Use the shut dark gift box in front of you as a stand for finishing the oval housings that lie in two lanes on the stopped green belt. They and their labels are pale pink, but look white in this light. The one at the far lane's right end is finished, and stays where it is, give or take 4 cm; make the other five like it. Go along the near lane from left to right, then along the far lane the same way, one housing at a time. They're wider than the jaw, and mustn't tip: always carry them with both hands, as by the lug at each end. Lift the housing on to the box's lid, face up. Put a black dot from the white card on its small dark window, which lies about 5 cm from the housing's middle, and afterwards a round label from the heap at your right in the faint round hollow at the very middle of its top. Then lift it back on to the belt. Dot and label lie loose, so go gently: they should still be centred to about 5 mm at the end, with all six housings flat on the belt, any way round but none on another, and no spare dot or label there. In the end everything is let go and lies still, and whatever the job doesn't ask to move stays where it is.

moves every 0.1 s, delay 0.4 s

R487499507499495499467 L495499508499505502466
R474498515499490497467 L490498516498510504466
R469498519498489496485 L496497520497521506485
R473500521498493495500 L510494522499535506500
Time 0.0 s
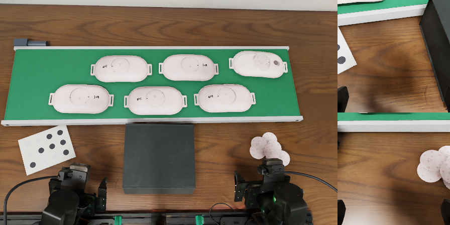C570 R564697282491566574600504508090 L453697278513568572599498484091

R473499522498493495500 L511488524503537506500
R471498520498490495500 L503484526504531507500
R468495520499488496500 L498480528506528508500
R463488522501485497500 L494480529506525508500
R460485522501484497500 L491481529505523508500
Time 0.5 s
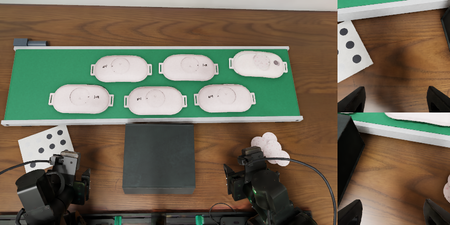C570 R551697289479568570596501527058 L445700283511576564599500483058

R458486521501482497500 L489482530505522508500
R456486521501481498500 L487482531505521509500
R457485521502481498500 L486483531505520509500
R455485521501481498500 L485484532505519509500
R454485521502481498500 L484485532505519508500
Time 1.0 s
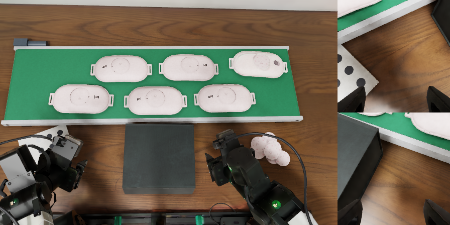C570 R538698297474574563591497541058 L443699292524580555590503456058

R454485522502481499500 L483485532505519508500
R454487521501480499500 L483487532505519508500
R453487522501480499500 L483489530503519508500
R452488521502480499500 L483490529503518508500
R452489521502480499500 L482491529503518509500
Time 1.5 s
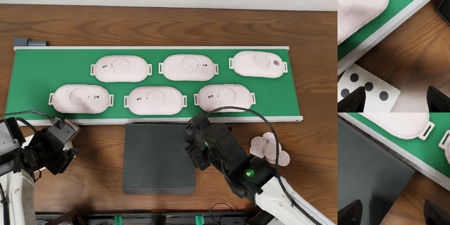C570 R523697306467578554580493559058 L437698301529584545577507437058

R452490521501480499500 L482492529502518509500
R453492520501480499500 L482493529501518509500
R454494518500480499500 L482495530501518509500
R453496517500479498500 L482496530502518509500
R454496518500480499500 L483497529502518509500
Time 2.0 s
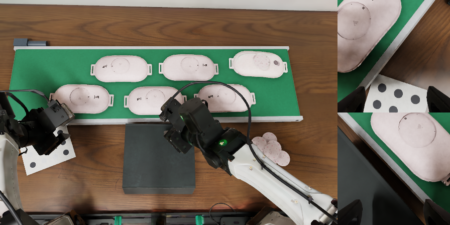C570 R507696316460580544565492575058 L431696311532587537561511422058

R453497518501480499500 L484498529501519509500
R453498518501480499500 L484499529501519509500
R453499517500480499500 L484501529501519509500
R453500517500479499500 L484502529500519509500
R453501517500479499500 L484503529500519508500
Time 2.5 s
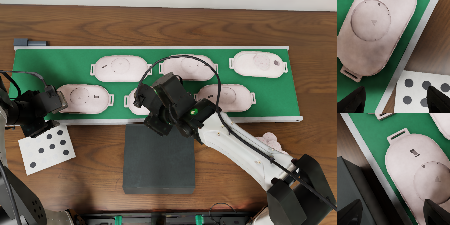C570 R492697325455584532547492588058 L424697321531591528544512411058

R455502516501480500500 L485503528500518508500
R465501509501485501500 L489502521501514506500
R470500506501487501500 L492501518502512506500
R473499505501488501500 L493501516501511505500
R473500507501489501500 L493501517501510504500
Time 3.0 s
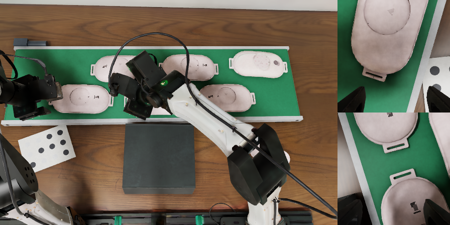C570 R477700334454587519526493596058 L418698330528594518524511404058

R476502504500490501500 L494502516501509504500
R478503503500491501500 L495501514501508503500
R480502501500492501500 L497500512501507503500
R482501500500492501500 L497500512501507502500
R482501500500493502500 L497501511501506502500
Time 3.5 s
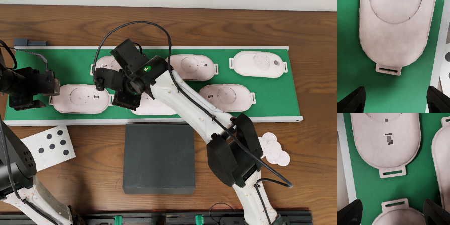C570 R468701338454588513513493599058 L414700335524596514511511401058

R482501500500493502500 L497501512501506502500
R483502499500494501500 L498501511501506502500
R486502498500495501500 L499500510501505501500
R488502496500496502500 L500500508501504501500
R490501496500497502500 L500499507501503501500
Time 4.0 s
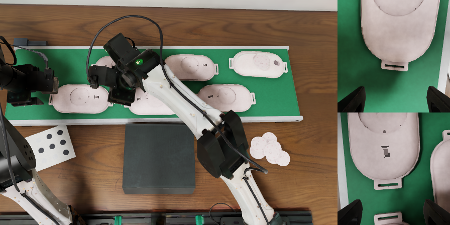C570 R464701341454588509507493600058 L412700338523597511505511401058

R491501495500497502500 L500499507
R491501495500497502500 L501499507
R491501495499497501500 L501500505
R492502496 L501500503
R495502498 L500500502
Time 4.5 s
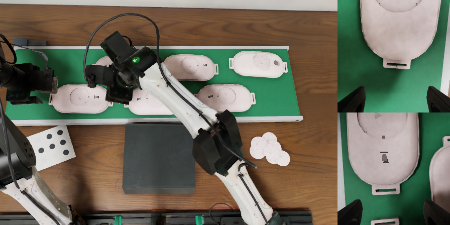C570 R463702341454588508505493600058 L412701339522597510502510401058

R499501499
R500499500
hold
hold
hold
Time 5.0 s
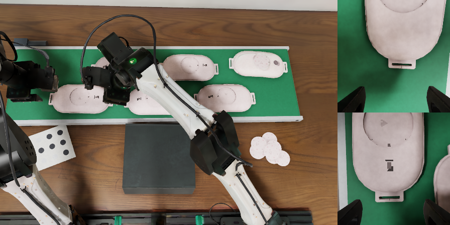C570 R460702340453588507502494600058 L412701340522597511500511401058

hold
hold
hold
hold
hold
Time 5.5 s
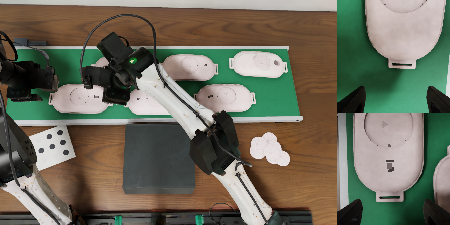C570 R460702340453588506502494600058 L412701340522597511500511401058

R502508500 L502509501498500499500
R502516500498500498500 L503519501496500498500
R505522499497500497500 L504525501495500497500
R505523499496500496500 L504524501495500497500
R505520499497500497500 L503518501496500498500
R504517500497501497500 L502514502
R504513500 L501510502499499499500
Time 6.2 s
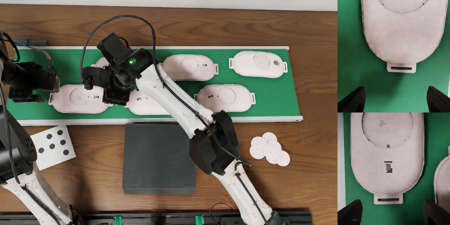C570 R460704340453588506502494600058 L413704340523597508500508400058

R504512500498501498500 L500509500499499499500
R504512500 L500510499498499499500
R504514500498500498500 L500510499
R504516500498501498500 L500511500498499499500
R504514500498501498500 L500509499
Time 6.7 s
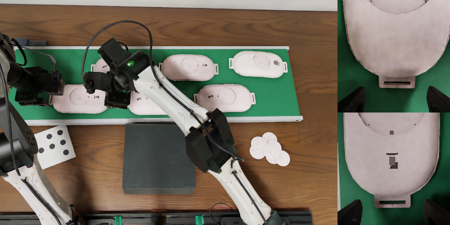C570 R461710340456590503501498600058 L414711340526597501499502400058

R504510500 L500507500
R504507500 L499503501
R504507500 L499501501
R504507500
R504507500
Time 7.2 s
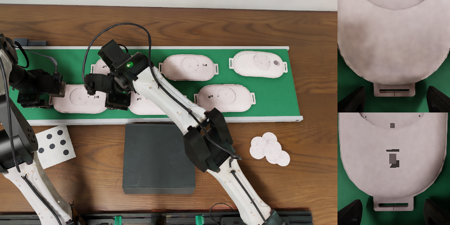C570 R461713339457590501501499600058 L414714339527596498499499400058

R504506500
R503503501
R502501502
R502501502
R501501502
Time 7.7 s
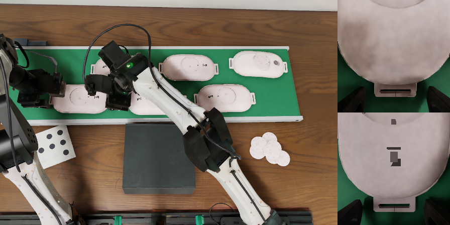C570 R461714339458591501501500600058 L414715339527596499499499400058

R501501501
R501501502
R502500502
R502500502
R502501502
R502501502
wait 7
R500500500
L501499500
R500499500500500500495 L501499500500500500495
R500499500500500500495 L501500500500500500495
R500500500500500500490 L500500500500500500490
R500500500500500500490 L500499499500500500490
R500499499500500500490 L500499498499500500490
R500499499500500500490 L499499498499500500490
R500499499499500500490 L499499498499500500490
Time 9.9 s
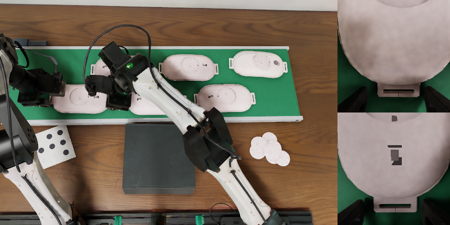C570 R461715339458591501501500600052 L414715340527596500499500400052

R501499499499500500490 L500499499499500500490
R500499499499500500490 L500499499499500501490
R500499499499500500495 L499500499499500501495
R499499499500500500495 L499499499500500501495
R499499499500500500495 L499499499500500500495
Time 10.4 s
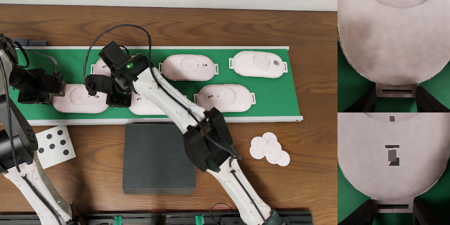C570 R461715340458591502502499600037 L414715340527596500499500400037

R500499500500500500505 L499500499500500500505
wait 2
R499491499501500501490 L500492499501500501490
R499483499 L499483499
R499471497502500502490 L499472497503500502490
R498460500504500503490 L498461500506500503490
R501445496506500503490 L501444498509500503490
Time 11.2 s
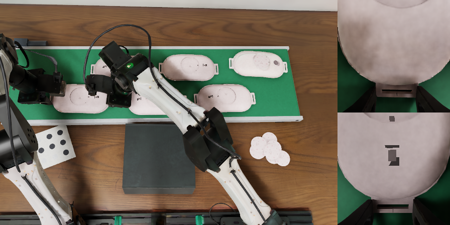C570 R461715339458591501502499600036 L414715340527596500500500400037

R504430492508501503490 L505431493510501503490
R514436487509501503490 L515437491511502502490
R523449485509502503490 L524450490511502502490
R529465484506502501490 L527468488509502501490
R534478482504502500490 L533482486506502500490
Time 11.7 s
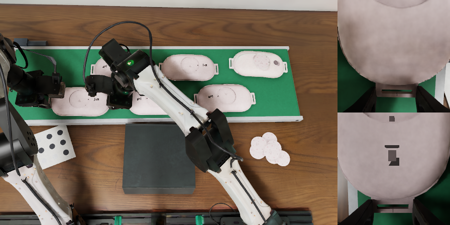C570 R463708335458591495500506600036 L416708334527596494501494400037

R536485482504501501490 L536488486506501500490
R536486484505501501490 L537489488507501500490
R537485485505501502490 L538488487507501500490
R537485484505501502490 L538488487508501500490
R536486485505501502490 L537489488507501499490
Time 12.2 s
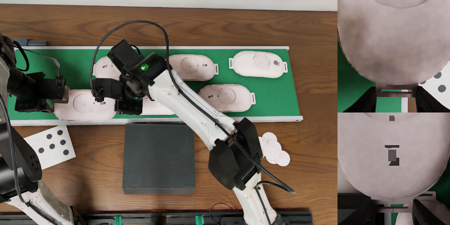C570 R472696326457590498500502600036 L424695325526597498501497400037

R536487485505501502490 L537490488507501499490
R537489484505501502490 L538493487506501499490
R536490484504501502490 L536494487506501499490
R536491484504501502490 L536494487506501499490
R536492483504501502490 L536495486505500499490
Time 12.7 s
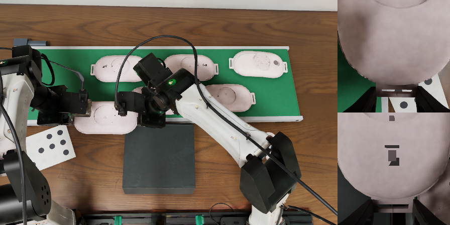C570 R487695317458591499500501600036 L439694317525597499502498400037

R535492484504501502490 L535495487505500499490
R535493484504501502490 L535496487505500499490
R536494483504500502490 L536497486504500499490
R534494483504500502490 L534497486504500499490
R531497485503500502490 L531500487503500499490
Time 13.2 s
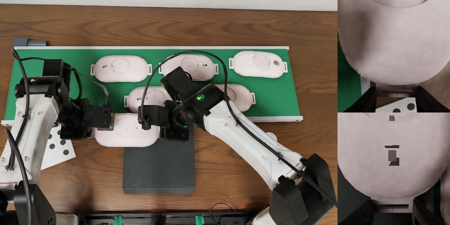C570 R502695308459591499500501600036 L454695308526597498501498400037

R527500487503500502490 L527503489503499499490
R523502489503500502490 L523505491503500499490
R519501491503500502490 L519504492503500500490
R515499493504500502490 L515502495504500500490
R511497496504500502490 L511500498504500500490
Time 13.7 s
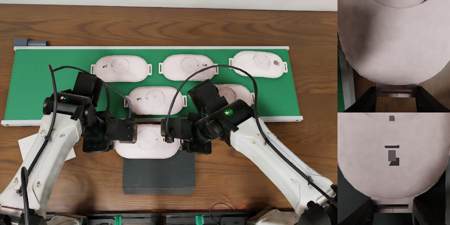C570 R515696301459591499500501600036 L468696300526597498501498400037

R507499498504500502490 L506502501504500500490
R504501500504500502490 L503504503503500500490
R503503500503501502490 L502506503503500500490
R503503501503501502490 L502506504503500500490
R503504501503501502490 L502507504
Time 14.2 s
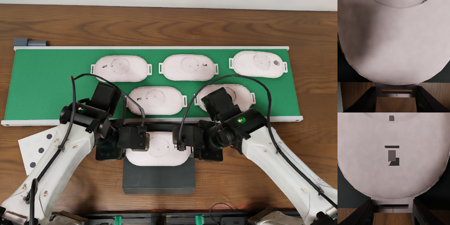C570 R522698297459591498500502600036 L474698296526597498501497400037

R502503501503501502490 L501506504
R502501501503501501490 L501504505
R502499502503501501490 L501502505
R502498502503501501490 L501501505
R502498502503501501490 L501501505
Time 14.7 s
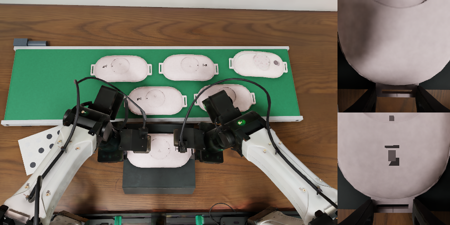C570 R522701296459591498500502600036 L475701295526597498501497400037

R502498502503501501490 L501501505
R502498501503501502490 L501501504
R502497500 L500500503
R501497500 L500500502
R499497500
R499497501
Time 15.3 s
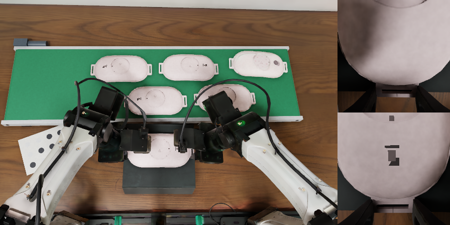C570 R523702296459591499500501600036 L475702296526597499501498400037

R499497501
R498497501
R498498500
R498498500
R498498500
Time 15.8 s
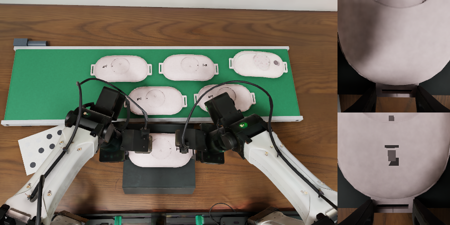C570 R523702296459591500501500600036 L476702296526596500500499400037

R498498500
R498498500
R498498501
R498498500
R498498500
R498498500
R499498501
R499499500
R498499501
R499499500
L499499500
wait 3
R499499500500499500522 L500499501501500500522
R499499500500499500522 L500499501501500500522
R501501501500500499514 L502499500500501499513
R504505502499501496500 L504498498500503498500
R504505503499501496500 L504498499500503498500
R504505503500501496500 L504498499501503498500
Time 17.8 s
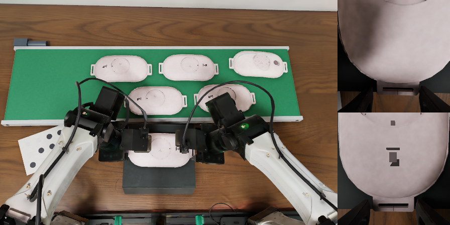C570 R522700296456590501501500600050 L475702297525597500502500400050

R504501503501501497500 L505494500503503497500
R504497502503501498500 L505489500504503497500
R513492503 L493485501504502497500
R524487505 L481484503503502498500
R535486506502506498505 L473486504503502500471
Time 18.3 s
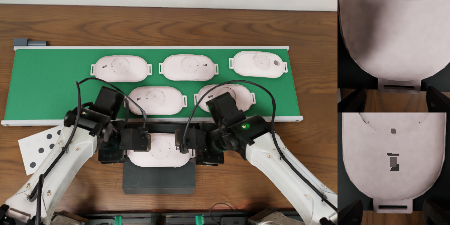C570 R522700296455589501500499600057 L475702297525597501503500400057

R539488506503510496505 L473487506505504502471
R533491504503510496500 L479488507506505503487
R535498504503513494500 L477492509507504504500
R539504503502515493500 L472496510507504506500
R537508500500514493500 L474498509506503506500
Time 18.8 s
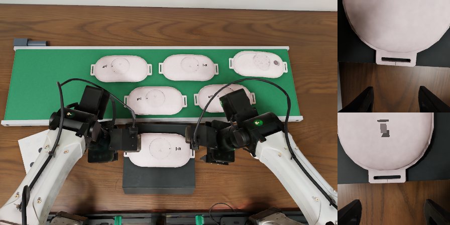C570 R531697298458591503506499600060 L468699296525597501505500400035

R539514496498515492500 L473503507505504507500
R541518495497516492500 L471508506504503508500
R537517495497515493500 L473510504503503508500
R537517497498515492500 L473513504503503508500
R540518499498516492500 L472515504502503509500
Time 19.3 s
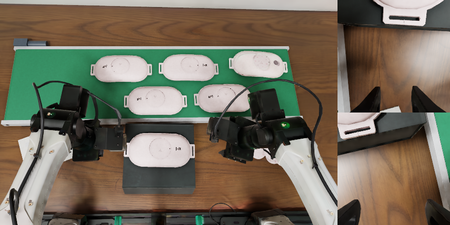C570 R545695301465593515524494597061 L458698298521598505504504400029

R536517497498515493500 L474514503501503508500
R537518496498516493500 L473516502501503508500
R539520496497517492500 L471519503501503508500
R536519495496516493500 L474518501500503508500
R536520495496517493500 L474518501499503508500
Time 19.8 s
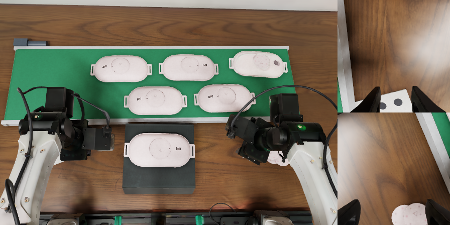C570 R560700303477595520543492590061 L448702299513599509504509400029

R535522494495517494500 L475517501499503508500
R534521493495516494500 L475517501499502508500
R523518491495512496500 L483512499498503506500
R518516491495510497500 L485511499498502505500
R517515492495509497500 L485510500499502505500
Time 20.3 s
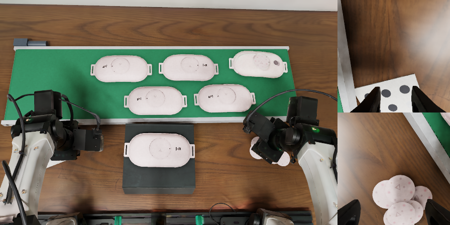C570 R575704305489596525559486579061 L438708301506599513503513401029

R517516492496510497500 L485511500499502505500
R515514492496509497500 L487510499499502504500
R512514491496508498500 L489509499498502504500
R511514491496507499500 L491508499498501503500
R510513491496507499500 L491508499498501503500
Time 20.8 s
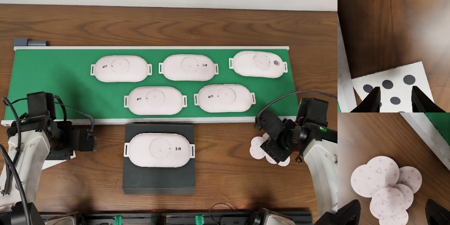C570 R584707306498597525569483571061 L432711302501599514502514401029

R509513491496507499500 L490508499499501503500
R509513491496506499500 L491508499499501503500
R506512491496505499500 L493507498498502503500
R503511490496504499500 L495506498498502502500
R501510491496503500500 L496505498498501502500
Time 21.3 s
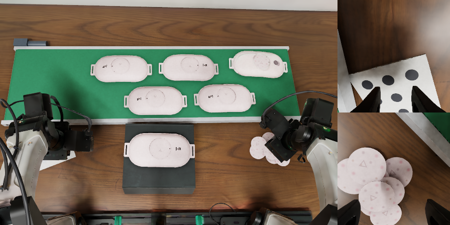C570 R589709307502597525573481566061 L429713303498599514502514401029

R501510491496503500500 L496504498
R500510491496503500500 L496504498
R500510491496503500500 L496504498
R500508492497502500500 L497504499
R500505496 L498502499
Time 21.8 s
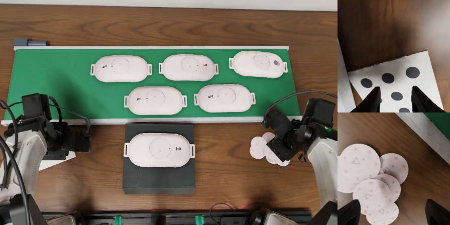C570 R591710307504597525574481564061 L428714303497599514501514401029

R501502498
hold
hold
hold
hold
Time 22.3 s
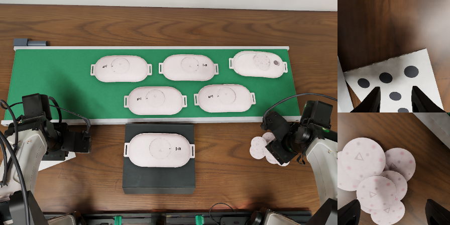C570 R591712304504598522576483563061 L427715302496599513500513401029

hold
R500501500500493499500
R499502500499485498500
R499502499499479497500
R498502499499475496500
R498502499499473496500
R498502500499472496500
R498502500499472496500
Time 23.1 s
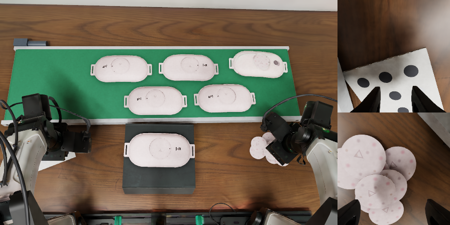C570 R591712304504598521572482567062 L427715302496599513500513401029

R497502500499472496500
R497503500498472496500
R497503500498472496500
R497503500499472496500
R497502500499471496500
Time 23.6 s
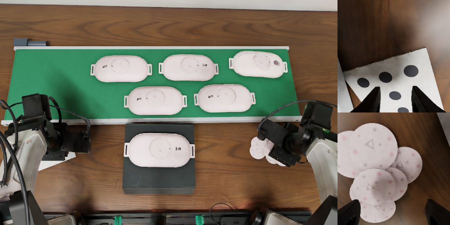C570 R591713303504598521548480586062 L427715302496599513500513401029

R497501500499479498500
R497500500499486499500
R497500500500492500500
R497499501500495501500
R497499500500496501500
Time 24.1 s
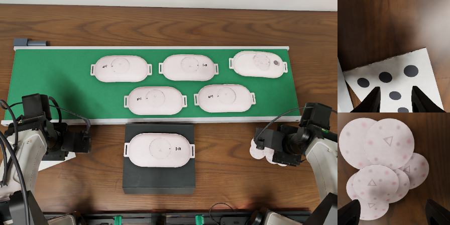C570 R591714303503598519518480596062 L427715302496599513500513401029

R497499500500497501500
R497499501
R498499501
R498499501
hold
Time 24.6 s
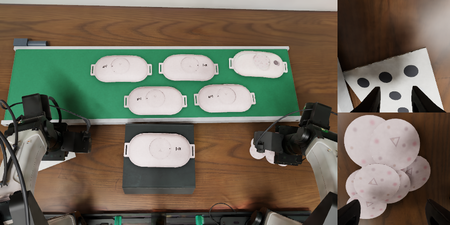C570 R591715303502598519510481598062 L427715302496599513500513401029

hold
hold
R500501500499508502500 L500503499
R500503499498516504500 L500505498498500499500
R500504499498523505500 L499507498497500499500
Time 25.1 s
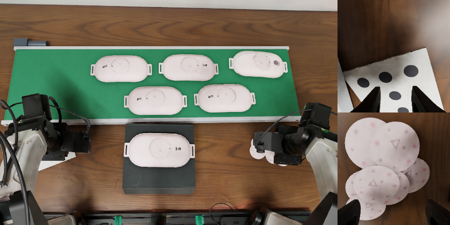C570 R591715303501598519508480598062 L427715302496599513500513401029

R500503501498527506500 L499508499497500499500
R500503501498528506500 L500508499497501499500
R501503502498529506500 L500507499497501499500
R501503502498522504500 L500509498496501499500
R501503502498515503500 L500510498496501499500
R501503501498509502500 L500510498496501499500
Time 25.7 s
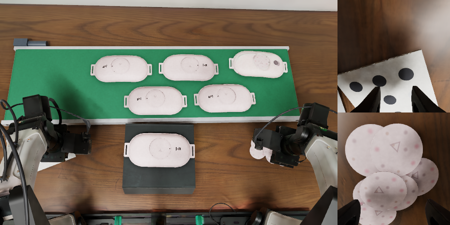C570 R590717302499599515528486595062 L427717301497600509501509400029

R502503502499505501500 L501509498496501499500
R502503502499504501500 L501508498496501499500
R502503502498503501500 L501508498497501499500
R502503502 L500507499497501499500
R502500503 L500505500
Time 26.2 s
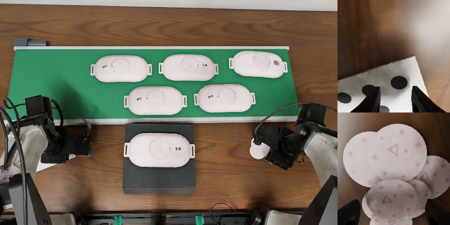C570 R589720300497599510546493588062 L427720299498600503501503400029

R503498504 L500504501
R503498504 L500503501
R503498504 L500503501
R503498504 L500503501
R503498504 L500503501
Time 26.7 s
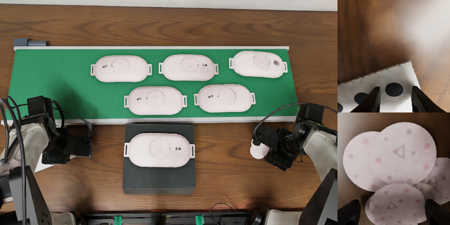C570 R589722299496600507547496588062 L428722298499600500501500400029

R502498503 L500503501
R501499502 L500503501
L500503501
L500503501
L500503501
R500501500 L500503501
R500501499 L500503501
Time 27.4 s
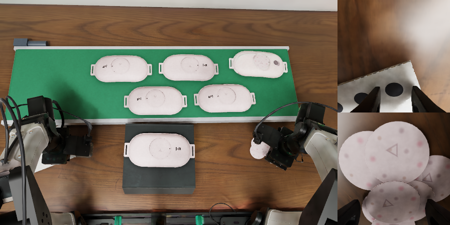C570 R589721300496600508549495587062 L428722298499600500501500400029

L500503501
L500503501
L500503501
L500503501
L500503501
L500503501
L500503501
L500503501
L500503501
L500503501
L500503501
L500503501
L500503501
L500503501
L500503501
L500503501
R500500500499500500495 L500503501499501500495
R500500500499500500495 L500503501499501500495
R500500500499500500494 L500503500499501500494
R500500501499500500494 L500504499498501500494
R500500501499500500494 L500504499498501500494
R500500501500500500494 L500503499498501500494
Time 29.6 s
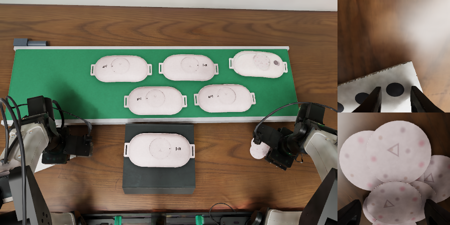C570 R589722300496600507549496587059 L428722298499600501501501400026

R500499502500500500494 L500503499498501500494
R500500501500500500494 L500503499499501500494
R501499502500500500494 L500503499499501500494
R501499502500500500495 L500503499498501500495
R501499502501500500495 L500503498498501500507
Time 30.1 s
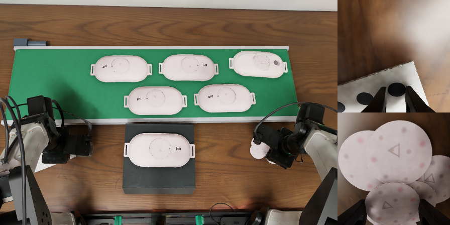C570 R589722300496600507549496587049 L428722299499600501501501400017

R500499502501500500507 L500503499
L500503499
L500503499
L500503499
L500503499
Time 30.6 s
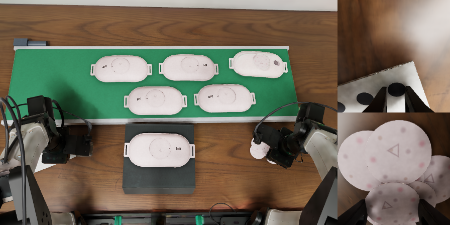C570 R589722300496600507549496587048 L428722299499600501501501400016

L500503499
L500503499
L500503499
R501494503503500499500 L499498502501501500500
R502489505505500498500 L498493505504501501500
R504480509509500496500 L497484509508501503500
R505473512513500495500 L496475513512500504500
R504473509509498496500 L503464510510500503500
R502476504504495497500 L510458505506500501500
R501480502500494498500 L513455506505500501500
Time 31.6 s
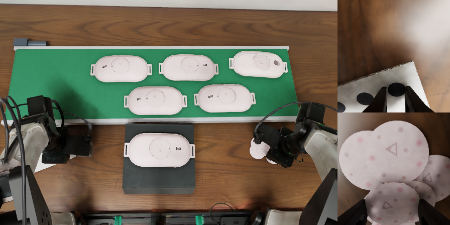C570 R589721300496600509549494587048 L428722299499600501501501400016

R500480502500492498500 L519452513508499501500
R500479503501492498500 L524454511507498501500
R500479502501491498500 L527456509506497500500
R498479502501491498500 L529458509506496500500
R496480502500491497500 L531459508507496500500
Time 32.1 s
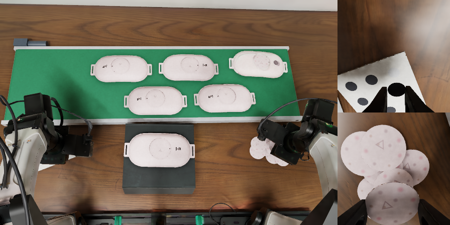C570 R590712303499599515546488588048 L430711298498600505499505400016

R495480501500491497500 L533459507507496500500
R493480501500490497500 L535462506506495500500
R493480501501490497500 L537466507506494499500
R493481501501490497500 L538469506506494499500
R492482500500491497500 L540473505505494499500
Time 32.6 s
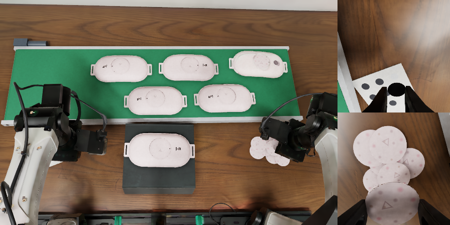C570 R589705302497599512539490592048 L443698297499600504496504400016

R491482499500491497500 L543478505505494499500
R491482499500491497500 L543482505504493498500
R491483499500491496500 L543485504503493498500
R490483500500491496500 L544487505503493498500
R490484499500491497500 L545488505502494498500
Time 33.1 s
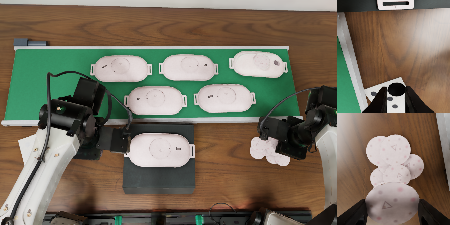C570 R586699302496600509530493595048 L459688297500600505495505400016

R490484499500491497500 L545489504502494498500
R490484498500491497500 L546489504503494498500
R489484498500491497500 L547489503503494497500
R489484498500491497500 L547490503502494497500
R489484498501491497500 L546490504502495497500
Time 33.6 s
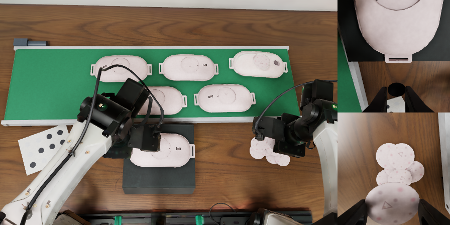C570 R581693301496600505521496598048 L477686297500600505496505400016

R491485498501492497500 L544491503502495497500
R494488499501494497500 L533491502502496497500
R495489499501494497500 L528494501502496497500
R495491498500494497500 L525496502502496497500
R495491498500494498500 L525497502502497497500
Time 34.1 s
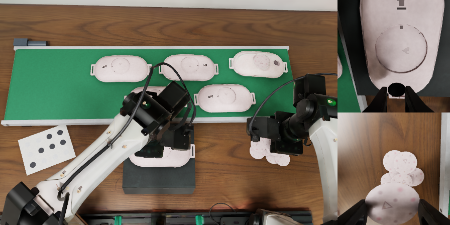C570 R576688300497600502511499599048 L495686297501600504497504400016

R496492499501495498500 L523497502502497497500
R497494499501496498500 L521495502503498496500
R497495498500496498500 L520494503503498495500
R497495498500496498500 L519493503503498496500
R498495499500496498500 L520493503503498496500
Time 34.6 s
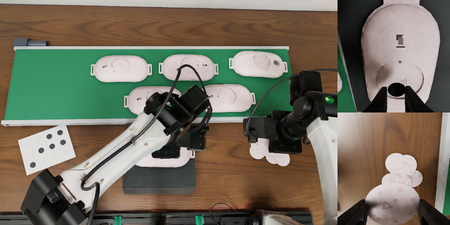C570 R574685300497600501506499600048 L503688297500600503499503400016

R498495499500496498500 L520494503502499496500
R498496499500496498500 L519493503503499496500
R499497499500496498500 L516492503503499495500
R499498499500497498500 L514491503503499495500
R500498499500497498500 L512491503503499496500
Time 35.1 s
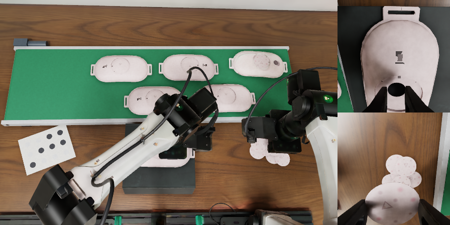C570 R572684300497600501504499600048 L507690297500600503500503400016

R500499499500497498500 L511491502502499496500
R500499499500498498500 L511491503502499496500
L511491503502499496500
L509493501502499497500
L506496500
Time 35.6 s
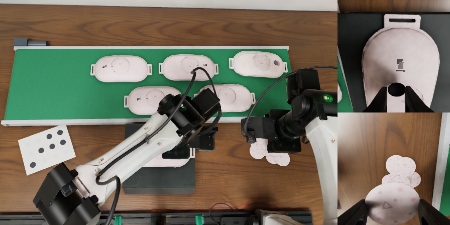C570 R572683300497600501503499600048 L508690297500600503500503400016

L503497500
L501498500
hold
hold
hold
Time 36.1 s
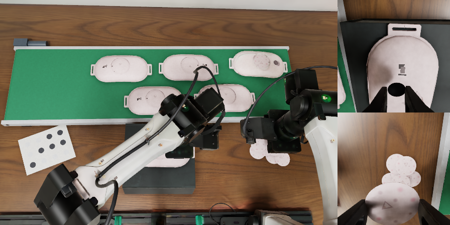C570 R572683299499600500501500600048 L511689298502600505501505400016

L501502498499501500500
L503505497498502501500
L504508495498502502500
L505510495498502503500
L503507497498502502500
L501507499498501502500
L500507500498500502500
L499509500498500503500
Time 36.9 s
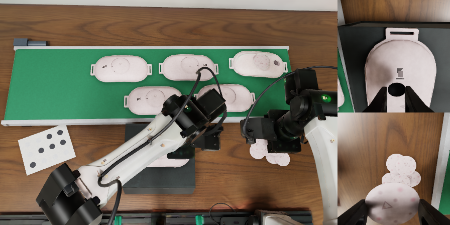C570 R572683299499600500501500600048 L512689297502600504500504400016

L499510500498500503500
L499509500498500503500
L499506500
L499504500
hold
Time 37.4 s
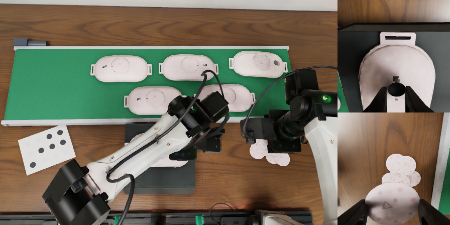C570 R572683299499600500501500600048 L512692296500600501499501400016

hold
hold
L499501500500500501514
L499501500500500501513
L499501500500500501507
hold
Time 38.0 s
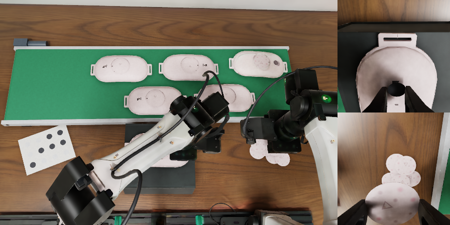C570 R572683299499600501501500600048 L512694296498600500499500400016

hold
hold
L500494501501501499500
L500490501502500498500
L500481501504500495500
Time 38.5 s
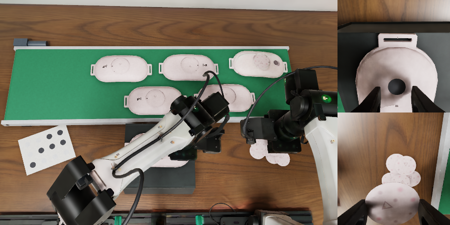C570 R572683299499600501501500600048 L513694296498600500499500400028

L498474500506500493500
R485499499 L485474500507501492529
R470499499501500501500 L472477499506501492529
R460499499 L460487497504501494514
R470500499501504501500 L464495499502502496500
R470500499500506501500 L465500498501503496500
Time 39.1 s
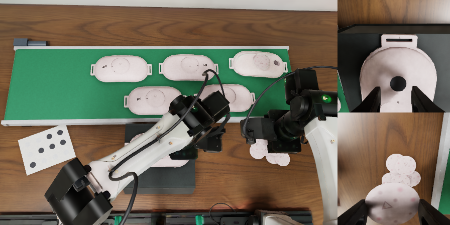C570 R571683299499600500500500600048 L513691296501600503499503400036

R466500500501506501500 L463502497502504495500
R459500501501505502500 L457502496502504494500
R469502501500506502500 L467500495502504495500
R468503502499507501500 L468501495501505495500
R463505503499506501500 L466504495501505495500
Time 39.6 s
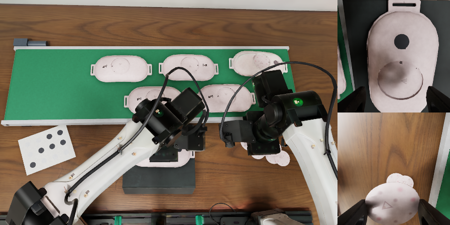C570 R557682298499600502495498600048 L501686297509599509501508400057

R457505503499506501500 L459505495502505494500
R468505503499507501500 L469503494502505495500
R467505503499507501500 L470503494502506495500
R463504503499506501500 L468505494502506494500
R456505503499505501500 L462506494502506494500
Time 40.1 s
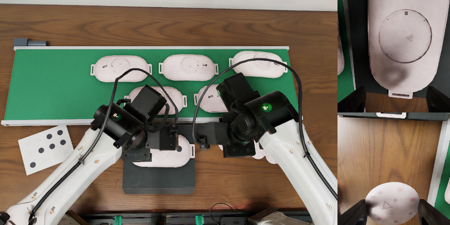C570 R542681297497600503495497600048 L486687297514598511503511401057

R467506503499505501500 L472504493502507494500
R467506503499506501500 L473505493502507494500
R463506503499505501500 L470506492502507494500
R457507502500504501500 L467506492503507494500
R466508502499504500500 L475505491502508494500
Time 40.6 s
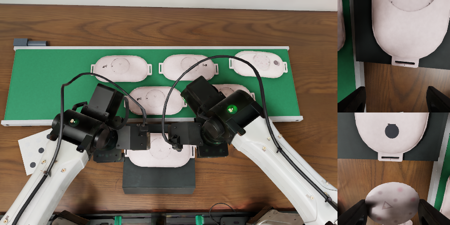C570 R526681297496600504496496600048 L472687298520597515504514401057

R472511503499505500500 L480505490502508494500
R476513504499505500500 L483505490501508494500
R477515503499504499500 L485505490501507495500
R481515502499503499500 L488505490502506495500
R484513503500503499500 L491506491501506496500
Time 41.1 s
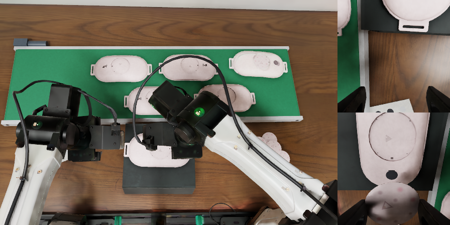C570 R512681297494600505497495600048 L459687299525595518504518402057

R487512504500503499500 L493506490500505496500
R488511504 L495506490500504496500
R489511505 L495506491499504496500
R489511504 L496506491499504496500
R489512505 L496507492499503496500
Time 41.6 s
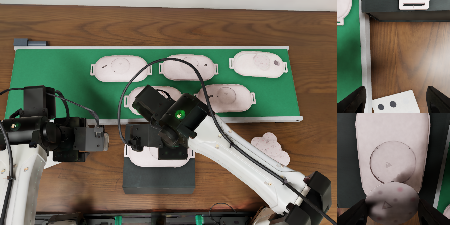C570 R505684296494600505498495600048 L452687299529594520502520402057

R491511504 L498506492499503496500
R494510505 L500506492499503497500
R496509505 L502505492499502497500
R497508505 L503505492499502497500
R497509505 L503505492499501497500
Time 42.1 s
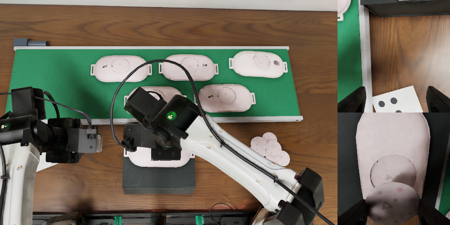C570 R501685296494600505499495600048 L448688299531593520501521402057

R497509505 L502505492499501497500
R498507503 L502504493
R499504502 L502502496
L502500498
hold
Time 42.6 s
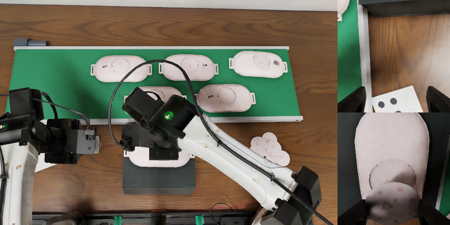C570 R500686297494600505499495600048 L448688298532593520500521402057

hold
hold
hold
hold
R500505499499501499500
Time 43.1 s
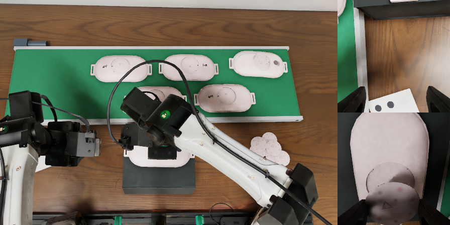C570 R500687297495600504501496600048 L449689297534592519500520402057

R500510499
R500512498498501498500
R503513496497501496500
R504514495496501495500
R505514496496500495500
R505513496496500496500
R505512496497500496500
R505510496497500497500
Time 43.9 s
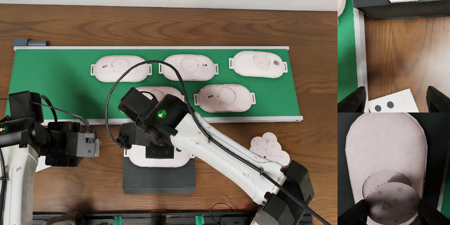C570 R499689298495600504502496600048 L449689297534592519500520402057

R505508496497500497500
R505506496498500498500
R505505496
R505504496
R505504496
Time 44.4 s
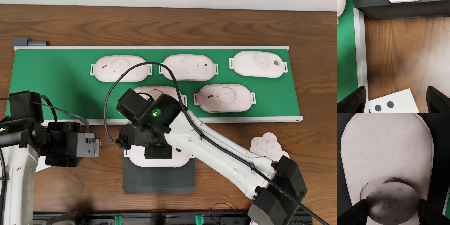C570 R499693298498600502502498600048 L449689297534592519500520402057

R505504496
R504504497
R503502498
hold
hold
hold
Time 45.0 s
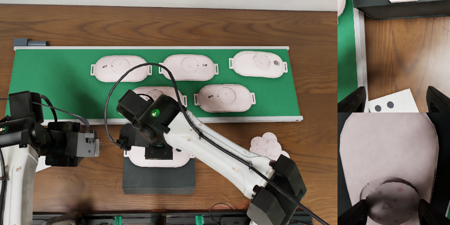C570 R499694297500600501502499600048 L449689297534592519500520402057

hold
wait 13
R500498500500500500514
R500498500500500500512
R500499500500500500506
hold
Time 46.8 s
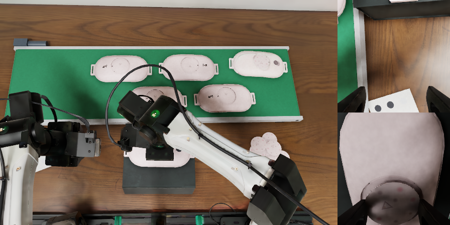C570 R500695297501600500502500600048 L449689297534592519500520402057

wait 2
R500494500501500501500
R499489501502500503500
R499483501504500505500 L511501500
R499480501504500505500 L522502501499500500500
R512488501504499510500 L531502500
R523497501504499515500 L532502502498497500500
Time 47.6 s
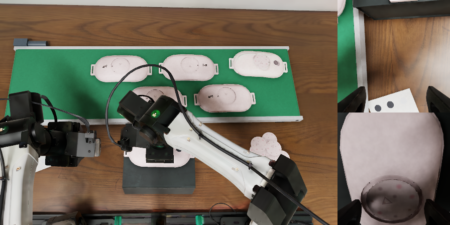C570 R500694297500600501502499600060 L449689297534592519500520402057

R534503499503498517500 L532503501497496500500
R536505498502497518500 L531503501497495501500
R531507495501495517500 L528503501497494501500
R525507494500494515500 L524503502497494500500
R518507494499493513500 L519503502497494500500
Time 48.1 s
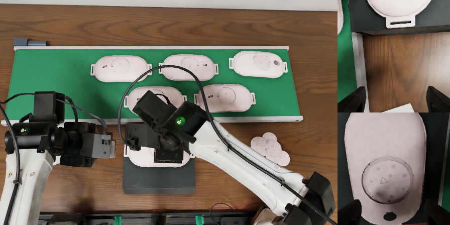C570 R504688298485598510503491600060 L459690297534592517495520402057

R508506494498494509500 L512504502497495500500
R505506495498495508500 L510504502497496501500
R505505496499496508500 L510504503498497501500
R508505497499497508500 L511503503
R506504497499496507500 L510502504
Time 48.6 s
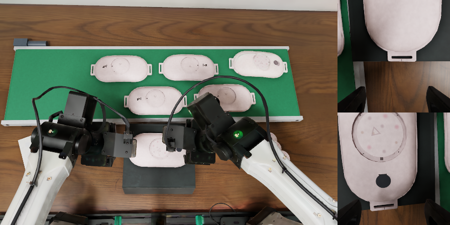C570 R518689298465593516505485599060 L470690297534593516497519402057

R505504497499496507500 L509502503
R504505497499497507500 L509502504
R505504497499497507500 L510502504
R503504497498497505500 L508502504
R500504497498497504500 L505501504
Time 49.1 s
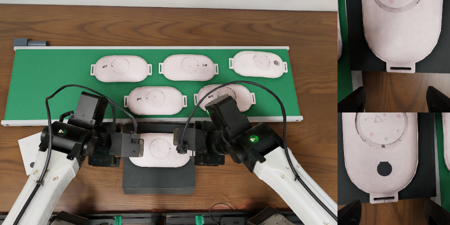C570 R521689298457589516504484599060 L473691296533593516498517402057

R497504498498498503500 L503501504
R497504498498499502500 L503501504
R498504498498499502500 L503501504
R498504498497499502500 L503501504
R499503499 L502500503
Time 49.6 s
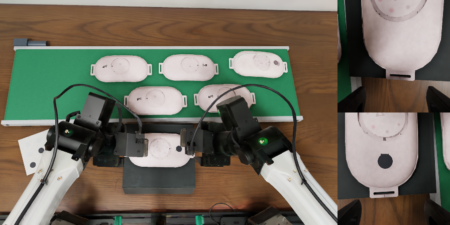C570 R524690298452586517503483598060 L475691296532593515499517401057

R499502500 L502499503
R499503500 L501498503
R500503500 L501498502
R500503500 L501497502
L501497502
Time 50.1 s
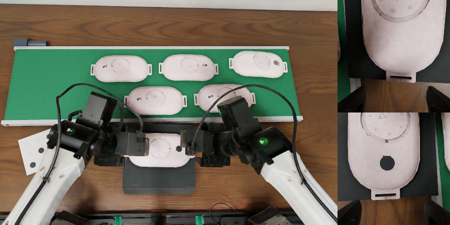C570 R523690297450585516503484599060 L476692297532594515499516401057

L501497502
L501497502
L500498502
hold
hold
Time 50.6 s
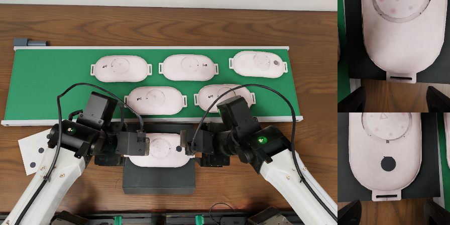C570 R523690297450586514502485599060 L476692297532594515499516401057

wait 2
R501509500497500498500 L500508500496500501500
R501516500494501496500 L500515500493499502500
R501520500493501495500 L499518500491499503500
R501516500495501496500 L499514500493499502500
R502513500496501497500 L499511500494499502500
R502511500496501497500 L499509499495499501500
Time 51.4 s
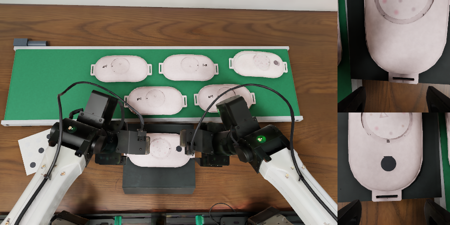C570 R523692297451586512502487599060 L476693297531594514499515401057

R502511499496501497500 L499509498495499501500
R501510499496500497500 L499509498495499501500
R501509499497500497500 L499509497495499501500
R501509499497500497500 L499509497495499501500
R501506500498501498500 L499507498497500501500
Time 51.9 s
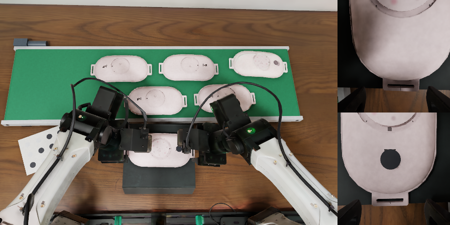C570 R523698297455589505502495600060 L476698297528596505499505400057

R501503501 L499504498
R501501501 L500502498
L499502499
L499502499
L499502499
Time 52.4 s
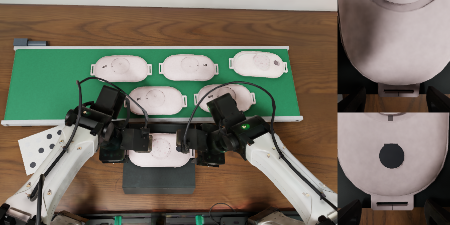C570 R523701296457590501502500600060 L476701297526596500499500400057

L499502498
L499502498
L499502498
L499501498
L500502498
L500501498
L499501498
L499501498
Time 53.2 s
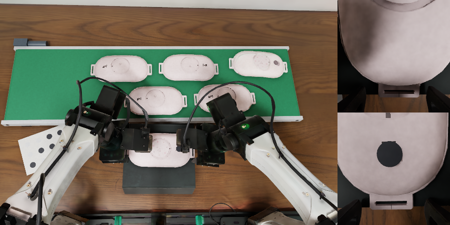C570 R524702297457590502503500600060 L476701297526596500499500400057

L499501498
L500501498
L500501498
L499501498
L499501499
L500501498
L500501498
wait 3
R500500500500500500495 L500500500499499500495
R500500500500500500495 L500500500499499500495
R500500500500500500494 L500500500500500500494
R500500500500500500494 L501500501500500500494
R500500500500500500494 L500500500500500500494
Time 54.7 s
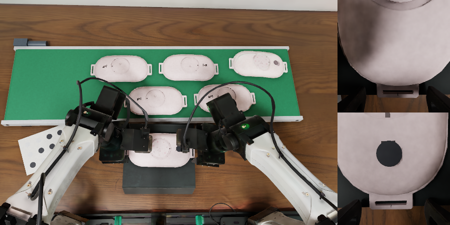C570 R524702297458591502503500600059 L476702297526597500499500400056

R500500500500500500494 L500500500500500500494
R500500500500500500494 L500500500500500500494
R500500500500500500494 L500500500500500500494
R500500500500500500494 L500500500500500500494
R500500500500500500494 L500500500500500500494
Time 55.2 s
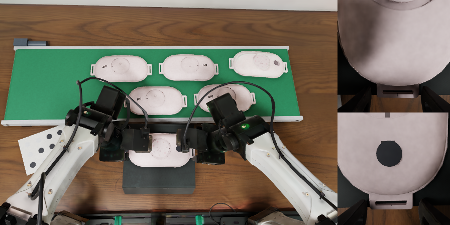C570 R524702297458591502503500600048 L476702297526597499500500400046

R500500500500500500494 L500500500500500500494
R500500500500500500494 L500500500500500500494
R500500500500500500494 L500500500500501500495
R500500500500500500495 L500500500500501500495
R500500500500500500495 L500500501500501500507
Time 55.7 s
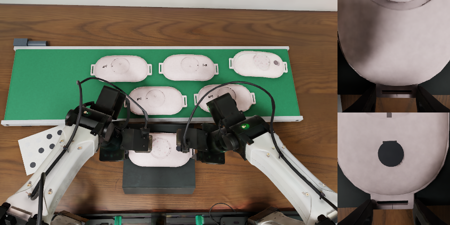C570 R524702297458591502503500600037 L476702297526597499500499400037

R500500500500500500507
hold
hold
hold
R500493500501500500490 L501493501501500499490
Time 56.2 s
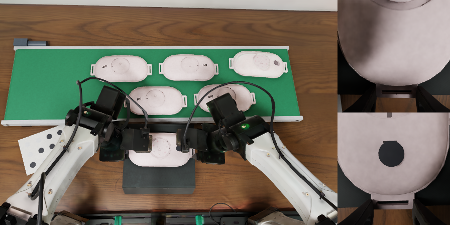C570 R524702297458591502503500600037 L476702297526597499500499400037

R500487500 L501487501502500499490
R495478504503500501490 L497478505503500499490
R490472509505500502490 L492471509505500499490
R479474517505500502490 L480473518507501499490
R469478522504500502490 L470478523506500499490
R474486517 L475486518505500500490
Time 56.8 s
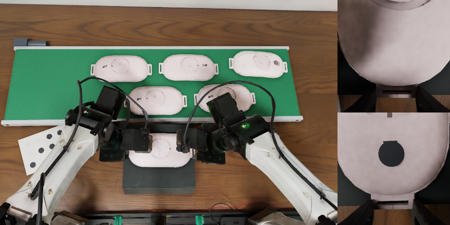C570 R524701296458591500503501600036 L476701296526596498500498400037

R474492516 L475491519503502500490
R469494519 L470493522503502500490
R473494517 L475494520504502500490
R472495517 L473494520504502500490
R469493519 L470493522503502501490
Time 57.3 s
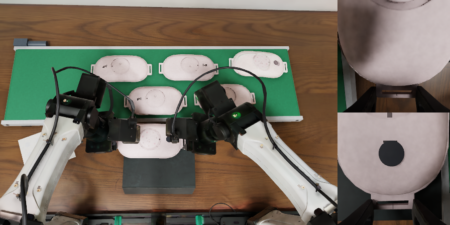C570 R516694302457590502502499600036 L468695301527596500501500400037

R473494516 L474493519503502501490
R472495517 L473494520503502501490
R468494519 L468494522503502501490
R473494516 L473494518503501501490
R472495515500500500490 L472495518503501501490
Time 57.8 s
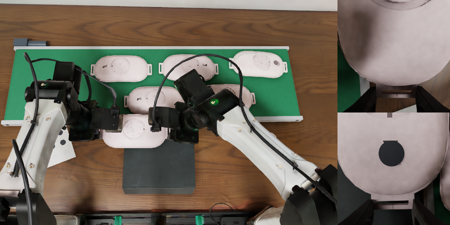C570 R505694309457590502502499600036 L457695309527596500501500400037

R468494518 L469494520503501501490
R472495516 L473494518503502501490
R471496514 L472495518502502502490
R468494516 L469494521502502502490
R473496514 L473494518503502502490
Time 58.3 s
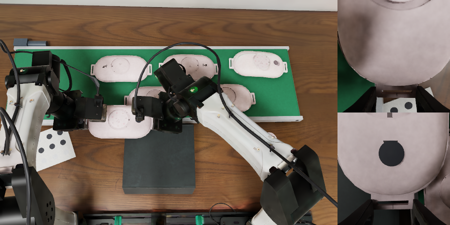C570 R494694316457590502502499600036 L447694315528596500501500400037

R470498514 L471497517502502502490
R467497516 L467496519
R472497514 L472496517502502502490
R471499513 L471498517
R468498516 L468498519
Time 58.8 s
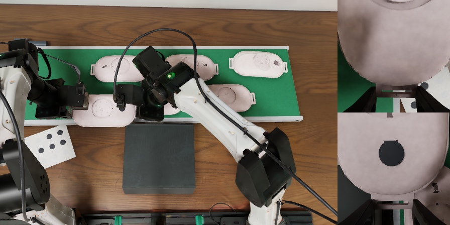C570 R484694323458591502502499600036 L436695323528596500501500400037

R472499514 L472498517
R473508513500501500490 L473507516501502502490
R473514515 L474513518
R477513513 L478511516
R484520509 L484518512
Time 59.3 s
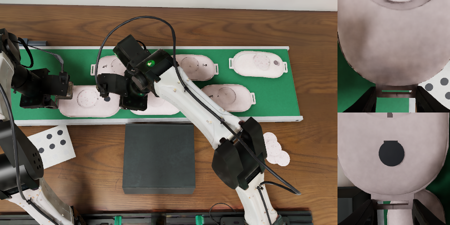C570 R472694331458591502502499600036 L425695330528596500501500400037

R490521508 L490519511501501502490
R491524510 L491521511
R493517506 L494515507
R496515504500500500490 L496513505
R497514504 L497512504
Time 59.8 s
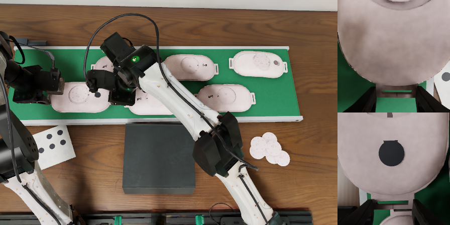C570 R465701336459591501502500600036 L417702336528596499501499400037

R498517504 L498514503
R499517502 L499515501
R500516500 L499514500
R500515500 L499513499
R500515500 L499513499
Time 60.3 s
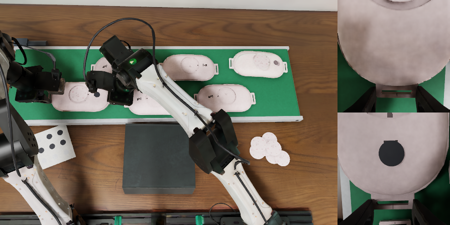C570 R464707339458591503503499600036 L416708339528596500500500400037

R500516500 L499513499
R500514499 L499512499
R500512498 L500509498
R500509498 L500507498
R500508498 L500505498
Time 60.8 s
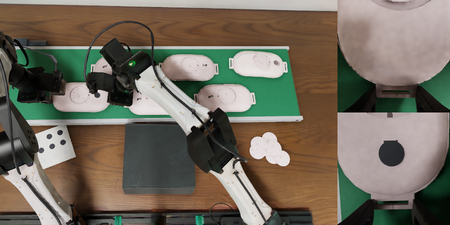C570 R463711340459591503503498600036 L415712340528596500500501400037

R500507498 L500505498
R500507498 L500505498
R500506498 L500504498
R500506497 L500504498
R500504498 L500502498
R500502499
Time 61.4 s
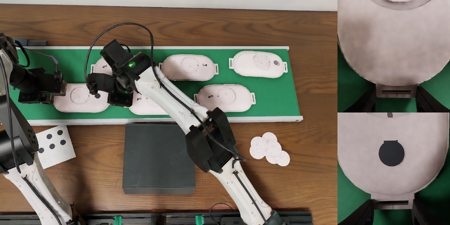C570 R463713340459591503503498600036 L415714340528596500500500400037

hold
hold
L501499500
L500498500
L500498500
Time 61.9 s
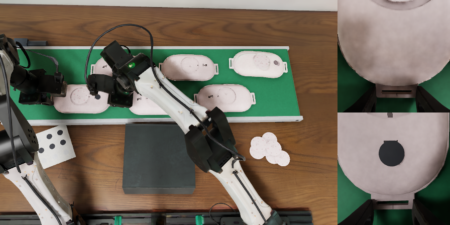C570 R463714339458591502503499600036 L415715339527596499500499400037

L500498501
R500501500499499500522 L500498501500500500522
R500501500499499500522 L500498501500500500522
R500498501500500500514 L500498503501500500514
R500498504 L501499509504500499500
R500498504 L501499509504500499500
R500498504 L501499509504500499500
R500494504502501501500 L500495510505500500500
R499489504503501501500 L500490511506500500500
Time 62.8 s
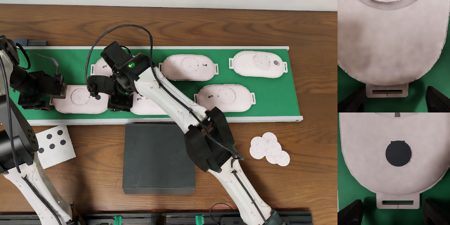C570 R463714338458591499501502600057 L415714337527596496500496400056

R498475505505501503500 L499475513510500502500
R498460506507501505500 L498460516514500504500
R504440508510501508500 L506441517518500505500
R510421511513501510500 L515427517521500506500
R510425509512500509500 L514442513517500504500
R522441510510500505500 L524463509511500501500
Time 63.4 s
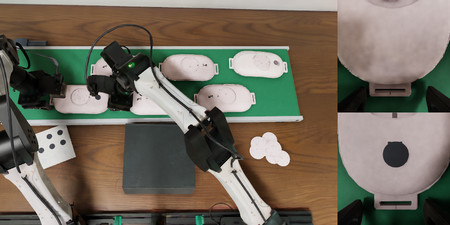C570 R463714339458591500501501600057 L414714338526597498500498400057

R533465508507500501500 L533483507505499498500
R544478508506500498500 L544488508503499497500
R533478507506500499500 L533484507505499498500
R533474506507499499500 L531482506505498497500
R536473503507499499500 L535482505505497497500
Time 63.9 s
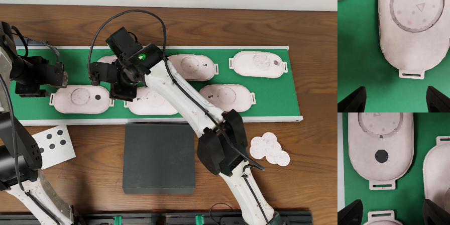C570 R466699342452588508502492600057 L419698343520597514499515401057

R542475502506498498500 L541483505505497496500
R532475503506499500500 L534483504505498497500
R534477501506499499500 L533482502505498496500
R537480496506498498500 L536483501505498496500
R541480495506498498500 L543484500504498495500
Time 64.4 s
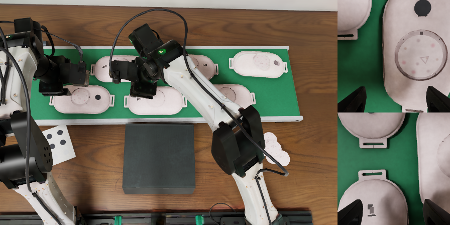C570 R481700345457590509502491600057 L434700345521597513499514401057

R531478498506499499500 L534483500504498495500
R532481497505499499500 L533485498503498495500
R535487493504498498500 L536487497503498495500
R538490490504498497500 L540488496503498495500
R531487494505499498500 L533487497503498495500
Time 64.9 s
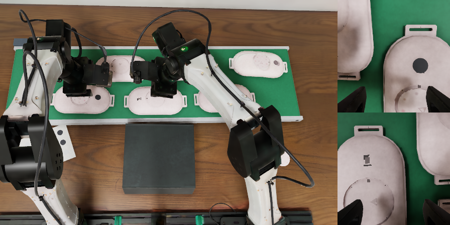C570 R496700346461592510502490599057 L449701345522597513500513401057

R525488494504498498500 L525488496502498495500
R520490492503498499500 L521489497502498495500
R519492491502498499500 L521489497502499496500
R518491492 L521489497502499496500
R514488494503499499500 L517489498502499496500
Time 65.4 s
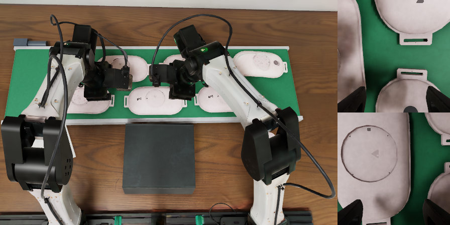C570 R509703345465593509501490600057 L462704343524596511501511401057

R512486495504499500500 L514489499502499496500
R511486495503500500500 L512488500502500496500
R511487494503500500500 L512489500502500496500
R511486495503500500500 L513490500502500496500
R511487494503500500500 L513492499502500496500
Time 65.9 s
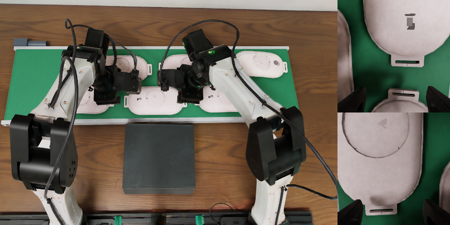C570 R515706343468594507499493600057 L468706341524597509503508400057

R508485495504500500500 L511491500502500496500
R506484496504500500500 L508490501502500496500
R504482498504500501500 L506488502503501496500
R503481498504500501500 L506488502503501496500
R503481498504500501500 L506488502503501496500
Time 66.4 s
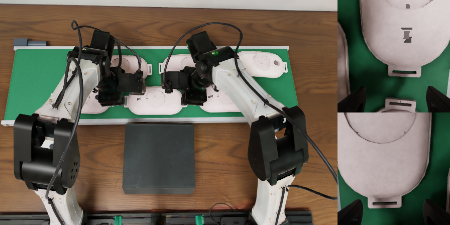C570 R518708341469595505498494600057 L471707340525597508503508400057

R503481498504500501500 L505488502503501496500
R503484497504500501500 L505489502503501497500
R502490497 L503489502503501498500
R501497498 L502491502
L501494501
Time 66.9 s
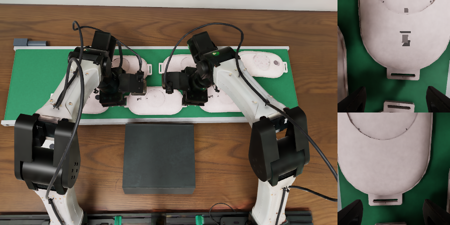C570 R518707341469595506498493600057 L471707340526596508504507400057

R501502499 L500498501
R500502500
hold
hold
hold
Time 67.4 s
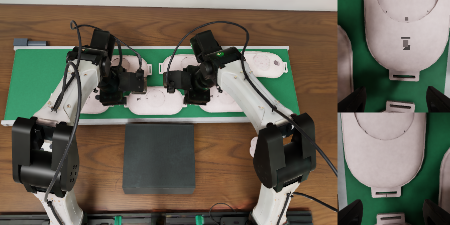C570 R519703341469595509498490599057 L472705340528595510504509401057

R501509501498501499500 L500507500498500500500
R503516501496501499500 L501514499496500501500
R504521501494501498500 L501518499494500501500
R503522501494501498500 L501519499494500501500
R501523499494500498500 L500522499493500501500
R500520499495500498500 L500520499494500501500
R500519499495500498500 L500519499494500501500
R500520499494500498500 L500519499494500501500
R500521499494500498500 L500519499494500501500
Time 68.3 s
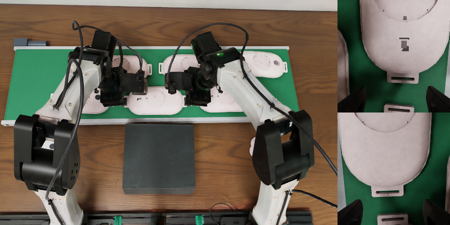C570 R520707341470595506499493600057 L473707339528596508504507400057

R500520499495500498500 L500519499494500501500
R500516500496500499500 L500516499495500501500
R500512500497500499500 L501513500496500501500
R499511500497500499500 L501511501497500501500
R499512500497500499500 L500510500497500501500
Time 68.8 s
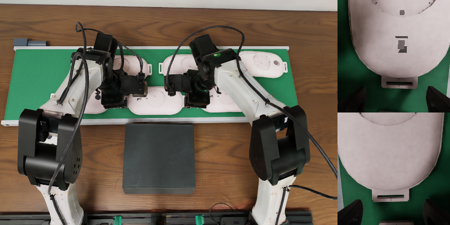C570 R521711340471596503499497600057 L472711339527596504504503400057

R499512500497500499500 L500510500496500501500
R500512500497500499500 L499511500496500501500
R499508501 L500509501
R499503502 L499504500
R499499503
R499499501
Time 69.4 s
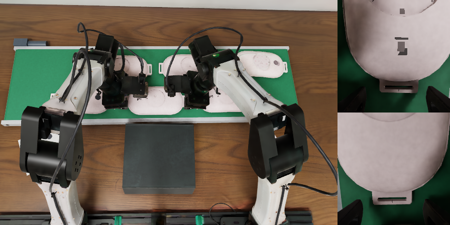C570 R521713340472596501499499600057 L473713339527596502503501400057

hold
hold
hold
hold
hold
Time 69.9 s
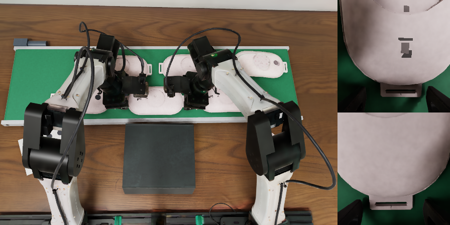C570 R521714340472596500499500600057 L473714339526596501503500400057

hold
R500500500500500500495 L500501500500500500495
R500500500500500500495 L500500500500500500495
R500500500500500500490 L500500500500500500490
R500500500500500500490 L500500500500500500490
R500500500500500500490 L500500500500500500490
R500500500500500500490 L500500500501500500490
R500500500500500500490 L500500500501500500490
R500500499500500500490 L500500500500500500490
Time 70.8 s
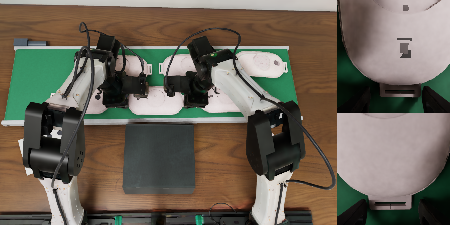C570 R521714340472596500499500600047 L473714339526596500503499400047

R500500500500500500495 L499500498500500500495
R500500499500500500495 L500500500500500500495
R500500499500500500495 L500500499500500500495
R500500499500500500505 L500500499500500500505
hold
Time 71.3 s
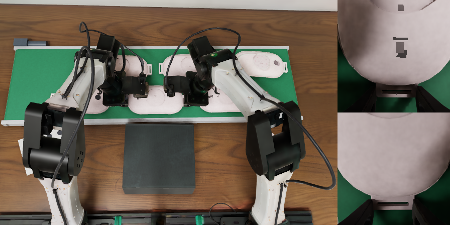C570 R521714340472596500499500600037 L473714339526596500503499400037

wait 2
R500492500500500500490 L500492500501500500490
R500484500501500501490 L500484500502500500490
R499472502503501501490 L500472502504500499490
R498461504505501502490 L499460505506501500490
R498444501507501502490 L499443503507501500490
R499432497507501502490 L500431499508501500490
R501442484507501502490 L501442487508501499490
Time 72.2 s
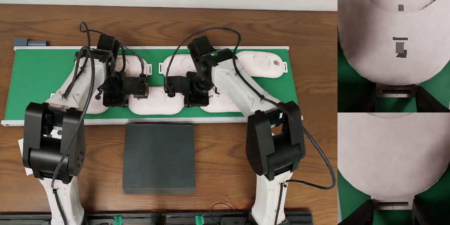C570 R521714339473596498499501600037 L473714338527596498503497400037

R502459475507502502490 L501458476508501499490
R503475468504502501490 L502476470505501500490
R503488460 L501490463
R503495458 L501496460501501500490
R503497459 L501498460
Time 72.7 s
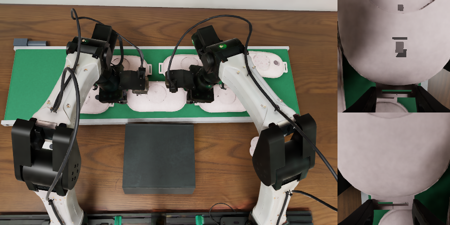C570 R521697335471596500499499600037 L473697334527596501503500400037

R504496459 L502497461501501500490
R504497459501502500490 L502498460
R504497461 L502498461
R503501465 L502502465501501501490
R503504469 L502505470
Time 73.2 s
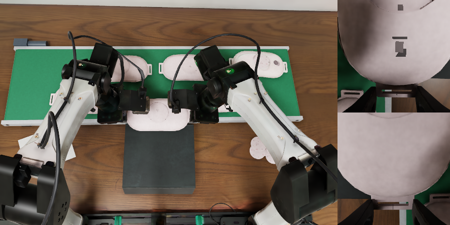C570 R522695319471596500499499600037 L474694318527596501503500400037

R503506473 L501507475
R503505478 L501506479
R502503483501501499490 L500505483
R502502487 L500503487
R501503492 L499505492
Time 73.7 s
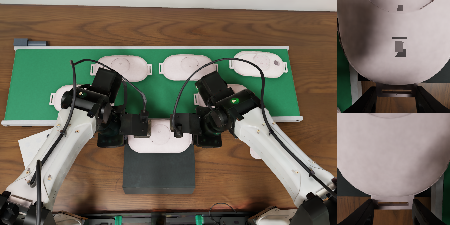C570 R523696304471596500500500600036 L476695303527596500502499400037

R501506494 L499507495501501501490
R501507496 L499508497
R501507496 L499509497
R502508496 L499509497
R501507495500502499490 L499508496
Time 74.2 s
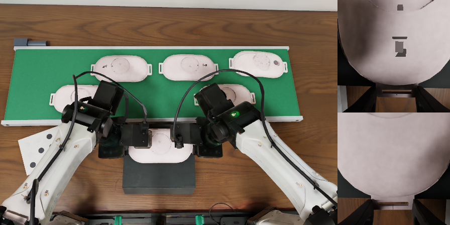C570 R524698299471596499499500600036 L476698298527596500503499400037

R501504496 L499506497
R501502496 L499504497
R501502497 L499503497
R501502497 L499503497
R501502497 L499503498
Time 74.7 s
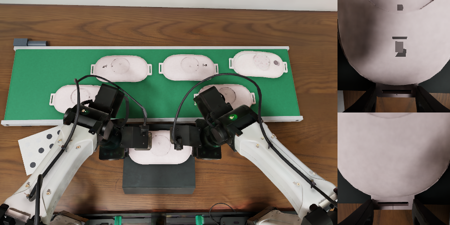C570 R524701299471596500499500600036 L476700298527596500502499400037

R501502497 L499503498
R501501497 L499501498
R501499498
hold
hold
hold
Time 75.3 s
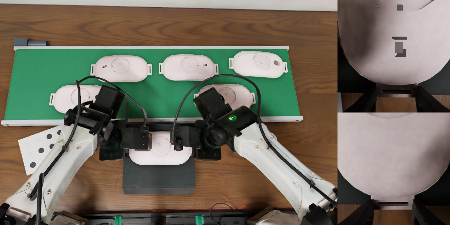C570 R524702298472596499500501600036 L476701297527596500502499400037

hold
R500500501500501500522 L499500500499500501522
R500500501500501500522 L499500500499500501522
R500500500500499500514 L500500500499500500513
hold
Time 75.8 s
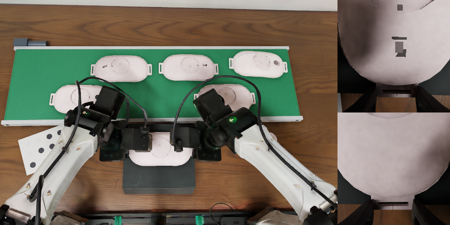C570 R524701297472596500500500600036 L476701297527596500502500400037

R499500500501497501500
R499500500501497501500 L502499501
R498495500502497502500 L502495502501500498500
R498490500504497503500 L503490503503500497500
R509486502503498503500 L491486504503500497500
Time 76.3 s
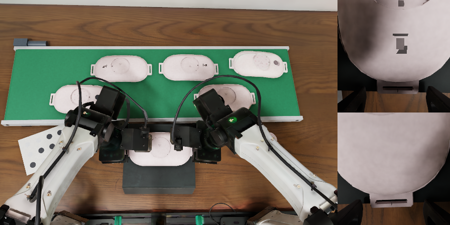C570 R524702298473596501504500600057 L475701297525597501501500400057

R520485504 L480482505503500497500
R533489504501501499500 L472483507504500499500
R538491505502502498500 L470484509506500501500
R537492504503502497500 L471487508506501502500
R540500502503502496500 L468492509506501504500
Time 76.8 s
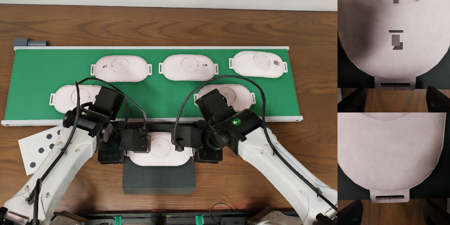C570 R526699298471596503502497600057 L473700296525597500501500400057

R543507500502502495500 L466497510505500505500
R543509498501502494500 L465500510505500506500
R542510498501502494505 L465504509504500507471
R543512498501502493505 L464508508503501507471
R542513498501502493500 L465511507502501507487
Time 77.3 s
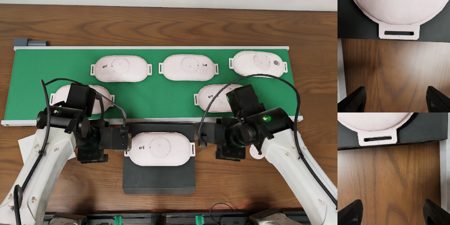C570 R541696300474596508508494600057 L461698297523597502503502400057

R542513498501502493500 L465515506501500507500
R543512500502503494500 L465518504500500507500
R541512500502502494500 L466519502499500507500
R542512499502502494500 L465519502499500507500
R542513499502502494500 L464519502499500507500
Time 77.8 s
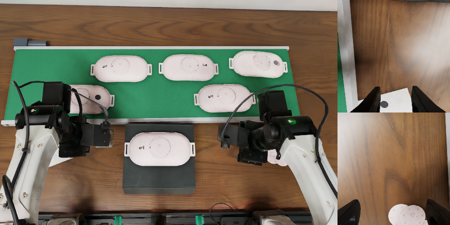C570 R558701299482598509515493599062 L448699301516598508505507400029

R541513498501502494500 L466519502498499507500
R541514497500502494500 L466519501498499507500
R541516496499502494500 L466519501498499507500
R538517496498502495500 L467518500498499507500
R526514495497500496500 L477514497498500505500
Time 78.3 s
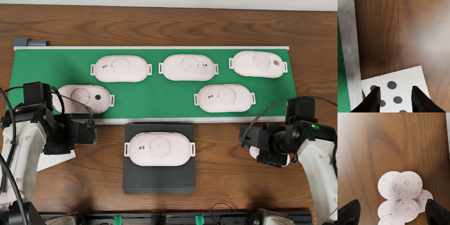C570 R575705300489598515523487597062 L435705304508599511506510401029

R521512495497500497500 L480513496498500504500
R520511495497501497500 L482512497498499504500
R521512496497501498500 L482512497498499503500
R518511495497501498500 L484511496497499503500
R515510496 L486510496498499502500
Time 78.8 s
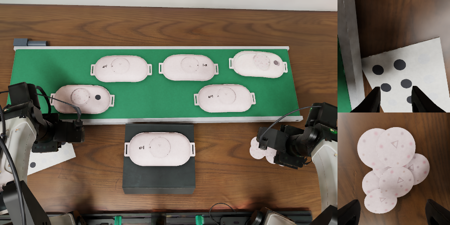C570 R590709300497598519526483595062 L424710307501599512506512401029

R512508496498501499500 L488509497498499502500
R511509496 L489509498498499502500
R511509496 L489509497498498502500
R510509496497501499500 L488508498499498502500
R509508496 L489507498499498502500
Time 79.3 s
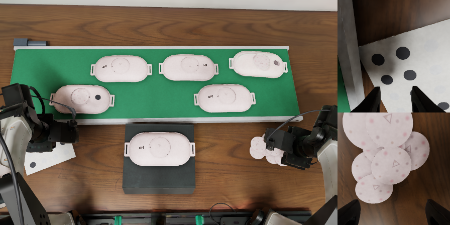C570 R596711300500598519528482594062 L419712307498599512506512401029

R507507496 L492507497
R505507496 L494506496
R503506496 L495505496
R503506496 L495505496
R503506496 L495505496
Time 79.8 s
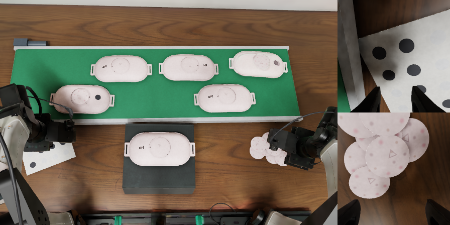C570 R599712300502598519528481594062 L416713308496599512506512401029

R503506496 L497505496
R502504497 L499504497
R501503498 L499502498
hold
hold
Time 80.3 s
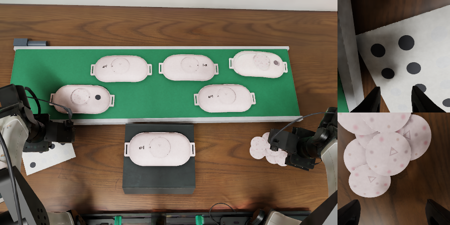C570 R600713300502598518528482594062 L415714308495599512506512401029

hold
hold
hold
R494501506499500500500
R488502510497500500500
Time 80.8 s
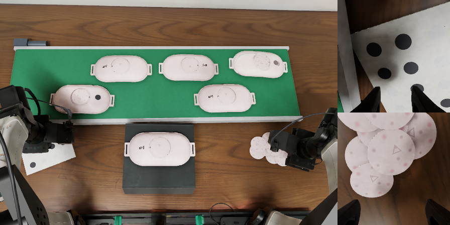C570 R600714299502599517528483594062 L415715307495599511507511401029

R486501513497501500500
R487498515498502499500
R491495516
R494494516500502498500
R494494515
R494493515500502499500
R493493514
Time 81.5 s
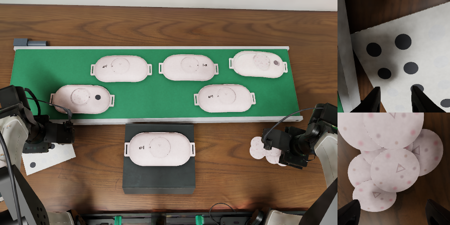C570 R596717301501599512528488595062 L415715307495599511507511401029

R494494514500501499500
R496494511
R497493510
R498492509
R498492509
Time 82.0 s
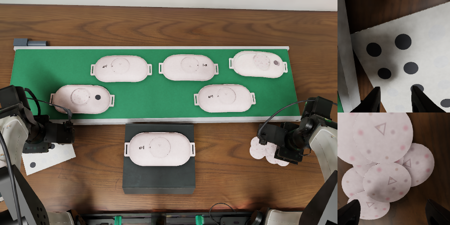C570 R594717304502600510529490595062 L415715307495599511507511401029

R498493509
R498493508
R499495507
R499497504
R500498502
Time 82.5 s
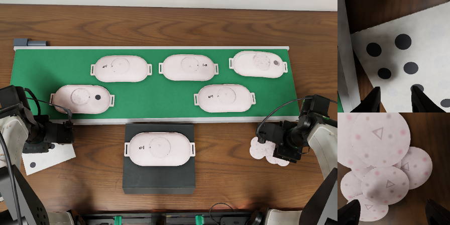C570 R593717304503600509529491595062 L415715307495599511507511401029

hold
hold
hold
R491503500499499499500 L501502499499500500500
R483506501498499498500 L501505497498500499500
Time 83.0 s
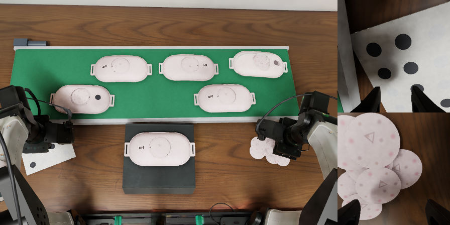C570 R593715306503599510529489595062 L415715307495599511507511401029

R477508501497499497500 L502507496497500499500
R476511497495500497500 L502508496497500499500
R478512495495501497500 L501507496497500499500
R481512494495501497500 L501507496
R486510493496502498500 L501505497
R493511492496502499500 L501507496497500499500
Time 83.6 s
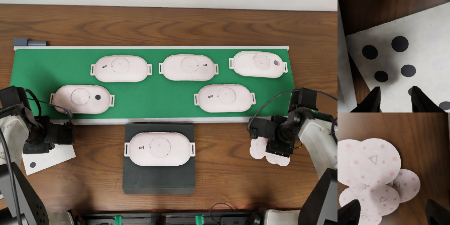C570 R587716308504600509525490596062 L415716306496600509507509401029

R498511491496502499500 L501508496496500498500
R500511491495501499500 L501509496496500498500
R499511492495500500500 L501508497497500498500
R499510492495500500500 L502507497497500499500
R500509494496500500500 L502507497497500498500
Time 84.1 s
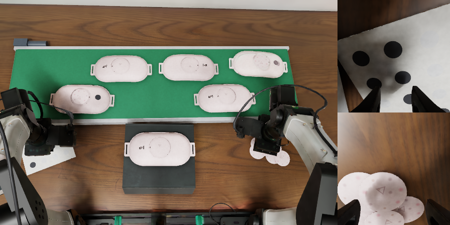C570 R580718309507600505524494597062 L416719305497600505507505400029

R500506496 L502506498497500499500
R500504497 L501504499
R500502498 L501503499
R500502498 L501503499
R500502498 L501503499
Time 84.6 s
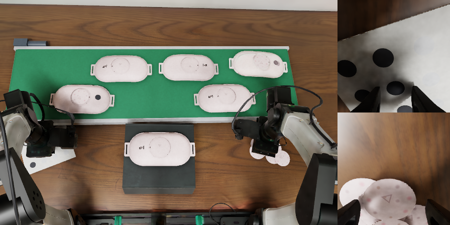C570 R580722307507600500525499597062 L416722303499600501507501400029

R500502497 L501503499
R500502497 L501503499
R499502497 L501503499
R500502497 L501503499
R500502497 L501503499
R500502497 L501503499
R500502497 L501503499
L501503499
L501503499
L501503499
L501503499
R500500500500500500495 L501503499499500499495
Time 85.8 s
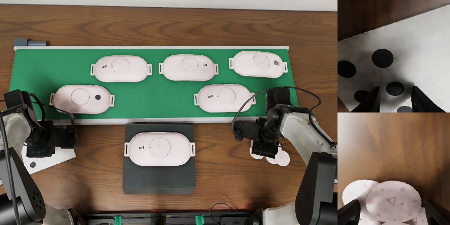C570 R580722306507600498525500597062 L416722303499600500507501400029

R500500500500500500495 L501503499499500499495
R500500501500500500494 L501503499498500499494
R500500502501500500494 L501503498498500499494
R501499502501500500494 L501503498498500499494
R501499503501500500494 L501503499499500500494
R501499504502500500494 L501503499499500500494
R501499505502500500494 L501503498498500499494
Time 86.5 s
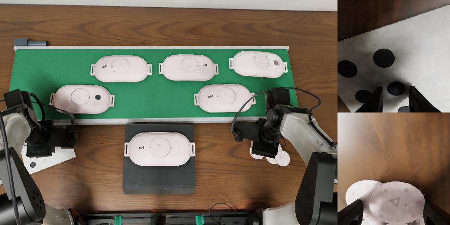C570 R580723305507600497525501597055 L416722303499600501507501400023

R501499506502500500494 L501503497498500499494
R501499506502500499494 L501503498498500500495
R501499506502500499495 L501503498499500500495
R501499506502500500507 L501503498498500500507
R502499506 L501503497
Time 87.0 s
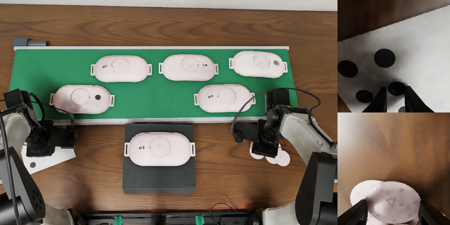C570 R580723304506600496525502597047 L416722303499600501507501400016

R501499506 L501503498
R501499506 L501503498
R501499506 L501503498
R501499506 L501503498
R501499506 L501503498
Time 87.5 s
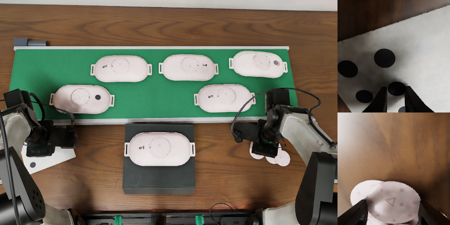C570 R580723304506600496525502597047 L416722303499600501507501400016

R501499506 L501503498
R501499506 L501503498
R502494509505500499500 L500498500501500501500
R502489511507500499500 L499493502503500501500
R502480515511500498500 L498484505506500503500
R503471518515500498500 L496475509509500504500
R501462514511498499500 L509456507509500504500
R500458509506496501500 L522442503507501502500
R497460508504495501500 L529443505506501501500
R495461512506495501500 L530449512509499502500
R493464510506495502500 L532458509507498501500
R493471510505495502500 L525467508506497500500
R489472509505495502500 L525467508507496500500
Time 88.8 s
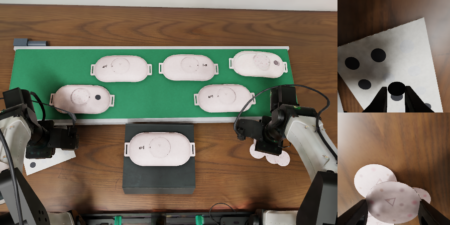C570 R580714306508600503524496597047 L421712301499600502505502400016

R485471507505494502500 L529465506507497500500
R483469505505494503500 L536460505507498499500
R486472507506496503500 L527465507507497500500
R485474506505497503500 L528468506507496499500
R482474504504496503500 L533469503506496499500
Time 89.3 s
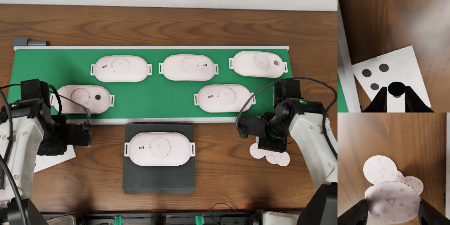C570 R578706306507600501519497598047 L432702301499600503502503400016

R479472503505496503500 L539465502507497498500
R483475505506498503500 L530469504507496498500
R483475504506498504500 L531472503507495498500
R481475502504498504500 L537475501506496498500
R478474501504497504500 L543474499506496497500
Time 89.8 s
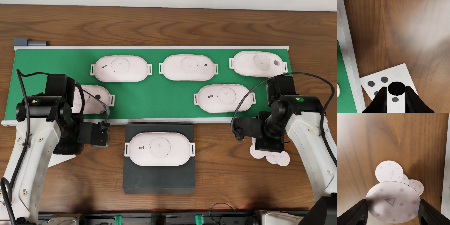C570 R573700304506600500512500599047 L445693300499600502500502400016

R482476503505499504500 L533477500506495497500
R482476502505499504500 L533481500505494497500
R480475501505498504500 L538484499504495497500
R478474500505498504500 L543486499503496497500
R482477501505499504500 L534488500503495498500
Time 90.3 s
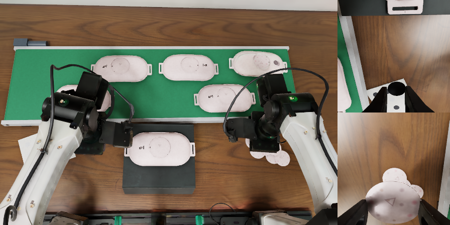C570 R566695302505600499507501600047 L460687299500600505498505400016

R484478502504499504500 L529492500503495498500
R485479501504499504500 L525494501503496497500
R485480502504499504500 L524495502503496497500
R487482501504500504500 L522494504504497497500
R488483502504500504500 L520493505504497497500
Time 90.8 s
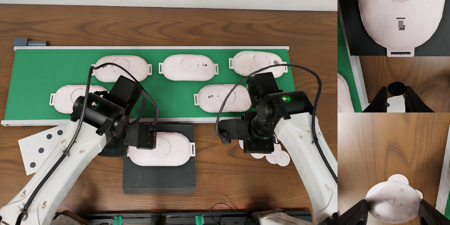C570 R561691300504600498503502600047 L473686298501600505498505400016

R489484502504500504500 L518492505505497497500
R490484502504500504500 L516491505505498497500
R490484502504500504500 L515491505504498497500
R490484502504500504500 L515491505504498497500
R490484502504500504500 L515492506505498497500
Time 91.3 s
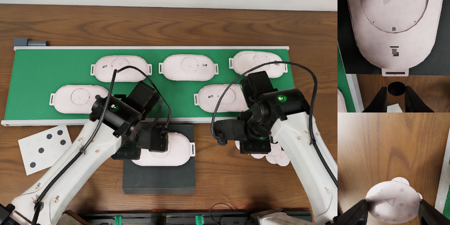C570 R557688299503600497501503600047 L480689296501600503499503400016

R492485502504500504500 L514490505505498497500
R493486503504500504500 L510489505504498497500
R494487503504500504500 L508489505504498497500
R494487503504500504500 L507488505504499497500
R494487503504500503500 L507488505504499497500
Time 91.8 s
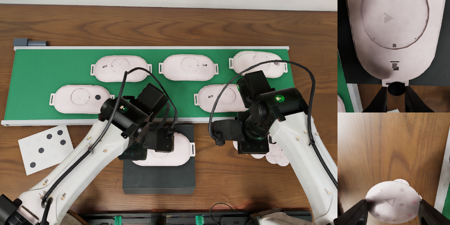C570 R555687299503600497500503600047 L484690296501600504500504400016

R496489502503500503500 L507488506505499497500
R497493501 L506490504504499498500
R499497500 L503493502503499498500
L501495502
L500496501
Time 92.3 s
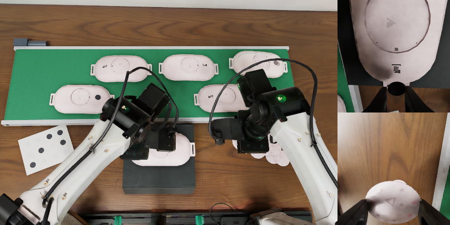C570 R554685299501600499500501600047 L485689297502600505500505400016

L500496500
L500497500
hold
hold
hold
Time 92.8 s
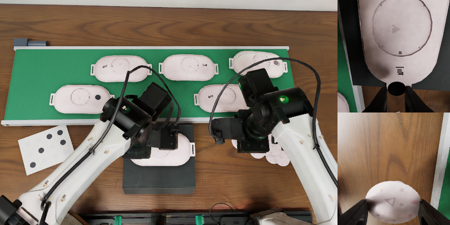C570 R554684299499600500500500600047 L486688297503600507501507400016

hold
L501506499498500501500
L502510499497500502500
L502512498496500503500
L501515498494500504500
L500517499494500505500
L499517499494500505500
L499516499494500504500
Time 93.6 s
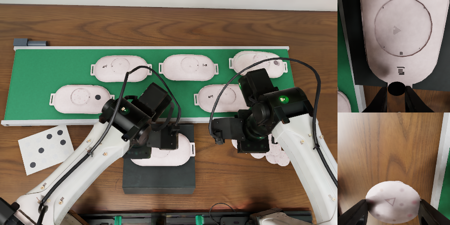C570 R554684299499600500500500600047 L486687298504600508501508400016

L499516499494500504500
L499514499495500504500
L499511499496500503500
L499508499497500502500
L499508499497500502500
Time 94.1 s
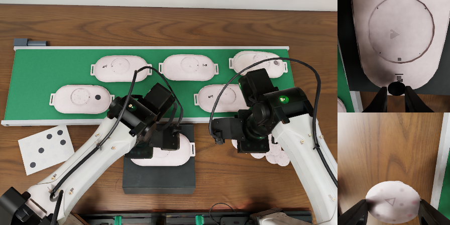C570 R554684299499600500500500600047 L487691297501600504501504400016

L499508499497500502500
L499508499497500502500
L499506499
L499504499
L499502499
hold
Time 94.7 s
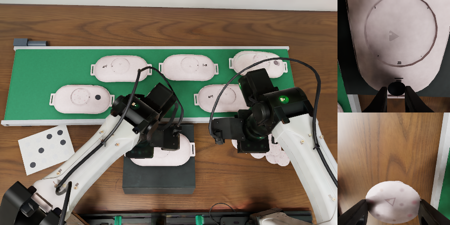C570 R554684299499600500500500600047 L487693297499600501501501400016

hold
L499501499499500500514
L499501499499500500512
L500501499500500500507
hold
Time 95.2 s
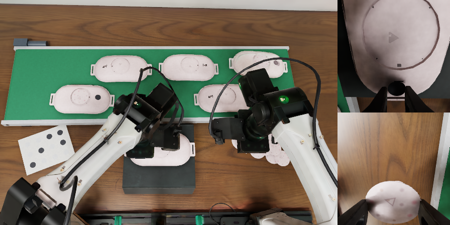C570 R554684299499600500500500600047 L487694297498600500501500400016

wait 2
L500495499501500499500
L500490499503500497500
L500482499506500495500
L500473499509500493500
R485499500 L486476499509500491529
R470499499501500501500 L473483499507500491529
R460500499 L464491497504502491514
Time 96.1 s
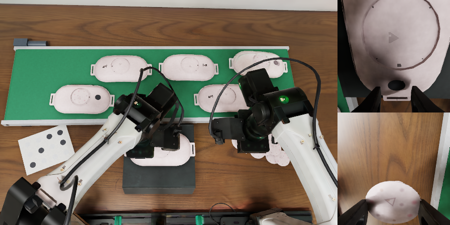C570 R554684299499600500500500600047 L487693297498600501501501400028

R457503499 L463497496504504491500
R455504500499504501500 L464500496504506490500
R456506500499505501500 L466502495504507490500
R455505501499505501500 L467502495504508489500
R454505501499505501500 L468502495504509489500
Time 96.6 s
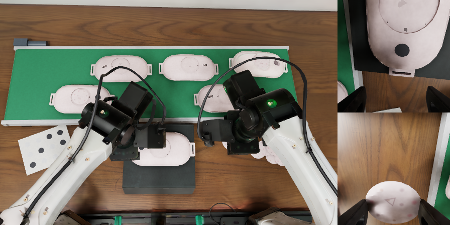C570 R545682299498600503497497600047 L478687298508599511505510401057

R454506500499504501500 L470501496505509489500
R454507500500504502500 L471501496505510489500
R454507500500504501500 L471501496506510489500
R457508500499504501500 L474502495506510489500
R469508500499504500500 L486501495505510491500
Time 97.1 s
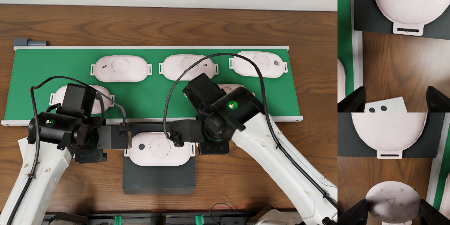C570 R527681299497600504497496600047 L460688298519597515508513401057

R475512500499504500500 L498500495503510493500
R477514500499503500500 L505501495501508495500
R477515500 L506501496501505496500
R480515499 L505501496500503497500
R482513500 L504501496500502497500
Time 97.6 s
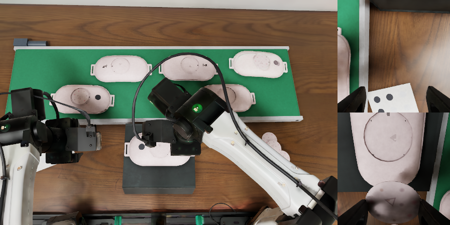C570 R512682298495600505498495600047 L447688299529594520507519402057

R484512500 L504501496500502497500
R486512500 L503501496
R486512500500501500500 L502501497
R486512500 L501500498
R487513499
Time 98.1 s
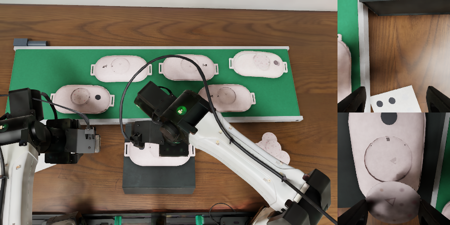C570 R506684298494600505500495600047 L448688298532593520502520402057

R491513499
R493511499
R494509500
R494509500
R494509500
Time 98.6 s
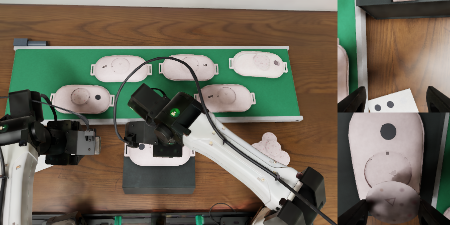C570 R503685298493600506501494600047 L448689298534592519502520402057

R494509500
R496508500
R498504500
hold
hold
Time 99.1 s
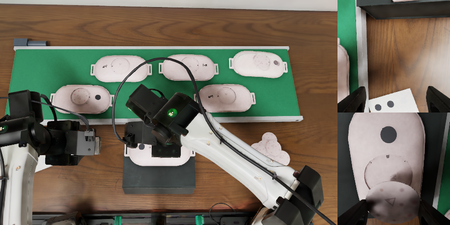C570 R502686298494600506501495600047 L448689297534592520502520402057

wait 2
R498506499499499499500
R497510498498499498500
R497512497497499497500
R499511498498500497500
R500509499498500497500
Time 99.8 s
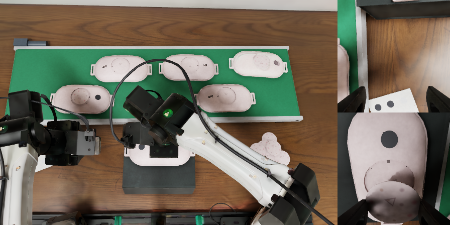C570 R501688298494600505501495600047 L448689297534592520502520402057

R501508499498500497500
R501509499498500497500
R501507500
R501504500
R501502500
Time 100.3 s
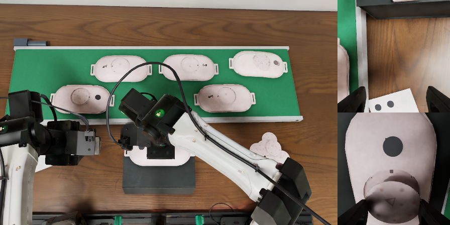C570 R500692298498600502500498600047 L448689297534592520502520402057

R502502499
R502502499
R502502499
R502502499
R502502499
R502502499
R502502499
R502502499
R502502499
R502502499
R501501499
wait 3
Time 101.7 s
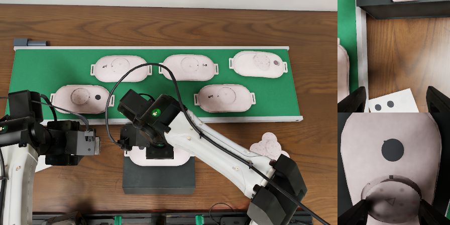C570 R500694298499600501500499600047 L448689297534592520502520402057

R502499500
R503499500
R503499500
R502498500
R502497500
R502497501
R502497501
R501497501
R501498501
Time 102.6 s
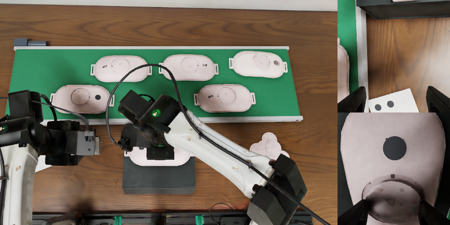C570 R500695297500600500500500600047 L448689297534592520502520402057

R501497501
R501498501
R500498500
R500498500
R500498500
R500498500
R500498500
R500498500
R500498500
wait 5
R500500500499500500514
R500500500499500500513
R499500500500500500506
hold
hold
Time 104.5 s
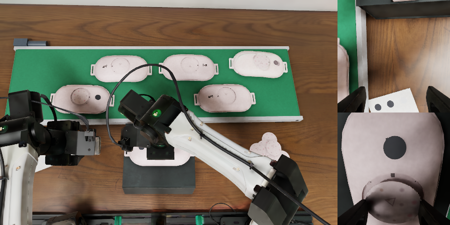C570 R500694297500600501500499600050 L448689297534592519502520402057

hold
R500495500501500501500
R499490500502500503500
R499484500503500504500 L514501500
R499479500504500506500 L528502501499500500500
R514486501505500510500 L538503501
R528494502506499514500 L540503502497497500500
R528501500503499510500 L527503501497495500500
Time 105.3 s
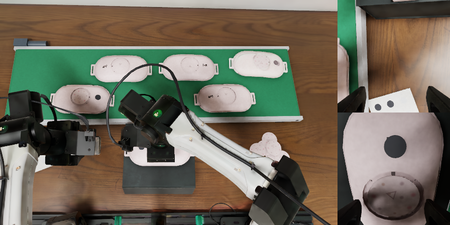C570 R500693297499600501500499600060 L449689297534592519502520402057

R526504498501497510500 L524503501497494500500
R522508498501496511500 L524503502498494501500
R525509497500496511500 L526503502498496501500
R514504497500496508500 L516503502498495500500
R509504496499496507500 L513503502498495500500
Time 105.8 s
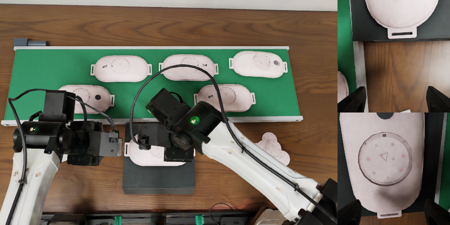C570 R509688299486598511502490599060 L462689297534593517498519402057

R508506496499497507500 L513504503498497500500
R510506497500498507500 L515504502
R508504498500497507500 L513504502
R506504498499497506500 L512503503
R505504498499497505500 L511503503
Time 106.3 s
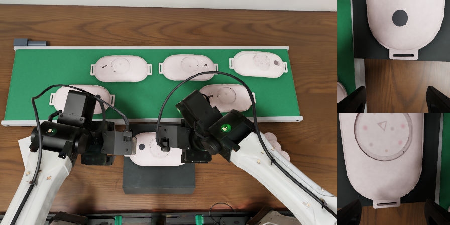C570 R517689299475596513502487599060 L469690297533593517500518402057

R504504497499497505500 L511503504
R505504498500498506500 L511502504
R503504498499498505500 L509502503
R500504497499498504500 L507502504
R497504497498498503500 L505501504
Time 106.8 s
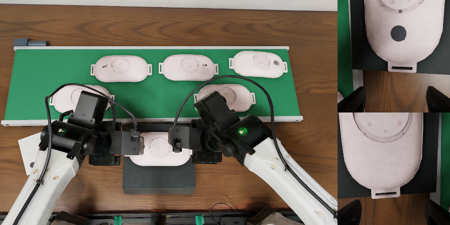C570 R522690299469594514502486599060 L473690297533593516501517401057

R497503498 L505501504
R498503499 L505501503
R498503499 L505501503
R498503499 L503500503
R499503499 L502499503
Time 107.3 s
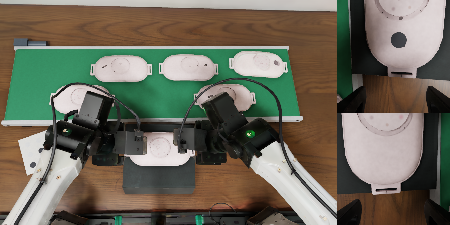C570 R524690298466593515501485599060 L475691297532593516502517401057

R499503499 L501499502
R500503500 L501498502
L501498502
L501498502
L501498502
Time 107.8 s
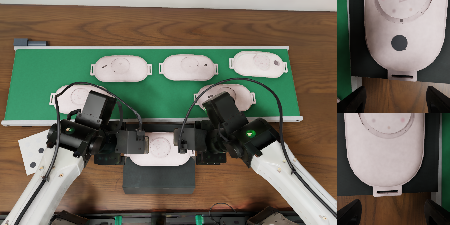C570 R523690298464592514500486599060 L476691297532593516502516401057

L501498502
L501498501
L500498501
L500498501
L500498501
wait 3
R501509500497500498500 L500509499495500502500
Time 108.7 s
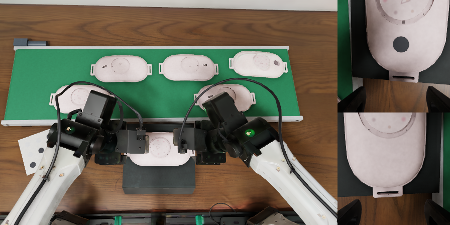C570 R523691298464592513500486599060 L476691298532593516502516401057

R501516500495501496500 L500516499492499503500
R501519500493501495500 L500521499491499504500
R502514500495501496500 L500516498493499503500
R501511500496500497500 L500513497494500502500
R501508500497500497500 L500511497495500502500
R501509500497500497500 L500511497495500502500
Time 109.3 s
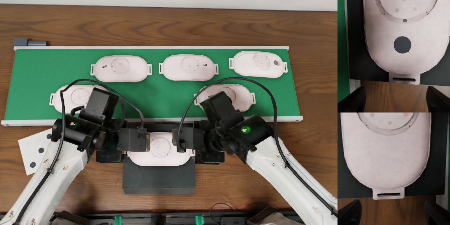C570 R523694298466594509500490600060 L476694298531594512502512401057

R501508500497501497500 L500511497495500502500
R501507500498501497500 L499511497495500502500
R501507500498500497500 L499511497495500501500
R501505500 L499509498496500501500
R501503501 L500506498
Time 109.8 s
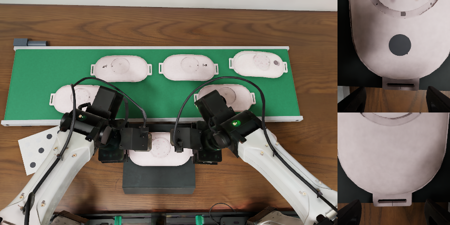C570 R523700298470595503500497600060 L476698298528596505502504400057

L500503498
L500502499
L500502499
L500502499
L500502499
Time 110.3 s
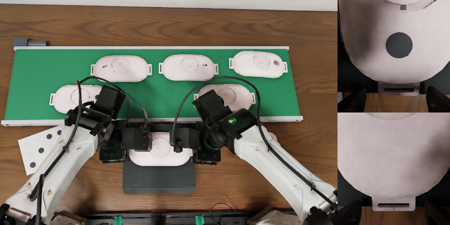C570 R524702297472596500500500600060 L476701297526597500502500400057

hold
hold
hold
hold
R500499500499500500495 L500501499500500500495
R500499500499500500495 L500501499500500500495
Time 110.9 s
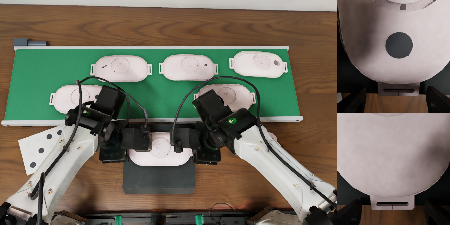C570 R524702298473596501500499600060 L476702297526597500502500400057

R499499500500500501494 L500501498499500500494
R499499500500500501494 L500501498499500500494
R499499500500500501494 L500501498499500500494
R499499500500500501494 L500501498499500500494
R499499500500500501494 L500501498499500500494
R499499500500500501494 L500501498499500500494
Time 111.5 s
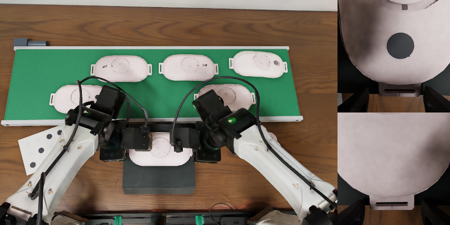C570 R524702298473596501500499600052 L476702297526597500502500400050

R499499500500500501494 L500501498499500500494
R499499500500500500494 L500500498499500500494
R499499500500500500494 L500500498499500500494
R499499500500500500494 L500500499500500500494
R500499500500500500494 L500500500500500500495
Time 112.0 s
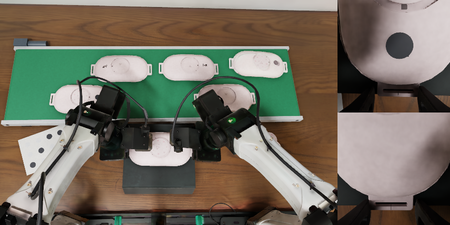C570 R524702298473596500500500600041 L476702297526597500502500400039

R500499500500500500495 L500500499500500500507
R500499500500500500507
hold
hold
hold
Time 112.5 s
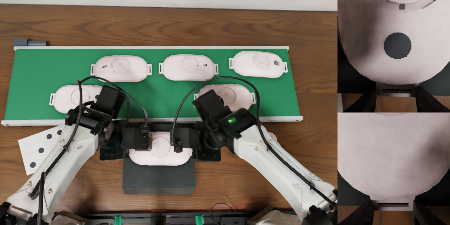C570 R524702298473596500500500600037 L476702297526597500502500400037

hold
R499493501501500501490 L500494500501500499490
R499486502 L500487500
R498478507503500502490 L500479506503500499490
R496472514505500503490 L499471514506500499490
R495475530506500503490 L497473530507500500490
R494479542505500503490 L496478542506500500490
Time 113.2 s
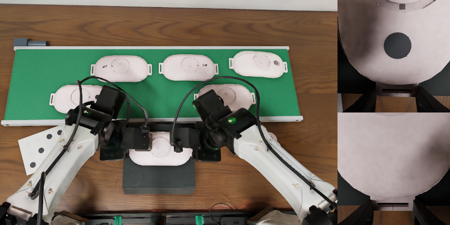C570 R524702297473596500500501600037 L476702297526596499502499400037

R494488534503500502490 L497488534504501500490
R494495533 L497494534
R494495536 L496495537
R495496532 L497495533
R494498532 L497497533
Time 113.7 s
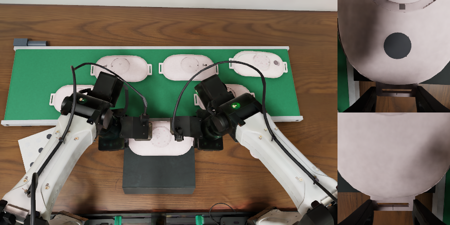C570 R524695305473596502499498600036 L476694304527596502504501400037

R494498536500501502490 L497497537500502500490
R495498531 L497498532
R495500533 L497500533
R494499537500500502490 L496499537
R494499532 L497499532
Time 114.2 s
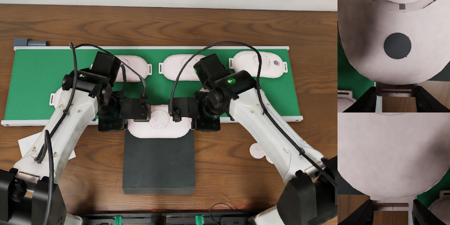C570 R523694317473596501499498600036 L475694316526596502504501400037

R495508530 L497507531
R495513532500501502490 L496512533501501500490
R496511527 L497511527
R496519518 L498519518
R497522513 L498522514
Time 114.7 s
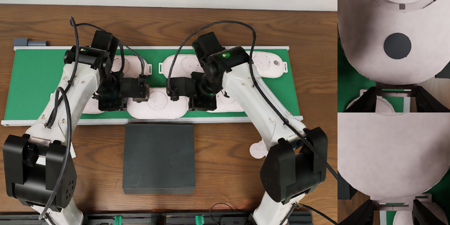C570 R522695330474596500498499600036 L474695329526597501504500400037

R498525512 L498525512501502499490
R498522503 L498522503
R499522498496501501490 L498522499497502499490
R499520498 L499520498
R499521498 L499521498
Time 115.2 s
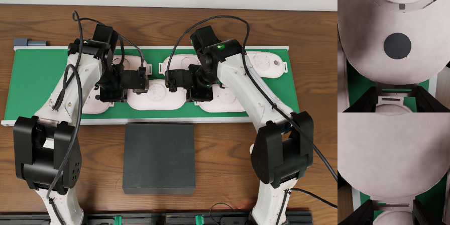C570 R521702339473596502498497600036 L473702338526597503505502400037

R499520497 L498520497
R499518497 L498518498
R499517497 L498516498
R499517497 L498516498
R499517497 L498516498498502500490
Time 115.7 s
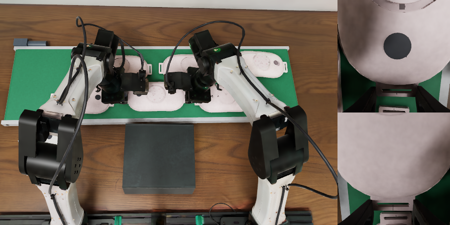C570 R521708340473596501498498600036 L473708339526597502505501400037

R499515497 L498514498
R499512497 L498511498
R499510498 L498509498
R499509498 L498508498
R499508498 L498508498
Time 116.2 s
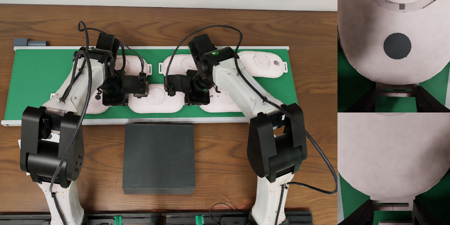C570 R521712340473596501498499600036 L473712338526597502505501400037

R499508498 L498507498
R499506498 L499505498
R499505498 L499503498
R499502499 L500501499
L500500499
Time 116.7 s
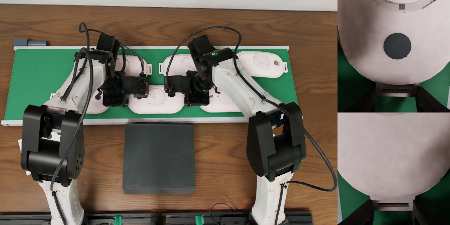C570 R521713340473596500498499600036 L473713338526597501505500400037

hold
hold
R499500501500500500522 L500500500500501500522
R499500501500500500522 L500499500500501500522
R501500500500500499514 L500499501500499500513
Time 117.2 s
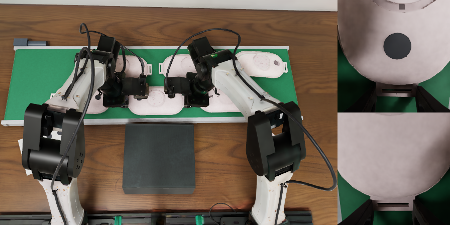C570 R521714339473596499498500600036 L473714338526597500504499400037

R503501500 L500500507502498500500
R503501500 L500499507502497500500
R503501500 L501500506502497500500
R503497501501500499500 L501495507503496500500
R502492502502500499500 L501490507504496500500
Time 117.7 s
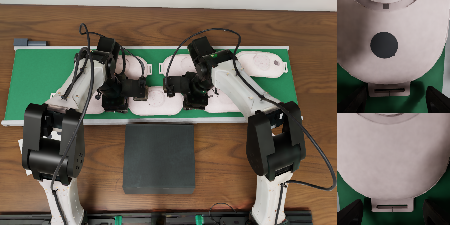C570 R520714339471596499499500600057 L473714336526596497500497400056

R501477504506500501500 L501476510508497499500
R500462507510500502500 L501461513513496498500
R506443510515500504500 L506441513516496497500
R513427513520500505500 L513426515519496496500
R527440514517500503500 L524440516514496496500
R537463512511499500500 L535457517509496497500
R542484511506497497500 L540471515504496497500
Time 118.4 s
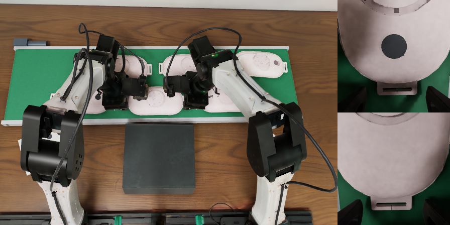C570 R520712340470595502499498600057 L473711338527596503500503400056

R528490507504496497500 L528481511501495498500
R527490507505495497500 L527490510499494499500
R532491508504496497500 L531492509498493500500
R539492508504496497500 L540491510498494499500
R530492507504497497500 L528490508499494500500
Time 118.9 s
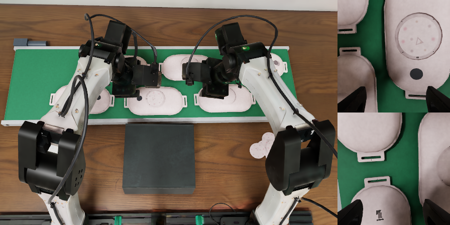C570 R533697345469594515503485599057 L484696344532593516498518402056

R529495505503496497500 L527492507500493500500
R532496504502495497500 L531492506500493500500
R539497504502495497500 L540493506499494500500
R529498504502496498500 L529492504499494500500
R527501501501495498500 L527494503499493501500
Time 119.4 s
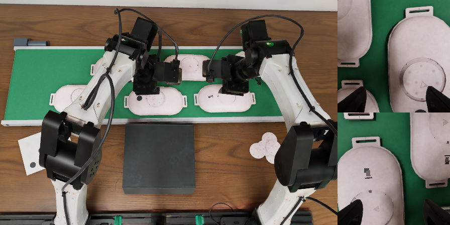C570 R546697348471594517502483599057 L497697346533594512499514401056

R529503500500495498500 L530495502499493501500
R533505499500495498500 L536497502499493501500
R528503500500496498500 L530497500499494501500
R521504499500496499500 L523498499500493501500
R517505499499495499500 L518498501500493501500
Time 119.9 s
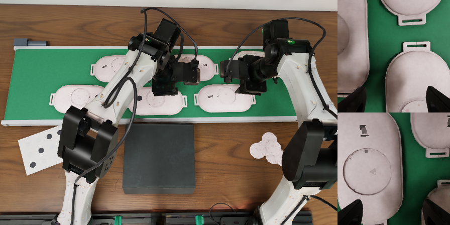C570 R559697348473595516501484599057 L511699345533594509499510401056

R515506498499496500500 L516498501500493502500
R515505498499496500500 L516498501500494501500
R511503498500497500500 L513496501501494501500
R508502499500497500500 L510494502501494501500
R507502499500497500500 L508493503501495501500
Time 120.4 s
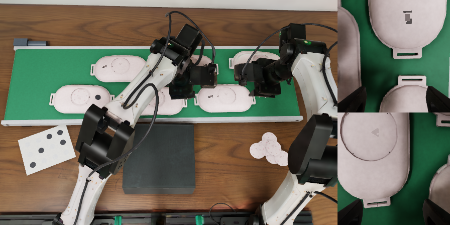C570 R570701347474596513500486599057 L522702344532594507500507400056

R506503499499497500500 L508493503501495501500
R507503499 L508494502501495501500
R507502499 L509494502501495501500
R505500500 L507493502501495501500
R502498500 L504492503502495501500
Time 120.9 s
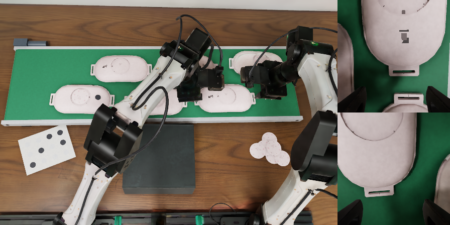C570 R575703346474596512499488599057 L527705343532595506501506400056

L502491504502495501500
L501490504502496502500
L501490504501496502500
L501490504502496501500
L501493504502496500500
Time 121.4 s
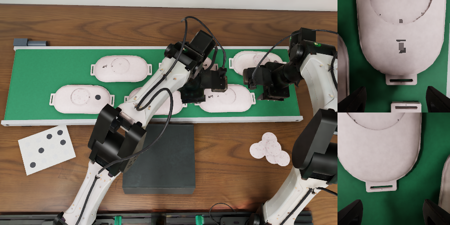C570 R577704345474596511498489599057 L529706342532595505501505400056

L500495502501497500500
L500495502
R500499501 L501495501
L501495501
L501495501
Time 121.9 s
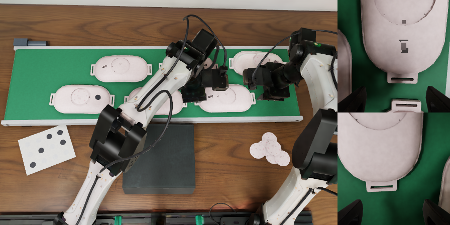C570 R577704345474596510497489599057 L529705342530595506504505400056

L501495501
L501495501
L501495501
L501496501
L501496500
L501497500
L500497500
L500497500
L500497500
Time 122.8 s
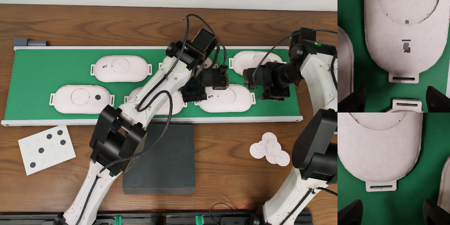C570 R577704345474596510496488599057 L529705343530595506506505400056

L500497500
L500497500
L500497500
L500497500
L500498500
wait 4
R501508498497500501500 L500509498498501502500
R501515496495501501500 L501515496497501502500
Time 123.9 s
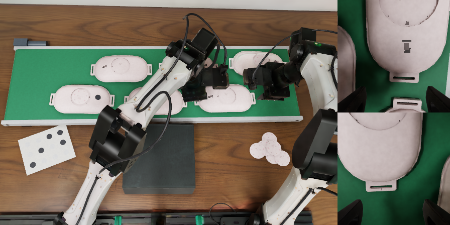C570 R577704345474596510497488599057 L529704343530595507506506400056

R501520494493501501500 L501519495496501503500
R500517494494500501500 L501522494496501503500
R500515494495500501500 L500526494495501504500
R500513495496500501500 L499529494494501504500
R499513495496500501500 L498531494494500505500
R498513494495500501500 L498534494493500505500
R498513494495500501500 L497536494493501505500
R498513495496500501500 L497537494493500505500
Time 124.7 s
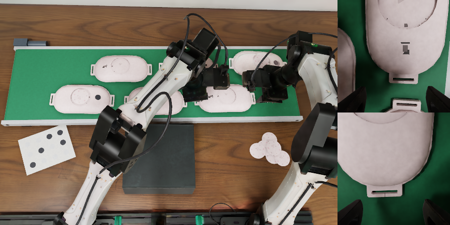C570 R577709345473596505497494600057 L530703342530595507505506400056

R498511495496500500500 L497534494494500505500
R499508496 L497531494494500505500
R499506496 L497531494494500505500
R499505496 L497531494494500505500
R499504497 L497530494494500505500
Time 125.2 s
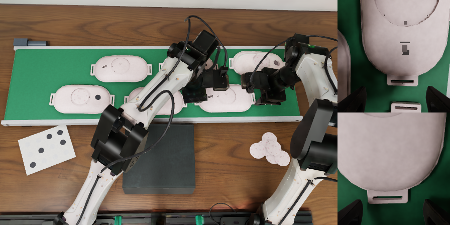C570 R577713344472596502498497600057 L530706342529595506505504400056

R499504497 L497528494494500504500
R499504497 L498523495495500504500
R499503497 L498512496497500502500
R499502497 L500504498
R500502497
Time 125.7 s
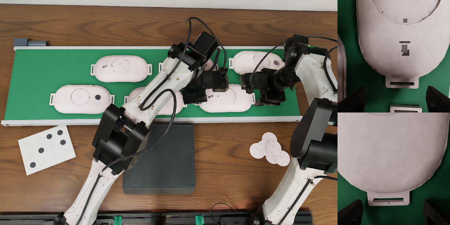C570 R577714344472596501498498600057 L530709342528596504505502400056

R500502498
R500502498
R500501498
R500501498
R500501498
R500501498
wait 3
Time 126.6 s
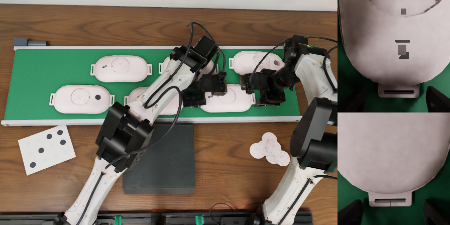C570 R577714343472596500498499600057 L529714341526597501505500400056

hold
R500500501501500500495 L499500500500500500495
R500500501501500500495 L499500500500500500495
R500499501501500500490 L499500499500500500490
R500499500500500500490 L499500499500500501490
R500499500500500500490 L499499499500500500490
R500499500500500500490 L500498501501500500490
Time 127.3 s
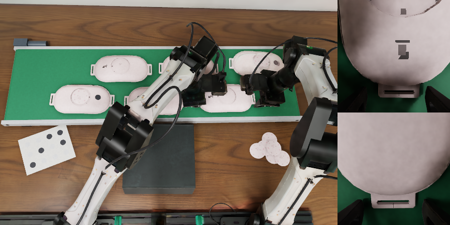C570 R577715343472596499498500600054 L529714341526597501505500400054

R500499500500500500490 L500498500501500500490
R500499500500500500490 L500497501501500500490
R500499500500500500490 L500497500500500500495
R500499500500500500495 L500497501501500500495
R500499500500500500495 L501497502501500500495
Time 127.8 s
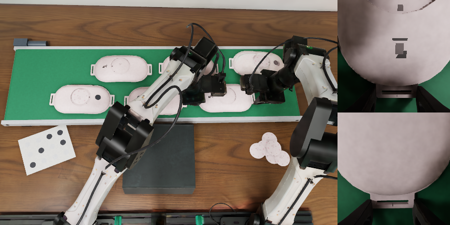C570 R577715343472596500498500600037 L529714340525597500505499400037

R500499500500500500495 L500497501501500500505
R500499500500500500505 L501497501
L501497501
L500498501
L500498501
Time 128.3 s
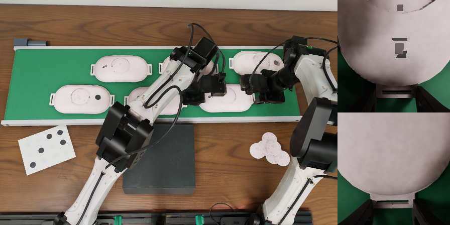C570 R577715343472596500498500600036 L529714340525597500505499400037

L500498501
L500498501
L500498501
L500498501
L500498501
L500498501
L500498501
L500498500
L500498501
L501498501
L501498501
L501498501
L501498501
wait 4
L501498501
hold
hold
R501491501502500500490 L501490501501501499490
R501483501 L501482501
R501471501504500499490 L502471502503501498490
R501462503506500498490 L503463504505501496490
R496450496506501498490 L498451497504501496490
R491442489505501499490 L492442491503501497490
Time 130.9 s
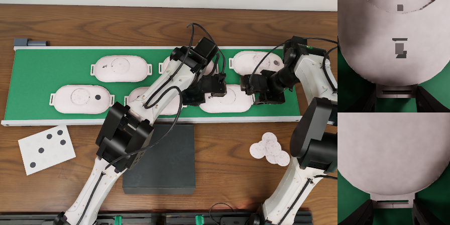C570 R577714342471596499498501600036 L529714340524597499505498400037

R482454483505501499490 L482454485503501497490
R474471481505501499490 L474471483503501497490
R468488475 L469487476
R464500472 L467499473498502498490
R464504472 L466504474498502498490
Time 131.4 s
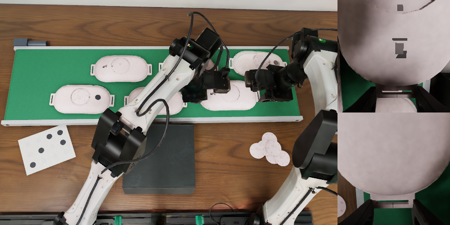C570 R576698339472596501498498600036 L527698337525597502504501400037

R464504471499502500490 L466504473498503498490
R465504470 L467504473498503498490
R465505470 L467506472497503497490
R466506470498502500490 L468507472497503497490
R466507469498502500490 L468508472497503497490
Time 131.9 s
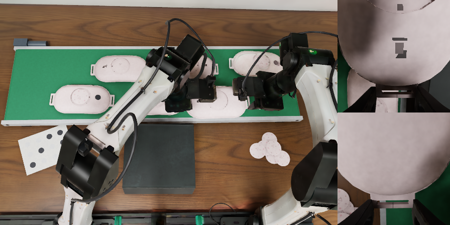C570 R563691329472596504498495600036 L514691326525597505505504400037

R467507469498502500490 L469509472497503497490
R467507469497503500490 L469509472497504497490
R467507469497503500490 L469510473497504497490
R467508469497503500490 L469510473497504497490
R468508468497503500490 L470511472497504497490
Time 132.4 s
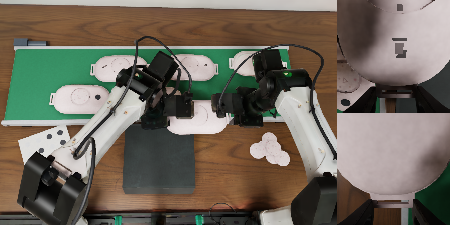C570 R548692317471596505498495600036 L500691315524597505504504400037

R470511470497503499490 L472513474497504497490
R475513473497503499490 L477515477497504498490
R479514477496503499490 L482517481496504498490
R484514480496503499490 L486516484496504498490
R486513483497503500490 L488515487497504497490
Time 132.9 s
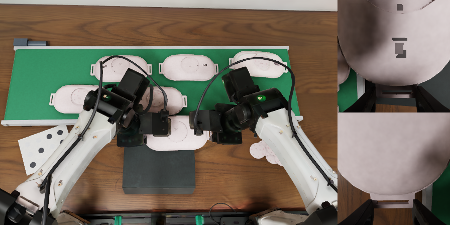C570 R534692306471596504498495600036 L485691304524597505504504400037

R490510485497503500490 L492513489497504497490
R494511489497503499490 L496514492497504497490
R497513492497503499490 L499515495497504497490
R498515493497502500490 L500517495497503498490
R499516492497502500490 L500518495496503498490
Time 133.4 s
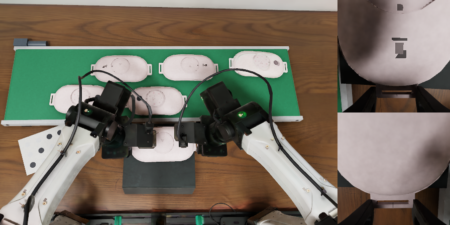C570 R526696300472596503498497600036 L477694298524597503504503400037

R498516492496502500490 L500518494496503498490
R499515492496502500490 L500517494495503498490
R499512493496502499490 L501515495495503498490
R499511493496502500490 L501513495495503498490
R499510494496502500490 L501513495495503498490
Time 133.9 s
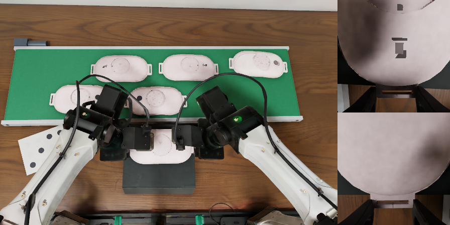C570 R525698299472596503499496600036 L476697297524597504503503400037

R499510494496502499490 L501513495495503498490
R499510494496502499490 L501513495495502498490
R499510494496502500490 L501513495495502498490
R499509495497501500490 L501511495496502498490
R499506496 L501507496497502499490
R499502498 L500503497
L501501498
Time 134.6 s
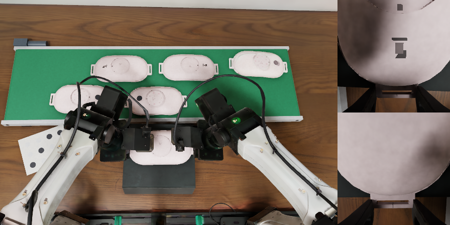C570 R525700298473596503500497600036 L476699297525597503502502400037

hold
hold
hold
hold
hold
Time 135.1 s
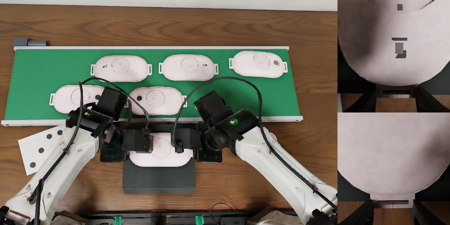C570 R525701297473596501501500600036 L476701296525597500501500400037

R499500500500500500522 L501500499499500499522
R499500500500500500522 L501500499499500499522
R499499501500499500514 L500501499499499500513
L497501500500497502500
R500498502 L496501501500497502500
R500498502 L496502501500497502500
R500493502503499501500 L497497501502497501500
R499489503505499502500 L497492502504497500500
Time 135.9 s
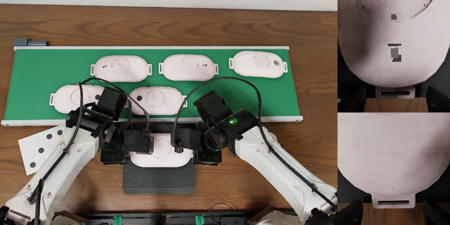C570 R524702296473596499502501600057 L477700296528596499498500400057

R510485505505499502500 L486487504504498500500
R521481506505499502500 L476484505504498500500
R533482507505500500500 L465486506504498503500
R539485508505499498500 L461487507506500504500
R541488507506498496500 L458488508507500506500
R543495507506498494500 L457494509507501507500
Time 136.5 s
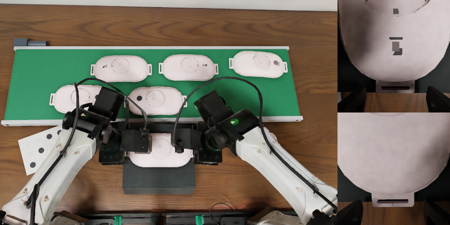C570 R526701297472596500501500600057 L475700296528596500501500400057

R545500507506497493500 L456499510506501508500
R547505505505498491500 L455504508505501509500
R547509503504497491505 L455509507504501510471
R547510503504497490505 L455513505503501510471
R547511504504497490500 L455516505502501510487
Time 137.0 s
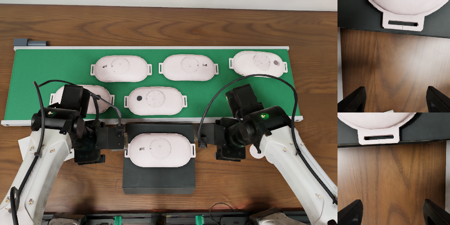C570 R541698300475597504505497600057 L459698297523597503509501400057

R547511505504497490500 L455517504501501510500
R547512505503498490500 L455517503500501510500
R547514504502498490500 L455517503500501509500
R546516503501498490500 L455517503500500509500
R546517501500497490500 L456517502500500509500
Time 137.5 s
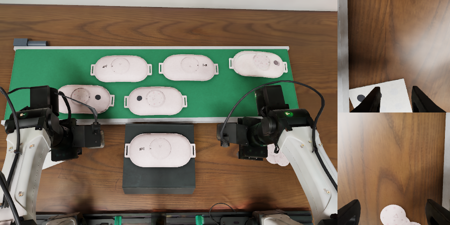C570 R559702302483598508506493600062 L441702299514599508513506401029

R543516500499497490500 L459515501499500509500
R532512498499497492500 L470511500499501507500
R528510497499498493500 L474509500499502507500
R526509497499498494500 L476508501499501506500
R525509497498499494500 L477509500499501506500
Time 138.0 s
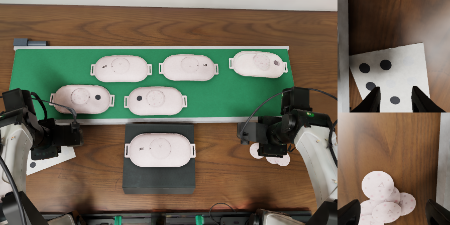C570 R576707306493599513506488599062 L424709302505599510518509402029

R521508497498499495500 L479507500499500505500
R518507497498499495500 L482505501499500505500
R516506497499500496500 L484504500499501504500
R515505497499500496500 L485503502500501504500
R515505496498500496500 L485502502500500504500
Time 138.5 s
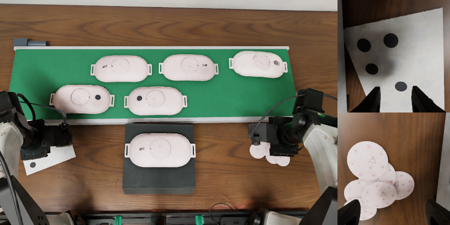C570 R585710307498599514504486599062 L415713302499599510518510402029

R514506496498500496500 L486502502500500504500
R514505496498500496500 L486502503500500504500
R511504496499501497500 L488501503500501504500
R509503495498501497500 L491500502500501504500
R507503495498500497500 L492498503500501503500
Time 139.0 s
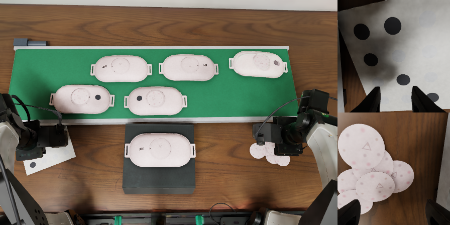C570 R590712308500599514504486599062 L411715302497599510519510402029

R506503495498500497500 L493498502
R506502495498501498500 L493498502
R506503495 L493498502
R505502496 L494498503
R503502497 L495497503
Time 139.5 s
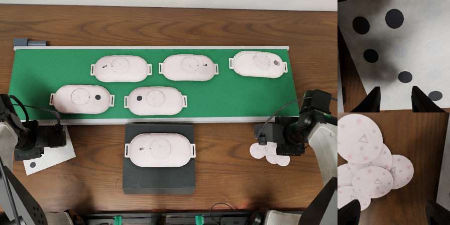C570 R591712308502599515503485599062 L410716302496599510519510402029

R501501498 L496497504
L496497504
L498498503
L499499502
hold
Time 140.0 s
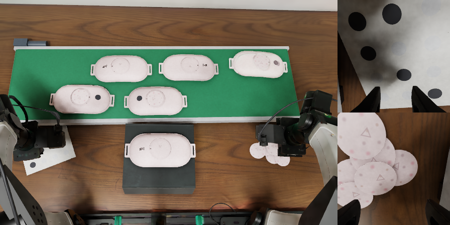C570 R593713307503599513504487599062 L409716302495599509518510402029

hold
R499507498495499505500 L500507497497499498500
R499514497490499510500 L500513494494498497500
R499511500492499509500 L501512493494498497500
R498505506497499506500 L502509493496499497500
R497501507500499504500 L502507496497499498500
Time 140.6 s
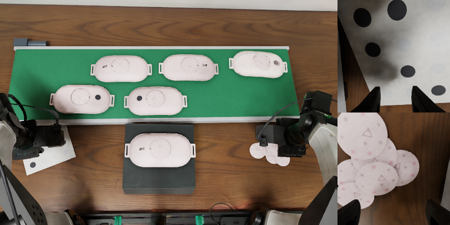C570 R593713307503599512504488599062 L408715303494599509518510402029

R497503505499499504500 L503508495497499498500
R497503504499499503500 L504508495497500498500
R498502504499499503500 L503507496497500498500
R498502504499500503500 L503507495497500498500
R498503504498500503500 L504507496497500498500
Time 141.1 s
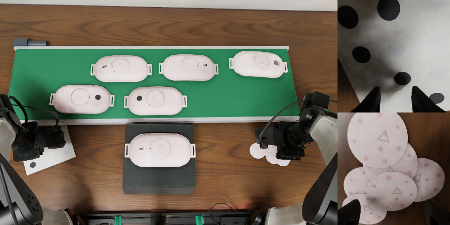C570 R593720303495600500505500600062 L408720301497600504519504402029

R498501505 L503505497
R498500505 L502504497
R498500505 L502502498
R498500505 L502502498
R498500505 L502502498
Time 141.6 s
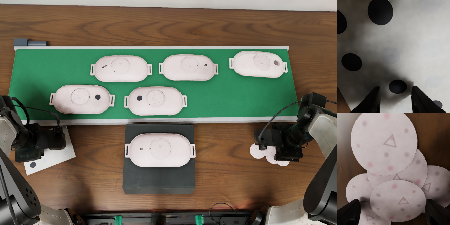C570 R592722302493600495504505600062 L408722300499600500519501402029

R498500505 L502502498
R498500505 L502502498
R498500505 L502502498
R498500505 L502502498
R498500505 L502502498
R498500505 L502502498
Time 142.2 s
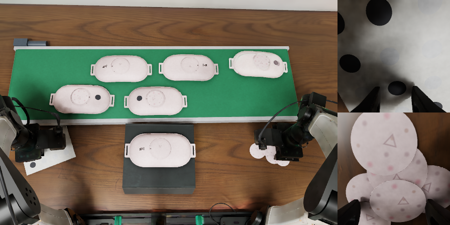C570 R592722302493600495504505600062 L408722300499600500519500402029

R498500505 L502502498
R498500505 L502502498
R498500505 L502502498
R498500505 L502502498
R498500505 L502502498
R498500505 L502502498
R498500505501500502495 L502502498499499499495
R498500505501500502495 L502502498499499499495
R498500504501500501494 L502502497499500499494
R498500502501500501494 L502502497498500499494
R498500502501500501494 L502502497498500499494
R498500501500500501494 L502502497499499499494
R499500500500500500494 L501502497499499499494
R499500499500500500494 L501502497499500499494
R500500499500500500495 L502502497498500499494
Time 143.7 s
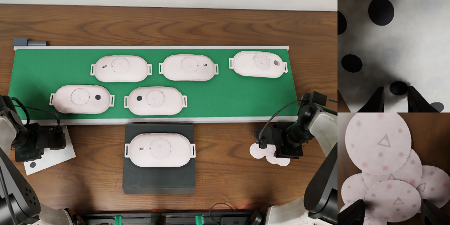C570 R592722303492600496504505600052 L408722300499600501519501402021

R500500499500500500495 L502502497498500499495
R500500499500500500507 L501502497499500499495
L501502498499500500507
L501502498
L502502497
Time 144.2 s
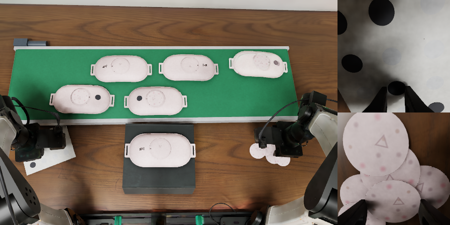C570 R592722303492600496504504600049 L408722301499600501519501402016

L502502496
L501502496
L501502496
L501502496
L502502496
R500495502502500499500 L501497499500500500500
R501490504504500498500 L499492501502500502500
R503481507508500497500 L497483504506500504500
R505472511512500495500 L495474507509499506500
R504462510510500495500 L507456507509501505500
R502457506505499496500 L519442506507502503500
R496456505503499497500 L535441506506503502500
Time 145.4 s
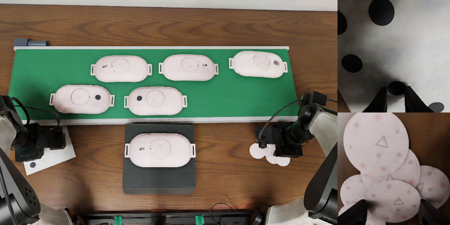C570 R592722304492600497504504600049 L408722300499600501519501402016

R493453511506499495500 L542443512509503502500
R488460510506499495500 L542451511509501502500
R486466509505500495500 L538457510508499501500
R486471507504501496500 L535461510508498501500
R492477507504501496500 L523468510508497501500
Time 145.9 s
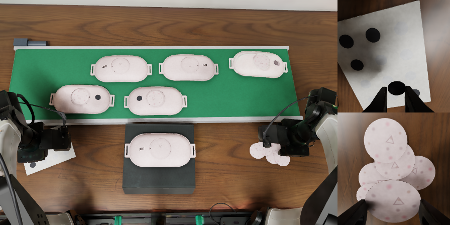C570 R590710303493600500504500600049 L417709298499600501514501401016

R491478507505502495500 L524468509508497500500
R487478505504501495500 L529466507507498500500
R483476504504501495500 L536463507508499499500
R490478507505502495500 L525468509509497500500
R489479506505502495500 L526469507508497499500
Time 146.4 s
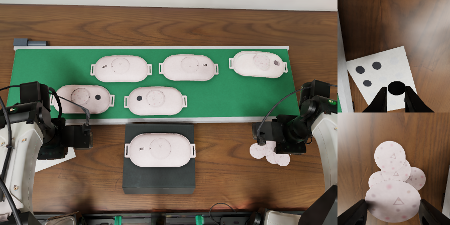C570 R583702302493600500502500600049 L433700298499600502509502400016

R487479505505502496500 L532469505507498499500
R482477504505501496500 L539467505508499498500
R489479506506502496500 L528472506508497498500
R488479506505502496500 L529474504508496498500
R486479504505502496500 L534474503507497497500
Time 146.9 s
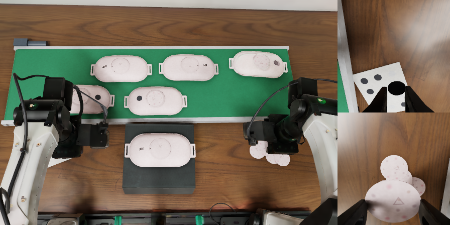C570 R576698301494600498501502600049 L445693298499600502506502400016

R481477504505501496500 L542474502507498497500
R488480505506502496500 L530477503506497497500
R487479505506502497500 L531482503505497497500
R485479504505502497500 L535485502504497497500
R482478504505501497500 L541485502504498497500
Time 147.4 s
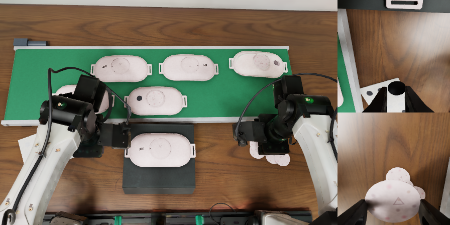C570 R568694300496600497500503600049 L459688297500600504502504400016

R487480505506502497500 L531485503504497497500
R489482505506502497500 L526488504505497497500
R490482505506502497500 L523491505505497497500
R490482505506502498500 L523493504505498497500
R493483505506502498500 L521492507505498496500
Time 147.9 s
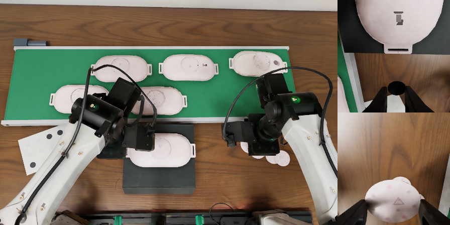C570 R561690298497600496499504600049 L473686296501600504500504400016

R494484505505502498500 L518490506505498496500
R495485505505501498500 L515489507505498496500
R495486506506501498500 L515488507506499496500
R496487506505500498500 L515488507506499496500
R496487505505500498500 L516488506505499496500
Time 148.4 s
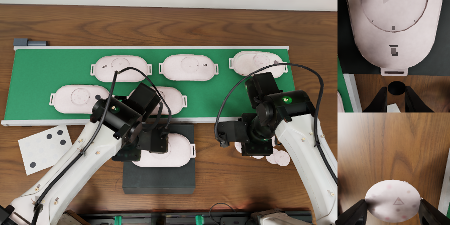C570 R557688298498600496500504600049 L480689295500600503500503400016

R496487506505500498500 L515489507505499496500
R497488506505500498500 L512487507505499496500
R499489506505501498500 L510486507505499496500
R500490506505501498500 L508485507505499496500
R500490506505500498500 L508485507505499496500
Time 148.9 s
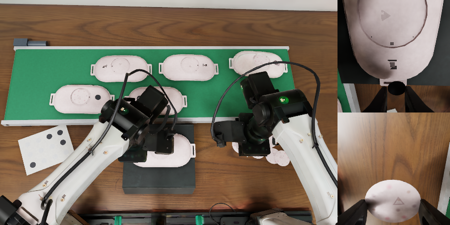C570 R555686297498600496500504600049 L483690295501600503500503400016

R500490506505500498500 L508485507506499496500
R500490506505500498500 L508485507505499496500
R501492505504500499500 L506488505504500497500
R501494503 L503491503503500498500
R501496501 L501494500
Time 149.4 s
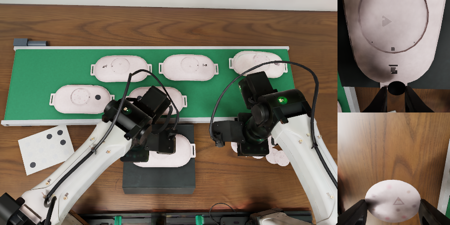C570 R554686298498600497501503600049 L484690295501600503500503400016

R500497500 L500495500
L500496500
L500497500
hold
hold
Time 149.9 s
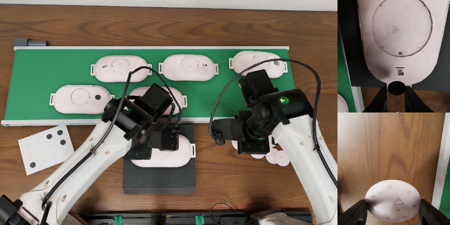C570 R554684299500600500501500600049 L486688297503600506501506400016

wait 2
L500506499499500501500
L500510498497500502500
L500512497497500503500
L499515497496500504500
L499518498495500505500
L498521499494499505500
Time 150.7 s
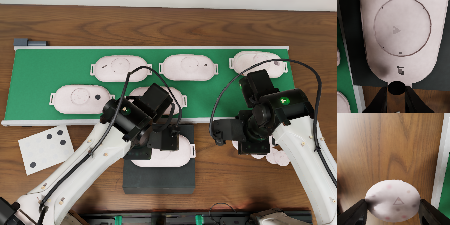C570 R554684299500600501501499600049 L487687297504600507501507400016

L497521498493499505500
L497521498494499505500
L497518498495500504500
L497515498495500504500
L497514498496500503500
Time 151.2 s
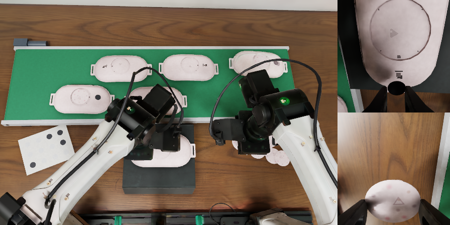C570 R554684299500600501501499600049 L487689296502600505500505400016

L497513498496500503500
L497512498496500503500
L497512498497500503500
L497510498497500502500
L497507498
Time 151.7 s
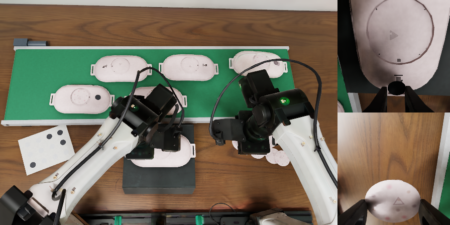C570 R554684299500600501501499600049 L487691297500600503500503400016

L497506498
L498504498
L499502499
hold
hold
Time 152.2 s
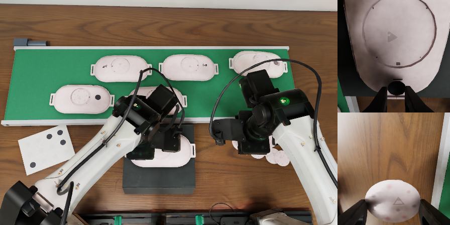C570 R554684299500600501501499600049 L487693296499600500500500400016

hold
L500500500500500500514
L500500500500500500513
L500500499500500500507
hold
hold
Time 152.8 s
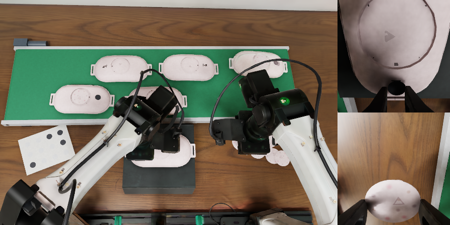C570 R554684299500600501501499600049 L487694296498600500500500400019

hold
L501494501502500499500
L501489501504500497500
L500480501507500495500
L500472500510500493500
R485500500 L487474500509500491529
R470499500 L473482500507500490529
R462500500500501501500 L465490500505501491514
R461503500499504501500 L465494499505504490500
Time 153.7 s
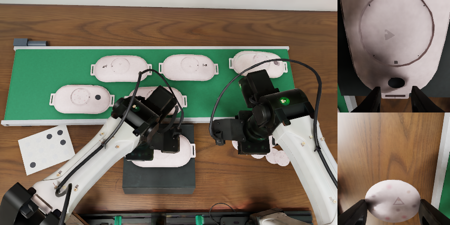C570 R554684299499600501501499600049 L487692296500600502500502400028

R460506500499505501500 L467496498505506489500
R460505501499505501500 L468498497504507489500
R459505502499506501500 L469498497504507489500
R457505503499506500500 L469498498505508489500
R457506503500505500500 L471498498506509489500
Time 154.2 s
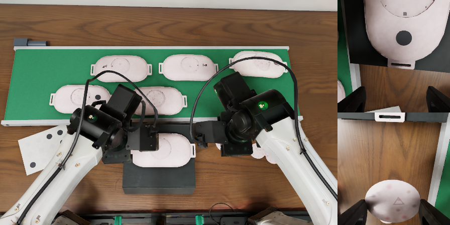C570 R541682298498600503496497600049 L474688297510599511505511401057

R458507503500505501500 L471498499507509488500
R459507503500505501500 L472498499507510488500
R461508503500505500500 L475497499507510489500
R472508503499504499500 L487496498506510491500
R478512504499504499500 L498497498504509493500
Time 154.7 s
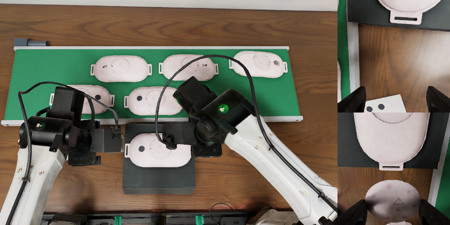C570 R523681297496600503496496600049 L457689296521597514508513401057

R481514504500504499500 L505498498502507495500
R481515503 L506498497501504496500
R484515503 L505499497500502497500
R487513505 L504498497500501497500
R489512505500502499500 L504498497500501497500
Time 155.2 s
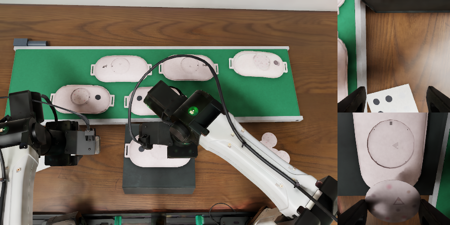C570 R510682297494600504498496600049 L447689297530593520503520402057

R490512505 L503498498
R490512504 L502499499
R489513504
R490512504
R493511504
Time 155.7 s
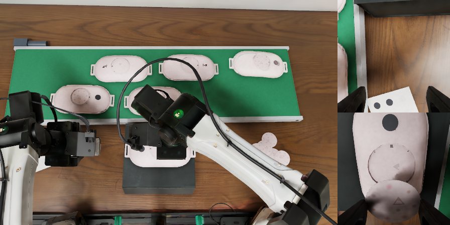C570 R505684297494600505500495600049 L448689297533592519501520402057

R496509504
R497509504
R497509505
R497509505
R499507503
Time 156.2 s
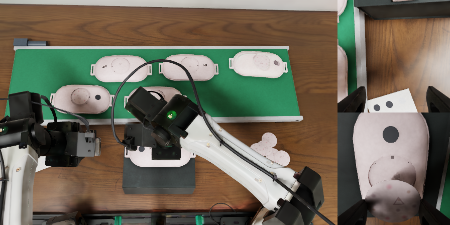C570 R502686297494600504500496600049 L449689297534592519501520402057

R500504502
R500501502
hold
hold
hold
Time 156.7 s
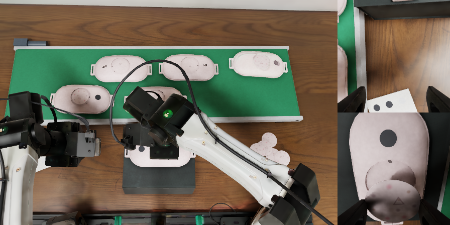C570 R501688297494600504501496600049 L449689297534592519501520402057

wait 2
R500505499
R500510498499500498500
R502512496497500497500
R504515496496500495500
R505514496496500496500
R505514496497500496500
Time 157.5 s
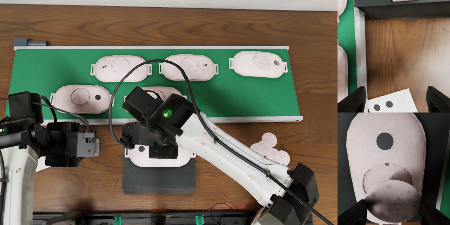C570 R500688298494600505501495600049 L449689297534592519501520402057

R505513496497500496500
R505514496496500495500
R506512495497500496500
R505508495497500497500
R505505495
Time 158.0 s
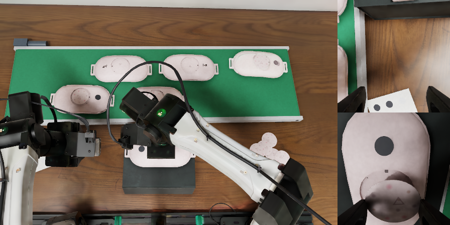C570 R500691298497600503500497600049 L449689297534592519501520402057

R505505495
R505505496
R505505496
R505505496
R505504496
R504503497
R502502499
hold
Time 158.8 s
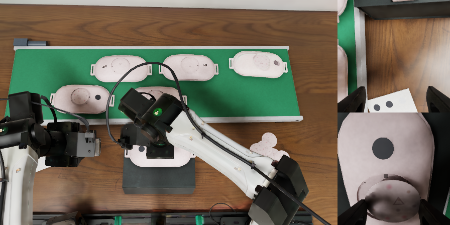C570 R500693298499600501500499600049 L449689297534592519501520402057

hold
hold
R501499498
R502498497
R502498497
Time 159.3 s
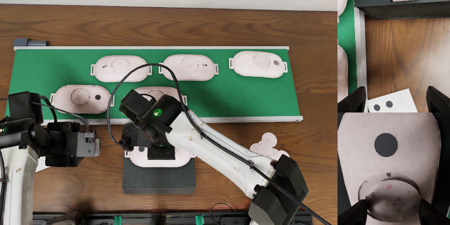C570 R501694297500600500500500600049 L449689297534592519501520402057

R501498498
R500497499
R500496499
R499496499
R500496499
R500496499
R499496499
R499497499
R499497499
R499497500
R500497500
R500497501
R500498501
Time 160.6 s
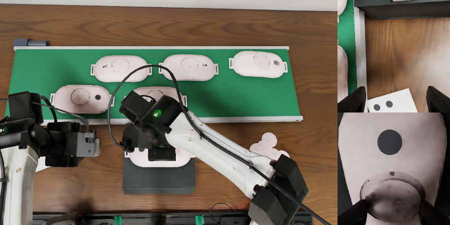C570 R501695297501600500500500600049 L449689297534592519501520402057

hold
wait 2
R500500500500500500514
R500500500500500500511
R500500500500500500505
hold
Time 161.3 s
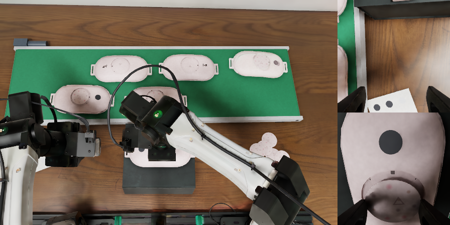C570 R501694297500600500500500600049 L449689297534592519501520402057

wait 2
R500495500501500502500
R500490500503500503500
R500484500504500504500 L514500500
R500482500504500505500 L528502501499500500500
R514491501504500509500 L538502501
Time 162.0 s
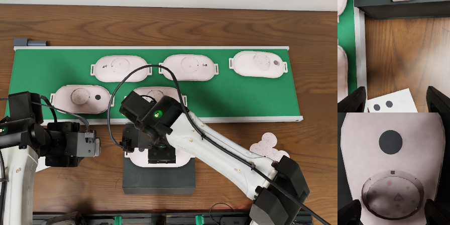C570 R501694297500600500500500600060 L449689297534592519501520402057

R529499502505499513500 L539503503498497500500
R527502502503498510500 L526502502497495500500
R527503503502497510500 L524502502497494500500
R523506503502496510500 L524502503498494501500
R526507501501496510500 L526503503498495500500
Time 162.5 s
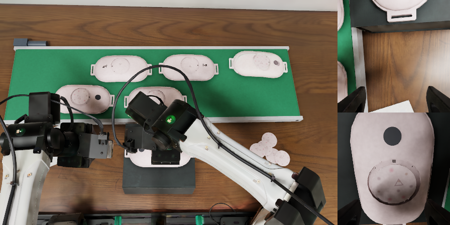C570 R503689296491599506501494600060 L457689296534592518497520402057

R515503501501496507500 L516503502498495500500
R511503501501496507500 L513503502498496500500
R509505501500496506500 L513504502498497501500
R512505501500497506500 L515504503
R509503502501497506500 L513504503
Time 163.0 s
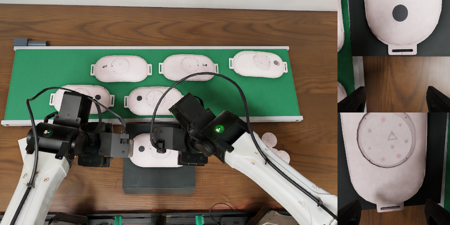C570 R516689297478597512503489599060 L468689296533593517498518402057

R507503502501497505500 L511503504
R506503502500497505500 L510502504
R506504502500497505500 L511502504
R507504502501497505500 L511502504
R505503501500498504500 L510501504
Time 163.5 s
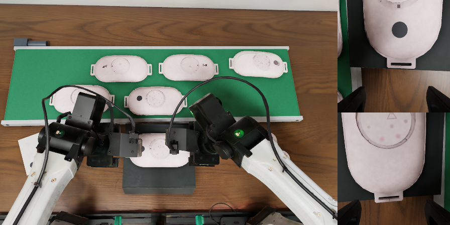C570 R521690297470595513503487599060 L472690296533593516500517401057

R502502501500498503500 L507501504
R499502502 L505501505
R499502502 L504500505
R499502502 L504500505
R500502503 L503499504
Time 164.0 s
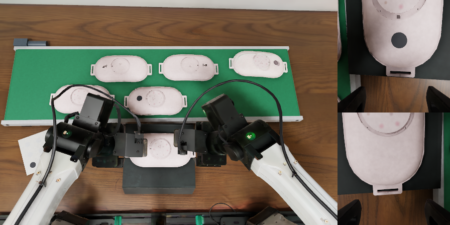C570 R524690297466593514502486599060 L475691296532593516501516401057

R500503502 L503498503
R500502501 L502497503
R499503500 L501497503
R500502500 L501497503
R500502500 L501497503
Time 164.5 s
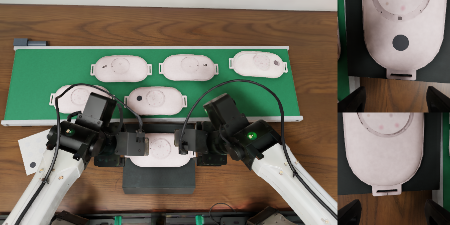C570 R524690297464592514501485599060 L476691296532594515501516401057

R500502500 L501497502
R500502500 L500498501
hold
hold
hold
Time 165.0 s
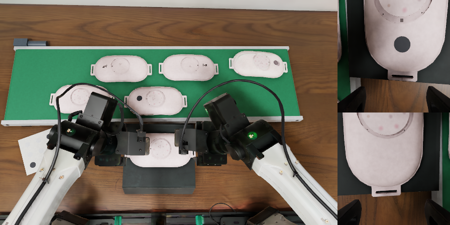C570 R523690297463592514501485599060 L476691297532594516501516401057

hold
R501509500497500497500 L501508500496500501500
R501516500494500496500 L501516500493500502500
R501519500493500495500 L501520500491499503500
R501514500495501496500 L501516499493499502500
R501511500496501497500 L501513498494500502500
R501509500497500497500 L501511498494500502500
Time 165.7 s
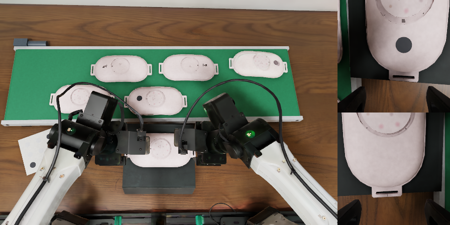C570 R523692297465593512501488599060 L476692297531594514501515401057

R501509499497500497500 L501511498494500502500
R501508500497500498500 L500510497495500502500
R501508500498500498500 L500510496495500502500
R501508500497500497500 L500511496495500502500
R501506500498501498500 L500509496496500501500
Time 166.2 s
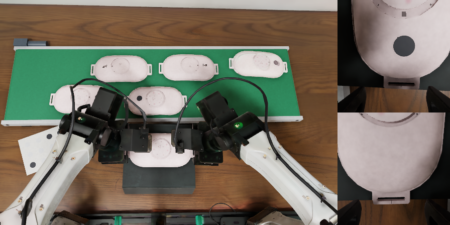C570 R524699297469595504500496600060 L476698297528596506501505400057

R501503500 L499506497497500501500
L500504497
L500504497
L500503497
L500503497
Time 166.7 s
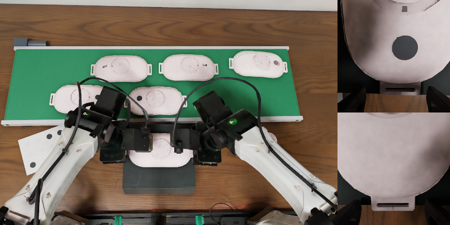C570 R524702297472596500500500600060 L476701297526596501501501400057

L500503498
L500502498
L499502498
L499501498
L499501498
L499501498
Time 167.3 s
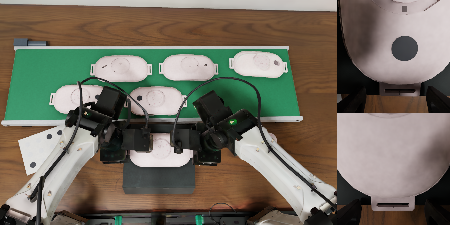C570 R524702297472596500501500600060 L476701297526597500501500400057

L499501498
L499501498
L500501498
L499501498
L499501498
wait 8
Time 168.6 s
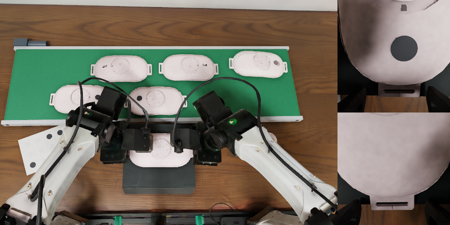C570 R524702297473596500501500600060 L476702297526597500501499400057

R499500500500499500495 L500500500500500500495
R499500500500499500495 L500500501500500500495
R500500500500500500494 L500499501500500500494
R500500501500500500494 L500499500500500500494
R500500500500500500494 L501499501501500500494
R500500500500499500494 L501499501501500500494
R500500500500500500494 L500500500500500500494
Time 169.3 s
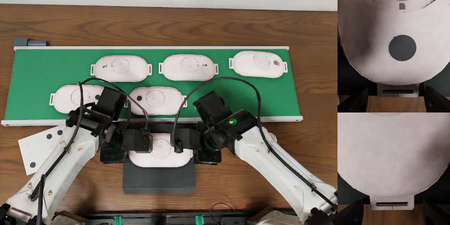C570 R524702297473596500501500600055 L476702296526597500501499400052

R500500500500500500494 L500500500500500500494
R500500500500500500494 L500500500500500500494
R500500500500500500494 L500499500500500500494
R500500500500500500494 L500500500500500500494
R500500500500500500494 L501500501501500500494
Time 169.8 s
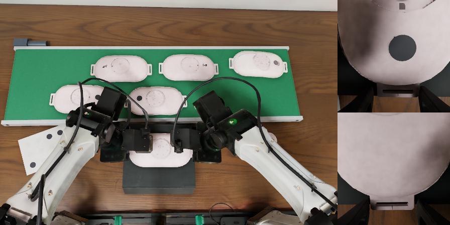C570 R524702297473596500501500600044 L476702296526597500501499400042

R500500500500500500494 L500500501500500500495
R500500500500500500495 L500500500500500500495
R500500500500500500495 L500500500500500500507
R500500500500500500507
hold
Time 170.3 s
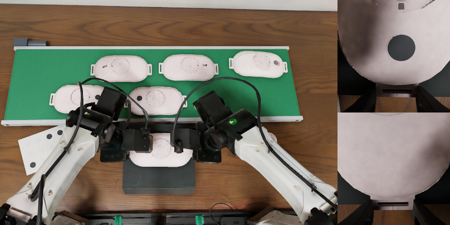C570 R524702297473596500501500600037 L476702296526597500502499400037

hold
hold
R500493501501499500490 L500493500501500499490
R499487501502499501490 L500487501502500499490
R502478506503499502490 L505478505504500498490
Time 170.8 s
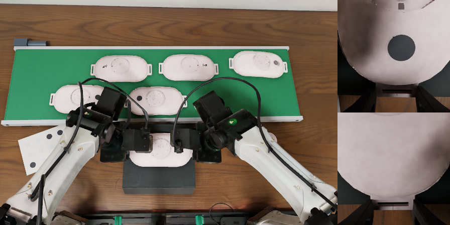C570 R524702297473596500501500600037 L476702296526597500502499400037

R506472510504500502490 L509471510505500498490
R516474521505499502490 L519473521505500499490
R525480529505499502490 L528479529504500499490
R521488524503499501490 L524488525
R521494524 L524494523
R524497527 L527497526
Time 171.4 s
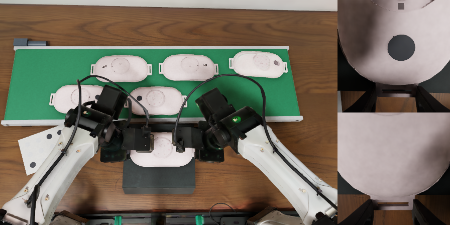C570 R526697297472596500500500600036 L478697296527596500502499400037

R521498524 L524498522
R522498525502497501490 L525498523
R526497529502497500490 L528498526
R522498526 L524498523
R522499526501497500490 L525499523
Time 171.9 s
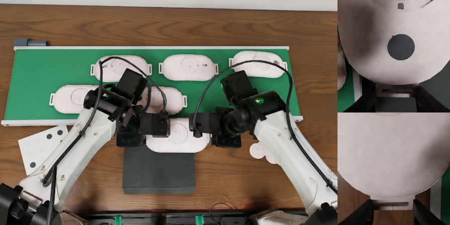C570 R536694306472596502502499600036 L488694306527596501501501400037

R526499528 L528499526500498500490
R522499525 L525499522
R523500524 L526499522
R526499527 L529498525
R523499525 L526499522
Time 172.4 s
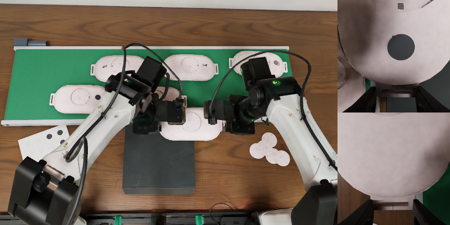C570 R546694315472596502501498600036 L498693314527596502502502400037

R524502525 L527501522
R526502527 L529501524
R522502524 L525502521
R524503524500497500490 L527503521499498500490
R527503526 L530502523
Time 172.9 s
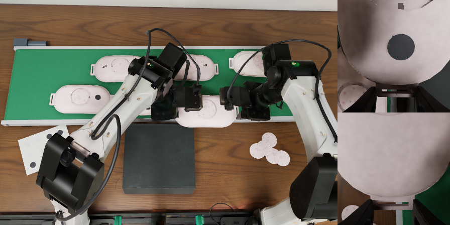C570 R556694324472596502501498600036 L508693323527596502502502400037

R524503524 L527503521
R524510523 L527510520
R525513524499498500490 L528513522499499501490
R522513521 L524513519
R516523516 L519523513
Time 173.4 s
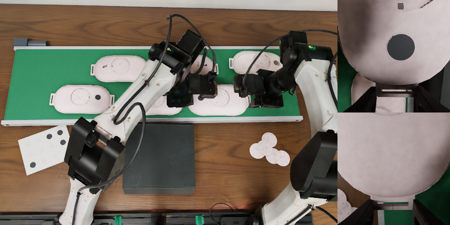C570 R567694333472596502500498600036 L519694332527596502503501400037

R510526512 L513527509
R509528511 L511530509
R507522507 L508524505
R504523502 L505523500
R502523500 L504524499
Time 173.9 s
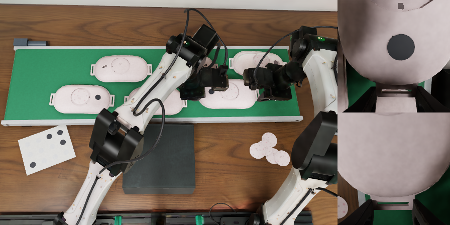C570 R575699340471596500499500600036 L527699338526597501503500400037

R501525498497499500490 L503526497497499501490
R500523498497498500490 L502523496496499501490
R500521498497498500490 L502522496497499501490
R501520498497499500490 L502521497497499501490
R501521497497499500490 L501521497497499501490
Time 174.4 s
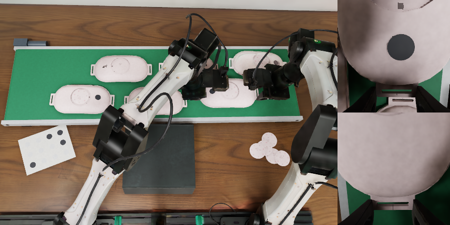C570 R577706343472596502499498600036 L528705341526596503504502400037

R500520498 L501520497497500501490
R500519498 L501519497497500501490
R500516497 L501517497
R501514497 L501515497
R501513498 L501513497
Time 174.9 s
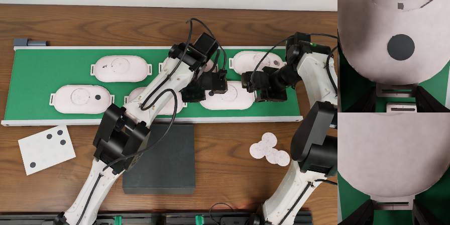C570 R577710343472596501498498600036 L529709341526597503504502400037

R501512498 L501513498
R501512498 L501513498
R500511498 L501512498
R500508498 L501509498
R500504499 L501505498
hold
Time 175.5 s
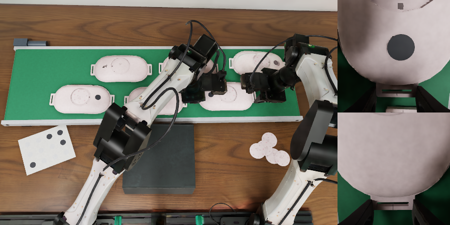C570 R577712343472596501498499600036 L529711341526597502504501400037

hold
hold
hold
R500500500500500501522 L500500500500500500522
R500500500500500501522 L500500500500500500522
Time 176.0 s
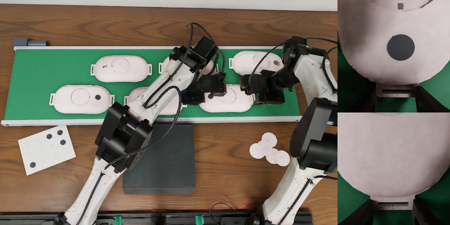C570 R577714342472596499498500600036 L529714340526597500504499400037

R499500500500500501514 L499500500500500500513
L499499501
L499498502
L499498502
R499495501501501500500 L500493503502499499500
R499491502503500500500 L500488503
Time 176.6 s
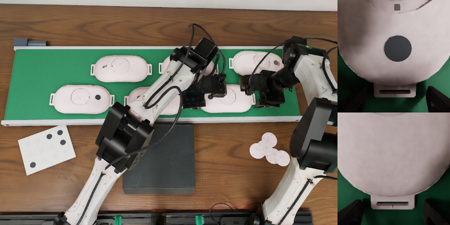C570 R577714342472596499497500600057 L529714340525597500504499400057

R500476505507500499500 L501474505505499497500
R501461507511500498500 L503459506508500494500
R497442513517501498500 L498440511511499492500
R492428518521501498500 L493421516515499490500
R493443514517501498500 L493430515514500491500
R483461519512502501500 L481448520511500494500
R473475524508502503500 L468467525507500497500
R465478530507502505500 L459475530506500499500
R473484524506503504500 L471475524507501498500
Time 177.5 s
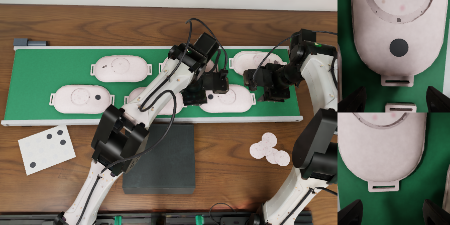C570 R577702345474596511497488599057 L530705341529595505504504400057

R473492521503503505500 L474475523507502498500
R470495521501504506500 L471476523507502498500
R462495526501503506500 L466477526507503498500
R470494519502503505500 L471479523506502498500
R468493518502503506500 L470480522506502498500
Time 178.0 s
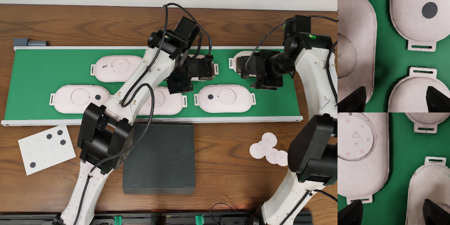C570 R569695352471594520498479598057 L518700348529595510508508401057

R466492519501503506500 L469484520505503499500
R458494523501503507500 L464487520504503499500
R467495516501503506500 L472487519504502498500
R466494513500503506500 L470489518504502499500
R464492515501503507500 L468490516504503499500
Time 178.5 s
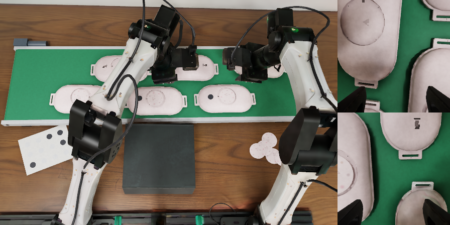C570 R558696359467592520501479598057 L507698355528595513508511401057

R455493518501503508500 L462490517504503499500
R464494512500502506500 L469489515504503499500
R464494510499502507500 L468490514503503499500
R462493511500502507500 L467490513503503499500
R454494511499502508500 L462490514504503499500
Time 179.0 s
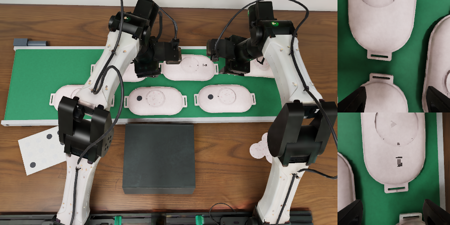C570 R545697365461590520504479598057 L494698360527595513509511401057

R462494508499502506500 L469489513504502498500
R462494506499502507500 L469489511504502498500
R460493507499502507500 L468489510504503498500
R453494507499502508500 L461490510504503499500
R461494504499502507500 L468490510504503499500
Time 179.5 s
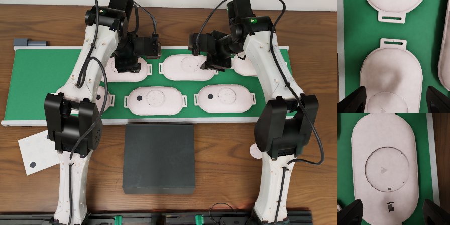C570 R531698369455587519505481598057 L479698364525596513509511401057

R461497501498502507500 L468492508504503499500
R459496502497502507500 L467495507503503499500
R455498502497501507500 L464496506502503499500
R461498499497501506500 L468496506502502499500
R466500497496501505500 L473497505503502499500
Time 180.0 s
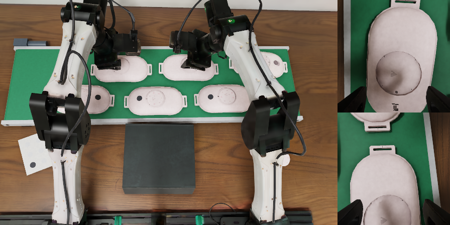C570 R517699370450585517507484599057 L466699366524596513510511401057

R472499499497502505500 L479496504503503498500
R474499499497501505500 L481497502502503498500
R476499497497501504500 L481499502501502498500
R478497498498501504500 L484499502
R480496498499501503500 L487497503502502498500
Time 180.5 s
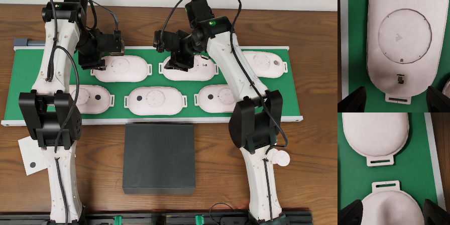C570 R504701370445582514508488599057 L455701367524596511510509401057

R482495499499500503500 L488494504503502498500
R482496500500500503500 L489493504503502498500
R483497499499500503500 L488494504502501498500
R484497498 L488494504502501498500
R485496499 L490492505503501498500
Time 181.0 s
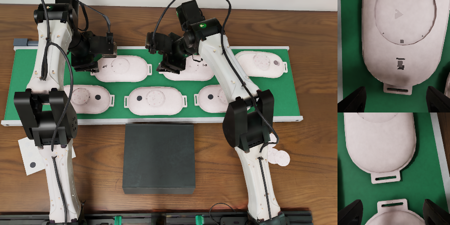C570 R498704369443582511509493599057 L449704366524597509510507401057

R488494499 L493490505504501498500
R490493499 L495489505504502498500
R491493500 L496489504504502498500
R492493500 L495489505504501499500
R491493500 L495489504504501499500
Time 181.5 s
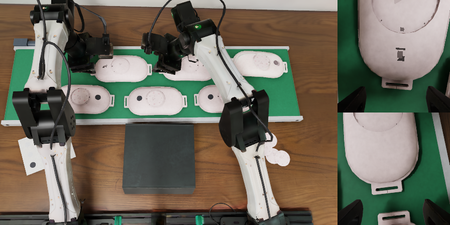C570 R495705369442581510509494599057 L447706366524597507510505401057

R493494499 L496489504504501499500
R495497499 L497491503
R498499499 L499492502
L501494501
L501495500
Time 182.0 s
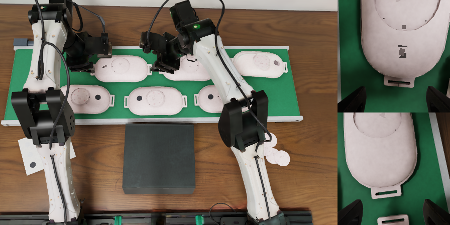C570 R494704369441580511509493599057 L446705366525596508509506401057

L500496500
L500496500
L500496500
L500496500
L500496500
L500496500
L500496500
L500497500
L500498500
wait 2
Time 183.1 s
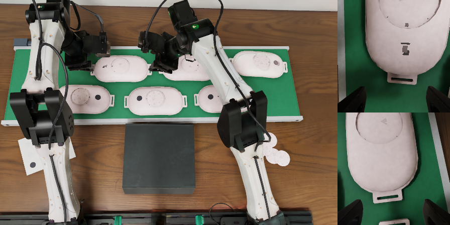C570 R493703369441580511509494599057 L445704367526596510508508401057

hold
R500506499499500500500 L499507499498500500500
R499512499498500499500 L497514498496499500500
R499518498497500499500 L496520498495499500500
R498521498496500499500 L495525499495499499500
R498519498496500499500 L495526500495499499500
R498517498497500499500 L496530499494500499500
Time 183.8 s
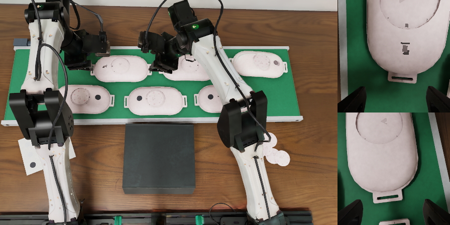C570 R493703369441580511509494599057 L445703367526596510508508401057

R498512499498500499500 L498532498493500499500
R498509499 L499531498493500499500
R499511499498500499500 L499530498494500499500
R499513499 L499529498494500499500
R499514499497500499500 L499530497494500499500
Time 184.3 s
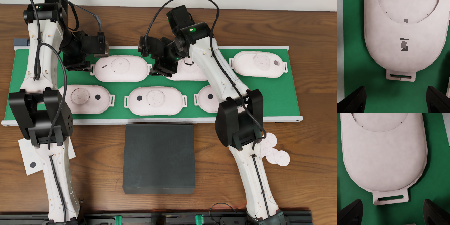C570 R493709368442581507509498600057 L444705367526596509509507401057

R499511500 L499530497494500499500
R499506501 L499527497494500499500
R498500502 L499526496494500499500
R498500502 L499526497495500499500
R498500502 L499524498495500500500
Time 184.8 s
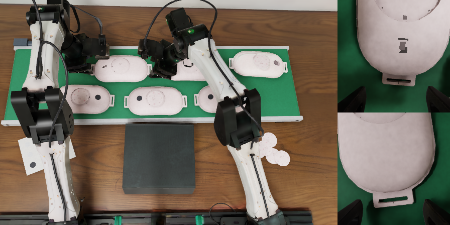C570 R493713367443582505509500600057 L444708366526596506509504400057

R498500502 L499524496494500499500
L499521498496500500500
L499510500
hold
hold
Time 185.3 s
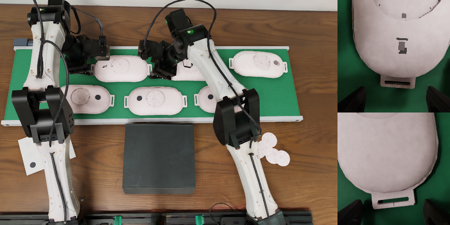C570 R493714367443582504509501600057 L444711366526596504509502400057

R500500499500500500495 L500501500500500500495
R500500499500500500495 L500500500500500500495
R500500499500500500490 L500500500500500500490
R501500499500501500490 L500500500500500500490
R501500500500501500490 L500500500500500500490
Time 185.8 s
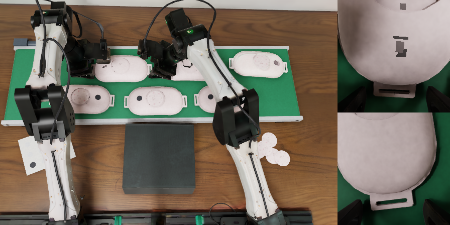C570 R492714368443582505509500600056 L444715365527596501509498400056

R501500499500500500490 L500500500500500500490
R501500498499500499490 L500500500500500500490
R501500497499500499490 L500500500500500500490
R501500498500500500495 L500501500500500500495
R501500498499500500495 L499500500500500500495
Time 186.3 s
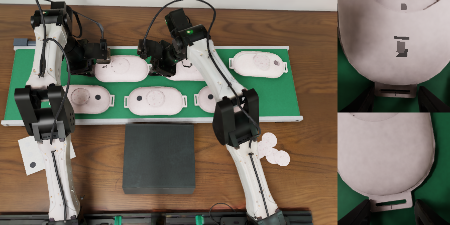C570 R492714368443582506509500600040 L444715365527596501509499400039

R501500497499500499495 L500501499500500500495
R500499498500500500505 L500500499500500500505
L500500499
hold
hold
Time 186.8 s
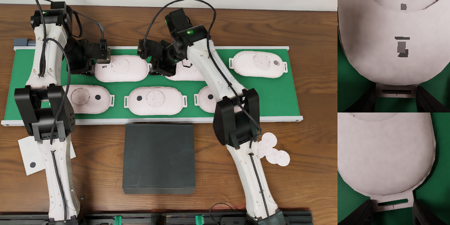C570 R492714368443582506510499600038 L444715365527596501509499400037

R500492497500500500490 L500493498500500500490
R500484496 L500485497501500501490
R500472493502500501490 L500473495502501501490
R500461492503500501490 L499462494504500501490
R500445487505500502490 L500445489506500501490
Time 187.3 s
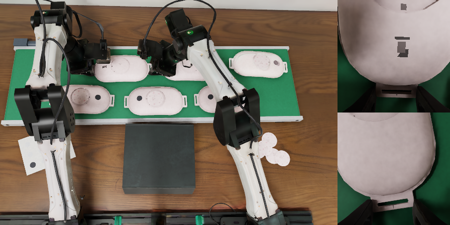C570 R492714368443582506510499600037 L444715365527596501509499400037

R501432483507500502490 L500431484507500502490
R505438475507500503490 L505436476507500502490
R510451472506500503490 L509449472507500502490
R512467472505499502490 L511465473506500502490
R515478472504499502490 L514477473505500502490
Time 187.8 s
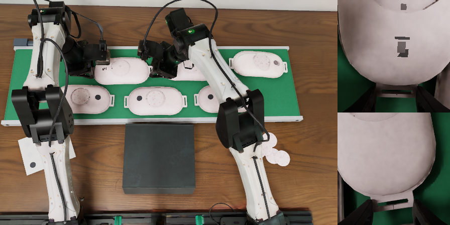C570 R493708363444583503511503599037 L445708360528596497508495400037

R517485470504500502490 L516483471505500502490
R517486470504500502490 L516484471506500502490
R517485470505499502490 L517483470506499502490
R518485469505499502490 L517483470506499502490
R517486471505500503490 L516484472506499502490
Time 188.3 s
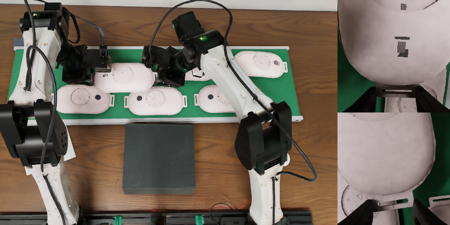C570 R498695349444583505511501599037 L450696347528596499507497400037

R518489471504500503490 L516486473506499502490
R519491470504500502490 L517489472505499502490
R518492471503499502490 L516490473504499502490
R518493471504499502490 L516491473505499502490
R518494471504499503490 L516492472505499502490
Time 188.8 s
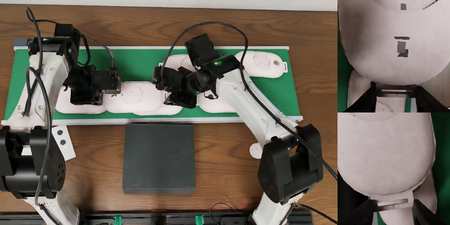C570 R505694333444583506512500599037 L457695331528596500506498400037

R518494472504499503490 L516492473505499502490
R518494472504499503490 L516491473504498502490
R518495471504499502490 L516493472504498502490
R517495473504498502490 L515493473504498502490
R515499476504498502490 L513497476504498502490
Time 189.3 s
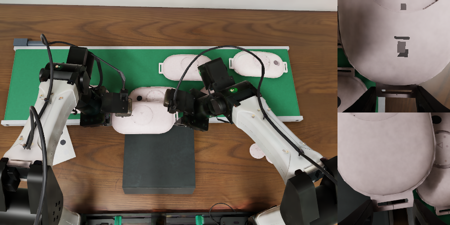C570 R512694317444583506513501599037 L464695316529596499505497400037

R513501481504498502490 L512500480504498502490
R511503484503498502490 L510502484503498502490
R508502488503498502490 L507500488503498502490
R507501491504498502490 L505499492503498502490
R505499495504498502490 L504497496504498502490
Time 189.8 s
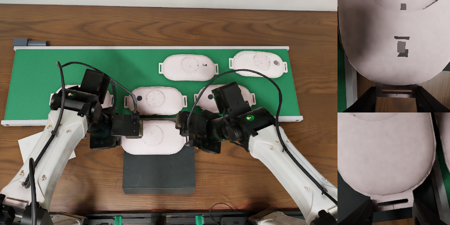C570 R519695303444583506513501599037 L472696302528596499505497400037

R503501500504498502490 L501499500504498503490
R501503503504498502490 L499501503504497503490
R501504504504498502490 L499502504504498503490
R501504505503498502490 L498503504503498503490
R500505505503498502490 L498503505503498503490
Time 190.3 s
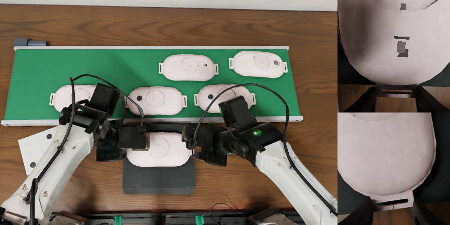C570 R523698296444583506514503599037 L475699295528596497504496400037

R500504505503498502490 L498503505503497503490
R500502505503498501490 L498501505503497503490
R500500505503498501490 L498499505503497503490
R500499506503498502490 L497498505503497503490
R499499506503498502490 L497498505503497502490
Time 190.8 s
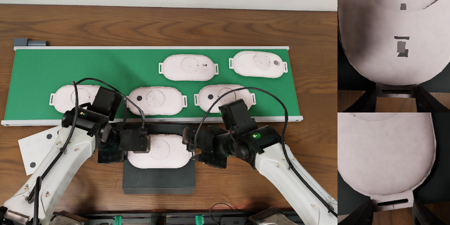C570 R523701296444583506514502599037 L475701295528596497504496400037

R499499506503498502490 L498498505503497502490
R499499504502498501490 L498498504502498502490
R499499502 L498498503501498502490
R499499502 L498498503
R499498502 L498498503
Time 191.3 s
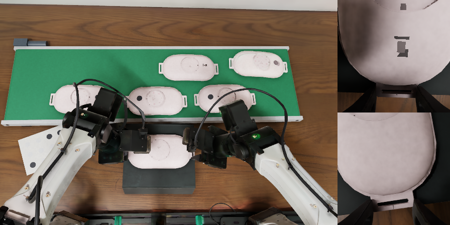C570 R523701296444583506514501599037 L476702295528596498504497400037

R499498502 L498498503
R499498501 L498498502
R499498501 L498498502
R499498501 L499498502
R499498501 L499498502
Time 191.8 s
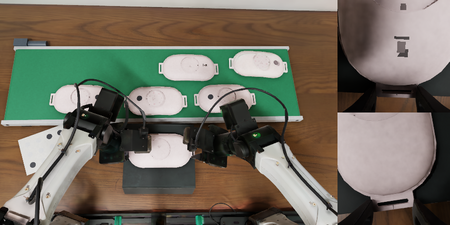C570 R524701297444582506513501599037 L476702295527596499505498400037

R499498501 L499498502
R499498501 L499498502
R499498501 L499498503
R499499501 L499499502
R500499501 L499499502
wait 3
R500500500500500500521 L500500501500500500522
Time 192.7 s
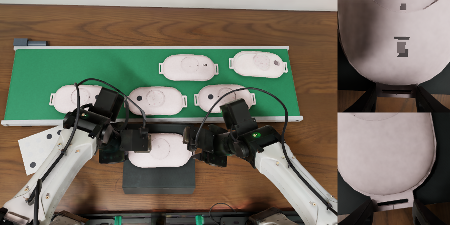C570 R523701297443582507512500599037 L476701296527596500505498400037

R500500500500500500521 L500501501500500500521
R500500500500501500513 L502501499500501498513
L507501495498502496500
L507501494498503496500
L507501494498503496500
R500496501501501501500 L507496495500503495500
R500491502503501502500 L506492496502502496500
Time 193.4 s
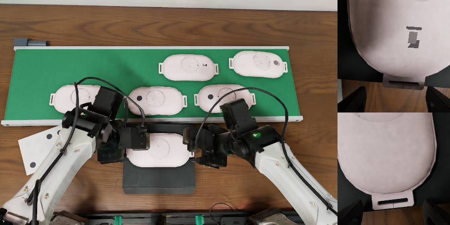C570 R523701297443582506511500599057 L473701297522597503508501400056

R511487504504501501500 L493488498503502497500
R522484505503501501500 L480486499502502498500
R530486508504500497500 L467490499501500501500
R532487511507497493500 L463492500502500503500
R533490510508495489500 L460493500503500505500
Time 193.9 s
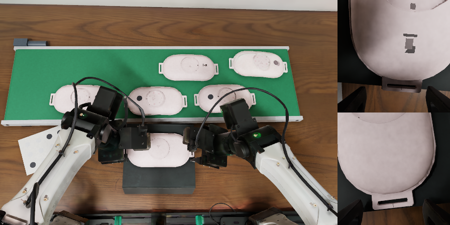C570 R524700296443582507511499599057 L474700297526597504508502400056

R526493510509495490500 L470495500503502505500
R528499512509496488500 L468500499503502506500
R533503511507496486500 L464505497502500507500
R538505511507497484500 L456509494501499509500
R531505510506497487500 L467510491499500508500
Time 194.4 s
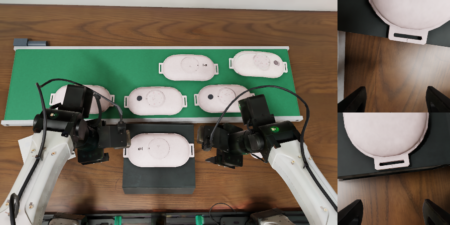C570 R534697296448585506511500599057 L461697297524597505514502401056

R531508509505497486506 L467514489498501508472
R534511509504497485506 L463517489498500508472
R539514509503497483500 L457520489498499509486
R532512507502498486500 L468516489498501507500
R532513506502497485500 L468517488497501507500
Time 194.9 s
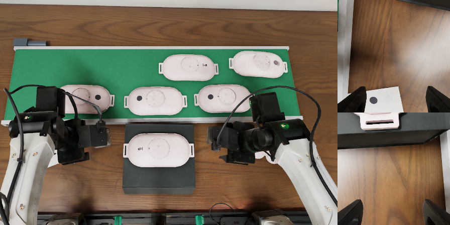C570 R544698299460591510506492599058 L448698298518598509519506402049

R535515506502497484500 L464519488496500507500
R539519507502497482500 L459522487496498508500
R533517503500498485500 L470520487495500506500
R534519499499498485500 L470520486494500506500
R536520500500498484500 L466521487495500506500
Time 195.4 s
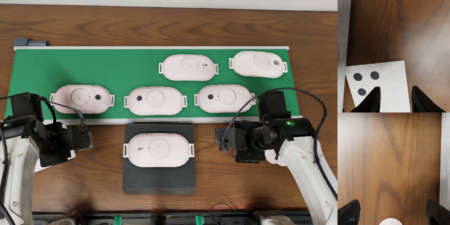C570 R554701301474596513501487599062 L433702297510599513525510404029

R539522500500498483500 L462522486495499507500
R533519498498498485500 L472519485494500505500
R530517496498498486500 L478518486494501504500
R528515497498499488500 L480517487494500504500
R527514496498499488500 L481517487494500503500
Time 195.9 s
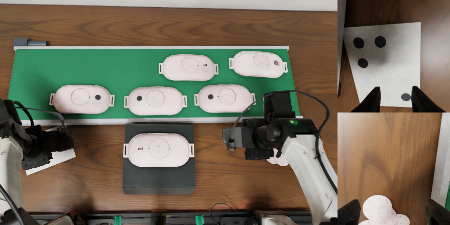C570 R564706305489598517496482598062 L418707297501599514530513406029

R524513495498499490500 L485516487494500503500
R521513494497500491500 L488514488495501502500
R519512494497500492500 L491513488495501502500
R517511495497500492500 L493513488495501501500
R517510494497500493500 L494513488495500501500
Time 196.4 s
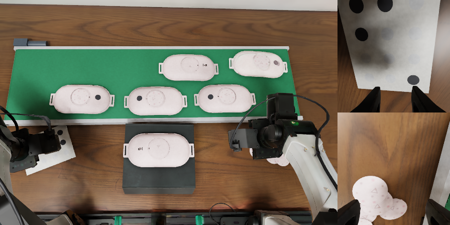C570 R572710306501598519491481598062 L408710295495599514533515407029

R517510494497501493500 L494513488495500501500
R517511494497501494500 L494513488495500501500
R514510494497501494500 L496512489494501500500
R512509493497501495500 L500511489494501500500
R510508493497501496500 L501510490495501500500
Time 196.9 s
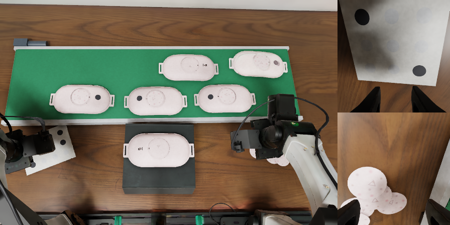C570 R576711307506598520488481597062 L403712295492599514534516407029

R509508493497501497500 L501508491496501500500
R509507493497501497500 L501508491496501500500
R509507493497501497500 L502508491495501500500
R507506495498501497500 L502507492496501500500
R505504497 L501505494497501500500
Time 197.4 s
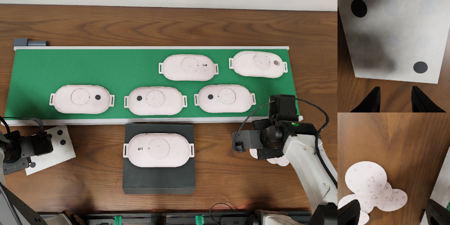C570 R577712307509598520488481597062 L401713294491599513534515407029

R503502498 L501503497
hold
hold
hold
hold
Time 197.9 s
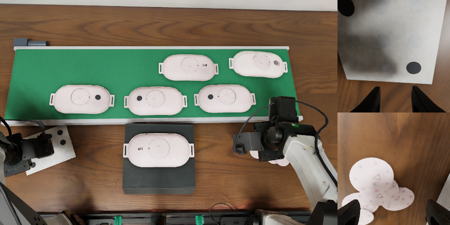C570 R579714306512598518488483598062 L401714292491599510533512407029

R497507497497505503500 L503507496498499498500
R495513495495509505500 L505512493496499496500
R494514494495511506500 L505513492496499496500
R495512494496509504500 L503511494497499496500
R496510495496506503500 L502509496497499497500
R496510495496504503500 L502508497498500497500
R496509496496502503500 L502507498498500498500
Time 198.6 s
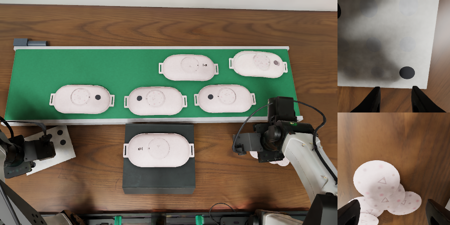C570 R580717304512598513492488599062 L403717291494600506534508406029

R496508496496502502500 L502506498498500498500
R496508496496502502500 L503507498498500497500
R497507497497502502500 L503507498498500497500
R497504498498502502500 L502504500
R497502500 L501503500
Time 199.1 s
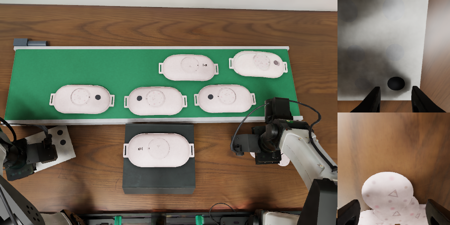C570 R579721302511599506497494600062 L404721288497600501534502406029

R497501501 L501503500
R497500501 L501503500
R497500501 L501503500
R497500501 L501503500
R497500501 L501503500
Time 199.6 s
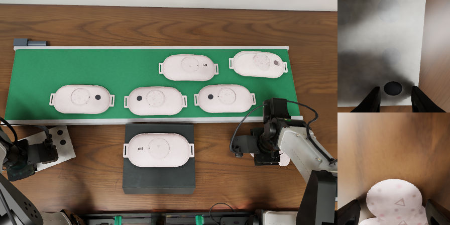C570 R579723301511599502497498600062 L404722288499600500534500406029

R497500501 L501503500
R497500501 L501503500
R497500501500500502495 L501503500499499499495
R497500501500500502495 L501503500499499499495
R497500501500500502494 L502503499499499498494
R497500502501500502494 L502503499499499498494
R497500502501500502494 L502503499499500499494
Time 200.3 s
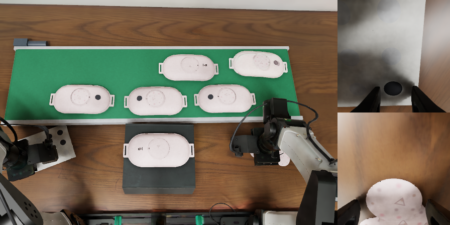C570 R579723301511599502499498600061 L404722288499600500534500406028

R497500503501500501494 L501503499499500499494
R498500502501500501494 L502503498499499498494
R499500502501499501494 L502503498499499499494
R499500502501499501494 L502503498499500499494
R499500502501499500495 L502503498499499499495
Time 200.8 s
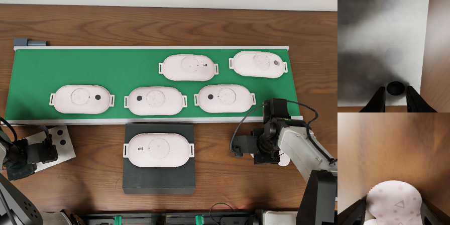C570 R579723300510600501499499600051 L404722289499600500534501406019

R499500502501499500495 L502503498499499499495
R499500502501499500507 L502503498499500499507
R499500502 L502503498
R499500502 L502503498
R499500502 L502503498
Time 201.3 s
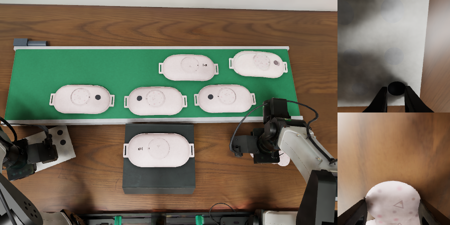C570 R579723300509600501499499600048 L404722289499600500534501406016

R499500502 L502503498
R500500502 L502503498
R500500502 L502503498
R499500502 L502503498
R499495505503499500500 L500498500501499500500
R500490508506499500500 L499493502502499502500
R500481512511499499500 L496484505506499504500
R501472516515499499500 L493475508509500507500
R502468511511499498500 L502464509508501506500
R502470506505499499500 L513460506506503503500
R503471504 L520457507504504502500
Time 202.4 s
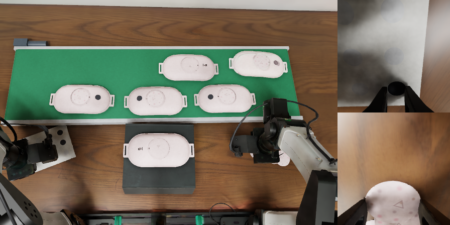C570 R579723301509600503499497600048 L404722289499600501534501406016

R504476507504500498500 L511465513506503503500
R503475507504500498500 L514467516507502503500
R501474503 L523469513506502502500
R499470504502500499500 L532466513506502502500
R499474505503500498500 L522470514507500502500
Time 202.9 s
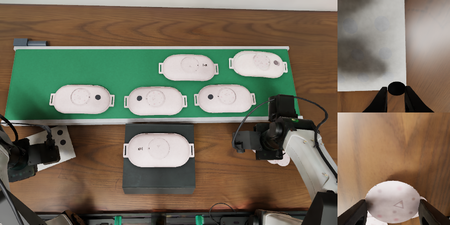C570 R578714303507599510499490599048 L408712288497600503530504405016

R497475506504500498500 L523471513506499501500
R494475503503499499500 L528470512506500501500
R491472502503499499500 L535467513506501501500
R492476504504499499500 L525471513507499501500
R491477503504499498500 L525472512507498500500
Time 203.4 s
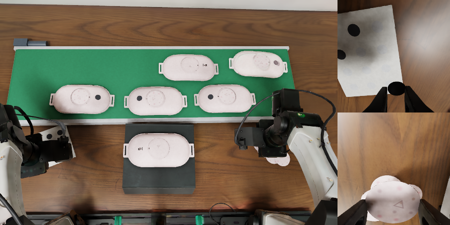C570 R577708303506600508501492600048 L419705289497600504523504403016

R489477501502499499500 L530471510506499500500
R487475501 L537467510506500500500
R491478503504500499500 L528472510507498500500
R490479501503500499500 L528474510507497499500
R488478499 L533474509506498499500
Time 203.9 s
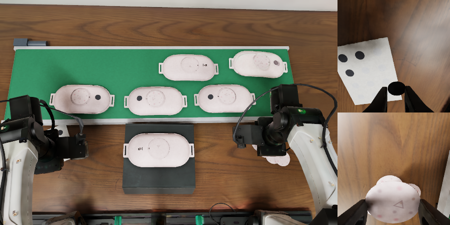C570 R573703302504600505501495600048 L431698290498600503517503402016

R485477500503499499500 L539471510506500498500
R489480501504499499500 L530475509506498498500
R489480501503500499500 L531479509505497498500
R487479499 L536482508503499498500
R485477499503500500500 L543481509503500498500
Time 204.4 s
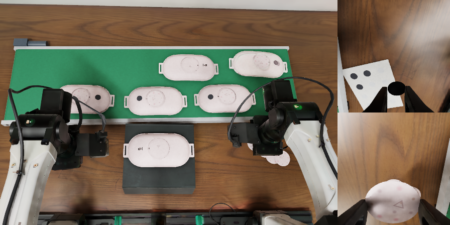C570 R568698301503600503501497600048 L445691292499600504511504401016

R489482499 L532483508503498498500
R489482499503500500500 L533485508504497497500
R487480498502499500500 L537487508503498497500
R485479498 L542488509503500497500
R488482500502499499500 L534488508503499497500
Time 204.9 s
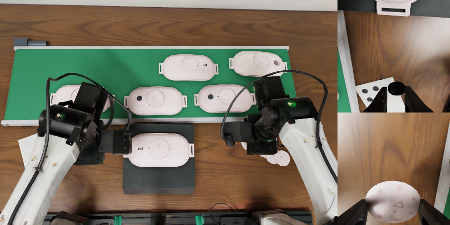C570 R563693301501600502501498600048 L459687294500600505505505400016

R490485499 L529492507504498497500
R491486499501500499500 L527494506504498496500
R492488499 L526495507504499496500
R493489499 L523494507504499496500
R495490499 L521493507504499496500
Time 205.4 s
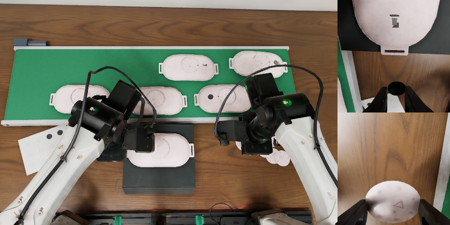C570 R558689300500600501501499600048 L472686295500600504502504400016

R496491499 L519492506504499496500
R497491499501499499500 L517492506504499496500
R496491499 L517491506504499496500
R496491500 L517491506504499496500
R496491499 L517492507504499496500
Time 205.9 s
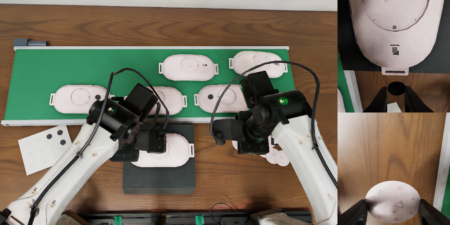C570 R555686299499600500502500600048 L479689295500600504500504400016

R498492499 L515491507504499496500
R499493499 L512489506503499496500
R500493500 L510488506504499496500
R500493500 L510488505504499496500
R500493500 L509488505503499496500
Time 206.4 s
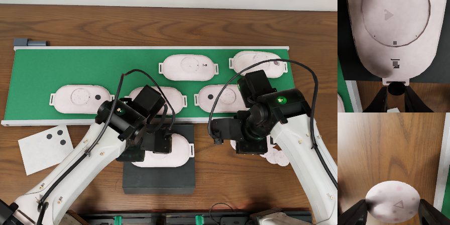C570 R553685299498600499502501600048 L482690296501600504500504400016

R500494500 L509488505503499496500
R501495500 L507491503503499497500
R502496500 L505495500
R502497501 L503497500
R502498501 L502497501
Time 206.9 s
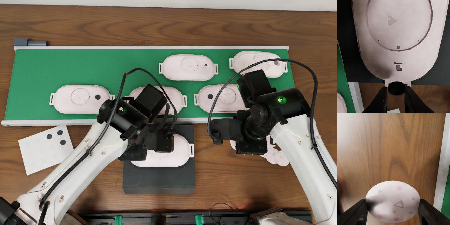C570 R553685299498600499502501600048 L483689297502600506500506400016

R501498500 L501497500
L501497500
L501498500
L500498500
hold
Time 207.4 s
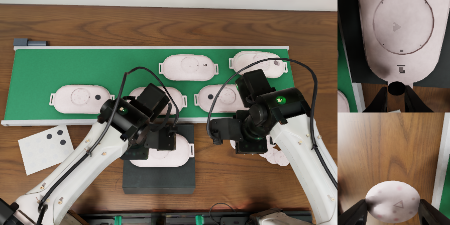C570 R553684299500600500501500600048 L485688297503600507501507400016

hold
hold
hold
hold
hold
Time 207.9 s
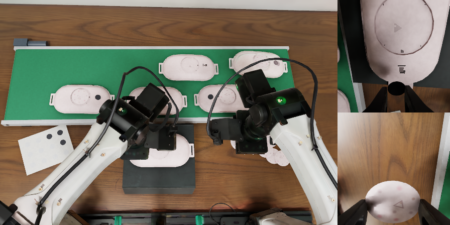C570 R553684299500600501501499600048 L485687297504600508501508400016

L502506499498500501500
L503510498496500502500
L504512497495500503500
L503515497495499504500
L501515498495499504500
L500515499495499504500
L499517499494499505500
L499517499494499505500
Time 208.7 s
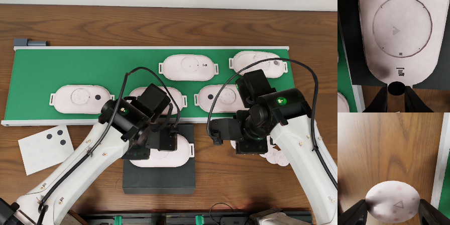C570 R553684299500600501501499600048 L486688297503600506500506400016

L499514499495499504500
L499510499497500503500
L499508499497500502500
L499508499497500502500
L499508499497500502500
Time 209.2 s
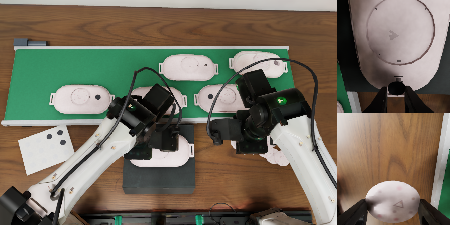C570 R553684299500600501501499600048 L486692297500600502501502400016

L499508499497500502500
L499506499
L499504499
L499502499
hold
hold
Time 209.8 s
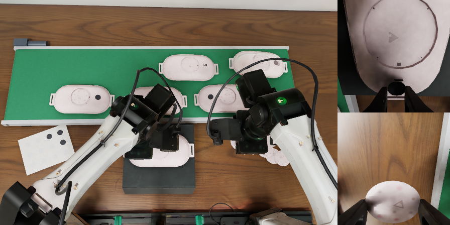C570 R553684299500600501501499600048 L486693297499600500501500400016

hold
hold
L499501499500500501514
L499501499500500501513
L499501499500500501507
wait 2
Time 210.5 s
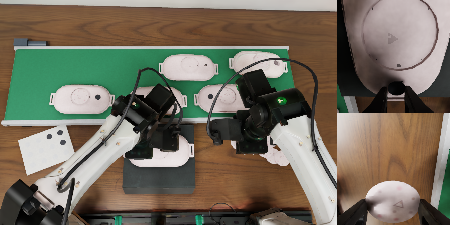C570 R553684299500600501501499600048 L486694297499600500501500400018

hold
L499496499502500499500
L499491500503500498500
L499482499506500496500
L499473499510500493500
R485500500 L486474500510499491531
R470500499500500501500 L472482499508499491531
R462500499500501502500 L464491499505500491515
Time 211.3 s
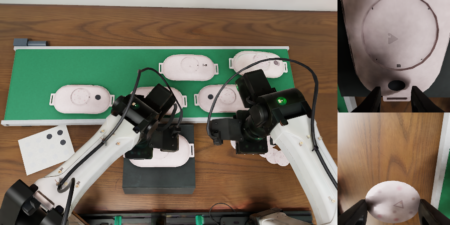C570 R553684299500600501501499600048 L486693297499600500501500400028

R460503500499503502500 L463496499505502490500
R458505500498504501500 L464498498505504489500
R458505501499504501500 L466499497505505489500
R457505502499505501500 L467500497505506489500
R457505503499505501500 L468500498506507489500
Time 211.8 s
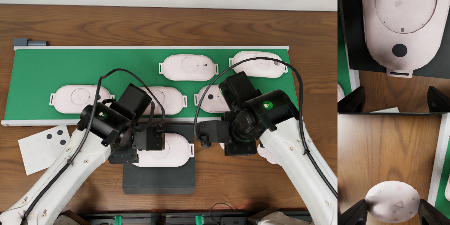C570 R543682298498600503497497600048 L477687297508599510506509401059

R457506503499505501500 L469500498507507489500
R457507503500505501500 L469499499507508489500
R457507502500504501500 L470499499508508489500
R460508502500504501500 L473499498508509489500
R472508503499504500500 L484499497506509491500
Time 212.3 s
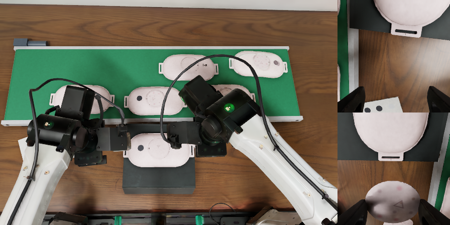C570 R526681297497600503497496600048 L460689296519597514511512401059

R478512503499504500500 L497498498505509494500
R480514503 L504499498503507496500
R480515502 L504499497502504497500
R482515502 L503500497501503497500
R485513503 L503500497501502497500
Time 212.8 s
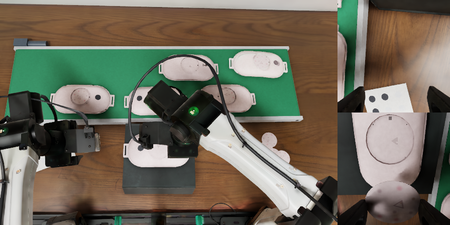C570 R511681297495600505499495600048 L447689297530593521511518402059

R487512503 L502500497
R488512504500501500500 L502500497
R489512503 L501499498
R490513503
R491513502
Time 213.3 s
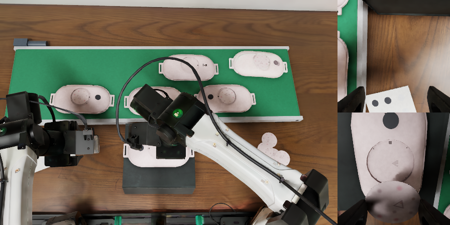C570 R504684297494600505500495600048 L447689297533592521507520402059

R493512503
R495510503
R496509504
R496509504
R496509503
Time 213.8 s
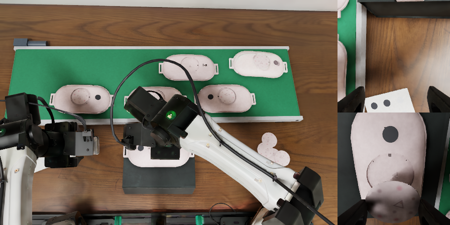C570 R501685297494600505501495600048 L448689297534592521507520402059

R496509503
R498508502
R499504501
hold
hold
hold
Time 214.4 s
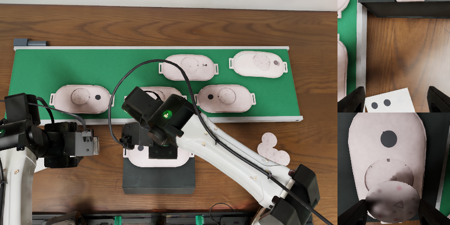C570 R500687298494600505501495600048 L448689297534592521507520402059

R499506499499499499500
R499509497498499498500
R499511495498499497500
R501511496498499497500
R502511497498500497500
R504512498497500496500
R504514498497500495500
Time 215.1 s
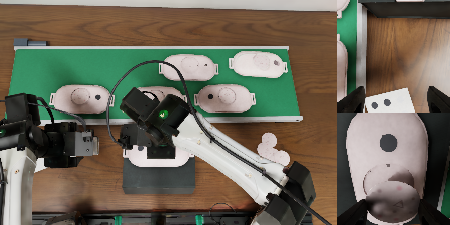C570 R499689297495600504501496600048 L448689297534592521507520402059

R504513498497500496500
R504509498498500497500
R504505498
R504503498
R504503498
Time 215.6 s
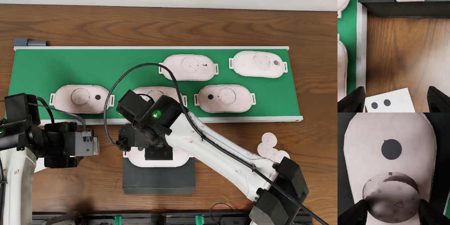C570 R499693297498600502500498600048 L448689297534592521507520402059

R504503498
R504503498
R504503498
R504503498
R503503498
R502502499
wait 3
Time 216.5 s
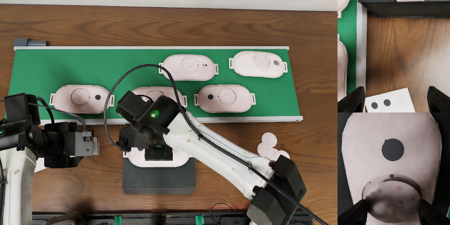C570 R499694297500600501500499600048 L448689297534592521507520402059

R501500499500500500514
R501500500500500500513
R500499500500500500507
hold
hold
hold
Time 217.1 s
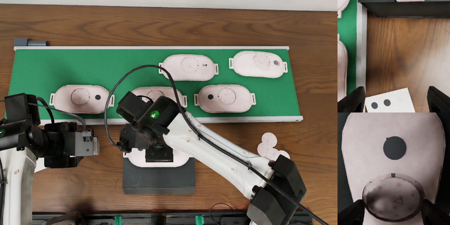C570 R500695296500600500500500600057 L448689297534592521507520402059

R499494501501500502500
R499489501502500503500
R499483501504500505500 L510501500
R499476501505500507500 L519501501499500501500
R509478501506500513500 L526502501
R518483501507500520500 L527502503498497500500
R527489500506500523500 L527503502498496500500
R530492500504499523500 L527503502498496500500
R528494498503497523500 L527503502498496500500
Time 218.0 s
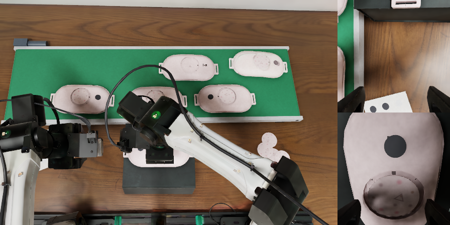C570 R500693296498600502500498600061 L451689296534592520504519402059

R525496497503496523500 L527503502498495500500
R514494495502495517500 L518502502498495500500
R511494495502495517500 L516502502498495501500
R510494497503495517500 L517502503499496501500
R514494497503496517500 L518502504
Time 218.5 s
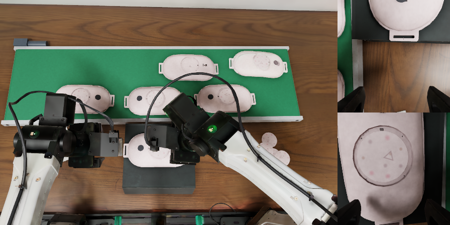C570 R511692298471595512505489599061 L463690296534592518503518402059

R506492497503496513500 L512502504499497500500
R504492497502496512500 L510503503499497500500
R504493498502497511500 L510503504
R506493498503497511500 L512503503
R505493498504497511500 L511504503
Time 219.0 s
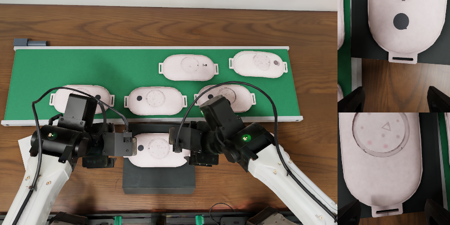C570 R518692298454588514507487599061 L469690296533593518505517402059

R505493498504497511500 L511504503
R505493499503497511500 L511504503498499501500
R502493499503497510500 L509503503
R499492499503497508500 L506502504
R498492498502497506500 L505500505
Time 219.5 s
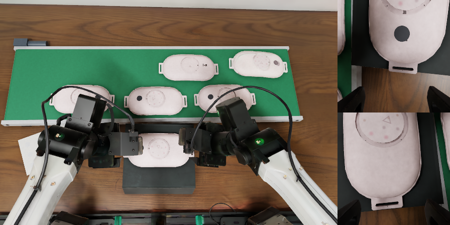C570 R521692298445582515507486599061 L473690296533593519506518402059

R498492499502498504500 L505499505
R499492499502499504500 L505499505
R499493500502499504500 L505499505
R499494500502500503500 L504498505
R499497499 L502497504
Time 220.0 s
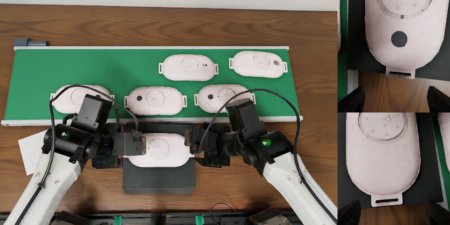C570 R523692298440579515506486599061 L474691296532593517507515401059

L502496504
L501496504
L501497503
L501499501
L500499501
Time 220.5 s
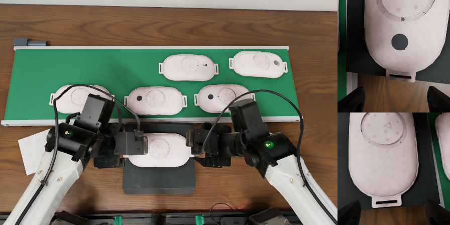C570 R522690297437576516506484599061 L475692296531594516507515401059

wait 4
R501509501496500498500 L500509500496500501500
R502517501493501497500 L501516500493500502500
R502522501491501496500 L501519499491500503500
R502519501492501497500 L501514499494499502500
R502516500493501497500 L501511499495499502500
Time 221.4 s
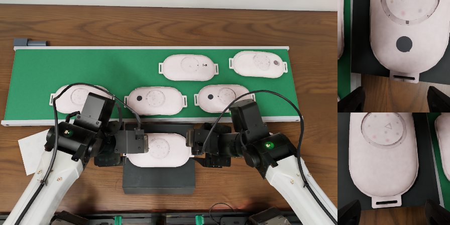C570 R522690297437576516506484599061 L475691297532593517507516401059

R502515500494500497500 L501510499496500501500
R502515500494500497500 L500510498495500502500
R502514500494500497500 L500510498496500501500
R502513500495500497500 L500509498496500501500
R502513500495500497500 L500509497496500502500
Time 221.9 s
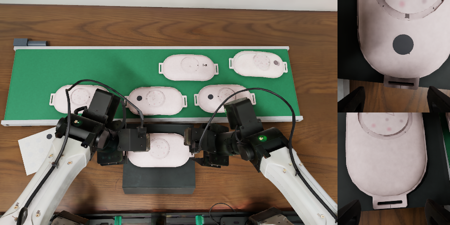C570 R522696297440579510506492600061 L475697297528596508507506400059

R502511500496500498500 L500508497496500501500
R502508500497500498500 L500505498
R502506500 L500503498
R502506501
R502506501
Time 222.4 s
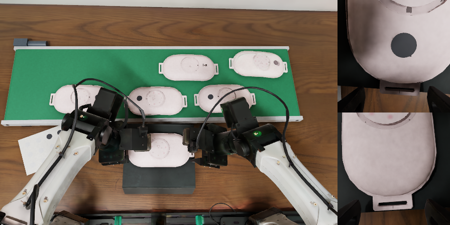C570 R523700297441581505506498600061 L475701297526596503507501400059

R502506501
R501504501
hold
hold
hold
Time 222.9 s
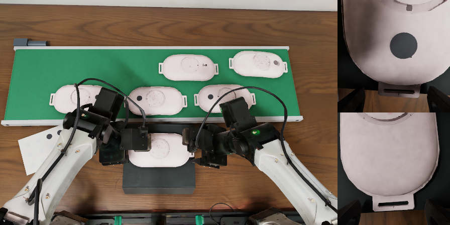C570 R523701297442581504506499600061 L475702297526597501507500400059

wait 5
R501500501500501500495 L500501499499500500495
R501500501500501500495 L500501499499500500495
R501500500500500500494 L500500499500500500494
R500500499499500500494 L500500499500500500494
R500500499499500500494 L500500499500500500494
R500500498499500500494 L500500499500500500494
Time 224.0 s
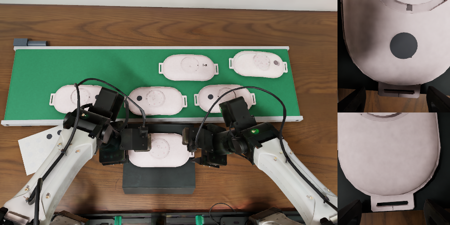C570 R523702297442582504506500600058 L475702296526597501507499400056

R500499498499500500494 L500500499500500500494
R500499499499500500494 L500500499500500500494
R499499499500500500494 L500500499500500500494
R499499499500500500494 L500500499500500500494
R499499499500500500494 L500500499500500500494
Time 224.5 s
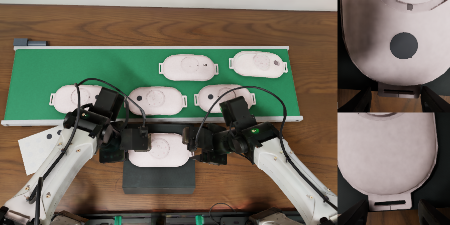C570 R523702297442582504506499600047 L475702296526597501507499400045

R500499500500500500494 L500500499500500500494
R500499500500500500494 L500500499500501500495
R500499500500500500495 L500500499500501500495
R500499500500500500495 L500500499500501500507
R500499500500500500507
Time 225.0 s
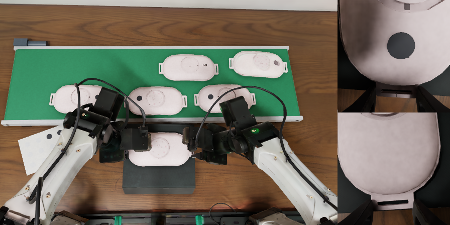C570 R523702297443582504506500600037 L475702296526597501507499400038

hold
hold
hold
R499493501501500501490 L500493500501500500490
R499487501 L500487500502500499490
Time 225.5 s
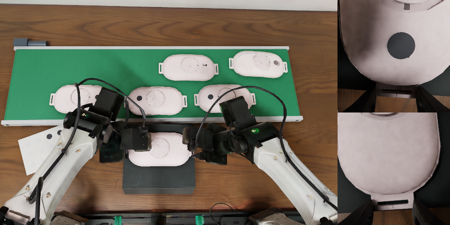C570 R523702297443582504506500600037 L475702296526597501507499400038

R497479507503500502490 L498478507504500499490
R494472513505500502490 L495471515506500499490
R487474527506500502490 L489473530507501500490
R482479538505501502490 L484478542507502500490
R484488533503501502490 L485487536504502501490
R484494532 L485494535
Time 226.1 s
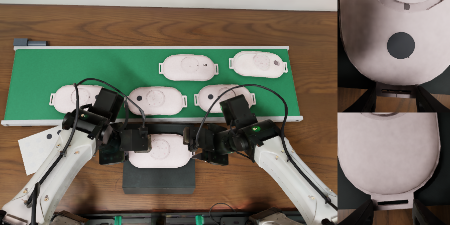C570 R523699296443582501505502600037 L475700295527596499508497400037

R481496536 L482495539
R482496532 L483496535
R482497533 L482497536
R480496536500501501490 L481496539502502501490
R482496532 L483496535
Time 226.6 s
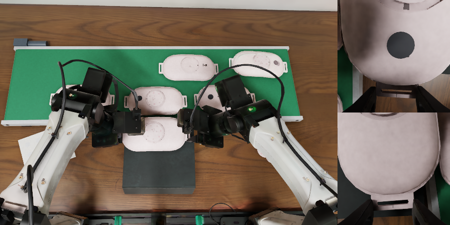C570 R519694308443582504505498600037 L471694307527596503509501400037

R482497532 L483497535
R481497535 L481497538
R482498531 L483498535
R481499531 L482499535501502501490
R480497534 L480498537
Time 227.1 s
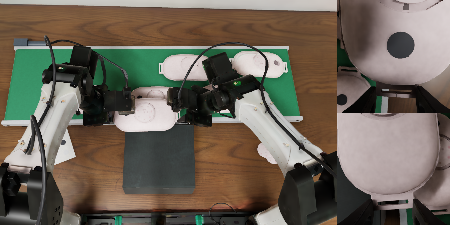C570 R513693322443582503504498600037 L465694320527596503509501400037

R482498531 L482498535
R481500532 L481501535
R479500535 L480501537
R481501531 L481501533
R481502531499501501490 L481503534501501501490
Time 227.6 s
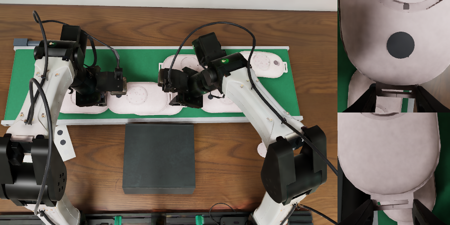C570 R507693335443582503504499600037 L459693333527596503509500400037

R480501534 L479502537
R481502531 L481502534
R482510530 L481510533501501501490
R481514531 L481515534
R483514528 L482515530
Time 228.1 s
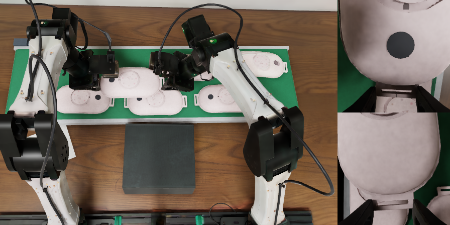C570 R501693347443582502504500600037 L453694345527596502510500400037

R486524521 L486525524
R489526517499500501490 L489527520
R491528517 L490528519500500500490
R492521512 L492521513
R495518509 L494518511
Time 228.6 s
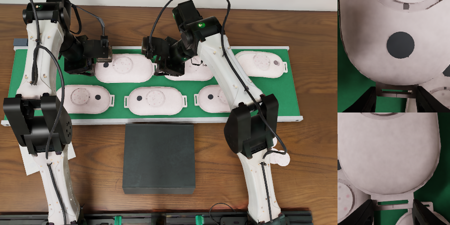C570 R496698359443582502504500600037 L448698357527596502509500400037

R496515509 L495515511
R496516510 L495516511
R497518509 L495518509
R497517507 L496518508
R497515507 L496516507
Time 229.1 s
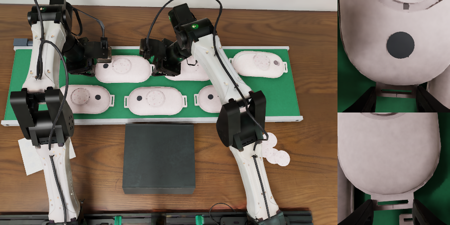C570 R494706363443582501504502600037 L446706361527596500509498400037

R497515506 L496515507
R497516506 L496516506
R498516505 L496517506
R498513505 L496514505
R498511503 L496512503
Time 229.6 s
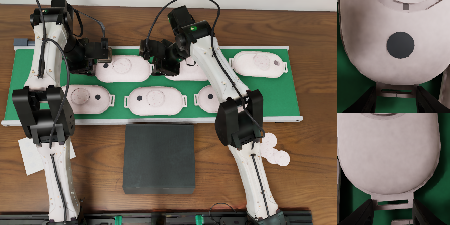C570 R494710365443582502504501600037 L446710363527596501509499400037

R498509503 L496510503
R498508502 L496509503
R498508503 L496509503
R498508502 L496509503
R498506502 L497508502
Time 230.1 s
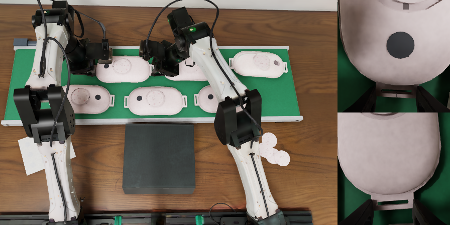C570 R494712366443582502504500600037 L446712364526596501509499400037

R498502502 L498503502
R498499501 L498500501
R498499501 L498500501
R498499501
hold
hold
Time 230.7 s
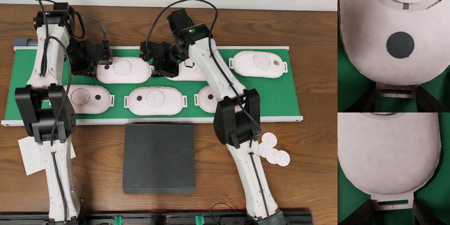C570 R494714366443582502504501600037 L446715364527596501509498400037

hold
R499499501500500500522 L499500501500500500521
R499499500500500500522 L499500501500500500521
R500500499500500500513 L500499500500500500513
R501500498
R502500497
R502500496
R502495498 L501495501501500501500
R501490498500500500500 L500491502502500501500
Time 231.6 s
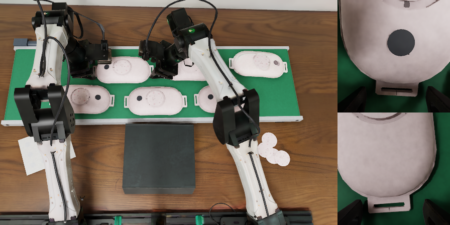C570 R493714367442581503504499600057 L445715365528596501510498400056

R500475501504500501500 L500476504506500502500
R499460504508500503500 L500461506509500502500
R505442506511500503500 L506443509514500501505
R511425509515501503500 L512425511518500501505
R524434511514501501500 L525434512516500499500
R537452513512502497500 L537453512512499496500
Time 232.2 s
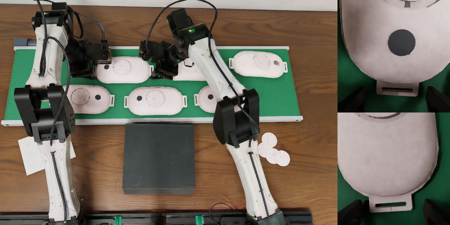C570 R493714367442582502504500600057 L445714365527596501509499400056

R547475513509502494500 L546473510507499494500
R550490511506502491500 L549484507504498493500
R549492508505501490500 L548486506503497492500
R546488508506500491500 L547489504501497492500
R546486508507499491500 L548492501499497491500
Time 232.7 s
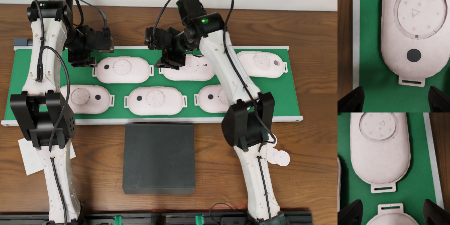C570 R499697370441580511506490599057 L451699369528595515508514401061

R548485507507499491500 L549494502499497491500
R547484506507499491500 L548497501499497491500
R547486504506499491500 L548503499497498491500
R545487501505498491500 L547506495495498492500
R542489499504498491500 L544510494494498492500
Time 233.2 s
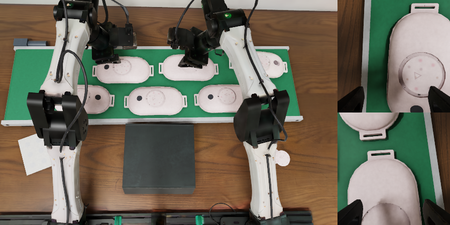C570 R518701372450586511508492599057 L469697372536592518509516402061

R531487500505498493500 L533506496495498494500
R526489499504498494500 L528505495495498495500
R523489497503498494500 L524505496495498496500
R522489497502498495500 L523505495496498496500
R521489498503498495500 L522504494496498496500
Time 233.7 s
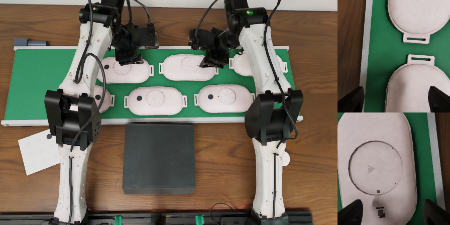C570 R534703373457590511508491599057 L486699372544588517510514402061

R518489500503498496500 L519504494496498497500
R515490500503498496500 L516506492495499498500
R514491500503499496500 L515508493495499498500
R513492501503499496500 L515508494496499498500
R514493499502499496500 L515505495497499498500
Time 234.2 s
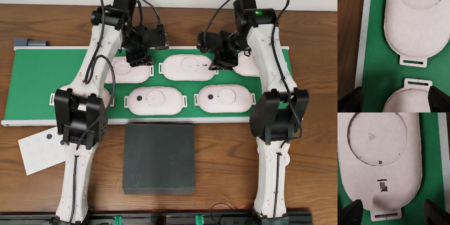C570 R541705371461591509507493600057 L493701372548587515511511401061

R514493499502499496500 L514503495497499498500
R512493500502499497500 L511504494497499498500
R509492499502499497500 L508504495497499499500
R507492499502499497500 L506504494496499499500
R506492499502499497500 L506504493496499499500
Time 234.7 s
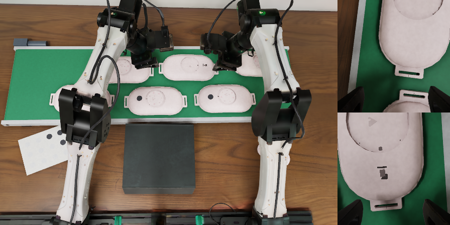C570 R544706371462592509506493600057 L497703371549586514512509401061

R506492499502499498500 L506504493496499499500
R506492499502499498500 L505503493496499500500
R505491500 L505503494497500500500
R504490501 L503503495
R502490501 L501503497
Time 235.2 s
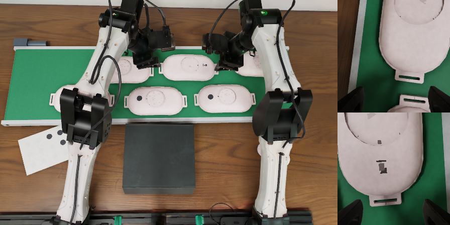C570 R546706371463593509506493600057 L498703372550586514512509401061

R500492501 L499503498
R500495501 L499501499
L500500500
R500503500
R500503500
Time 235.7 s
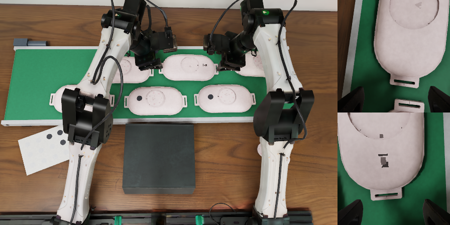C570 R547705371465593509505492600057 L500704370550586512512507401061

R500503500
R500503499
R500503500
R500503499
R500502500
R500502500
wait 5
R501510500498500500500 L501507499499500500500
R502517499496501500500 L502514498497500501500
R503522498495501500500 L503519496496500501500
R502523498495501500500 L503518496496500501500
R501523497495500500500 L502514496497500501500
R500522496494500500500 L501512497497500501500
R500523495494500500500 L500514497497500501500
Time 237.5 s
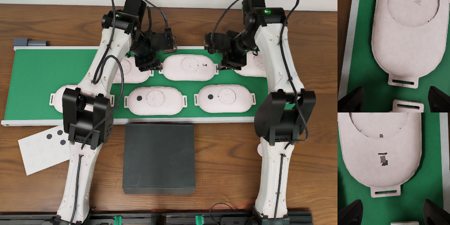C570 R548704371465593510505492600057 L500706370550586510512505401061

R500522497495500500500 L499514497497500501500
R500519497496500500500 L500511498
R500519497496500500500 L500510498498500501500
R500519496495500500500 L500510497
R500518496496500500500 L500509498
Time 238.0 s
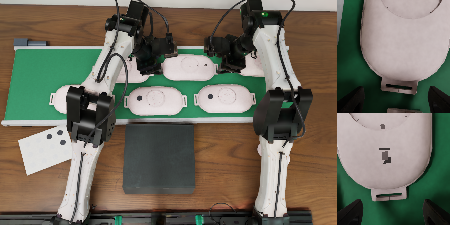C570 R548709370465593506506496600057 L500711369549587507512501401061

R500515498497500500500 L500505498
R500512497497500500500 L500504498
R500512497 L500504498
R500512497 L500504498
R500511497 L500504498
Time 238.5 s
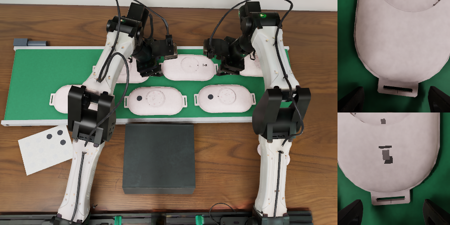C570 R548712370465594504506498600057 L500713369549587505512500401061

R500509498 L499503499
R500506499
R499503499
hold
hold
R499500500 L499499500
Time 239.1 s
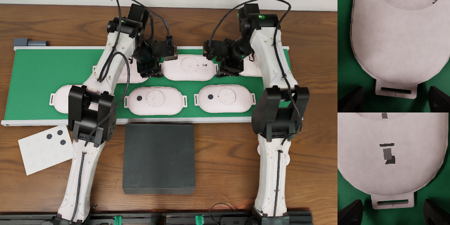C570 R548714369465594502506500600057 L500714368548587505511499401061

L499498500
R500500500500500500495 L499498500500499500495
R500500500500500500495 L499498501500499500495
R500499499500500500490 L499498500500499500490
R500499499499500500490 L499498500500499500490
R500499498499500500490 L499498500500500500490
R499499498499500500490 L499498499499500500490
R499499500500500500490 L499498499499500500490
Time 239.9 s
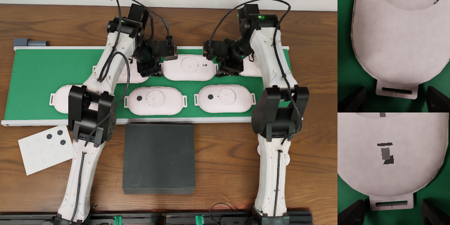C570 R548715369465594502506500600051 L500714368548587505512499401055

R500499500500500500490 L499498500500500500490
R500499500500500500495 L500498501501500500490
R500499500500500500495 L500498501501500500495
R500499501500500500495 L499498500500500500495
R500499501500500500505 L499498500500500500495
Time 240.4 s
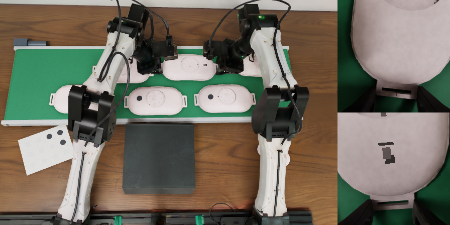C570 R548715369465594502506500600037 L500714368549587505512499401038

L500498501501500500505
L500498502
L500498501
L499498501
L499498501
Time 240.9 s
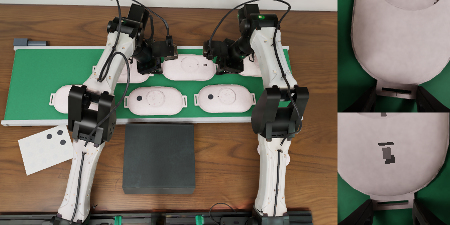C570 R548714369465594502506500600037 L500714368549587505512499401038

hold
hold
hold
R500491500502500500490 L500491499501500500490
R500483499 L500483499
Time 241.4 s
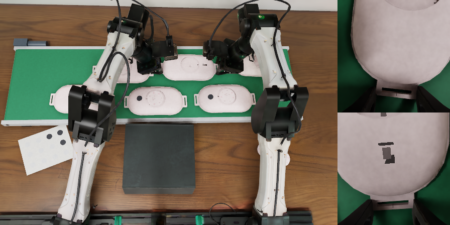C570 R548714369465594502506500600037 L500714368549587505512499401038

R500472497503500500490 L500471498503500500490
R500460497505500500490 L501459499505500499490
R499443494508500499490 L500443495507500499490
R499429487509500499490 L499428489508500498490
R496434478509500499490 L495434479509500498490
R493450469507501499490 L491450470507500498490
R491469467504501499490 L490470467503501499490
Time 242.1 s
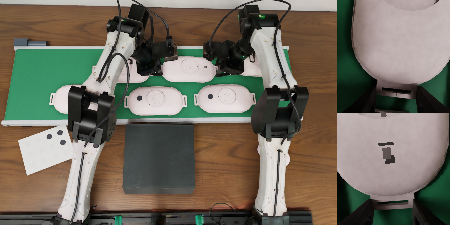C570 R548712366464593498506505600037 L500712365548588501512495401038

R489483464503501499490 L489485465
R488489463503501498490 L488491463502501498490
R488489463503501498490 L488491463503501498490
R487486463504502498490 L487489463504501498490
R487487461505502498490 L487490463504502498490
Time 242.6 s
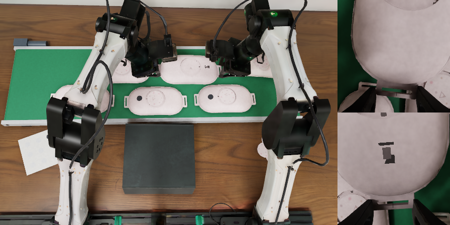C570 R545695355463593502505500600037 L497694354548588506512500401038

R487489462504503499490 L488491465503502498490
R487491463504503499490 L487493465503502498490
R487493462503502498490 L487496464503502498490
R487494463503502498490 L487497465502502498490
R488494462503503498490 L488497465502502498490
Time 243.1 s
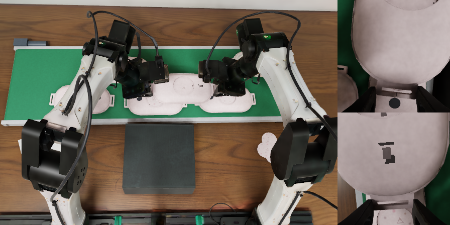C570 R540694339463593502504500600037 L492693338548588506513500401038

R488496461503503498490 L488498464502503498490
R488496463503503499490 L489499465502502498490
R488497463503503499490 L488500465502502498490
R488498461503503498490 L488501464502502498490
R488498463502503499490 L489501465502502498490
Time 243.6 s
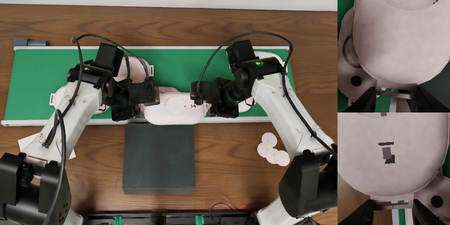C570 R534694324463593501504500600037 L486693322547588506513500401038

R490501466502503499490 L490503469502503498490
R491505470502503499490 L491506473501503499490
R492507474501503499490 L493508477501503499490
R494506478501503499490 L494507481
R495504482502503499490 L496506484
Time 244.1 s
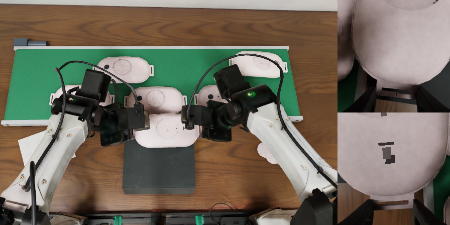C570 R528694308464593501504500600037 L480693306548588507514500401038

R497502486502503499490 L498504489501503499490
R499504491502503500490 L499505494501502499490
R500506495502503500490 L500507497
R500507496 L500509498
R500507497 L500509498
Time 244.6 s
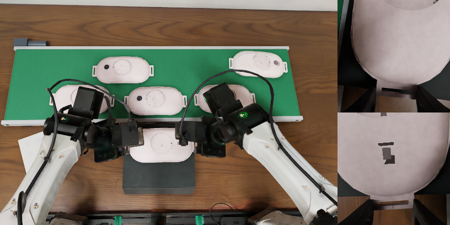C570 R525697299465594500504501600037 L477696297548588506513499401038

R500508497 L500509498
R500506497 L500508498500502499490
R500504497 L500505499
R500502498 L501503500
R501501498 L501503500
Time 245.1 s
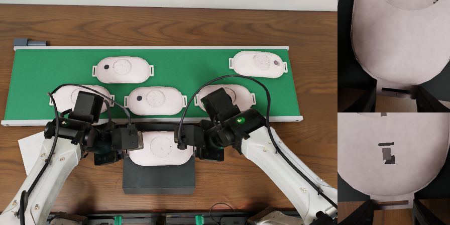C570 R524700298465594501504501600037 L476699296547588506513499401038

R501501498 L501503499
R501501498 L501503499
R501500498 L502503499
R502499500 L502502500
hold
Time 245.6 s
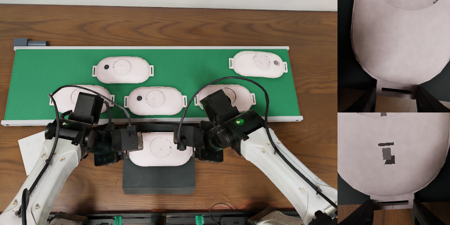C570 R524701297465594501504501600037 L476700296547588506513500401038

hold
hold
hold
hold
hold
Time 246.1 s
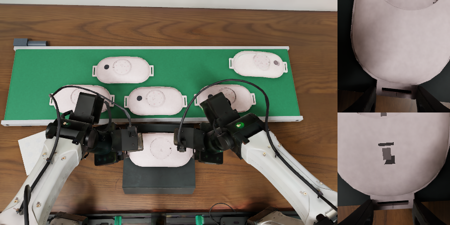C570 R524702297466594502506500600037 L476701296548588505511500401038

hold
R500499501500500500522 L500500499499499500521
R500499501500500500522 L500500499499499500521
R499499500499499500513 L500500500499499500513
hold
L498500500
L498500501
R498494500501499502500 L498495502503499501500
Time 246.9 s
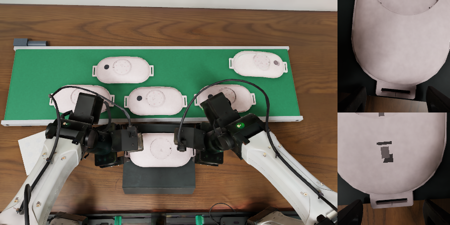C570 R525702297466594503507499600057 L477700296549587505510500401057

R498490501503499503500 L499491503505500500500
R508486503503499503500 L488487504505500500500
R519483505502499502500 L477483504505500500500
R531486506503498499500 L468485507506502504500
R536490507505497497500 L466484512509506508500
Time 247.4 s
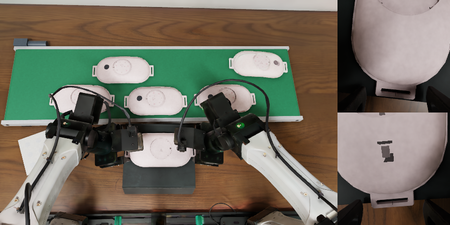C570 R525701297466594503507499600057 L477700296550587505511499401057

R539492507506495494500 L463486515511507511500
R529495506505495494500 L471490513510507511500
R530501507505495493500 L469498514508507513500
R535506508505495492500 L466504515507507514500
R542510507504496490500 L460508517506507516500
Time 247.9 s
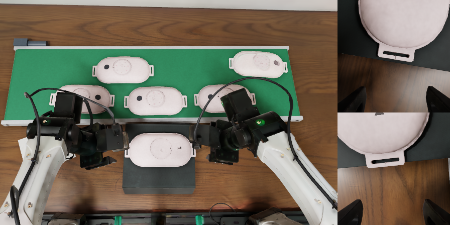C570 R536698298468595505509498600057 L466698295547588505516497401057

R533510502503496492500 L468505515505507514500
R534514499501495491505 L468505517505507514471
R537518500501496491505 L465507520506506515471
R543520503502496489500 L460511522506506516487
R533518500500496491500 L468507518505506514500
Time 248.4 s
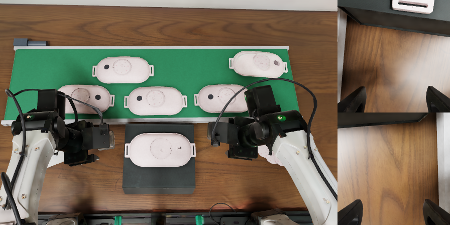C570 R549698302476597510508492599057 L454701297535593506513501401057

R533519499499495491500 L467507517505506515500
R536522500499496490500 L464508519505506516500
R541525499498496489500 L460511519504505516500
R532522496497496491500 L467508515503505514500
R528520495497496492500 L470505514503505513500
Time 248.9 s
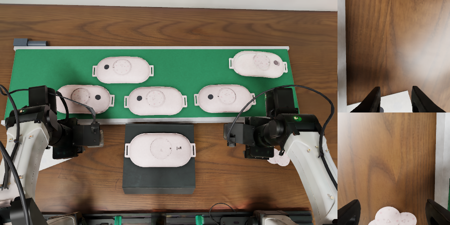C570 R563702304485598514506487599061 L444706301523597506509504401029

R525518496498496493500 L473504514503505512500
R524517496497497494500 L474504513502504512500
R520516494496497495500 L477503512502504511500
R516515494496498496500 L479501512503504510500
R513514494497498496500 L482500511502504509500
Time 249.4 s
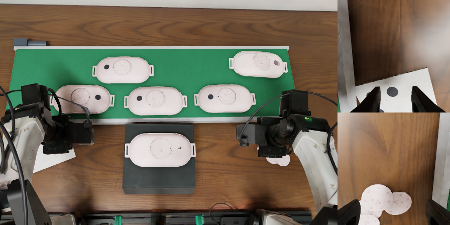C570 R576707307495598517503483598061 L433712305510599509506508401029

R511514494497498496500 L484499509502503508500
R511514493496499497500 L485499509502503507500
R511514492496499497500 L484499510502503507500
R511513493496499497500 L485500509501503507500
R508512493496499498500 L487499509502503506500
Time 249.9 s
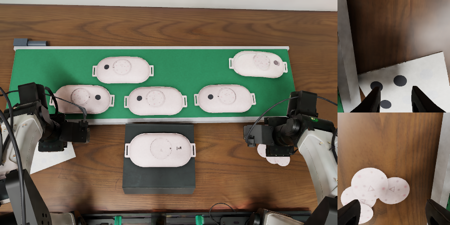C570 R582710308500598519500481598061 L427714307503600509504509400029

R505511493496499499500 L489496509502503506500
R503510493496499499500 L491495508502503505500
R502510493496500499500 L492495507502503505500
R502509493496500499500 L492495508502502504500
R502509493497500499500 L492495508502502504500
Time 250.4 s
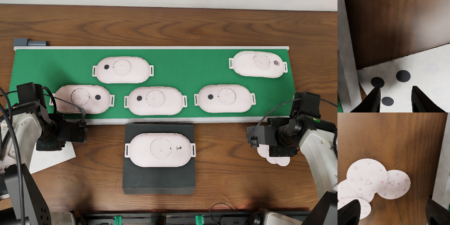C570 R586711308502598519499481598061 L425716308500600509503509400029

R501508494 L493496508502502504500
R501505496 L495496506502501503500
R501502498 L497498503
L499499502
L500499502
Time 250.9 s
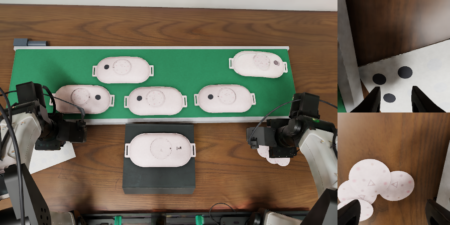C570 R586713307503599517499483599061 L424715309498600510501510400029

hold
hold
hold
R500501500500507500500
R499503499501515500500
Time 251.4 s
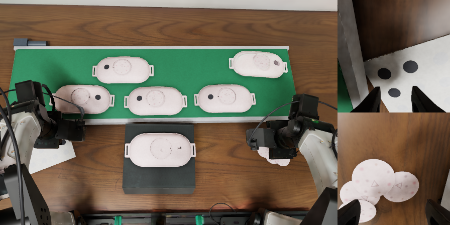C570 R586714306503599516499484599061 L423715310496599511500511401029

R499504499501522501500
R499504498501526501500
R497503499502527501500
R496504499502527500500
R495504499502527500500
R496503500502527500500
R497502500501520501500
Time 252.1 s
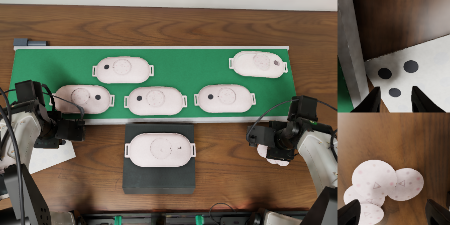C570 R587715305506599516518483597062 L422715310496599511500511401029

R497501501501513501500
R497500501501507500500
R496499502501503500500
R496499502
R496499502
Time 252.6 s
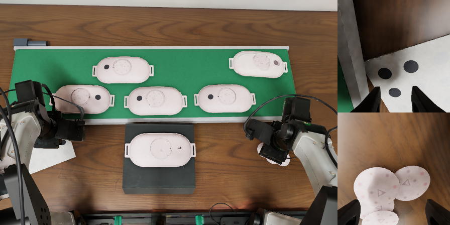C570 R587717305511598514545482588062 L422715310496599511500511401029

R497499502
R498499501
hold
hold
hold
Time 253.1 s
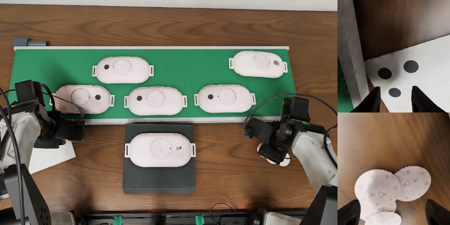C570 R586717305511598514548482586061 L422715310496599511500511401029

R500503499497495500500 L504506496497501499500
R500506498495492500500 L507511494495501498500
R499508498493489501500 L508514491494501498500
R500506499494490501500 L508513491495501498500
R500505500495493501500 L507512491495500498500
R500503501497495501500 L505514489494500498500
R500503501497497501500 L505516488493500497500
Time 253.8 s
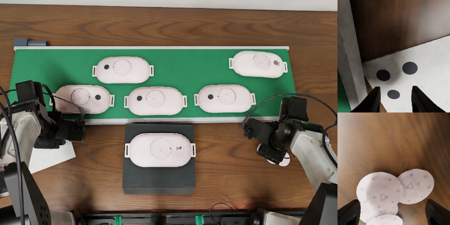C570 R586718304511599512546484587062 L423716310496599509500509400029

R500503500497498501500 L504515488493500498500
R500505500496498501500 L504515489493499498500
R500505499496498501500 L503514489494499498500
R501502501497498501500 L503511490495499498500
L502508492496500498500
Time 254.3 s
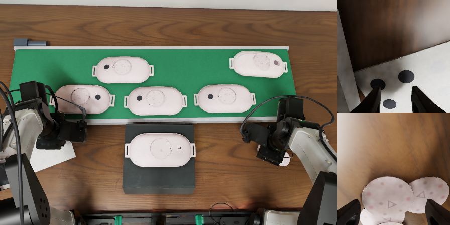C570 R585721303509599507541490591062 L423719309497600505500505400029

L503506492497500499500
L503505493
L503505493
L502505493
L502505493
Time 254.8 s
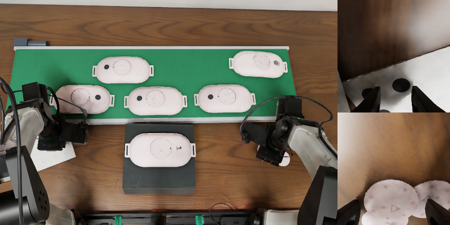C570 R585723302509600504541493591062 L424722308499600501500501400029

L502505493
L502504494
L502502497
L502502497
L501502497
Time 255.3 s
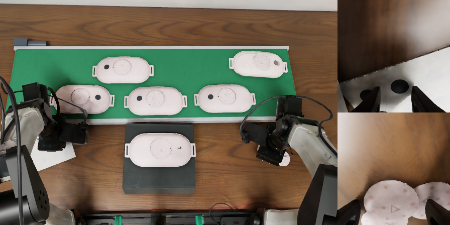C570 R585723302508600503540494591062 L424722307499600501500501400029

L501502497
L501502497
R501501500500500500495 L501502497499500499495
R501501500500500500495 L501502497499500499495
R501501500500500500494 L501502497499500499494
R501501500500500500494 L501502497499500499494
R501500500500500500494 L501502497499500499494
R501500500500500500494 L502502498499500500494
R500500501500500500494 L502502498499500500494
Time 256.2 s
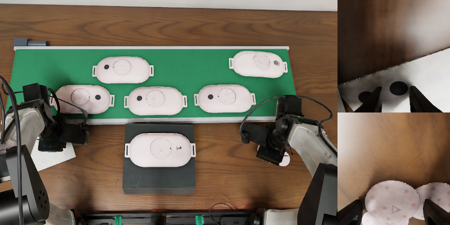C570 R585723302508600502540495592057 L424722307499600501500501400025

R500500501500500500494 L501502498499500500494
R500500500500501500494 L500502497499500500494
R501500500500501500495 L500502498499500500495
R501500501501501500507 L500502498499500500495
L501502498499500500507
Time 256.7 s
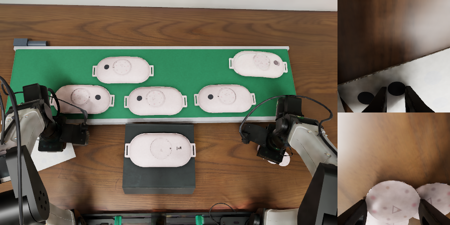C570 R585723302508600502539495592049 L424722307499600501500501400016

L501502498
L500502497
L500502497
L500502497
L501502498
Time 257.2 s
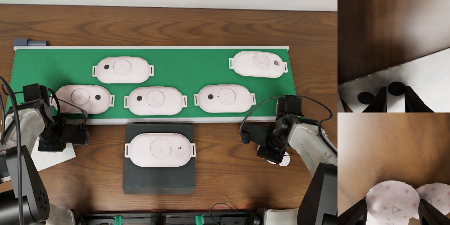C570 R585723302508600502539495592049 L424722307499600501500501400016

L501502498
L500502497
R500495503503500499500 L499497500501500500500
R501490506505500499500 L499492502503500501500
R502481510510500498500 L499483506507500502500
R503472514514500497500 L497474510511500503500
R502470510511498498500 L503461511510500503500
R501474504505497499500 L510452509508500502500
R501477503502495500500 L515448509507500501500
R500474505502494500500 L518446515509500502500
R500472507503494501500 L523448514510499501500
R499472506503494501500 L527451512509498501500
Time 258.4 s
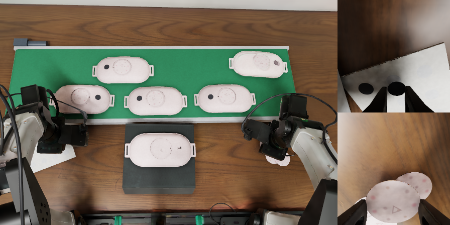C570 R586717305510599511538486591049 L425718305499600502501502400016

R499478506504495501500 L518461513509498501500
R498478505504495501500 L520462512509497501500
R496477503503495502500 L525460508508498500500
R496474503503494502500 L531455507509498500500
R496477505504496502500 L521461511510497500500
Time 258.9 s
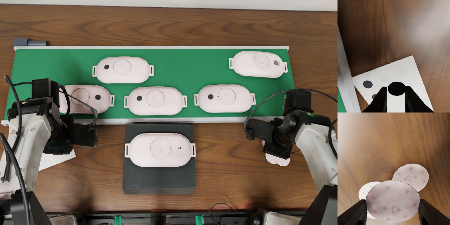C570 R586712305509599508533489594049 L435704302499600501499501400016

R495478504504495502500 L524465510510497500500
R494477502503495502500 L530466507508497499500
R493475502503494502500 L537463505508498499500
R494478504504495501500 L526467508509496499500
R493478503504495501500 L528470508509496498500
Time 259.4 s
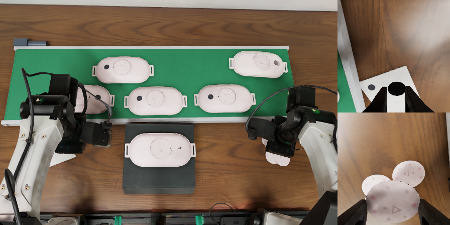C570 R585707304507600506528492596049 L445696300499600501499501400016

R491477501503494502500 L534472506508496498500
R489475501503493502500 L542472505508497498500
R490479503504494502500 L531476506507496498500
R489479502504494502500 L531481507506495498500
R488478500503494502500 L536483506505496498500
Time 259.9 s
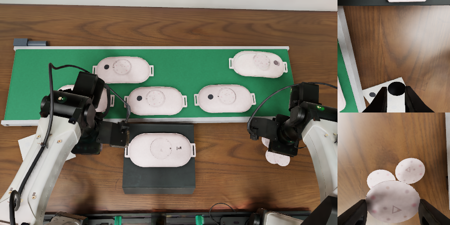C570 R584703303506600504524495597049 L457690299499600501498501400016

R487476500503493502500 L544483505505497498500
R490479502504494502500 L532483506505496498500
R489480501503494502500 L532484506505496497500
R488479499502493502500 L536483506505496497500
R486477499503493502500 L545483504505497497500
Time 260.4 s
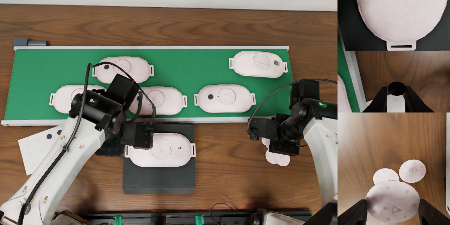C570 R582698302504600502519497598049 L472687298500600502497502400016

R489480500504494502500 L534484505505497497500
R489480499503494502500 L534485505505496496500
R488479498502494503500 L538485505505497496500
R487478499503493503500 L544485504505498496500
R488481500503494503500 L536486505504498496500
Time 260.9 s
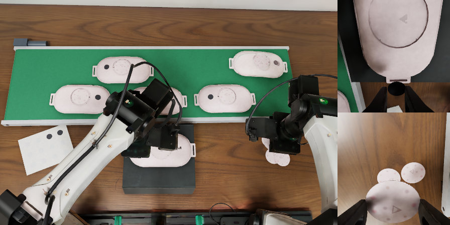C570 R579694301503600500513499599049 L486686297500600502498502400016

R489482499503495502500 L530488506504497496500
R489483498503495502500 L527490506504497496500
R490484498503495502500 L527492505504498495500
R491485499503496502500 L524491505504499495500
R491485499503496502500 L523489506505499495500
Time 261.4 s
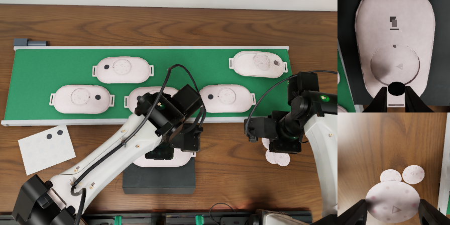C570 R577690301502600499507501600049 L499687296500600502499502400016

R492486499503497502500 L522488507505499494500
R492487498503497502500 L521488508505499494500
R492487498503497502500 L520487508505500495500
R492487498503496502500 L520487507505500495500
R492487499503497502500 L520487507505500494500
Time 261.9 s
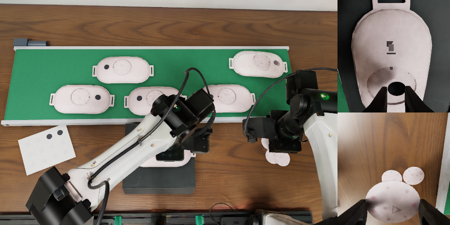C570 R575687300501600498504502600049 L505689295499600501500501400016

R493488499503497502500 L517487508505500494500
R493489499503497502500 L515486508505500494500
R494489499503498502500 L514485507505500495500
R494490499503498502500 L513484507505500495500
R495491500504498502500 L513485507505500495500
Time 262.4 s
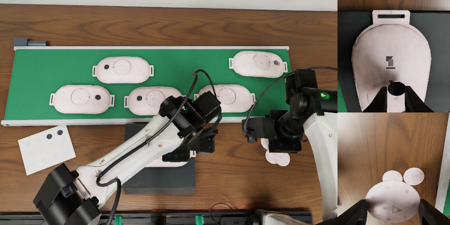C570 R574686300501600497503503600049 L508691295499600501501501400016

R497494499503499501500 L512485507505500495500
R498497499 L508488505504500496500
L505492504502500497500
L502494503
L501496502
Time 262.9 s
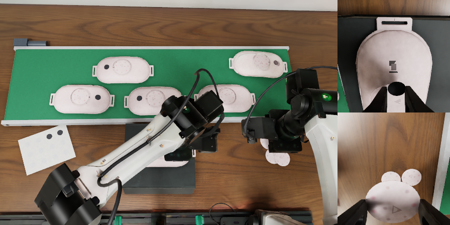C570 R573684300499600500501500600049 L510690296501600502501502400016

L500498500
L500498500
L499498500
L499498500
L499498500
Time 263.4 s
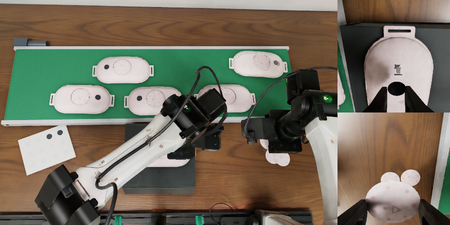C570 R573684300499600501501499600049 L512688297503600504501504400016

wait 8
L501506500499500502500
L502511500498500503500
L502513500498500503500
L501516501497500504500
L500519500496500505500
L500522499496500506500
L500522499496500506500
L499522499496500507500
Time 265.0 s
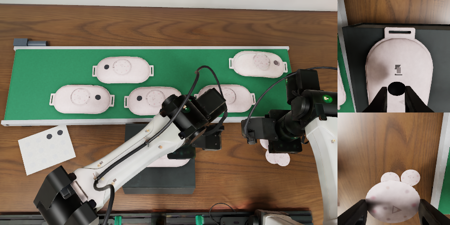C570 R573684300499600501501499600049 L512687297504600505501505400016

L498520498496500506500
L499517498496500505500
L499514498497500505500
L499513498497500504500
L499513498497500504500
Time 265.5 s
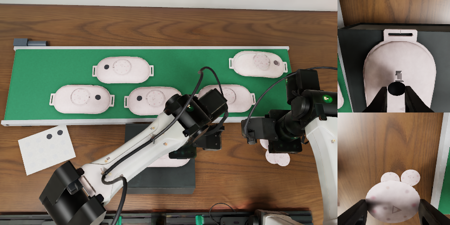C570 R573684300499600501501499600049 L512690297502600503501503400016

L498512498497500504500
L499510498498500504500
L499506499
L499503499
hold
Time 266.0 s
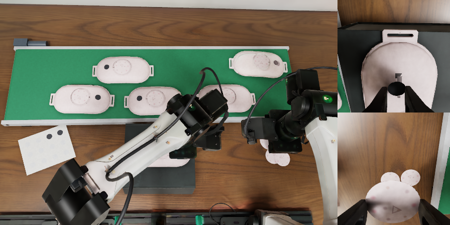C570 R573684300499600501501499600049 L512692297500600502501502400016

hold
hold
L499500501500500500514
L499500501500500500513
L499500501500500500507
hold
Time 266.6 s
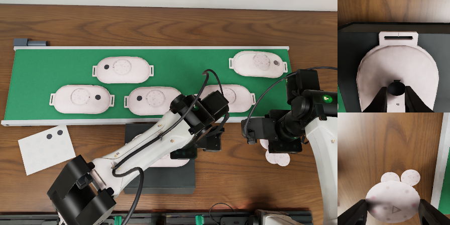C570 R573684300499600501501499600049 L513694297498600500501500400016

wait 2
L499495501501500499500
L499490501503500498500
L500481501505500495500
L499473500506500493500
R485500500 L486472500507500491531
R470500499 L473477499506500490531
R460499498500501501500 L463485499505500490514
R471499498500504501500 L470490500503501493500
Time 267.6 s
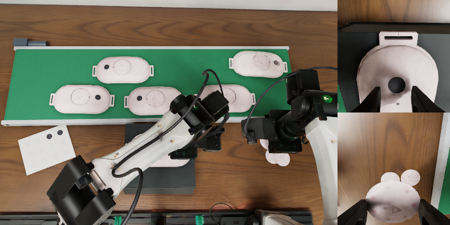C570 R573684300499600501501499600049 L513693297499600501501501400028

R471499499501505502500 L472494497502503492500
R466499500501505502500 L471497496502504491500
R458499500501504502500 L464497496503504490500
R468498501500505502500 L474495496503504491500
R467498504501506503500 L475496495503505491500
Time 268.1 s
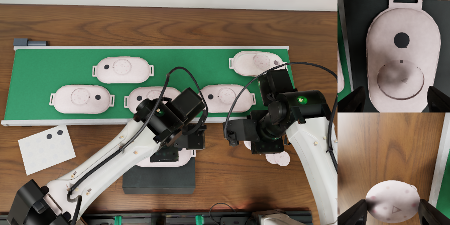C570 R561683299499600501497499600049 L502687297508599508504508400059

R462498506501505503500 L473498496502505490500
R454499506501504503500 L466499496503505489500
R464499507501504503500 L477497496503505490500
R464499506501505503500 L478497494503507490500
R460498506501505503500 L476498495503506489500
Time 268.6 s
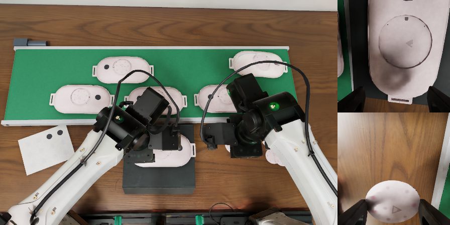C570 R547683297499600501497499600049 L488688297516598512506511401059

R452498507501504503500 L469499496504506489500
R463499507500504503500 L480498496504507490500
R463500506500504503500 L481498495505508490500
R459500505501504503500 L477498494505508489500
R453501505501503503500 L472498495505507489500
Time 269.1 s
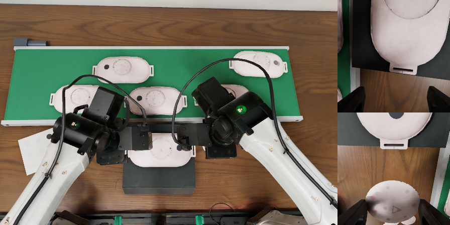C570 R532683297498600503497497600049 L474688297525596514510512401059

R462501505500504502500 L482498495505508490500
R468505506500504502500 L487498495505509491500
R472507506501503502500 L489498494505508491500
R474509505501502502500 L489499495505507492500
R477508505 L493500496504507492500
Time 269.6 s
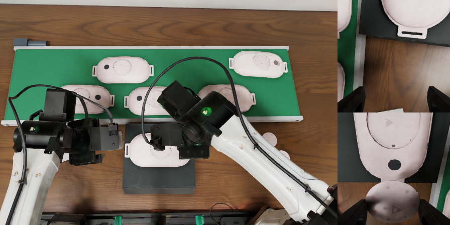C570 R517683297497600504497496600049 L460689298533593519512515402059

R480506506 L496500496503506493500
R482505506 L497500496502505493500
R484505506 L498499497502504494500
R485505506 L498499498503504494500
R485505507 L499498499503504494500
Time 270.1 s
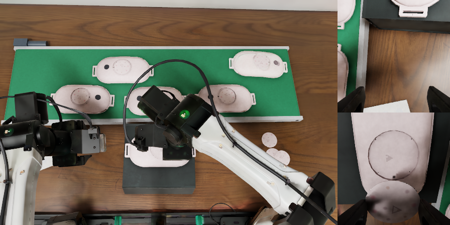C570 R508685296496600504499496600049 L452688297539590521510519402059

R484505507 L498498499503503494500
R486504507 L501497499503503495500
R489503506 L503496500503503496500
R491502506 L505496500502502496500
R492502506 L504496500502502496500
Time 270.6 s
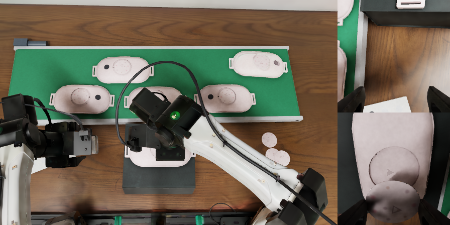C570 R504687296496600504500496600049 L449689297542588520508519402059

R492502507 L504496500502501496500
R492502507 L504496500502501496500
R495502505 L504496501502501497500
R497501502 L503497500
R498500502 L501498500
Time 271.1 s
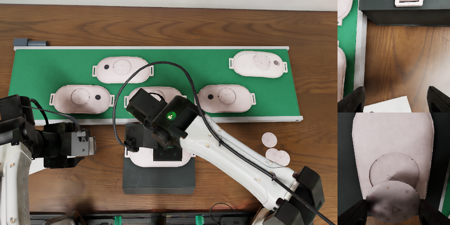C570 R503687296496600504500496600049 L448689296544588520507519402059

hold
hold
hold
hold
hold
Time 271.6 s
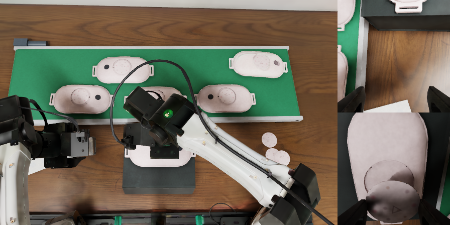C570 R501688298495600505500495600049 L449689297547586521507520402059

R500505498499500499500
R499509496498500498500
R500512495498499498500
R501512495497499497500
R503513495497499496500
R505515495496500495500
R505515494496500495500
R505513495496500496500
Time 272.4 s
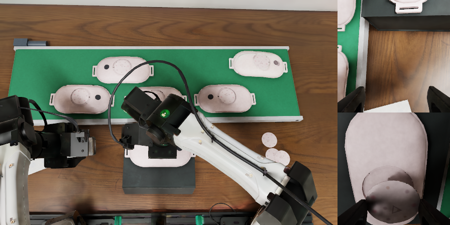C570 R500689298495600505500495600049 L449689297547586521507520402059

R505510495497499496500
R505508495498499497500
R505506495498499498500
R505505494
R505505494
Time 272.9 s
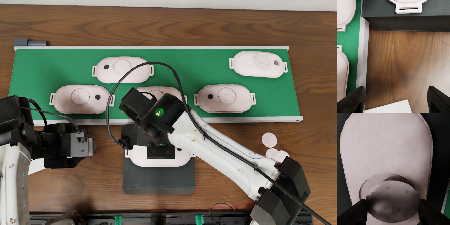C570 R500693298498600502500498600049 L449688297547586521507520402059

R505505494498499498500
R504504495
R503503496
R502501498
R501500498
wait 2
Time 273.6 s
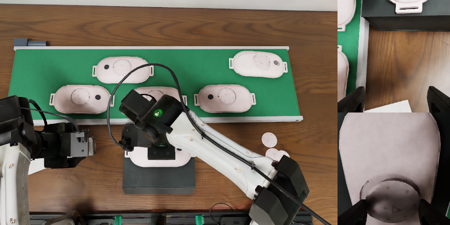C570 R501694297500600501500499600049 L449688297547586521507520402059

R500499499500500500514
R500499500500500500513
R500499500500500500507
hold
hold
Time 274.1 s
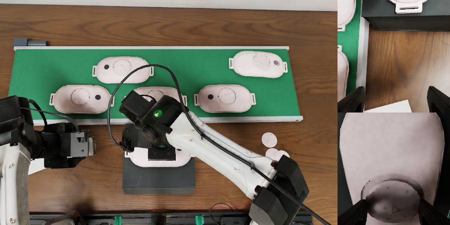C570 R501694297500600500500500600051 L449688296547586521507520402059

hold
R500494500501500502500
R500489501502500503500
R500483500504500505500 L514501501
R500477500505500507500 L528502501
R515481501506501512500 L538504500498499500500
R529490502506501517500 L540508497494497499500
R528495501504501514500 L528510496493495499500
R530496502503501514500 L525510496493494499500
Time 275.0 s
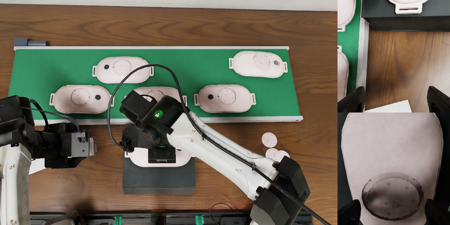C570 R501693297499600501499499600061 L451688297546586522505522403059

R526499502503500515500 L524510496494495499500
R528500501503500514500 L525509496494496499500
R517497501502499511500 L516509496495496500500
R512497500502498510500 L514508497495496500500
R511499501502499509500 L513509497496496500500
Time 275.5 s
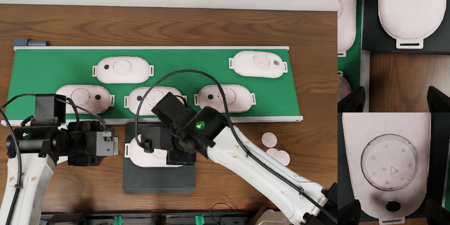C570 R510691297481598509502491600061 L464688298546586521503522403059

R513498501502500509500 L514509497496497500500
R511497502502500508500 L511509496496498500500
R509497502502500508500 L510509496497498500500
R508498501501500507500 L509509497497498501500
R508497501501500507500 L509509497497499501500
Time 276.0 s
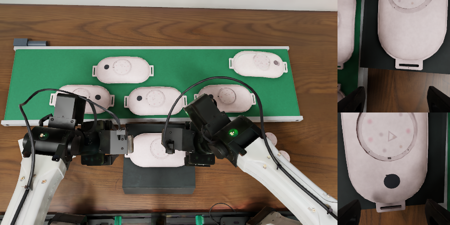C570 R518691297469594512504488599061 L471688298546586520505520402059

R507497502502500507500 L509508497497499501500
R506497502502500506500 L508508498497499500500
R503497501501500504500 L505508498497499500500
R501497502501500503500 L503508498
R501497502501500503500 L503508498
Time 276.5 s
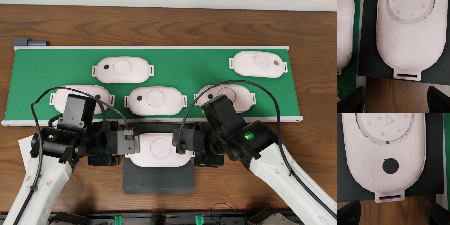C570 R522692297462592514505487599061 L475689298546587520506519402059

R501497502501501503500 L503508498
R501497502501501503500 L503508498
R501497502 L502508497
R500498501 L501506498
L500503499
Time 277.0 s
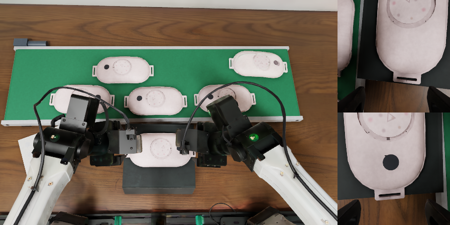C570 R523691297460590514504487599061 L476689298546587520507519402059

hold
hold
hold
hold
R501509501497501498500 L501510500496500501500
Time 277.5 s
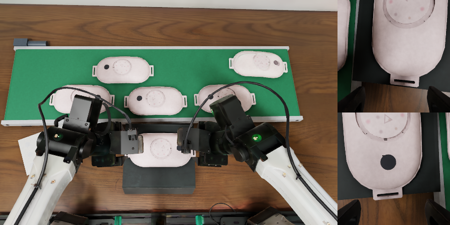C570 R523691297458589515505486599061 L476691297545587518507517402059

R502516501494501496500 L501517500493500502500
R502521501492501495500 L500520499491499503500
R502521501492501495500 L500515499493499502500
R502517500494500495500 L500511499495499501500
R502515500495500496500 L500510499495500501500
R502515500495500496500 L500509499495500501500
R502515499494500496500 L500509499496500501500
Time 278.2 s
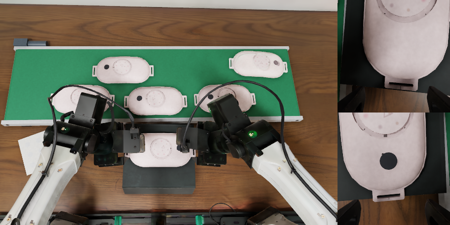C570 R524694298460591511505490599061 L477696297543589511507509401059

R502515499494500496500 L500507499496500501500
R502514499495500496500 L500507499496500501500
R501512500496500497500 L500506499497500501500
R501509500497500497500 L500502499
R501507500497500497500
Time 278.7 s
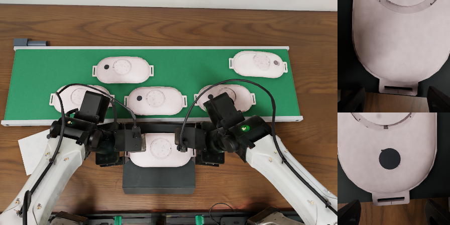C570 R524698297463593506505496600061 L476700296542591505507502400059

R501506500498500498500
R501505500
R501505500
R501504500
R501503500
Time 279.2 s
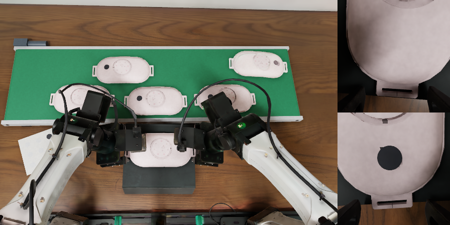C570 R524700297464593503505499600061 L476702296541591503507500400059

hold
hold
hold
hold
L500499500
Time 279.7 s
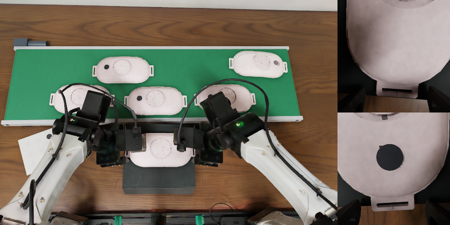C570 R524702297465594502505500600061 L476702296541591503507500400059

R500500500500500500495 L500499500500500500495
R500500500500500500495 L500499500500500500495
R500500500500500500494 L500499500500500500494
R500499500500500500494 L500499500500500500494
R500499500500500500494 L500499501500500500494
R500500500500500500494 L500499501500500500494
R500499500500500500494 L500499501500500500494
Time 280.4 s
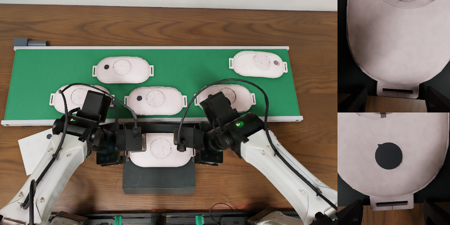C570 R524702297466594502505500600056 L476702296541591503507500400054

R500499500500500500494 L500499501500500500494
R500499500500500500494 L500499501500500500494
R500500500500500500494 L500499501500500500494
R500500500500500500494 L500499501500500500494
R500499500500500500494 L500499501500500500494
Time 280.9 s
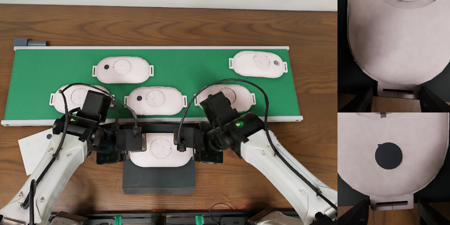C570 R524702297466594502505500600045 L476702296541591503507500400043

R500499501500500500494 L500499501501500500495
R499499501500500500495 L500499501501500499495
R499499501500500500495 L500499501501500500507
R500499501500500500507
hold
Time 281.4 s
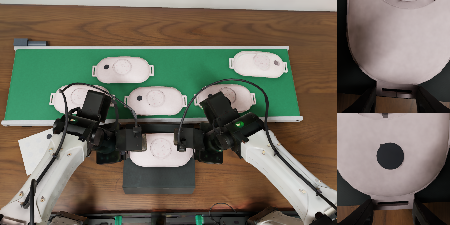C570 R524702297466594501505500600037 L476702296541591503508500400038

hold
hold
hold
R499493502501500500490 L500493501501500499490
R499487502502500501490 L500486501502500499490
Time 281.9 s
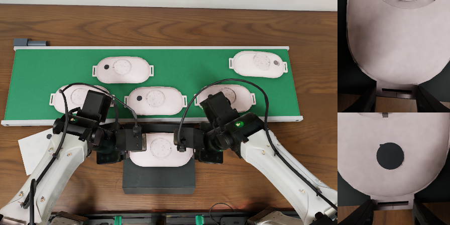C570 R524702297466594501505501600037 L476702296541591503508500400038

R500479508504500502490 L502478506504500499490
R502474513505500502490 L503473512505499499490
R508476526505500502490 L508476525505499499490
R512482536504500502490 L513481534504500499490
R510491529 L511491528
R511497529 L512497528
R513498533500499501490 L514498532500500499490
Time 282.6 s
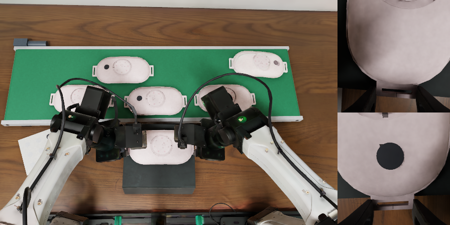C570 R525696299466594502504499600037 L477696298541591504508501400037

R511498530 L512498528
R511499531 L512499528
R513498535 L514498532500500499490
R512498530 L512499528
R512499531 L513499529
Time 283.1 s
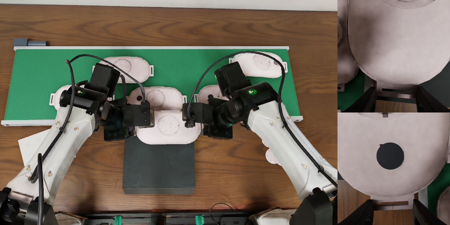C570 R530694312465594503504498600037 L482693311541591506509502400037

R513498534 L514498533
R511499530 L512499528500500500490
R512501530500499501490 L513500527
R513499533 L514499530
R512500530 L512500528500500499490
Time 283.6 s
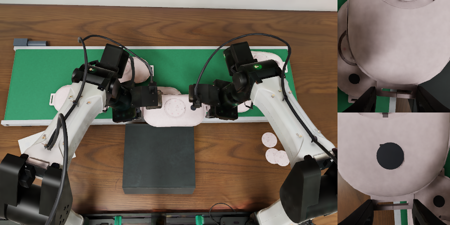C570 R534693326465594503503498600037 L487693324541591506510503400037

R512502531 L513502529
R513502534 L514501531499500500490
R512502530 L512501528
R512504530500500500490 L513503528
R513503533 L514503531499500500490
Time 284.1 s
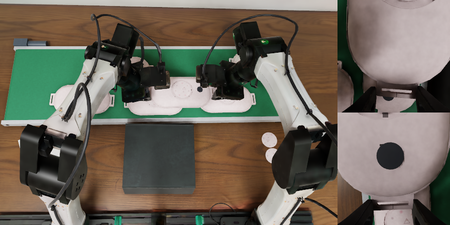C570 R539693339465594502502498600037 L491693337541591506510502401037

R512503530 L513503528
R512511530500500500490 L513511527
R512515532 L513515528499499500490
R510515527 L511515525
R508524521 L508524519
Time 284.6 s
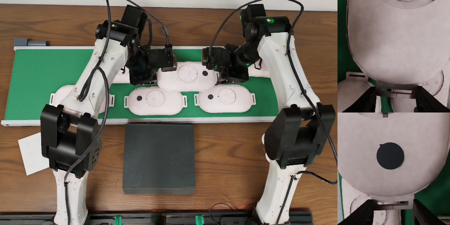C570 R544694352465594502502499600037 L496694350541591506511502401037

R505526517499500500490 L506526514
R504527515 L504527513
R503520510 L503521508
R503517508 L502518507
R502514509 L502515508500500499490
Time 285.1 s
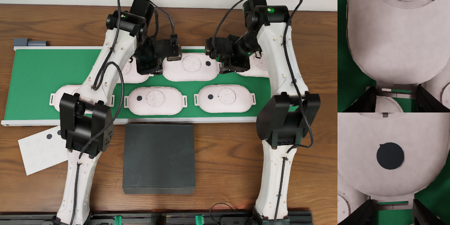C570 R547700363465594501501499600037 L500700360540591506512501401037

R502515508 L501516508
R502516507 L501517506
R501515506 L500516505
R500514505 L500515504
R500514505 L500515503
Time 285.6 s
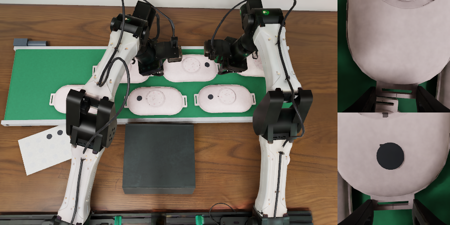C570 R548707366465594499500501600037 L500707363540592505512500401037

R500514504 L500515503
R500514503 L500515501
R500513501 L500514500
R500511500 L500512499
R500509500 L500510499
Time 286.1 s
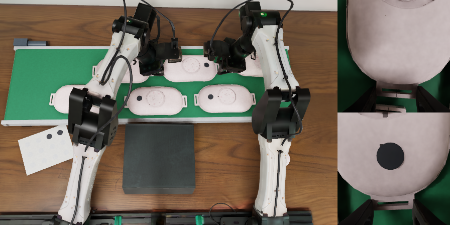C570 R548711368465594500500499600037 L501710365540592506512501401037

R500509500 L500510499
R500508500 L500510498
R500508500 L500510498
R500508499 L500509497
R500506498 L501506497
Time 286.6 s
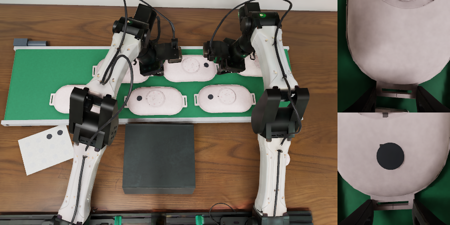C570 R548712368465594501500499600037 L501712365539592506512501401037

R500503499 L502504496
L502501497
L501500498
L501500498
L501500498
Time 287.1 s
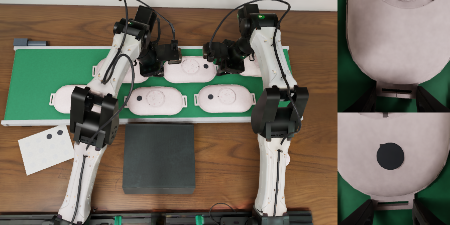C570 R549714368465594500500500600037 L501714365539592505512501401037

L502500498
L501500498
L501500498
L501499499
hold
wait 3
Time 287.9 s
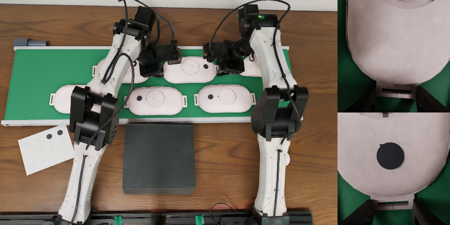C570 R549714368466594500500500600037 L501714365540591505512500401037

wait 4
R499499500500500500522 L500498500500500500521
R499499500500500500522 L500498500500500500521
R500499500500498500514 L499499503502500501513
R500500500501496500500 L497500505502500503500
R500500499501496500500 L496500503502499503500
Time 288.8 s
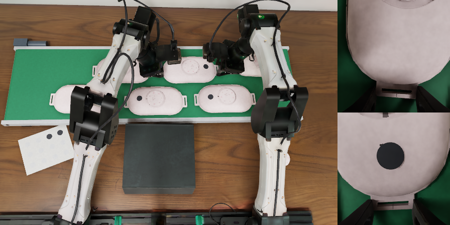C570 R549714368465594500501501600040 L501714365541591504512499401040

R500500498501496500500 L497500505503499503500
R500495498501496500500 L497496505503499502500
R500491498502497500500 L497491505504499502500
R502480500 L496480506503500501500
R504470501 L495470507503500501500
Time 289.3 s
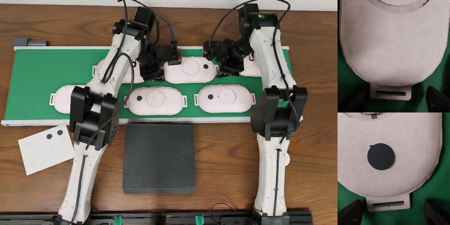C570 R548714369465594501503500600057 L501714364543590502511497401056

R505455497503499500500 L496456502505500500500
R506453493504500500500 L496455493504500500500
R509459480 L491454478
R513454471503500500500 L489443472505500499500
R513450473506499500500 L489447473506500499500
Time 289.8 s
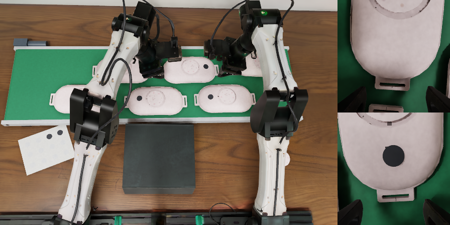C570 R549708368465594499501501600057 L501708364541591504512499401056

R511456481508499500500 L491460481507500499500
R508470486506499500500 L492477486504500500500
R505482487503499500500 L493486488
R504484489 L493486491
R504481491504499500500 L494483493504500500500
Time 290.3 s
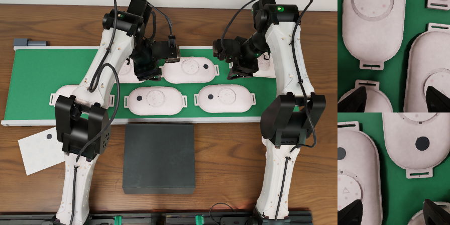C570 R553696359465594498502503600057 L498695355541591503512498401056

R504478492505499500500 L494480494505500499500
R504477492505500500500 L494480494505500499500
R504478491505500500500 L493481494505500499500
R503481494505500500500 L494483497505500499500
R502483496505499500500 L495485499504500500500
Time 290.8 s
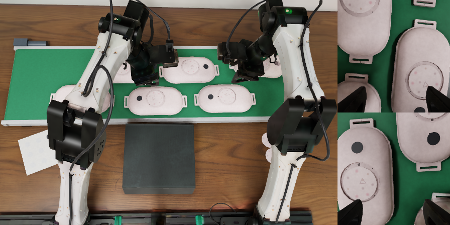C570 R555694354465594497501503600057 L496693350540591502512496401056

R501485497504499500500 L496487500504500500500
R501485497504500500500 L496487501504500500500
R501485498504500500500 L496487500504500500500
R501485498504500500500 L496487500504500500500
R501486498504500500500 L496488500504501500500
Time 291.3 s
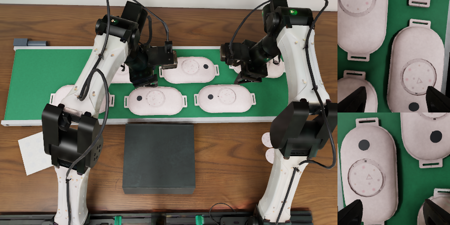C570 R556692353465594498501502600057 L496691348541591502512497401056

R500491499 L497493501
R500497500 L498499501
L499502500
R500503500
R500502500
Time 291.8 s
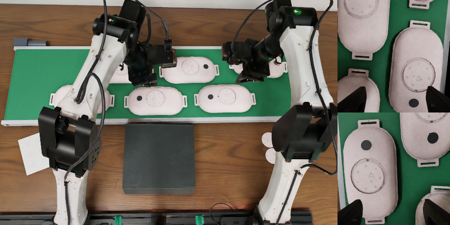C570 R556688352465594501501499600057 L495688348541591505512500401056

R500502500
hold
hold
hold
hold
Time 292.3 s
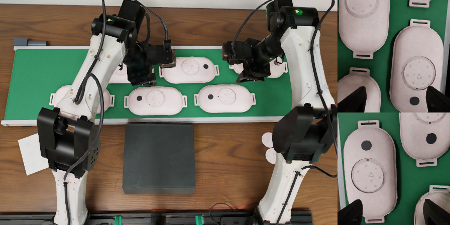C570 R556688352465594502501498600057 L495688348541591506511501401056

hold
hold
hold
hold
hold
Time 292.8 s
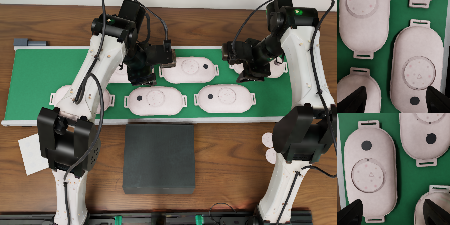C570 R556688352465594502501498600057 L495688348541591506511501401056

hold
hold
hold
hold
hold
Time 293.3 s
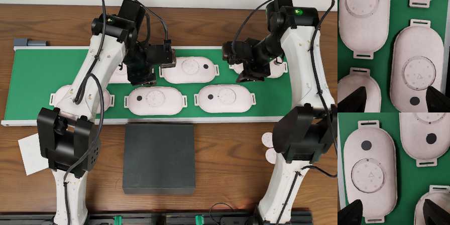C570 R556688352465594502501498600057 L495688348541591506511501401056

done
